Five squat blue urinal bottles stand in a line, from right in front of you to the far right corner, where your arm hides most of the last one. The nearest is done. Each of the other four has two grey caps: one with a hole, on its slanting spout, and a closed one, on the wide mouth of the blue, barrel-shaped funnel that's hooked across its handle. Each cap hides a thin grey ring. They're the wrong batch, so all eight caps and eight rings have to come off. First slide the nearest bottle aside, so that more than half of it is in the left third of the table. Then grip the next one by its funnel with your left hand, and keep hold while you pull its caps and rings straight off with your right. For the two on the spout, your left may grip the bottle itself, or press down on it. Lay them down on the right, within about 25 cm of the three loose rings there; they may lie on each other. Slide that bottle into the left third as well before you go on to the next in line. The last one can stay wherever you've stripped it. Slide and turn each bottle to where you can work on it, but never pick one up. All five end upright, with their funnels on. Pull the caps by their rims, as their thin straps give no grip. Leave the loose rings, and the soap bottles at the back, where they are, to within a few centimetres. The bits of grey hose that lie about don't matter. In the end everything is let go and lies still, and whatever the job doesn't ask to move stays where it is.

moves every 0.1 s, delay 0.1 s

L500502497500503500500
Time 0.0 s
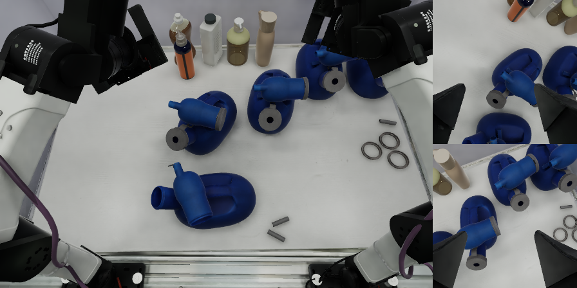C564 R559603359528552581594503466088 L456607346489563577591475533088

L500505494500505501500
L499509488501511502500
L498503485505515501500
L498499480508521500500
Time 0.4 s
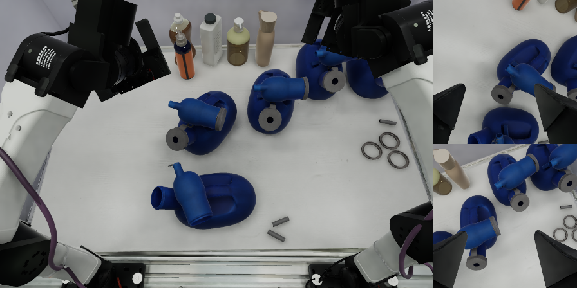C564 R559603359528552581594503466088 L457615343491568573594480529088

L499496480511525500500
L501499481511528500500
L504502482510529501500
L506504483510530501500
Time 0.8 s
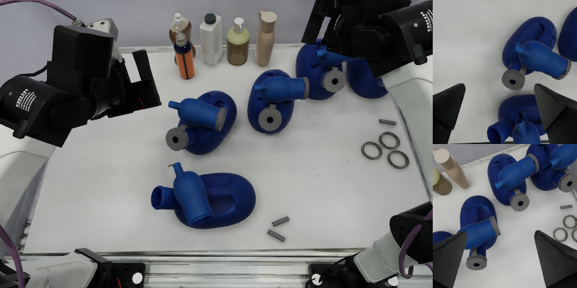C564 R559603359528552581594503466088 L454620333506567574598481509088

L507505483510531502500
L507506482510532502500
L507505481510532502500
L507506480510532501500
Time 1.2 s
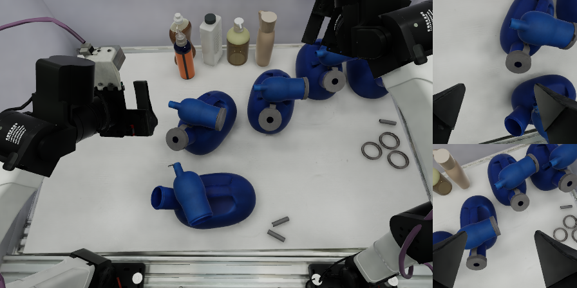C564 R559603359528552581594503466088 L454628325525567570597483481088

L507508479510533501500
L507509478510533501500
L507509477510533502500
L508509477509533502500
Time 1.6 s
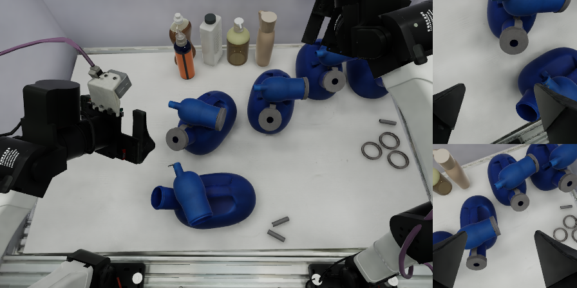C564 R559603359528552581594503466088 L454634316542567562588485456088

L507510476509534502500
L506513473508534502500
L505517469506534502500
L505518467505534502500
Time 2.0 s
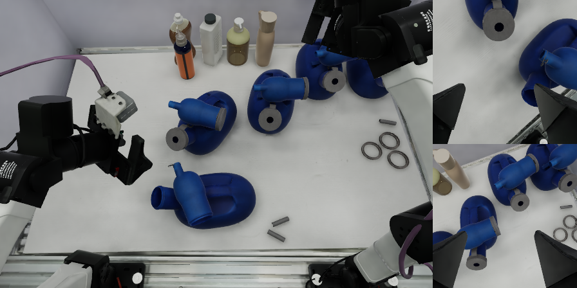C564 R559603359528552581594503466088 L454640310556565551573490433088

L505519466505534502500
L505520466505534502500
L505521464504534501500
L505520464504533501500
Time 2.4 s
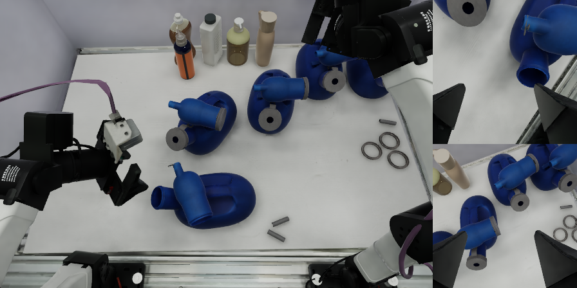C564 R559603359528552581594503466088 L454646302564567537555493417088

L506520464504532500500
L508521467503530500500
L510521470502528499500
L516520479502520498500
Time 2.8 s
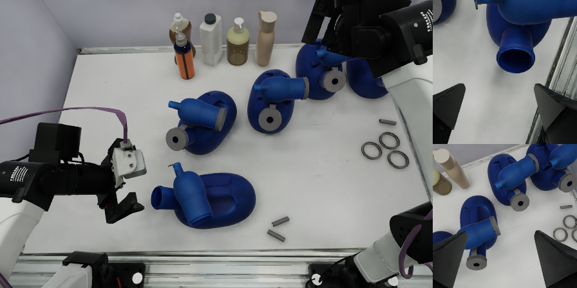C564 R559603359528552581594503466088 L454653294569569521531497405088

L521517487501514497500
L523514493501508496500
L520507502503504496500
L516504505503500496500
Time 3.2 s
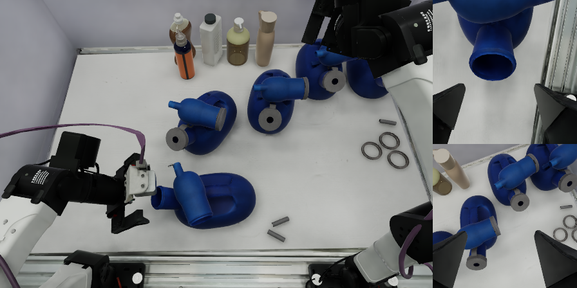C564 R559603359528552581594503466088 L459661289571570509516496401088

L513502506502499497500
L511503505501499497500
L510503504
L510504503
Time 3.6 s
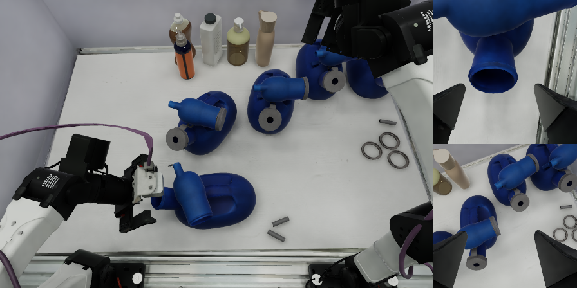C564 R559603359528552581594503466088 L462662290572569510516497401088

L510504503
L508502503
L506501503
L504500502
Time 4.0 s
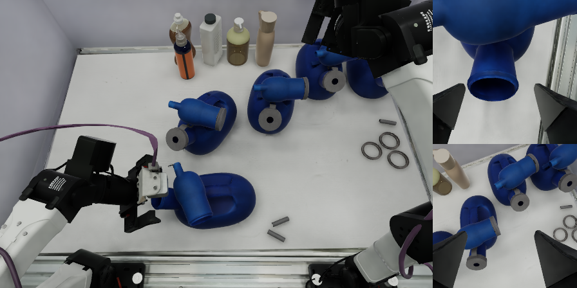C564 R559603359528552581594503466088 L464663290572569510516498401088

L503500501
L503500501
L503500500
L503500500
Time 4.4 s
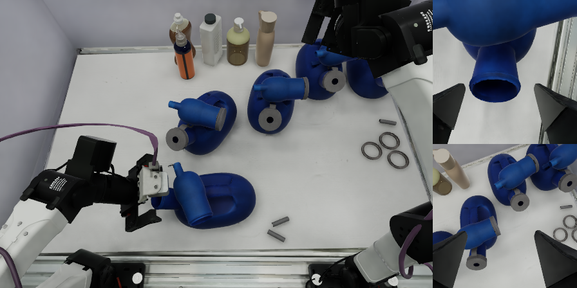C564 R559603359528552581594503466088 L464663291572568511517498401088

L502500499
hold
hold
hold
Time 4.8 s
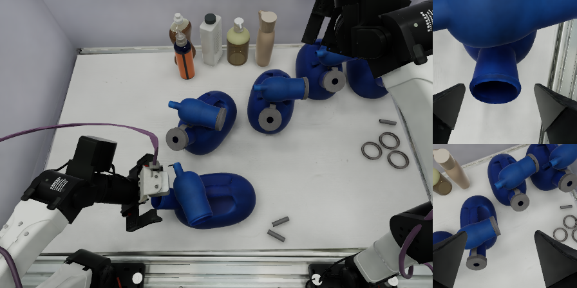C564 R559603359528552581594503466088 L464664291572568511517498401088

L504499502501500499500
L507499504
L506499504
L504499504
L501499503
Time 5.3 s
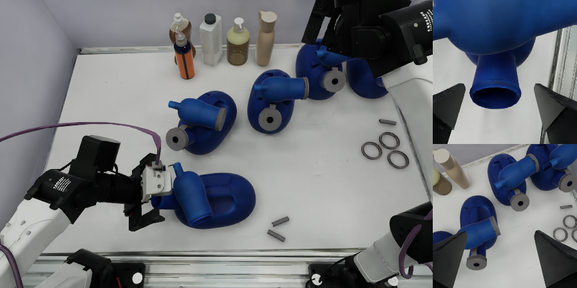C564 R559603359528552581594503466088 L466664291573567510516498401088

L500499502
L499500502501500501460
L499500501501500501460
L499500501501500501466
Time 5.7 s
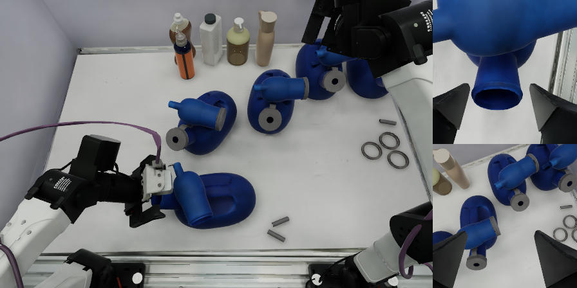C564 R559603359528552581594503466088 L466664292573567511517498401064

L499500501501500501490
L499500501501500501490
L499500501501500501490
L492499502500499503490
L484499503500498504490
L474499504500497504490
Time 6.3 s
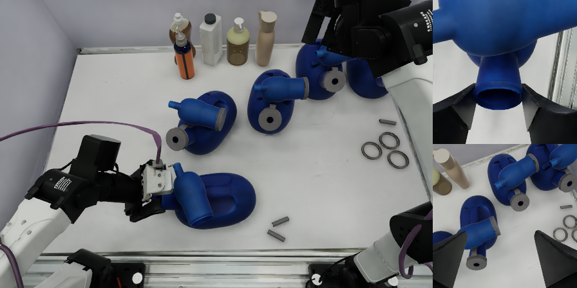C564 R559603359528552581594503466088 L466664292573567511517498401052

L466499504500496504490
L458499504500496504490
L455498502500497503490
L463498500
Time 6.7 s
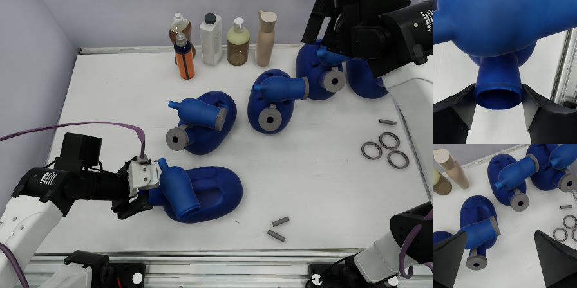C564 R559603359528552581594503466088 L456664294570569517525498403052

L463498499500500501490
L463498499500500500490
L458498502500499500490
L457497504500498500490
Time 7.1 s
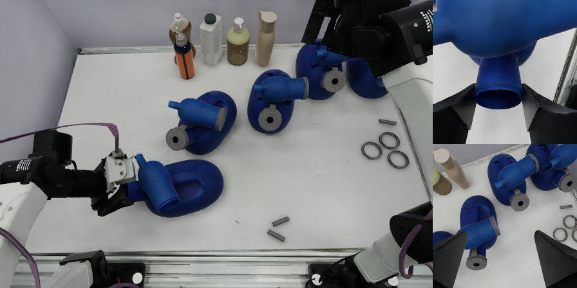C564 R559603359528552581594503466088 L443664297569569522532498405052

L459497505500499501490
L459497506500498501490
L460497510500497500490
L460496513501496500490
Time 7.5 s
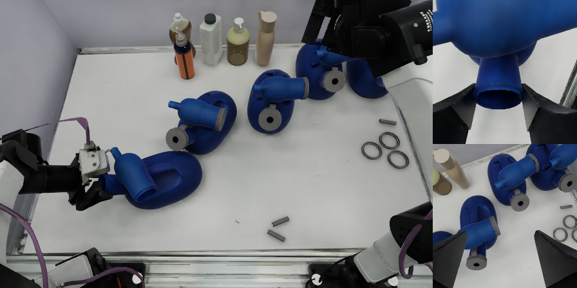C564 R559603359528552581594503466088 L428664301567569527539498408052

L460497515500495500490
L462496519500493500490
L463496523500492500490
L464496526501491500490
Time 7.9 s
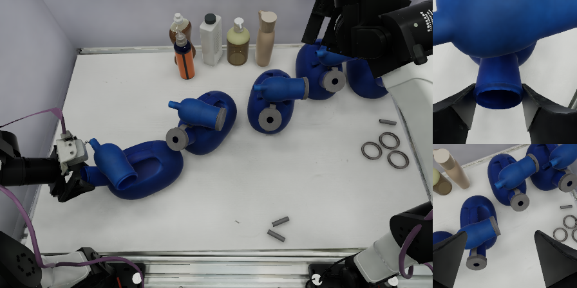C564 R559603359528552581594503466088 L417664306565569532546498411052

L467496532501490500490
L469496536501488500490
L471496540500486499490
L475496544500485499490
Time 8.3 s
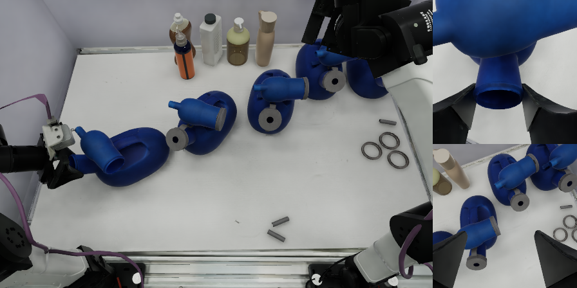C564 R559603359528552581594503466088 L407664315561570537553498415052

L479496548500484499490
L483496549500484499490
L489496550500485499490
L491497552500484498490
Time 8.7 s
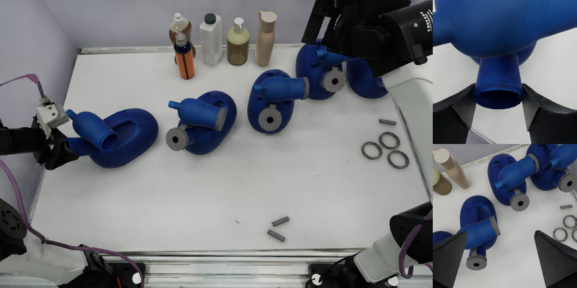C564 R559603359528552581594503466088 L401664327555571544563499423052

L492497552500484498490
L492497553500484498490
L492497553500484499490
L492497552500484499490
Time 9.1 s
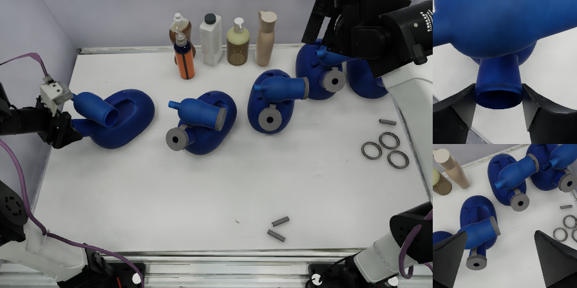C564 R559603359528552581594503466088 L399664342549571551572499431052

L492497551500484499490
L492497548500484499490
L492497543500486499490
L493497529500489499490
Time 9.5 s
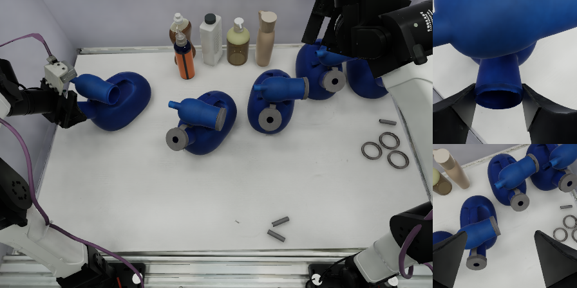C564 R559603359528552581594503466088 L397664356543571556580499440052

L494498524500491499490
L494498520500492499490
L495498521500493499490
L495498520500493499490
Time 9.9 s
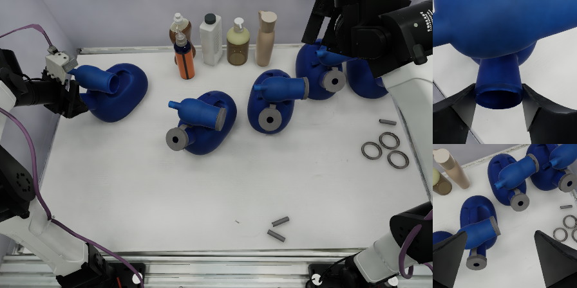C564 R559603359528552581594503466088 L396664363538571559585499447052

L496498517500494499490
L497498515500495499490
L497498514501496499490
L497499514501496500490
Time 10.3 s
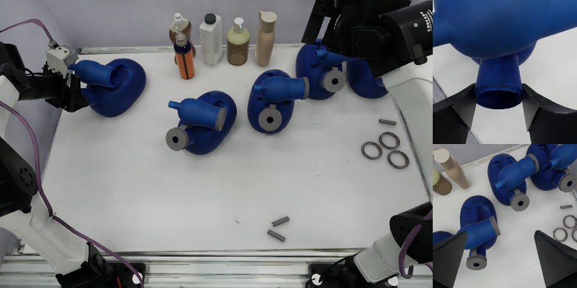C564 R559603359528552581594503466088 L396664367536571560587498450052

L497498514501496500490
L497499511501497499490
L496499509501497499490
L497499506
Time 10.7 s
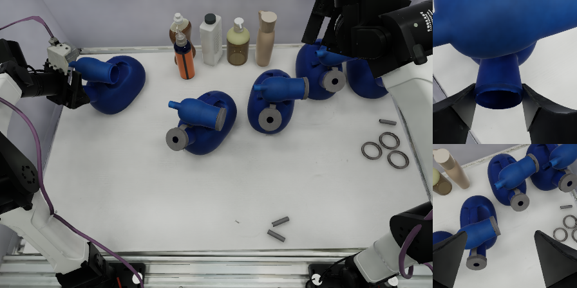C564 R559603359528552581594503466088 L396664369535571561588499452052

L497499505
L497499505501499499536
L497499505501499499536
L497499505501499500529
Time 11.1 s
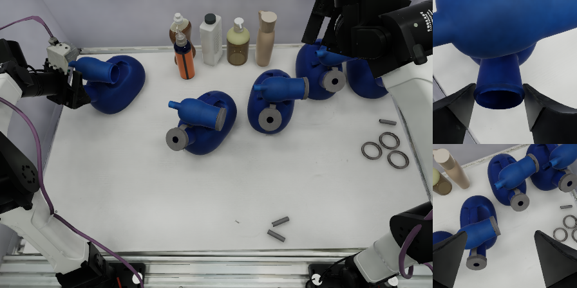C564 R559603359528552581594503466088 L396664370534571561588498453072

L498495504
L498492503503500501500
L498493502
L499494501
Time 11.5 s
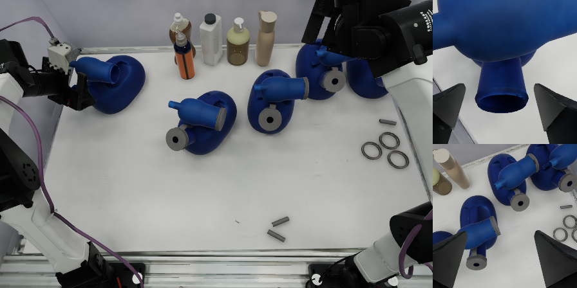C564 R559603359528552581594503466088 L395665371534571562589497454087

L500495500
L500495500
L500496500
L500496500
L501496500
L501496500
L501496500
L500496499
L500496499
L500496500
L501496500
L501497500
L500498499
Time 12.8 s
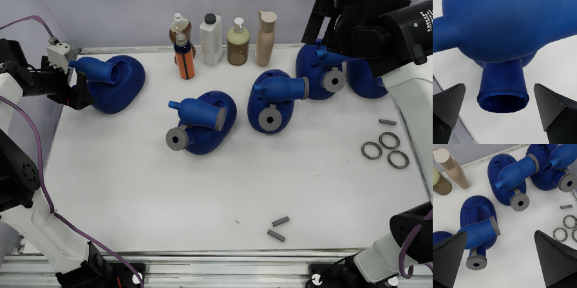C564 R559603359528552581594503466088 L395664371534570562589498454087

hold
hold
hold
hold
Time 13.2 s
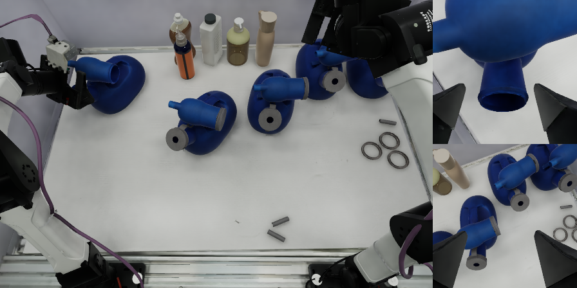C564 R559603359528552581594503466088 L395663371534570563588499453087

hold
hold
L501502500
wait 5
L497496494
L494490489
L496480477
L496470465
L510472460500500498500
L526484459500501497500
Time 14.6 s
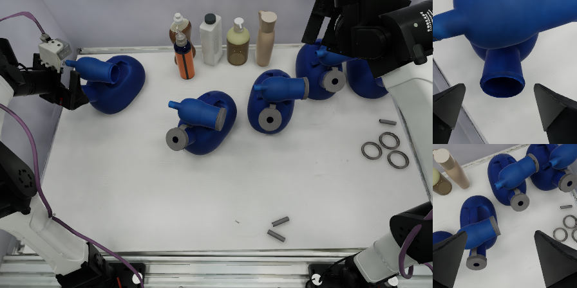C564 R559603359528552581594503466088 L394657367533569564588501453087

L539499461498502496500
L532508473497501496500
L534507481498501496500
L534506483500499497500
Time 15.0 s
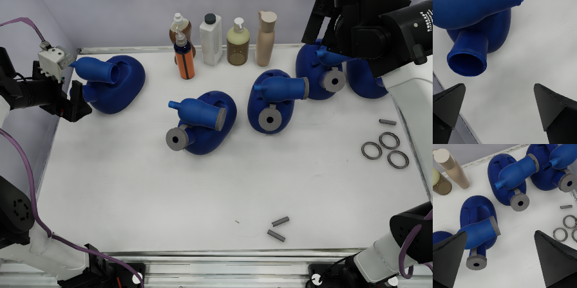C564 R559603359528552581594503466088 L403653355535568564587501451087

L539506479500498496500
L531504483500498497500
L528502486501497498500
L527505486500496499500
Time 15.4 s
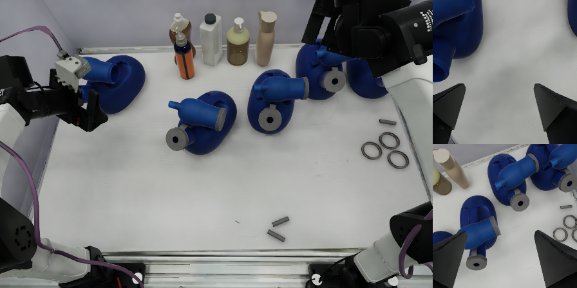C564 R559603359528552581594503466088 L415652349540566564585499447087

L533510480499496498500
L528508484498496499500
L526505485500495499500
L526507486500494499500
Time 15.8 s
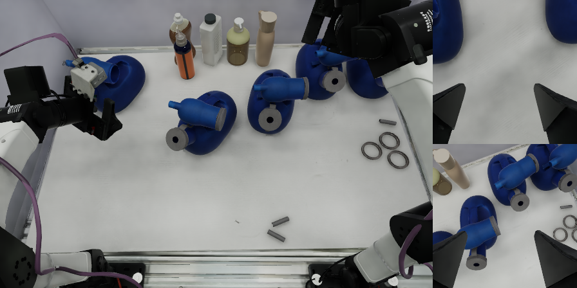C564 R559603359528552581594503466088 L427651344542564564584500446087

L532511481499495499500
L526509485498495499500
L524507487499494499500
L524508487499493499500
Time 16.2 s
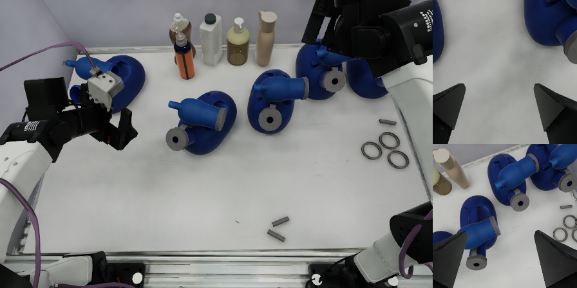C564 R559603359528552581594503466088 L438651338543563564583500444087

L531511482499494499500
L526509486499494499500
L524508488499493498500
L524509489499492499500
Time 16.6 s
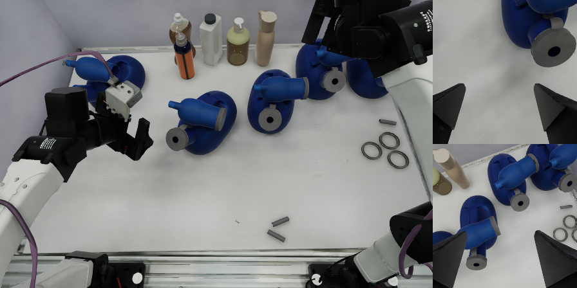C564 R559603359528552581594503466088 L449651331545562564582500443087

L530511486499493499500
L524510489499494499500
L522510493500492499500
L522511495500491499500
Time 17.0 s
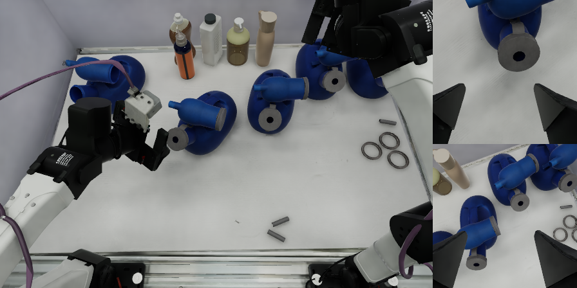C564 R559603359528552581594503466088 L459652326547561564581499441087

L522512495500491499500
L520515504500493499500
L510517516500491499500
L506519522500491500500
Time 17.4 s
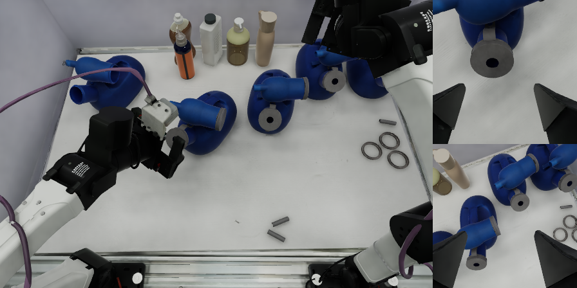C564 R559603359528552581594503466088 L468653324548560564581499441087

L506523521499492500500
L505520517500493500500
L505516514500494500500
L503516513500495500500
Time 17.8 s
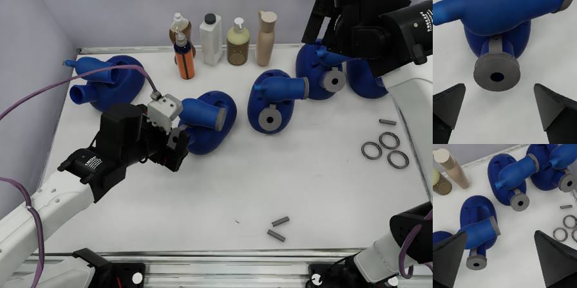C564 R559603359528552581594503466088 L470656328545560566583499444087

L503517512499495500500
L502518512499495500500
L502517512499495501500
L501517511499495501500
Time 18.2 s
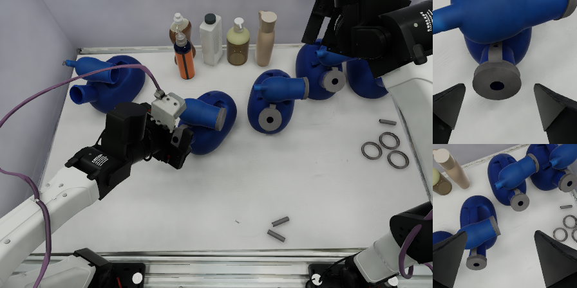C564 R559603359528552581594503466088 L471658331545560566583499444087

L500515508498495501500
L499512507499495500500
L499511506499495500500
L499511506499495500500
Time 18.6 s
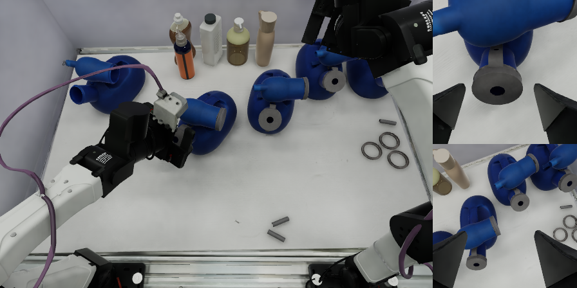C564 R559603359528552581594503466088 L471659331545560566583500444087

L499511505499495501500
L498511503498496501500
L498509501499497501500
L498505501
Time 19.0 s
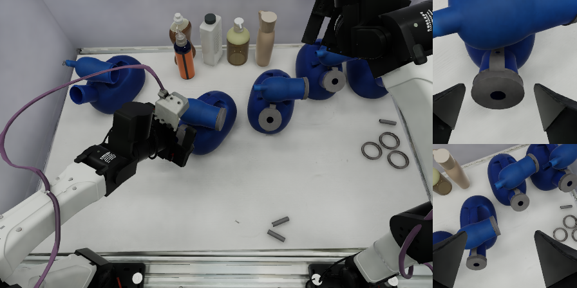C564 R559603359528552581594503466088 L472661332543560567584499446087

L499502500
hold
hold
hold
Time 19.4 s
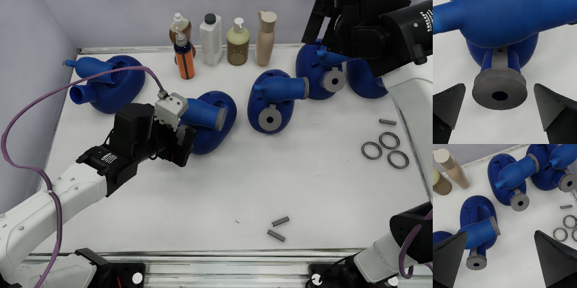C564 R559603359528552581594503466088 L471662333542560568585499448087

hold
R498502498501497500500 L500500499499501500460
R496505495501495501500 L500500499499501500460
R492509489503489501500 L500500500499500500466
R489503485507484503500 L499500500500500500480
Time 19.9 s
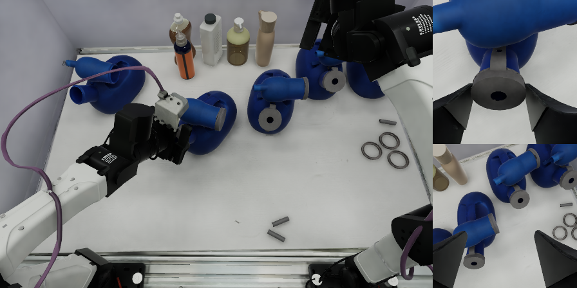C564 R559608359527555579595501468088 L471662333542560568585499448062

R485499480511478504500 L501499495498499501480
R481495481514475506500 L504499490496499503480
R478498483514472506500 L508499480496497502490
R475501485514470506500 L511499471496496502490
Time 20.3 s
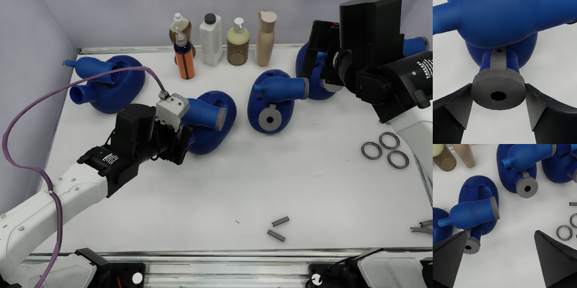C564 R557615349508553584599505487088 L473662332541561568585500448062

R474503487513470505500 L512499461497494501490
R473503487513470505500 L511500456497492501490
R476495492512476504500 L505500465498491500490
R478494492512477504500 L504500467498490500490
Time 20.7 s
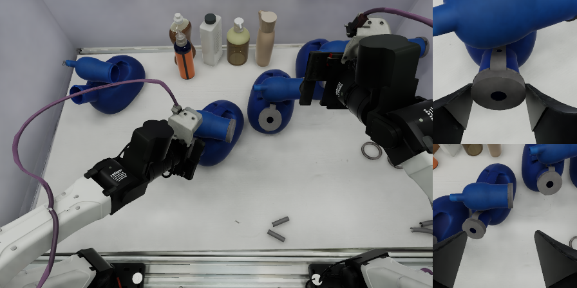C564 R553621343488550586599509509088 L479662321540563567585500448062

R478494491512478504500 L504501466499488500490
R480499488511479504500 L504501464499488501490
R479502485511477504500 L506500460499488501490
R477501483512474504500 L504500462499487501490
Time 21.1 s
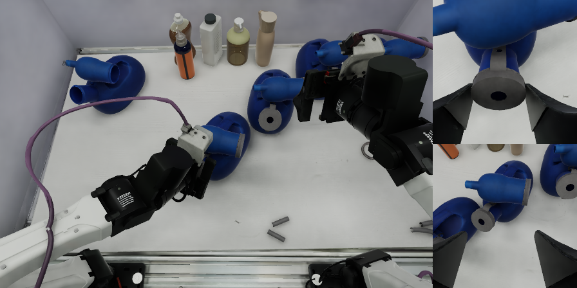C564 R549625339469544584595512528088 L486662308537563568588500452062

R480498487511478504500 L499500472500487501490
R479499485511476504500 L498499474499488501490
R477501482512473504500 L498499476499488501490
R475507477512470504500 L498499477499490502490
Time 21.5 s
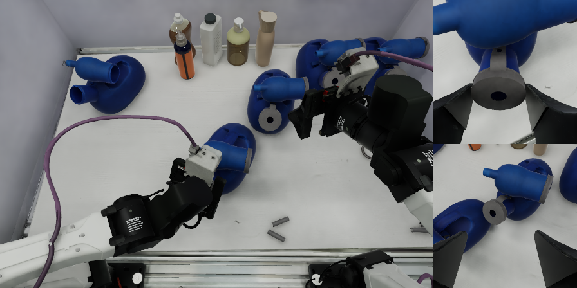C564 R545630334452539579588514546088 L490662299533562571591499459062

R474509474513468504500 L499499480499491502490
R472506474514467505500 L495499491500492502490
R472506473515467505500 L493499498501493502490
R473506472515467505500 L492499501501495503490
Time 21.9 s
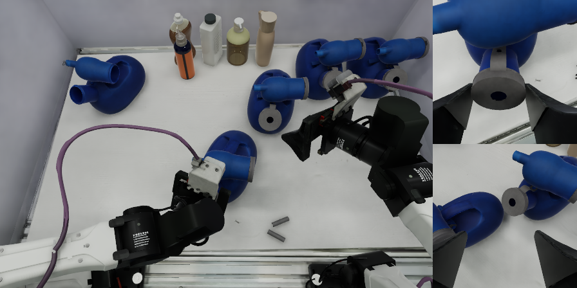C564 R541637327435534567575515565088 L492662294530562572593498462062

R473506471515466505500 L492499501501497503490
R474506470515466505500 L492499501501497504526
R475507469514466505500 L492499501501498504526
R476510470513467505500 L493499501501498504523
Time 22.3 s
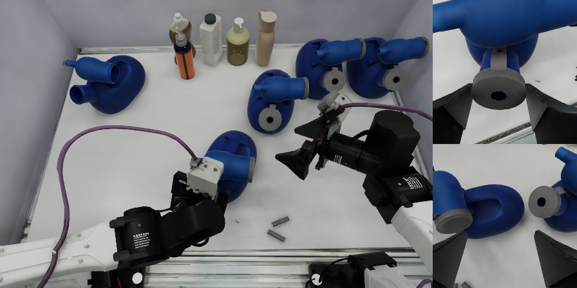C564 R535642320417526550554513583088 L491662294529562573593499464074

R479511472512470505500 L497497502
R482508476511475504500 L501496502
R485505479510478504500 L502496502
R487503482509481504500 L502498501
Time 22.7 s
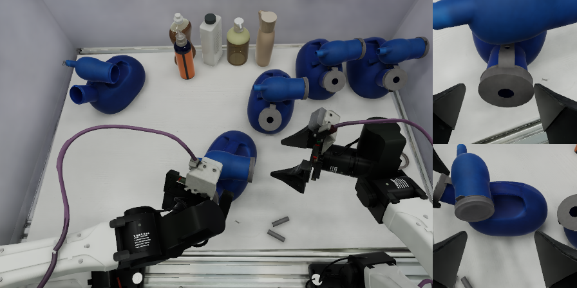C564 R531647314407521530533509594088 L489662294525563574594502466087

R489504484507484503500 L502499500
R490505484505486503500
R491503485505487503500
R490503486504488502500
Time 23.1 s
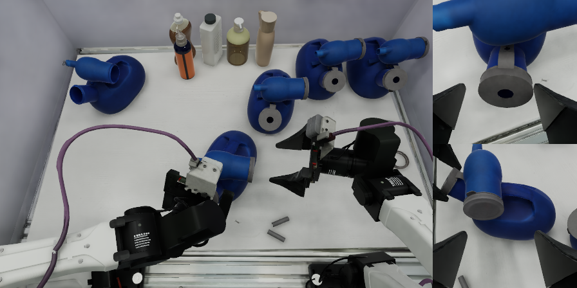C564 R529649311404518521523505597088 L489662294525563574594502466087

R489504486504488502500
R488504486503489502500
R490503488502491502500
R493502490502492502500
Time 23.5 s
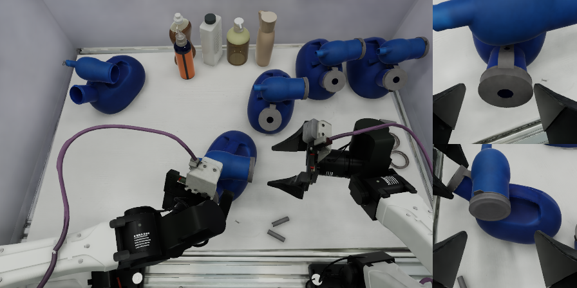C564 R527650310403517516517502599088 L489662294525563574594502466087

R494500491502494502500
R495500491501494502500
R495500492501495502500
R495499491500495502500
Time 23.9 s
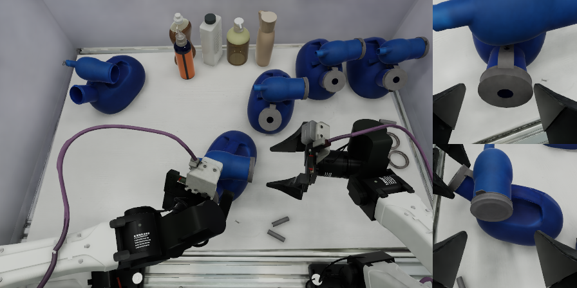C564 R527650309402516515515501599088 L490662294525563574594502466087

R496500492500495501500
R498500495500497501500
R499500497
hold
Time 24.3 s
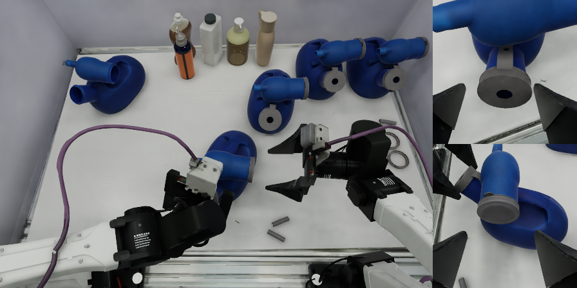C564 R526650307402514510511501599088 L490662294526562574594502466087

hold
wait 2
L497495494
L495490488
L488482483499504499500
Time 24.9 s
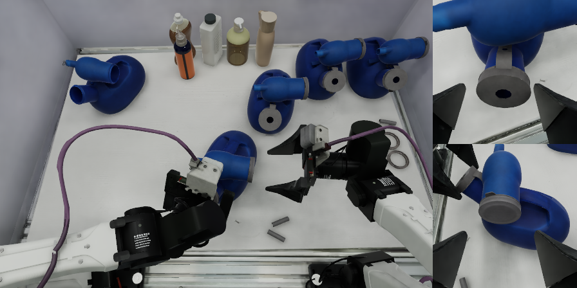C564 R526650307402514510510501599088 L490661293526562574594501465087

L480475481499506498500
L473476492498513497500
L473483501497520497500
L476496508496527499500
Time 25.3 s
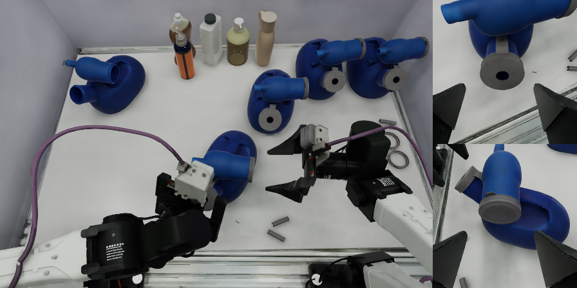C564 R526650307402514510510501599088 L488653289536559572591494460087

L479507511496531501500
L490508508496536499500
L499505505497540496500
L505501503498542494500
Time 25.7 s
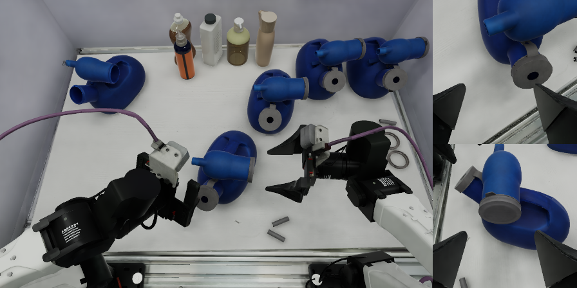C564 R526650307402514510510501599088 L478652297548561563584489447087

L508499501499544492500
L513498500499544491500
L515493502500544488500
L520484503502543485500
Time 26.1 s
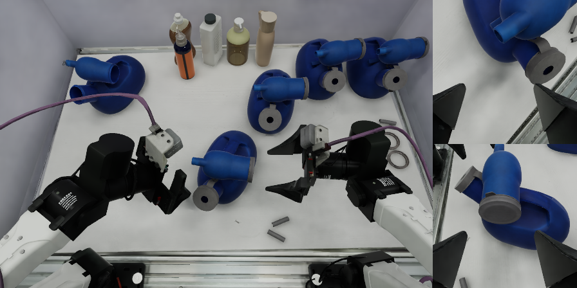C564 R526650307402514510510501599088 L475654302565563542566480427087

L520480504503542484500
L522482501503541484500
L522484500501539484500
L522486498500537484500
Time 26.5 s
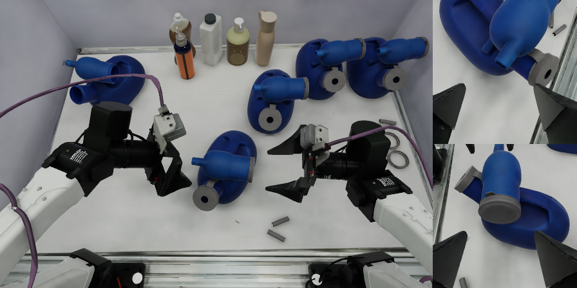C564 R526650307402514510511501599088 L479652309581555519538475411087

L520486498499535484500
L517487495499531485500
L513487492498527485500
L510488488497522487500
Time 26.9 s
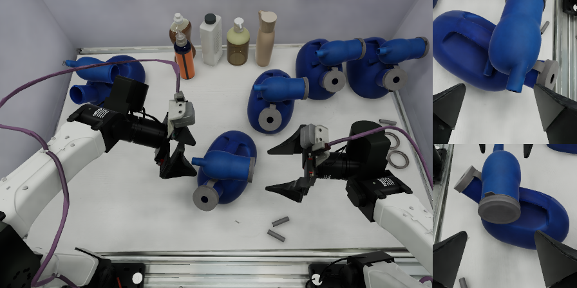C564 R526650307402514511511501599088 L486651314588548495509474404087

L509487487496519487500
R494501501 L514491484495514489500
R489502501500501500500 L520495480495510490500
R490502501 L517495479495506492500
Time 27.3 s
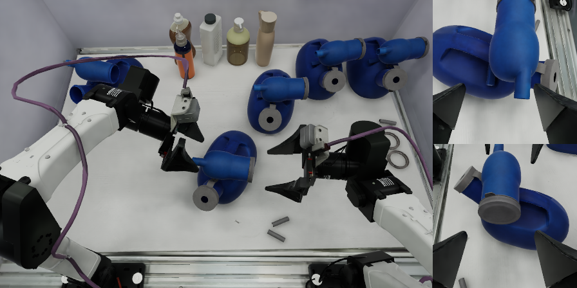C564 R525650307402514510510500599088 L488651316588544482493475403087

R487504504499503500500 L519496480495505492500
R486504507499504500500 L516497483494502493500
R483505506498504500500 L515496485495502493500
R485504507498504500500 L514495484495502494500
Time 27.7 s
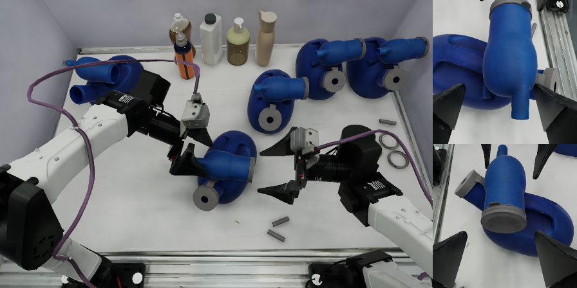C564 R520651306402515510510500599088 L494653313588542479490474404087

R492502508499504500500 L510491487496502494500
R494501508499504500500 L508492487497501494500
R495502507499504500500 L507493487497501495500
R493503505499503500500 L507494486497502495500
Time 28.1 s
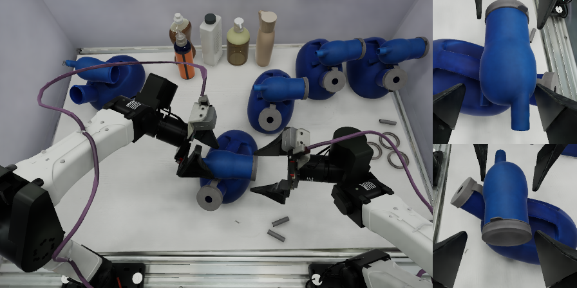C564 R517652307402515512512500599088 L497654313589541479490473404087

R493504504 L508493487497502495500
R493504505 L507494487498502496500
R495503505 L504495487497502496500
R497502505 L501494488497502497500
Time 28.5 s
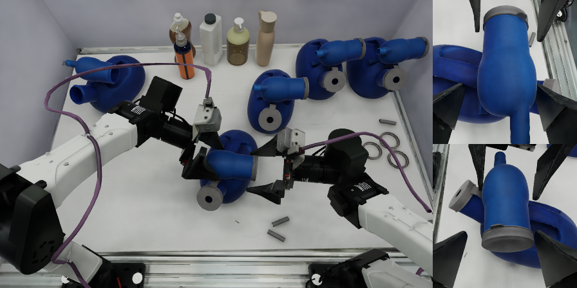C564 R515652307402515513513500599088 L500654312589540479489473404087

R499501504 L499493489497501497500
R500501503 L498494489497501497500
R500501503 L497494489498502497500
R500501502 L497494488498502497500
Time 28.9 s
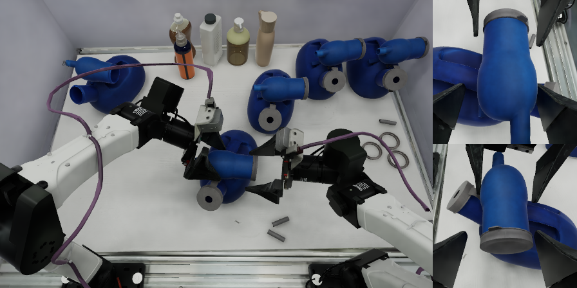C564 R515652307402515514514500599088 L501654312589539479490473404087

R500501502 L498493490498502497500
L499494491498502497500
L500495494498502497500
L500498495498502498500
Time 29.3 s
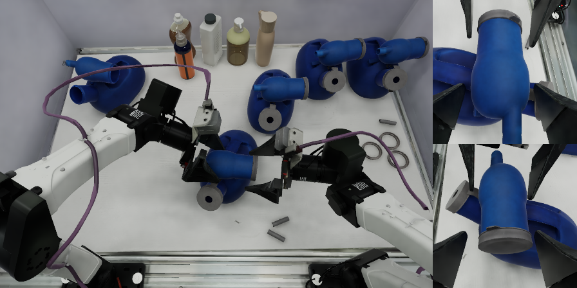C564 R514653308402515514514501599088 L500653310590538479489473404087

L500499497
hold
hold
L499502500
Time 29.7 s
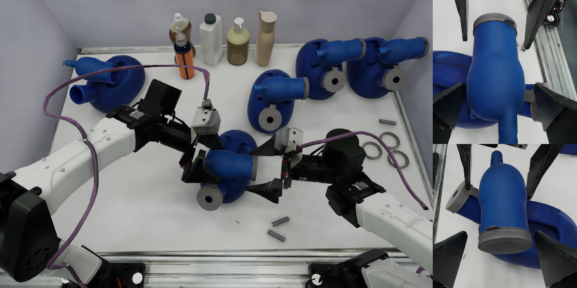C564 R514653308402515514514501599088 L501652309590536477487472405087

L499502500
L499502501
hold
hold
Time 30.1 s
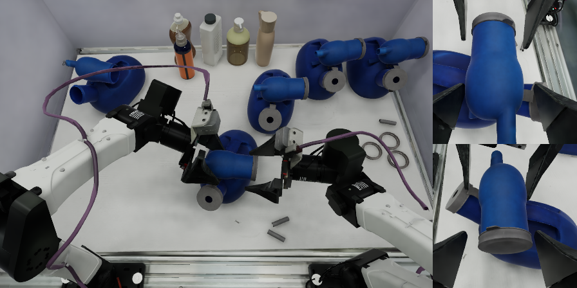C564 R514653308402515514514501599088 L500652309590536477487471405087

hold
hold
L501501502500499501500
L501502504
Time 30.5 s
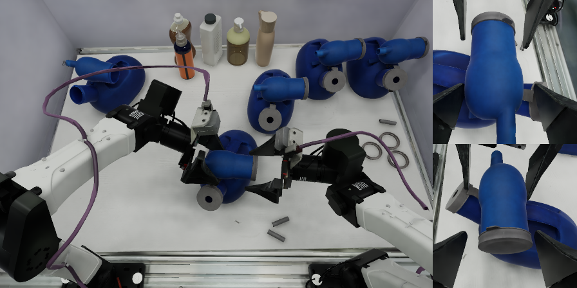C564 R514653308402515514514501599088 L500652309590536477487472405087

L501502505501497501500
L501502507501497501500
R502499502 L501502507501497501463
R503499503500499500500 L501502506501497501463
R504499503501498500500 L501503506501497501473
R505499503501496500500 L501502505501497501484
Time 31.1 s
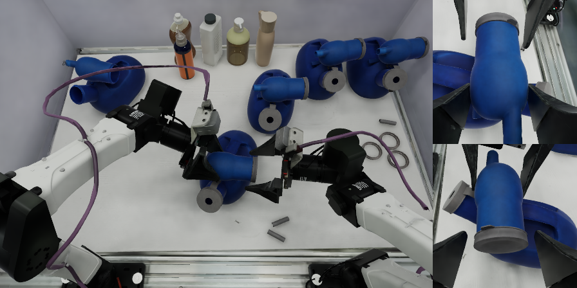C564 R515653308402515515515502599088 L501652309590536477487472405066

R502498501501496501500 L501502505501498501484
R501497499502496500500 L501502505501498501484
R499498497502496500460 L500502504
R499497497502497500460 L500502504
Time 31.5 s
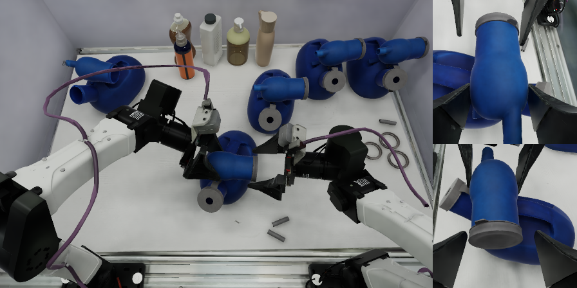C564 R516654309402515514515502599082 L501652309591536478488471405066

R499496498502497500465 L500502503
R499497500502498500480 L500502502
R499497500502498500480 L500502502
R499497499502499500480 L499502502
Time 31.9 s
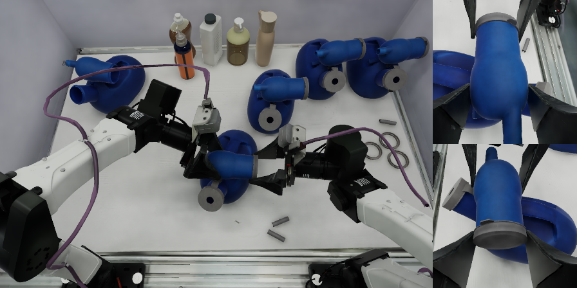C564 R516653309402515513513502599062 L501652310591536478489471405066

R499497499 L496503503
R499497499 L494503504
R499497499 L493504504
R501499499 L491504505
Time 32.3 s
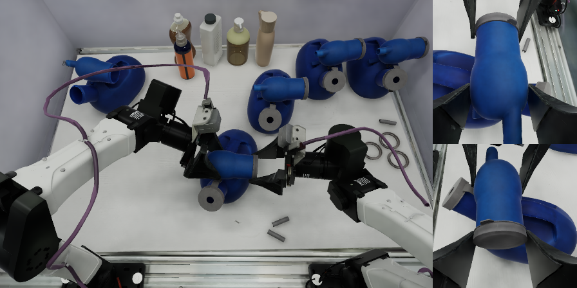C564 R516653309402515513513501599062 L501652310591536479489472405066

R504501500 L489505506
R506503500 L487506507
R507504500 L486506507
R506504500 L487506507
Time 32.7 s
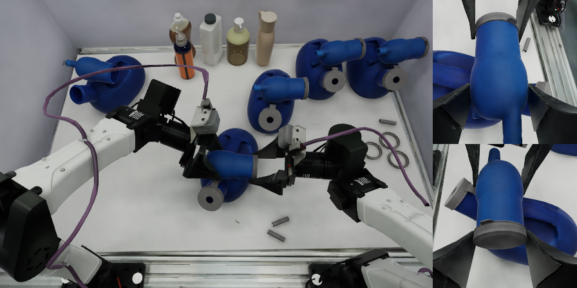C564 R516653309402515511511499599062 L501652310591535478487474404066

R506505500 L487507507499498503490
R506505500 L488507507498498503490
R506505501 L488507507498498503490
R506505501 L488507507498498503490
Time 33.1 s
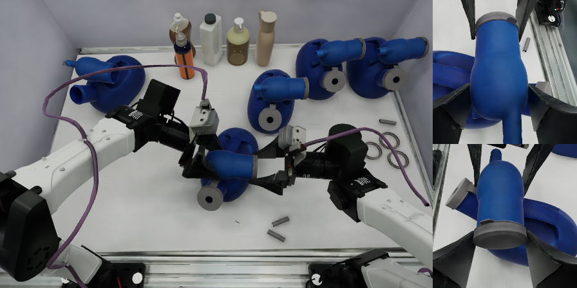C564 R516653309402514511511499599062 L500652310591535477486474404066

R506505501 L488507508498497504490
R507506501 L488507507498497504490
R507506501 L488507507498497504490
R507506501 L486508509498497504490
R506506501 L484509510498497504490
R508508502 L482510510498497504490
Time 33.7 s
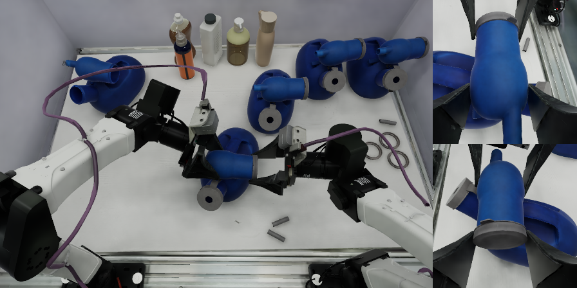C564 R516653308402514510510499599062 L500652310591534477486475404066

R510510502 L481511511498497504490
R507511500 L487510508498498504490
R504511498497500500490 L492510504499500504490
R503511497497500500490 L495510502499501503490
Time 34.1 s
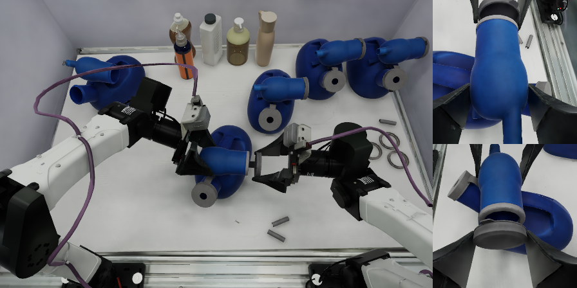C564 R518652310402514512512498599062 L496652312592534480489474404066

R503511498497500499490 L495510502499500503490
R503511498497501499490 L495510503499500503490
R503511498496501499490 L495510503498500504490
R502511497496501499490 L496509502498500504490
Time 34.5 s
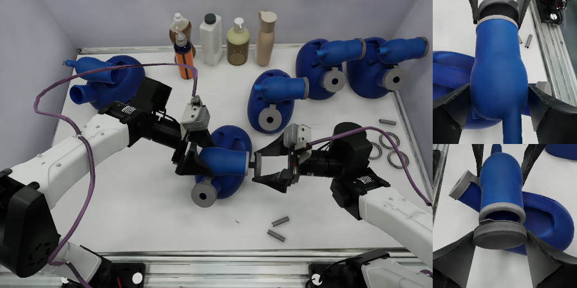C564 R518653310401513511511497599062 L496652312592534479488474404066

R502510497496501499490 L496509502499500503490
R501507497 L496509501499499503490
R501503499 L496509501499499503490
L496509501499499503490
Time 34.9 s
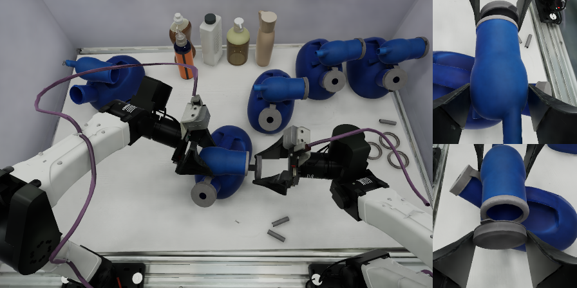C564 R519655309402514511511500599062 L496652312591534478487473404066

L496509501499499503490
R508501499 L496504501499499503490
R515501498 L496499501499500503490
R527503497498501496490 L496500501499500503490
R533504495498500492490 L497500501
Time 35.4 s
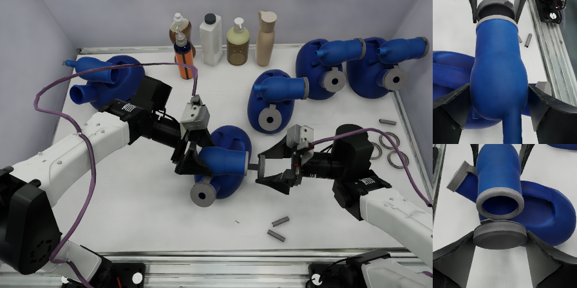C564 R522656310402515513514502599062 L496652312591535478488473404066

R534507495496500485490
R530507498494500480490
R527511497492500477490
R527519495489502474490
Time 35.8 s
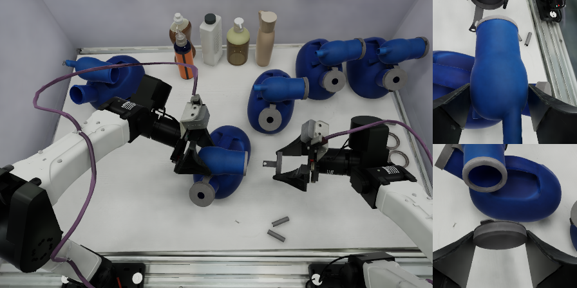C564 R532657313406528518519501598062 L495652312591536478487473405066

R529524496487503472490
R530523498488504471490
R531519501489504471490
R531517502490505471490
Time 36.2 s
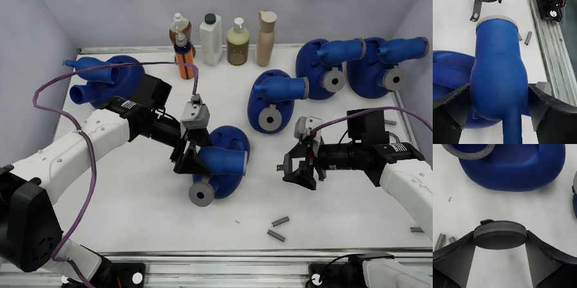C564 R540664314418555516524507597062 L495652312591536478488472405066

R532516503490505471490
R532515503490505471490
R531514504490504471490
R531513504490504471490
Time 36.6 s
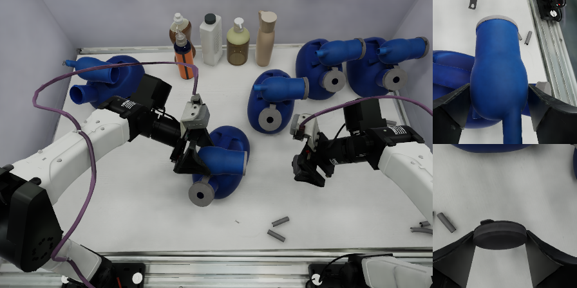C564 R548669316434573515532509594062 L495652312591536478488472405066

R531512504491504471490
R531511504491504471490
R531510504490505471490
R531509505490506471490
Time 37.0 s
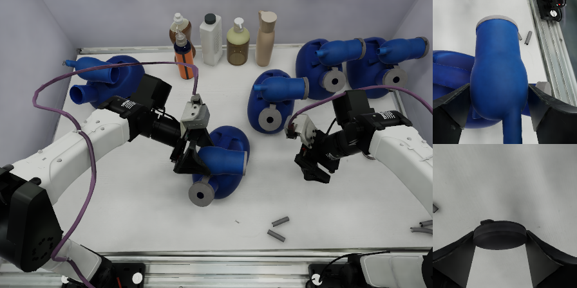C564 R556674318456589510537508592062 L495652312591536478488472405066

R531509505491507471490
R531509504491507471490
R528508504492506474490
R526507505493506477490
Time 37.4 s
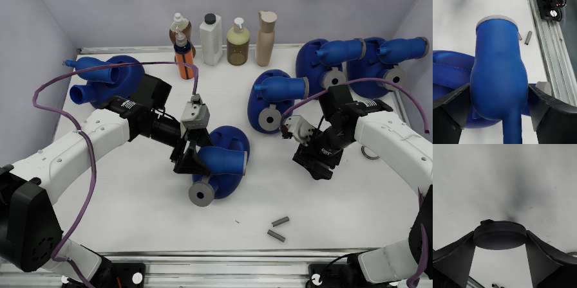C564 R565680320484599503544505590062 L495652312591537478488472405066

R519510503496504483490
R512511502497503488490
R506511501499501492490
R503512500499501494490
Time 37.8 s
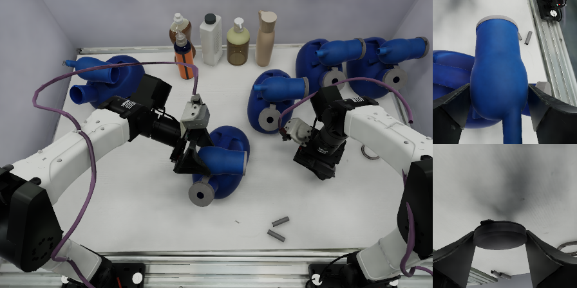C564 R569684321496600499547503588062 L495652312591537478488472405066

R502510499499501495490
R501509498499500496490
R501508498499500497490
R500509497
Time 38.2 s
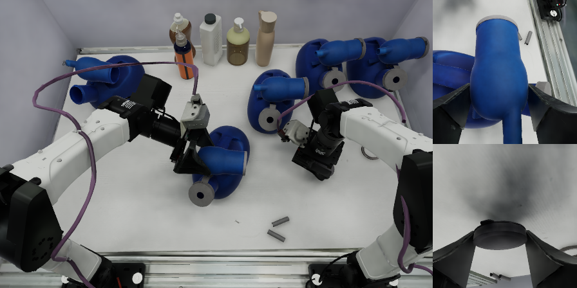C564 R570687322498600499548502588062 L495652312590537478488472405066

R500509497
R500510497
R500507497
R500504497
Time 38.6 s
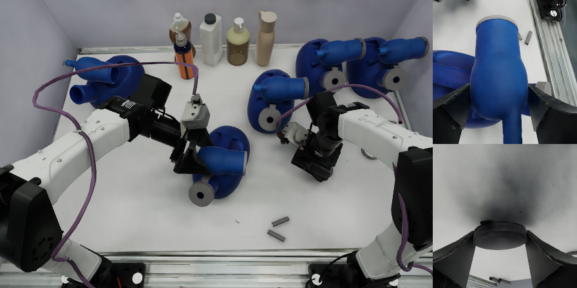C564 R570690322498600499548501588062 L495652312590537478488472405066

R500501497
R500500496
R500500496
R501500495
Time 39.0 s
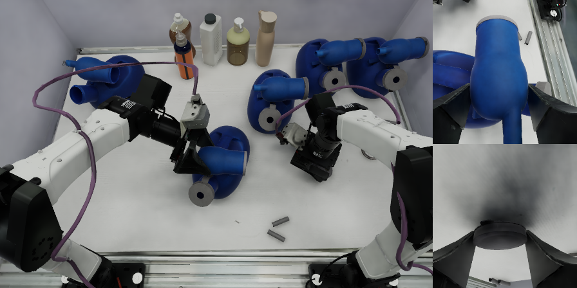C564 R570691322499600500548501588062 L495652312590537478488472405066

R501500496
R501500497
hold
hold
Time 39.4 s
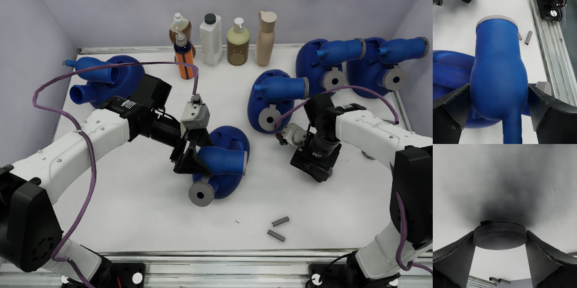C564 R570691322500600500548500588062 L495652312590537478488472405066

hold
hold
hold
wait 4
R500499501500500500514
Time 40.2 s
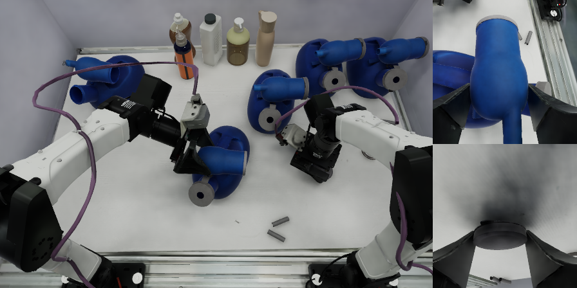C564 R570691321500600499548501588062 L495652312590537478488472405066

R500499501500500500512
R500499501500500500511
hold
hold
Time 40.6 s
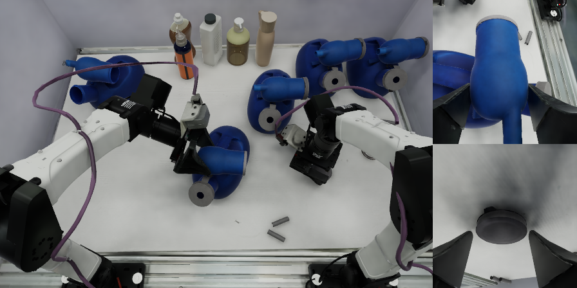C564 R570691321500600498548501588074 L495652312590537478488472405066

hold
R499491502
R499483502
R498468499502499504500
R497454498505499507500
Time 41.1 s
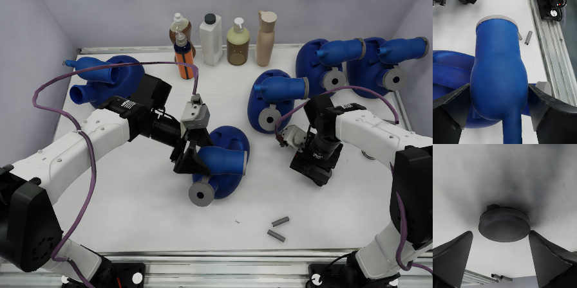C564 R570690320501600496548503588074 L495652312590537478488472405066

R495451490509497515500
R493454484511495521500
R491465478511493526500
R490477471508491528500
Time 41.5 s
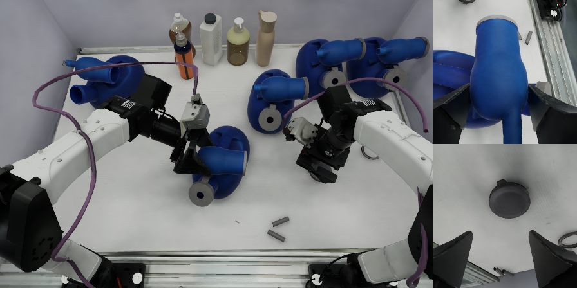C564 R569677318490599505547500588074 L495652312590537478488472405066

R484483471508489529500
R480482475509488530500
R475480480511488530500
R472478484512488531500
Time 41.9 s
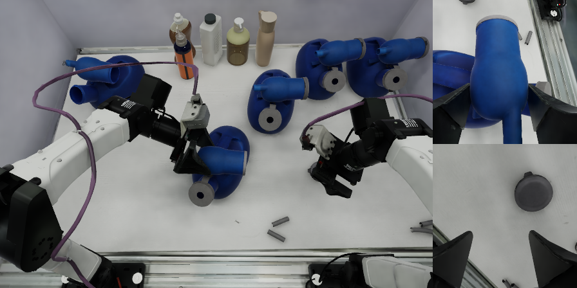C564 R568672308466594509542506590074 L495652312590537478488472405066

R468479487512488532514
R466478489512488532514
R461477493513489532510
R458475496514489532500
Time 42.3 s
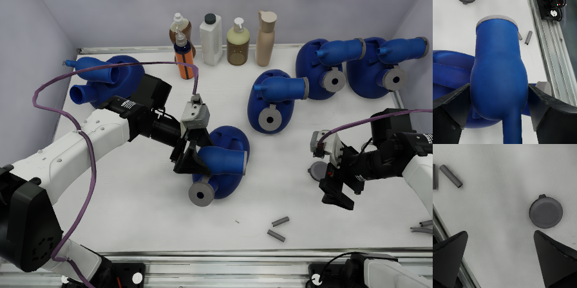C564 R562667304443581513534509594087 L495652312590537478488472405066

R454473501514490533500
R451472507515490533500
R448471514516491533500
R445471517516491532500
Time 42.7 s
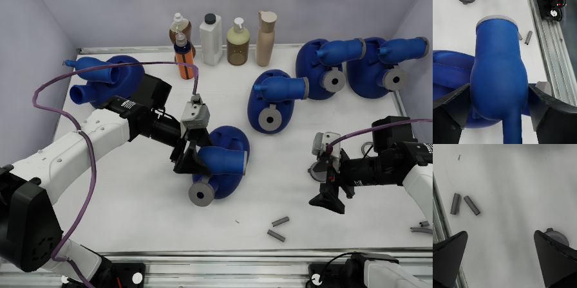C564 R551663302423563513524510597087 L495652312590537478488472405066

R456473516513494527500
R457471518513495526500
R457469519513496527500
R461471516512495524500
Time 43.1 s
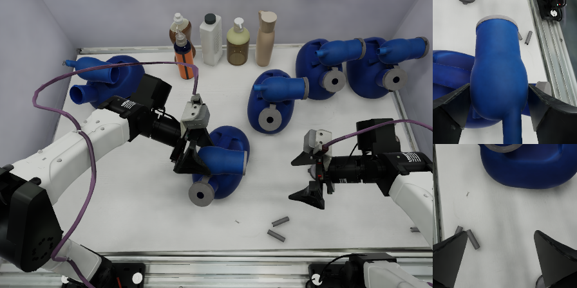C564 R539660305411544512517507598087 L495652312590537478488472405066

R459469517512495524500
R460467519513495523500
R467472515511495519500
R469476513510496514500
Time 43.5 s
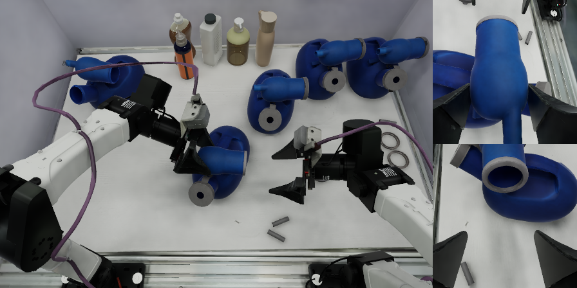C564 R527657308404526511513506599087 L495652312590537478488472405066

R473477512510498510500
R473483508509498507500
R478489508507500505500
R484491509506501504500
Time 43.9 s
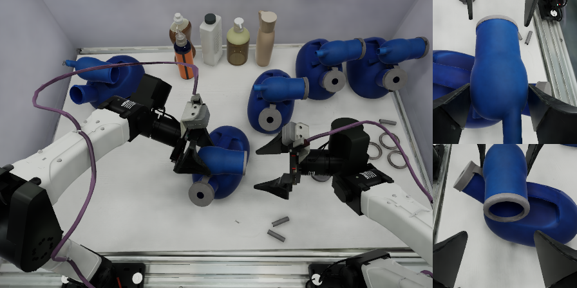C564 R518654309402518508509503600087 L495652312590537478488472405066

R488493508505502503500
R490493507505502503500
R490493507505501503500
R490494506505501502500
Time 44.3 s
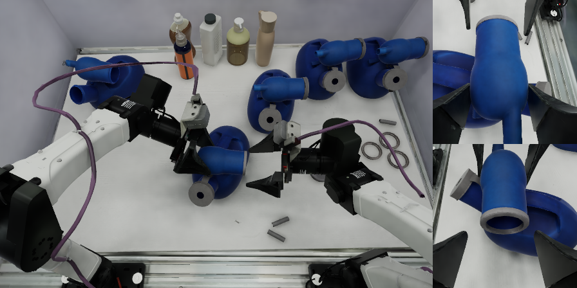C564 R514654310402517509509503600087 L495652313590537478488472405066

R490494506505501502500
R491493506506501502500
R494491506506501503500
R497490507506501503500
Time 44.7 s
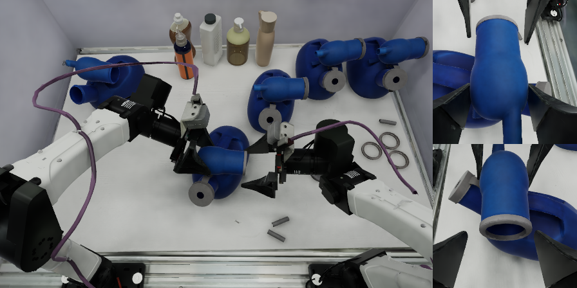C564 R512655310402517509509504599087 L495652313590537478488472405066

R498490506506501503500
R499490505506501503500
R499491505506501502500
R499492504505500502500
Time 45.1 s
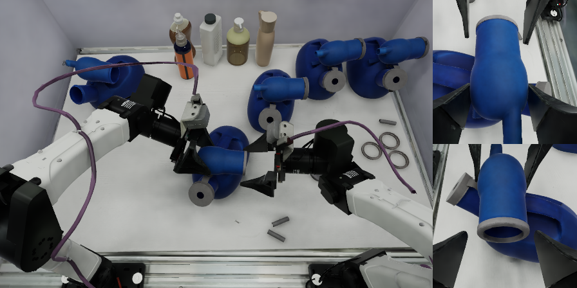C564 R511654311402516510510502599087 L495652313590537478488472405066

R499495502503500501500
R500496501
R500497501
hold
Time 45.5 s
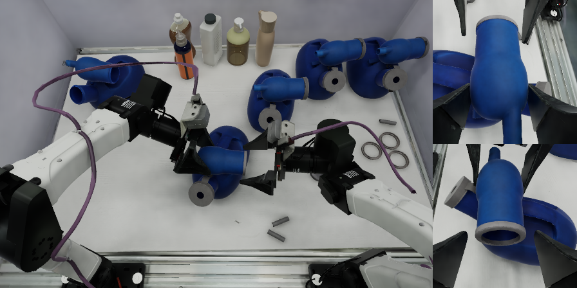C564 R511653312402515510510500599087 L495652313590537478488472405066

hold
R500498500501500500460
R500499500501500500460
R500499500501500500462
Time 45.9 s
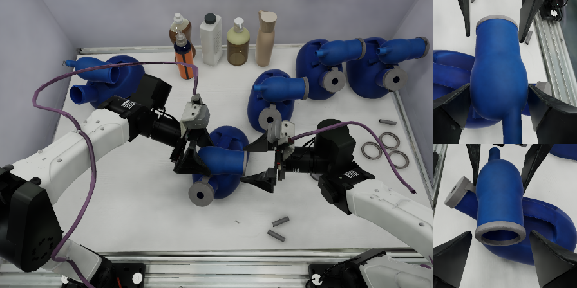C564 R511653312402515510511499599066 L495652313590537478488472405066

R500499500501500500482
R500499500500500500482
R500499500500500500482
L496501502
L493503504
L493503504
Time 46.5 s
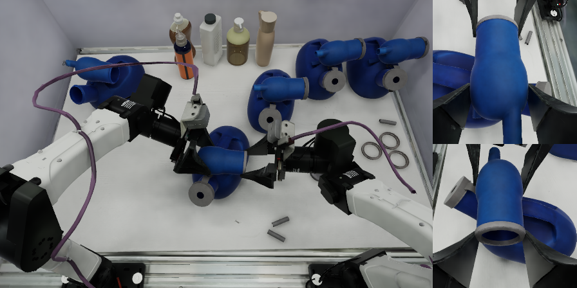C564 R511653312402515511511499599056 L495652313590537478488472405066

R501500500 L491504505
R503501500 L489504505
R505502501 L487504506
R507504501 L487504506
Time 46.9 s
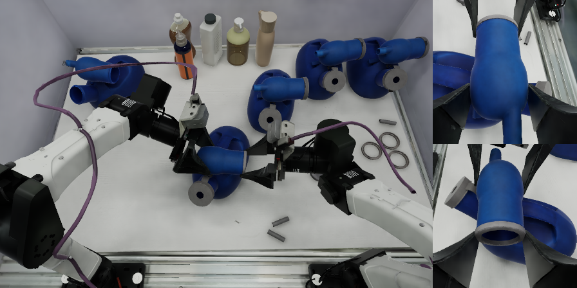C564 R511653311402515510510499599056 L495652313591535477487472405066

R508506501 L488504506
R508507501 L488504506500498502490
R505506498 L492504503
R502507496 L496505500
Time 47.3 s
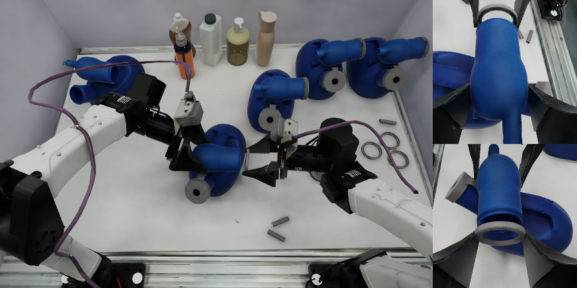C564 R513653313402514512512499599056 L492652314591535479488472405066

R502507496 L497505500
R502507496 L497505500
R502507496 L497504500
R502507496 L497504500
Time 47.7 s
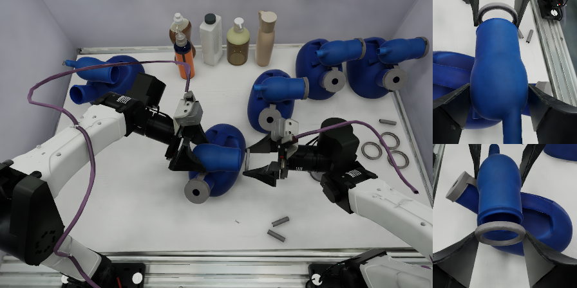C564 R513653313402514511511498599056 L492652314591535479488472405066

R502506497 L497505500
R501505498 L497505500
R500503500 L497504500
R500503500 L497505500
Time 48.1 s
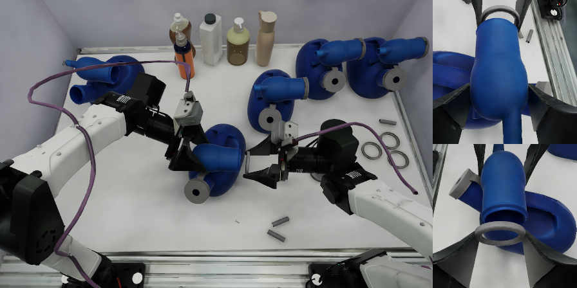C564 R513654312402514510510499600056 L492652314591535478488472405066

R500502500 L497505500
R500502500 L497504500
L497505500
L497504500
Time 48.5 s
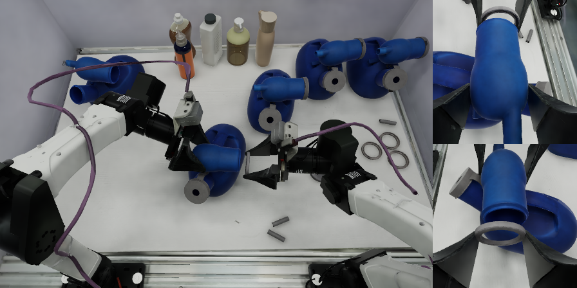C564 R513654311402515510510499600056 L492652314591535478488472405066

L497505500
L497505500
L498505500
R508500500 L498502500
R515500499 L498500500
R526501498499501496490 L497500500
R532501494498500493490 L498500500
R532501492496500487490 L498500500
R529501493494500482490
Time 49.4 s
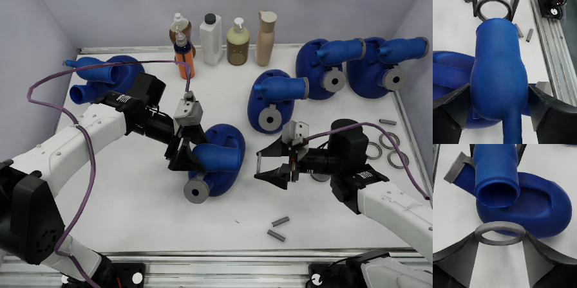C564 R521657313403520514515502599056 L492652314591536478488472405066

R525504493491500478490 L498500500500500501522
R525510490489501475490 L498500500500500501522
R527515490487503473490 L498500500500500500519
R528518491486504472490 L501493496498500497500
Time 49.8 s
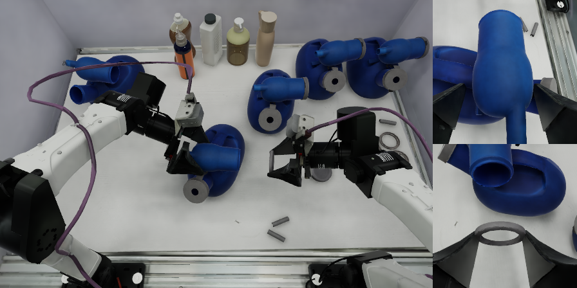C564 R528656313408538514516504599056 L491655315589540480490474404086

R529518493487505472490 L496486497497501496500
R531516494488505472490 L490483498497501496500
R531513496489505472490 L478477503498500497500
R530511498490505473490 L470474506497499497500
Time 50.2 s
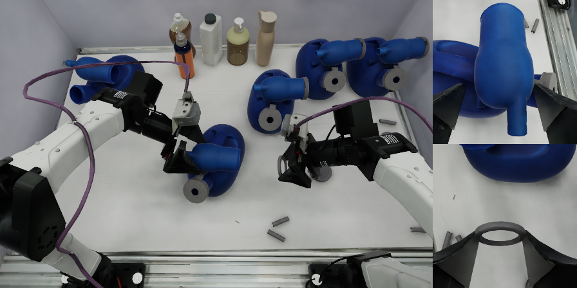C564 R536662312422561512523510597056 L488654316589541481491474404087

R524507498492503479490 L475479502496500497500
R524508498493503479490 L488478501494495502500
R525507499492503477490 L500478501492491507500
R529509503492504475490 L510475506492485511500
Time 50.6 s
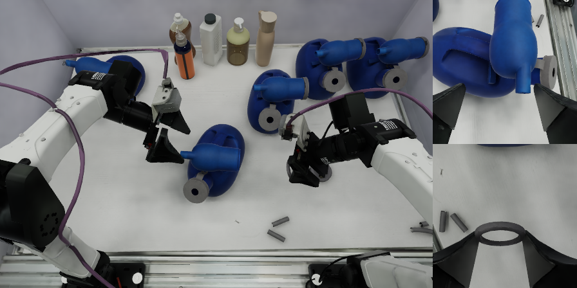C564 R544666313439579509531513594056 L479649321589544485497472404087

R531509505492504473490 L514470511493482514500
R535512506492505472490 L517470513495479516500
R537512507493505471490 L518470516496478516500
R540514510494506471490 L516475516495476517500
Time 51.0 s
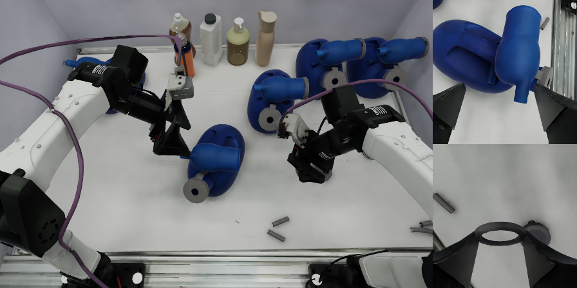C564 R552671315458591505537512592056 L482645324583556492513467407087

R541515512494506471490 L515479516495475517500
R540515513495506473490 L514484515495474517500
R538514514496506474490 L514492514493474517500
R532516512498506479490 L513501511491474518500
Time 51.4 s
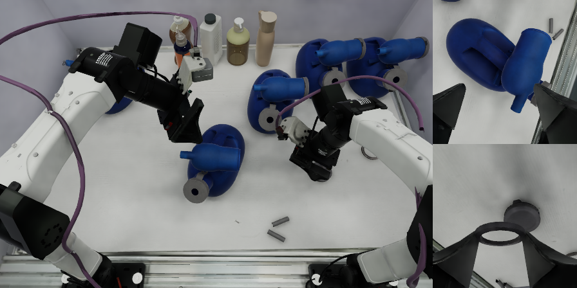C564 R562678318482598499542508590056 L487638328572569506536470412087

R527519512499506482490 L512504510491474518500
R518519510501505488490 L510507507491474519500
R512520508502504492490 L509508505492474518500
R507513504502503495490 L508511503493474518474
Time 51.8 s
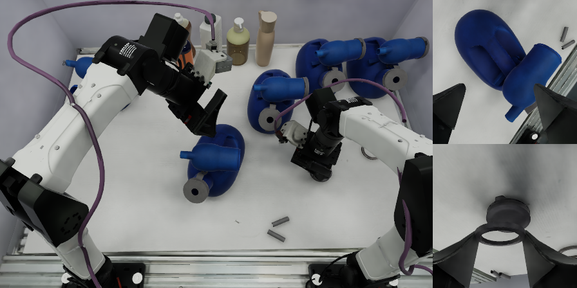C564 R568686321497600498545503589056 L491640332554583514560474425087

R505506501501503497490 L507515500494474519474
R504501501501503497490 L507518499494474519482
R504499500500503497490 L507520499495473518500
R504499498499503497490 L506522499495473518500
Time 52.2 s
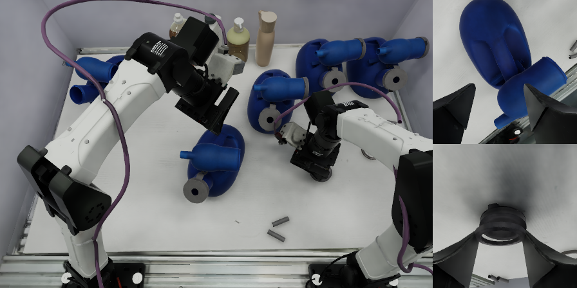C564 R568688322498600499545502589056 L494645332536592517576482438061

R504499497499503497490 L505523499496474518500
R504499497499502498490 L506522499497476516500
R503499498 L505523498497477515500
R502499498 L503524499499482510500
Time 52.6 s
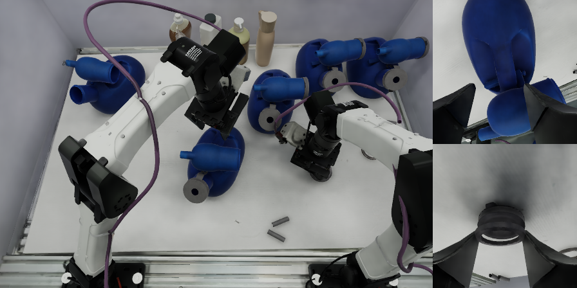C564 R569688322500600500547501588056 L496653332516597516589494454061

L502522502500487506500
L502520503501491502500
L506517505503494500500
L508515507504495498500
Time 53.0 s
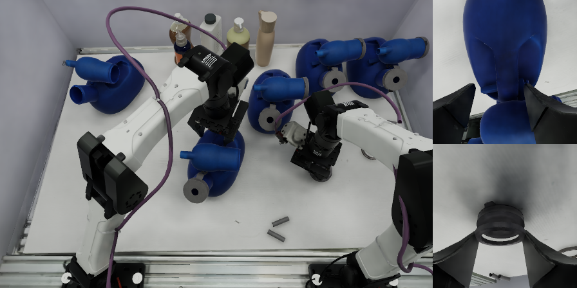C564 R569688322500600500547500588056 L495660332505599513593500462061

L509511507504496498500
L509508508505496497500
L509507507505496497500
L508509506504496498500
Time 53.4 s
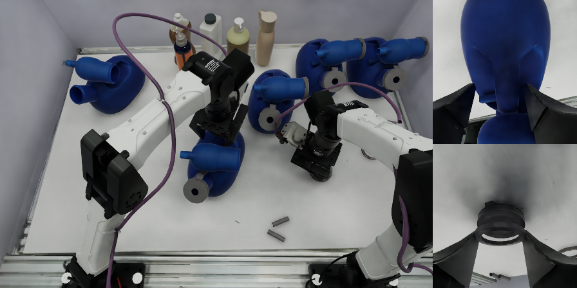C564 R569688322500600499547500588056 L495664332505599514593501463061

L508508505504496497500
L508504506504496497500
L507503504504497497500
L507498504504497497500
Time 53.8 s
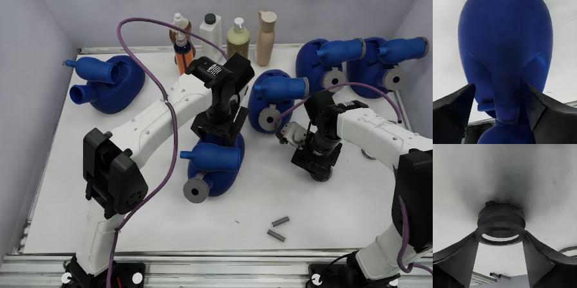C564 R569688322500600499547501588056 L496667333504599514593501463061

L507498503504497497500
L506497503503497498500
L506497502503497498500
L505496502503497498500
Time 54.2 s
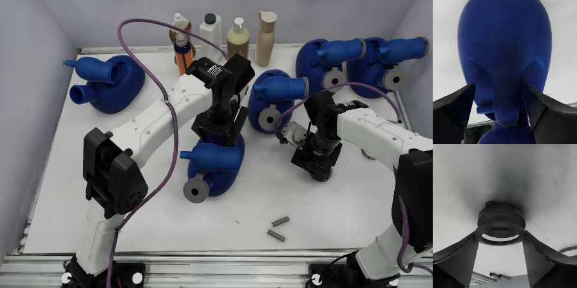C564 R569688322500600499547501588056 L496668333505599514593501464061

L504497502503497498500
L502496501
L501495500
L501493499
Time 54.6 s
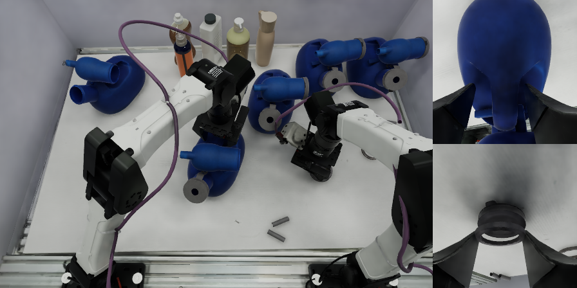C564 R569688321500600499547501588056 L497669334505599516594501467061

L501493499
L501494499
L500497499
hold
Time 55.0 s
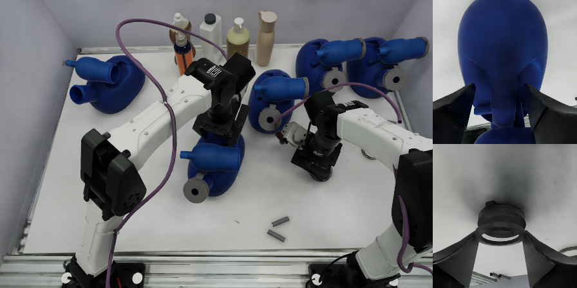C564 R569688321500600499547501588056 L497667334506598518594500467061

hold
hold
R500499501500500500514 L501501500
R500499501500500500512 L503501500
R500499501500500500511 L503501500499501501462
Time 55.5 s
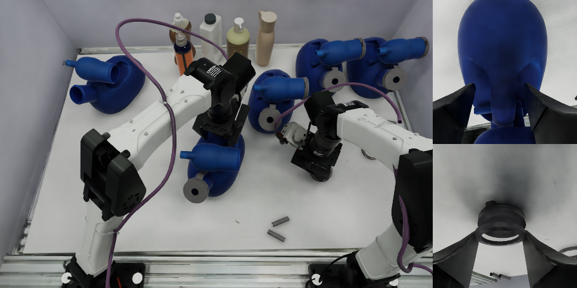C564 R570688321500600499547501588068 L497667334506598518594500467061

L503501500499501501462
L502501501499501501473
L501503500498500501495
L500504500498500501495
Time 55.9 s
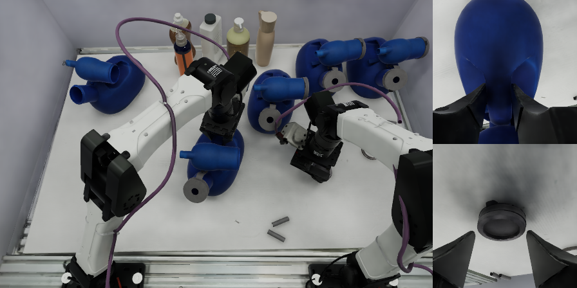C564 R570688321500600499547501588068 L498666334507598519594500466029

L500505500498500501495
R499492502 L499507499498500502505
R499485502 L499506499
R493473496503502501500 L498501499498498501500
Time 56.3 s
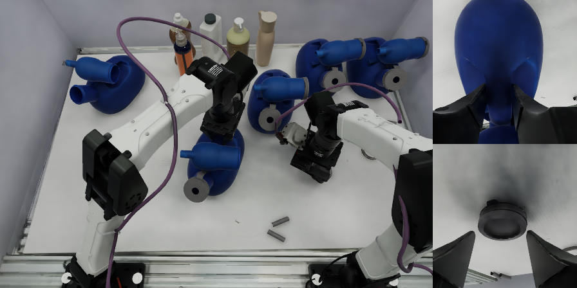C564 R570688321501600498547502588068 L498666334506598518594500466029

R487463491506504503500 L497497498499497500500
R488469491505504503500 L497497498499497500500
R480474484506505504500 L496498498499495500500
R473482477505507506500 L494497498500493500500
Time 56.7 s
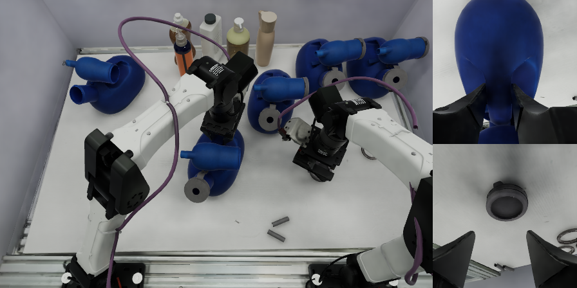C564 R569678319499600504549497587068 L498666334506598517595500467029

R466483470506509507500 L493498497500491500500
R474489474504508506500 L494498497500493500500
R473491474504510507500 L491498496500491500500
R472494474504512508500 L489498495500489500500
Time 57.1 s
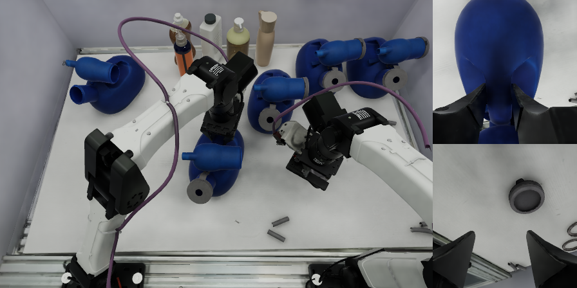C564 R561671312494599512553493585068 L498666334505598518596500472029

R465493469505512509500 L487498494500486500500
R460489472509513511520 L485498495500483500500
R458488476511515512520 L484498497500481500500
R462492481510516510514 L484498498501481500500
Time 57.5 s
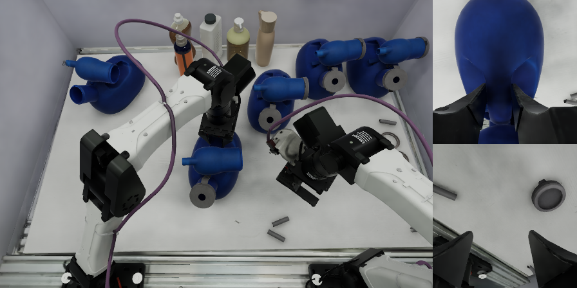C564 R551667301486597520560492580087 L496666332502599517599501484029

R461493485511518510500 L483498498501479500500
R459493489512520511500 L481498498502478500500
R464495492511518510500 L483497499502480500500
R462492495513519511500 L483497500502480500500
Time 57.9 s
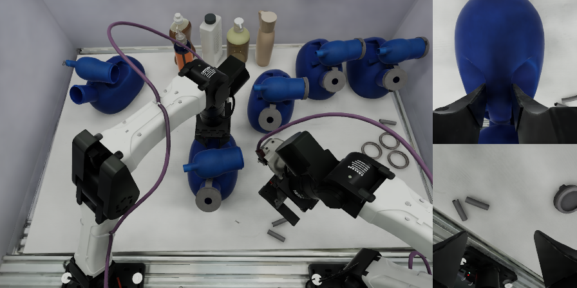C564 R540663293480593530568491573087 L493666330499599516600501501029

R460491497514521512500 L484498501503480500500
R465493499513518511500 L485497500503483500500
R462491500514519512500 L485498500503484500500
R460489502516521513500 L486497501503486500500
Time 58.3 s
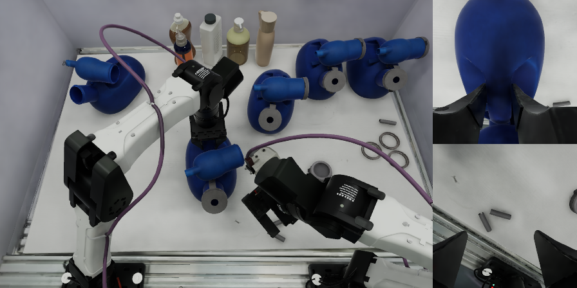C564 R531661289477588541576490564087 L490666330496599515599501515029

R463491503514518512500 L487497502503488501500
R458489504516519513500 L488497503503489501500
R455485506517521515500 L488497502503490501500
R458483506516517514500 L488497502503492501500
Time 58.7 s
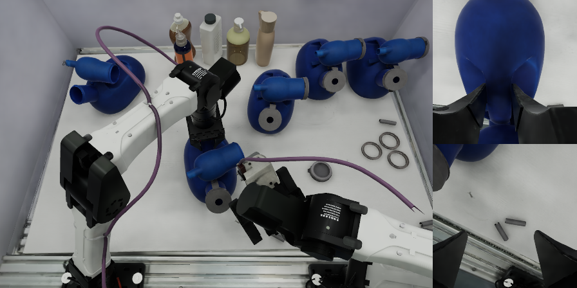C564 R522660286477582553584488553087 L489666330495599516597501523029

R453481505517518517500 L488498501503493501500
R453480506518520518500 L489499502503495501500
R459483506516516515500 L490499502503496501500
R459486507515515515500 L491500502503497501500
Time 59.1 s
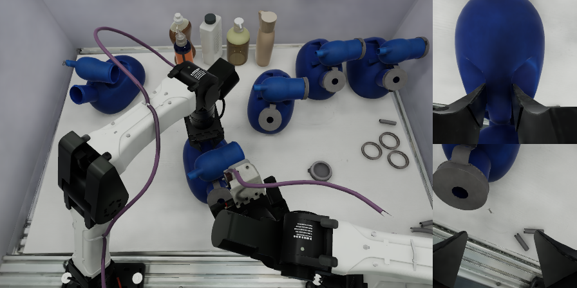C564 R513658284476574563589491544087 L489666329494599515596501526029

R462487510515516515500 L491501502502497501500
R467487509513513513500 L491501503502497501500
R472494514511509511500 L492501503502498501500
R481500520508507509500 L492501503502498501500
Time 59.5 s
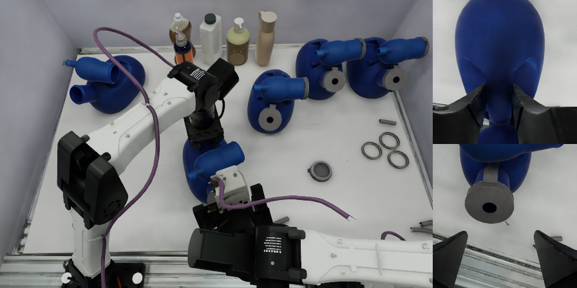C564 R504657284478566572594494535087 L488666329494599516596501527029

R484503523507505507500 L492501503502498501500
R487508523506504504500 L492501503502498501500
R490511519505503501500 L492501503502498501500
R492511515505501500500 L494501503
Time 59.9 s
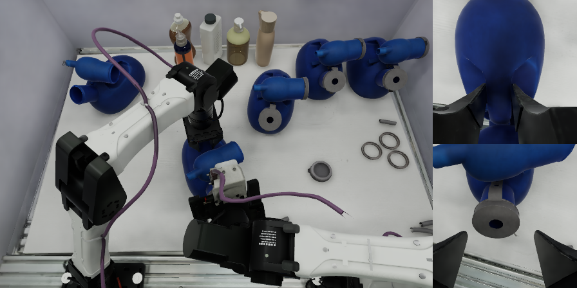C564 R501657289477562575595500530087 L487666329494599516596501528029

R492510513504501500500 L496501502
R493510512504500500500 L498501502
R493510512503500500500 L499501502
R493512512503500500500 L500502501
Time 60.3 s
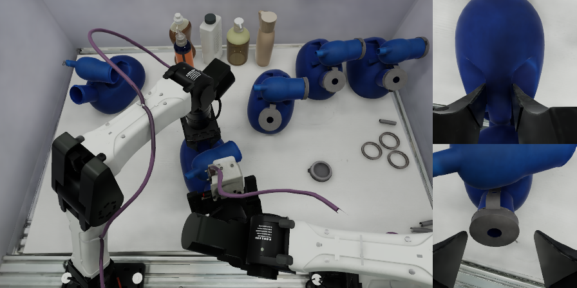C564 R500658291476561575595500530087 L487666329494598517596501529029

R494511509 L500501501
R493510505 L500501502
R494508503 L500501501
R494507502
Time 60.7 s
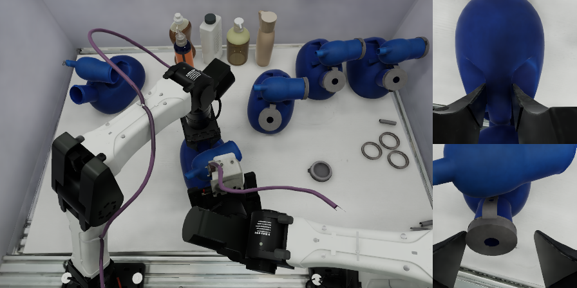C564 R500659294477560576596500529087 L487666329494598517596501529029

R495508502
R495508502
R496507502
R498504502
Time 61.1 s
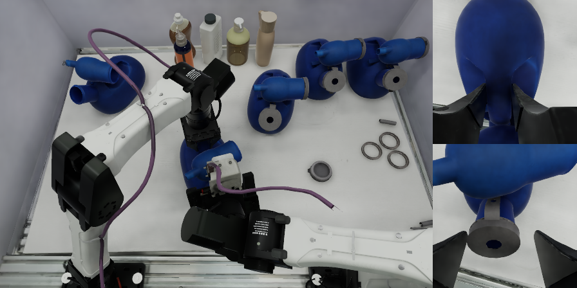C564 R499661294477560576596499530087 L486666329494598517596501529029

hold
hold
hold
hold
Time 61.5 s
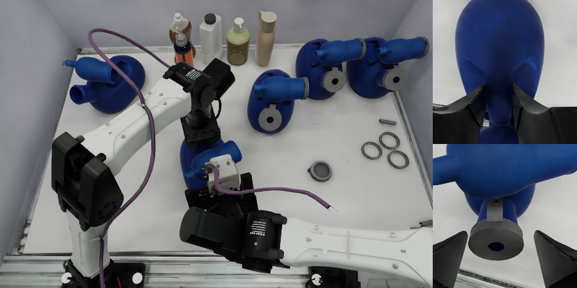C564 R498661294476560576595500530087 L486666329494598517596501529029

R502499501
R502499501
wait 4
L500502500
L500503500
R499499498499501500500 L500503500501500500490
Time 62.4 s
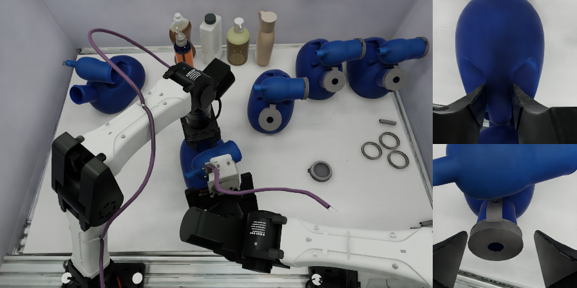C564 R498661294476560577595499530087 L486666330494598517596501529029

R497500497499501501500 L500502500
R497499497499501501460 L500503500
R496499498499501502460 L501503499
R496499498499501502466 L501503499
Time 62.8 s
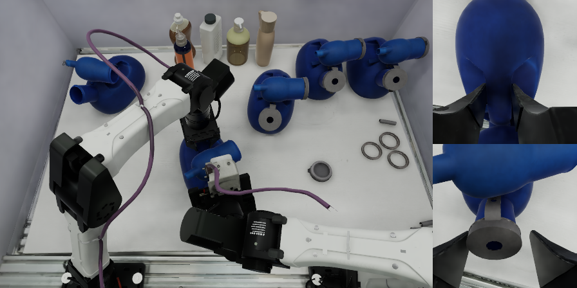C564 R498661294477560577596499529069 L486666330493598518595501530029

R498499498499500501480 L500503498
R498499498499500501480 L500503498
R498499498499500501480 L500503498
R498499498 L498509502
R498499498 L496514506
R498499498 L496515506
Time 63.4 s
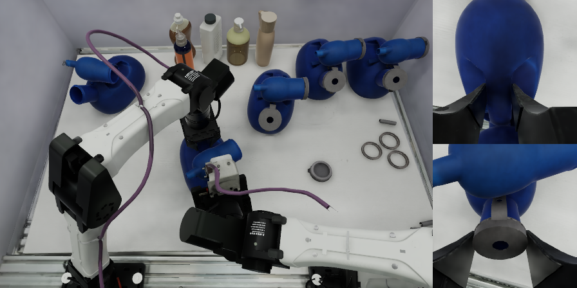C564 R498661294476560577596500529062 L486666330494598519595500531029

R498497497 L495518509498502501490
R498496495 L494521511498502501490
R499495495 L493523512498502501490
R499494494 L492525514498502501490
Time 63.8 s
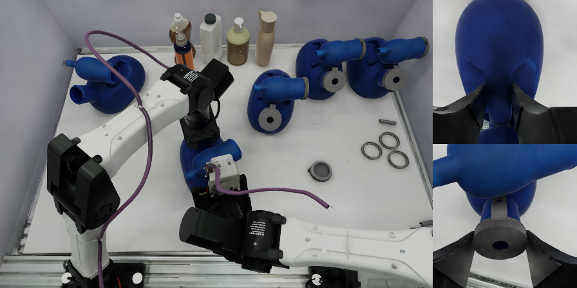C564 R498661294477560577596501528062 L486666330494598519595500531029

R499494494 L493526514498503502490
R499491492 L493526514498503502490
R498489490 L493526514498503502490
R498488489 L493526514498502502490
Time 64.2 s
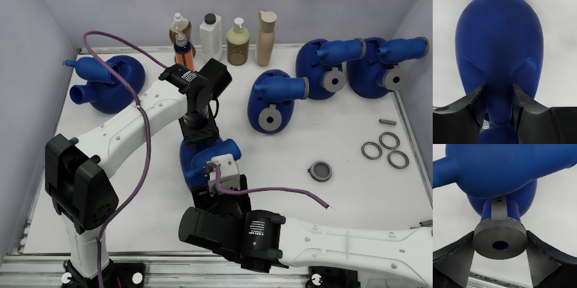C564 R498661294477560577596502527062 L486666330495598519595499531029

R499489489 L494526514498502503490
R499490490 L494527514498502503490
R499491491 L494526514498502503490
R501495494 L496526511498502502490
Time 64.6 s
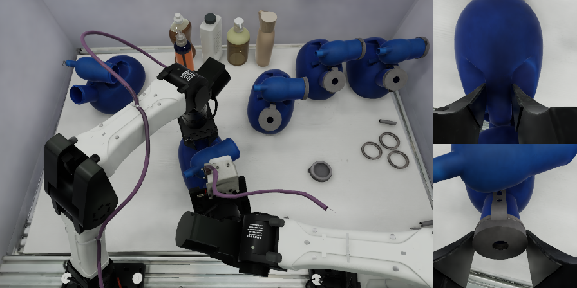C564 R497659293478559577596500527062 L485666331495598520595499530029

R500496495 L498525508497502502490
R497494497 L499525505496502503490
R496494499 L499525504496502503490
R496496499 L499525504496502503490
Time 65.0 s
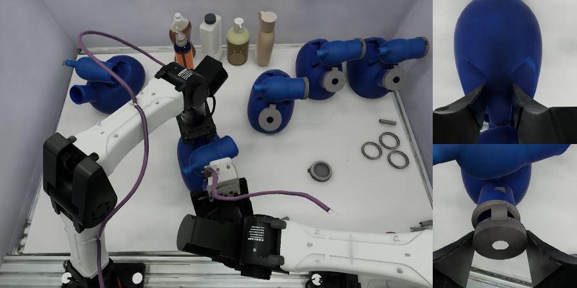C564 R499659291478560577596499529062 L484666333495598521595498531028

R496498500 L500525504496502503490
R496498500 L500525504496502503490
R496498501 L500525504496502503490
R497498501 L500525504496502503490
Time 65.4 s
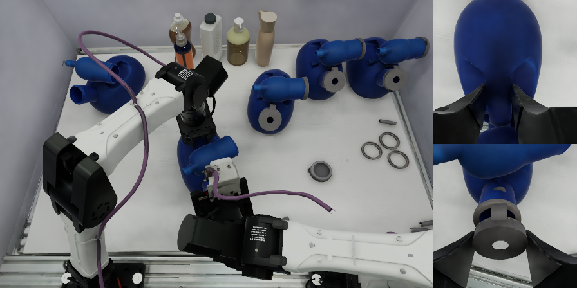C564 R498659291477561576596500529062 L484666333495598521595498531028

R497498501 L499525504496502503490
R498498501 L500525504496502503490
R498499501 L500525504496502503490
L499525504496502503490
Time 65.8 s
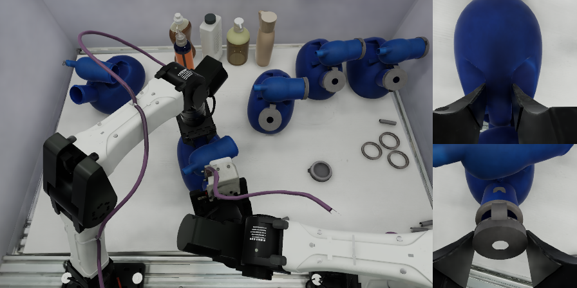C564 R498658291476560576596501529062 L484666333495598521595498531028

L500525504496502503490
L500525504496502503490
L500525504496502503490
L500525504496502503490
R502496496 L499519503496502503490
R504491491 L500514502496502503490
R516489488498500497490 L499508501496502503490
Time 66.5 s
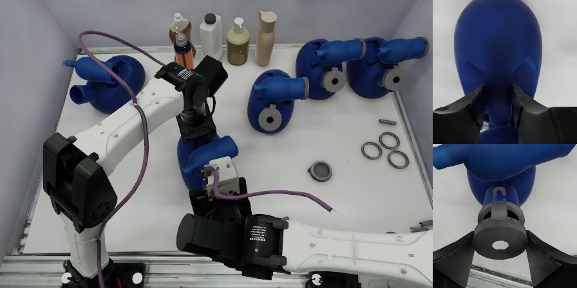C564 R497658291475560576596502529062 L484666333495598521595498531028

R530489486495499496490 L499502500496502503490
R545497494492499494490 L499503499496502503490
R552506499489498493490 L499503498496502502490
R557520503488497490490 L499503497496502502490
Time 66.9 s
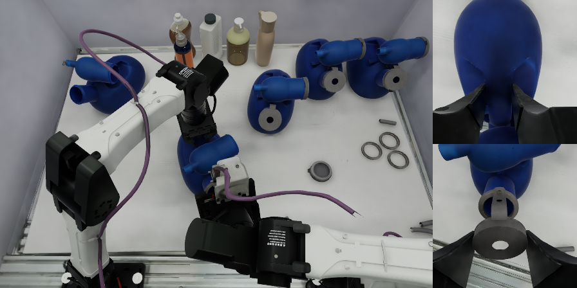C564 R502651288472562574595505531062 L484666333495598521595499531028

R559531505487495486490 L499503497496502502490
R556534502486493485490 L499503497496502502490
R553533502486492486490 L499503497496502502490
R539528498488492488490 L498503496496502502490
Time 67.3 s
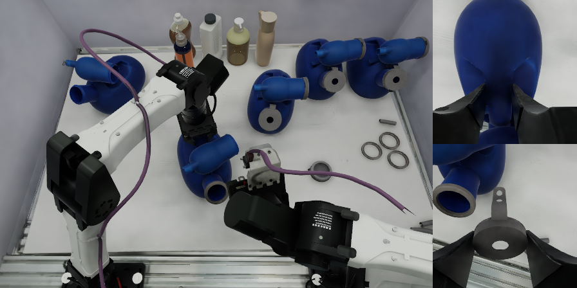C564 R517654292475570567595505531062 L484666334494598521595499531028

R538528497488491489490 L498503496496502501490
R539528497487490489490 L499503496497502501490
R548531500486491488490 L499503495497501501490
R538526498488492490490 L499503495
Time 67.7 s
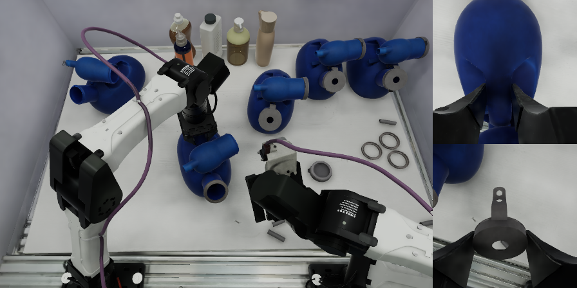C564 R528658295477576560594502533062 L484666334494598520596500530028

R536526495488490490490 L499503495
R536529494486489491490 L499503495
R545531497484490490490 L499503495
R536527495487492492490 L499503495
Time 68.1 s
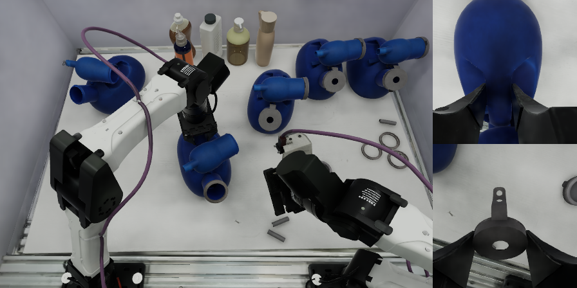C564 R541662299481583553594500535062 L484666334494598520596500530028

R533526493486489492490 L499503495
R533527491485487493490 L499503495
R543528495484489493490 L499503495
R534526493486491493490 L499503495
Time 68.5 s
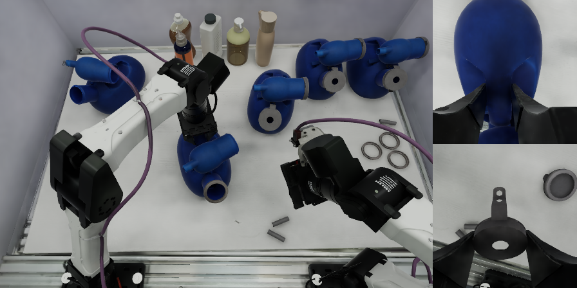C564 R550665301483587546593499537062 L484666334494598520596500530028

R530528490485488494490 L499503495
R530529490484487494490 L499503495
R540531493482489494490 L499503495
R531527491484491496490 L499503495
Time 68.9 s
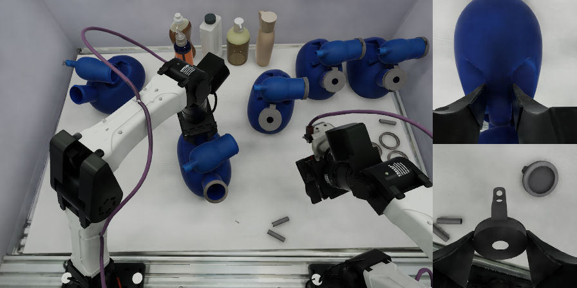C564 R561668304486591539591496541062 L484666334494598520596500530028

R528525491485489497490 L499503496
R528523493486488498490 L499503496
R529522495486490498490 L499503496
R531523497486492498490 L499503496
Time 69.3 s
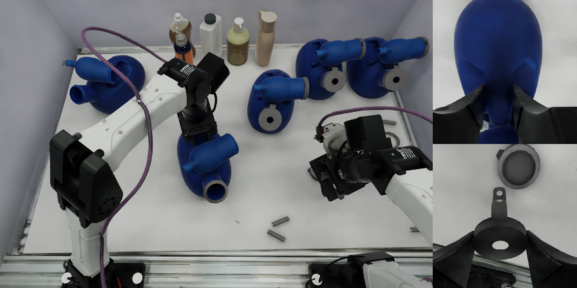C564 R575676305491596526590496544062 L484666334494598520596500530028

R526520499488491499490 L499503496
R519515499491491500490 L499503496
R512519497493493501490 L499503496
R504520497496494502490 L499503496
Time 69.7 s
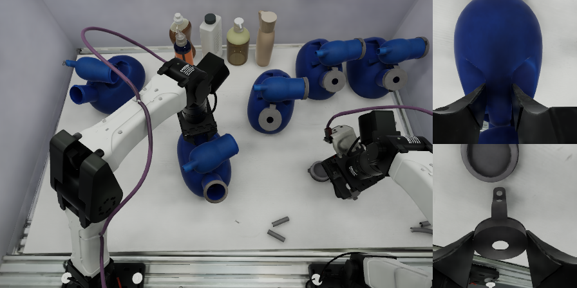C564 R582680306494598517588497548062 L484666334494598520596500530028

R500522497497495502490 L499503496
R499525494496497502490 L499503496
R498525489494498503490 L499503496
R498523488494498503490 L499503496
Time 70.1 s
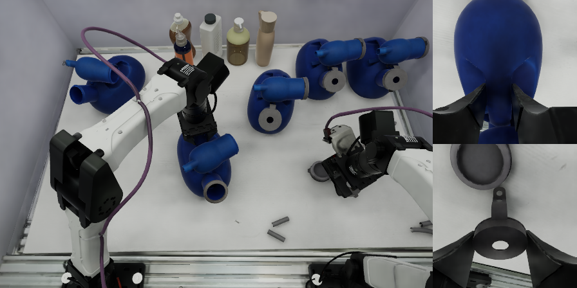C564 R583683308494598518586496551062 L484666334494598520596500530028

R498521488494499503490 L499503496
R497521488495499503490 L499503496
R497522487494499503490 L499503496
R497522486494499503490 L499503496
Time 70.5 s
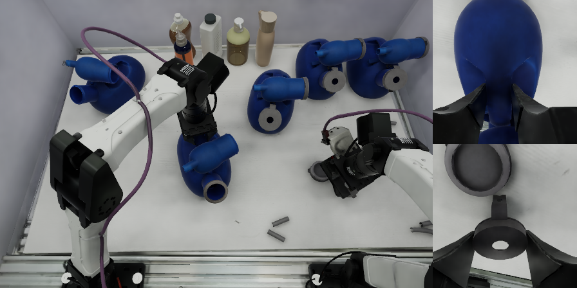C564 R583686309494598519586496551062 L484666334494598520596500530028

R497518486494499503490 L499503496
R497515486494499503490 L500503496
R497513486494499503490 L499503496
R497513485494499503490 L499503496
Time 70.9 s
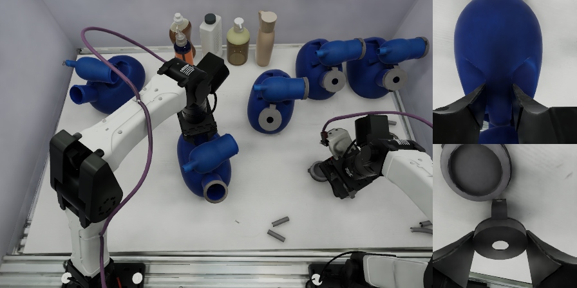C564 R583687309494598519586496551062 L484666334494598520596500530028

R496513484494499503490 L499503496
R496513484494499503490 L499503496
R497511486494499503490 L500503496
R498506491496499502490 L500503496
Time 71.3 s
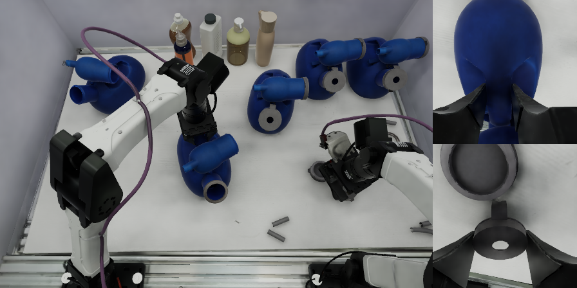C564 R583690307493598516586498552062 L484666334494598520596500530028

R499502496 L499503496
R499501497 L499503496
R499500497 L499503496
R499500498 L500503496
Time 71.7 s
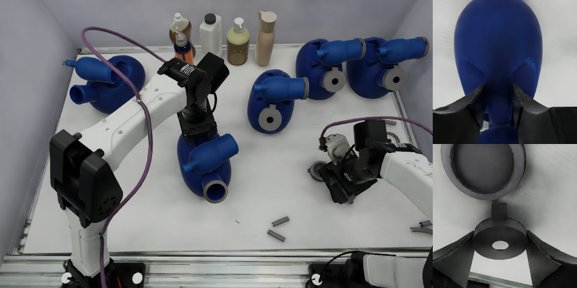C564 R582691306491599514585500552062 L484666334494598520596500530028

L499503496
L499503496
L500503496
L500503496
L500503496
L499503496
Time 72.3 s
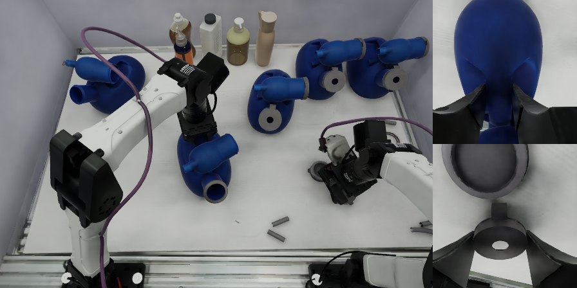C564 R582691305491599513585501552062 L484666334494598520596500530028

L499503496
R501499500500501500514 L499503496
R501499500500501500512 L500503496
R501499500500501500511 L500503496
L499503496
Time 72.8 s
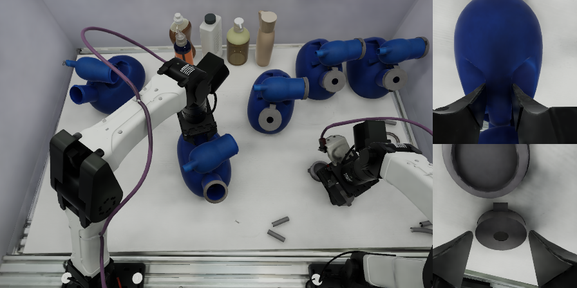C564 R582691305491599513585501552074 L484666334494598520595500530028

L499503496
L500503496
R501492500 L500503496
R501485499 L499503496
R497470497502500500500 L500503496
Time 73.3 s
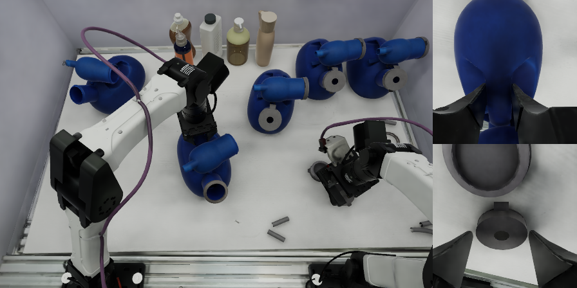C564 R582691304491599512585501552074 L484666334494598520595500530028

R492457498505501501500 L500503496
R479456498509502502514 L500503496
R467464495510503504514 L499503496
R457473491509503505510 L500503496
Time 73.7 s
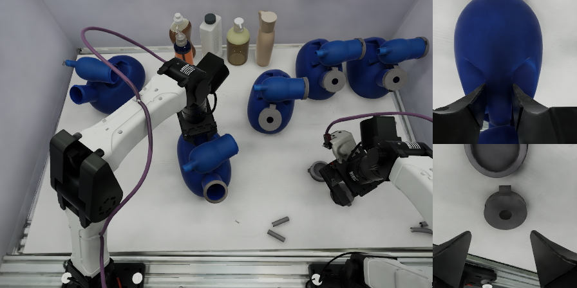C564 R580680303491598518586499552082 L484666334494598520595500530028

R469484493505505504500 L500503496
R469488492505507504500 L500503496
R467490492506508504500 L500503496
R459488492509507505500 L500503496
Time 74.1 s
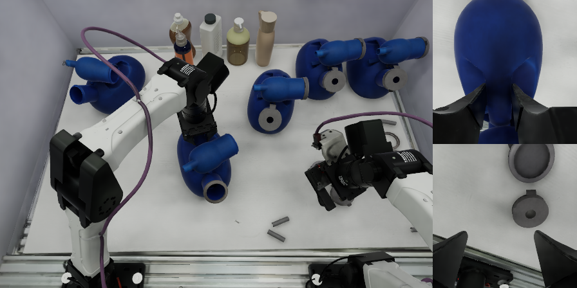C564 R569674301486596525586499552087 L484666334494598520595500530028

R470491495507507504500 L500503496
R472492497508510503500 L500503496
R470492499509511503500 L500503496
R460488498512509504500 L500503496
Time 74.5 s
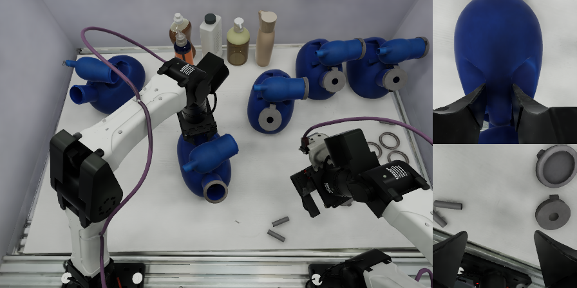C564 R558671297482593531587500550087 L484666334494598520595500530028

R470489502511509504500 L500503496
R471489505512511505500 L500503496
R468487507513512505500 L500503496
R458484505515510505500 L500503496
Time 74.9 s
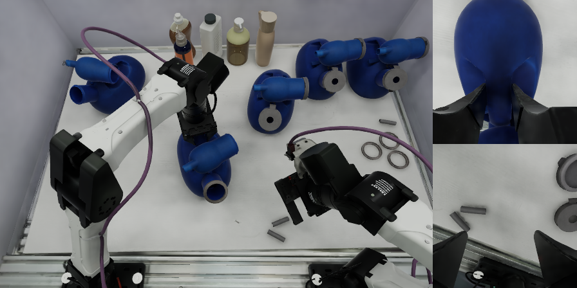C564 R548669294481591538588499548087 L484666334494598519595500530028

R466485507513509505500 L500503496
R466481511514511506500 L500503496
R462477513516512508500 L500503496
R452473510518511509500 L500503496
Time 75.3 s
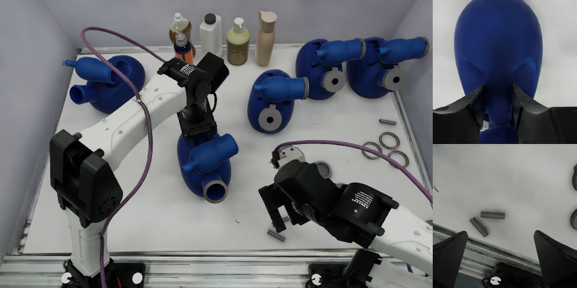C564 R538667290481587545589496545087 L484666334494598519595500530028

R460477511515509509500 L500503496
R462477512515511509500 L500503496
R460476512516511510500 L500503496
R451473507518510510500 L500503496
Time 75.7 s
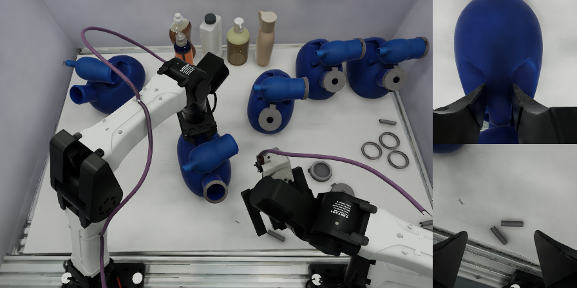C564 R529664289480582553591496542087 L484666334494598519595500530028

R459476508515508509500 L500503496
R460475510515510510500 L500503496
R459475510516511510500 L500503496
R452474507517509510500 L500502496
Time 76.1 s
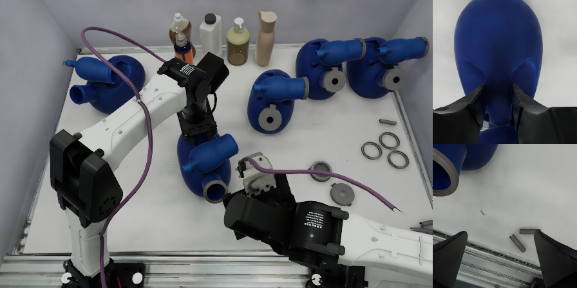C564 R518661288478576561592495539087 L484666334494598519595500530028

R448476507517509511500 L500503496
R451477510517509511500 L500503496
R460478512516509511500 L500503496
R471486518513507509500 L500503496
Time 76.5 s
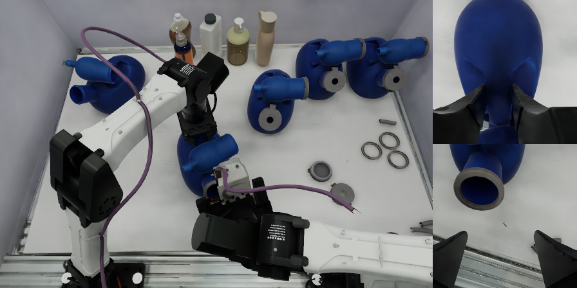C564 R505658287478569569594495535087 L484666334494598519595500530028

R481492522510506508500 L500503496
R485495525508505507500 L500503496
R487498525507504505500 L500503496
R490501522506502503500 L500503496
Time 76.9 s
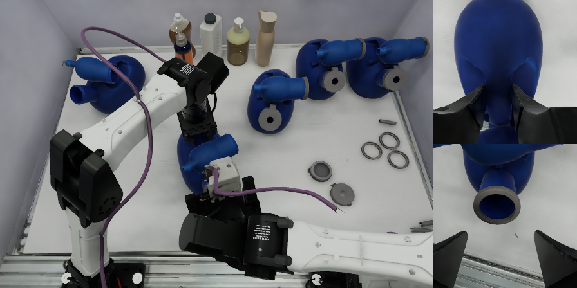C564 R499658291476564573595500531087 L484666334494598519595500530028

R492503517506501501500 L500503496
R494504514505500501500 L500503496
R494505513505500500500 L500503496
R495505513504500500500 L500503496
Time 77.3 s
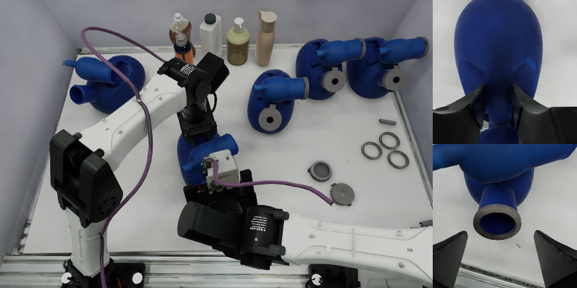C564 R498659294476563574595501530087 L484666334494598519595500530028

R494505513504500500500 L500503496
R495504510503500500500 L500503496
R496503507 L500503496
R496502505 L500503496
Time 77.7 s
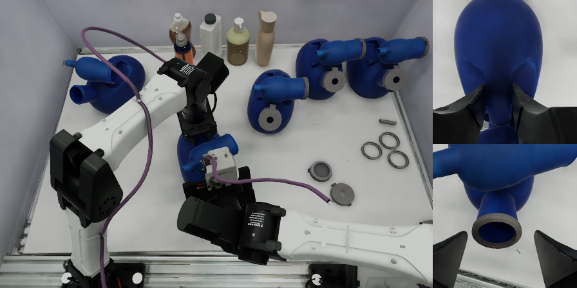C564 R497660296476562575595500530087 L484666334494598519595500530028

R497502504 L500503496
R497502504 L500503496
R498502504 L500503496
R498501503 L500502496
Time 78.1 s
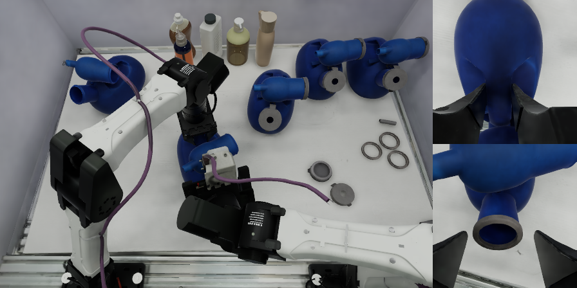C564 R496660297476562575595500530087 L484666334494598519595500530028

R499500503 L500502496
R500499502 L500503496
R501499502 L500503496
R501499502 L500502496
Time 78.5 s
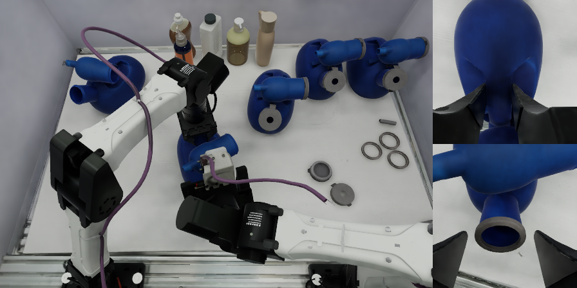C564 R496661297475561575595500531087 L484666334494598519595500530028

R502499502 L500503496
R502499502 L500503496
L500503496
L500503496
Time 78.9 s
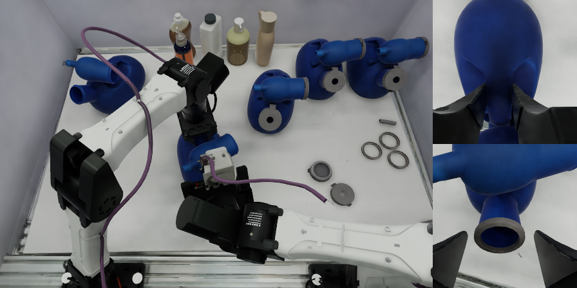C564 R496660297476560576595500530087 L484666334494598519595500530028

L500503496
L500503496
R500500499500500500460 L500503496
R500500499500500500460 L500503496
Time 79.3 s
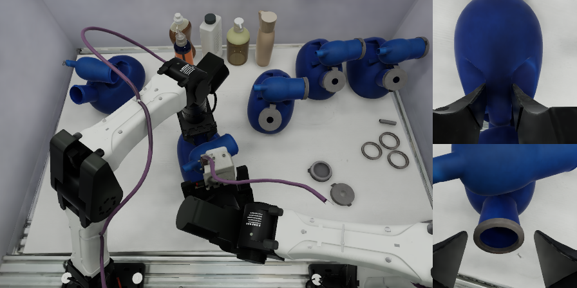C564 R496660297476560576595500530082 L484666334494598519595500530028

R500500500500500500462 L500502496
R501500500500501500482 L499503496
R501500500500501500482 L499503496
R501500500500500500482 L499503496
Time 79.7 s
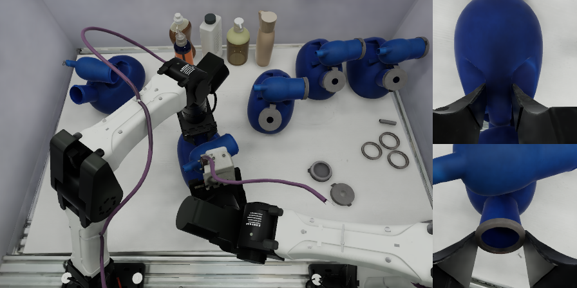C564 R496660297476560576595500530057 L484666334494598519595500530028

L497509501
L495513505
L495514506
R501498498 L494518509
R501497497 L493520511
R501495496 L493522513
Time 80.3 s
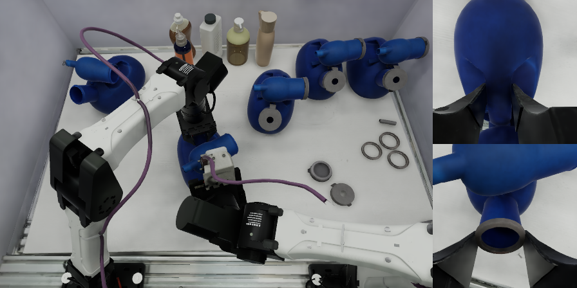C564 R496660297476560576595500530057 L484666334495598518595499530028

R502494497 L492524514
R502494496 L491526515
R502491494 L491525515500502502490
R502489493 L491525515500502503490
R502488492 L491525515500502503490
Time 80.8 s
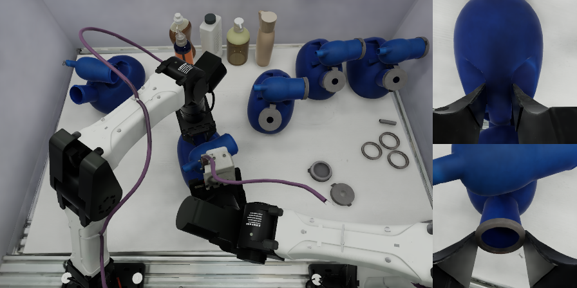C564 R496660297476560576596501530056 L484666334496598517595498530029

R502487492 L491525515501502503490
R501487492 L491525515501501503490
R501487493 L491525515501501504490
R501487493 L491525515501501504490
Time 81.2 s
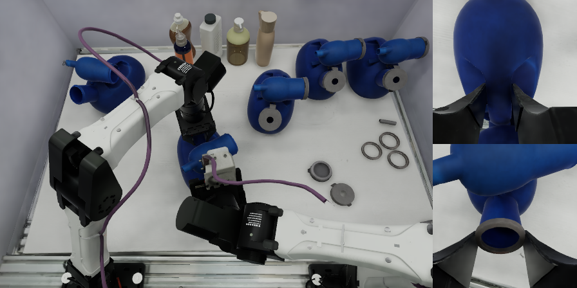C564 R496660297476560576596502529056 L484666334497598517595498530029

R501488493 L491525515501501504490
R502490494 L491525515501501504490
R503493497 L492525514501501503490
R501494499 L493525513501501503490
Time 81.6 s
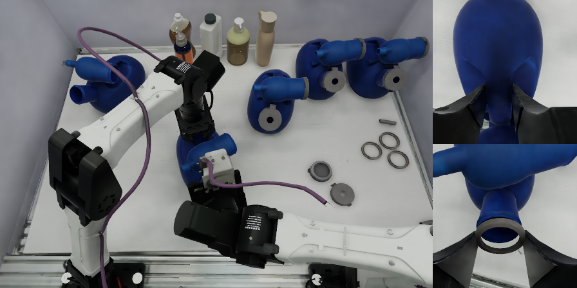C564 R496659296476560576595499530056 L483666334497598517596498530029

R500494499 L493525513501501503490
R500494500 L493525513501501504490
R500494500 L494525513501501504490
R499496501 L494525513501500504490
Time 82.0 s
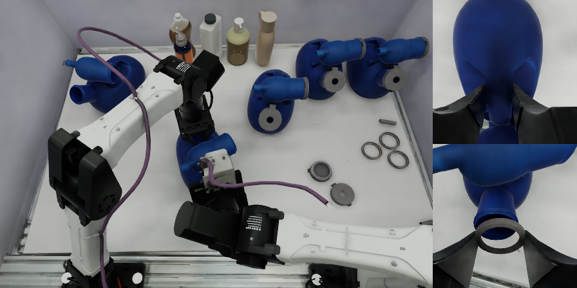C564 R498658295478561576595498530056 L483666335497599517596498529029

R494499502 L495525512501500504490
R493502502 L495525512501499504490
R493502501 L495525512501499504490
R493502501 L495525512501499504490
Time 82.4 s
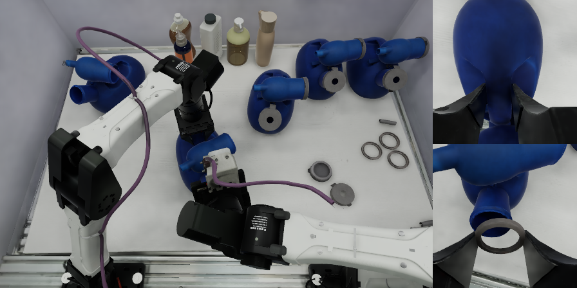C564 R498657295477560576595499530056 L483666335497599517596498529029

R494503501 L495525512501499504490
R496504501 L495525512501499504490
R498503500 L495525512501500504490
R499502500 L495525512501499504490
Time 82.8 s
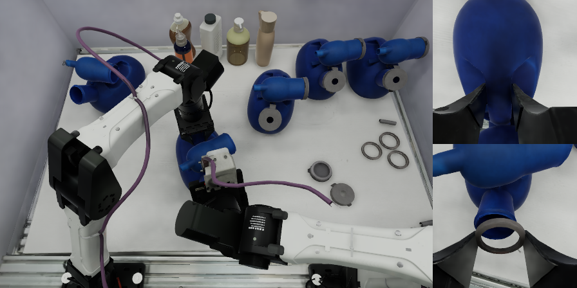C564 R496657295476560576595500530056 L483666335497599517596498529029

L495525512501499503490
L495525512501499504490
R502496495 L496517509501499504490
R504490489 L498509506501499504490
R518488486497499498490 L499502503501499504506
R533489484494499497490 L500494500502499503500
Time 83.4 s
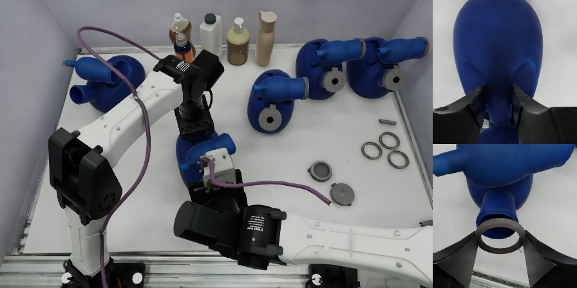C564 R496656294476560576595500530056 L483666335497599516596499528029

R548496490491498495490 L501494501503499503500
R555504494488497495490 L501495501503499502500
R559519497486496492490 L500495502503499502500
R546523497488495490490 L500495503504499502500
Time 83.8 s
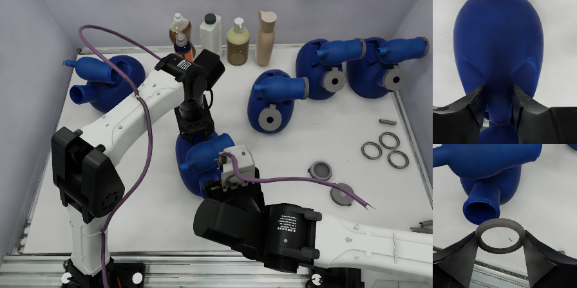C564 R506651294475563573595503530056 L483666334496599515596500528029

R541525494487493490490 L500495503504499502500
R541525494486491491490 L500495503504499502500
R549527495485491491490 L500495504504499501500
R542522495487492492490 L500495504504499501500
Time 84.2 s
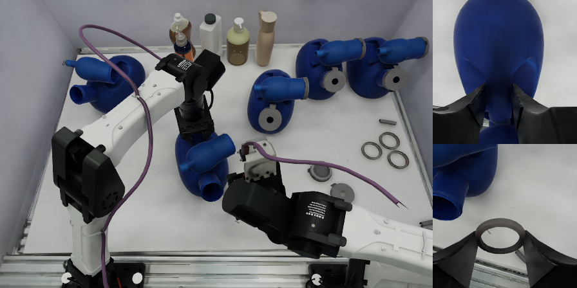C564 R518656296478571567595500531056 L483666334494599515596501528029

R538521492487490493490 L497495504503499500500
R537524491486489492490 L494495503503499500500
R546529493484490491490 L490495503
R538523492487491493490 L491495502
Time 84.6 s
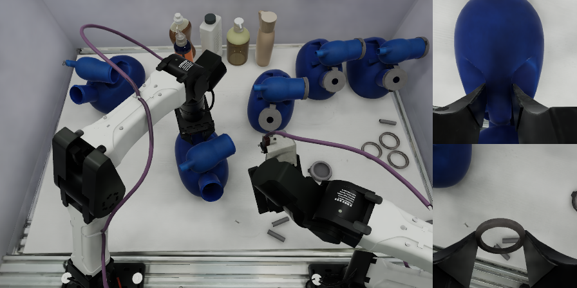C564 R530659299480578560594499533056 L483666334493599516596502528029

R535522490487489494490 L485495501502501499500
R535523489486488494490 L479495501
R542526491484488494490 L474495501
R535523490486490495490 L478495503502502498500
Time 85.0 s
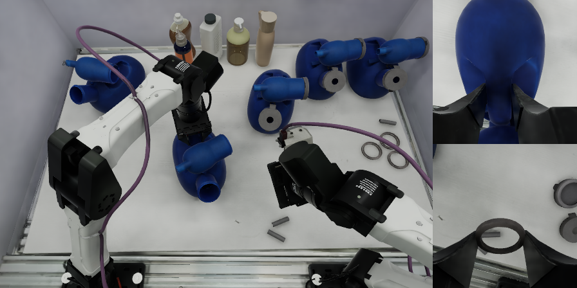C564 R542663302483584552594497535056 L480666334492598516596503529029

R532523488486488496490 L477494503503503497500
R531522487485486496490 L476494503503504496500
R538524490484488496490 L471494502503505496500
R531522489486489497490 L477494504503504496500
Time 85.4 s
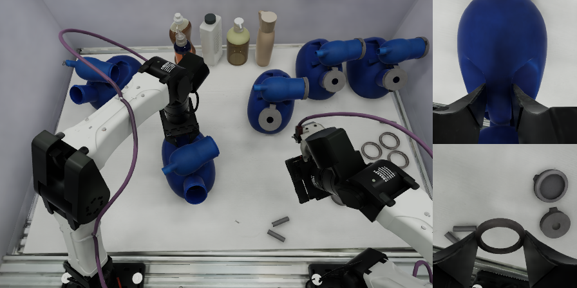C564 R554666304486589544593496538056 L471666332490598514596506528029

R528524487485488497490 L475494505504505495500
R528524487485487498490 L472494505504505494500
R536526489483488498490 L465494504504506494500
R527522489486490499490 L474494506504505494500
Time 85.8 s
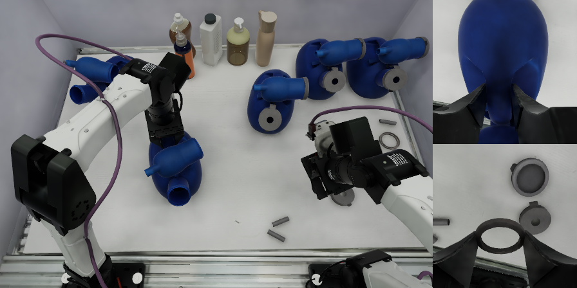C564 R568672306491594533591494541056 L459667331489599513596507527029

R521519489487489500490 L474493506505506493500
R518516491489488501490 L473493506506507493500
R522517493488490501490 L468493505506507492500
R521518494490492501490 L462493507506506492500
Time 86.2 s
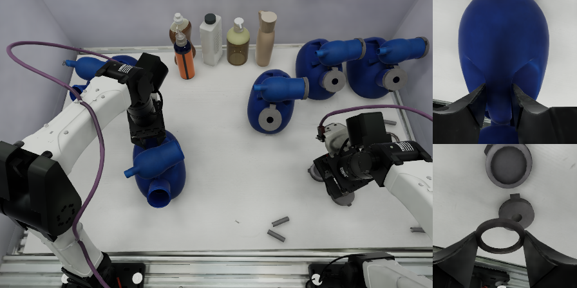C564 R576677306494597524589495545056 L450667330489599512597508525028

R515518496492491502490 L463493508506507492500
R510518498494492503490 L466493507507509492500
R504518498496493504490 L466493507507509492500
R499519497498495504490 L465493507507509492500
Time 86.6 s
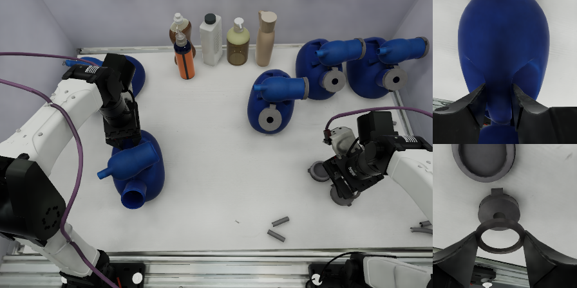C564 R583682306496599515587496549056 L435667329489599511597508524029

R494518496499496505490 L467492508508509492500
R492516493498496505490 L466492508508509492500
R492513490497497505490 L466492508508510492500
R492510490497497505490 L466492509509509492500
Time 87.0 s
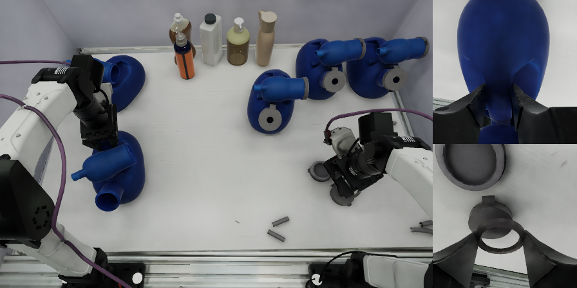C564 R585685308496599517586495550056 L421667328490599510598508521028

R491508488497498505490 L465492509509509493500
R491508487496498505490 L465492510509510493500
R491508487496498505490 L467492510510510493500
R492506488496498505490 L466492512510510493500
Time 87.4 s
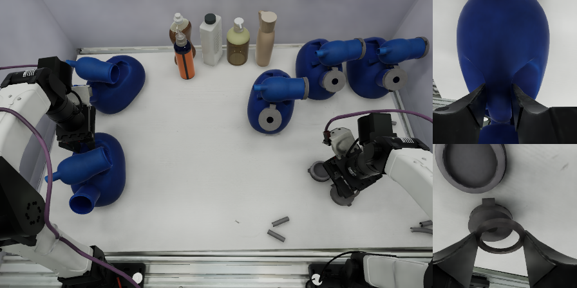C564 R584686307495599516586497551056 L406667325492599509598506517029

R494503493498498504490 L468492514510509494500
R497501495 L474493517510509494500
R499500496 L479493518510508495500
R500499497 L484493517510508494500
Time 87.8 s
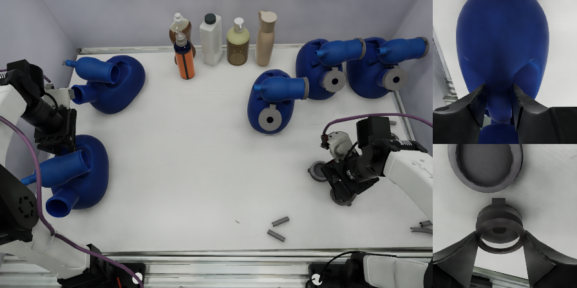C564 R582687306491599514585500552056 L396667324494599509599505515029

R501499498 L486493516510507494500
L489493516510506494500
L492493515509505495500
L495493515509505495500
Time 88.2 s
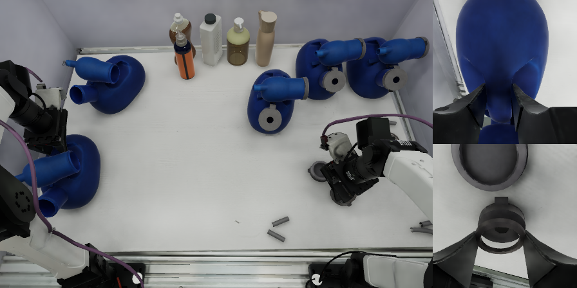C564 R582687305490599513585501553056 L390667324495599510599504511029

L495493515509504495500
L496493515509504495500
L498494514509503495500
L501495514509503495500
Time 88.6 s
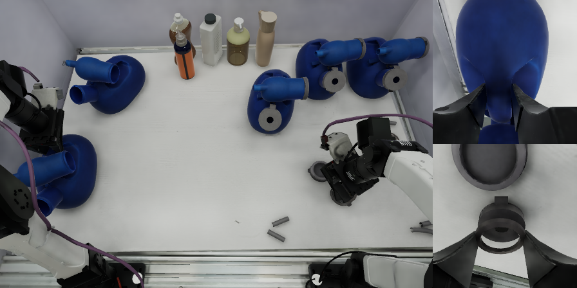C564 R582687305490599514585501553056 L387667324495599510599504510029

L503495514509503495500
L503495514509503495500
L503492514509502495514
L503490514509502495507
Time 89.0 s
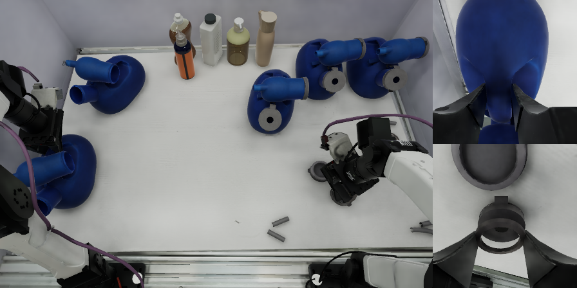C564 R582687305490599514585501553056 L387667324495599510600504509029

L503490515510502495531
L503491515510502495523
L503492515510502495518
L503492515510502495500
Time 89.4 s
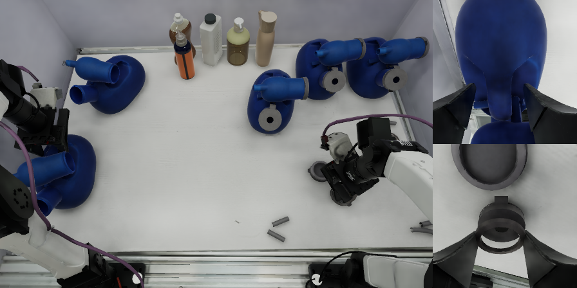C564 R582687305490599514585501553056 L387666324495599510600504509061

L503492515510502495500
L503492515510502495500
L503492514509502496500
L503493513508502497500
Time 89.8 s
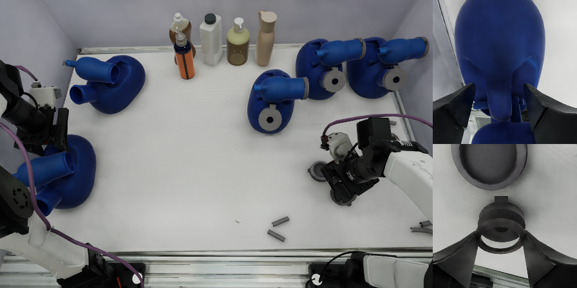C564 R582687305490599514585501553056 L387666325497599512600502509061

L502494511507501498500
L501495508505501499500
L500496504503500500500
L500496501
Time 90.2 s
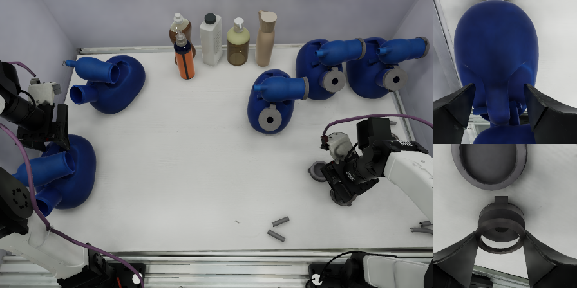C564 R582687305490599514585501553056 L388665328500599517600498507061

L499497500
L500497499
L500498499
hold
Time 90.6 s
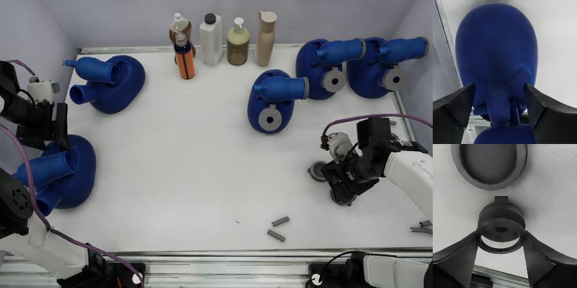C564 R582687305490599514585501553056 L388664328500598518600498507061

hold
hold
hold
R500500501500500500514
R500500501500500499512
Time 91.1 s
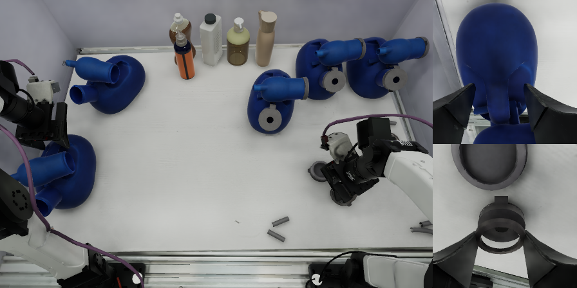C564 R582687305490599514585501553057 L388664328500598519600499507061

R500500501500501500511
hold
hold
hold
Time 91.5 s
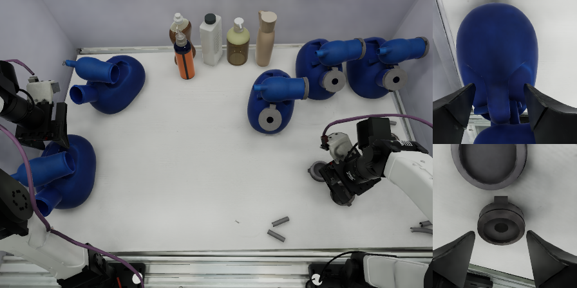C564 R582687305491599514585501553068 L388664328500598519600499507061

R500492499
R501484498
R493472503503504500520
R485462510508507501520
R475461520513511501514
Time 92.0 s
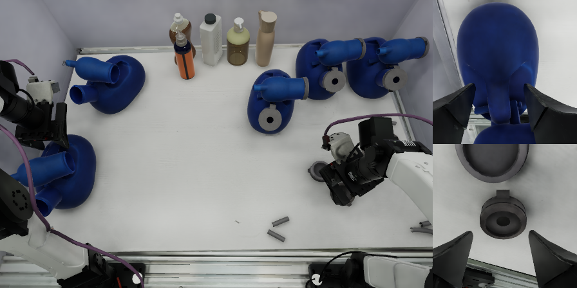C564 R582684305491599514586500551080 L388664328499598518600499507061

R466466523514514502500
R469475520512515503500
R469477524513517503500
R468476529516519503500
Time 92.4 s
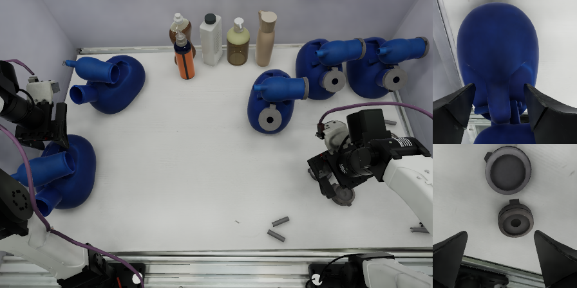C564 R572676308491596526590496543087 L388664328499598518600499507061

R470475531517517503500
R468473535520518503500
R468472537521520504500
R470473535520518503500
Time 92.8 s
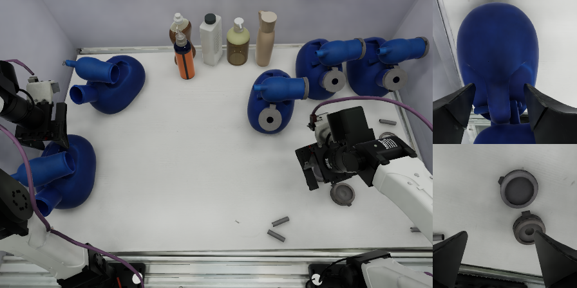C564 R564673313494593537594493533087 L388664328499598518600499508061

R468471537521519504500
R468470538521520504500
R471474535519518504500
R469474537520519504500
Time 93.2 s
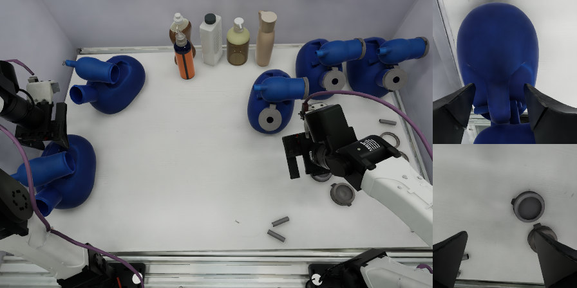C564 R554667319498586551598491519087 L388664328499598518600499508061

R468473537521520504500
R470473535520518504500
R467472537521518504500
R469471538522520505500
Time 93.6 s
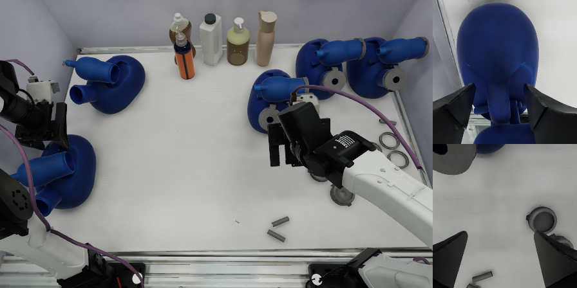C564 R545663325503579562599491506087 L388664328499598518600499508061

R471473535520518504500
R471474536520518505500
R473475536520518504500
R479478530517515504500
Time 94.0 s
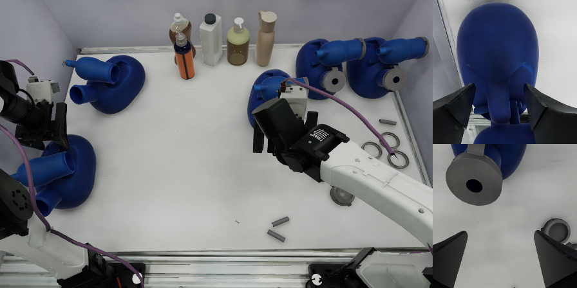C564 R535659333512569572599494490087 L388664328499598518600499508061

R487487530514511503500
R496494528511508503500
R499497529509506503500
R499499528508505502500
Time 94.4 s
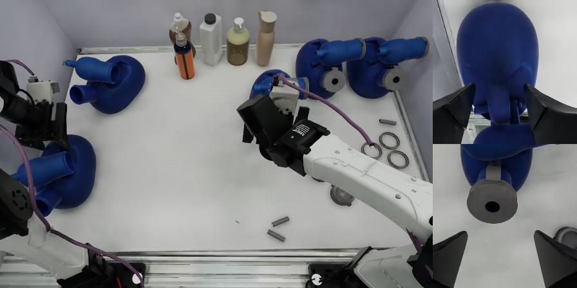C564 R532659338515564575599496484087 L388664328499598518600499508061

R500498525507504501500
R499498521506502501500
R499497519505501500500
R499497518505501500500
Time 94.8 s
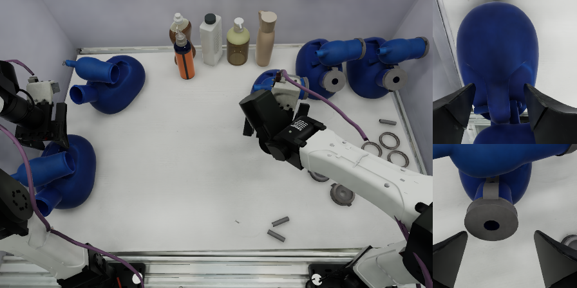C564 R533660343517563576598498480087 L388664328499598518600499508061

R499499517504500500500
R499501517504500500500
R498500515503500500500
R496499511
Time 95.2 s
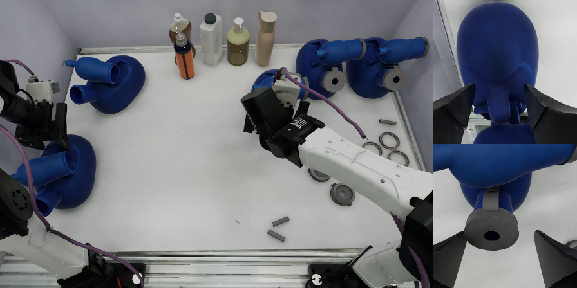C564 R534661346517561577598499479087 L388664328499598518600499508061

R496499508
R496497508
R496496508
R496496508
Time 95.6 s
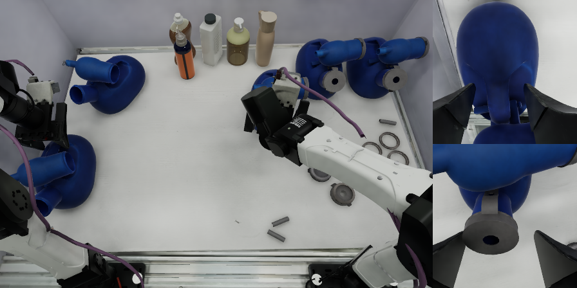C564 R534662346518561577598498479087 L388664328499598518600499508061

R496496507
R496495506
R497494504
R498495503
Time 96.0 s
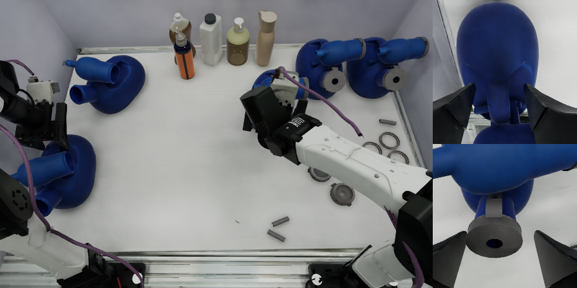C564 R533662348517561578598498480087 L388664328499598518600499508061

R500498501
hold
hold
hold
R501500499500500500460 L500493498
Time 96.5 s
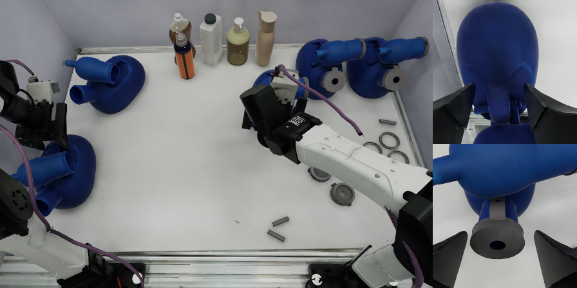C564 R532661348517560578598499480087 L388664328499598518600499508061

R501500499500500500460 L500486497
R501500499500500500466 L508474495
R501500499500500500480 L515463495
R498500496499499500480 L528466495501498501500
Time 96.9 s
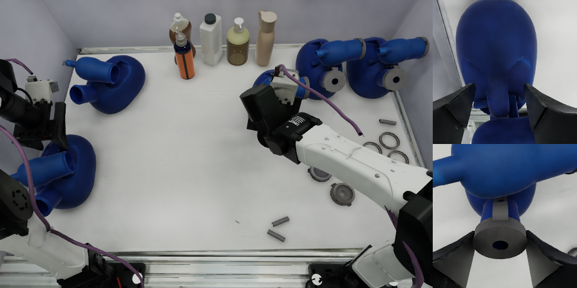C564 R532661348517560578598499480062 L389660327500599517600498508061

R496499493497498500480 L540471494501497501500
R495499490496498501490 L546477494501496501500
R492499485496497501490 L547483494501495501500
R489499480497495501490 L545489494500493501500
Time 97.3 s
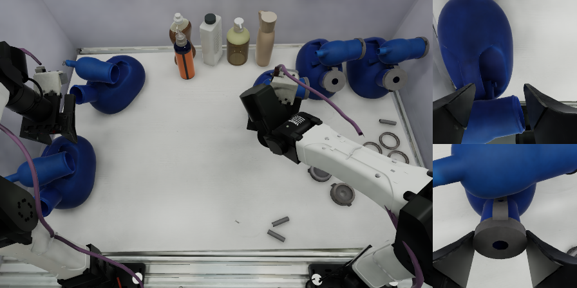C564 R532661348516561578598499480062 L402653327500598518600499507061

R485499475498494501490 L544493493500493501500
R488499477498495501490 L529496494499493501500
R487500473498494501490 L529497494500493501500
R486501470499494501490 L531496495500493501500
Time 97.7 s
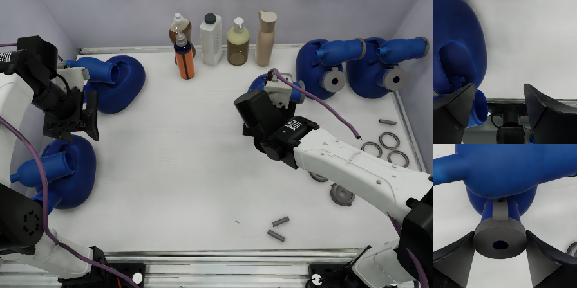C564 R529660344513562578599498486062 L414651327500598518600498509061

R483501465499493501490 L539495495500493501500
R487500471499495502490 L531495495500495501500
R487500469499495502490 L531495495501494501500
R487501466499495502490 L531495496501493501500
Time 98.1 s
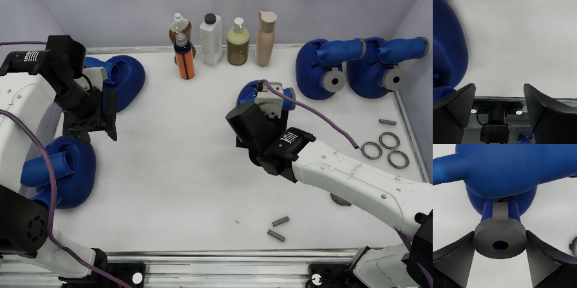C564 R523660337506562578600498494062 L426651327500599517599498511061

R482502459499493501490 L537494497502493502500
R486501467500495501490 L530494498502495501500
R487501467500495501490 L530494500502494501500
R489502467500496501490 L530494502502493502500
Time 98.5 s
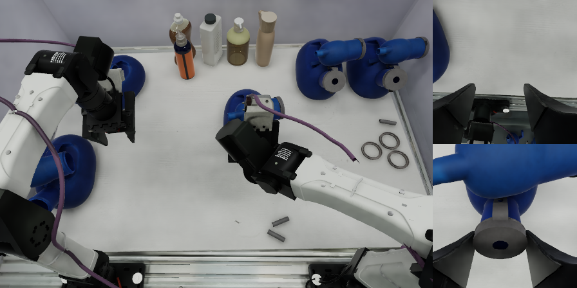C564 R517660328499563578600498503062 L437651326499599516599499514061

R486502460500494500490 L538495503502493502500
R490501468500496500490 L531498503501495502500
R490502468500496500490 L530503503500494502500
R491502468500496500490 L530504503500493502500
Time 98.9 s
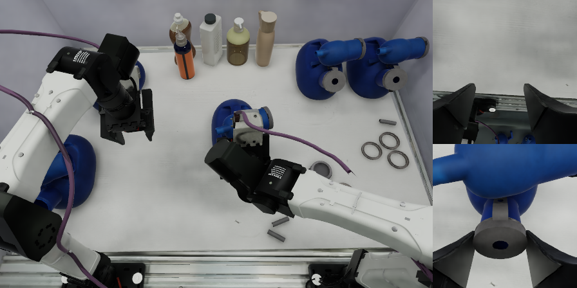C564 R511660318492563577599499512062 L449649326499598518599498516061

R487502462500494500490 L537503504501493502500
R492502469500496500490 L531503503501495502500
R494502472500497501490 L531504503501494502500
R496502475501498500490 L531504504501493503500
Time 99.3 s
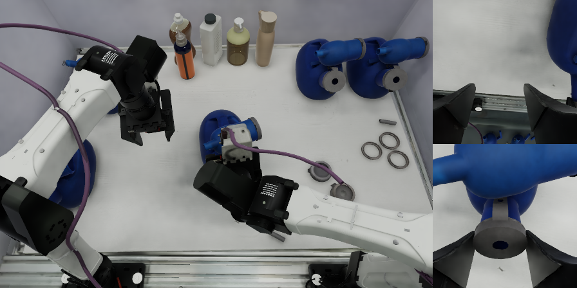C564 R505660309485563576598499520062 L459650326498598517598499519061

R493502470501496500490 L538505505501493503500
R496502476 L530505504501495502500
R497502479500498500490 L530507502500495502500
R499501482500499500490 L529506503501494503500
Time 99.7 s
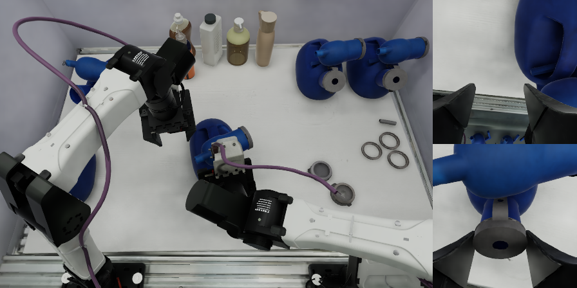C564 R501660302480563575597499526062 L471651326497598517598499522061

R498501480501499500490 L533506506501494503500
R498501483 L527507503501496503500
R499500487501500500490 L521509502500496503500
R501500491 L514509503501495503500
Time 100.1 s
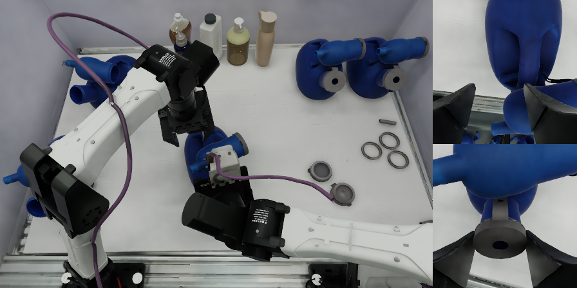C564 R499661297477563574595499530062 L482653326496599517597500524061

R501499492501501500490 L514508506501495503500
R500499491 L513510506501496503500
R500499492502500500490 L513509504501498502500
R501499494 L506509504501498502500
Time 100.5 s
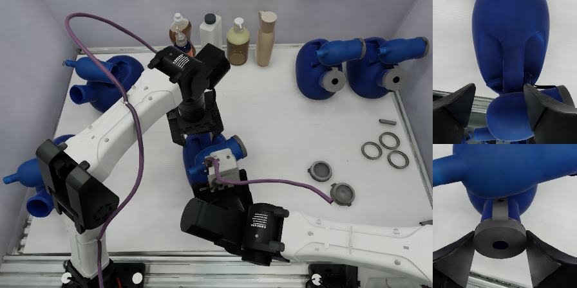C564 R499661295477563574595499531062 L485655327495599516596500528061

R502499496 L502509506502499502500
R503499498 L500511507502499502500
R503499498 L500514508502499502500
R503499498 L499516508502499502500
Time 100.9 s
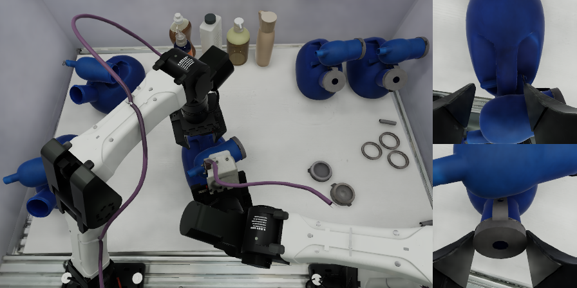C564 R498661295476563574595499531062 L486656327495599516596500528061

R503499498 L499514508502499502500
R503500499 L500510507502499502500
R503500500 L500507507503499502500
R503500501 L500507506502499502500
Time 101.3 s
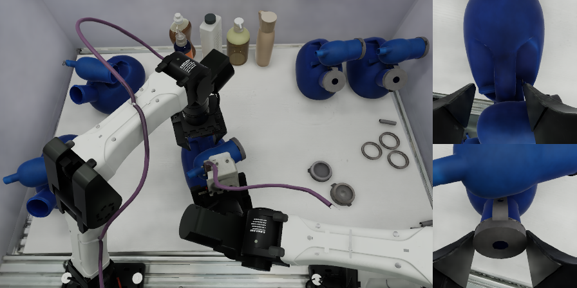C564 R498660294476562575595499531062 L486658327495599516596500528061

R503500501 L499507507502499502500
R502500501 L499507506502499502500
R502500501 L499507505
R502500500 L499506503
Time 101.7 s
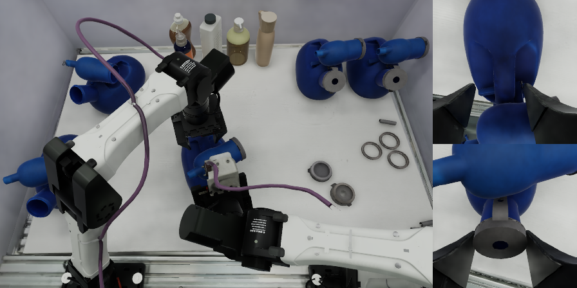C564 R498660294477562575595499530062 L486658328495598517596500529061

R502500501 L499505502
L500502501
hold
hold
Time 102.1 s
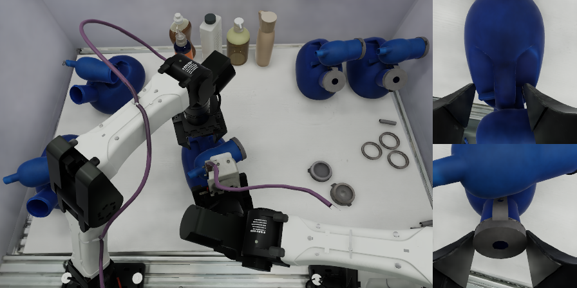C564 R499661294477562575595499530062 L486660329493598518596501529061

hold
L500503500
L501507501
L502512502
L503515503499500500500
L503515504
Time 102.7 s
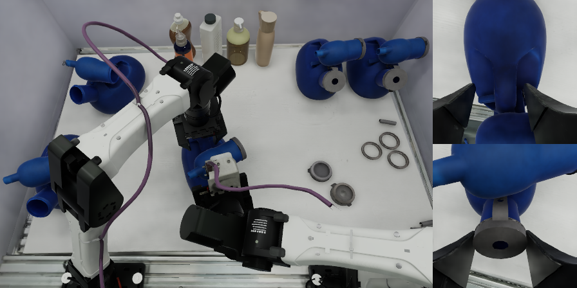C564 R499660294477562575595499530062 L486662329493598517596502529061

L504514505
L503509503
L503504502
L502501501
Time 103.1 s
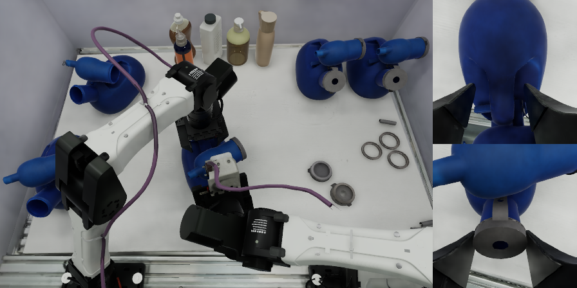C564 R499660294477562575595499530062 L487666330492598517596503529061

hold
hold
hold
L500499499500499499460
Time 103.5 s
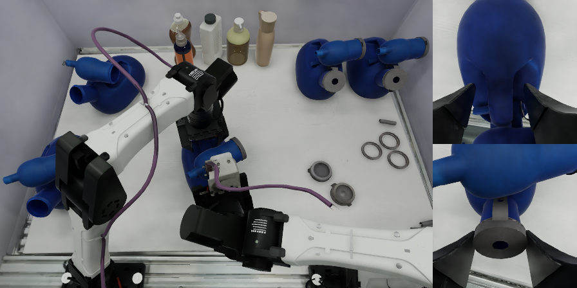C564 R499660294477562575595499530062 L487666330492598517596502529061

L500499499499499499460
L500499499499499499460
L500498499500500499482
L500498499500500499482
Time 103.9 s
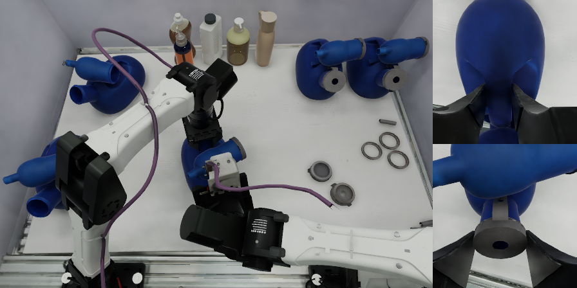C564 R499660294477562575595499530062 L487667330493598517596502529028

L500498499500500499482
R500497496 L498508503
R500494492 L496517506
R501489489 L494520510
R502484484 L493522514
R505474475 L493524516
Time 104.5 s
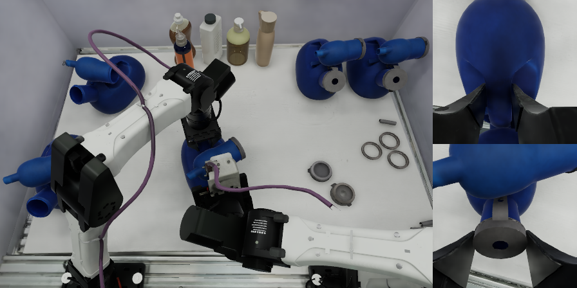C564 R499660294477561576596499529062 L487666330495598517595500530029

R507464466 L493526517
R507467468 L492526518500501503490
R521478476496500499490 L493526516500501503490
R536492485493502496490 L495525511499501504490
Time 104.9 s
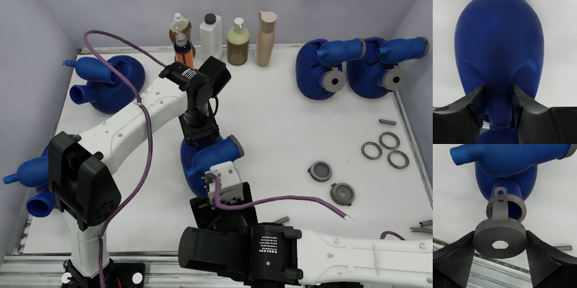C564 R501650285474560575595500533062 L486667332496598518595498531029

R539497485492501495490 L496525509499502504490
R543506487490499495490 L497522507499502504490
R545518490487498494490 L498520505499502504490
R548527493485497492490 L500517503499502504490
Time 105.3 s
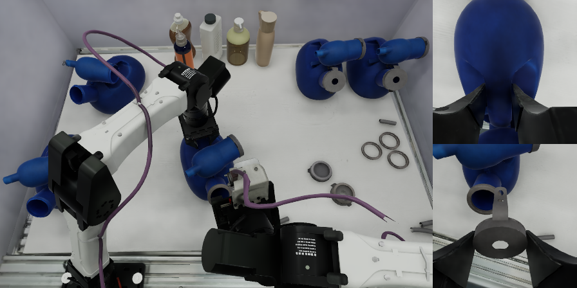C564 R513647284475563573595500532062 L486667332496598518595498531029

R536524494487497492490 L500517503499502504490
R534523493487494492490 L501514500499502504490
R533524492486493492490 L502510498499501504490
R540528494485492492490 L503507495499501504490
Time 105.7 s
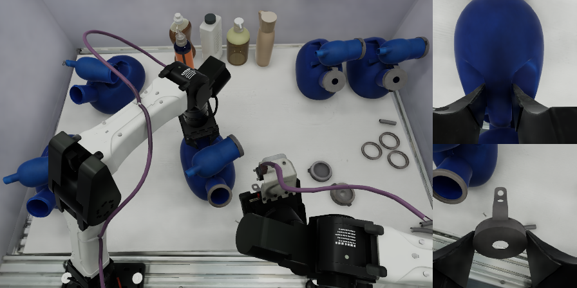C564 R524650285478569569595499531062 L486667332496598518595498531029

R532522494487493493490 L502506496499501504490
R530522492487491493490 L502505496498501504490
R530523491486490493490 L502503496498501503490
R537526492484491492490 L502502496498501503490
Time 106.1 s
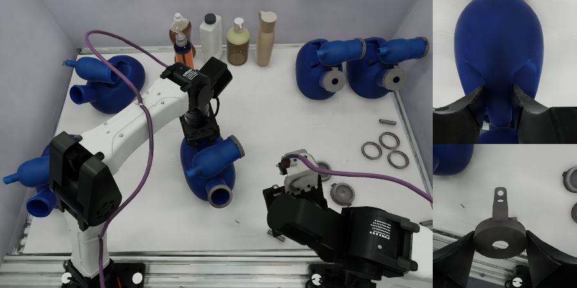C564 R536655287480575563594498533062 L486667331495598518595499531029

R530521492486492494490 L501501495498501503490
R527520491485489495490 L502501496498501502490
R527523490484488495490 L502501496
R534525492483488495490 L502501497
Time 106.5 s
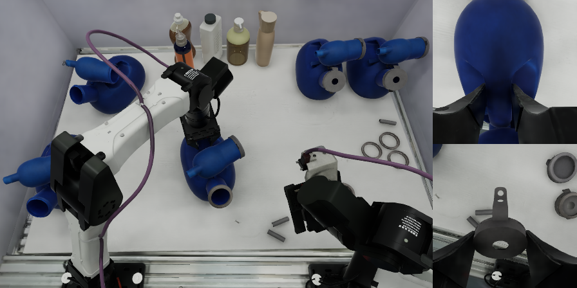C564 R548658289483580557594497533062 L486667331495598518595499531029

R525522491485488496490 L502501497
R523520490485486497490 L502501497
R522520491485485498490 L502501497
R529522493484486498490 L501501497
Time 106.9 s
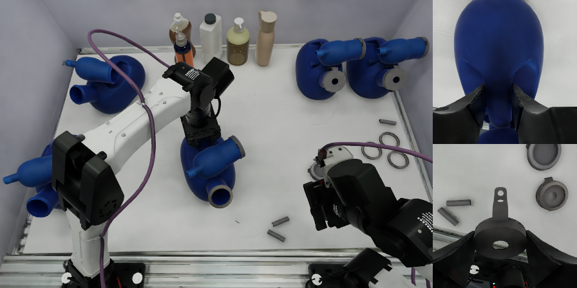C564 R562664290487587548594494535062 L487667331494598518595500530029

R522519493486487499490 L500501497
R519518493486485501490 L500501498
R519519495485484501490 L500501498
R527522496484486502490
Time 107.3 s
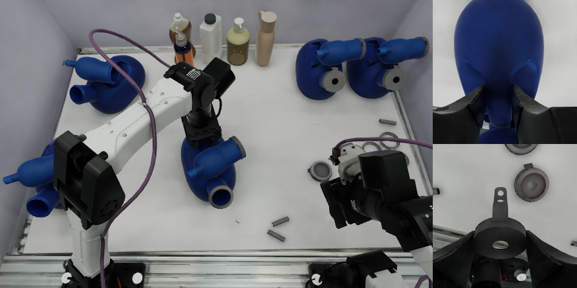C564 R573667291492591541593492537062 L487667331494598518595500530029

R519519496486487503490
R518519497488486504490
R518519500489485504490
R524520501489488504490
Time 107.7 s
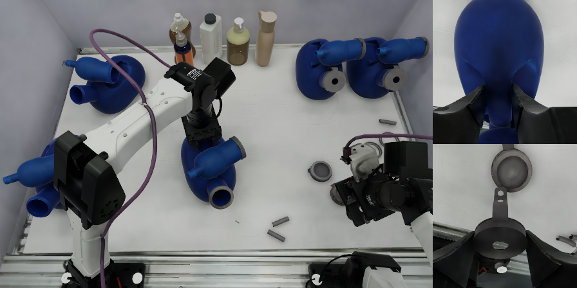C564 R586672291495596528590492542062 L487667331494598517595500530029

R528522504489489504490
R525522507491489504490
R517516510496490504490
R508516512500491504490
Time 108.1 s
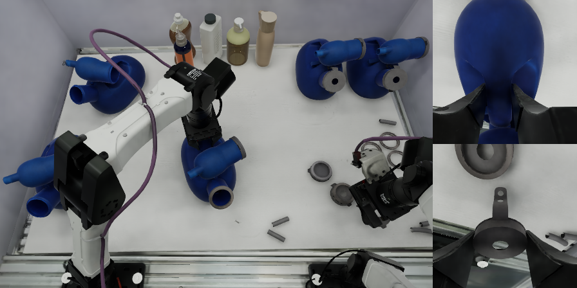C564 R595679289495599514589498546062 L487667331494598517595500530029

R502517511502493504490
R499520508500495505490
R496522504499497506490
R495519503499498506490
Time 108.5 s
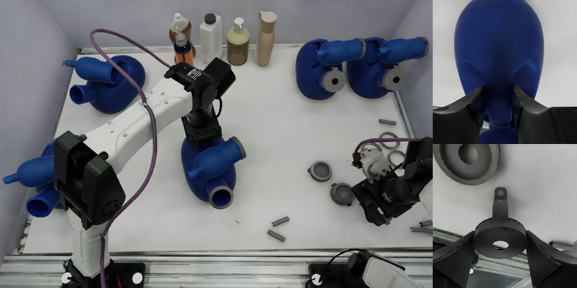C564 R599683292496599514586496551062 L487667331494598517595500530029

R493516503500499506490
R492515502500499506490
R491515501499500506490
R490516501498500506490
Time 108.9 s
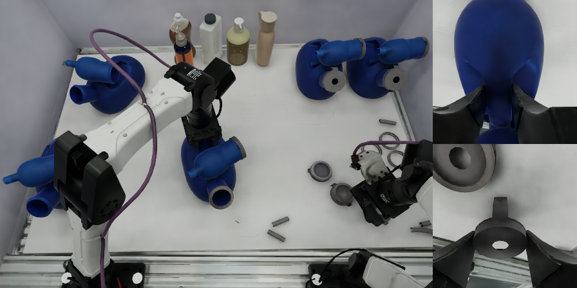C564 R600686292496599515585495552062 L487667331494598517595500530028

R490516501498500507490
R491514500499500507490
R491511499499500506490
R490508499499500506490
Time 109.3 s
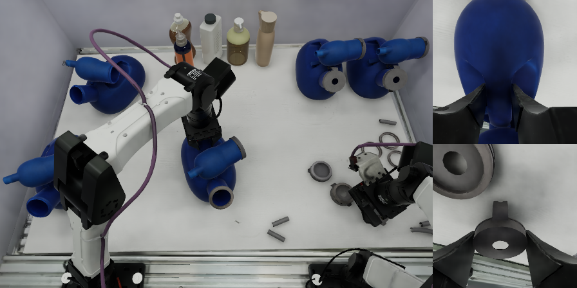C564 R600689292496599515585495552062 L487667331494598517595500530028

R490506500499500507490
R490506499499500507490
R490506499498500507490
R490505499499500506490
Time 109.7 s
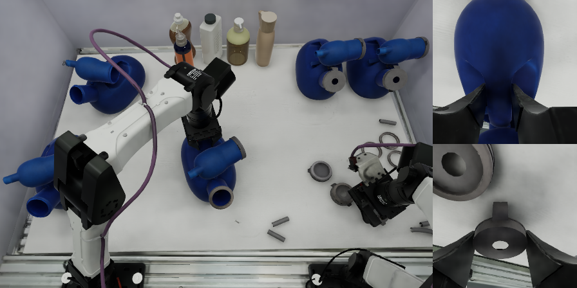C564 R600690292496599514585496552062 L487667331494598517595500530028

R491504500499500505490
R494502500500500504490
R496501500
R498500499
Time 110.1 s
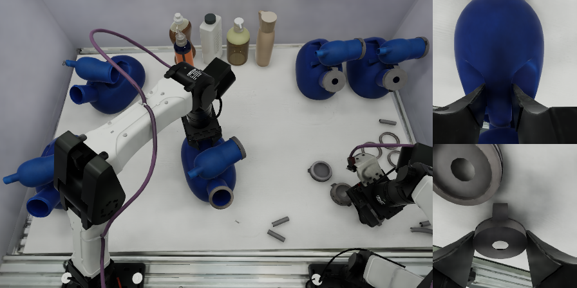C564 R598691292492599514585500552062 L487667331494598517595500530028

hold
hold
hold
hold
R500500499499500499514
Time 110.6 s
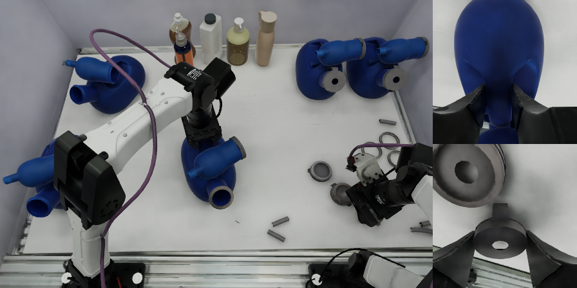C564 R597691292490599514585501552062 L487667331494598517595500530028

R500500499499500499512
R500500499499500499511
hold
hold
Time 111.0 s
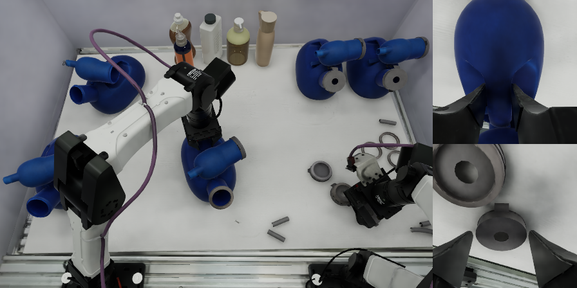C564 R597691292490599514585501552074 L487667331494598517595500530028

hold
R502492499
R502485498
R498471497502501500500
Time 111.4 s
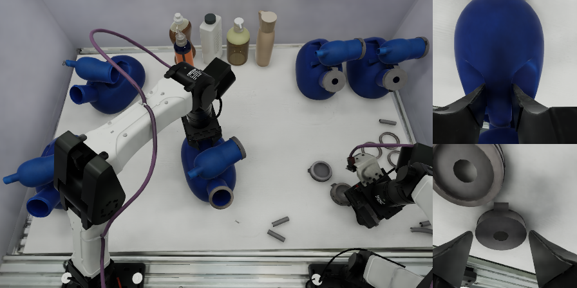C564 R597691292491599513585501552074 L487667331494598517595500530028

R495457499505501500500
R483456501508502501514
R469464499509503503514
R456474496508503506510
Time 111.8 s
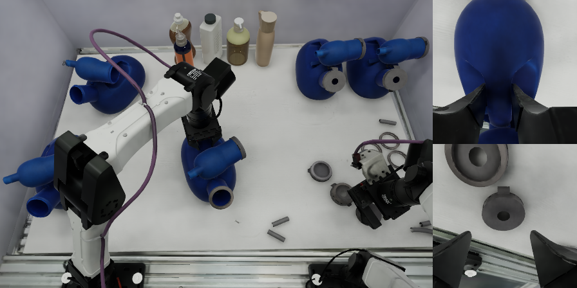C564 R596681291492598518586497552082 L487667331494598517595500530028

R466483497505504506500
R465487497506505507500
R463489498506507507500
R454487499509506507500
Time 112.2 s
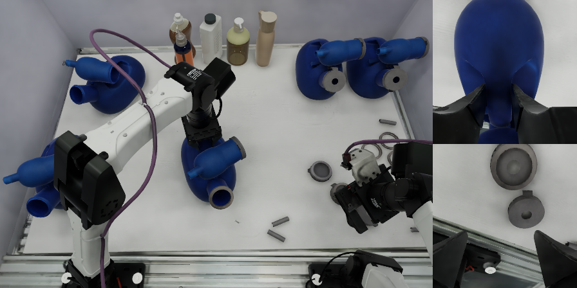C564 R583675289488596524586497552087 L487667331494598517595500530028

R466489499507506506500
R468491498506509505500
R468492498506510505500
R459490499508508505500
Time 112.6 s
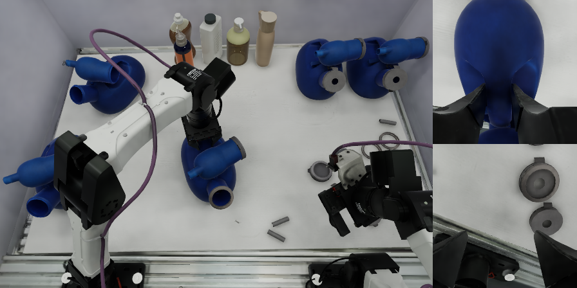C564 R573671288484594532586497551087 L487667331494598517595500530028

R470491502508509504500
R472490506509512504500
R469489509511513504500
R459485510513511505500
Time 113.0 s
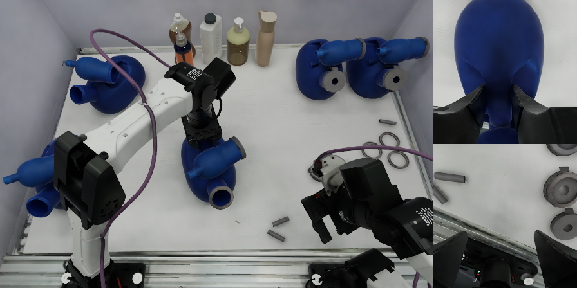C564 R562670285481591536586498550087 L487667331494598517595500530028

R468486512512510505500
R469483515513513507500
R464479518515514508500
R453474516517511509500
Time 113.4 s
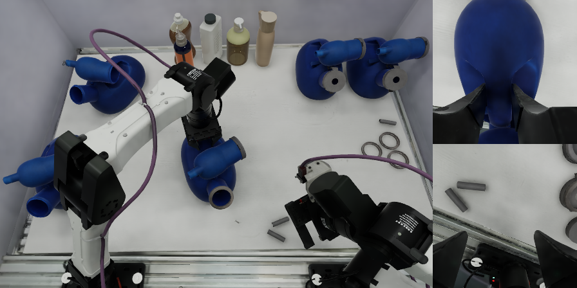C564 R553669283481589541588496548087 L487667331494598517595500530028

R460476517515510509500
R461475518515512510500
R459474517516512510500
R450471514517510511500
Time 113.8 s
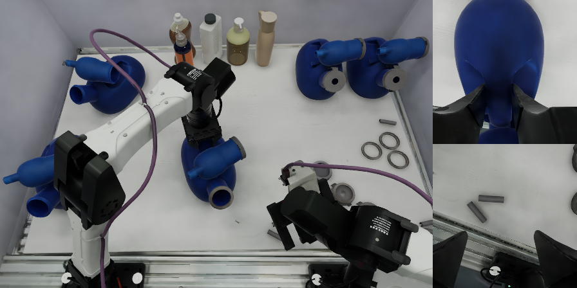C564 R542666282481585549590494544087 L487667331494598517595500530028

R458474514515508511500
R459476515514510511500
R458475515515510511500
R447470512516508512500
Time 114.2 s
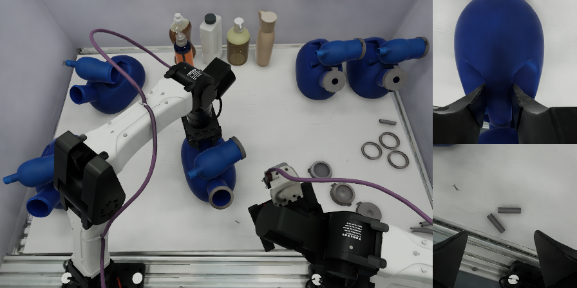C564 R533664282481581556591493541087 L487667331494598517595500530028

R457473512514507511500
R458475512514508511500
R457473513515508512500
R450473512515507512500
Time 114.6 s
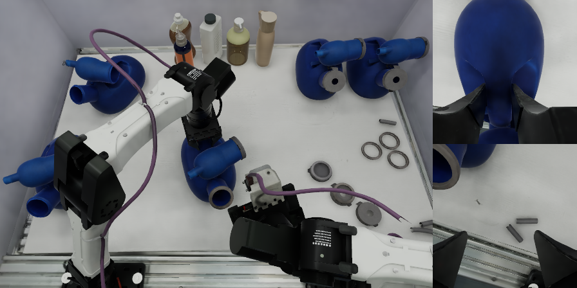C564 R522661282480575563592493538087 L487667331494598517595500530028

R446475513516507512500
R449476515515507512500
R458477515514507511500
R469484520511505510500
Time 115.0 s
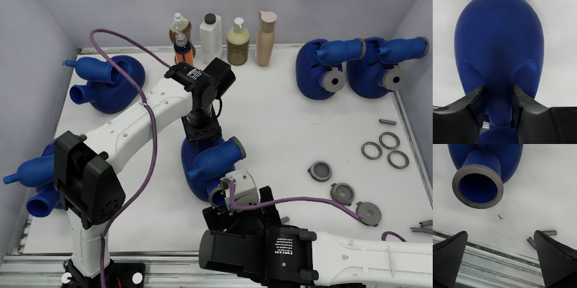C564 R508659283479568570594493535087 L487667331494598517595500530028

R479490523509504508500
R483494525507503507500
R487498525506503505500
R491500522506502503500
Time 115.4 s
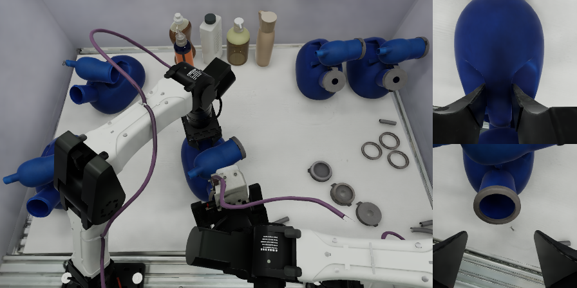C564 R502658286477564573595498532087 L487667331494598517595500530028

R493501518505500502500
R494502516505500501500
R493502515504500501500
R493502514504500500500
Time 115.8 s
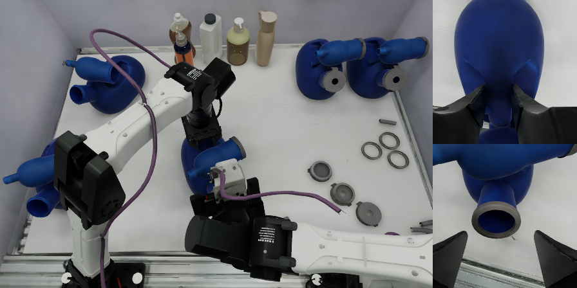C564 R501659290477562575595499531087 L487667331494598517595500530028

R494503514503500500500
R495501511503499500500
R496500508503499501500
R496499506
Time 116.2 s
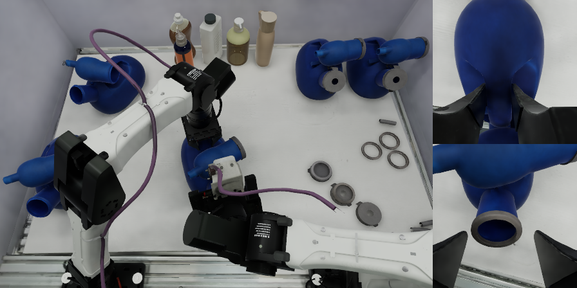C564 R501661292477562575595498530087 L487667331494598517595500530028

R496498506
R496497506
R496497505
R497497504
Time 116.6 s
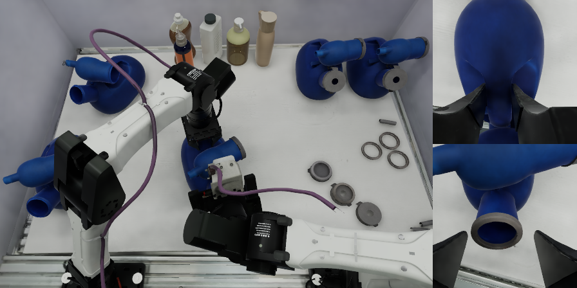C564 R500661293477561576595498531087 L487667331494598517595500530028

R498498503
R500499503
R501500502
R501500501
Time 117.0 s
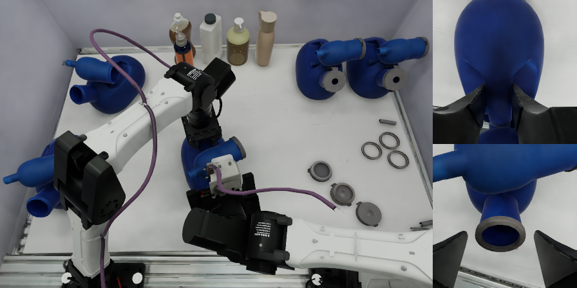C564 R499660293475560576595499532087 L487667331494598517595500530028

R501500501
hold
hold
R501500501500501499460
R501500501500501499460
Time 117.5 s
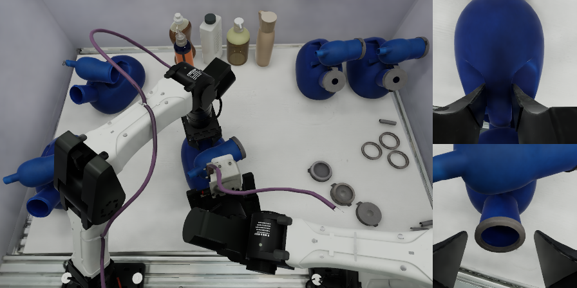C564 R499660293475560576595499532081 L487667331494598517595500530028

R501499501500501500462
R501499500500501500481
R501499500500501500482
R501499500500501500482
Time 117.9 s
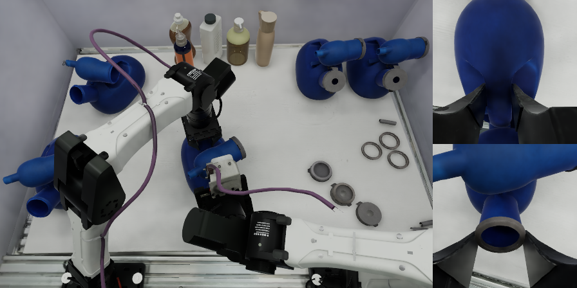C564 R499661294476560576595499531057 L487667331494598517595500530028

L497506504
L495511507
L495513508
R501497499 L494516510
R501496498 L495519511
R501494497 L493521512
R502493498 L493522514
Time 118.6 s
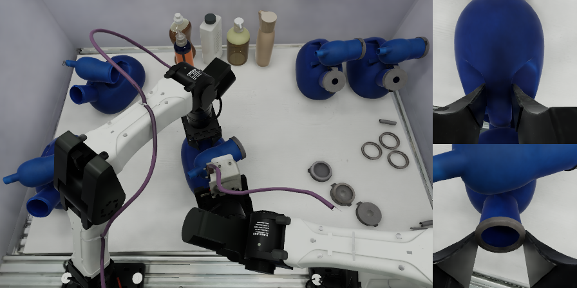C564 R499661293476560576595499531057 L487667331494598517595500530028

R502493498 L493523514
R502491496 L493523514
R501488494 L493523514
R501486493 L493523514
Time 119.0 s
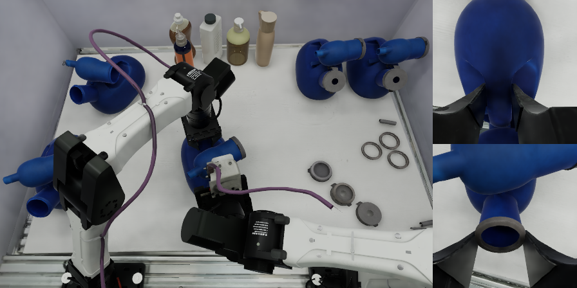C564 R499661293477561576596500529057 L487667331494598517595500530028

R501487494 L493523514
R501487494 L493523514
R501488495 L493523514
R501491497 L493523514
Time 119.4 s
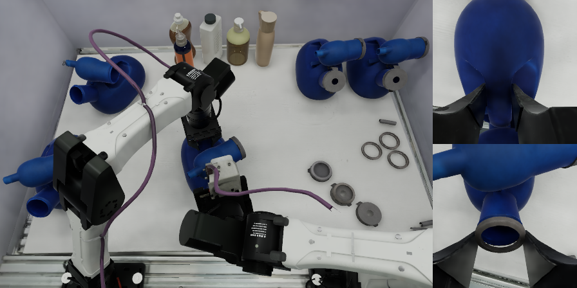C564 R499660292478561576596498529057 L487667331494598517595500530028

R501491497 L493523514
R501491498 L493523514
R501492498 L493523514
R500493499 L493523514
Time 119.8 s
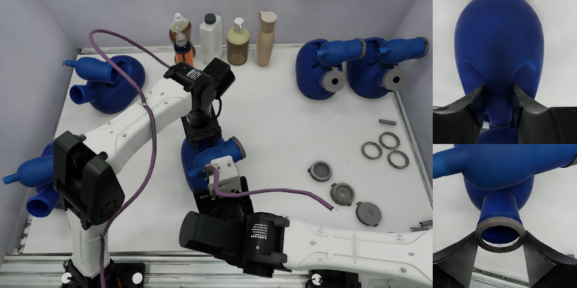C564 R500659292478561576595497530057 L487667331494598517595500530028

R499495499 L493523514
R499495499 L493523514
R498491497 L493523514
R498487494 L493523514
R497490495 L493523514
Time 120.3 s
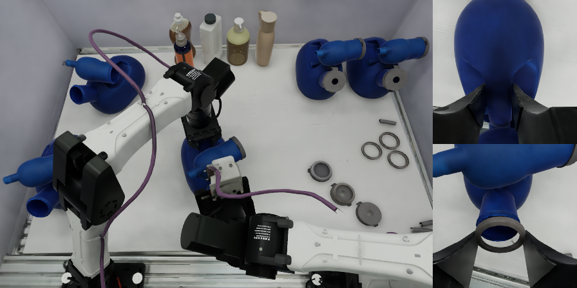C564 R500657291478560577595497530057 L487667331495598517595500530028

R495497496 L493523514
R496505498 L493523514
R495506499 L493523514
R494506499 L493523514
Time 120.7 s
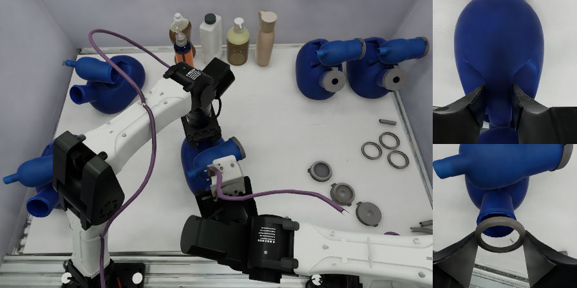C564 R501654291478559577595497530057 L487667331495598517596500530028

R494506499 L493523514
R494505499 L493523514
R494505499 L493523514
R494505499 L493523514
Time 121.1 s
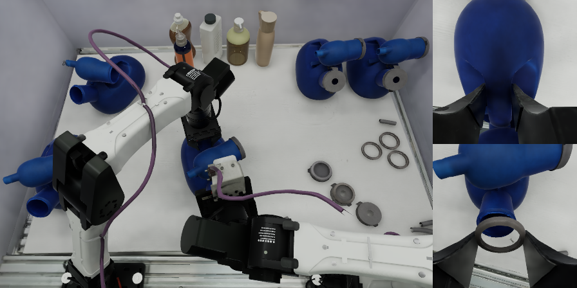C564 R501654291478559577595497530057 L487667331495598517596500530028

R495505499 L493523514
R496504499 L493523514
R498502498 L493523514
R499501499 L493523514
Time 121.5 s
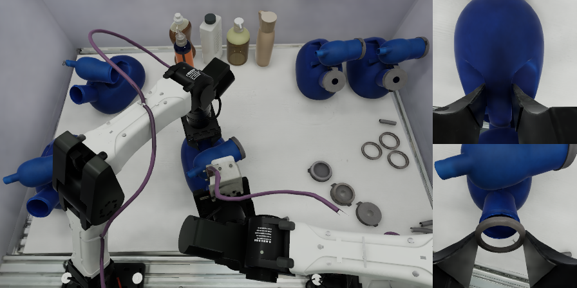C564 R500655291477559577596498530057 L487667331495598517596500530028

L493523514
L493523514
L493523514
L493523514
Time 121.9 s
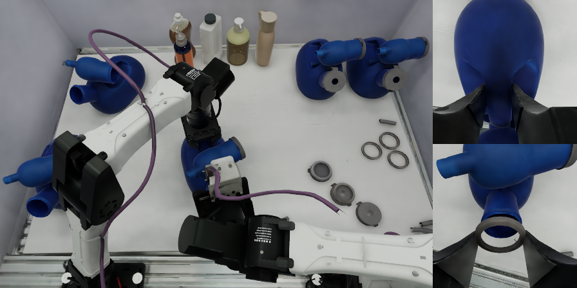C564 R499655290477560577595499530057 L487667331495598517596500530028

L493523514
R503495495 L495515511
R504490490 L496507507
R518488485498499498490 L498500503500500501506
R531486483496498497490 L499494499
R546493489493498496490 L499494500
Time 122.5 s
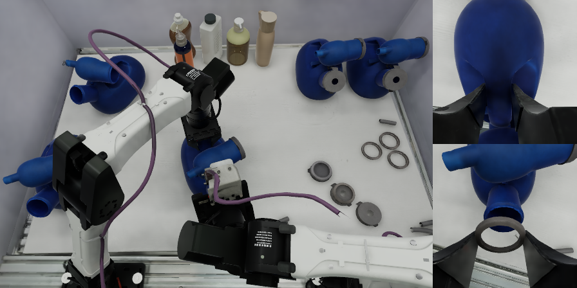C564 R500654288476561575595499531057 L487667331495598517596500530029

R554500493491498495490 L498494502
R559514496490497492490 L497494502
R547518498492497490490 L498494503
R545521497491495490490 L498494504
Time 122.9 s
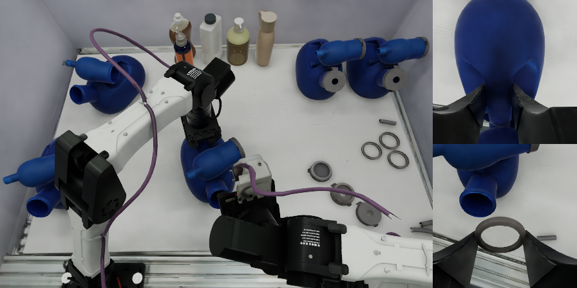C564 R513651287474566571595503531057 L487667330494599515596501530029

R544521497491494490490 L499494504
R551523498489494490490 L499494504
R543518498492494491490 L499494505
R541518496491493491490 L501494505
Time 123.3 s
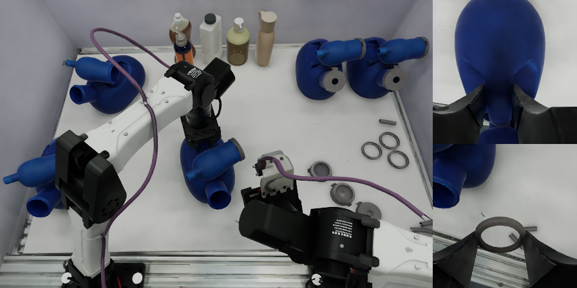C564 R525654288477572565595502532057 L486667330493599515595502530029

R542521495490492490490 L503494505503502499500
R549525495488492490490 L505494505504503499500
R541521495490492491490 L505495506504503498500
R540520492490490492490 L507495505504505498500
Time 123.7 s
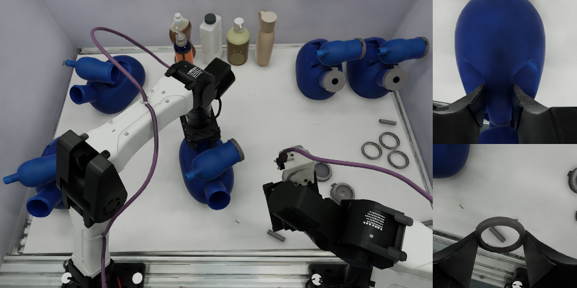C564 R537658290479578559595501532057 L486667329492599514595503530029

R539522492489489491490 L510495505504508498500
R546525493488489491490 L512495505504510498500
R537521492490491492490 L512495505503509498500
R535521490489488493490 L514495504503510497500
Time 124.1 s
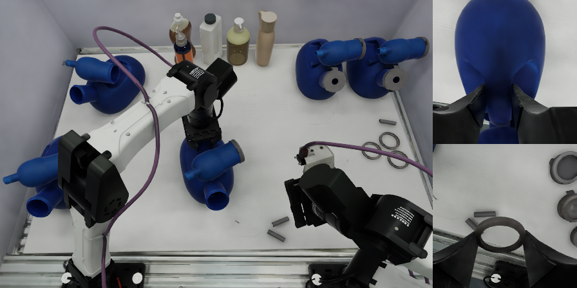C564 R549661291482583553594499533057 L487667329492599515597504525029

R534521490488486493490 L515495503503511497500
R543523492487488493490 L517495502503513497500
R533520491488488494490 L517495502503512497500
R530520489488486496490 L518495502502513496500
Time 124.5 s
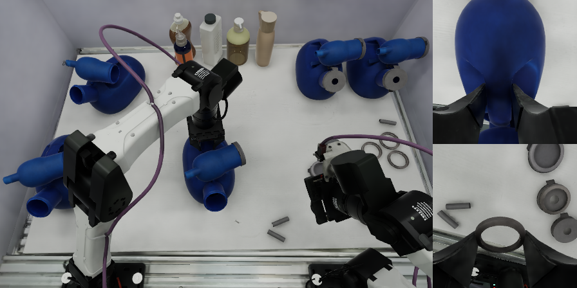C564 R562665292486588546594497534057 L489667329493599515598505517029

R530521489488485496490 L519495502502515496500
R539523491487487496490 L521495502502517496500
R529521490488487497490 L520495501502515496500
R526521490488485498490 L521495500502515495500
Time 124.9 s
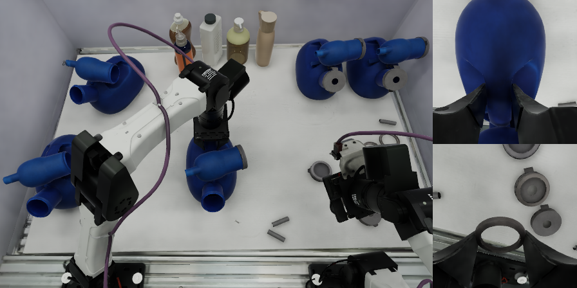C564 R574668293490592539593496536057 L492667330494598516600505506029

R526521491488484499490 L521495499501516495500
R535522492488487498490 L523495499501518495500
R526519492490489499490 L521495500501515495500
R524517494491487499490 L523495499501516494500
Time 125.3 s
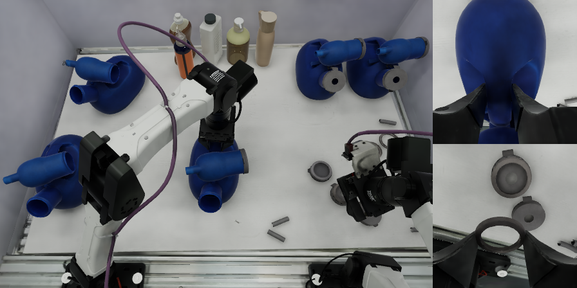C564 R585673292492596527592497540057 L496667329496598517600505493029

R524516497493487500490 L523495499500516494500
R523514499494490500490 L521495499501515494500
R521516501496491500490 L521495499501514494500
R515516503498491500490 L519495498501513495500
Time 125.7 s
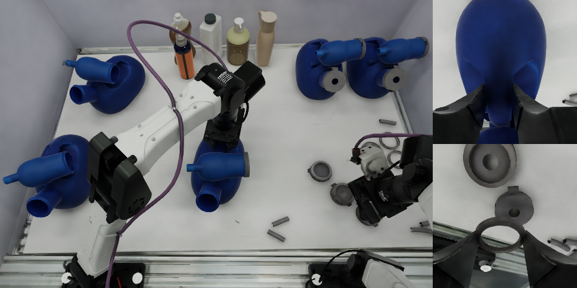C564 R593679291492598516589500545057 L499667329498599517598506481029

R514515504499492499490 L519495500501511495500
R511514501499494500490 L517495501501509494500
R505515498498495500490 L516495500500508494500
R501515496499496501490 L514495500500507494500
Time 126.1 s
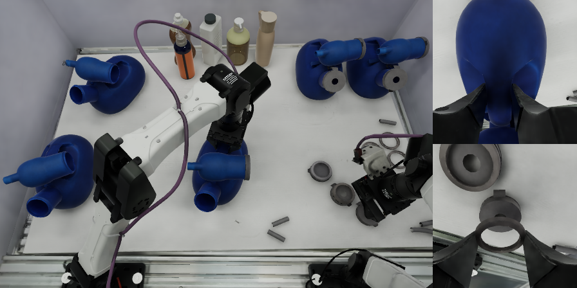C564 R598682293492599515587499549057 L501667328499599517596506473029

R498516494498496501490 L515495501501507494500
R497517492498497502490 L515495500501506494500
R496514493498497502490 L515495500501505494500
R497511493498498502490 L514496500501505494500
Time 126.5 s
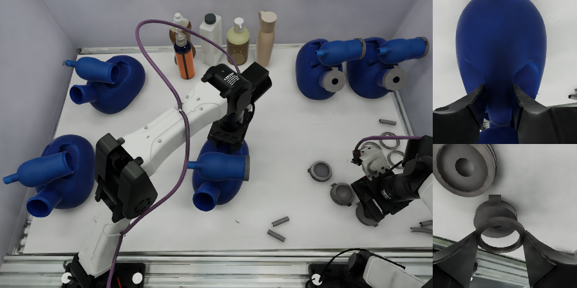C564 R598685294493598516586498550057 L502667328499599516595506469029

R496509493498498502490 L513497501501504494500
R496507492497498502490 L513497501501503494500
R495507491497498502490 L512497501501503494500
R495507490497498502490 L512494501501503494514
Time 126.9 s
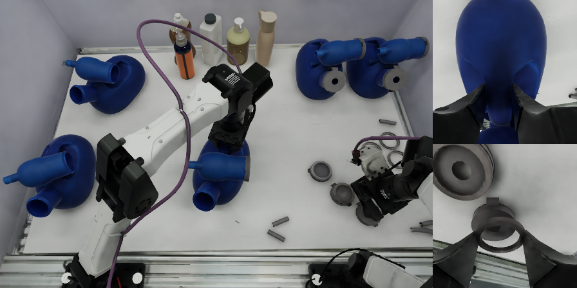C564 R599685295493598517586498550057 L502667328500599516595505468029

R495507490497498502490 L511492500501503494507
R496506491497498502490 L512492501501503494531
R497503495 L512492502502503494523
R498501497 L513493503502502494518
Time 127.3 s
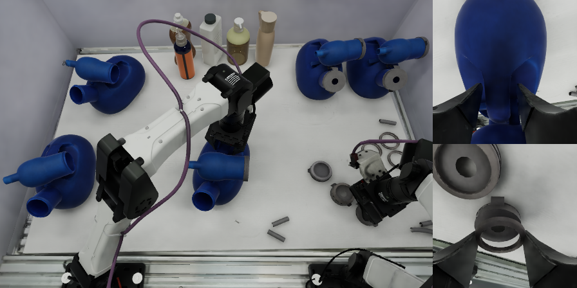C564 R598687293492599514586499551057 L502666327500599515595505468052

R498501497 L512495502502502494500
R497501497 L513494503502502494500
R497500498 L512495503502502494500
R498500499 L512495504502502494500
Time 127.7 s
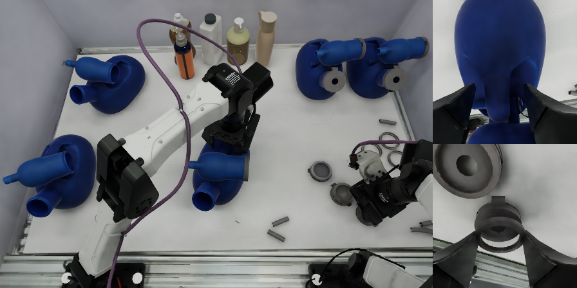C564 R598687293492599514585500552057 L502666327500599514594505468061

L510496504502502495500
L508496504502501496500
L505497504502501497500
L503498502
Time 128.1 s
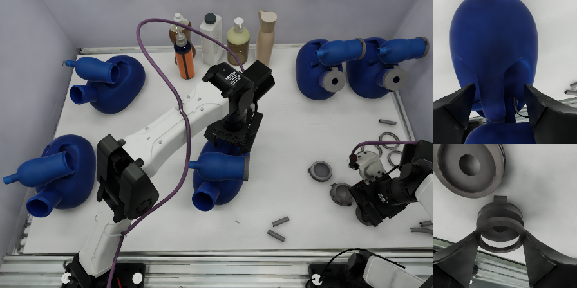C564 R598687292491599513585500552057 L504665328504599516594502466061

hold
hold
hold
L498499499
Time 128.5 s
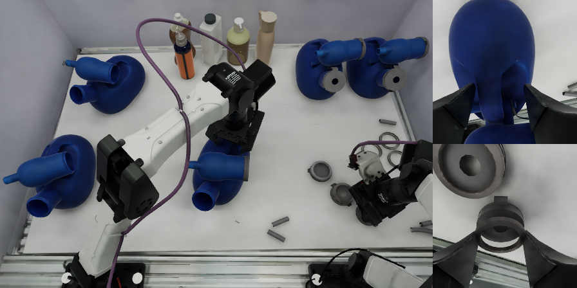C564 R597687292491599513585501552057 L505665329505598517594501466061

L498499499
L498499499
L498499499
L498499499
hold
hold
L499499499
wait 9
R500499500500500500514 L499491498
R500499500500500500512 L498483497
R500499501500500500511 L497469495501502497500
L497459494502504494500
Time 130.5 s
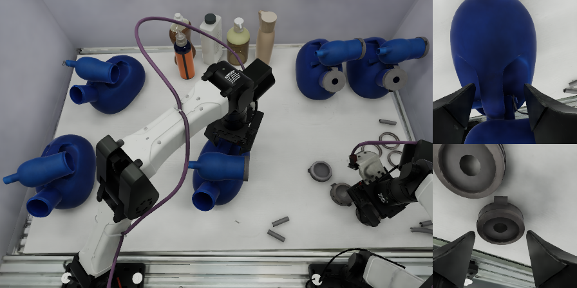C564 R597687292491599513585501552068 L505663328505599516594501466061

L496466493502505495500
R501492500 L493460493503509490500
R502485498 L492457493505513486500
R495475498503498503519 L491457493506517482500
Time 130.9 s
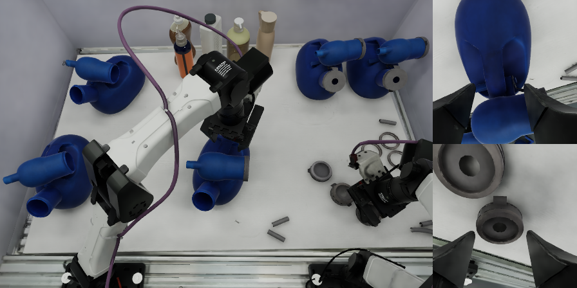C564 R598686293491599513585501552068 L503653325511598517592497460061

R487469499505496506519 L492459497507519479500
R473470501508491511514 L496465503508520477500
R463474503509487515500 L499470505508521477500
R455480504510484519500 L501474504508522477500
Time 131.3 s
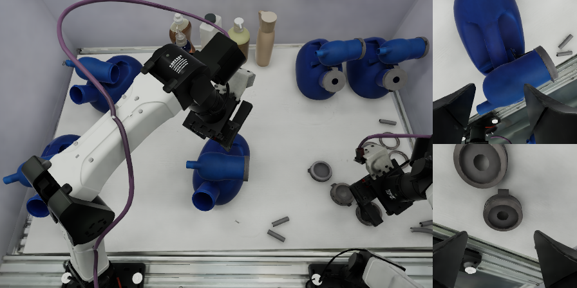C564 R595678293486597519584502554087 L498640320530594518583484446061

R450482507511482521500 L502475502509523476500
R449482509513482521500 L502477501509523476500
R449481511514482521500 L502478501509523475500
R449480512515482521500 L503481501510524475526
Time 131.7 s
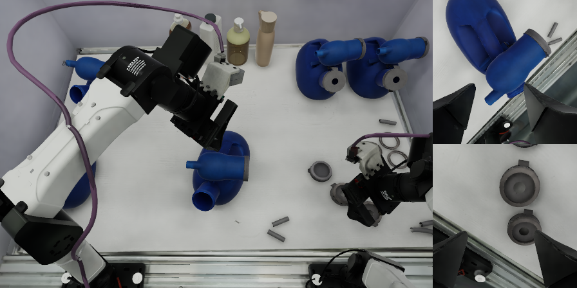C564 R583673295466591523575511565087 L494634318549586515567473431061

R449479512515483522500 L502486500510524474526
R449479512515483522500 L501493499510524474519
R449478513516483522500 L500497499510524474500
R450478514517483522500 L500505499511525473500
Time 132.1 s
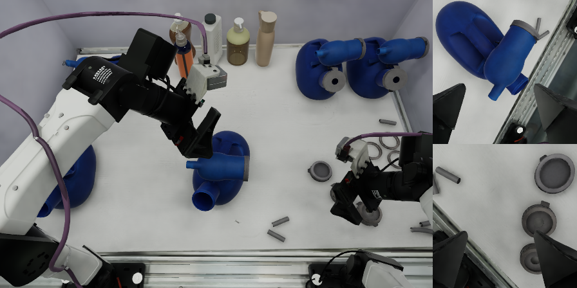C564 R568668297444578526560518578087 L489633315569572507545465418087

R450478515517483523500 L500513498511525473500
R450478514517483523500 L499521497511525473500
R449479512516483523500 L498523497511524473500
R449481511515484524500 L500519498512522474500
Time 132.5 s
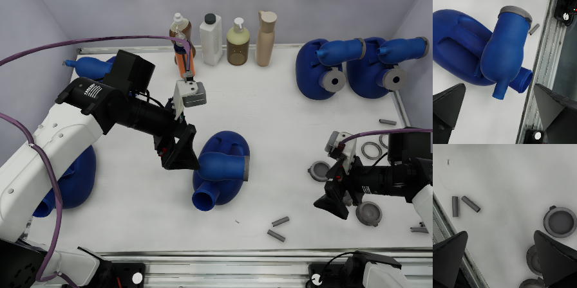C564 R557662301428565526546516587087 L486640312580560497524462411087

R450482509514485524500 L501515498511519476500
R450481510514485525500 L504510499510517479500
R450479510514485524500 L505510500508514481500
R451478510514485524500 L514512500505510486500
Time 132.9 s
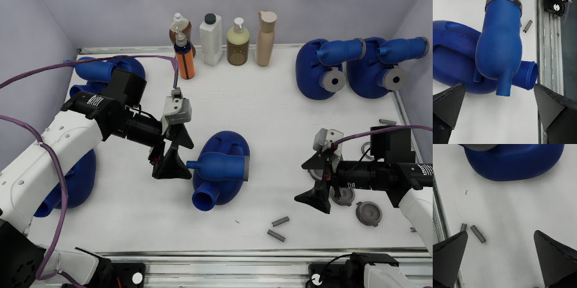C564 R541658304412544520528511595087 L484646310588545487501470405087

R451478510514485524500 L522515497501506490500
R453480510513486522500 L530514498500504492500
R455481509512487520500 L535511498500503493500
R467482507510491515500 L527504502499501494500
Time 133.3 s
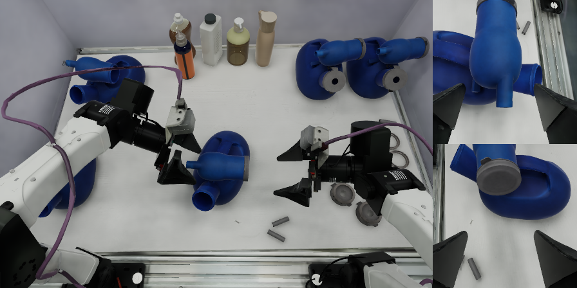C564 R529655306404527513515507599087 L488651308589542484495472404087

R471486505508494510500 L521502504499499495500
R475490503506497506500 L516501506499498496500
R475497500504498504500 L515504504498499497500
R479502501502500502500 L513503503498499497500
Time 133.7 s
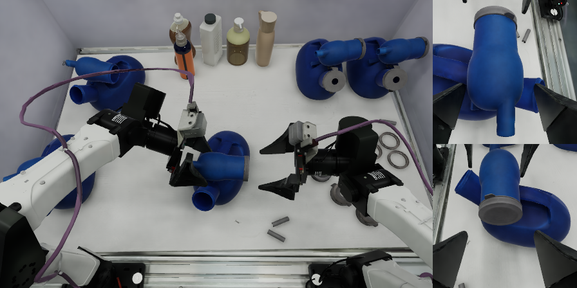C564 R520651308402516507507503600087 L494652308590539483494473404087

R484504502 L511503503
R487505503502502501500 L508505503
R489505502502503501500 L506504503
R489505501 L505503504
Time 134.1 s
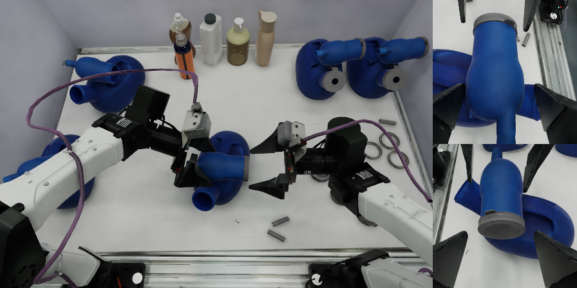C564 R515651308401515506506502600087 L496652308591538483494472404087

R490505500 L504503504
R490505500 L503503503
R493506500 L503504502
R495505500 L502504501
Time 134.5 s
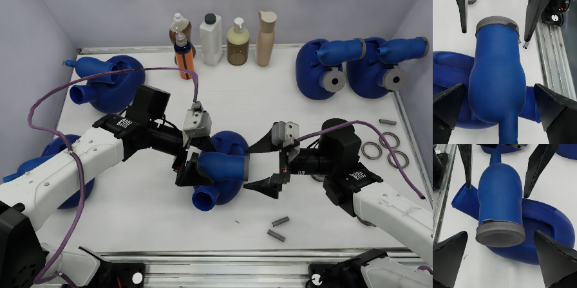C564 R512651308401515507507501600087 L497652308591537484494473404087

R498504500 L501504500
R498504499 L501503500
R498504498 L500503499
R498504498
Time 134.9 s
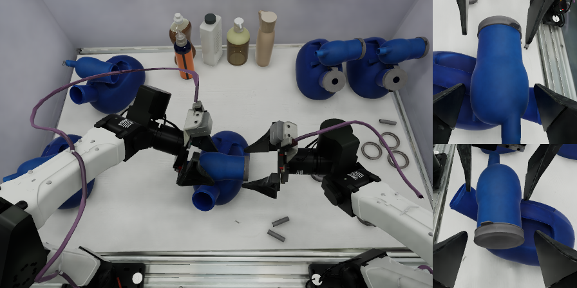C564 R512651309401515508508501600087 L497653309591537484495472404087

R499504498
R500503499
hold
hold
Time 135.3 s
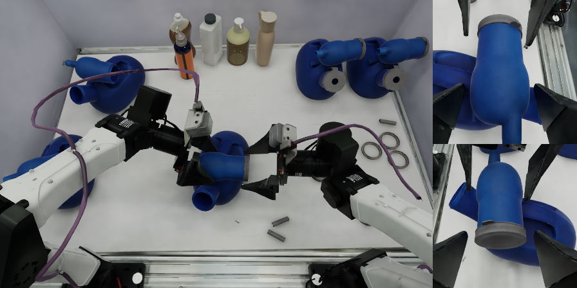C564 R512652308401515508509501600087 L497653309591537484495472404087

hold
hold
hold
R500501499499499500460 L500499499500501500462
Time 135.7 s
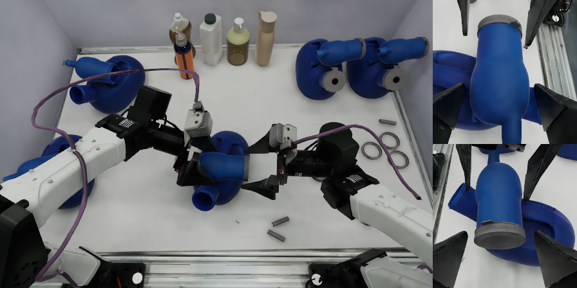C564 R512652308401514509509500600087 L497653309591537484495472404087

R500501499499499500460 L500499499500500500462
R500500499499499500466 L500500500500500500473
R500500499500499500480 L500500500500500500483
R500500499500499500480 L500500500500500500484
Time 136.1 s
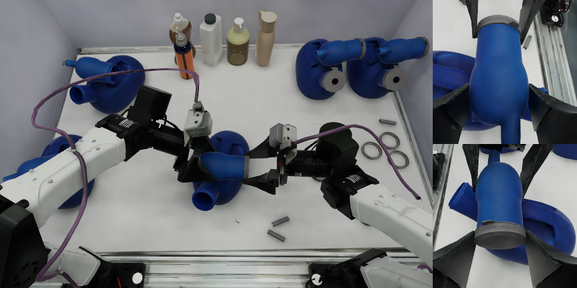C564 R512652308401514508509501600062 L497653309592537484494472404067

R500500499500499500480 L500500500500500500484
R504503500 L497502501
R509506502 L493505503
R518507501 L490505504
R525508499 L488505504
R539508499 L485503505
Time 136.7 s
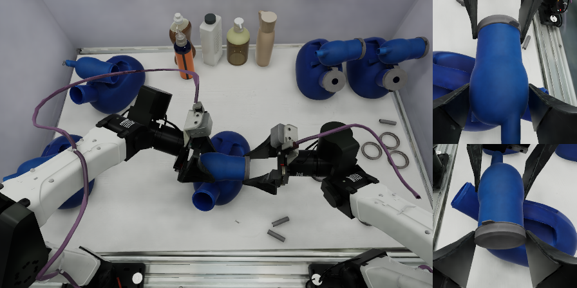C564 R512652308401513505505500600062 L497653308592535482492472404067

R550508499499503498490 L483501507
R541504493 L487501506500499504490
R536504491499498494490 L492501505501499504490
R536505495498497490490 L494501505501498504490
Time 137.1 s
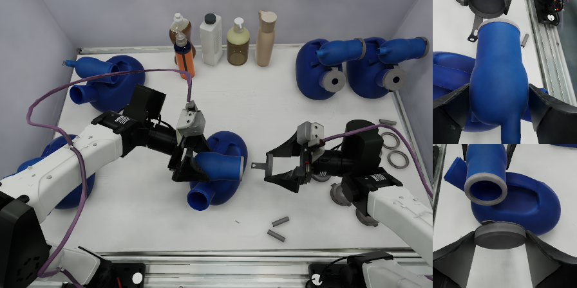C564 R527655310402516512513503599062 L494653309592534481491471405067

R534503500498498489490 L495501505501498503490
R535508502495500485490 L495501505500498503490
R533515498492500481490 L495501505500498503490
R534517500491501477490 L495501505500498503490
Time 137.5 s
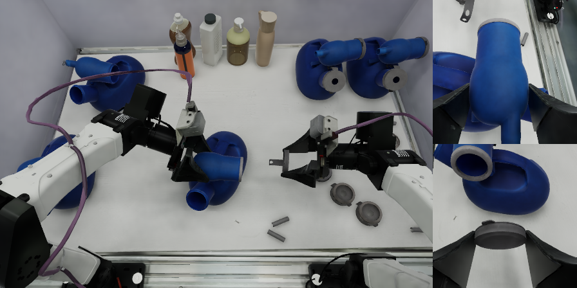C564 R537657314405527514515503599062 L494653309592535481491471405067

R536516505492503474490 L497501505501498502490
R538517507491504473490 L498501503
R539517509491504473490 L500501502
R540516511491505472490
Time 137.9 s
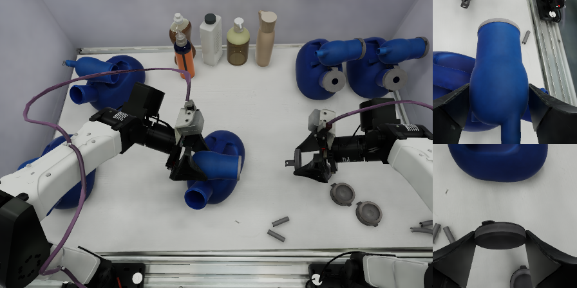C564 R546662318414549513519508598062 L493653309592536482492471404067

R541515512491505472490
R542514513492506472490
R543513514491506472490
R544513514491506472490
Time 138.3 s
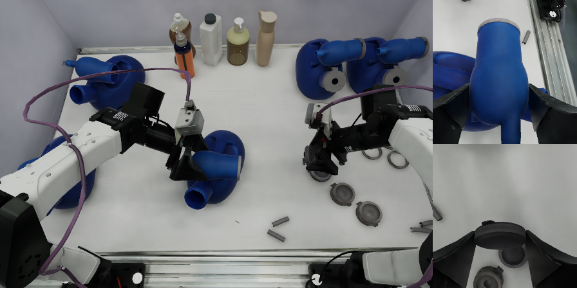C564 R557668324432573512527509596062 L493653309591536482492472404067

R544512514491507471490
R544512513490508471490
R544511513490509471490
R544511513490509472490
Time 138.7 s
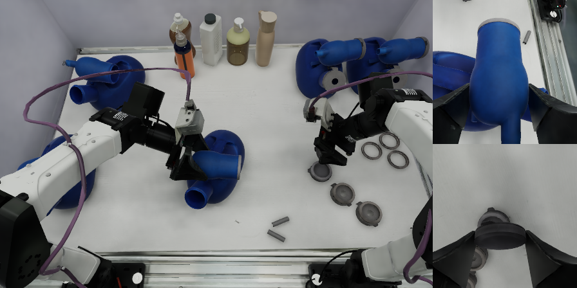C564 R567672329451587511534507594062 L493653310592536482493472404067

R543510513490508472490
R541510512491507472490
R540509512491507472490
R536508510492507475490
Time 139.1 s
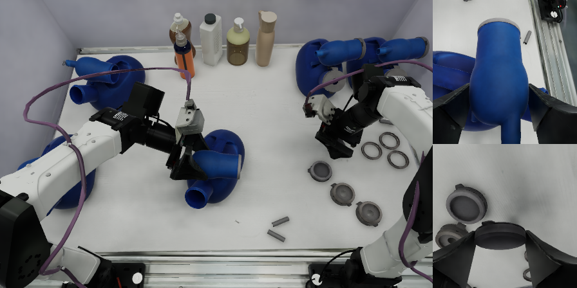C564 R577678335475597506541505591062 L493653310592536483493472404067

R534507508493506477490
R526509505495505483490
R518510502497503487490
R512510502498502491490
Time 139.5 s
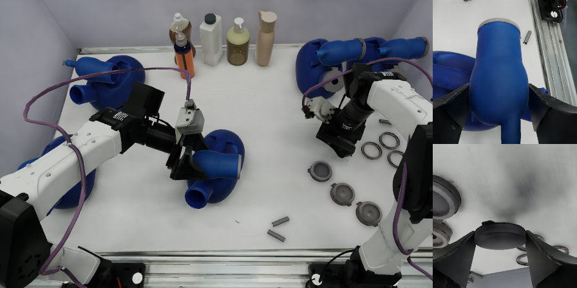C564 R585684338494600500547503588062 L493653310592536483493472404067

R508509502499501494490
R506508500499501495490
R505508498499501496490
R504508496499501497490
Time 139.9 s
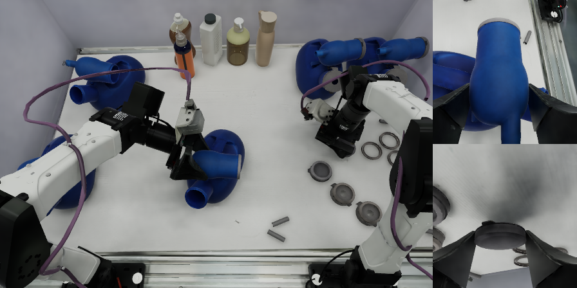C564 R587687339497600500547502588062 L493653310592536483493472404067

R503509495498501497490
R502509495498501498490
R503509496
R502506496
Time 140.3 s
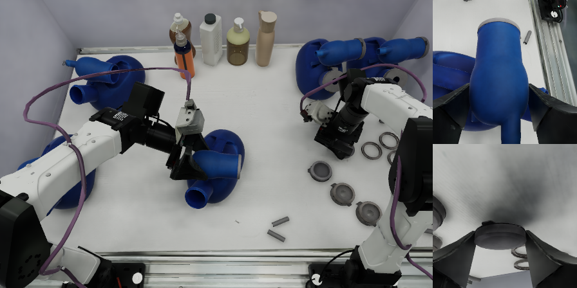C564 R587689339498600500548501588062 L493653310592536483493472404067

R502503496
R502501495
R502500494
R502500494498500498490
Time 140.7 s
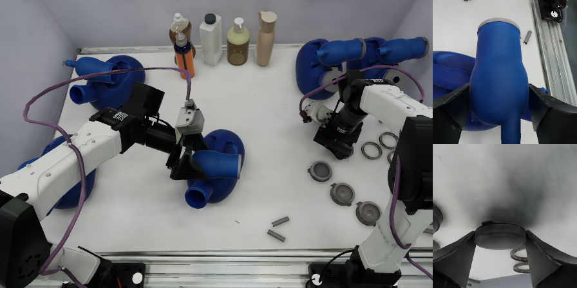C564 R587691339498600500548501588062 L493653310591536483493472404067

R502499494
R502499496
R501498497
R501498499
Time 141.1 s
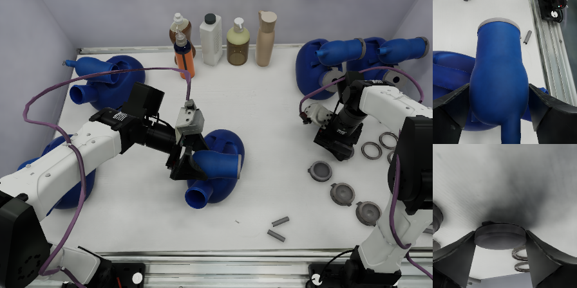C564 R587691339499600499548501588062 L493653310591537483493472404067

R500498499
R500498499
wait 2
R500498500
R500498500
R500498500
R500498500
R500498501
R500498501
R500498501
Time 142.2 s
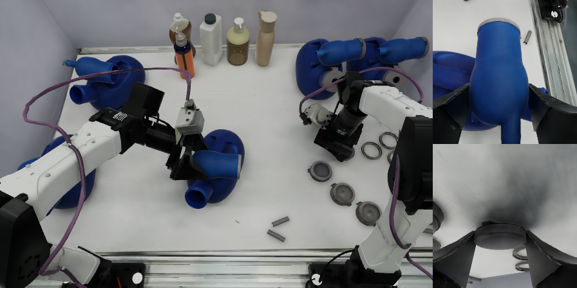C564 R588691338500600499548501588062 L493653310591537483493472404067

R500498501
R500498501
R500498501
R500498501
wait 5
R500500501500500500514
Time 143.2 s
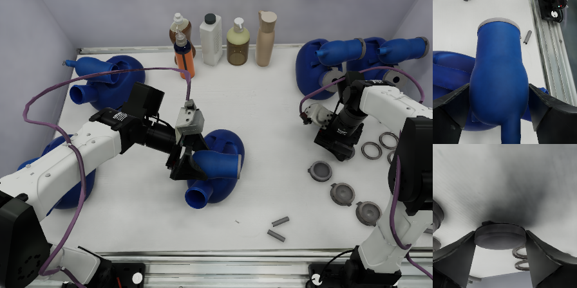C564 R588691338500600499548501588062 L493653310591537483493472404067

R500500501500500500512
R500500501500500500511
hold
hold
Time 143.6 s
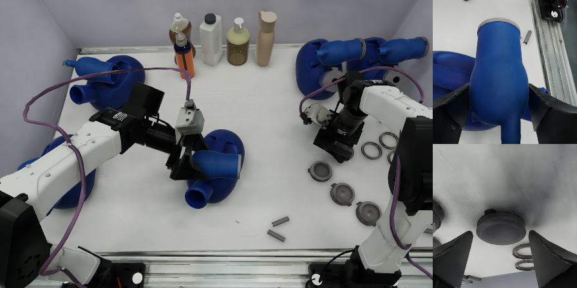C564 R588691338500600499548501588074 L493653310591537483493472404067

hold
R500492501
R500484501
R494469499501499503514
R489456499504498506514
R476456494506497513510
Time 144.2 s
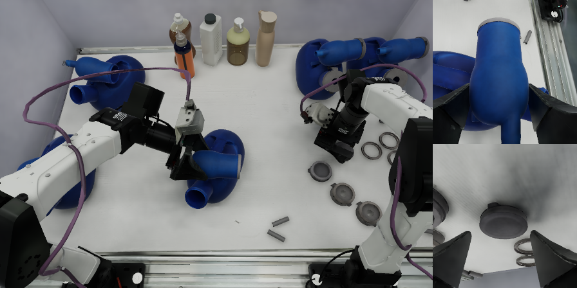C564 R587687338500600498548502588082 L493653310591537483493472404067

R465463488507495520500
R468479489505495518500
R463488485504493521500
R459494482503491524500
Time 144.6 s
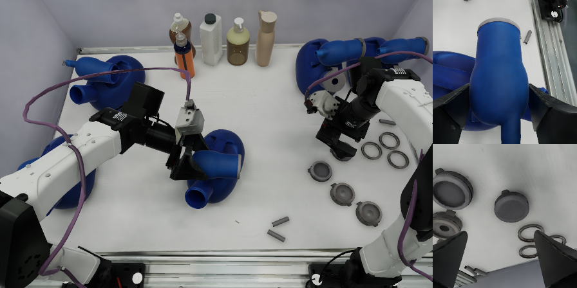C564 R581674336487599508547499588087 L493653310591537483493472404066

R452493479505490527500
R448487482508490530500
R446484484509490531500
R446483487510490531500
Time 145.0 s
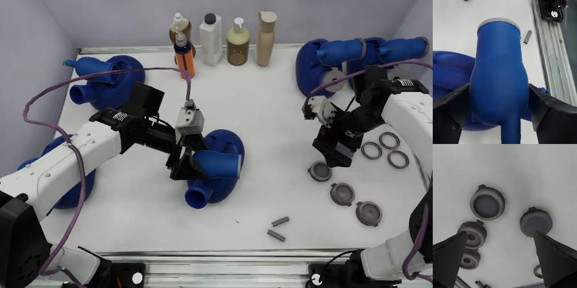C564 R571670328466594509541507591087 L493653310591537483493472404066

R446484488511490532500
R445484487511490532500
R445482488512490532500
R445480489512490533500
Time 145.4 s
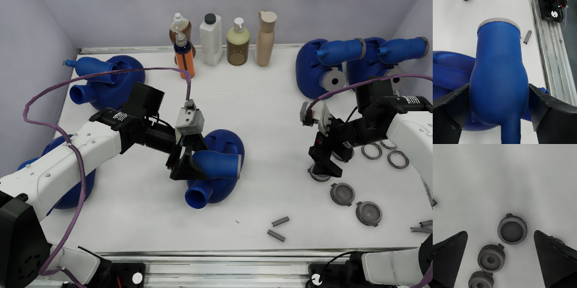C564 R558666322442581512533509594087 L493653310591537483493472404066

R445479490512490533500
R446478489511491534500
R446476489511491534500
R447474489511491534500
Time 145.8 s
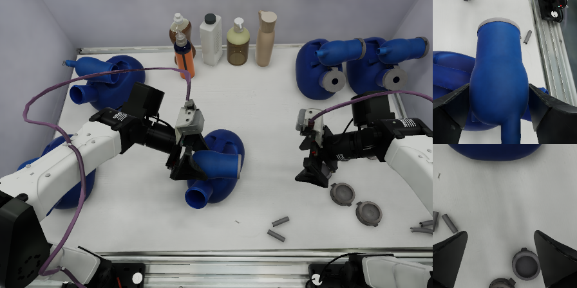C564 R545662316422562513523507597087 L493653310591537483493472404066

R447472490511491534500
R447471490511491533500
R461476495508493526500
R463475498508494524500
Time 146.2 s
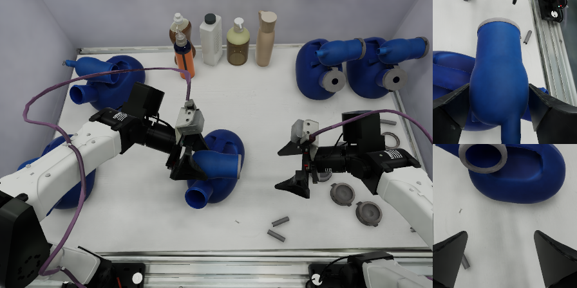C564 R531658310408538512515505599087 L493653310591537483493472404066

R464474500508494522500
R471481497507495518500
R471483500506495513500
R474485505506498509500
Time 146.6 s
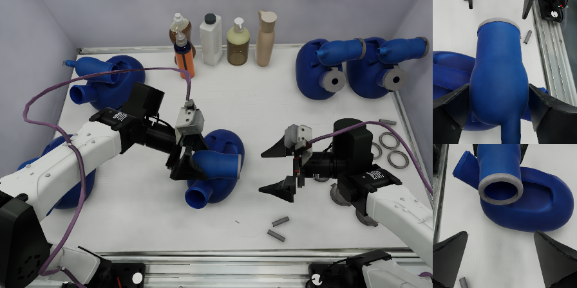C564 R522655308403522510511504599087 L493653310591537483493472404066

R473490505505498506500
R477499506502500504500
R483503508501501503500
R487504508501502502500
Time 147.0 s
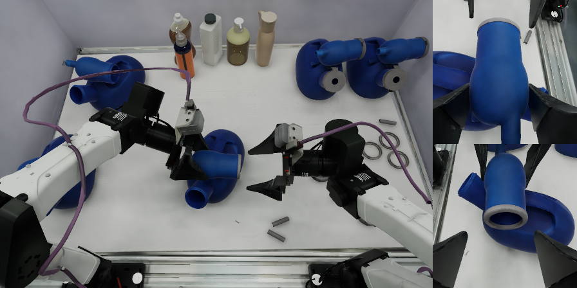C564 R513651308401516507507501600087 L493653310591537483493472404066

R488504507
R489504506
R489504506
R489505506
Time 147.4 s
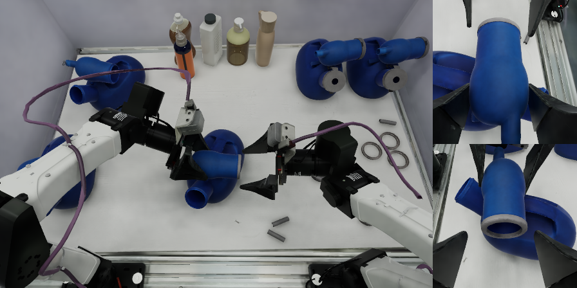C564 R511651308401515507507501600087 L493653310591537483493472404066

R491503506
R493502506
R496501506
R497500505
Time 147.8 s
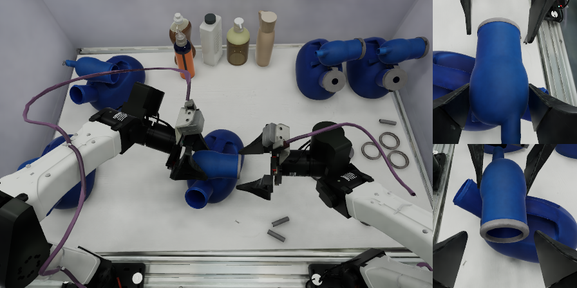C564 R509652308402516508508502600087 L493653310591537483493472404066

R497501505
R497501504
R497501504
R498499502
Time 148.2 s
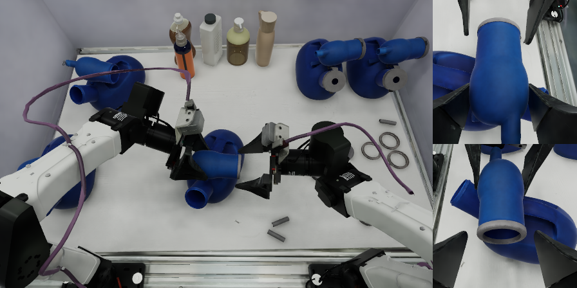C564 R508653309402515508508501600087 L493653310591537483493472404066

hold
hold
hold
hold
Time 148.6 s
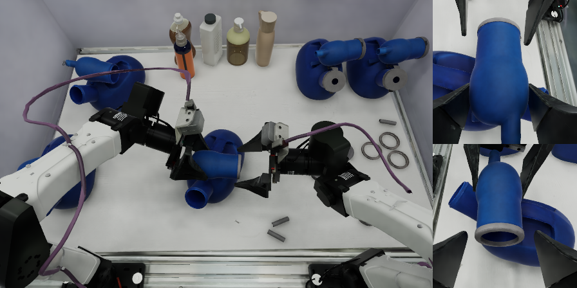C564 R508652309401514508509500600087 L493653310591537483493472404066

hold
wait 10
R501501500500500500460
R500501500500500500460
R500501500500500500462
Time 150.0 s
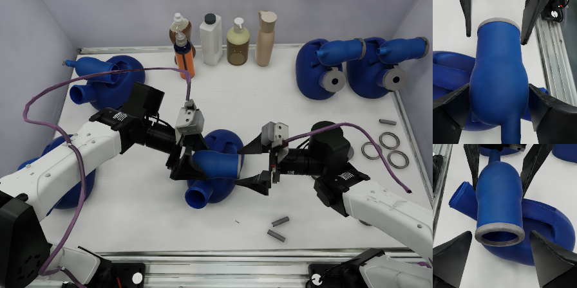C564 R508652309401514508508500600066 L493653310592536483493472404066

R500501500500500500482
R501501500500500500482
R501501500500500500482
R504503501 L495501502
R508504501 L491501503
R515505501 L489500504
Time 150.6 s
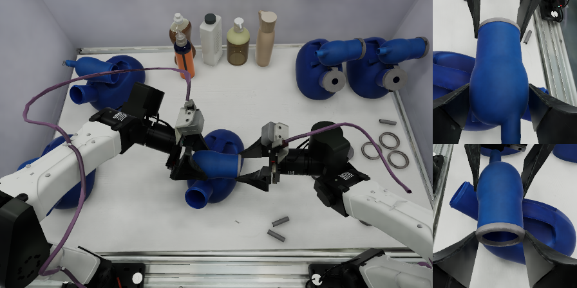C564 R508652309401514508508500600056 L493653310592536483493472404066

R521506500 L487498506
R536507500 L488498507
R544506497 L492498506
R533499492 L497498504
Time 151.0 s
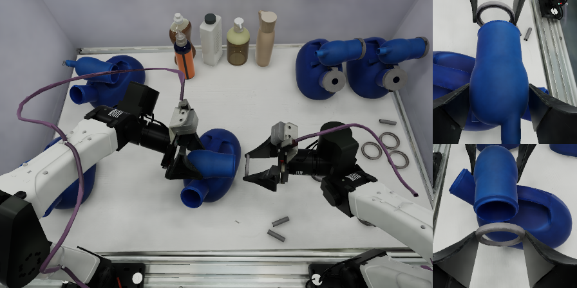C564 R515654311402515511511502599056 L490653310592536483493473404066

R532500491501496497490 L499498504
R534505492499496493490 L499498504
R537506495497497492490 L499498504
R539503502497499487490 L499498504
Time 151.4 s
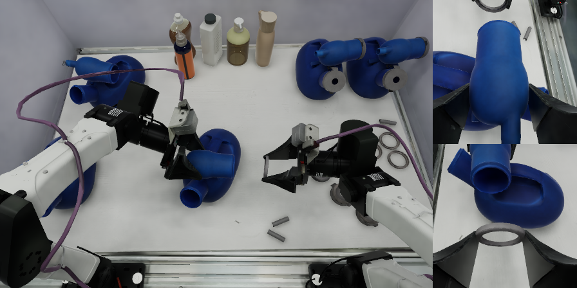C564 R526656311403520513514502599056 L490653310591536482492473404066

R536507501495498484490 L499498503
R534513502491498480490 L499498503
R537520503489501477490 L500498502
R538520503489502475490 L500498501500499500522
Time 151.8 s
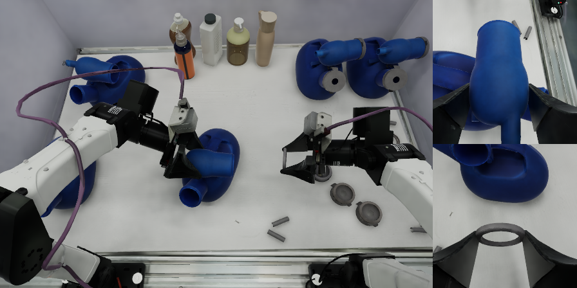C564 R537658316408535515517503599056 L489653311591537482493472404066

R539518505490503474490 L501498501500499500522
R539516508491504474490 L501497501500500500519
R540516510491504474490 L503494498
R541515512491505474490 L497490499498501497500
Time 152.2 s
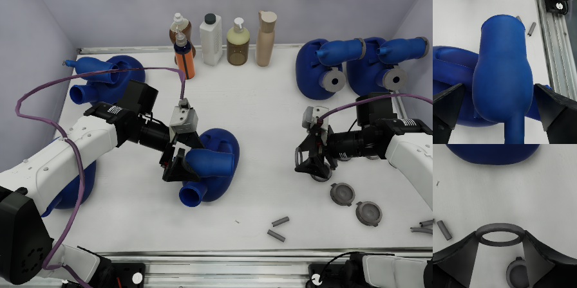C564 R547663320420558514522507597056 L489654312590540484495472404087

R542514514491505474490 L490487500499501497500
R542513514491505475490 L477481504499500497500
R541512513491505475490 L468478504498500498500
R533508509493504481490 L473480499497501498500
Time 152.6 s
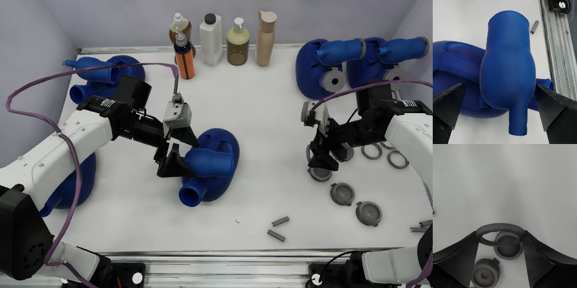C564 R559669326440579512530509595056 L482651315590541487499473404087

R533507509493504480490 L485478499495497502500
R536507511493506479490 L496477498493493506500
R540509515492507477490 L505475504492488511500
R543511516491508475490 L509474509492484515500
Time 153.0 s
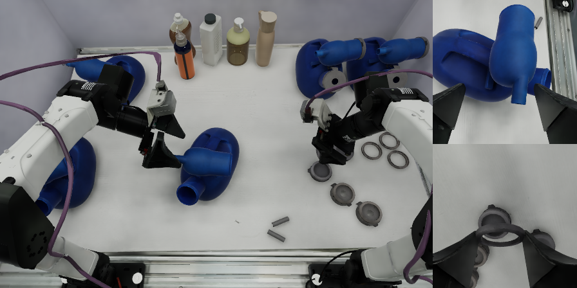C564 R568673330458590510535506593056 L477647319589546491506470405087

R543511514490508475490 L512474510493481517500
R544511514490508474490 L513475512494479517500
R540510511491508476490 L511478513495477517500
R537509510492508478490 L511480514495477517500
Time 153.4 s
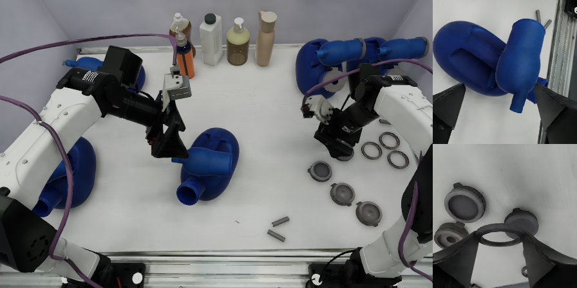C564 R578678335479598505541504591056 L480643322581559499523466409087

R530513507493506482490 L511485514495477517500
R525516506495505485490 L511490514494476518500
R517519503496504490490 L509501510491476519500
R510519503499503493490 L508506507490476520500
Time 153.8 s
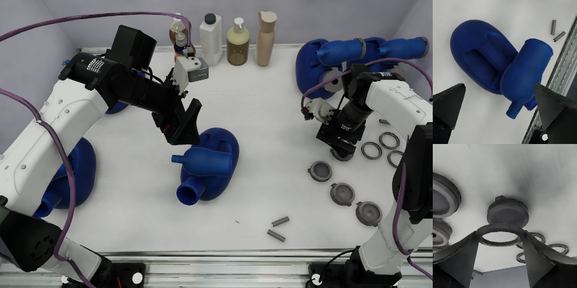C564 R586684337496600499546503589056 L484637327569571512545470416087

R506512503500502496490 L507509505491476520500
R503508500 L507509503492476520500
R502504499 L506513501493475519474
R501503497 L505516500493475519474
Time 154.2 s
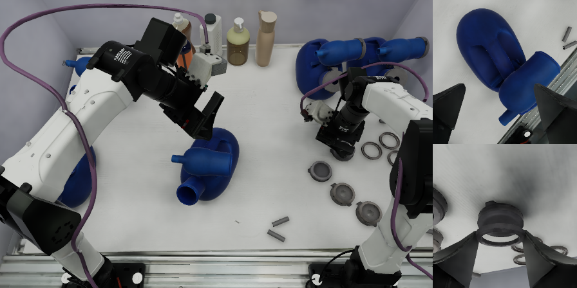C564 R587687339500600500547500588056 L488640330549586518568476431080

R500503496 L505520499493475519482
R500503495 L506521499494476519500
R500503495 L506523498495476519500
R500502496 L506523497495476519500
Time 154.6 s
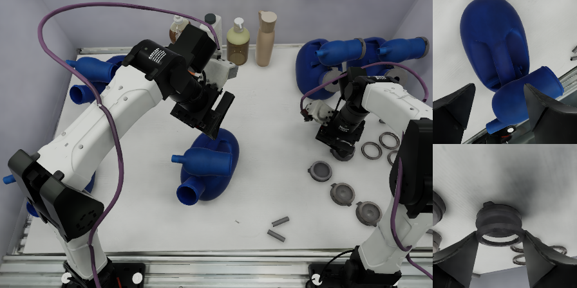C564 R587687339500600500548500588056 L491646330531593519582484445062

R500501497 L505523498496478518500
L504523499497479516500
L501524499498485512500
L499522500500489507500
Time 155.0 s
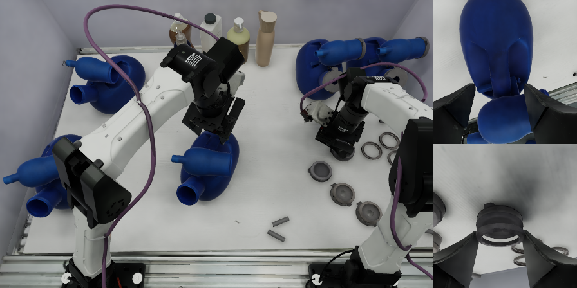C564 R588688339500600500548500588056 L494655330512598516592495460062

L500519501501493504500
L501518501502496502500
L504514503503497500500
L505512504503498499500
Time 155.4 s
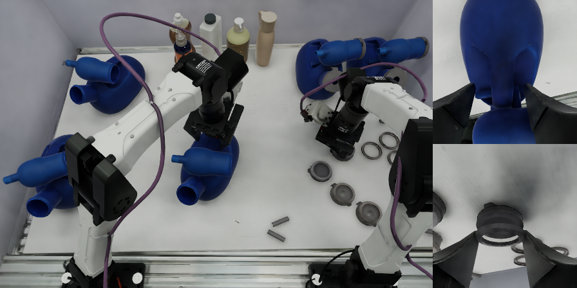C564 R588688339500600500548500588056 L493661330505599514594500466062

L505509505503498499500
L505508504503498499500
L504509503503498499500
L504511502
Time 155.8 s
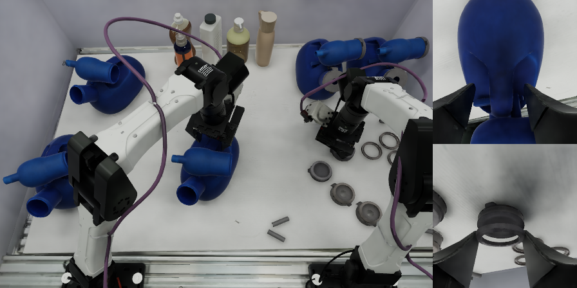C564 R588688338500600499548501588056 L493664331506599515594500466062

L503508502
L504503502503498499500
L504501502503498500500
L503501501
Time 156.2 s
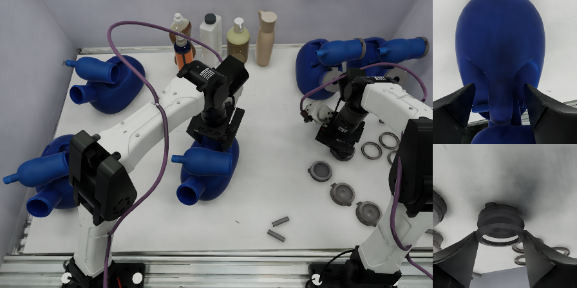C564 R588688338500600499548501588056 L494666331506599515594499466062

L502501500
L502501501
hold
hold
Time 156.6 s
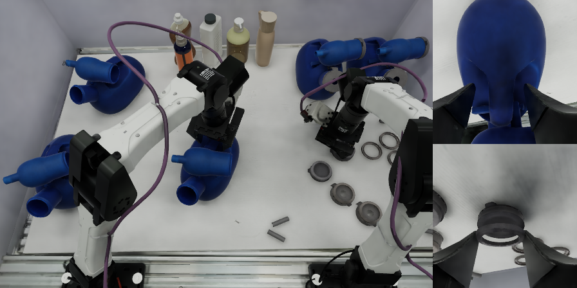C564 R588688338500600499548501588056 L494667332505598517595500467062

L502500499
L501499498
L500498499
L500498500
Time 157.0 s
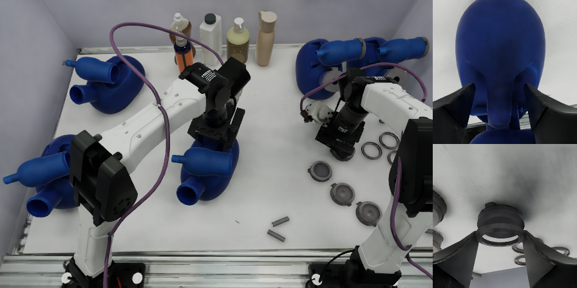C564 R588688338500600499548501588056 L494667331505598517595501468062

L499497500
L499497500
L500497500
L500497500
L500498500
L500497500
L500497500
L500498500
L500498500
L500498500
L500498500
L500498500
L500498500
L500498500
R500500500500500500514 L500498500500501499462
R500500500500500500512 L500498500500501499462
R500500500500500500511 L500498500500500499473
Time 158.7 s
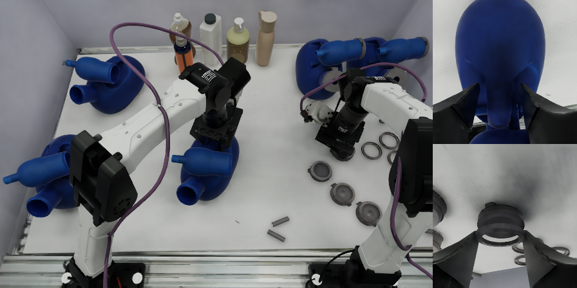C564 R588688338500600499548501588062 L494667331505598517595501468040

L500499499499501499495
L500499499499501499495
L500499499500501500495
R500492500 L495498502500502500505
R500484500 L490497506
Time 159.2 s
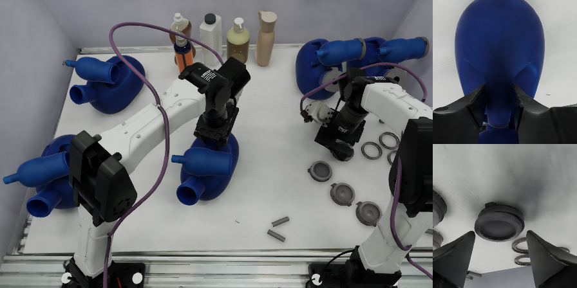C564 R588688338500600499548501588068 L494667331505598517595501468029

R499474504503503502520 L479497512500504500500
R498464510507506503520 L470498517500505500500
R497463514511511505514 L461499522500506500500
R496464516514515507500 L459500524500508500500
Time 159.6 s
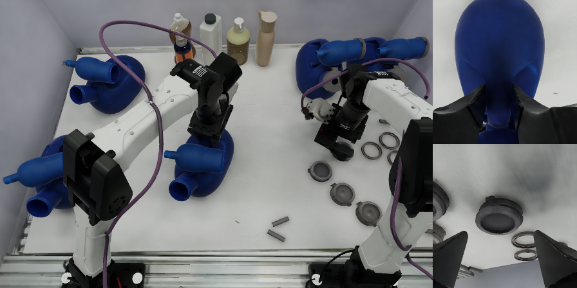C564 R587684339500600499549501587087 L488666334506598517594501465029

R496469515514515507500 L466501521500508500500
R495473516514515508500 L468501520500510499500
R496476518515515508500 L467501520500510499500
R496476521516516508500 L463501522500511499500
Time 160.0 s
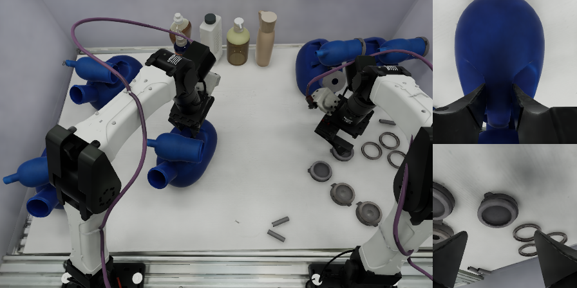C564 R586679341496600506559497581087 L477666340506598517592501461029

R498478520515512506500 L472500517500508499500
R497478520515512506500 L471500518500508499500
R497478520516513507500 L472500519500509499500
R497477522517515508500 L467500523500510499500
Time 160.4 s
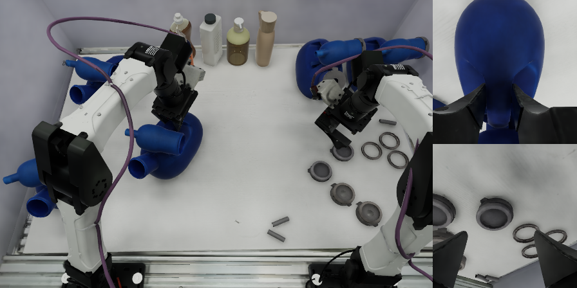C564 R585676344493599515567493574087 L466666346508598516589500455029

R498480518515512507500 L474500519500508499500
R498480518515513507500 L471502520499508500500
R496482518515514508500 L470508518497509501500
R497482518515514508500 L472510517496509500500
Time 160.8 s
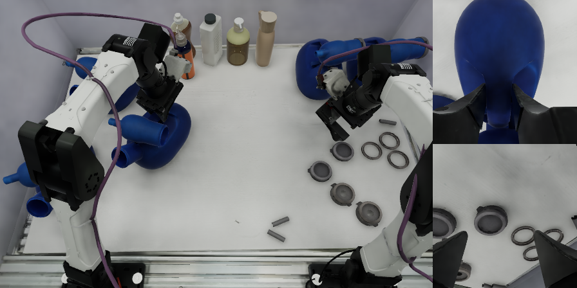C564 R584672348491596526575490565087 L456663352510598519587501450029

R497478521518517509500 L469513518495509500500
R497475524521519510500 L467515517494508501500
R496472527523521510500 L473514514494508501500
R496470530524522511500 L479514511494507501500
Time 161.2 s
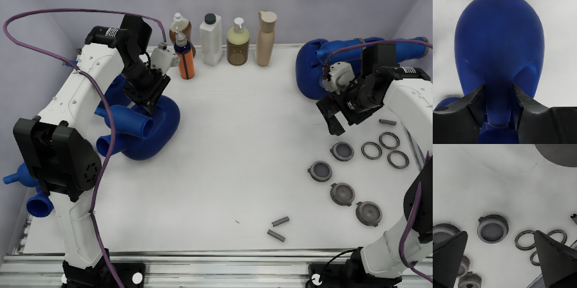C564 R583669351490592537584488553087 L446663358511597519583502445029

R496469532525522511500 L488515504494506500500
R497469532525523511500 L495516500494504500500
R497468532525523511500 L499517498494503499500
R497466534525523510500 L500516498494502499500
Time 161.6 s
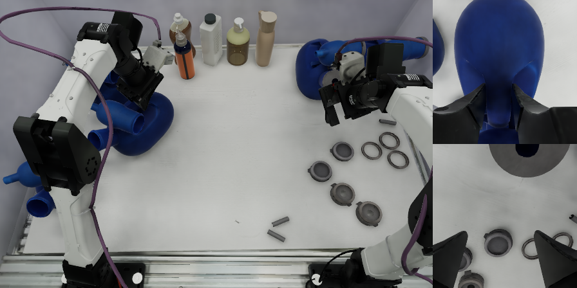C564 R581665356490584553594490533087 L442663360511598519581502441029

R497466535526523510500 L499514498494501500514
R497466535526522510500 L499511498494500500507
R498468534525521509500 L499511499495500500530
R499469535524520508500 L499513500495500500522
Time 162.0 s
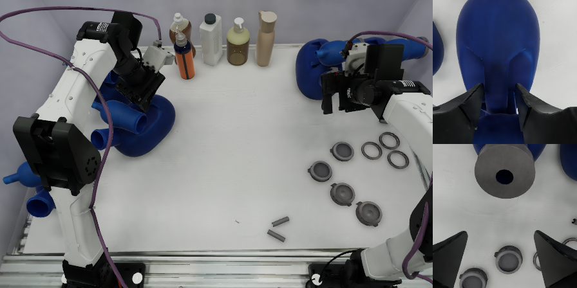C564 R579662363495575566599494513087 L443662359512598518580502440041

R501477536520515506500 L499516499494500500518
R503485535516510504500 L499517499494500500500
R505493532512507502500 L499516499494500500500
R504499529509505501500 L499517500495500500500
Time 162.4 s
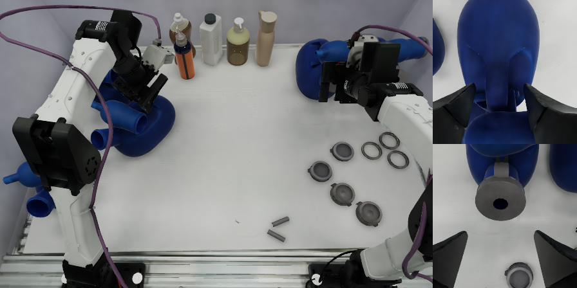C564 R578659369500566575600499501087 L443661359512598518580502440061

R504494527509504501500 L499516500495500500500
R504486527510503500500 L499511499496500500500
R503482527511502500500 L499505499
R503481527511502500500
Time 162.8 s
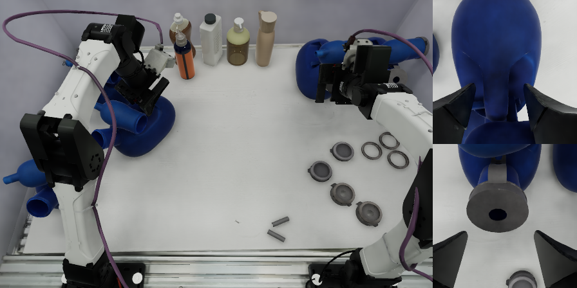C564 R579665372501568574600499499087 L442666359511598514580499440061

R503484526511502500500 L501497500
R503486525510502500500 L501497500
R503484523510502500500 L501498500
R503481520510502500500 L500498500
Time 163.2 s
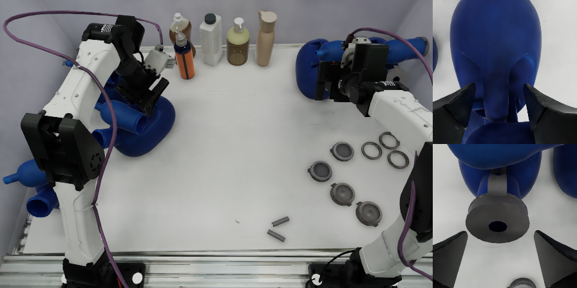C564 R579666375501567574600499499087 L442666359512598513580498440061

R503479519510502500500 L500498500
R503478518510502500500 L500498500
R503479517510502500500 L500498501
R503480517509502500500 L500498500
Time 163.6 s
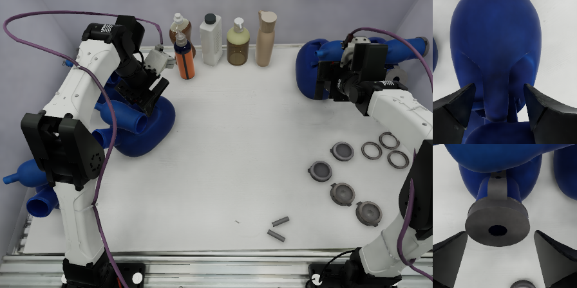C564 R579666376501566575600499499087 L442666359512598513580498440061

R503482515508502500500 L500498500
R503487511506501500500 L500498500
R502494506504501500500 L500498500
L500498500
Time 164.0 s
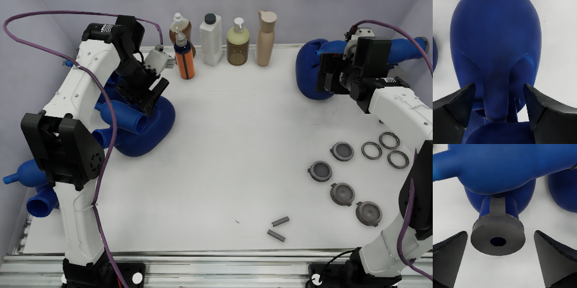C564 R579661380502561580600500497087 L442666359512598513580498440061

R501502499 L500498500
R501504497 L500498500
R501505497 L500498500
R501505497 L500498500
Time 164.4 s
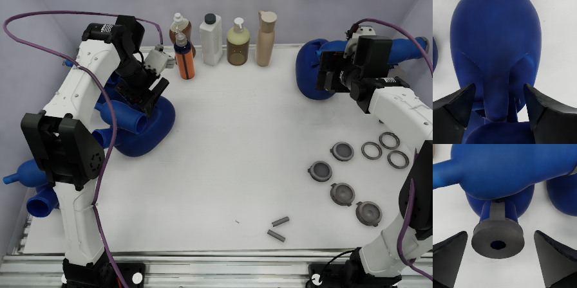C564 R579660381502559581600500497087 L442666359512598513580498440061

R501505497 L500498500
R501505497
R501505497
R500505497
R500505497
R500504497
R500502498
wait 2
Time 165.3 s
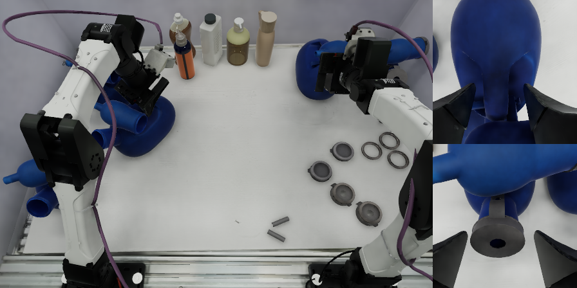C564 R579661380502560580600500497087 L442665359512598514580499440061

hold
hold
R500500499499500500460
R500500500499500500460
R500500500499500500466
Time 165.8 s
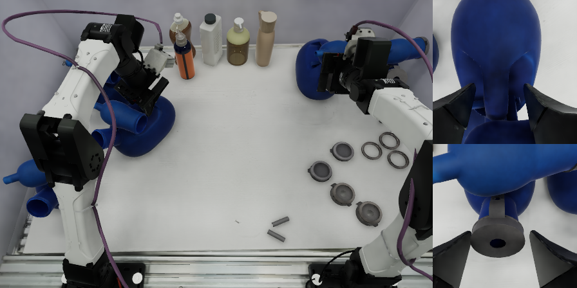C564 R579661380502560580600500497069 L442665359512598514580499440061

R500500500500500500480
R500500500500500500480
R500500500500500500480
R496499496498499500490
R492499492496499500490
R485499484496498500490
R478499476496498500490
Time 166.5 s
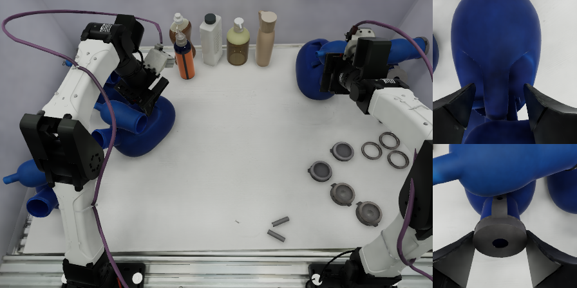C564 R579661380503561580600500497062 L442665359512598514580499440061

R468499467496496500490
R462499460497495501490
R468499467498496501490
R469499467498496501490
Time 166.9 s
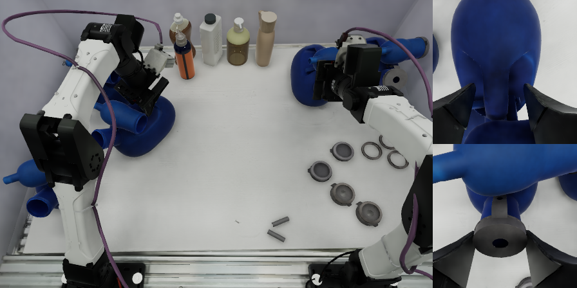C564 R571661371500562578600499501062 L442665359512598514580499440061

R469499468499497501490
R467499465499497501490
R463499462499496502490
R463499462500496502490
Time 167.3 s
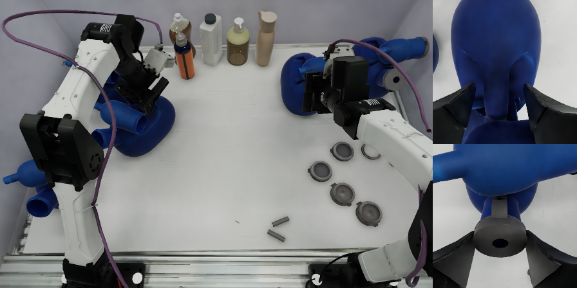C564 R564661363498563578600498503062 L442665359512598514580499440061

R465499463500497502490
R465499462500497501490 L500496500
R465499463499497501490 L499491499
R467499464499497501490 L498486498
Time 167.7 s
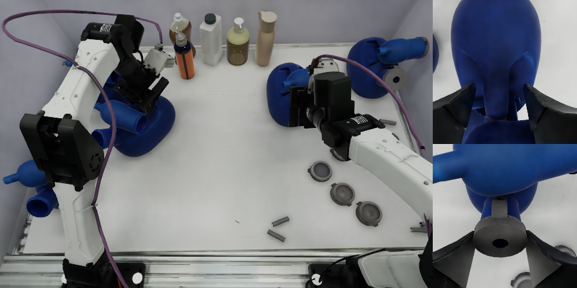C564 R553661353495563578600498508062 L442665359512598514580499440061

R468499463499497501490 L500477495500498499500
R469499462 L503470491500496499500
R470499463500498501490 L504468487499495499500
R469499463500498501490 L513468481499490499500
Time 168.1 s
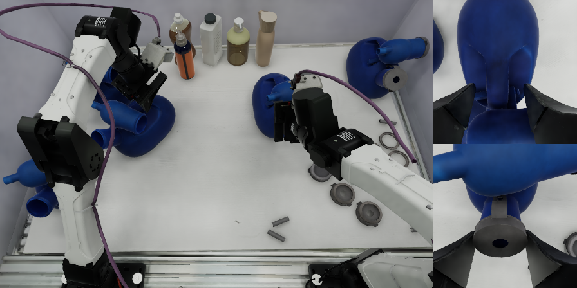C564 R543661342491563577599498513062 L442659359512598516581500441061

R470499463500498502490 L520468476499485499500
R471499464 L526469472499482498500
R471499464500499501490 L530467472501480498500
R471499464500499501490 L529467474502478498500
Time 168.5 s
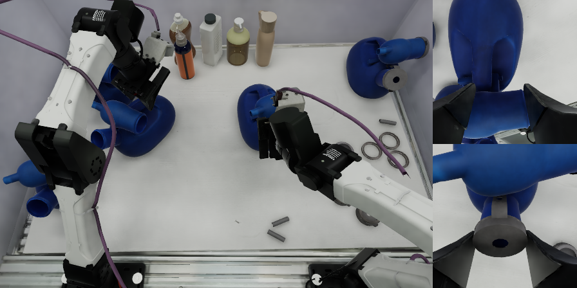C564 R532661332487563576598498518062 L448652355512598517586499449061

R473499465 L526471476502477499500
R473499464500499501490 L526479476501477499500
R473499464 L526483477500476499500
R474499465500499501490 L525486477500476500500
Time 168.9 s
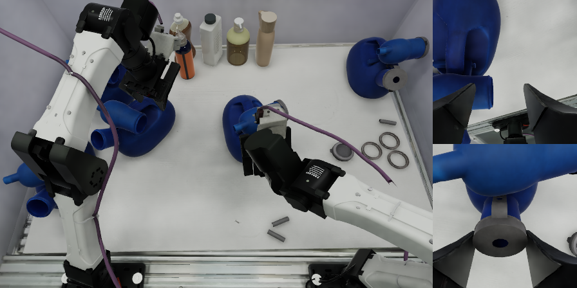C564 R522661321484562577598498521062 L458644348511597522593498463061

R472499465499499501490 L525492476499476500500
R471499465499499501490 L525498476499475501500
R471499467499499500490 L524502476498476501500
R471500468499499500490 L526507477498474501500
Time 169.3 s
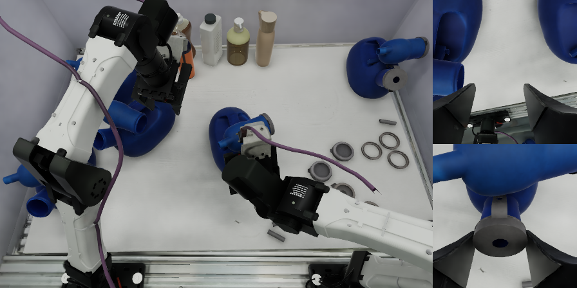C564 R514661310481562576597499525062 L467642342507597523598497480061

R472499468499499500490 L529512478499473501500
R477499474 L524513483499476502500
R480499476 L526516485500476501500
R484500480499500500490 L526517488501476501500
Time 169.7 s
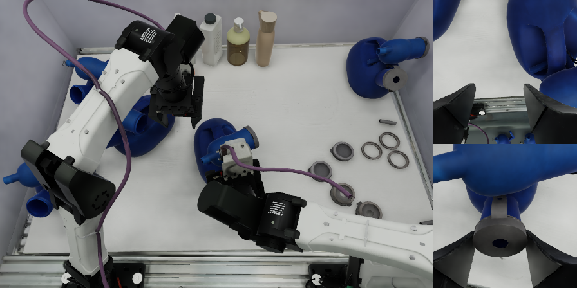C564 R505661301479562575596499528062 L476645334502598519600499498061

R486500482 L524519488500477502500
R488499485 L522518491501479501500
R490498487500499500490 L518518496502482501500
R492498489 L512520498501484502500
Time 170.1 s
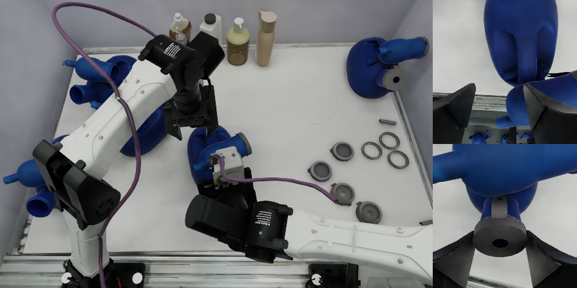C564 R501661297479562575596499528062 L483651329498599517599500515061

R494498490 L510516500502487502500
R494497492 L509512501502490502500
R495497494 L506512503502492502500
R496497495 L502513504502494502500
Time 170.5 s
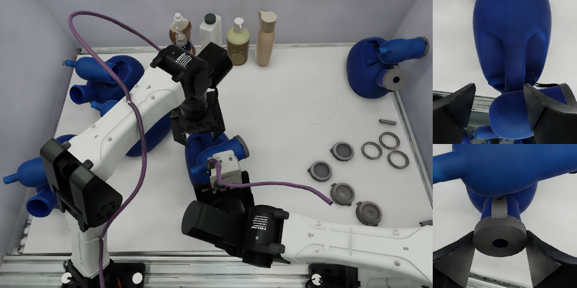C564 R500661295479562575596499528062 L486654327496599516597500525061

R497498496 L500515505502495503500
R497498496 L499515505502496502500
R497498496 L500511507503497502500
R498498498 L500508506503497502500
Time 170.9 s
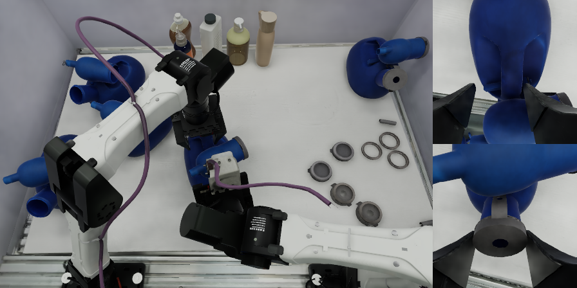C564 R499661294478562575596499529062 L486658327495599515596501526061

R499498500 L500503506503497501500
R499498501 L499502505503497502500
R500498501 L498502504502497502500
R500498501 L498501503502498502500
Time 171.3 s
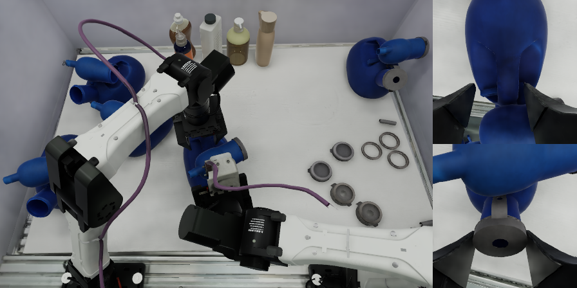C564 R499661294478563575596498529062 L487659328496599516596500526061

R499498501 L498501503502497502500
R500498501 L498501502501498502500
R499498501 L498501502
R499498501
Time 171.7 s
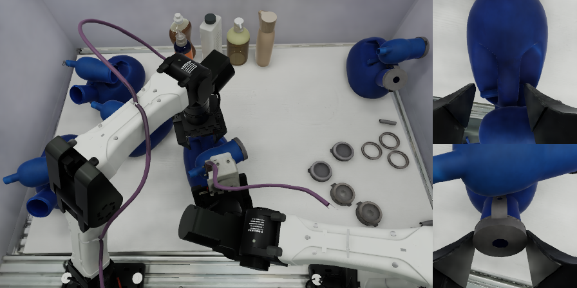C564 R499661294478563575596498529062 L486659329494598517596501528061

R500498501
R499498501
R499498501
R499498501
R500498501
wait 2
L505502501
L510503503499502500500
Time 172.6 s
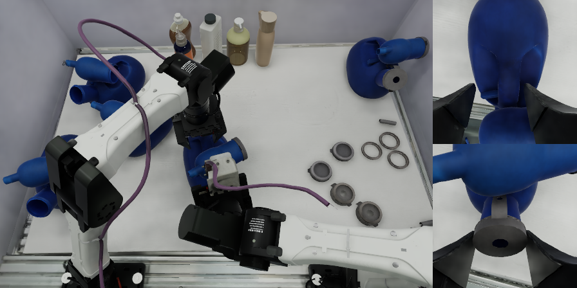C564 R499661294478563575596498529062 L486659329494598518596501529061

L509511504
L507521503
L503524502
L503526503
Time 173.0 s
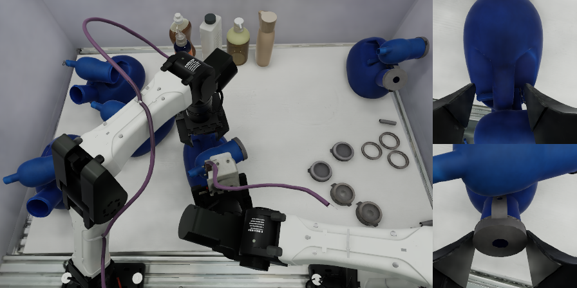C564 R499661294478563575596498529062 L488660331494598518596501528061

L503521503
L503516503
L503512502
L502510501
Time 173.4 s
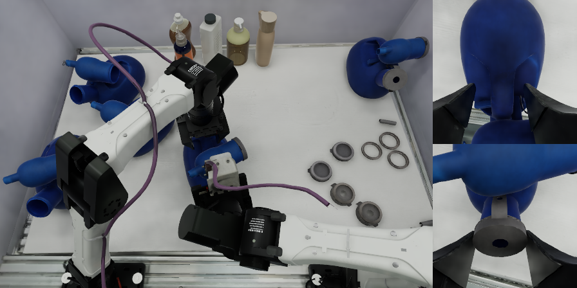C564 R499661294478563575596498529062 L488664331494598518596501528061

L502510500
L501510500
L501509499499502500460
L501506500499502500460
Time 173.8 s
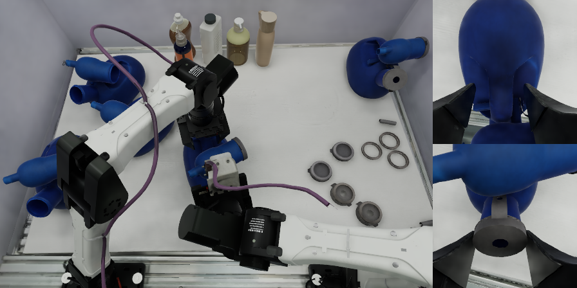C564 R499661294478563575596498529062 L488665331494598518596501528055

L501503500500502500460
L501501500500501500482
L501501500500501500482
L500501500500501500482
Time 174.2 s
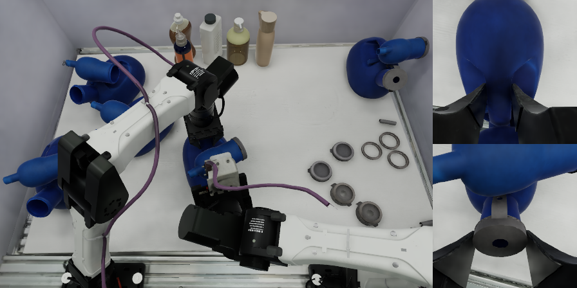C564 R499661294478563575596498529062 L488666331494598518596501528028

R500497497 L498510503
R500493493 L497519507
R500489488 L495522510
R501485485 L494524514
R505475477 L494526516
R508466469 L493527518
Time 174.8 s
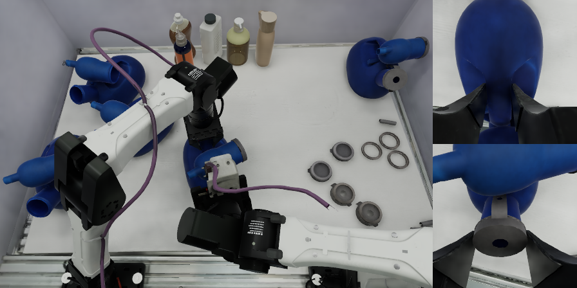C564 R498659292478563575596499529062 L488666331496598518597499525029

R522469472499500499490 L493526516499498503490
R540480479495500496490 L494526514499498503490
R546496487494501492490 L494525514500498503490
R550510494492499490490 L495523511500497503490
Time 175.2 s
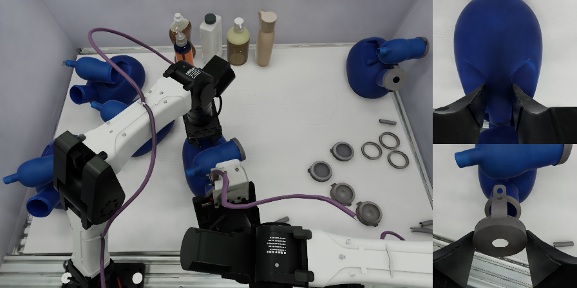C564 R501646285473560575595505530062 L488666332497598518597498524028

R551525500489498488490 L497521509500497503490
R554535503487496486490 L498518507500497503490
R543530501488495487490 L498517507500497503490
R538529498487492488490 L499514504499497503490
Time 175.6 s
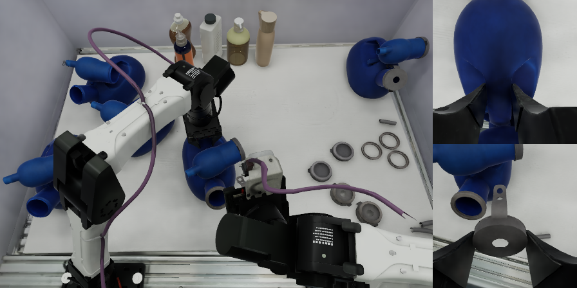C564 R516646288477564573596504527062 L488666332497598518597498524028

R537531498486490488490 L500511502500497503490
R543535500485490488490 L502508499500497503490
R534529499487491490490 L502507499500497503490
R530527497487489492490 L500506499499496503490
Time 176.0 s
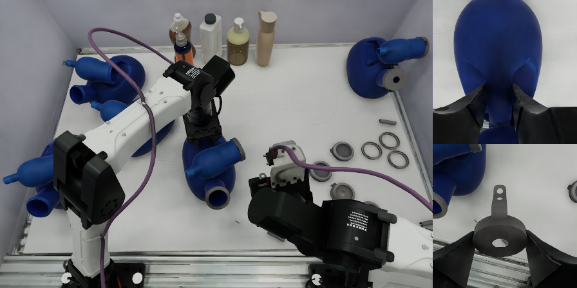C564 R531651293481571568596500526062 L488666332497598518597498524028

R529529497486487492490 L500504499499497503490
R536533499484488491490 L501502499500497503490
R528528498486489493490 L501502498500496503490
R524526496486486494490 L500502498500496503490
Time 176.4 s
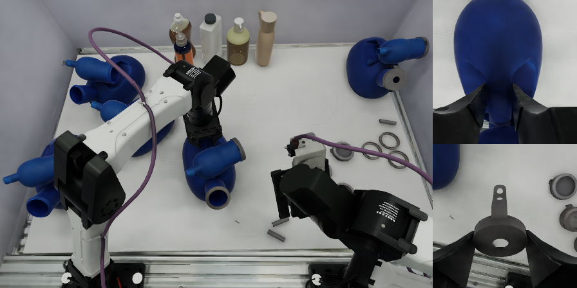C564 R543654297484576563596497527062 L488666332497598518597498524028

R525528496485485495490 L500502498499496503490
R532530499484486495490 L500502498500496503490
R524526498486487496490 L500502498500496503490
R520525497485485497490 L500502498500496503490
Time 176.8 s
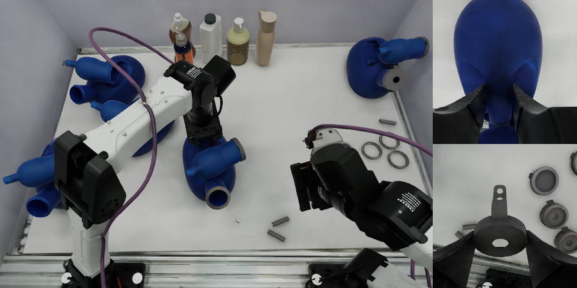C564 R555658300488582556596495528062 L488666332497598518597499524028

R520526497485483498490 L500502498499497503490
R529529500483485498490 L499502499499497503490
R522527497485486499490 L498502499499497503490
R518528497484484500490 L498503499500497502490
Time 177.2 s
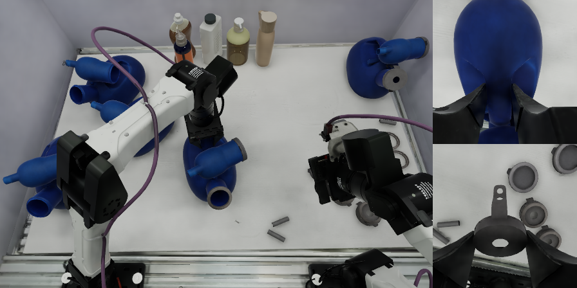C564 R567661304491586550595492531062 L489666331496598518597500525028

R518527497485484501490 L498503499500498502490
R526527500484486502490 L497503499
R519523499487488502490 L497503499
R517521502488486503490 L497503499
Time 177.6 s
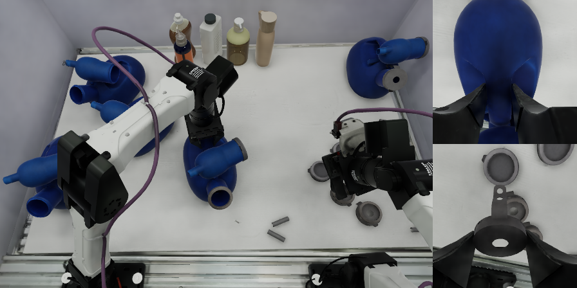C564 R578668306494592539593492535062 L489666331496598518597500525028

R517517505489486504490 L497503499
R525517509489488504490 L497503499
R520514508491490505490 L497503499
R518514508492489505490 L497503499
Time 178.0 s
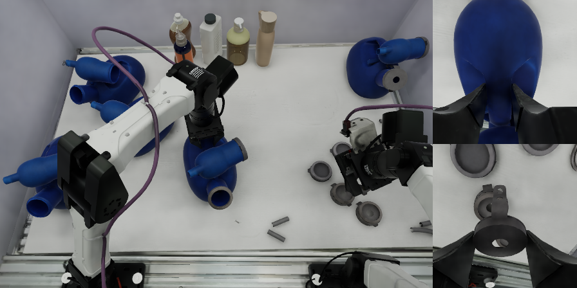C564 R587672308495595530591492540062 L489666331496598518597500525028

R519515510492488505490 L497503499
R525517513490489505490 L497503499
R528521512490490505490 L497503499
R524521511491491505490 L497503499
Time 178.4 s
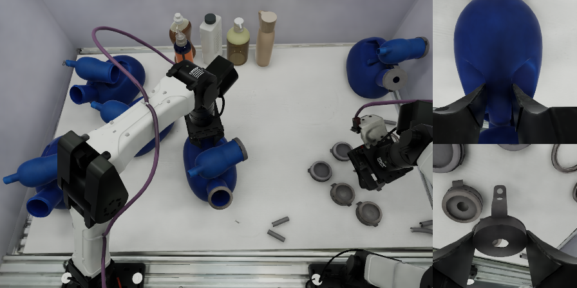C564 R597675312496597522589494545062 L489666331496598518597500525028

R515518507493491505490 L497503499
R507521505495493505490 L497503499
R500523503497494505490 L497503499
R497525502497495506490 L497503499
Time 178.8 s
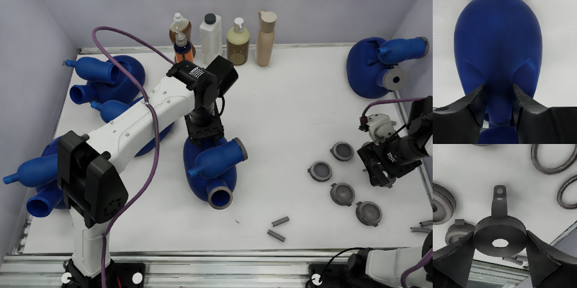C564 R605679315496599517587495549062 L489666331496598518597500525028

R495526499497496506490 L497503499
R492524495496497507490 L497503499
R490524492495497507490 L497503499
R488524491495498508490 L497503499
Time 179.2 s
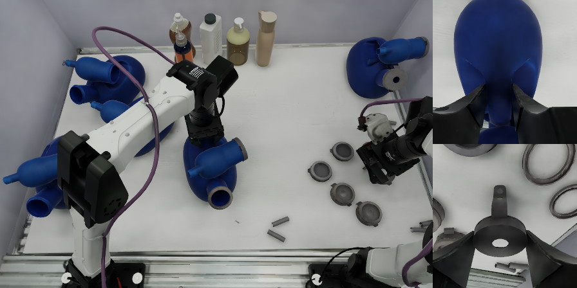C564 R607683317498598518586493551062 L489666331496598518597500525028

R488525490495498508490 L497503499
R487526489495498508490 L497503499
R487525489495498508490 L497503499
R487522490495498508490 L497503499
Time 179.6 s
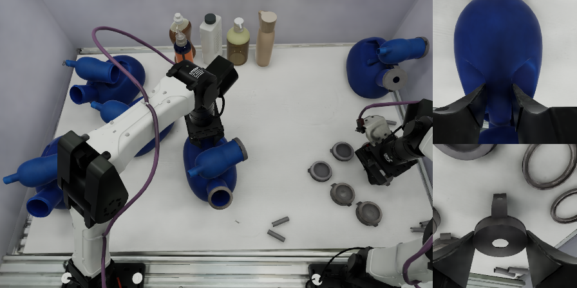C564 R607685318498598518586493551062 L489666331496598518597500525028

R487519490495498508490 L497503499
R487517489495498508490 L497503499
R486516488495498508490 L497503499
R486516487494498509490 L497503499
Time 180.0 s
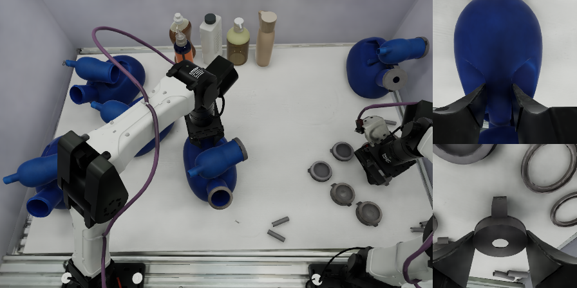C564 R607687318498598518586492551062 L489666331496598518597500525028

R487514488495498508490 L497503499
R489508493497499507490 L497503499
R491503496498499505490 L497503499
R494500498499499503490 L497503499
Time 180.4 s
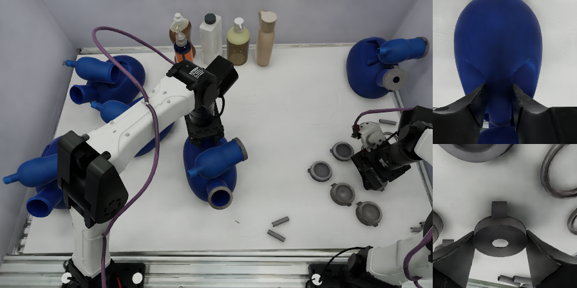C564 R605691315493599514585499552062 L489666331496598518597500525028

R497500499 L497503499
L497503499
L497503499
L497503499
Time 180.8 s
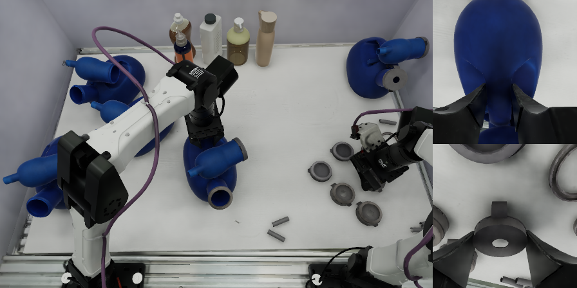C564 R604691315490599513585501553062 L489666331496598518597500525028

R502499501 L497503499
R502499501 L497503499
R502499501 L497503499
R501499502 L497503499
R501499502 L497503499
R501499501 L497503499
R502499501 L497503499
R502499501 L497503499
R501499501 L497503499
L497503499
L497503499
R501499501 L497503499
R502499501 L497503499
R501499501500501499514 L497503499
R501499501500501499512 L497503499
R501499501500501499511 L497503499
L497503499
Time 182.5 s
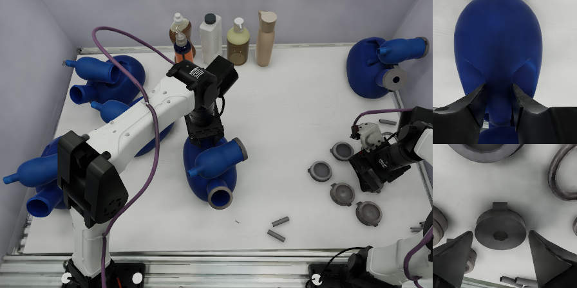C564 R604691315491599513585501553074 L489666331496598518597500525028

L497503499
L497503499
R500492499 L497503499
R501483497 L497503499
R494470494502501501500 L497503499
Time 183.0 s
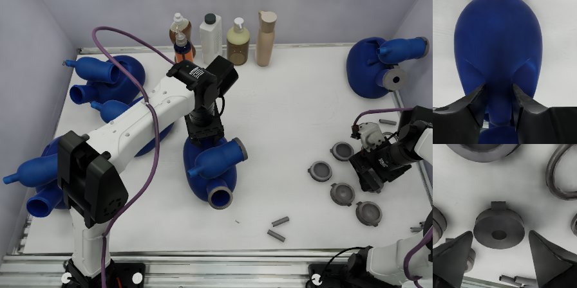C564 R605690315491599513585501552074 L489666331496598518597500525028

R485458489504502502500 L497503499
R471460486507502503514 L497503499
R461467485509503504514 L497503499
R450478485509503506510 L497503499
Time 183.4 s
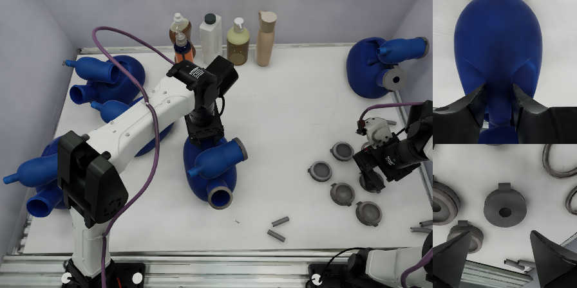C564 R602679313493598518586497551082 L489666331496598518597500525028

R456492483504503507500 L497503499
R456497482504505508500 L497503499
R456497484505505508500 L497503499
R450497483506505508500 L497503499
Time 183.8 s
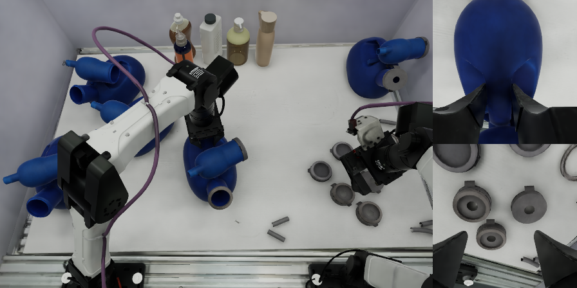C564 R591673310490596526587495550087 L489666331496598518597500525028

R459495488507505507500 L497503499
R460496488507506507500 L497503499
R460498487506507506500 L497503499
R454497486507506506500 L497503499
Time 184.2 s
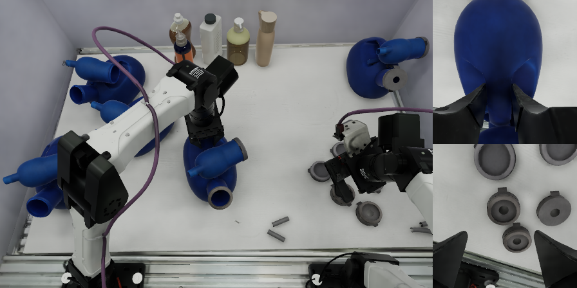C564 R578670305486593533588496548087 L489666331496598518597500525028

R464497491507506505500 L497503499
R467497492507508505500 L497503499
R467498493507510504500 L497503499
R459497491509509504500 L497503499
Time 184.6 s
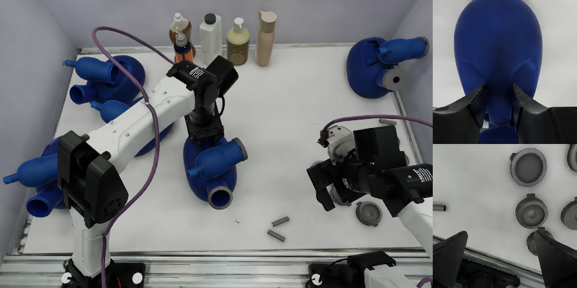C564 R566667301482590539588497547087 L489666331496598518597500525028

R467497494508509504500 L497503499
R469496496509511504500 L497503499
R469496497509512504500 L497503499
R462494496511511504500 L497503499
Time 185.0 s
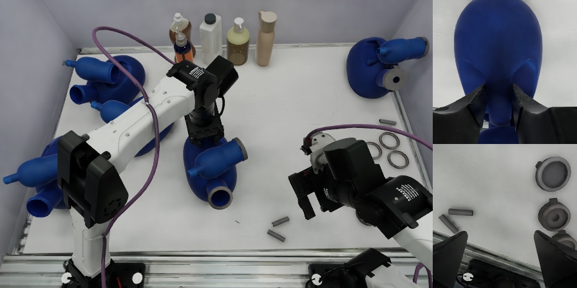C564 R554665297480588544589497545087 L489666331496598518597500525028

R469494498510510505500 L497503499
R469492501511512506500 L497503499
R467489503512513506500 L497503499
R458486501514511506500 L497503499
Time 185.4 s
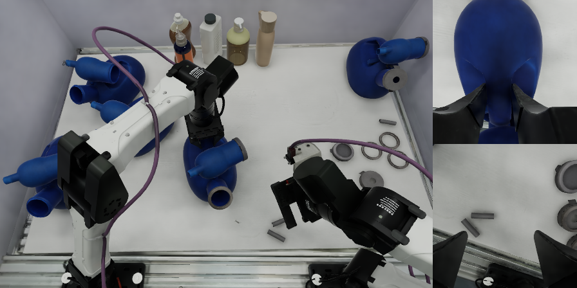C564 R544664292480584550590496543087 L489666331496598518597500525028

R463485504513510507500 L497503499
R463483506514512508500 L497503499
R463482505514512509500 L497503499
R454479501515510509500 L497503499
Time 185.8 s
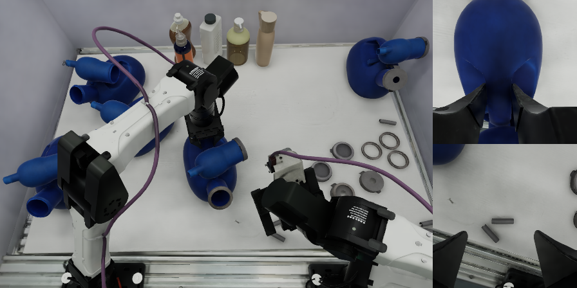C564 R534663289481580556592494539087 L489666331496598518597500525028

R463483502513509508500 L497503499
R464484503513510509500 L497503499
R463483503514510509500 L497503499
R455481500514509509500 L497503499
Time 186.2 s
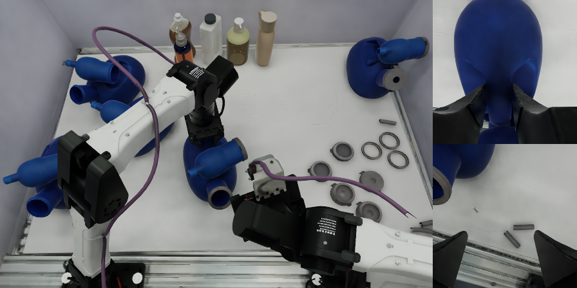C564 R521659286480574565594495535087 L489666331495598518597500525028

R463484501512508508500 L497503499
R465486502512509508500 L497503499
R467486503513509507500 L497503499
R467486502513507507500 L497503499
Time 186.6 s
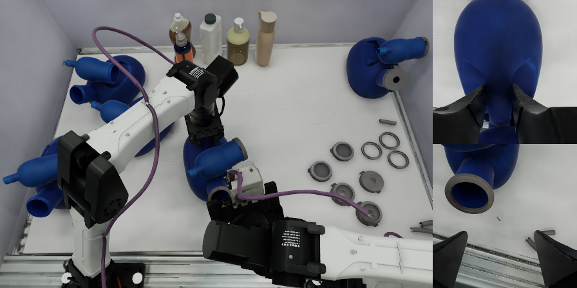C564 R510657285480568570595497531087 L489666331495598518597500525028

R476495510511506505500 L497503499
R487501518508505504500 L497503499
R490503523507504504500 L497503499
R491504523506503504500 L497503499
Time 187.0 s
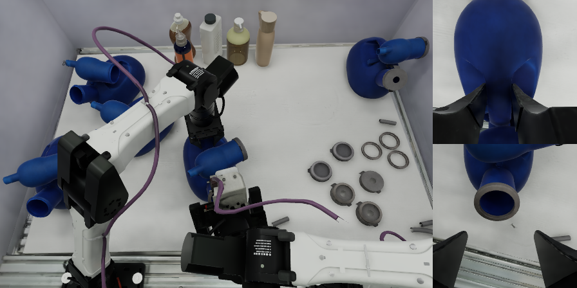C564 R502657285480564574596498528087 L489666331495598518597500525028

R494505519506502502500 L497503499
R497507515505500500500 L498503499
R499509512505500498500 L497503499
R500510512504500498500 L497503499
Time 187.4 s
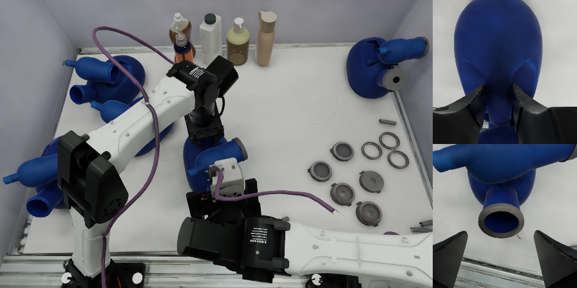C564 R499657290479562576597502525087 L489666331495598518597500526028

R501511512504500498500 L497503499
R502511512504500498500 L497503499
R502510510503499498500 L497503499
R501508507503499498500 L497503499
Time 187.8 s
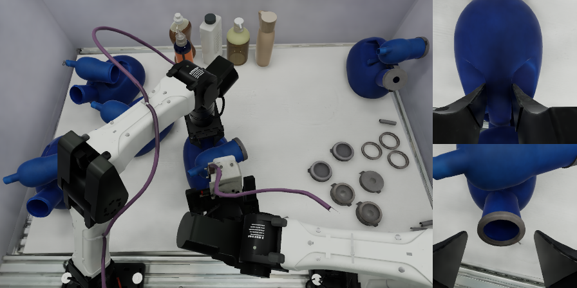C564 R499659292479561576597501525087 L489666331495598518597500526028

R501507505503499498500 L497503499
R502507503502499498500 L497503499
R503507503502499498500 L498503499
R504508502502500498500 L497503499
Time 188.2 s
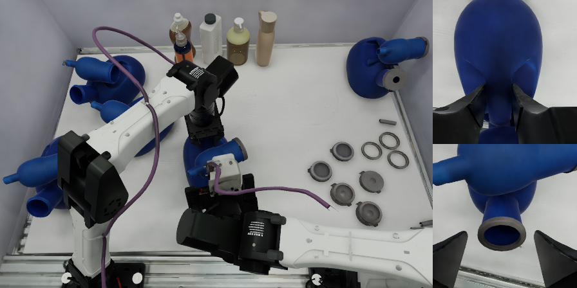C564 R498659293479560577597502525087 L489666331495598518597500526028

R503507502502499498500 L497503499
R503505502 L497503499
R501502503 L497503499
R500499502 L497503499
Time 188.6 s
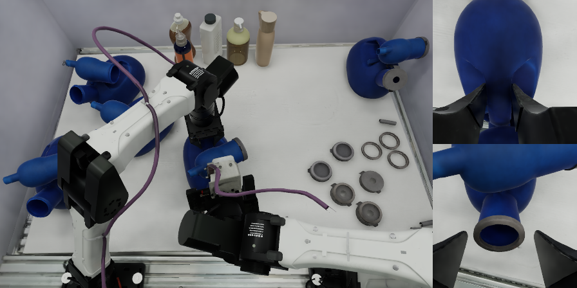C564 R499661293479560577596500526087 L489666331495598518597500526028

R501499501 L497503499
R501499501 L498503499
R502499501 L497503499
R502499501 L497503499
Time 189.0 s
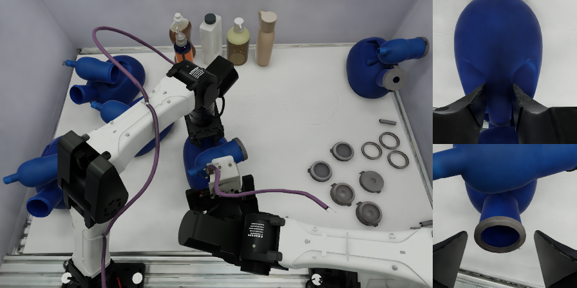C564 R499661293479560577596500527087 L489666331495598518597500526028

L497503499
L497503499
L497503499
R501500500500501500460 L497503499
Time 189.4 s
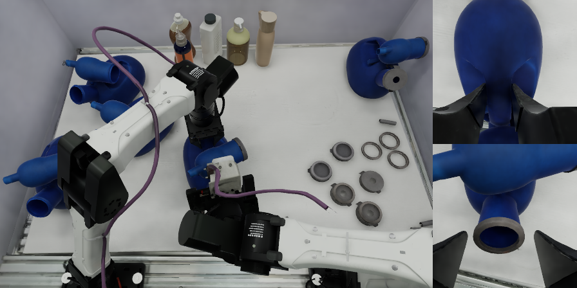C564 R499661294479559578597499526087 L489666331495598518597500526028

R501500500500501500460 L497503499
R501500500500501500462 L497503499
R501500500500501499481 L497503499
R501500500500500499482 L497503499
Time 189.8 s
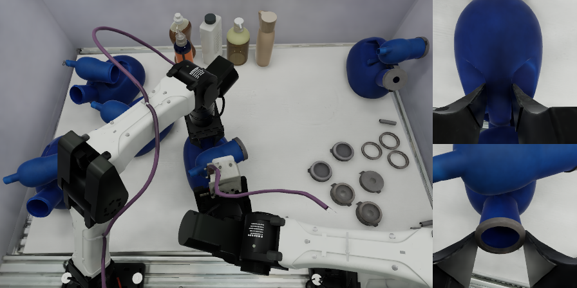C564 R499661294479559578597500526057 L489666331495598518597500526028

R501500500500500499482 L497503499
L496509503
L495514508
R500497498 L494519511
R500495496 L494523514
R500494496 L494526515
R500491494 L494526514
R499488492 L494525514
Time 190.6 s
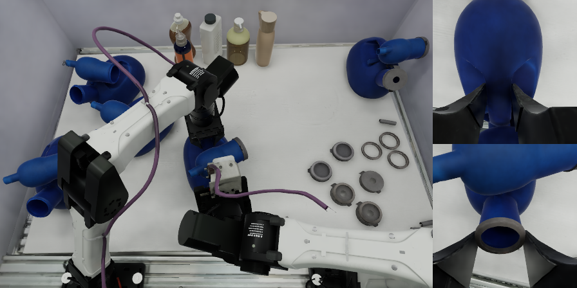C564 R499661294480559578597500525057 L489666332496598518596499526028

R498486490 L494525514
R497483489 L493525514
R496481487 L493525514
R496483488 L493525514
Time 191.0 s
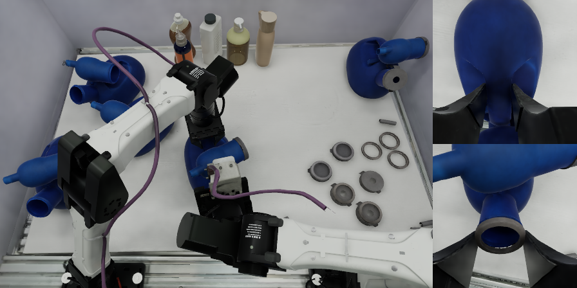C564 R500659292482560578597497525057 L489666331496598518596499527028

R495486493500500503490 L493525514
R494488495500500505490 L493525514
R492489496500500505490 L493525514
R492490496500499505490 L493525514
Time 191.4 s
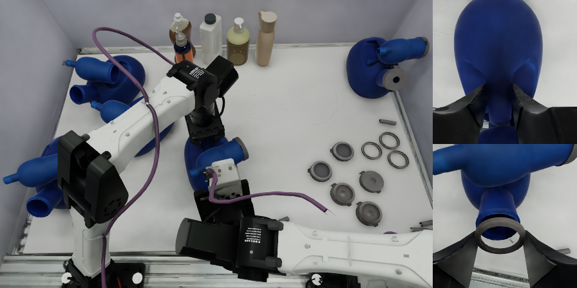C564 R501658291484560578597494524057 L489666331496598518596499527028

R491490496500499505490 L493525514
R492491497500499505490 L493525514
R494493498500499504490 L493525514
R497495499500500503490 L493525514
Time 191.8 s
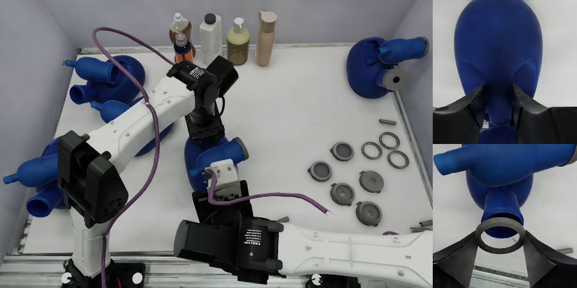C564 R500657290482560578597496525057 L489666331496598518596499527028

R497496499 L493525514
R497496500 L493525514
R498497500 L493525514
L493525514
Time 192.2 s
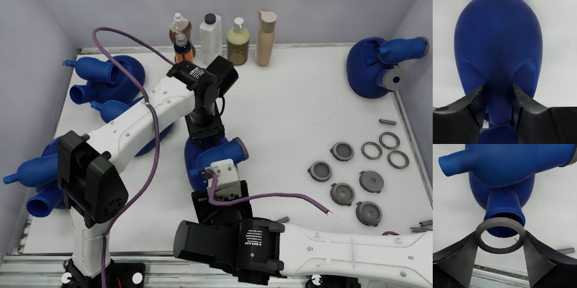C564 R499656290481559578597498525057 L489666331496598518596499527028

L493525514
L493525514
L493525514
L493525514
R501496495 L494517511
R502490490 L497509507
R517489488497499499490 L498502503500501503506
R533490489495498496490 L500494500
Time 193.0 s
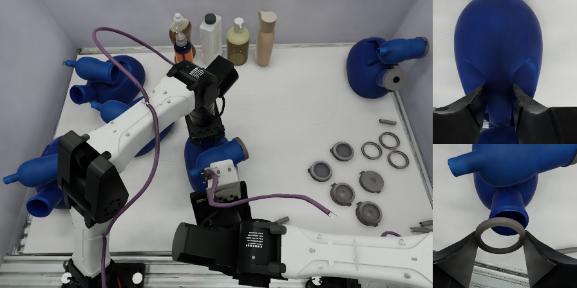C564 R498654288479559578597501526057 L489666332496598518596499527028

R549499497493498494490 L499494499
R556512501490497491490 L497495500
R559528505488495487490 L496495500
R544530503489495486490 L497495501
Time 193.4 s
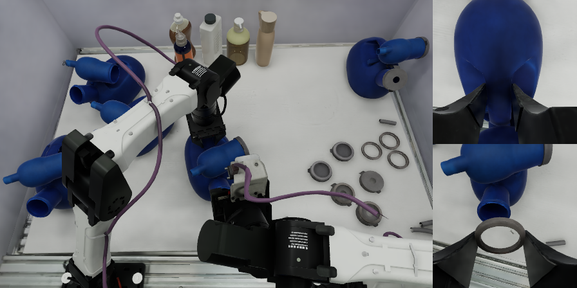C564 R509647288476560576597507525057 L490666332495598517596500527029

R539530501489492486490 L497495501
R538530500488491487490 L497495501
R547533503487491487490 L497495501
R537527502489492490490 L497495501
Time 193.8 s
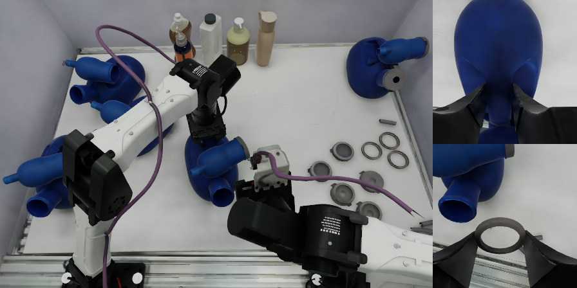C564 R521651292479567571597502526057 L490666332495598517596500527029

R534526501489490491490 L498495501
R533528500488489490490 L500496500500502500500
R541532502486489490490 L502496500
R532526500488490492490 L503497499500503499500
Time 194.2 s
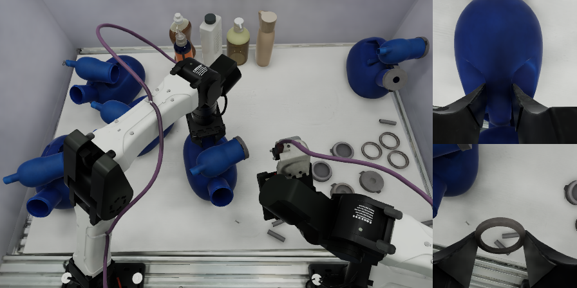C564 R533654296481573566596500527057 L489666332493598518596502527029

R530526498487488492490 L505497498500505498500
R530527498487486492490 L508497498500507498500
R538531500485487492490 L510497498500510498500
R530528498487488493490 L510497497500509498500
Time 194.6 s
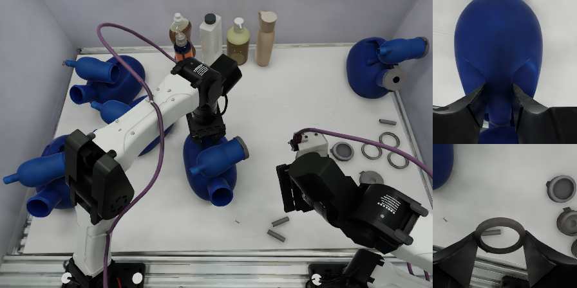C564 R544657299483578561596498528057 L489666332493598518597503525029

R527526496487486494490 L512497496500511498500
R527527495486484495490 L513498495499512497500
R537530498484486495490 L516498495499514497500
R529527496486487496490 L514498496499512497500
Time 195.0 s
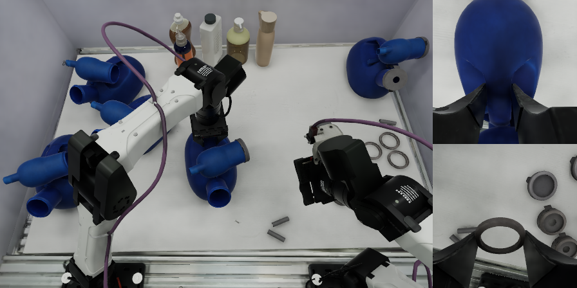C564 R555660303486582555595496530057 L491665332493598519598504518029

R524528495485485496490 L516498495498513496500
R524528495485484497490 L518498494498515496500
R533529498483486498490 L520498493498517496500
R526524497486488499490 L519498493498515496500
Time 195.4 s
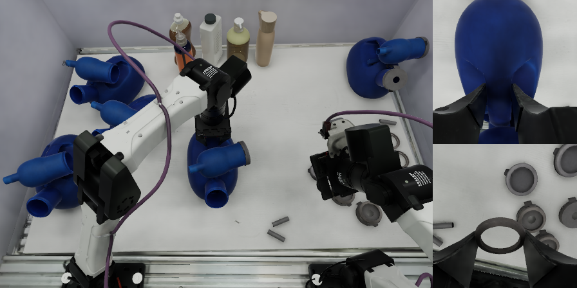C564 R567665306489588547594494534057 L493665332494598520600504508029

R522521498487486500490 L519498492497515496500
R521517502489485501490 L520498492497516495500
R531517506489487501490 L521498492497517495500
R524514504491489502490 L519498492497515495500
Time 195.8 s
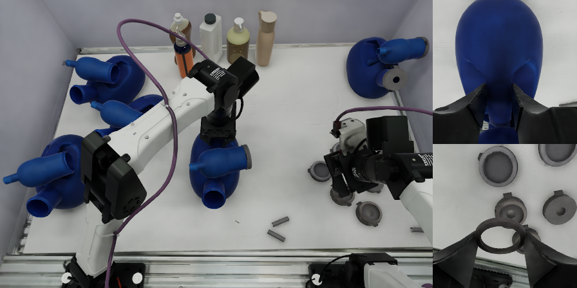C564 R580670308492593535592494538057 L497665332495598521600506495029

R522514504491487502490 L520498491496514494500
R523514505491487502490 L520498492496514494500
R531517508489488502490 L521498491496515494500
R523516504491491503490 L519498491496513494500
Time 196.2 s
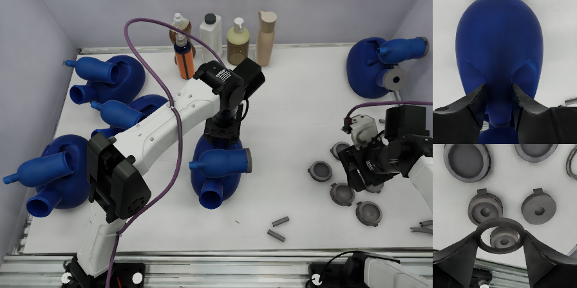C564 R589673311493595529590494542057 L499665331497598521599506486029

R522517503491490503490 L519498490496513494500
R521516503492490503490 L519498491496512494500
R520515504492491503490 L518498492496511494500
R518520501492493504490 L518498492496510494500
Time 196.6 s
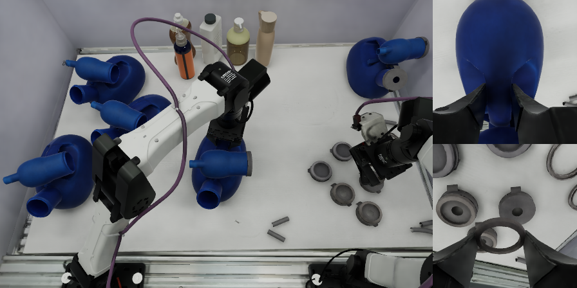C564 R598676314495597522589495546057 L501665331498598520597507478029

R512521499493493504490 L516498492496509494500
R509521499494493504490 L515498492496508494500
R508519500495494503490 L515498492496508494500
R504517500497495503490 L514498492496506494500
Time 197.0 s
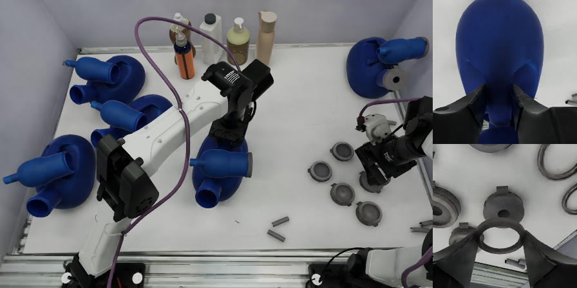C564 R604681315494599516587497549057 L502665331498598520596507473029

R501516500498496503490 L514499492497505493500
R498517499498497504490 L512499492497505493500
R497519497498497505490 L512500492496504493500
R495519494497497505490 L512500492496504493500
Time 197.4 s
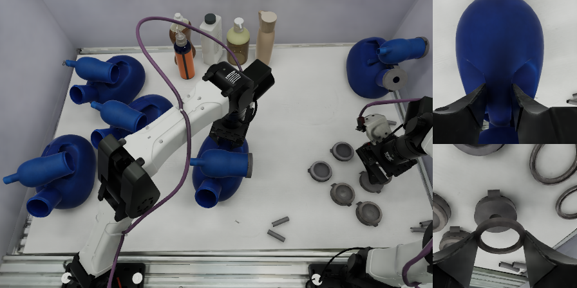C564 R605682317495599516586496550057 L502665331499598520596507471029

R494517492497497505490 L512500492497504494500
R493516490496498506490 L512500492497504494500
R492516488495498506490 L512498492497504494514
R492516487495498506490 L511495493497504494507
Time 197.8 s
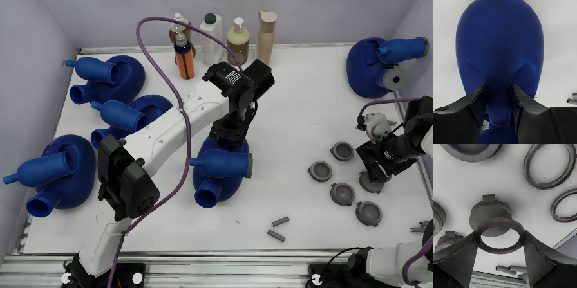C564 R606683318496598518586494550057 L503665330499598520595507471029

R492516487495498506490 L511494494497503494531
R492514489495498506490 L509494496498502494523
R493508494497498505490 L509494497498502494518
R495503498499499503490 L509494498499502494500
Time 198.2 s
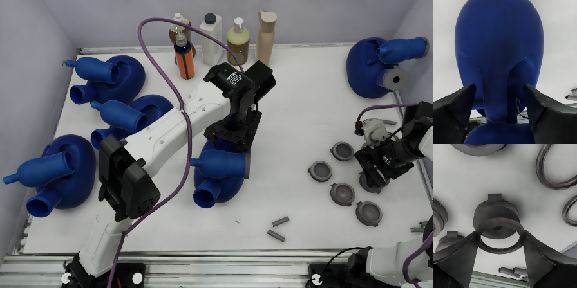C564 R605687315493599514586499551057 L503666329500598518595505469061

R496500498 L509494498499502494500
R497500498 L509494498499502494500
R498500498 L508494499499501495500
L507494501500501496500
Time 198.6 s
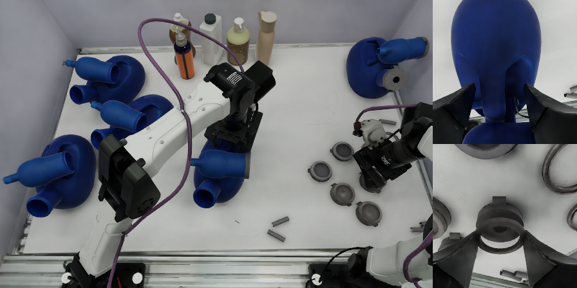C564 R604687315491599513585501552057 L504666328502599516595503468061

L505494502501501497500
L503497502
hold
hold
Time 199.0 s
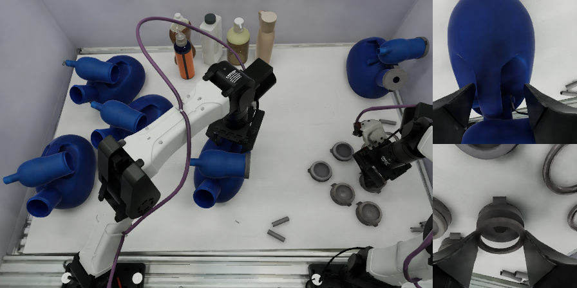C564 R604687315491599513585501552057 L506664328505599516595501467061

hold
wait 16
R501500500500500500514 L500492500
R501500500500500500512 L500483499
R500500500500499500511 L497470497500502498500
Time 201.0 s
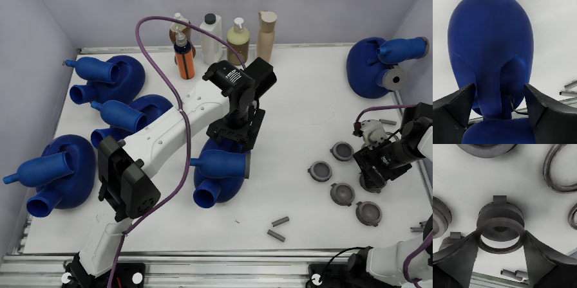C564 R604687315491599513586501552068 L507662330507598519595499467061

L490464491499504498500
L487474488497505500500
R501492499 L483473486498510496500
R502485498 L480467485501514491500
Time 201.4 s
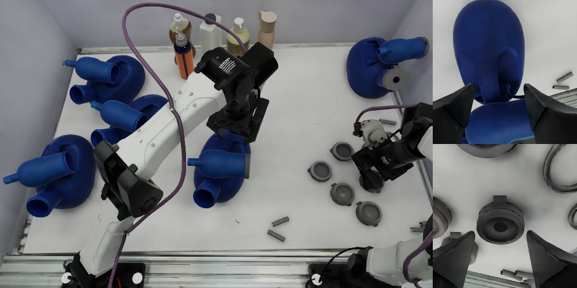C564 R604687315491599513586501552068 L507654329512597520593496463061

R494475498503497503519 L478460484503518486500
R487467499505495506519 L481450491507519479500
R474466503510490511514 L486451496510520476500
R463468505512487516500 L489462496509522477500
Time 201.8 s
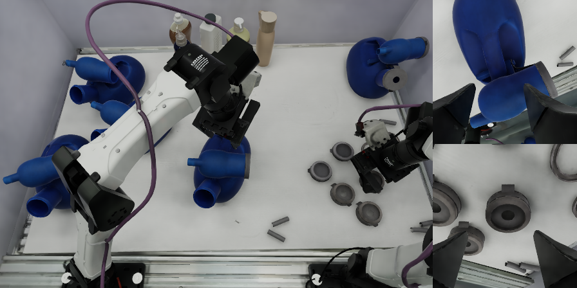C564 R603682312489598514585502552086 L501644324525595518586487450061

R454474505513484520500 L491473494508523478500
R449479505513482522500 L493477494507523478500
R444481504514481523500 L493481493508523477526
R442483502514481524500 L493481492508524476526
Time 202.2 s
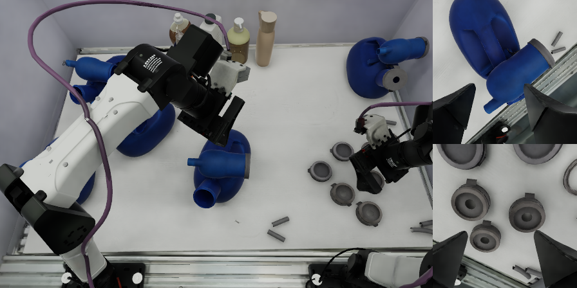C564 R591673312471593524577508563087 L496637322548586517570474433069

R441483501514481524500 L493485491509524475518
R441482502514481524500 L494488491509525475500
R441482502514481524500 L494496490509525475500
R441481501514481525500 L494500489509525475500
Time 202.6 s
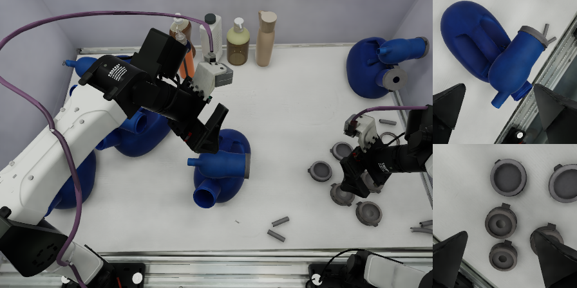C564 R579669311453584528567513573087 L492636319564576511552467421087

R442480501515481525500 L494507488510525474500
R442478502516481525500 L494510488510525474500
R442477504517482525500 L494512487511525473500
R443476505517482525500 L495512488511524473500
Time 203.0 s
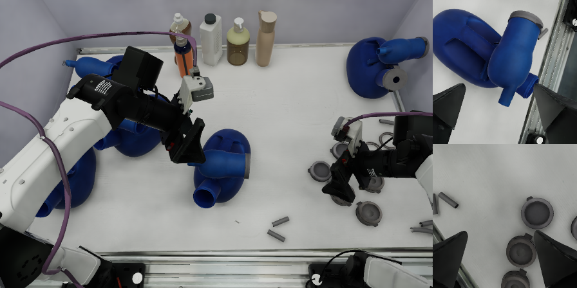C564 R562665309431568526549518585087 L488642316580560499526464411087

R444475505517483525500 L496509488510522476500
R445474505517483525500 L498505488509519478500
R445473505516484526500 L500503489507516481500
R445471505516484526500 L499508487503514484500
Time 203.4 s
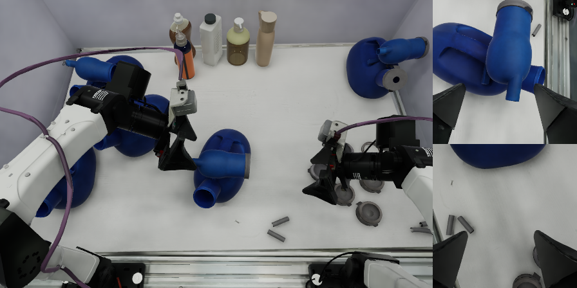C564 R549661308418553522534514593087 L486645315587548491507470405087

R445470505516484526500 L508512487500510488500
R445469505516484526500 L517514485497507491500
R447470505515485524500 L525513484496504494500
R451470506514486521500 L530510486496503495500
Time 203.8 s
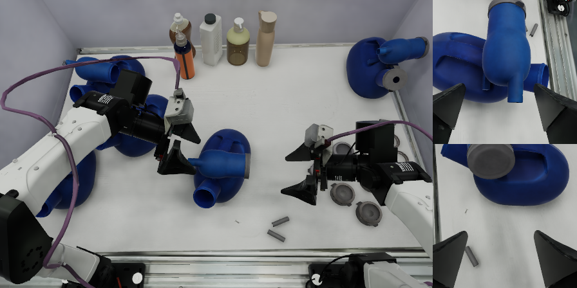C564 R534658307407533516520510598087 L487649313590541486496474403087

R464473507512490516500 L523504490496501495500
R469479508509493512500 L516502494496499496500
R472487507506495508500 L511502496496498497500
R472492505503496505500 L509503495496499498500
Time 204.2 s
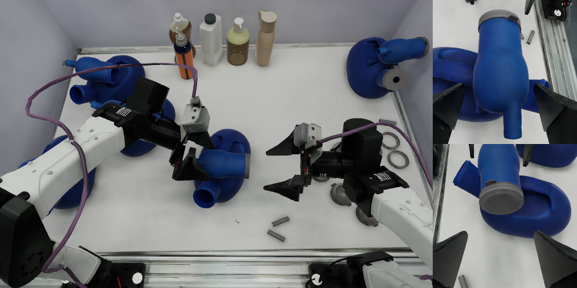C564 R523653308402518509510503599087 L495652312591539484493475404087

R476495505503498503500 L508503493496499499500
R481497507503500502500 L506504493496499499500
R485498507503500502500 L503505493496499500500
R486500506 L500504494496499500500
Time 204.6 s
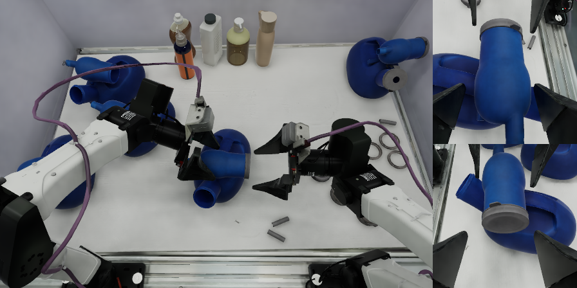C564 R518652308402516508508502600087 L498652311591537483493475404087

R487501505 L499503495497499500500
R486501504 L498503494496499500500
R486501504 L498503494496499500500
R489501504 L498502494497499500500
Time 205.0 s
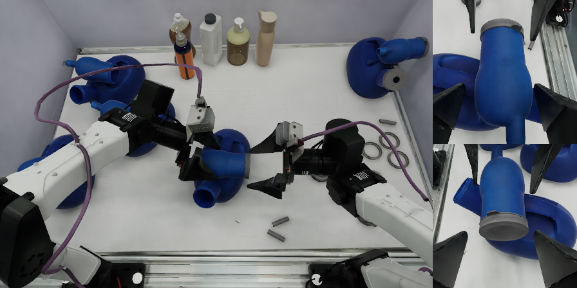C564 R515652309402516508508502600087 L498653311591537484494474404087

R492500504 L499499496
R495499504 L499496498
R495499503 L500496499
R495499502 L500497500
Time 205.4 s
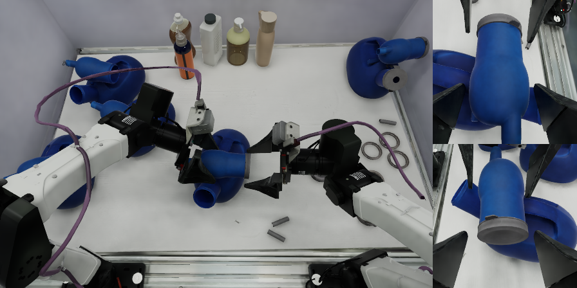C564 R514652309402516508509502600087 L498653310591537484495471404087

R495499502
R496499502
R497499502
R498498501
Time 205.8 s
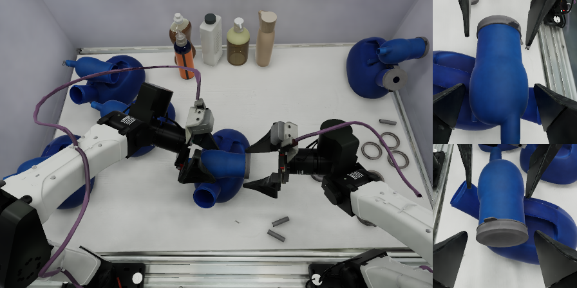C564 R513653309401515508508502600087 L498653310591537484495472404087

R499498500
hold
hold
hold
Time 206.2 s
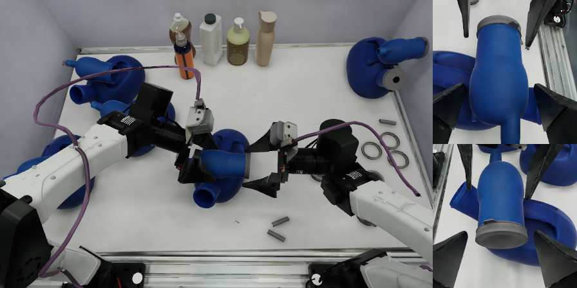C564 R512653309401515508508501600087 L498653310591537484495472404087

R500499500500500500460 L500500499499501500462
R500499500500500500460 L500500499500501500462
R500499500500500500466 L500500499500501500473
R500499500500500500480 L501500500500501500483
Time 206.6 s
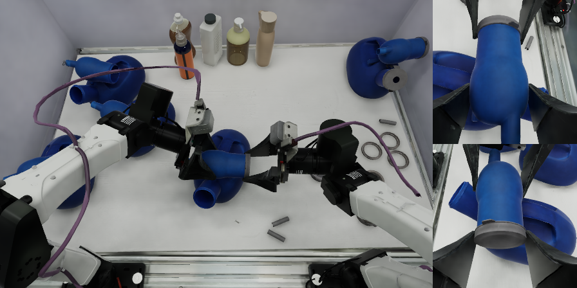C564 R512653310401515508508501600062 L498653310591537484494472404067

R500499500500500500480 L500500500500501500484
R500499500500500500480 L500500500500500500484
R505503501 L497502502
R509506502 L494504503
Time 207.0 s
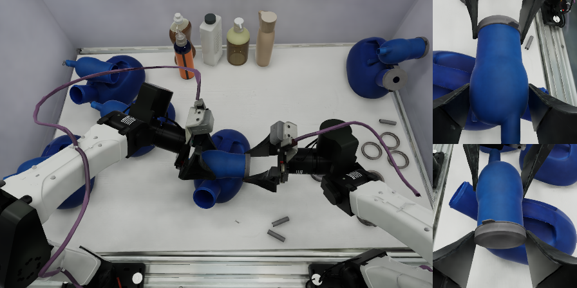C564 R512653310401515508508501600062 L498653310591537484494472404067

R518507502 L490504504
R525508501 L488504505
R539509500 L486502506
R551510499499502499490 L483501507498498502490
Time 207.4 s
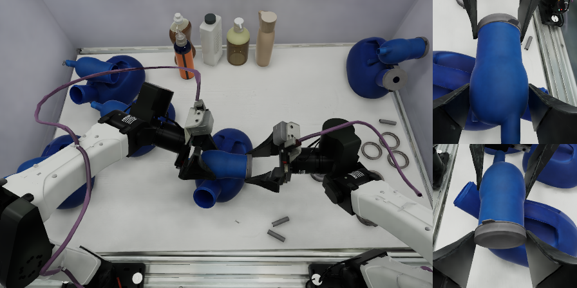C564 R517653311401514508508501600062 L496653310592536483493473404067

R542508492 L489499505
R537509483498496496490 L495499503
R536510481496496492490 L498500503
R541508483496497490490 L499500503
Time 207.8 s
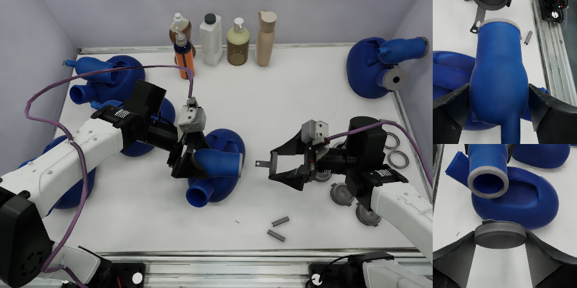C564 R529655312402518513513501599062 L494652311591537482493471404067

R545510481494499487490 L499500504
R546517475490499484490 L500500504
R538517473489499485490 L500500504
R539516473489499483490 L500500503
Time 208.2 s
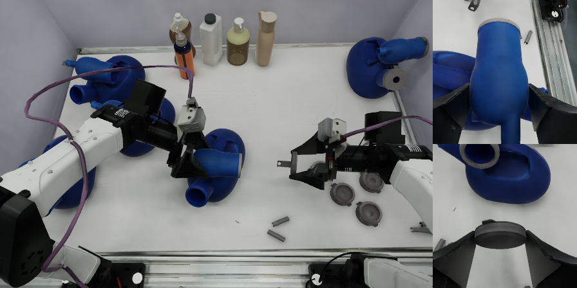C564 R543657313406531516517501599062 L493653311591537482493471404067

R539516473490499481490
R532512479491499485490
R535512481491501483490
R537513482491501482490
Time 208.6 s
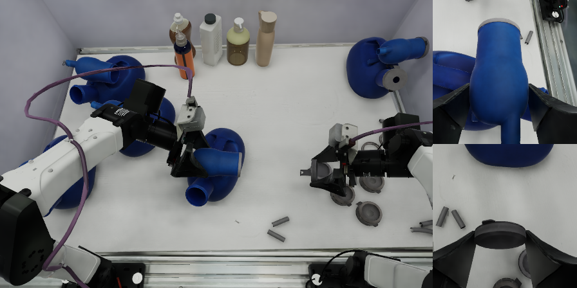C564 R556661309415550516521504598062 L493653311591537482493471404067

R531510485492501485490
R536511486491502484490
R538512486490503483490
R532510487491502485490
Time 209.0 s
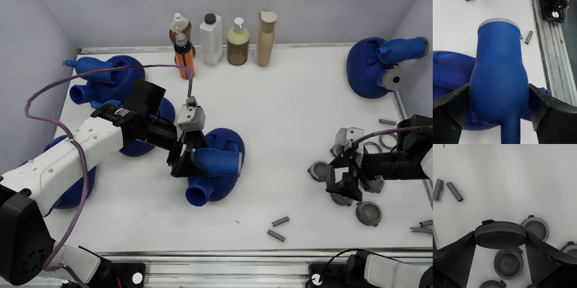C564 R565664307424563516524505597062 L493653311591537482493471404067

R536511487491503484490
R538511486490503482490
R533509488491502485490
R537510487490503484490
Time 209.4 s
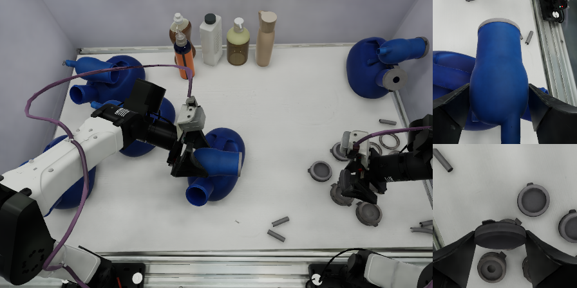C564 R576667306437576516530505595062 L493653311591537483493471404067

R540511486490503483490
R534509487491503486490
R538510488491503484490
R541511489491503482490
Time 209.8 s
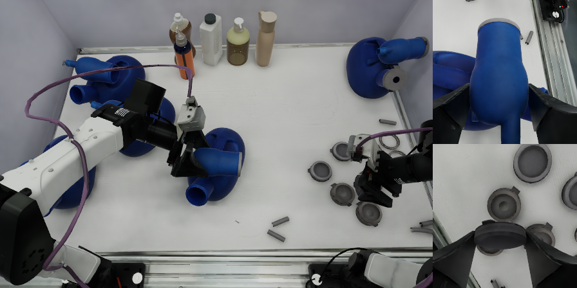C564 R586670304451586513535506593062 L493653311591537483493472404067

R536509491492503484490
R539510491492504483490
R543510491492504481490
R537509491492504484490
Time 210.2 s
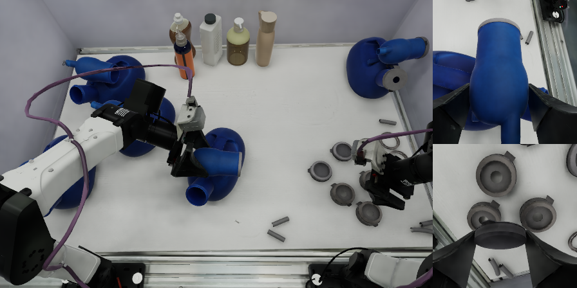C564 R597673302467594509538504592062 L493653311591537483493471404067

R541512490492505483490
R543514489491506481490
R534512490492505486490
R531515488492505486490
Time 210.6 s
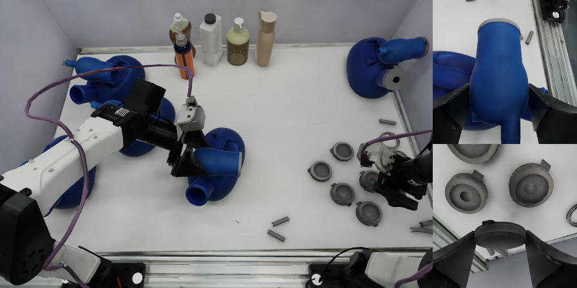C564 R608676302484599507542500591062 L493653311591537483493471404067

R528517486491505487490
R521515486492504491490
R515520487493504494490
R509523488494503497490
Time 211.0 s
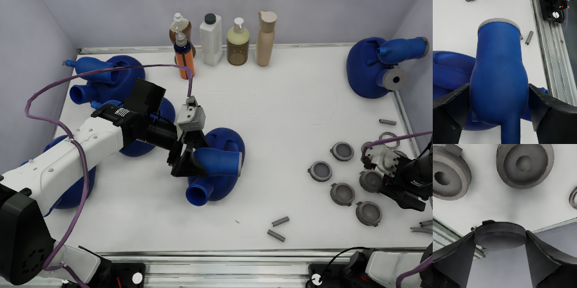C564 R616679301498600503545498589062 L493653311591537483493471404067

R505526488495503498490
R504524489495502499490
R503519490496502499490
R502516491496502500490
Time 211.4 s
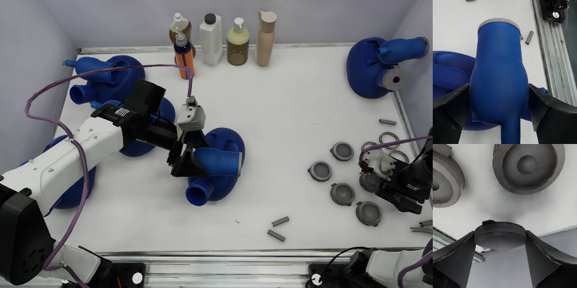C564 R617684301499600502546498589062 L493653311591537483493471404067

R501515490496502501490
R499516489496502501490
R498517488496502502490
R498516488496502502490
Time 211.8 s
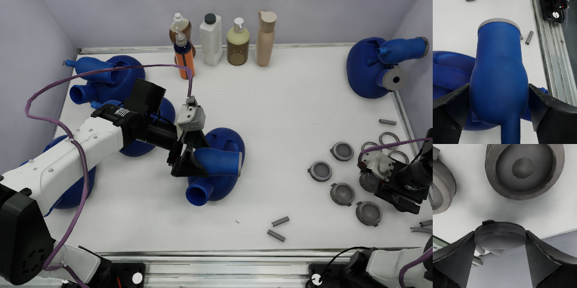C564 R618687301501600503546497589062 L493653311591537483493471404067

R498513489495502502490
R498510489495502502490
R497508488495501502490
R497507487495502502490
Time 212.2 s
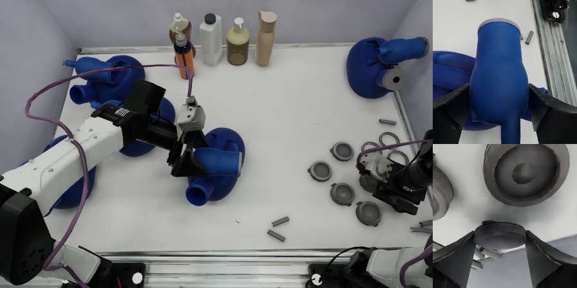C564 R618689301501600503546497589062 L493653311591537483493471404067

R497507487495502502490
R497507487495501502490
R497506489496501502490
R498504492497501501490
R499501496
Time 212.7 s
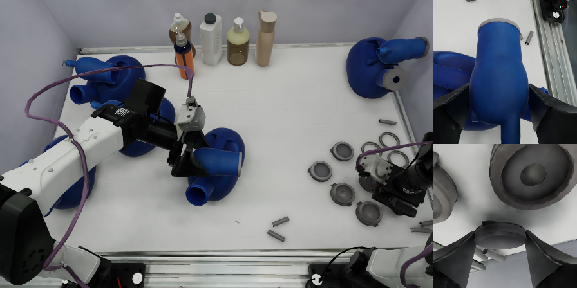C564 R618691300500600501547500588062 L493653311591537483493471404067

R499500498
R499500498
R499500498
hold
R499500498
hold
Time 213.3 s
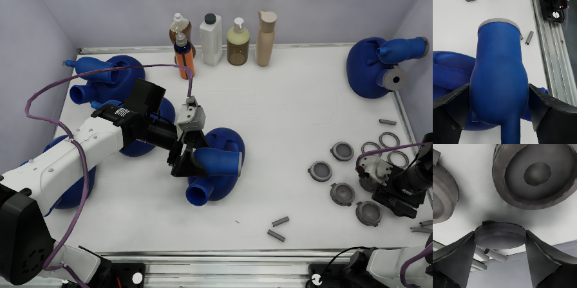C564 R618691299500600500547500588062 L493653311591537483493472404067

hold
hold
hold
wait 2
R500500501500500500514
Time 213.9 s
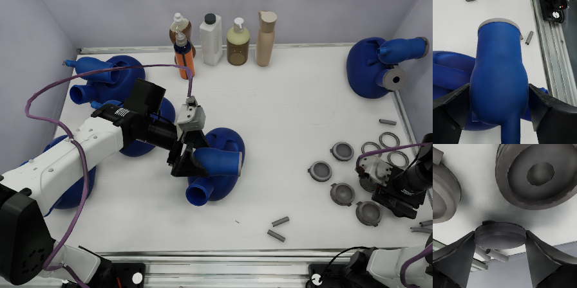C564 R618691299500600499548501588062 L493653311591537483493472404066

R500500501500500500512
R500500501500500500511
hold
hold
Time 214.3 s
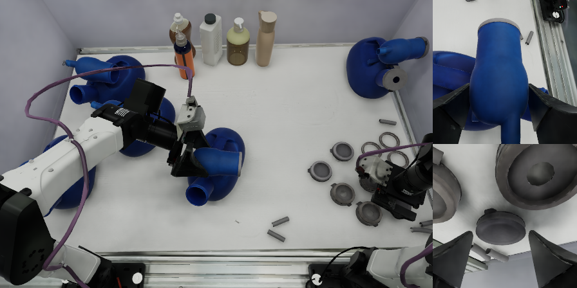C564 R618691299500600499548501588073 L493653311591537483493472404066

hold
R500492501
R500483501
R493468502502499503500
R488453507504498505500
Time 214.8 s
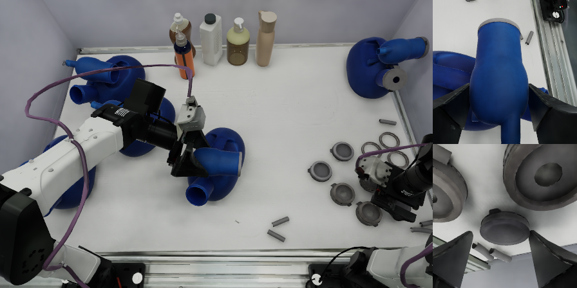C564 R617690297498600497548504588073 L493653311591537483493472404066

R476452511508497509514
R462460511509496515514
R454473508507495518510
R449479508507495521500
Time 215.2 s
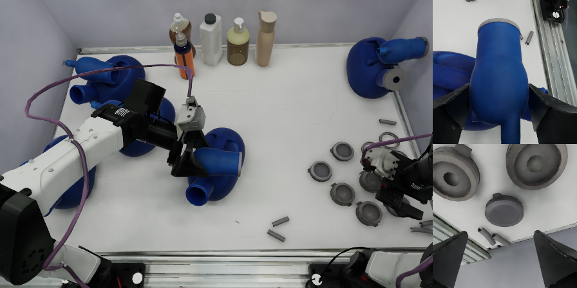C564 R612679299492600501546503589087 L493653311591537483493472404066

R448479511509495522500
R452478513510496520500
R450477515511495520500
R449476516511495521500
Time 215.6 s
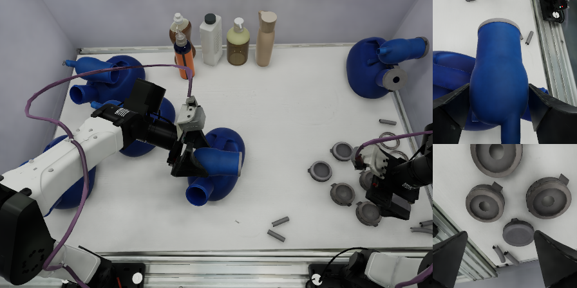C564 R598675299472596503541509591087 L493653311591537483493472404066

R452477515511496520500
R451476515511496521500
R449475516512496522500
R451476515512496521500
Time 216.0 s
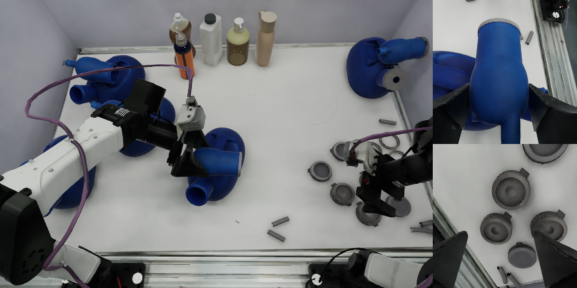C564 R586672301456589506535511593087 L493653311591537483493472404066

R449475515512496522500
R447475514511496523500
R449476512510496523500
R447477512510496524500
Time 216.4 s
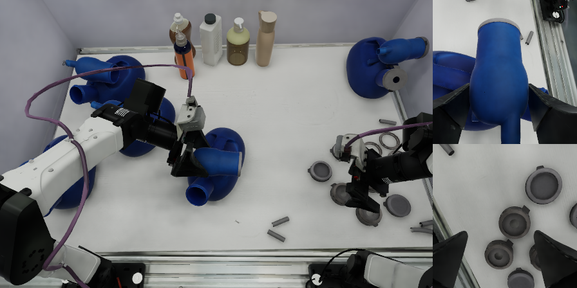C564 R575668303443581509529510595087 L493653311591537483493472404066

R447477511510497524500
R449478511510497523500
R448477512511497524500
R448476513512496525500
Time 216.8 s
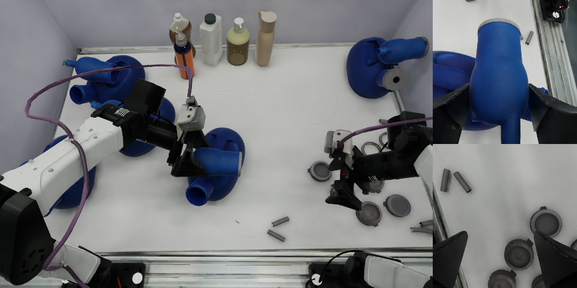C564 R562665304429570510524511596087 L493653311591537483493472404066

R451477513511496524500
R449475513512496525500
R448473514512496525500
R451473513512496524500
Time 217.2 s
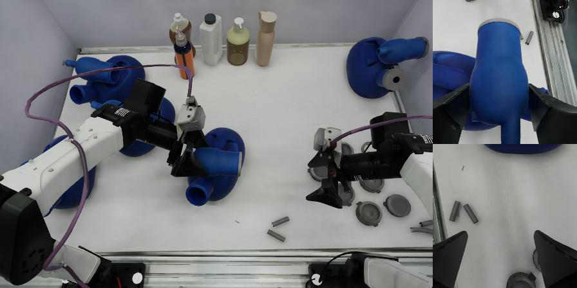C564 R547662305416554510519511598087 L493653311591537483493472404066

R450470515512496525500
R449469516512496526500
R451469514512495525500
R450466515513494525500
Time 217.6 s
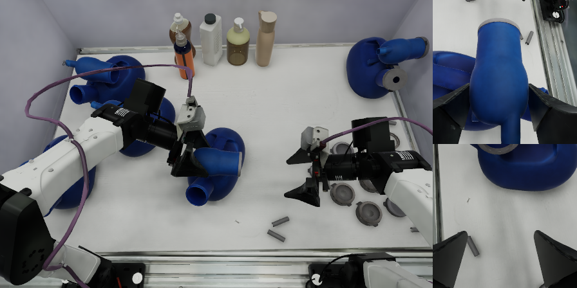C564 R536660306409540510516510598087 L493653311591537483493472404066

R451464516514494524500
R458466514514494520500
R462470512512495515500
R467474510511497511500
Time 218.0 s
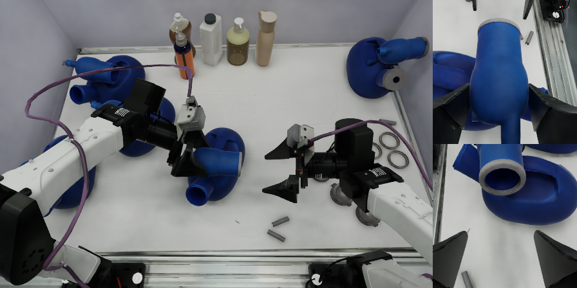C564 R524657308403524509512509599087 L493653311591537483493472404066

R470479507510497508500
R474485507508499506500
R480488508508500505500
R483489507507500504500
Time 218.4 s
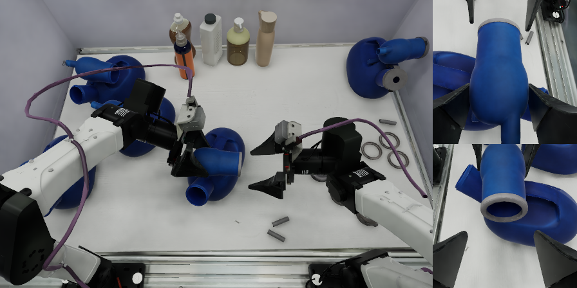C564 R515655309402518507509507599087 L493653311591537483493472404066

R485489506508500504500
R486489504507500503500
R486489504507500503500
R486490504507500503500
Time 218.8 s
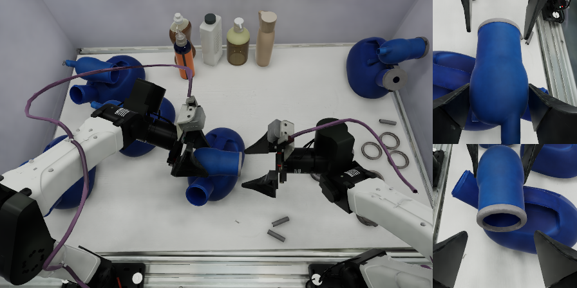C564 R512655310402518508509507599087 L493653311591537483493472404066

R488489504507499503500
R491489504507499503500
R493487504508499503500
R494485504508499504500
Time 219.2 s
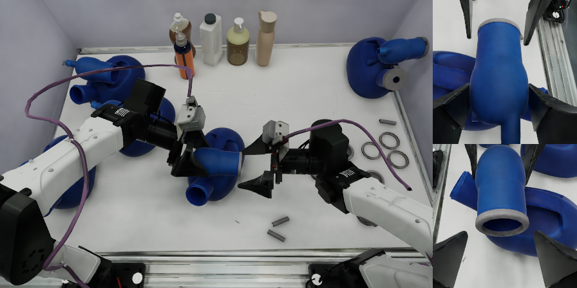C564 R510656310402518508510507599087 L493653311591537483493472404066

R494485504508499504500
R494486503508499504500
R494488503507499503500
R496491502505499502500
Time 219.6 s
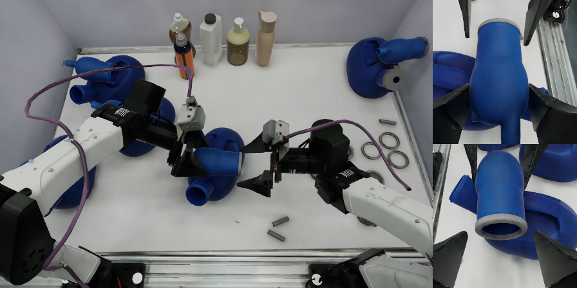C564 R509654310402516509509504599087 L493653311591537483493472404066

R498494502503499501500
R499496502
R500497502
R500497502
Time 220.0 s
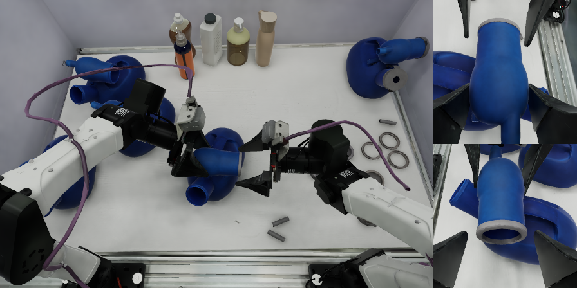C564 R509653310401515508509502600087 L493653311591537483493472404066

R500497501
hold
hold
hold
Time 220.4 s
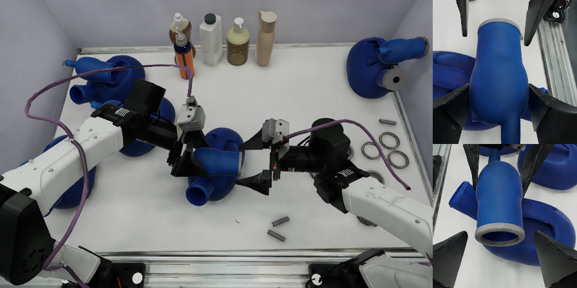C564 R508652311401514509509501600087 L493653311591537483493472404066

hold
R501501499500500500460
R500501499500500500460
R500501499500500500462
R501501500500500500482
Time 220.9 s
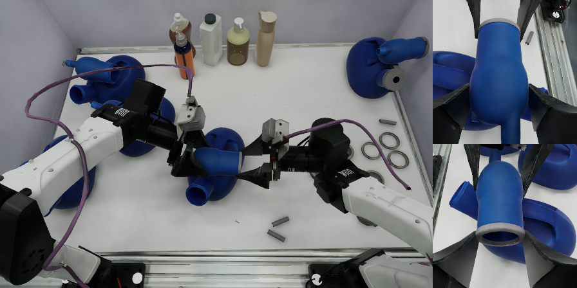C564 R508652311401514508509501600056 L493653312591537483493472404066

R501501500500500500482
R500501500500500500482
R504503500 L497502501
R508505501 L495504502
R514506500 L492504503
R520507498 L490505504
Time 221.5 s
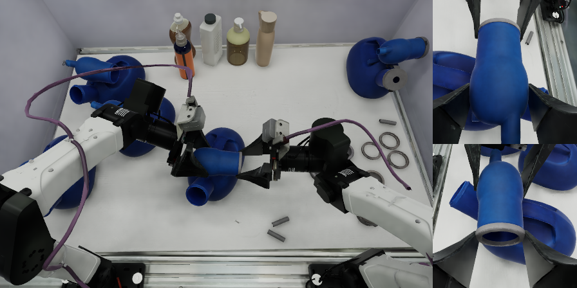C564 R508652311401514507507500600056 L493652311591536482493472404066

R534508497 L488504505
R543508494 L489503504
R533506488 L495501501
R532509483497497497490 L497501501
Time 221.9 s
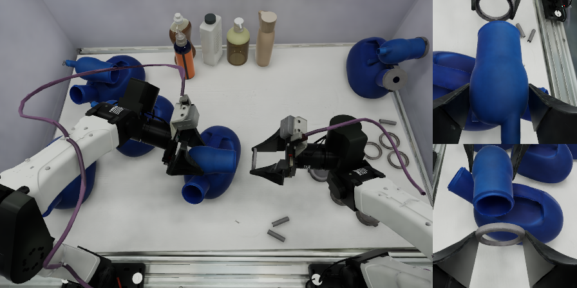C564 R519652314402513512512499599056 L490653313592536484494472404066

R534515481494497494490 L498501502
R542516481493498491490 L499501502
R531509485495498493490 L500501503
R529510481493498491490 L500501503
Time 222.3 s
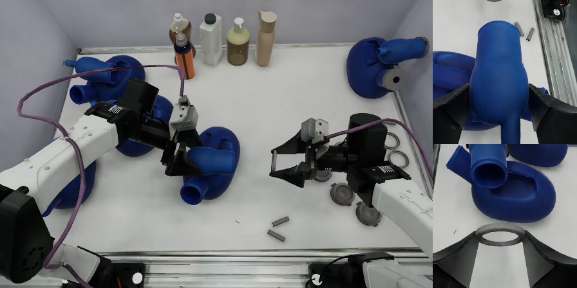C564 R531654314403520514514499599056 L490653312592537483494472404066

R530516475490498488490 L500501503
R532515477490500487490
R538518478489501484490
R539522474487501481490
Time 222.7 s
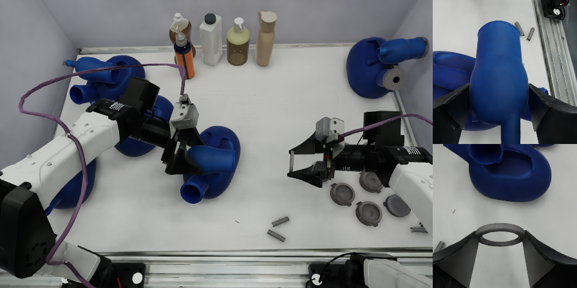C564 R541655313406530516516499599056 L490653313591537483493472404066

R532519477488501483490
R535518477488501482490 L500501500499500500522
R537518477488501481490 L500501500500500500522
R533515480489501483490 L500501500500500500519
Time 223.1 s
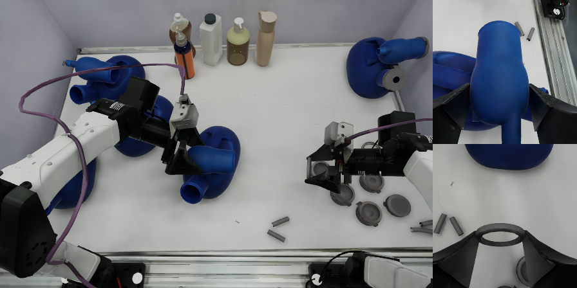C564 R552660310413547517520502598056 L490653313591537483493472404077

R537515481489502482490
R538516480488502481490 L500498499
R533513482489502484490 L500498499
R537514482488503482490 L494496500
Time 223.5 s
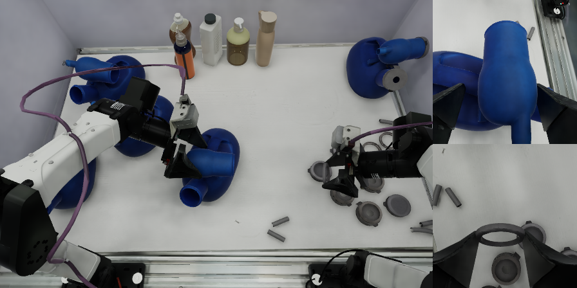C564 R565664309425564518525503597056 L490653313591537482493471404087

R539515482488503481490 L488493502
R533513483489502484490 L487492502
R536513483488503483490 L479487504500500500500
R540514482487504482490 L472485504499500501500
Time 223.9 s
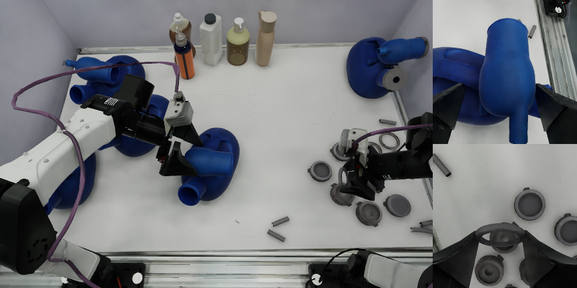C564 R574667307436575517529503595056 L487652314591537484495472404087

R535511484489503484490 L473486503
R538512483489504482490 L481484501495496505500
R540513482488504481490 L492483496493492510500
R535511485489503483490 L498484497493492510500
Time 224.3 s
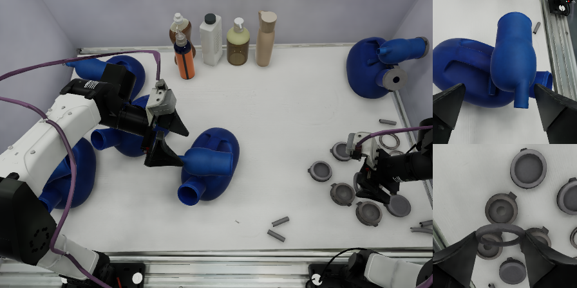C564 R586670305452587514535504594056 L479646318591539488499472404087

R539512486490504482490 L501480500494488514500
R543512487490504480490 L504477502495486515500
R539510488491504483490 L505481502495486515500
R541512488490505482490 L506482506496484515500
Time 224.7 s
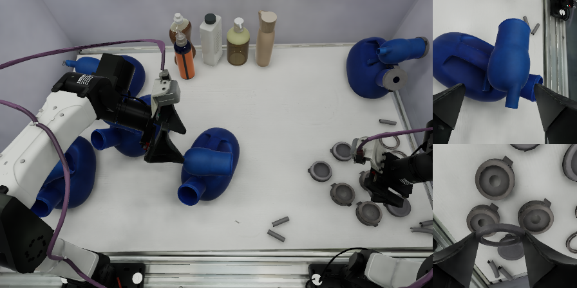C564 R596673303466593511539504592056 L480641318588547492509467406087

R543514487490505480490 L506483509496482517500
R538512488491504483490 L505487509497484515500
R537513488491505483490 L506486510497482516500
R536515485490505483490 L505490510495480517500
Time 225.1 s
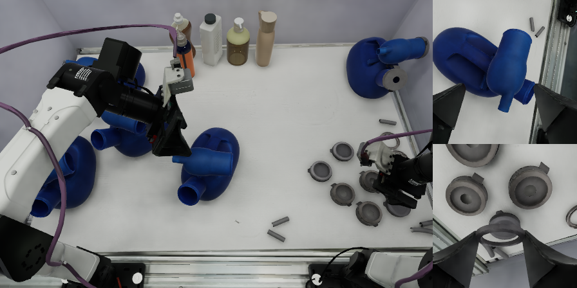C564 R608676302484598507543500590056 L483635320581559501526466410087

R533523485491505484490 L506491511494478520500
R528530484491505486490 L507496512493476521500
R518533484492504491490 L506506513491475523500
R510532488494503495490 L504513512491474524500
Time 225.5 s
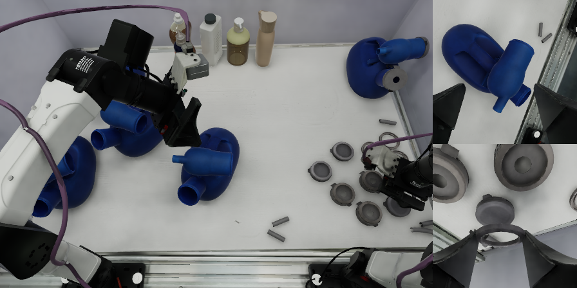C564 R616681301496600504546499589056 L486630322572569510542468415087

R505522490495502497490 L503517512491474524500
R502513491496502498490 L502519512493473524500
R501507490496502498490 L501523512493473524474
R499506488495502499490 L501528512494473524474
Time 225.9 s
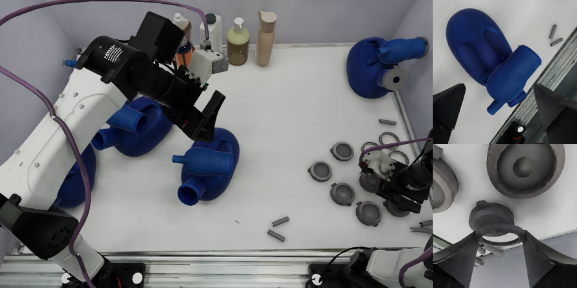C564 R618686301499600503546498589056 L490633325554583515563472428083

R497506487495502500490 L501532512495474523482
R497506486495502501490 L502536512496474523500
R497506487495502501490 L502536513497474523500
R498504491496502500490 L503535514498475522500
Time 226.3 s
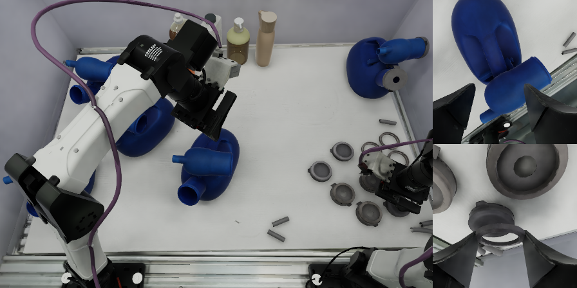C564 R618687301500600502546498589056 L492642327533593516580481444062

R498502494 L502535513498477521500
R498501496 L500535512499478519500
R498500497 L498533510500484515500
R498500498 L496529509502488510500
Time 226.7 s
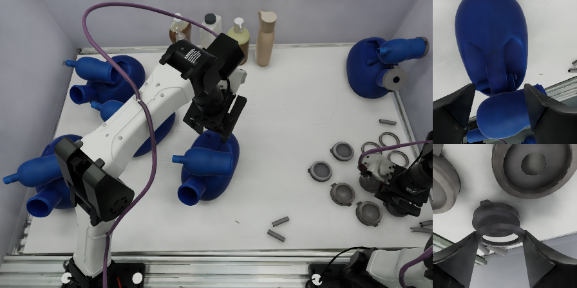C564 R619688299501600500548500588056 L495655330513598514592493461062

R498500498 L496523508503492507500
L498522508504495505500
L500518510505496504500
L501516511506497503500
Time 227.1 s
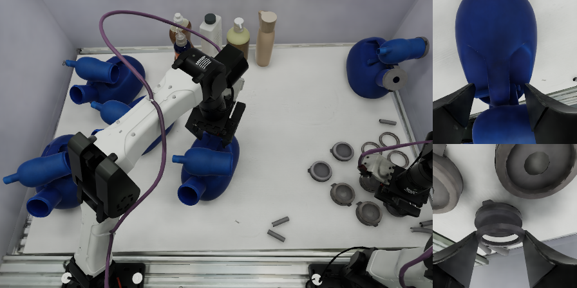C564 R618688298500600499548501588056 L494661330509599512593496465062

L500514510506497503500
L500515509505497503500
L500514509505497503500
L500513510505497502500
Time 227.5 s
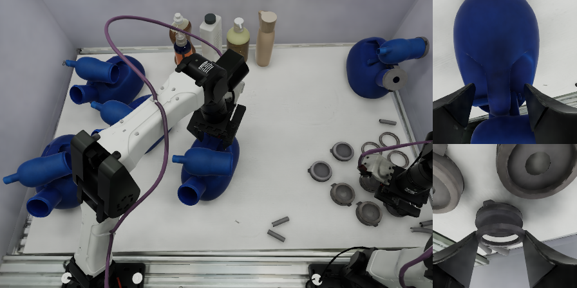C564 R618688298500600499548501588056 L495663331509599512594496465062

L499511509505497503500
L499509508505497503500
L499506506505497503500
L498506506504497503500
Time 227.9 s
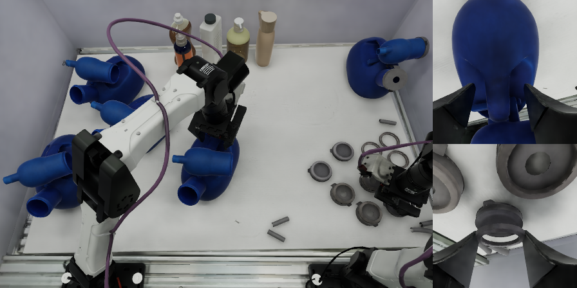C564 R618688298500600499548501588056 L495665332509599513593496465062

L497506506504497503500
L497505506504497503500
L498504505504498503500
L499502504503498502500
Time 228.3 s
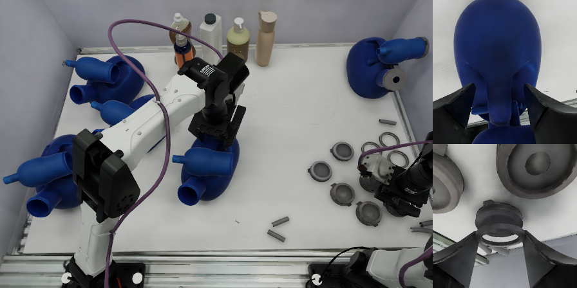C564 R618688298500600499548501588056 L495666332508599515594498466062

L500500503
hold
hold
L501500498
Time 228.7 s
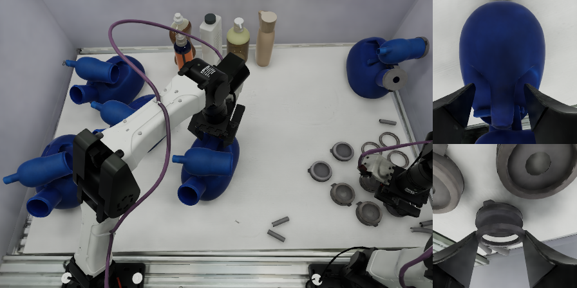C564 R618688298500600499548501588056 L494667334506598517595500468062

L501500498
hold
hold
hold
R500500501501500500514 L499500497
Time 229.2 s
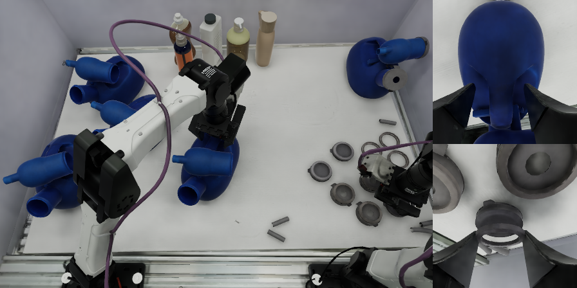C564 R618688298500600499548501588056 L495667333506598518595500467062

R500500501501500500512 L498500495499501500500
R501500501500500500511 L498499493500502500500
L499496493
R502499501 L500492496502502498500
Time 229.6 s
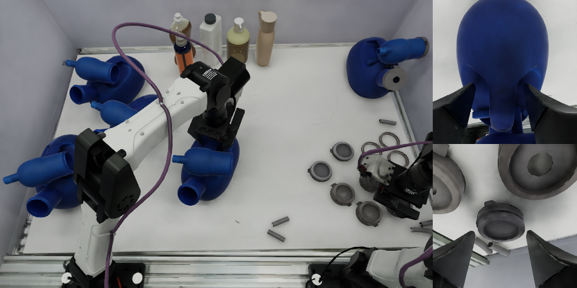C564 R618688298500600499548501588068 L494669332504599515594501467062

R501499501 L501487499503502497500
R501499502 L501487500503502497462
R501499502 L501488501502502497462
R501499502 L501488501502501498473
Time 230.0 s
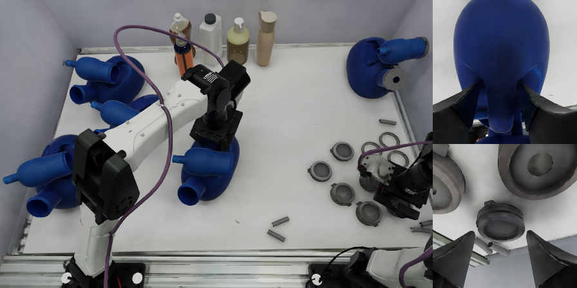C564 R618688298500600499548501588068 L494669331504599515594501467030

L500489500502501498494
L500489500502501498494
R501499502 L500489500502501498494
R501491502 L500491500502501498504
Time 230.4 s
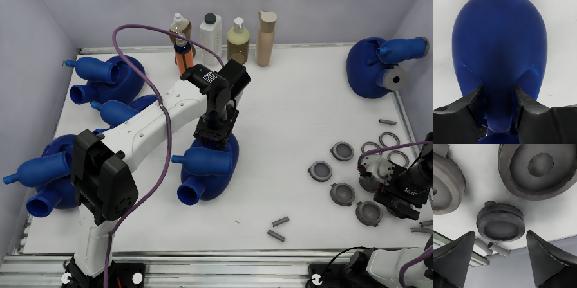C564 R618688298500600498548501588068 L494668331505599516594501467030

R501483502 L500495500
R502472509504503501520 L495498498500502500500
R501464516506506503520 L490499495499503501500
R501464527511512505514 L480499491499505501500
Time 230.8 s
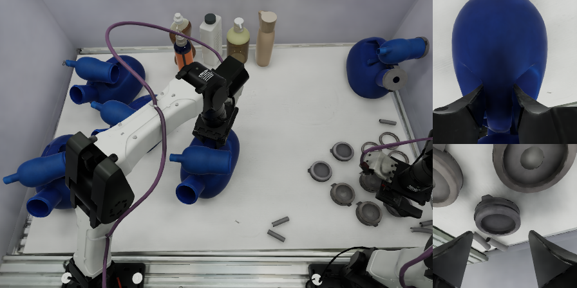C564 R619684300500600499549501587080 L493666331506598517594500465030

R498468535514516508500 L474498489500506500500
R494481524511514508500 L479498493500505499500
R493488525511515510500 L475498494501506499500
R493491528511516511500 L471501494501508498500
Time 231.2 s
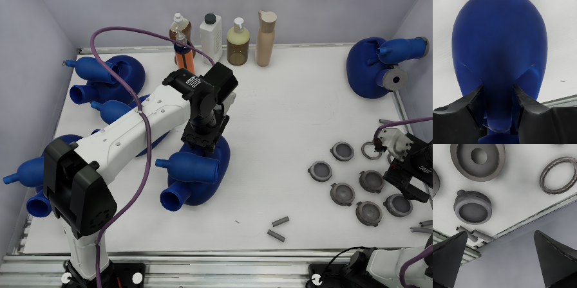C564 R620675309498599511557492582087 L487665326506598516592501460030

R495490528511515509500 L473506492500507499500
R497488531512515508500 L469503490500508499500
R497488532513515508500 L469502492501509498500
R499487535514515508500 L466504489500510499500
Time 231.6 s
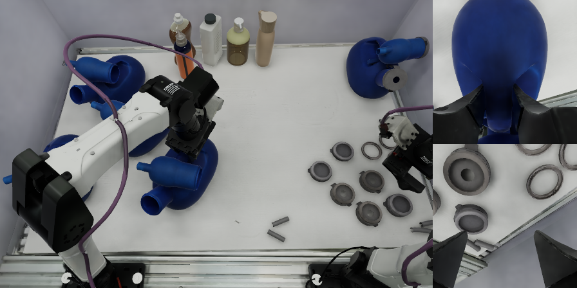C564 R619673315492598518568492573087 L477665321507598516589501454030

R500486539515516508500 L462504487500511499500
R500485540516516508500 L462504488500511499500
R500485540516515508500 L464505487500511499500
R500483544518516508500 L463505487499512499500
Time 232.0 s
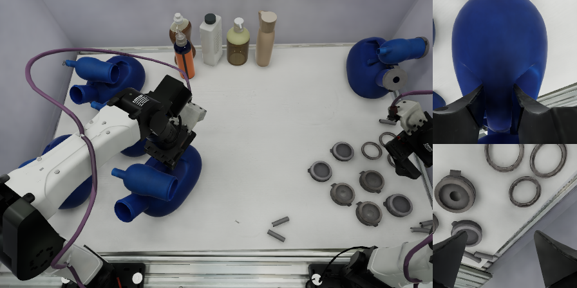C564 R620670323490595529578489562087 L465664315509598516584500446030

R501481548519518509500 L463506486499512500500
R500483542517515507500 L472506490499511500500
R500481547518516508500 L474506490498510500500
R499479551519516508500 L476506491498510500500
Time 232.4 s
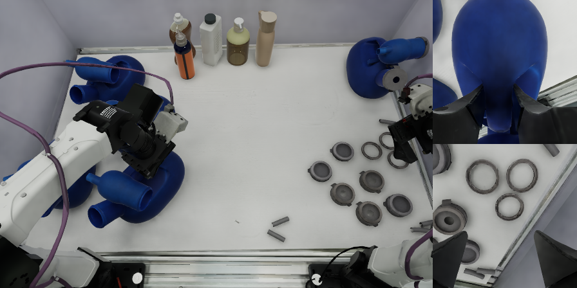C564 R621667332490591541588488547087 L454664310511598516579501439030

R499476558522518509500 L476508490497508500500
R500473562524520509500 L479507490497507500500
R501472562524521510500 L488507493497505500500
R502470564525521510500 L495508495496504500500
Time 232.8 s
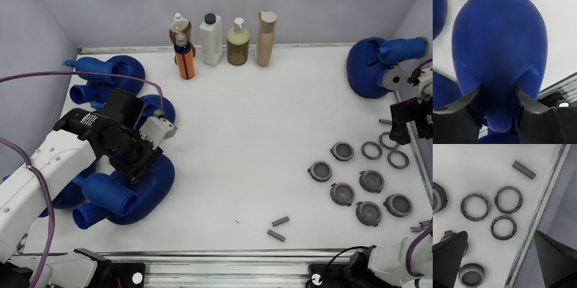C564 R621664344493584554595489529087 L447664308513598517575502434030

R503469565525520509500 L498508496495502500500
R503469565525520509500 L499508497495501500500
R503471563524519508500 L499506497495500500514
R505472561523518506500 L499503497495500500506
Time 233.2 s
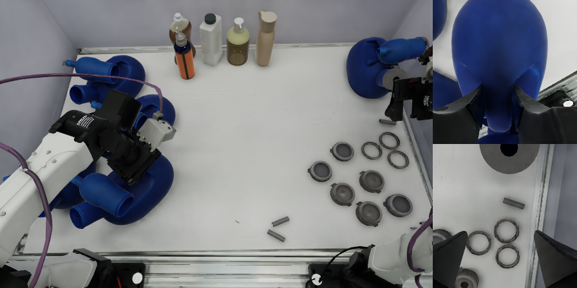C564 R621661358497574567600496509087 L446664308514598517573502431030

R505476546518513503500 L499503497495500500500
R506482541515509501500 L500503497495500500522
R506487536512505500500 L500503498496499500526
R506491535510503499500 L500503499497499500519
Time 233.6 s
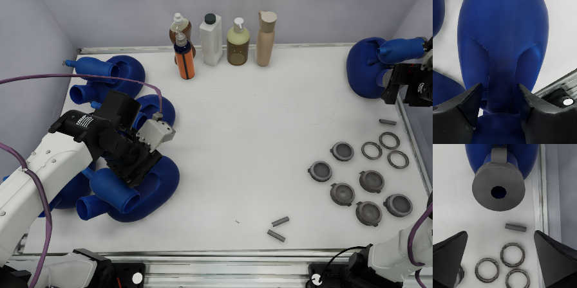C564 R622660369503567575600501496087 L446664307514598515572501431060

R504493532509502498500 L500503500497499500500
R502491528509501498500 L500503500497499500500
R502488525509501497500 L500503500497499500500
R502485525509501497500 L501502500
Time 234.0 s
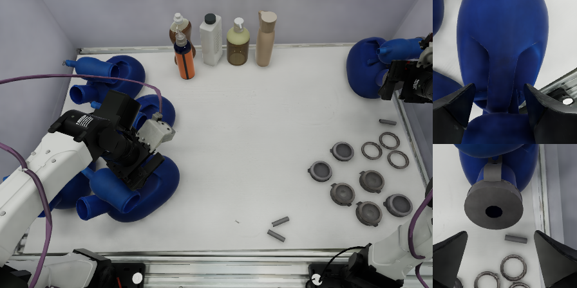C564 R622664373503567575600502494087 L446664307514598515573500431061

R502485524509501497500
R502486524508500497500
R501488523508500497500
R502487521508500497500
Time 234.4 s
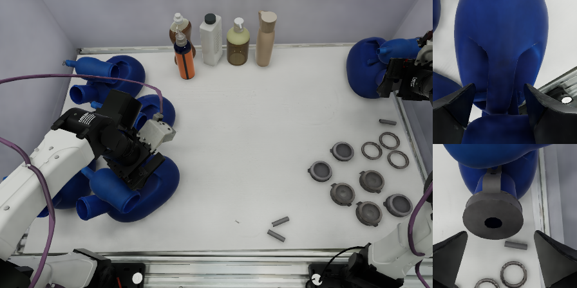C564 R622665376504566575600502494087 L446665307513598513573499431061

R500486517508500498500
R500484516508500498500
R500482516508500498500
R500482515508500497500
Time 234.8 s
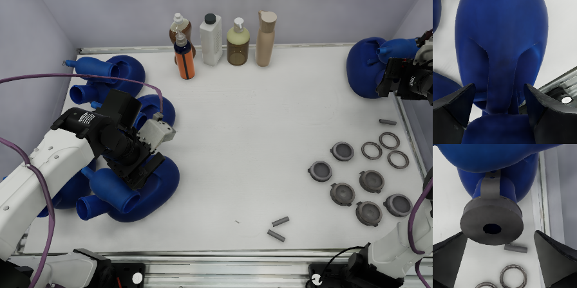C564 R622666377504566575600502494087 L446665307514598513573499431061

R501483515508500497500
R500485513507500498500
R501488510505500498500
R501492506503500499500
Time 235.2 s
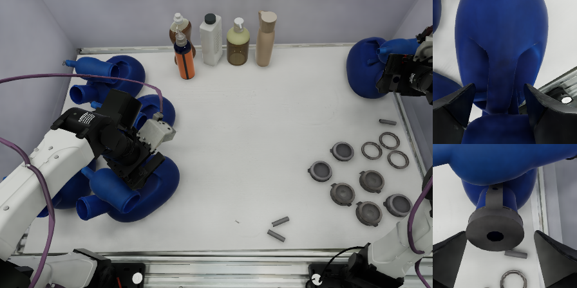C564 R622663380504562578600501494087 L446665307514598513573499431061

R501496502
hold
R500502498
R500502498
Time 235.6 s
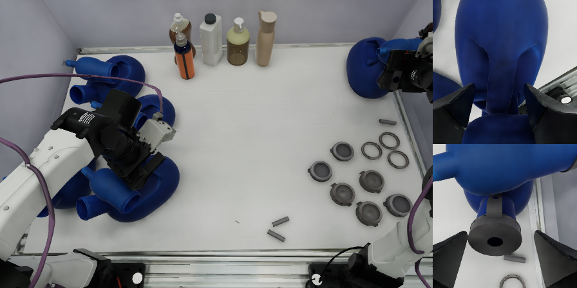C564 R623661381505560580600500494087 L446665307514598513573499432061

R500502498
R500502498
R500502498
R500502498
R500502498
R500502498
R500502498
R500502498
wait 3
R498501502501500500500
R495500505
R496501505501500500460
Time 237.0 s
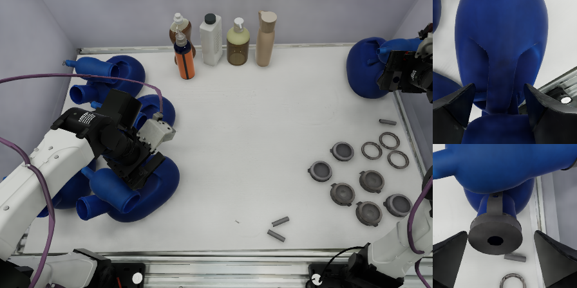C564 R622661381505561579600500494087 L446665307514598513573499432061

R496500504502500500460
R497500504502500500466
R498501504501500500480
R498500504501500500480
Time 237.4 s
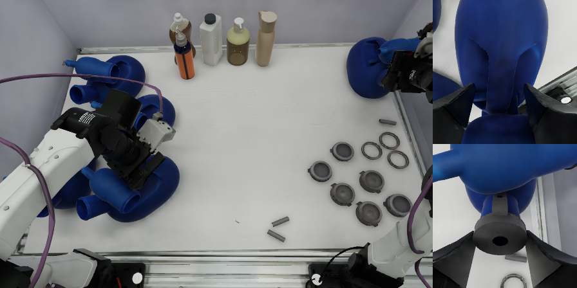C564 R622661381505561579600500494062 L446665307514598513573499432061

R498501504501500500480
R493500500499500500490
R488499496497499501490
R479499489497499501490
R471500481497498501490
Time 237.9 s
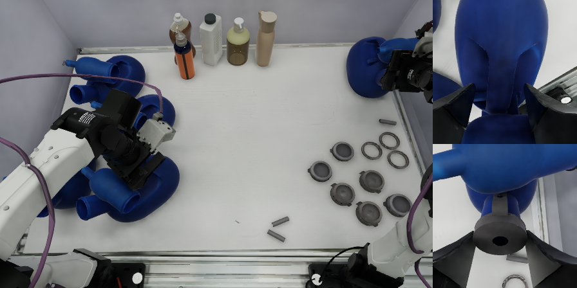C564 R620661382505561579600499494062 L446665307514598513573499432061

R461500471497497501490
R455499466498496502490
R461499469498497502490
R463500470498498502490
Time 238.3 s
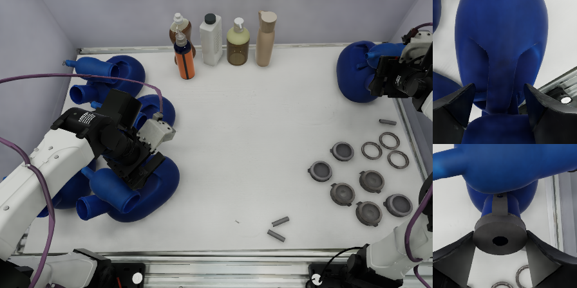C564 R610661376502561579600499498062 L446665307514598513573499432061

R465499470499498501490
R461499467
R471500474499498501490
R471499475
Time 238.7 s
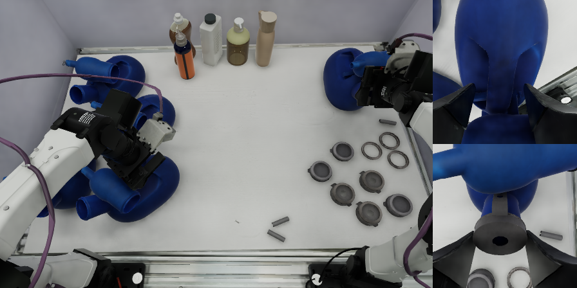C564 R599661368500562579600500501062 L446665307514598513573499432061

R471499475499498501490
R464500469
R470500473
R471499474499498501490
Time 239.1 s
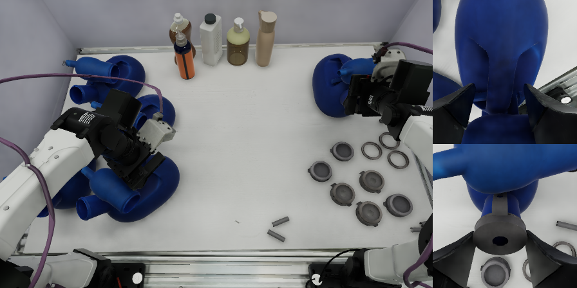C564 R588661361497562579600500504062 L446665307514598513573499432061

R472500473
R467499468499499500490
R473499474
R473500474499499500490 L500495501
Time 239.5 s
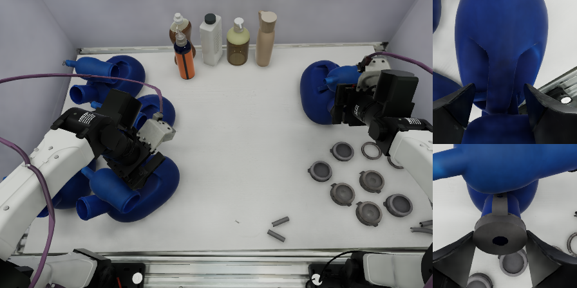C564 R580661355495562578600500507062 L446665307514598513573499432061

R474500474499499501490 L501490501
R469501469 L501485501
R476500475 L500489498
R475501475499500500490 L502486497497497501500
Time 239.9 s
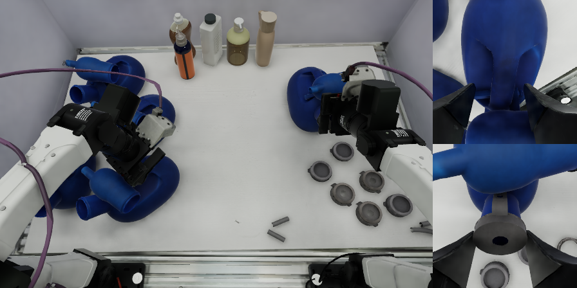C564 R568661347491562578599500511062 L447660309514598516573500432061

R476501474499500500490 L505482498497495501500
R470501469 L509475500497493501500
R479500475 L507481498498494501500
R479501475499501500490 L509487497497490502500
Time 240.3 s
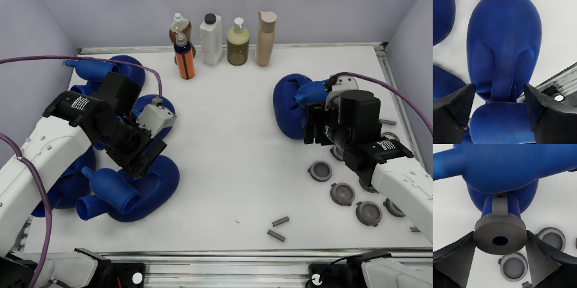C564 R558660340488562578599500515062 L450653312515597517576500435061

R480502475499502500490 L511492498496486503500
R473502470500501499490 L517491502496482503500
R480501476 L512493502497485502500
R481502476500502500490 L512494502498483502500
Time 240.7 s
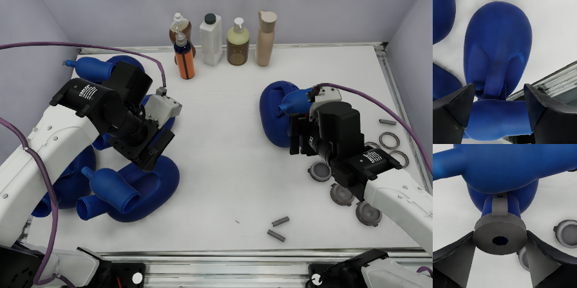C564 R550661334486562577598500518062 L454651313513598516582499442061

R482502477499503499490 L512495501498482502500
R475502472500502499490 L517494504498480502500
R483501478 L513496503498484502500
R484501478500503499490 L512497503498483503500
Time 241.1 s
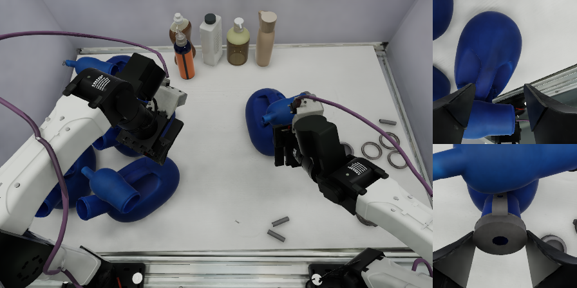C564 R540661327483562577598500521062 L460649315511598517589498455061

R484501478500504499490 L512498503498482503500
R477501473500502498490 L517497505499481503500
R484501480 L512499503499485502500
R484500482500503499490 L511500503499483503500
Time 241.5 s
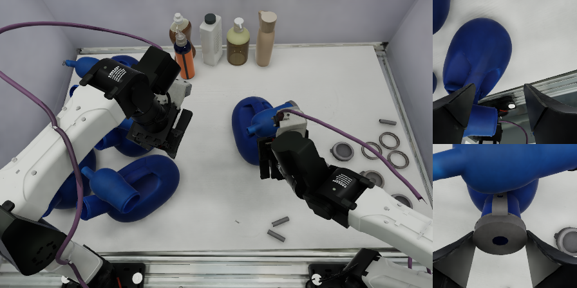C564 R531661320480562576597501524062 L466648318508598518595498468061

R482500482500504498490 L511501504499482503500
R474500477499502498490 L516501507499480503500
R481500482499502498490 L512503504499484503500
R483500482499503498490 L511504504499483503500
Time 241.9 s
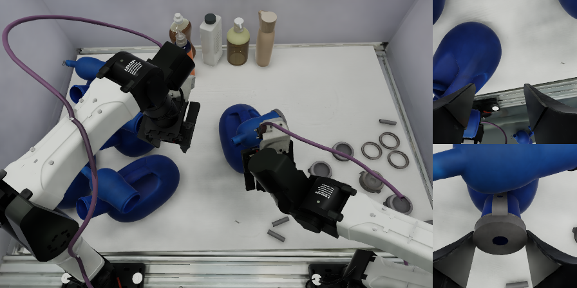C564 R522661313478561576596501526062 L472648321506598518598498482061

R483500482500503498490 L511505504500482503500
R475500477500502497490 L516505507500480503500
R483500483500502497490 L511505505500485503500
R483500483499502497490 L513508506500483503500
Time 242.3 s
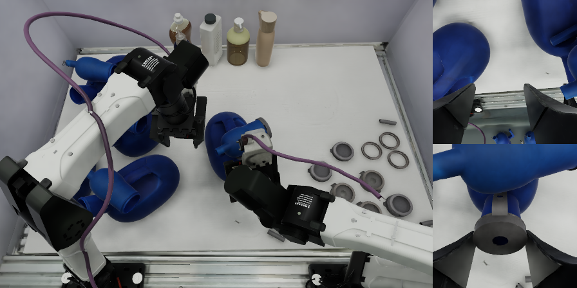C564 R512661306477561575596501529062 L477649323503598518600498497061

R485500484500503497490 L513508506500482504500
R482501482500502496490 L515508507500481503500
R482501483500501497490 L514512507500482504500
R488500486500502497490 L509514505499483504500
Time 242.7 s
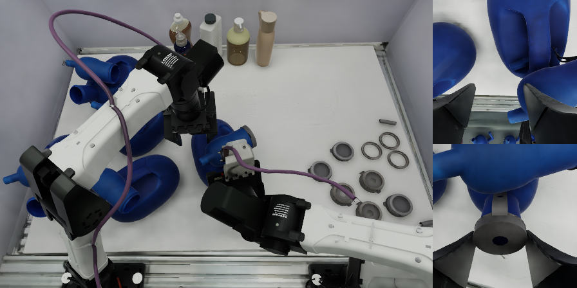C564 R503661300476561575595501530062 L483652327499598519599498514061

R491500489 L509513504499485503500
R493501490500501498490 L507511503500488503500
R499501494500501497490 L502507501500491503500
R502500496501502497490 L498506501501494503500
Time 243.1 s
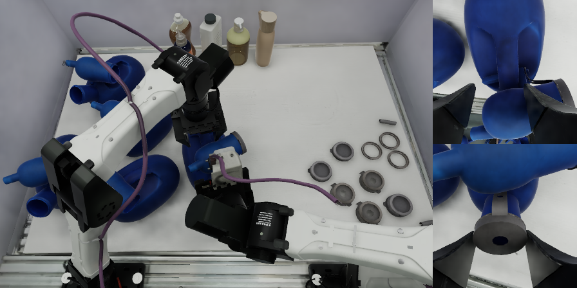C564 R499661297475561575595502530062 L487655328497599517597499525061

R503500497501502496490 L496507502501496503500
R502499497501501496490 L495509502501498503500
R502499497501501496490 L495512503501499504500
R502499497501501496490 L494515503501499504500
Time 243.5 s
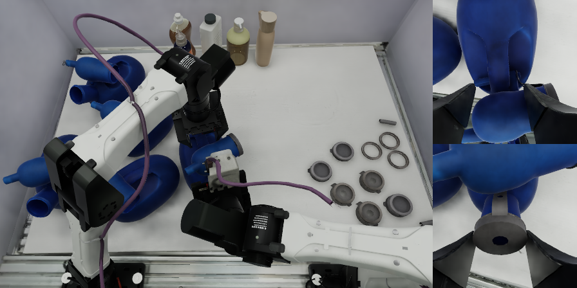C564 R497661295475561575595503530062 L488656328497599517596499528061

R502499497501501496490 L494514503501499504500
R504499499501501496490 L494512502501499504500
R506499500501501496490 L495508502501499503500
R507499501501502496490 L494507502501499503500
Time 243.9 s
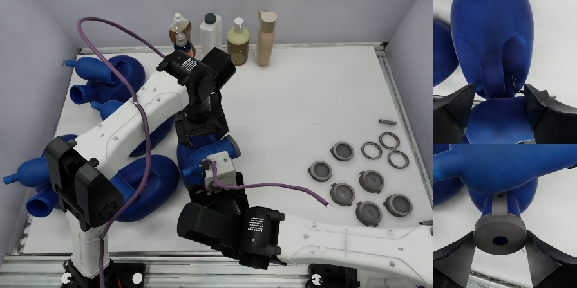C564 R496661294474561575595502531062 L488658329496598517596499528061

R507499501501502496490 L494507501501499503500
R507499501502502496490 L494507500501499504500
R507499501502501497490 L495505500501499503500
R506499501502501497490 L496501502
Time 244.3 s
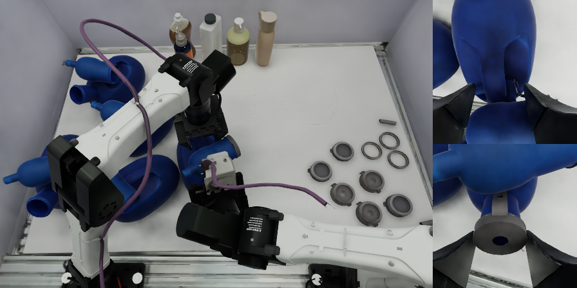C564 R496661294475562575595501530062 L487660328494598517596501528061

R505499502 L498499501
R505499502 L499498500
R503499502 L500498500
R502499502 L499498500
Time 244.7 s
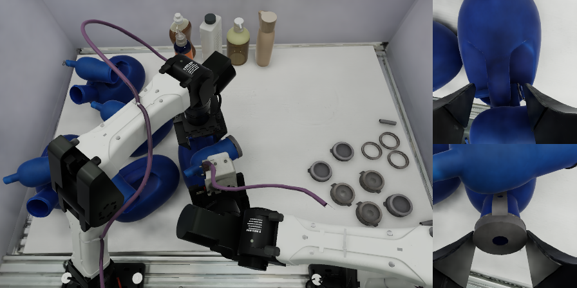C564 R497661294477561575595499530062 L486660329493598517596502529061

R501499501 L500498499
L500498499
L500497499
L500497500
L500497500
L500497499
L500497499
L500497499
L500497499
L500498499
hold
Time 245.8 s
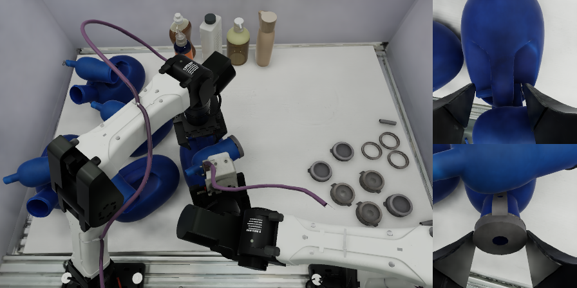C564 R498661294478561576596498529062 L486660329493598518596502529061

hold
hold
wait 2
L500505501
L500508503
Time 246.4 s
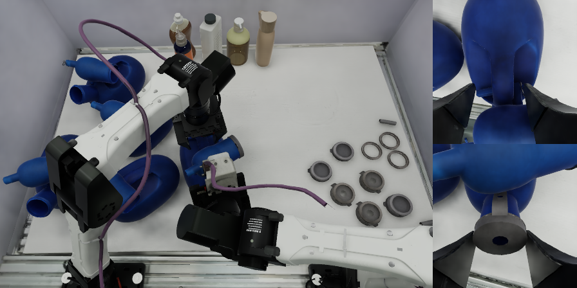C564 R498661294478561576596498529062 L486660329493598518596501529061

L500514506
L501518509
L501519510500500499500
L501518512
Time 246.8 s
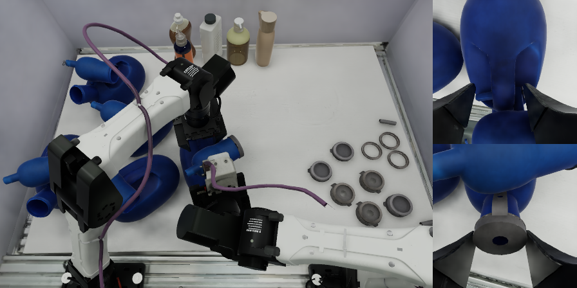C564 R498661294478561576596498529062 L486663329493598517596502529061

L501514510
L501511508
L501510505
L501510504
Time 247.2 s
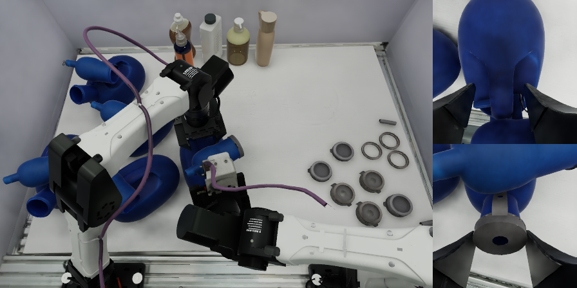C564 R498661294478561576596498529062 L486664331493598519595501530061

L500510503
L500510503
L500510503498501501460
L500509502498501501460
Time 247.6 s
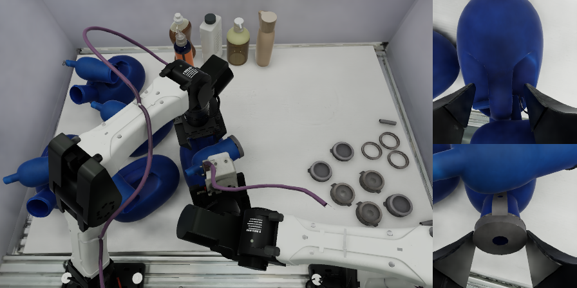C564 R498661294478561576596498529062 L486665331494598519595500530050

L500508501498501501460
L500506500498501501482
L500506500498501501482
L500506500498501501482
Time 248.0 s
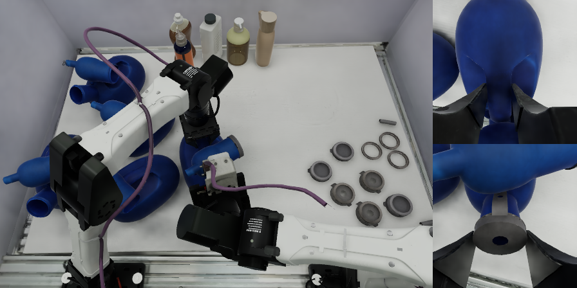C564 R498661294478561576596499529062 L486665331494598519595500530028

R500496497 L498514503
R500494493 L496523507
R501489489 L494526511
R502485484 L492528514
R506475475 L493530515
R510468466 L492532517499499503490
R525470475496498497490 L493530515499499504490
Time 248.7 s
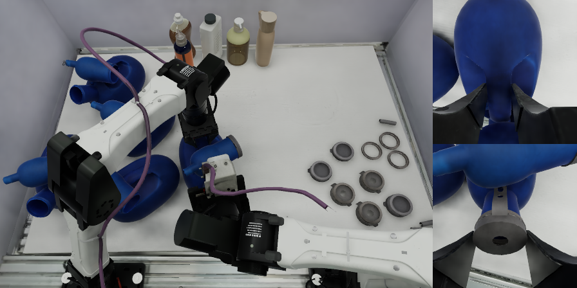C564 R497657291476560576596500530062 L485665332497598518596498528029

R500500500500500500490 L500500500500500500490
R500500500500500500490 L500500500
R493508498
R498509493499498497490
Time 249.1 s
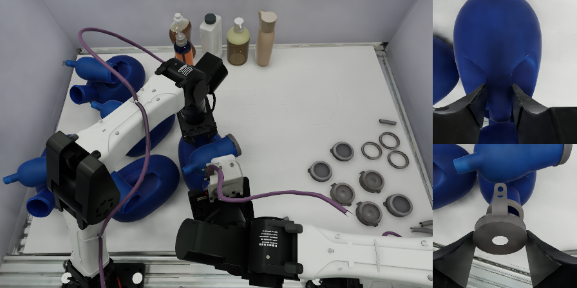C564 R497649288473558577595505530062 L485665333497598518596497528029

R499507494499498497490
R500507495499499497490
R500507496499499497490
R500507495499499497490 L500501500500500501490
R500507496499499497490 L500501500500499503490
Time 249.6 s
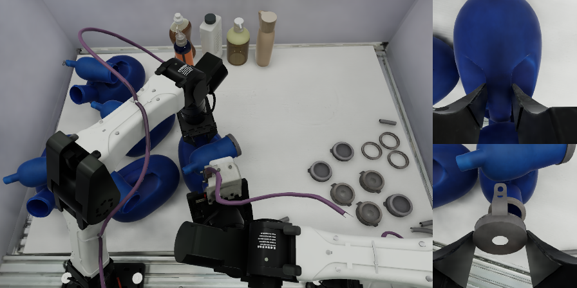C564 R497649288472558576595505531062 L485665333497598518596497528029

R500507497499499497490 L500501500499499504490
R501506499 L500500500500499504490
R501504499 L499500499500499504490
R501502499 L498501497500499504490
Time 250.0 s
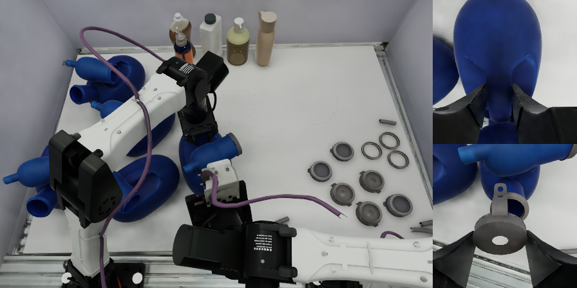C564 R496651287473559576595503531062 L485665333497598518596498528029

L497500498500498504490
L497501498500498504490
L496501499500498504490
L496501499500498504490
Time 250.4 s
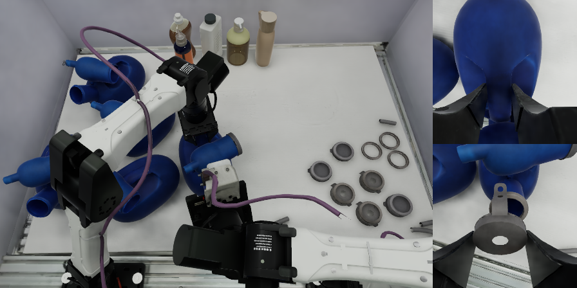C564 R497651287473559576595502531062 L486665333497598518596498529029

L496501499500499503490
L497501500
L497501500
L497501500
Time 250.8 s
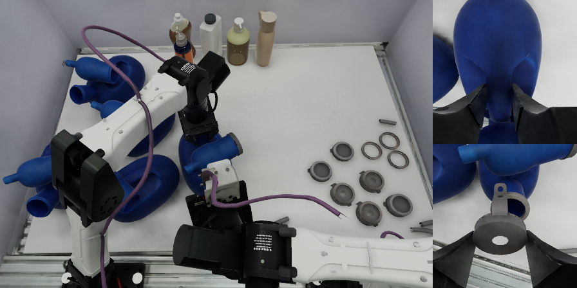C564 R497651287473559576595502531062 L486665333496598518595499530028

L497501500
L497501500
R500500500 L497501500
L497501500
L497501500
L497501500
L497501500
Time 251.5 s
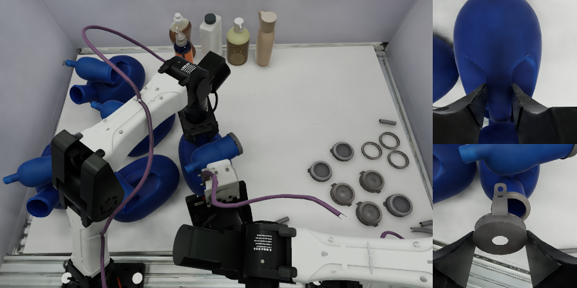C564 R497651287473560576595502532062 L486665333495598518595499530028

L497501500
L497501500
L497501500
L497501500
L497501500
L497501500
R502494495 L498502500
R503489490 L500503500
R516488495498499498490 L500503500
R527486502495498498490 L500503500
R537493514492498498490 L500503500
R542501523491497496490 L500503500
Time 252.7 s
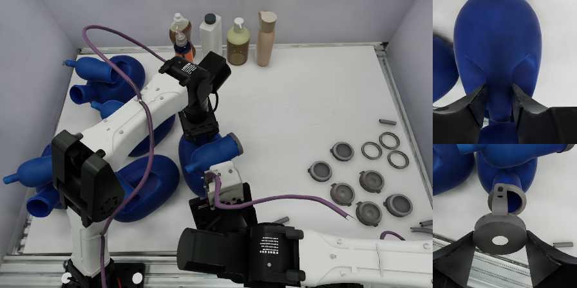C564 R500649286473562574595502532062 L486665333495598518595499530028

R542514525490495493490 L499503500
R527517516491493492490 L499503500
R521517515491491494490 L499503500
R520515517491490496490 L499503500
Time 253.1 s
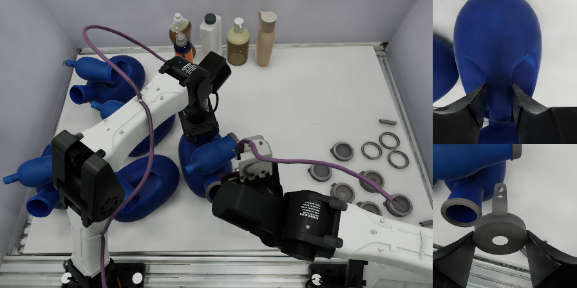C564 R513651295479570568596501530062 L486665333495598518595499530028

R526516522491491496490 L499503500
R520511519493492498490 L499503500
R517511517493490498490 L499503500
R516513518493489498490 L499503500
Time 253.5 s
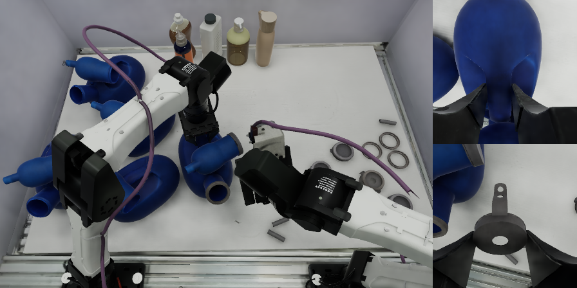C564 R522656302481577561595499531062 L486665333495598518595499530028

R523515524492490497490 L499503500
R519512520494491498490 L499503500
R517513519493489498490 L499503500
R517517520492488497490 L499503500
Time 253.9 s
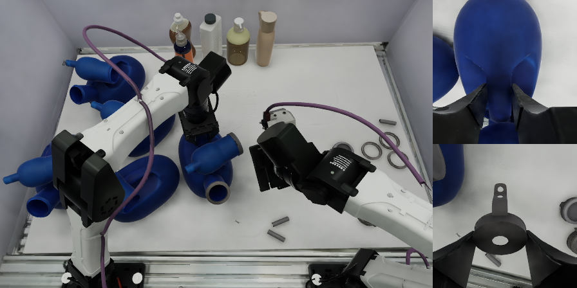C564 R531658309482582554594499533062 L486665333495598518595499530028

R522520525490489496490 L499503500
R518515522493491497490 L499503500
R515511523494489499490 L499503500
R515506526495489500490 L499503500
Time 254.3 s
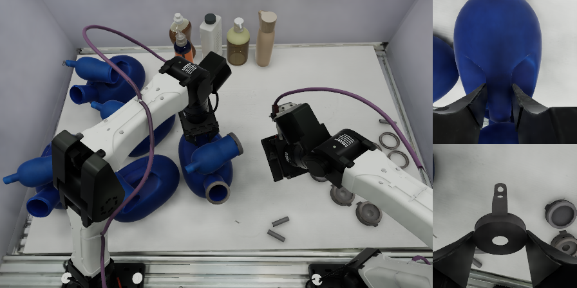C564 R540666316486589543593497536062 L486665333495598518595500530028

R520507532494490499490 L499503500
R517506527495491499490 L499503500
R517507525494490499490 L499503500
R518508524494489499490 L499503500
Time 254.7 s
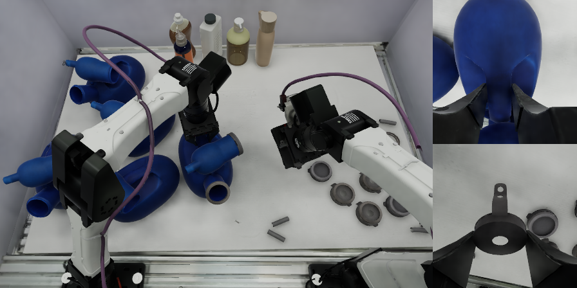C564 R547669324487592536592498539062 L486665333495598518595500530028

R523509529493490498490 L499503500
R520508524494492498490 L499503500
R520509522493491498490 L499503500
R521510523493491498490 L499503500
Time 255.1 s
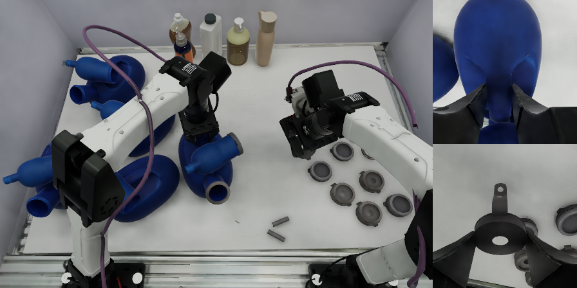C564 R555673332489595529591498542062 L486665333495598518595500530028

R525512527492491498490 L499503500
R529516528491492498490 L499503500
R527516524491492498490 L500503500
R518512518493492499490 L500503500
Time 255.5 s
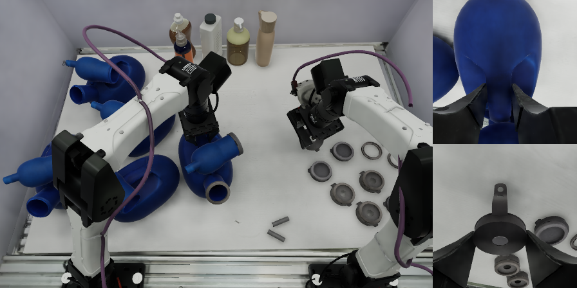C564 R564679342492598519589498546062 L486665333495598518595500530028

R510513510495493500490 L500503500
R504514505497493501490 L499503500
R502516504498495501490 L499503500
R502516505498496501490 L500503500
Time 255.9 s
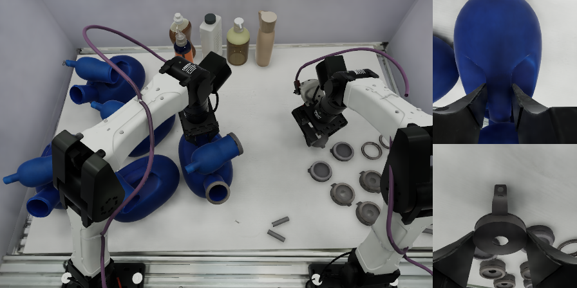C564 R568683344493599515587499549062 L486665333495598518595500530028

R501514506499496502490 L500503500
R500512505500497502490 L499503500
R500510505501497502490 L500503500
R498511504501497502490 L500503500
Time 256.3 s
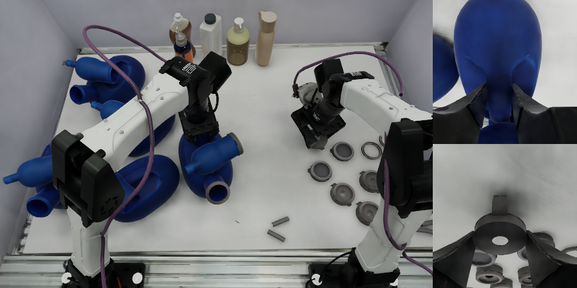C564 R568686345494599513586499550062 L486665333495598518595500530028

R498513502500498502490 L500503500
R498516499499498502490 L499503500
R499515497498498502490 L499503500
R499512497499498502490 L499503500
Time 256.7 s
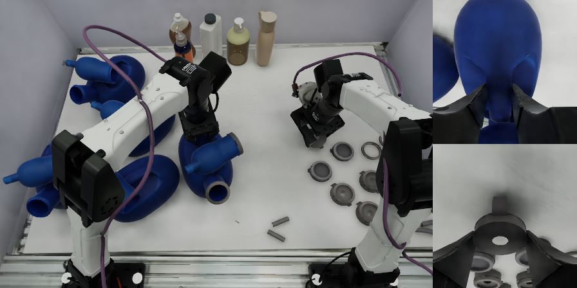C564 R568688346493599514586498551062 L486665333495598518595500530028

R498509498499498502490 L500503500
R498507498499498502490 L499503500
R498506498499498502490 L500503500
R499506498499498502490 L500503500
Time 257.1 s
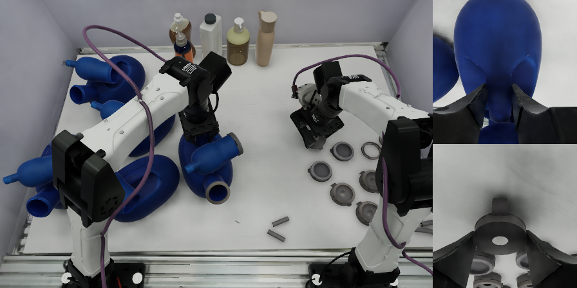C564 R568689346493599515586498551062 L486665333495598518595500530028

R498506498499498502490 L500503500
R499505498 L500503500
R499503499 L499503500
L500503500
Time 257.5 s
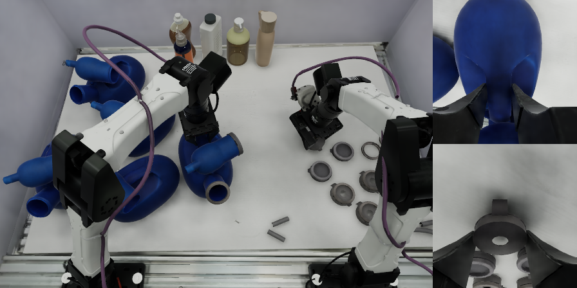C564 R568691345491599513585500552062 L486665333495598518595500530028

L500503500
L500503500
L500503500
R501499500500500499514 L500503500
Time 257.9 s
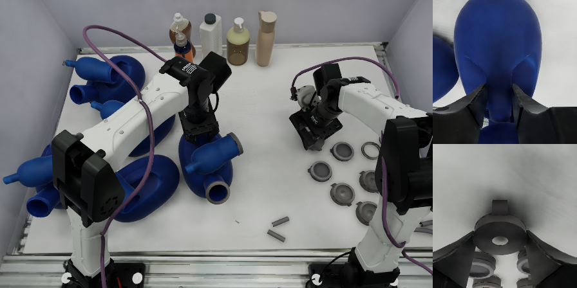C564 R568691346491599514585500552062 L486665333495598518595500530028

R500499500500500500512 L500503500
R501499500500500500511 L500503500
R501499500 L499503500
L500503500
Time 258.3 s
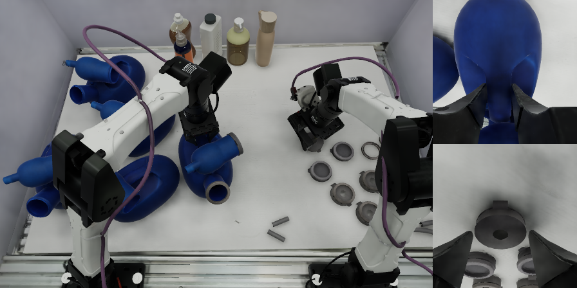C564 R568691346491599514585500552074 L486665333495598518595500530028

L500503500
R500491498 L500503500
R501483497 L499503500
R497468492501501500500 L499503500
R492452488503501501500 L500503500
R477439481509503503500 L500503500
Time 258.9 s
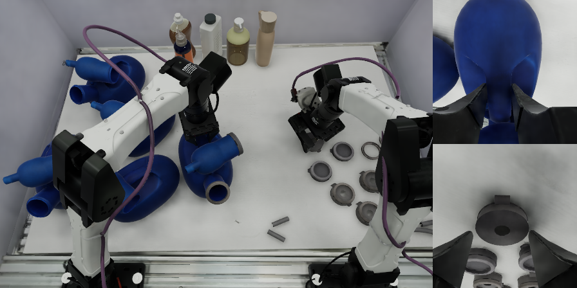C564 R568690343491599511585502552074 L486665333494598518595500530028

R462432476514504505500 L499503500
R448437467515505506500 L499503500
R443447460514507507500 L499503500
R451461463511509506500 L499503500
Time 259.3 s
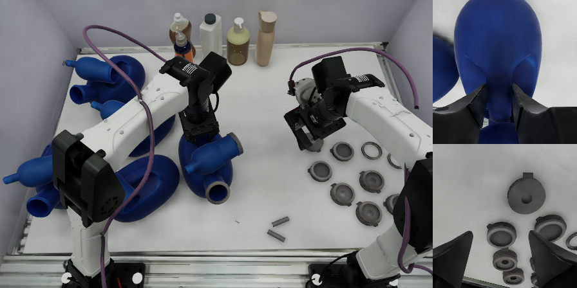C564 R558671336487596524585498553074 L486665333494598518595500530028

R460469469509510505500 L499503500
R467473476510511505500 L500503500
R478480484508510503500 L499503500
R477480483509510504500 L499503500
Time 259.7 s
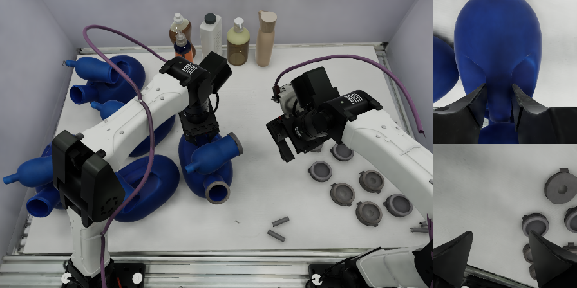C564 R544662325482593532586499551074 L486665333494598518595500530028

R474478484511510504500 L499503500
R469477480512510505500 L500503500
R474478485511509505500 L500503500
R475479487512510506514 L500503500
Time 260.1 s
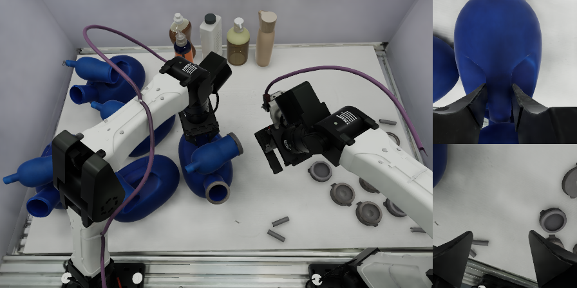C564 R536658317480590538587499549074 L486665333494598518595500530028

R475481486513511505514 L499503500
R469481481514511506510 L500503500
R474482486513510506500 L499503500
R475484487514511507500 L500503500
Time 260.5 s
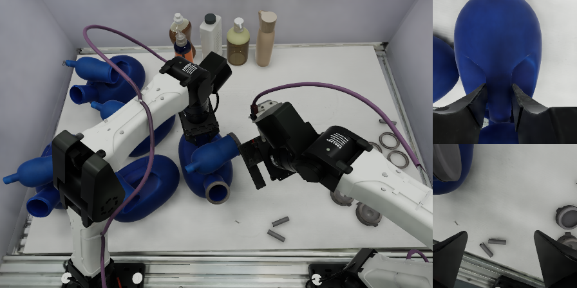C564 R526654308477586546588498548087 L486665333494598518595500530028

R475486487515513507500 L500503500
R469487480516512508500 L499503500
R475486487515511508500 L500503500
R476488489516513510500 L500503500
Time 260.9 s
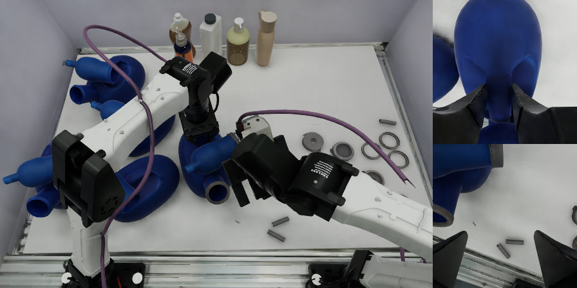C564 R517654300476581554589496545087 L486665333494598519595500530028

R476490489516514510500 L500503500
R469492482518513511500 L500503500
R474491487515511510500 L500503500
R473496491515513510500 L499503500
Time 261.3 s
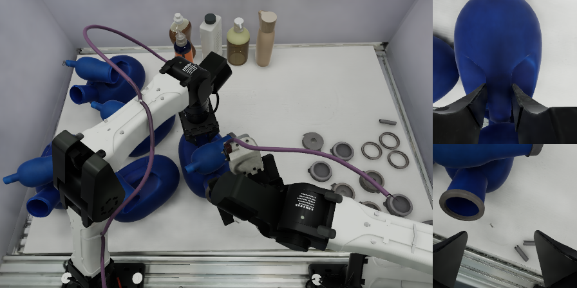C564 R511653293474574562591496542087 L486665333494598519595500530028

R473499493516513510500 L499503500
R472499491516512509500 L499503500
R477502502513510509500 L500503500
R486502517510510508500 L500503500
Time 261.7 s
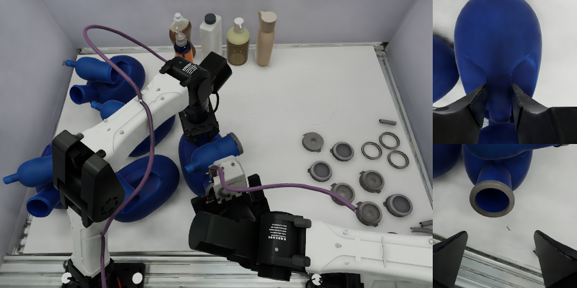C564 R503656287474567570592496538087 L486665333494598519595500530028

R490501525508509508500 L500503500
R491501524507507507500 L499503500
R492501520507505505500 L500503500
R494500516506504503500 L500503500
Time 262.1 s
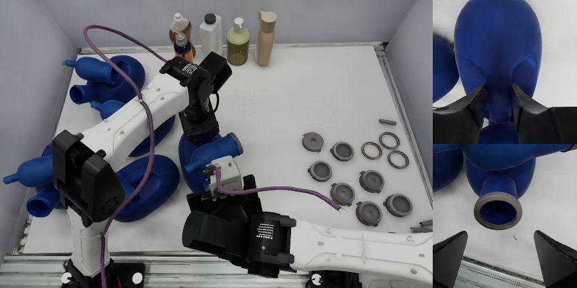C564 R500659291475564573594499533087 L486665333494598519595500530028

R495499515506503502500 L500503500
R496499515505503502500 L500503500
R497499514505502502500 L500503500
R497500514505502501500 L500503500
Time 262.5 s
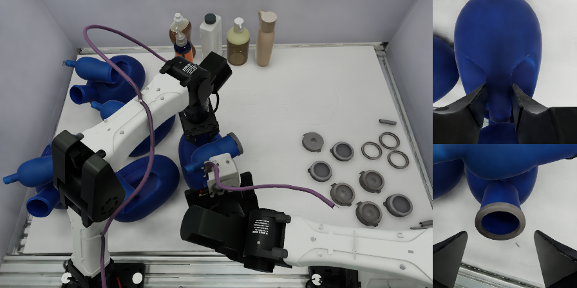C564 R498660293475563574595500532087 L486665333494598519595500530028

R497500511504502501500 L499503500
R497499508504502501500 L500503500
R498497506504502501500 L500503500
R498496505504501502500 L500503500
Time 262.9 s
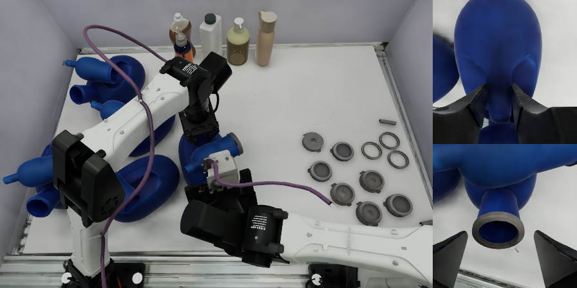C564 R498661295475562575595500532087 L486665333494598519595500530028

R499496505503502501500 L500503500
R500496506503502501500 L500503500
R500496505503502501500 L500503500
R500496504503502501500 L500503500
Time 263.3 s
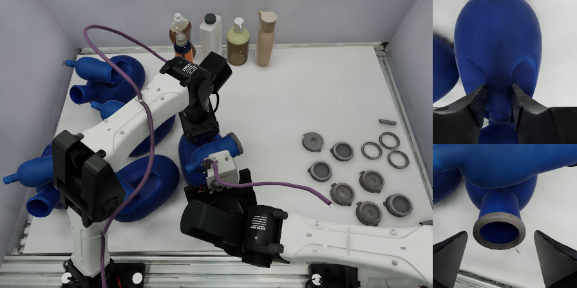C564 R497661296475561575595500532087 L486665333494598519595500530028

R500496504503502501500 L499503500
R501498502 L500503500
R501499502 L500503500
L500503500
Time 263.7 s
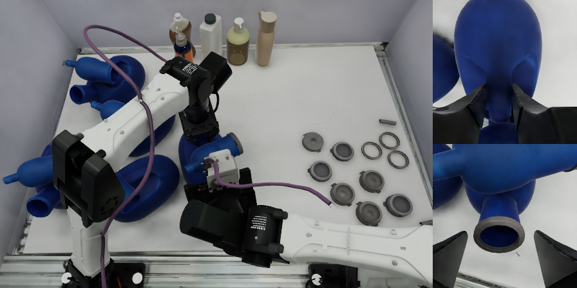C564 R497660297475559577595500530087 L486665333494598519595500530028

L500503500
L500503500
L500503500
R500501499499499500460 L500503500
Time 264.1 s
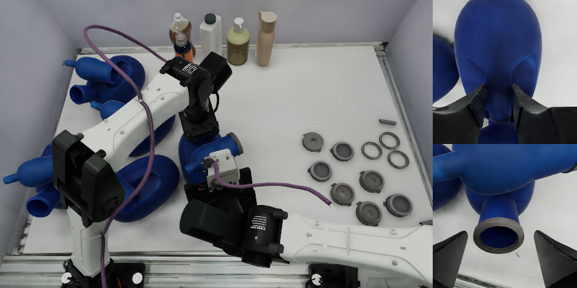C564 R497660297476559577595500530087 L486665333494598519595500530028

R500501499499499500460 L500503499
R500501499499499500462 L500503500
R501501499499499499481 L499503499
R501501499499500499482 L499503499
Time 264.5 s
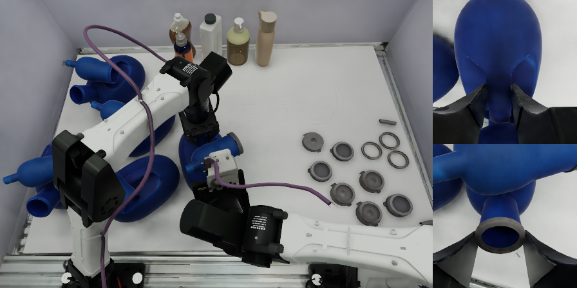C564 R497660297475559577595500530057 L486665333494598519595500530028

R501501499499499499482 L499503499
L497509504
L495515508
R500498497 L494520511
R500495495 L493524512
R500494494 L492527513
R501491493 L492526513
R501488492 L493525513
R500486490 L493524514
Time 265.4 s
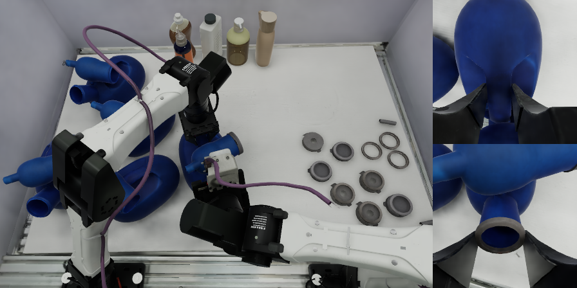C564 R497660297475559577595500530057 L486665333495598518595499531028

R499485490 L493525513
R499483489 L493525513
R500485490 L493525512
R499484491 L494524511
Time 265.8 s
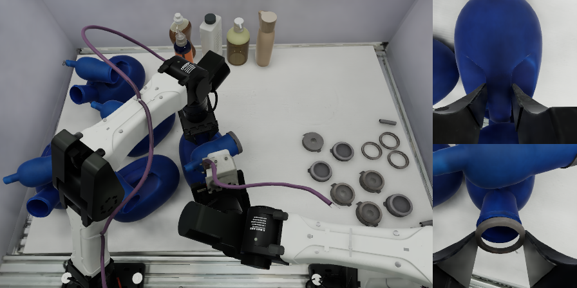C564 R498659295476560576595498531057 L485665334496598519595499530029

R498484493501501503490 L493525510
R496484495501502505490 L493525510
R494483497502502506490 L493525510
R493483498502502507490 L493525510
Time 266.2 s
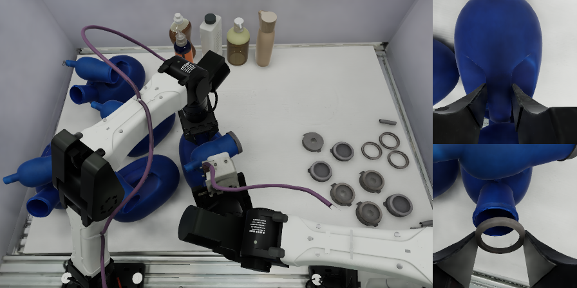C564 R499659294478562576595495532057 L485665334496598519596499530028

R492482498502502507490 L493525510
R492482498502502507490 L493525510
R493483499502501506490 L494524510
R497488500502501504490 L494524510
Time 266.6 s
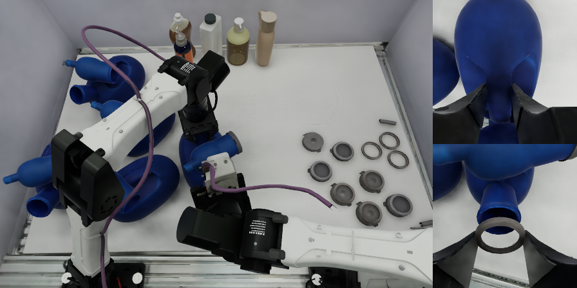C564 R498657293477561576595497531057 L485665334496598519596499529028

R500494501 L494524510
L494525510
L494525510
L494525510
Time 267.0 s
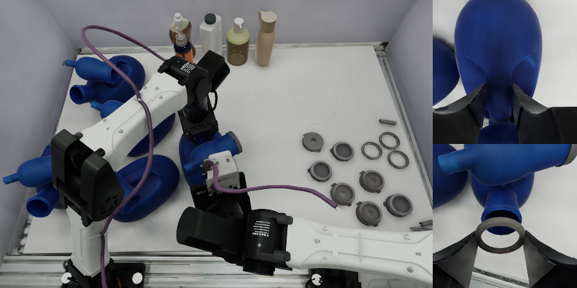C564 R498655293476559577595500530057 L485665334496598519596499529028

L493525510
R501496494 L495517507
R503490489 L496510505
R517490494496499498490 L498502502499500502506
R532492502493498497490 L499495500
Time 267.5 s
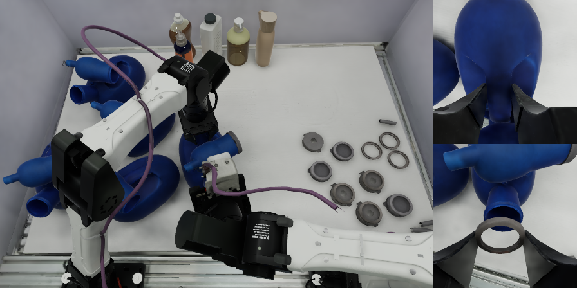C564 R497653291475559577595500531057 L485665334496598519596499529028

R542501515490498496490 L499495499
R545513521487496493490 L500496499
R544529521485493489490 L499496499
R530533511486490489490 L499496499
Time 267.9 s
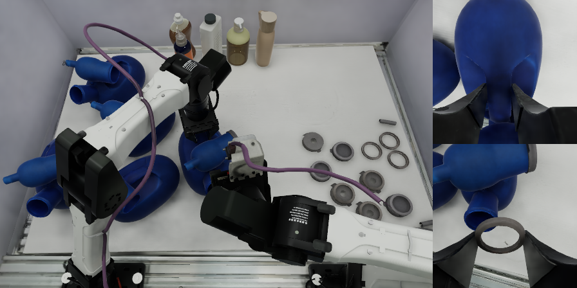C564 R508648298477562575596504527057 L485665335494598518596500529029

R526532510486489490490 L499496499
R525528512486488493490 L499496499
R529528517486488494490 L500496499
R524524514488489495490 L500497498
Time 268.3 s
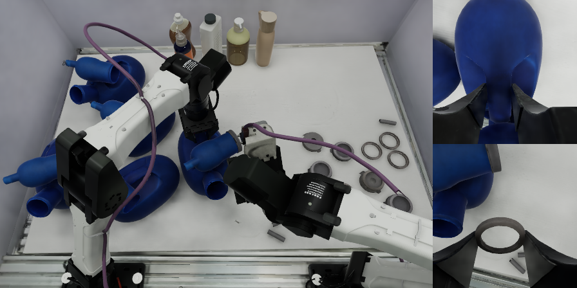C564 R519654304481572567596498529057 L485665335493598518596501530029

R520524512488488496490 L503497498499501499500
R518524513488487497490 L505497498499502498500
R525527518486488496490 L506497497499504498500
R521526515488489496490 L506497498500504498500
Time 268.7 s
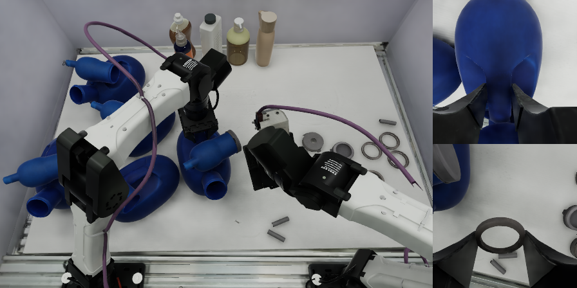C564 R529657313483579559595497531057 L485665335492598518595502530029

R519528514487487496490 L508497497500506498500
R518527515487486497490 L510497496500508498500
R524526520486487498490 L513497495500510498500
R519520518489489499490 L513497496499510497500
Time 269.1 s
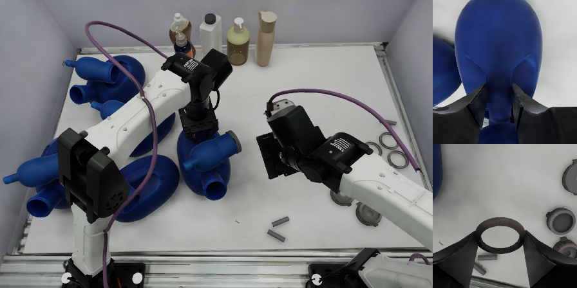C564 R539664319487586549594495535057 L485665335491598518596503527029

R516516518489488500490 L515498495499511497500
R516515519489487500490 L518498495499513496500
R522518523487488499490 L520498494499515496500
R521518517489490499490 L520498494499514496500
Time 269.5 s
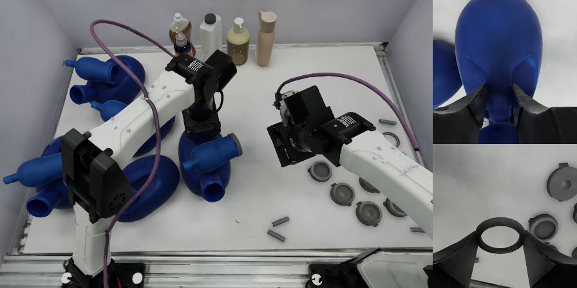C564 R545667326487590542592495539057 L486665334492598519598504521029

R520519515488489499490 L521498493499515495500
R521519515488489500490 L523498493499516495500
R525520522487489500490 L525498492498518495500
R522519516489491501490 L524498494498516494500
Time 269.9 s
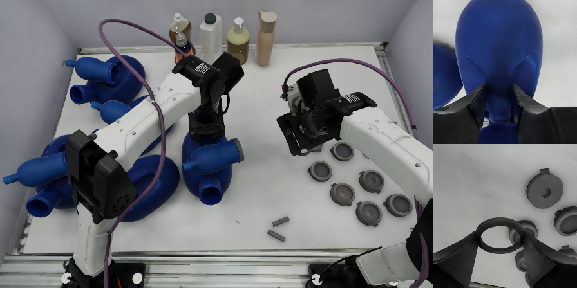C564 R553671334490594533590494542057 L489664333492598520599506510029

R522521514488491501490 L527498492498518494500
R521521514488490501490 L528498491498519494500
R518519515489491501490 L529498491498519493500
R518524512489492501490 L530498490497519493500
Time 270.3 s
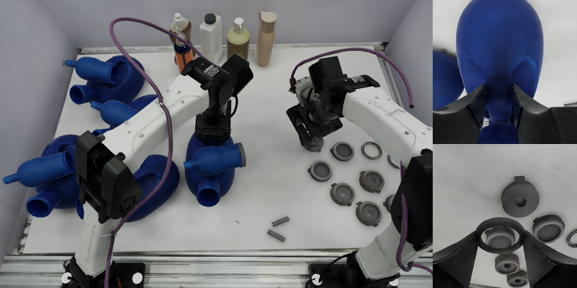C564 R562675342493597525589494546057 L493665332494598520600507496029

R516525506489493502490 L528498490497518493500
R513524505490493503490 L527498492497517493500
R507520502492494503490 L523498492497514493500
R501519498494494504490 L522497493497513492500
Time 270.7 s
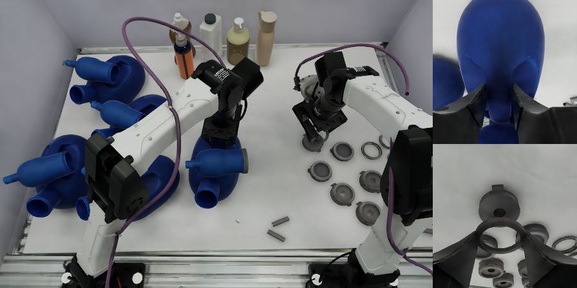C564 R568680346496598518587495548057 L498665331496598520598507483029

R498518496496495505490 L522497493498512492500
R498519496497496505490 L522497493498511492500
R497522496497497505490 L522497493498510492500
R496522495496497505490 L522497493498510492500
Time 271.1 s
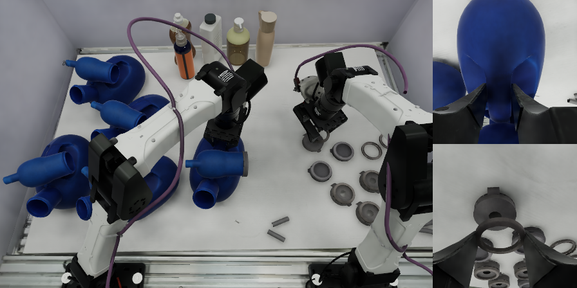C564 R569682347496598518586494550057 L499665330498598519596507475029

R497521492495497505490 L522497494497510492500
R497519492495498505490 L520498494497509493500
R497517491495498505490 L519499495498507493500
R497517491495498505490 L517498494498506492500
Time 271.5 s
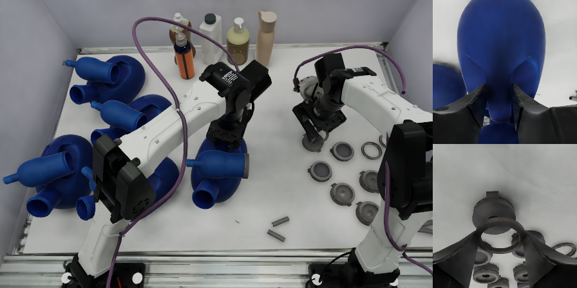C564 R569683348496598518586494550057 L501665329498598519595507471029

R497517491495498505490 L516498495498505492500
R497515492495498505490 L516496495498505492514
R498509495497498504490 L516493495498505492507
R499503499 L516493495498504492531
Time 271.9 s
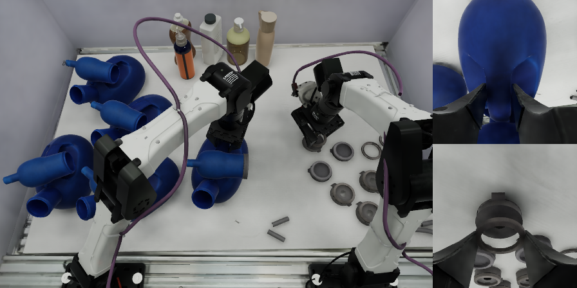C564 R568687345493599513586500552057 L501665329498598518595508469039

L516493496498504492522
L517493497499504491518
L517493498499504491500
L517493498499503491500
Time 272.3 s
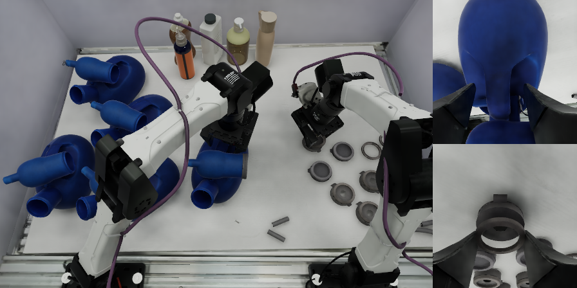C564 R568687346491599513585501552057 L501665328497598517595508469061

L517493498499503491500
L516494498499503491500
L513496499500502493500
L509497501501502495500
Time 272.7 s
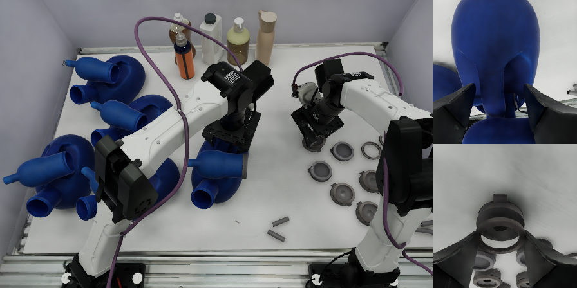C564 R568687346491599513585501552057 L504664327503599516594503467061

L506497502501501497500
L502497502
L500497502
L500497502
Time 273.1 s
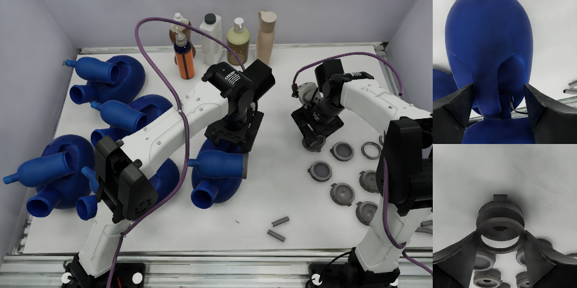C564 R568687346491599513585501552057 L505664328505599516594501466061

L500497502
L500497502
L500497502
L499498501
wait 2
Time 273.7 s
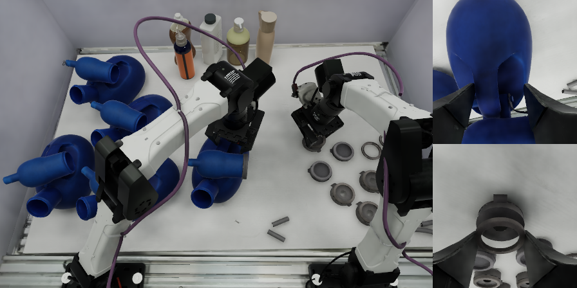C564 R568687346491599513585501552057 L505664328506598517594501466061

hold
R500499499500500500514 L499492499
R500499499500500500512 L499484499
R500499499500500500511 L497470497501502498500
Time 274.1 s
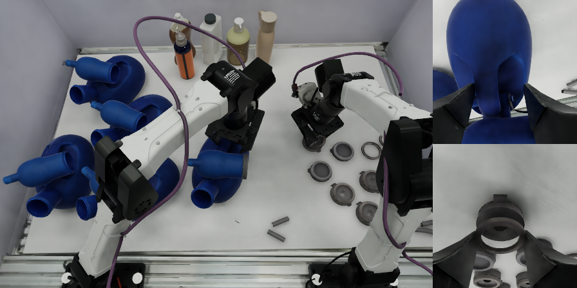C564 R568687346491599513585501552062 L506662329507598518594500466061

L492466493499504498500
L488479489497505501500
R500491498 L485476486498510496500
R501482497 L482474485500514492500
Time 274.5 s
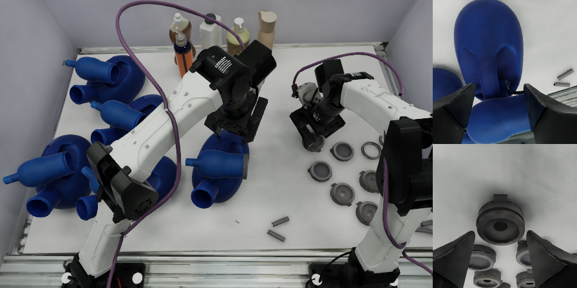C564 R568687345491599513585501552068 L507652329513597522593496462061

R496473493503497504519 L479466485502518487500
R490465490506494508519 L484456492506520480500
R481466487511490513514 L489459495508521477500
R474472481512486518500 L491469494507522478500
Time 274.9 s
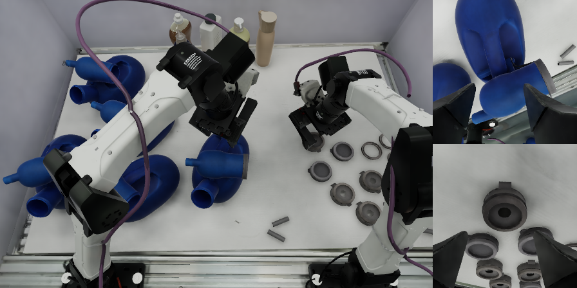C564 R567679342487598517584502555087 L499640324529594520584485448061

R469479480512484521500 L493479493506523479500
R466482486514482523500 L495482494507524479500
R464482490515482523500 L496485493507524478526
R463481491517481524500 L496486493508524477526
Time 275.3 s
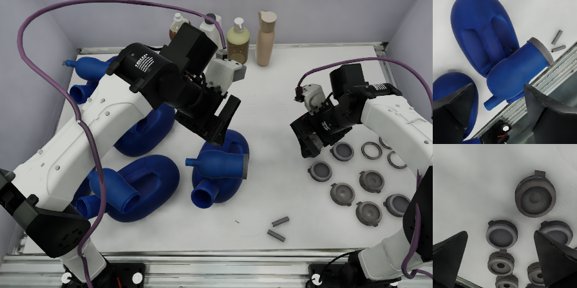C564 R560673333467592522575511566087 L494635321548586518569475432068

R462479491517481524500 L496490492508525476519
R462477491518481525500 L496494491508525476500
R461476491518481525500 L496501491508525476500
R461476490518481526500 L497506490508526475500
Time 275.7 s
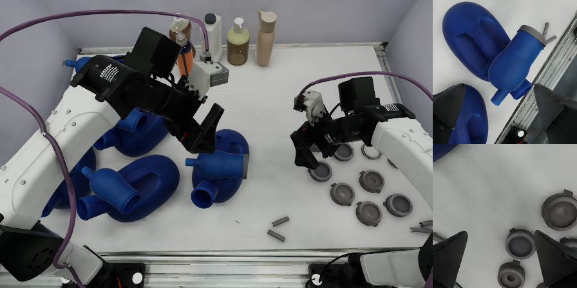C564 R553669327448582526563516576087 L490634319564576512552468421087

R461476489518481526500 L497512489509526475500
R462475488518480526500 L497516489509526474500
R462473488518480526500 L497517488509525474500
R462471487518480526500 L497516488509525474500
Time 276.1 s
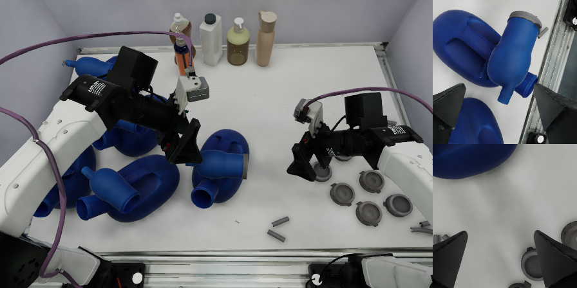C564 R544665321429565526548518586087 L486641316579562501529465411087

R462471486519480526500 L498512489509522477500
R462471484519480526500 L499509489508520479500
R461470483519480526500 L501510489505517482500
R459469482518479526500 L501514488502514484500
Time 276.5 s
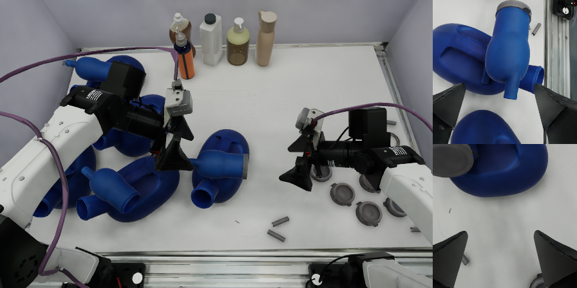C564 R537660315414545523532514594087 L484644315588548492507472404087

R459469484516481524500 L510518485497510489500
R461470485515482523500 L519518483495507492500
R461476491511486517500 L524514486495504494500
R464481497509490513500 L525509489495503495500
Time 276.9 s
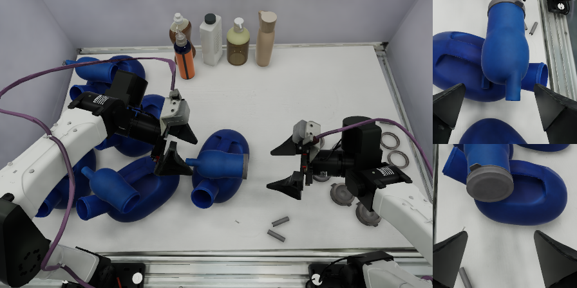C564 R526656309404525514516506599087 L486649313590542487497475403087

R468484502506493508500 L520505492495501495500
R474491504503496506500 L515503494495500496500
R480496505501499504500 L512504493495500497500
R483498506 L511504492495500497500
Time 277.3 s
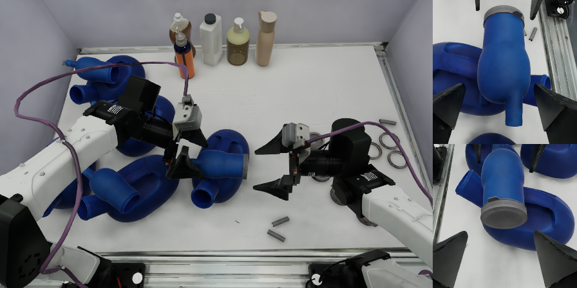C564 R518652308402517508508502600087 L491651312591540485495476403087

R485501505 L510504492495500498500
R486502505 L509505491495500498500
R486502505 L509504492495500499500
R486503504 L508505492496500499500
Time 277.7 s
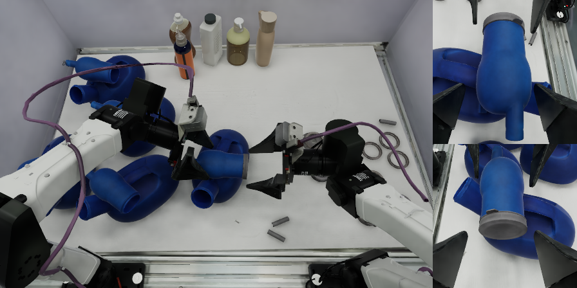C564 R514652309401515508508501600087 L495652312591538485494475403087

R488502504 L507505492496500500500
R491501504 L504506493496500500500
R493500504 L502505493496500500500
R494500503 L500505494496500500500
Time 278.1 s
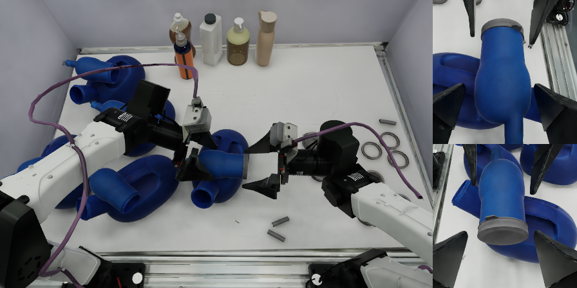C564 R512652309402515508509501600087 L497652311591537485494475403087

R494501503 L499506493496500500500
R495500502 L499505493495500501500
R497498502 L499506493495500501500
R499496502 L500504494496500500500
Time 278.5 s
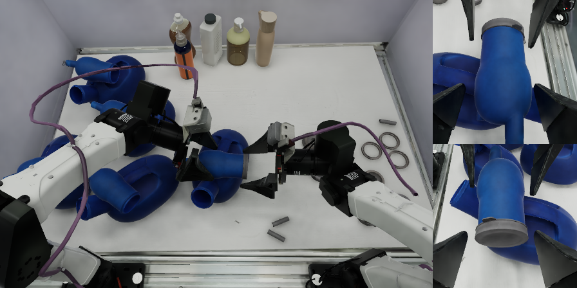C564 R511653309401515508508502600087 L496652311591537485494475403087

R499497501 L500503494497500500500
R499497501 L500501496
R499498501 L501497499
L501496500
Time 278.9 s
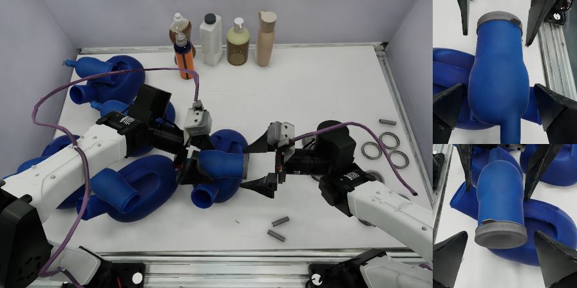C564 R511653309401515508508502600087 L496654310591538484495471404087

L501496500
L501496500
L501497500
hold
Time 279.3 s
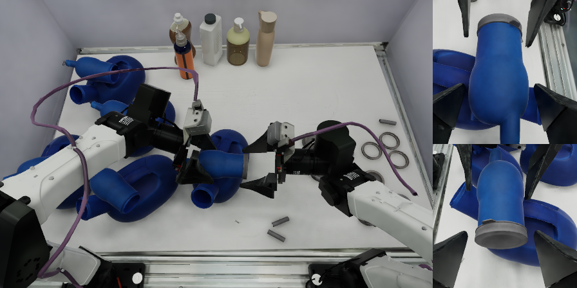C564 R511653309401515508508502600087 L496653310591538484495472404087

hold
hold
hold
hold
R501500500500500499460 L500499500500501500462
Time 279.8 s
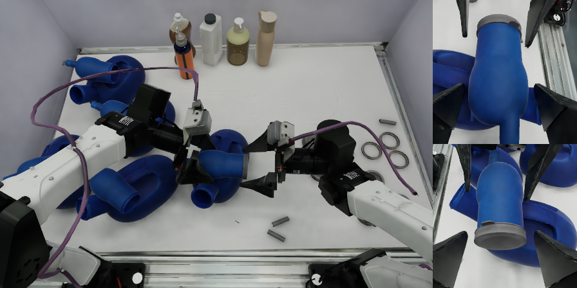C564 R511652309401515508508501600087 L496653310591537484495472404087

R501500500500500499460 L500500500500501500462
R501501500500500499466 L500500501500500500473
R501501500501500500480 L500500500500500500483
R501501500501500500480 L500500500500500500483
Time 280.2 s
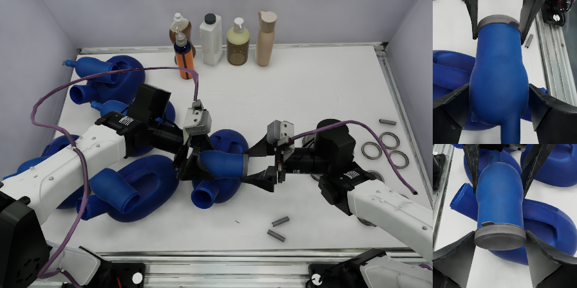C564 R511652309401515507508502600062 L496653310591537484495472404067

R501501500501500500480 L500500501500500500484
R505504501 L496502502
R509508502 L493505504
R517509501 L490504505
R524510500 L487504505
R538510499 L485503506
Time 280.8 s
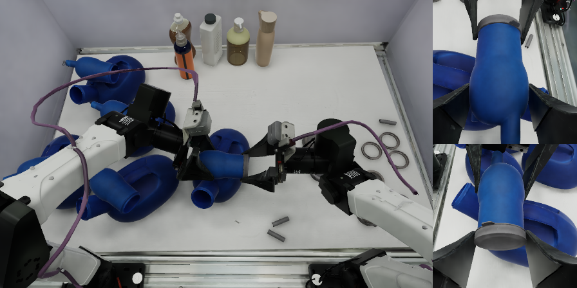C564 R511652309401514505506500600062 L497653310592536483493474404067

R551512497497502499490 L482502506497499502490
R543511491497501499490 L486501503497499501490
R535512487495496495490 L495500501
R532515491493495491490 L498501501
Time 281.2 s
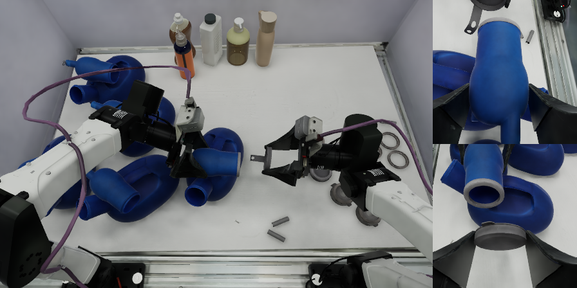C564 R525653314402515514514498599062 L493653311591538484495472404067

R533513498492497490490 L498500502
R533516505490499487490 L499500502
R530523504487500484490 L499500502
R520520499488499487490 L499500503
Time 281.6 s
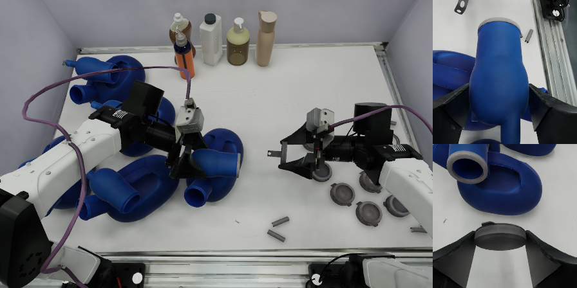C564 R535655319405528515515498599062 L492653311591537483494472404067

R522519504488502484490 L499500502
R525519509488503482490
R530519520488505478490
R533521525488506476490
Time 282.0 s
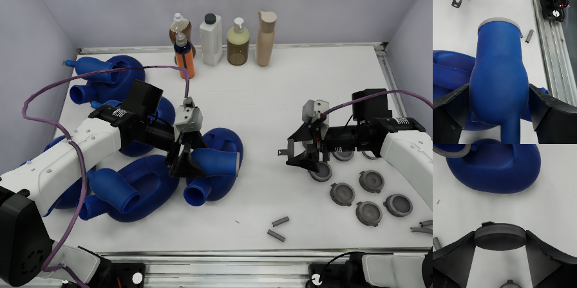C564 R542659326413547514517503599062 L492653311591537483494472404067

R534523523487507475490
R535522522487507475490
R536522522486508474490
R536522523486508474490
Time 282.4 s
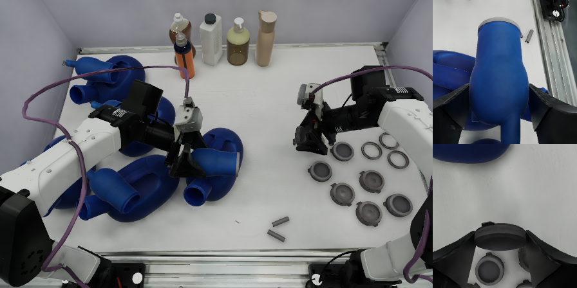C564 R550664336426566515523504597062 L492653311591537483494472404067

R536522522486509474490
R536521521486509474490
R534521520485509474490
R533520520485509474490
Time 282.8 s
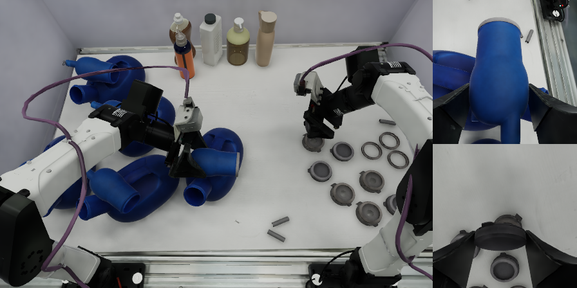C564 R560669348447584514531503595062 L492653311591537483494472404067

R533520519485510474490
R534520517485511474490
R534520515485511475490
R533519515486511475490
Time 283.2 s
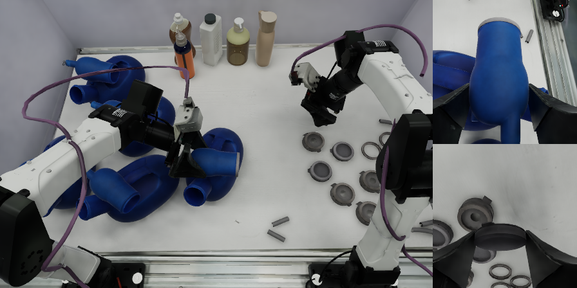C564 R570675361474596510538501592062 L492653311591537483494472404067

R530519510486510477490
R527518506487509479490
R518513496489507486490
R512515490490506490490
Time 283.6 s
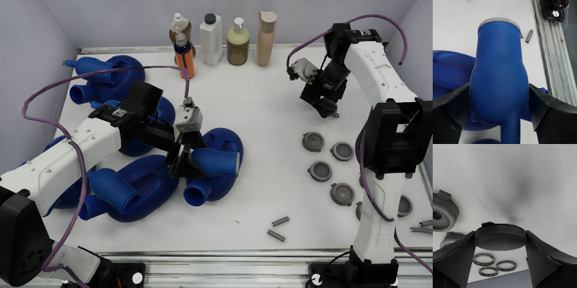C564 R576680369492599507543497590062 L492653311591537483494472404067

R508516487492505494490
R505517491494504496490
R503519493495504497490
R502518492495504498490
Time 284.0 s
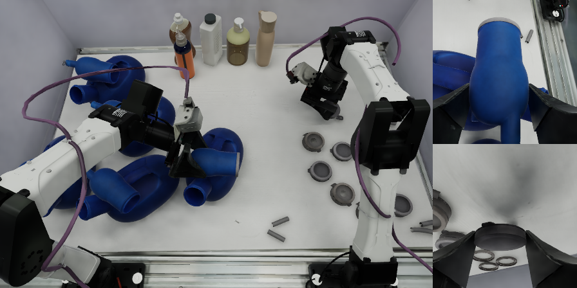C564 R579682369498600503545498589062 L492653311591537483494472404067

R501519492495504498490
R500519491495503499490
R499521490495503499490
R499522489494503499490
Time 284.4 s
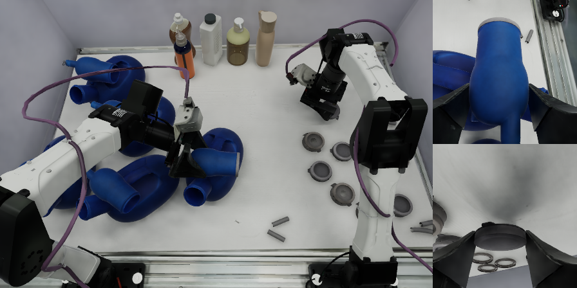C564 R580685369500600503546497589062 L492653311591537483494472404067

R499521489495503500490
R499518490495503500490
R498515489495503500490
R498511490496503500490
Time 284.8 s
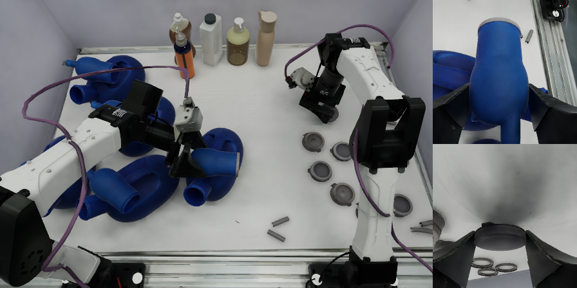C564 R580688369500600502546498589062 L492653311591537483494472404067

R499510490495503500490
R499510489495503500490
R499509489495503500490
R499508490496503500490
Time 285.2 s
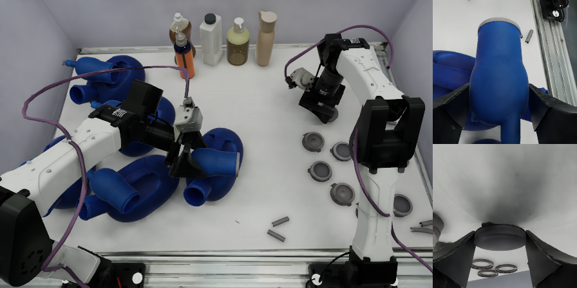C564 R580688369500600502546498589062 L492653311591537483494472404067

R499507492496502500490
R499504495
R499502498
hold
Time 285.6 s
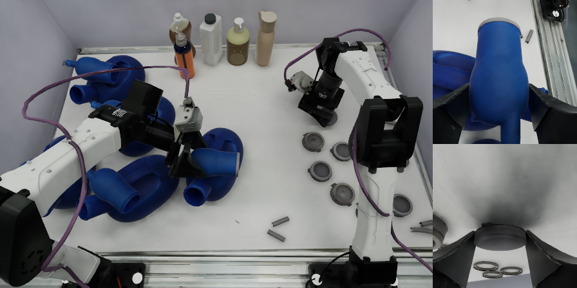C564 R579691367500600499548501588062 L492653311591537483494472404067

R500498500
R500498500
R500498500
R500498500
R500498500
R500498501
R500498501
R500498501
R500498502
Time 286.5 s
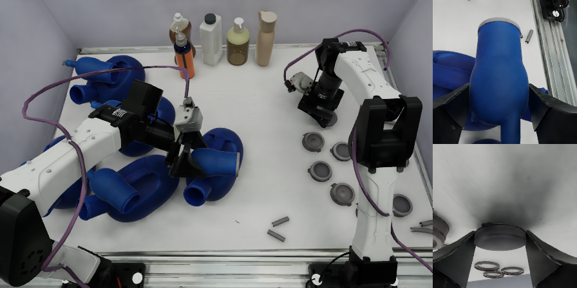C564 R579691367500600498548502588062 L492653311591537483494472404067

R500498502
R500498502
R500498502
R500498502
R500498502
R500498502501500500514
R500499501501500500512
R500499501500500500511
hold
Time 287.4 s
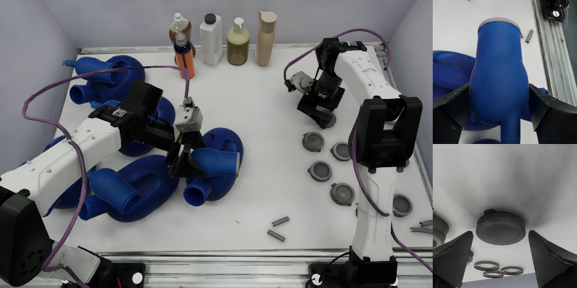C564 R579691367500600499548501588073 L492653311591537483494472404067

hold
hold
R500495498
R500486498
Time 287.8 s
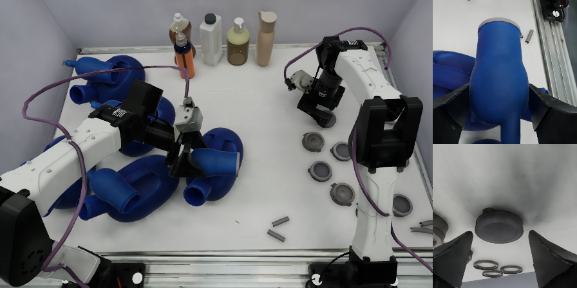C564 R579690367500600499548501588074 L492653311591537483494472404067

R495472494501499503514
R489462489502498507514
R479463478504496513510
R470460472507495519500
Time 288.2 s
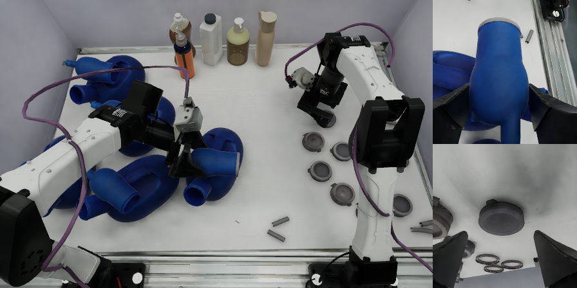C564 R579685366498600499548502588087 L492653311591537483494472404067

R471466475508494518500
R467472482511494521500
R464480484512493523500
R468489484509494520500
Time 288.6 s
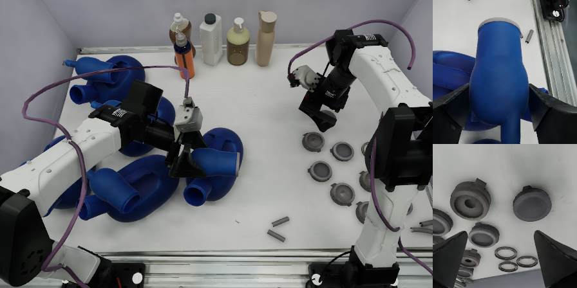C564 R572676356483599502545506589087 L492653311591537483494472404067

R465484484510493522500
R462480486513493523500
R467483486511493521500
R464480483512493522500
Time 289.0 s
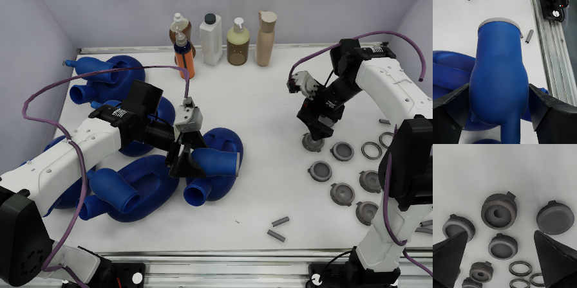C564 R564673347464593505539510591087 L492653311591537483494472404067

R462478484513493524500
R466483484510494521500
R464480482511493523500
R461479482512493525500
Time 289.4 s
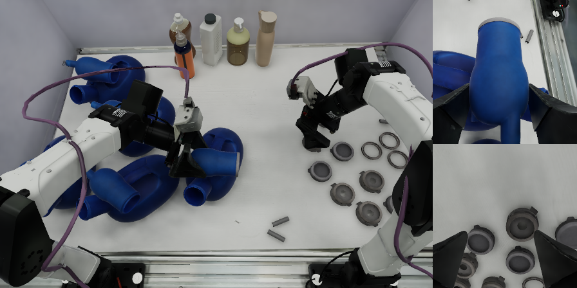C564 R557669341451586509535511593087 L492653311591537483494472404067

R467484482510493522500
R464480481511493524500
R462477482513493525500
R466481482511493522500
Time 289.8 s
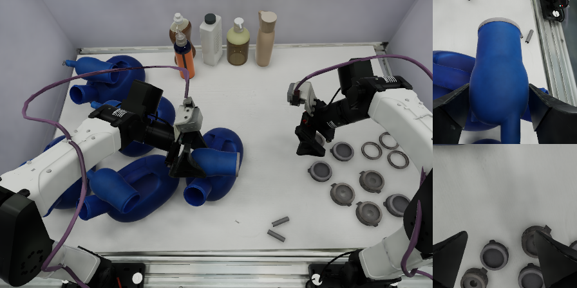C564 R549666334436576511529511595087 L492653311591537483494472404067

R464478480511493524500
R462476480511494526500
R467481481508495523500
R465477478509494524500
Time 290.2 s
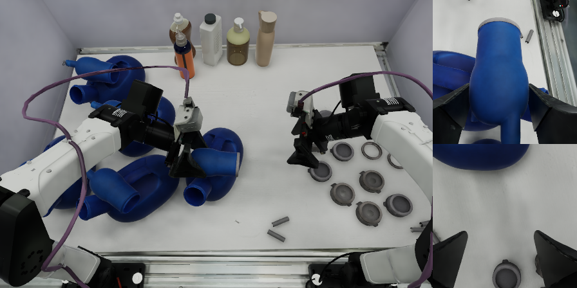C564 R541663327423562513522508597087 L492653311591537483494472404067

R463474479510494526500
R468479480508495523500
R466476478508494525500
R464473480509494526500
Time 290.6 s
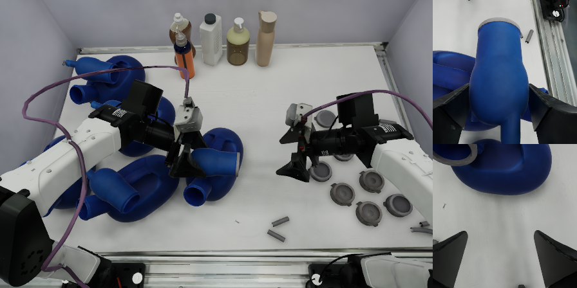C564 R533659319413547513518506598087 L492653311591537483494472404067

R469478481508494523500
R466476481509493523500
R466473484510494522500
R473478486508495518500
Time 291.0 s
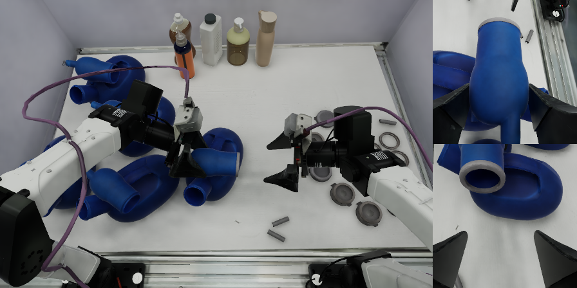C564 R524656313405530511513505599087 L492653311591537483494472404067

R473480493507496514500
R476481501507498510500
R475489501505498507500
R479498501502500504500
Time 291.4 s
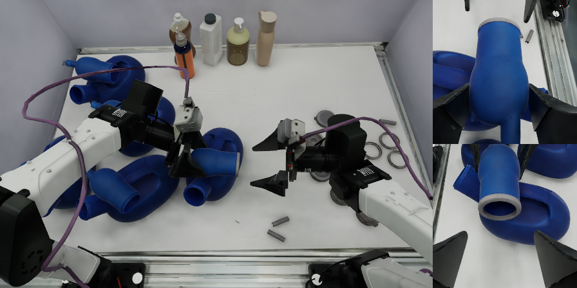C564 R515651310402517507507501600087 L492653311591537483494472404067

R485502503501501503500
R489502503502502502500
R490502503502502502500
R491502503502502502500
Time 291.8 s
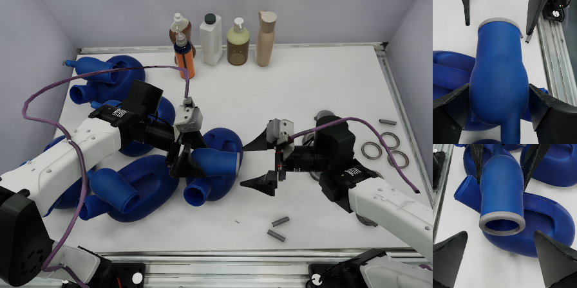C564 R511652310402516507507501600087 L492653311591537483494472404067

R491502503
R491502503
R493501502
R495499502
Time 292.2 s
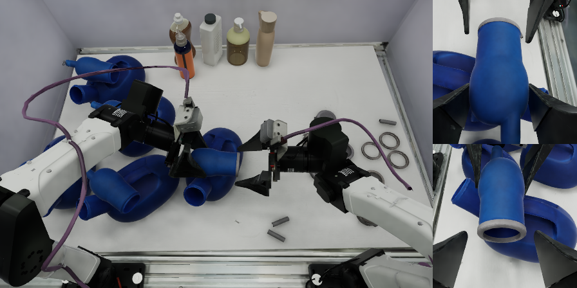C564 R507653310402516507507501600087 L492653311591537483494472404067

R498498503
R499498502
R499499502
R499499501
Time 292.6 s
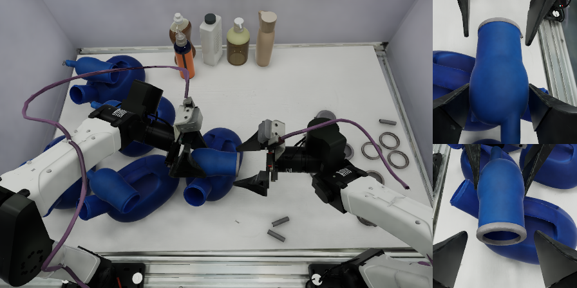C564 R507653310402516508508501600087 L492653311592537483494472404067

R500499501
hold
R501502499
R501502499
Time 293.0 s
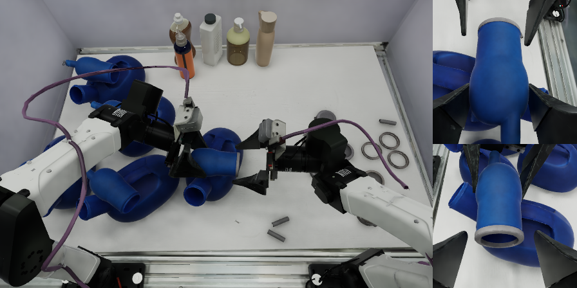C564 R507652311401514509509499600087 L492653311592537483494472404067

R501502499
hold
hold
R500501500499500499460
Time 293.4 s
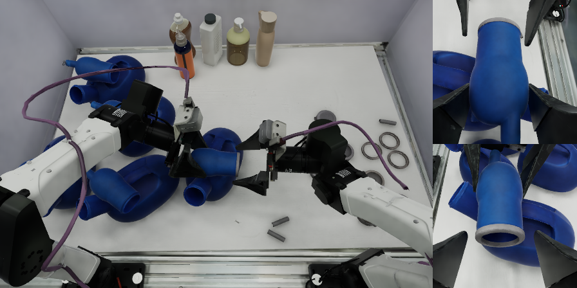C564 R507652311401514509509499600087 L492653311592537483494472404067

R500501500499500499460
R500501500499500499462
R500500500500500499482
R500501500499500499482
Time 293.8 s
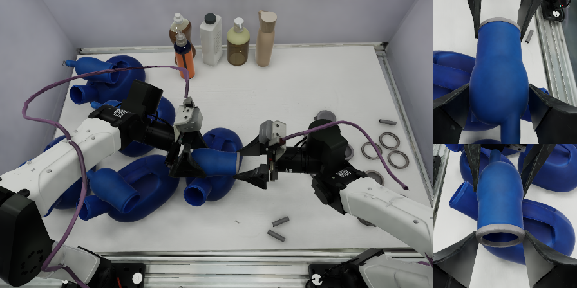C564 R507652311401514509509499600056 L492653311592537483494472404067

R500501500500500500482
R504503501 L498502501
R507505501 L495504503
R514505500 L492504504
R519506498 L490504505
R533507497 L488502506
R546507497 L486501507
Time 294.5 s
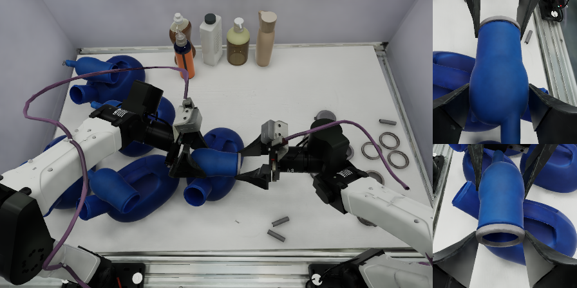C564 R509653311401514508508500600056 L491653311592535482492472404067

R534504493 L491501505
R532501493501496497490 L496501503
R532504495500495494490 L498501503
R536504499499496493490 L498501504
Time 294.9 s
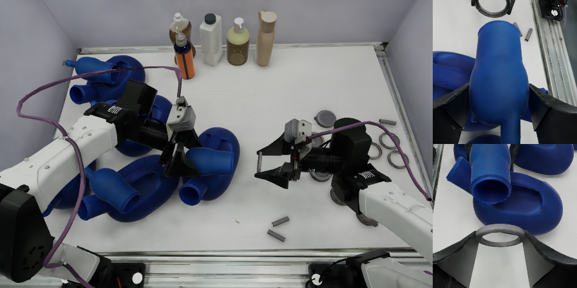C564 R521655312402517512513503599056 L489653312592535483493472404067

R536502511499499489490 L498501504
R532506513497498485490 L498501504
R522509508495497487490 L498501504
R524515511493499484490 L498501504
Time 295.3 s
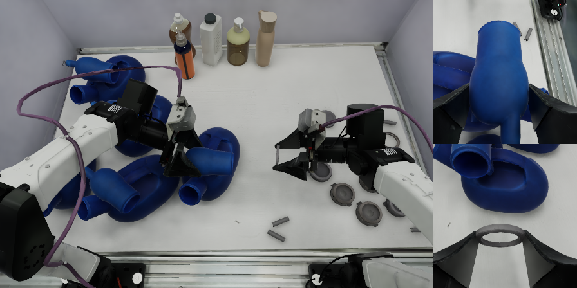C564 R532656319405529514516503599056 L489653312592535482492471404067

R527517514493501481490 L498501503
R532516524493503478490 L499501502501499502522
R535516529494504476490 L499501502501500502522
R536517528493505475490 L499501501500500501519
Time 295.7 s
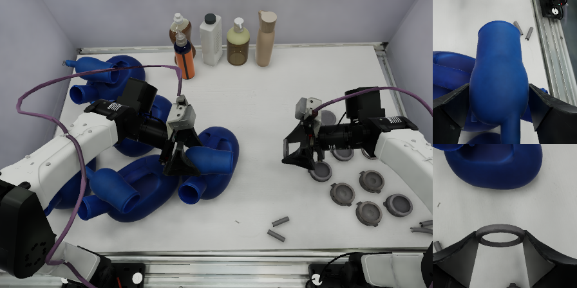C564 R539660325413547513518507598056 L489653312592536482493472404077

R537517528492505474490
R538516530492505474490 L492501501
R539516531492506474490 L485499502
R539516529492506475490 L477487504
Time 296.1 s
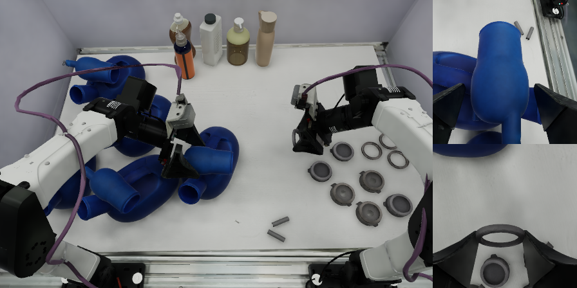C564 R548666335428568512525509596056 L488652313592536483493472404087

R538515528492506475490 L472476504
R530510520494504481490 L478477499
R529509520494505481490 L484471493
R530509519494505481490 L490467488496503500500
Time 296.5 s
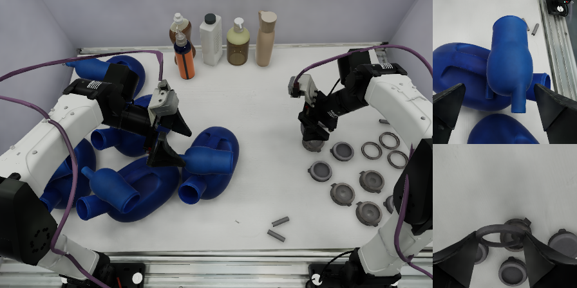C564 R557670345446584511532508595056 L480646318592538486496475403087

R527506519495505484490 L494469489496502499500
R529509522494506482490 L494471491496501499500
R531510523492507480490 L494478490494501499500
R535512529492508477490 L497484491495501499500
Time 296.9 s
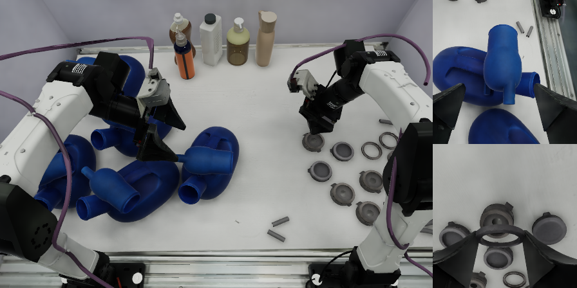C564 R564673352462592508536506593056 L478637317591538485494476403087

R536515529491508476490 L499490493496501499500
R527510515492507482490 L500497492495501499500
R524508511492506483490 L501498494496500499500
R521506508493506484490 L501498496
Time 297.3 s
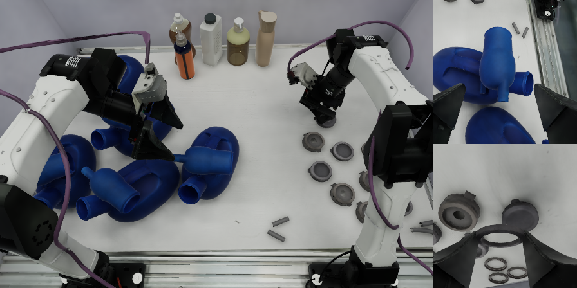C564 R573678362482598505542503591056 L477634316591538484494474404087

R516503510496504487490 L501498497
R513509506496504490490 L501498497
R510511501495503492490 L501498497
R509510504497503493490 L502498498
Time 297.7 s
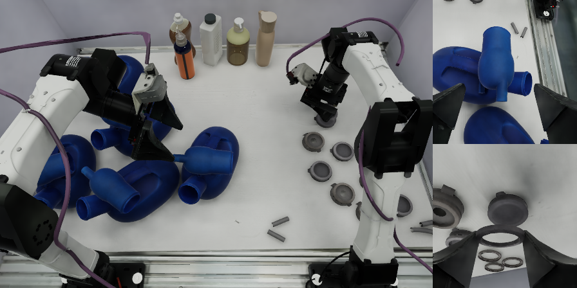C564 R577681365494600501545501589056 L477634316591538483494473404087

R507509506498503494490 L502498498
R505506503498502496490 L501499499
R502504502499502498490
R501504501
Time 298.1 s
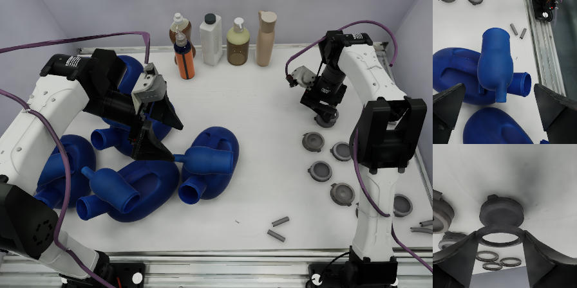C564 R579685367499600499547501588056 L477633316591537483493473404087

R500506500
R500509500
R500511500
R500510499
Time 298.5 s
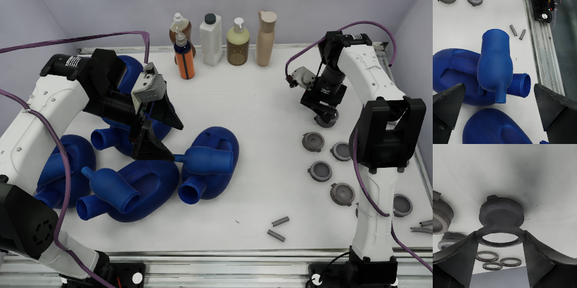C564 R579685367499600498547502588056 L477633315592537483493472404087

R500507500
R500506500
R500505499
R500505499
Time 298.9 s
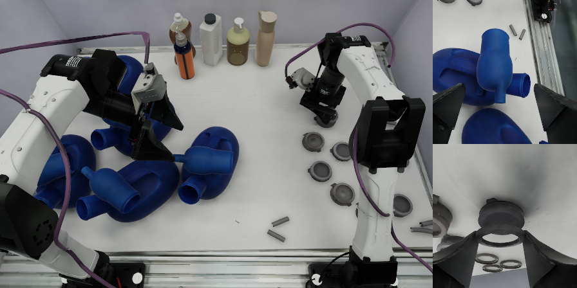C564 R579687367500600498547502588056 L477633315592536483494472404087

R500503500
R500502500
R500502499
hold
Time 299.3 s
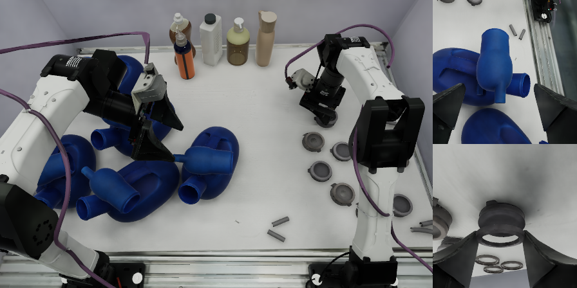C564 R579688366500600498548502588056 L477633315592536483494472404087

hold
hold
hold
R500499500500500500514
R500499500500500500512
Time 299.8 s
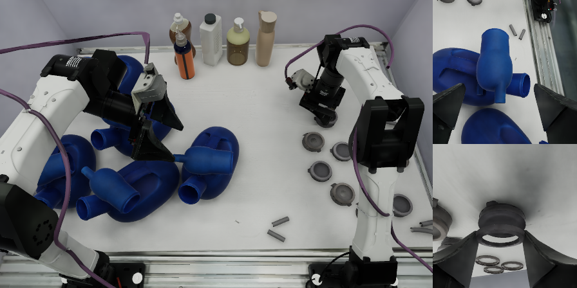C564 R579688366500600498548502588056 L477633315592536483494472404087

R499499500500500500511
hold
hold
hold
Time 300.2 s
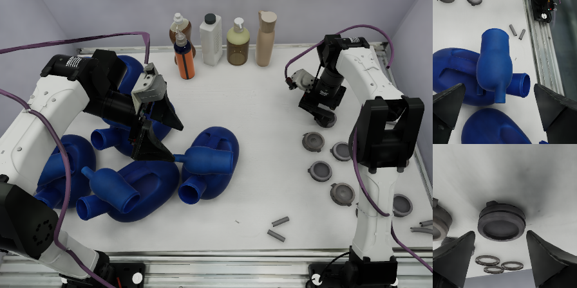C564 R579688366500600498548502588068 L477633315592536483494472404087

R500493501
R500485501
R500472502501500500520
R499460502501500500520
R500460500500500500514
R500466495
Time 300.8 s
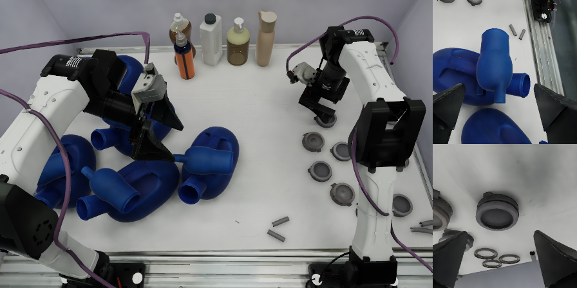C564 R579680369500600501548499588087 L477633315592536483494472404087

R500481490496500499500
R500492489495500499500
R500497490496500500500
R500497495
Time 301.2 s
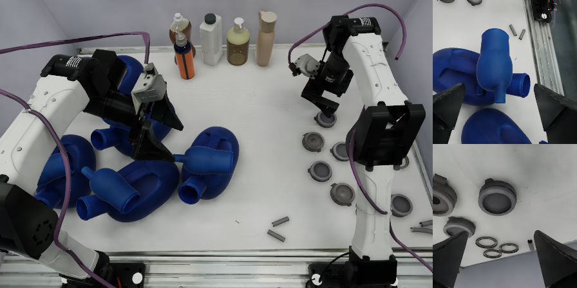C564 R579675368500600500548500588087 L477633315592536483494472404087

R500497497
R500497497
R500497498
R500497499
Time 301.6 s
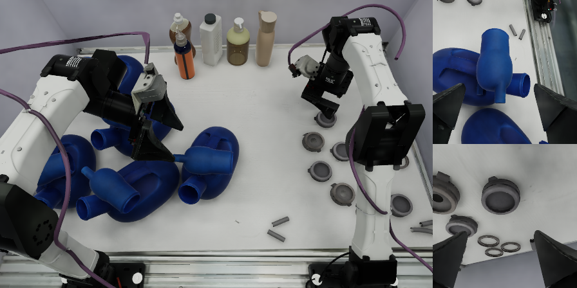C564 R579675367500600499548501588087 L477633315592536483494472404087

R500497500
R500497501
R500497502
R500498502
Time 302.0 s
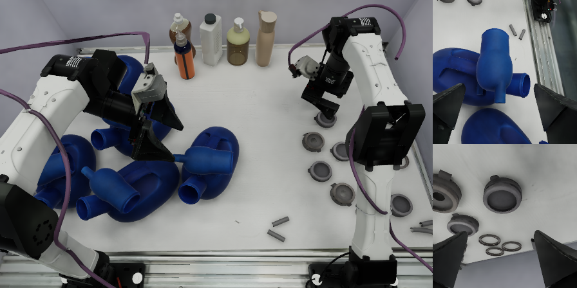C564 R579674367500600498548501588087 L477633315592536483494472404087

hold
hold
hold
hold
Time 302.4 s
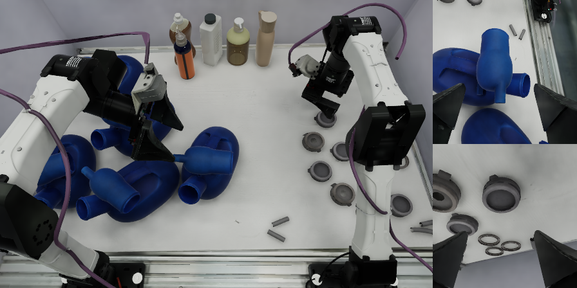C564 R579674367500600499548501588087 L477633315592536483494472404087

hold
hold
hold
hold
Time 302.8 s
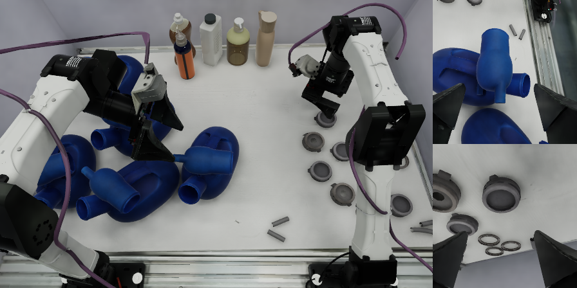C564 R579674367500600499548501588087 L477633315592536483494472404087

hold
hold
hold
hold
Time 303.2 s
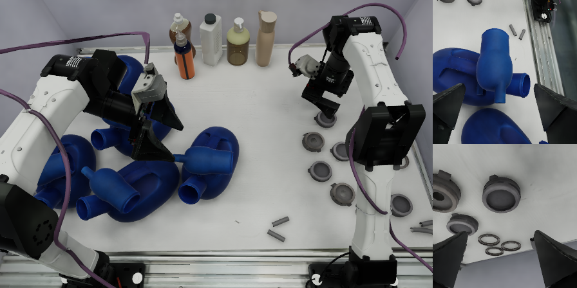C564 R579674367500600499548501588087 L477633315592536483494472404087

hold
hold
hold
hold
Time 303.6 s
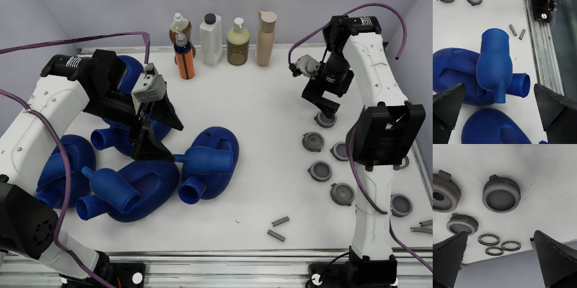C564 R579674367500600499548501588087 L477633315592536483494472404087

done
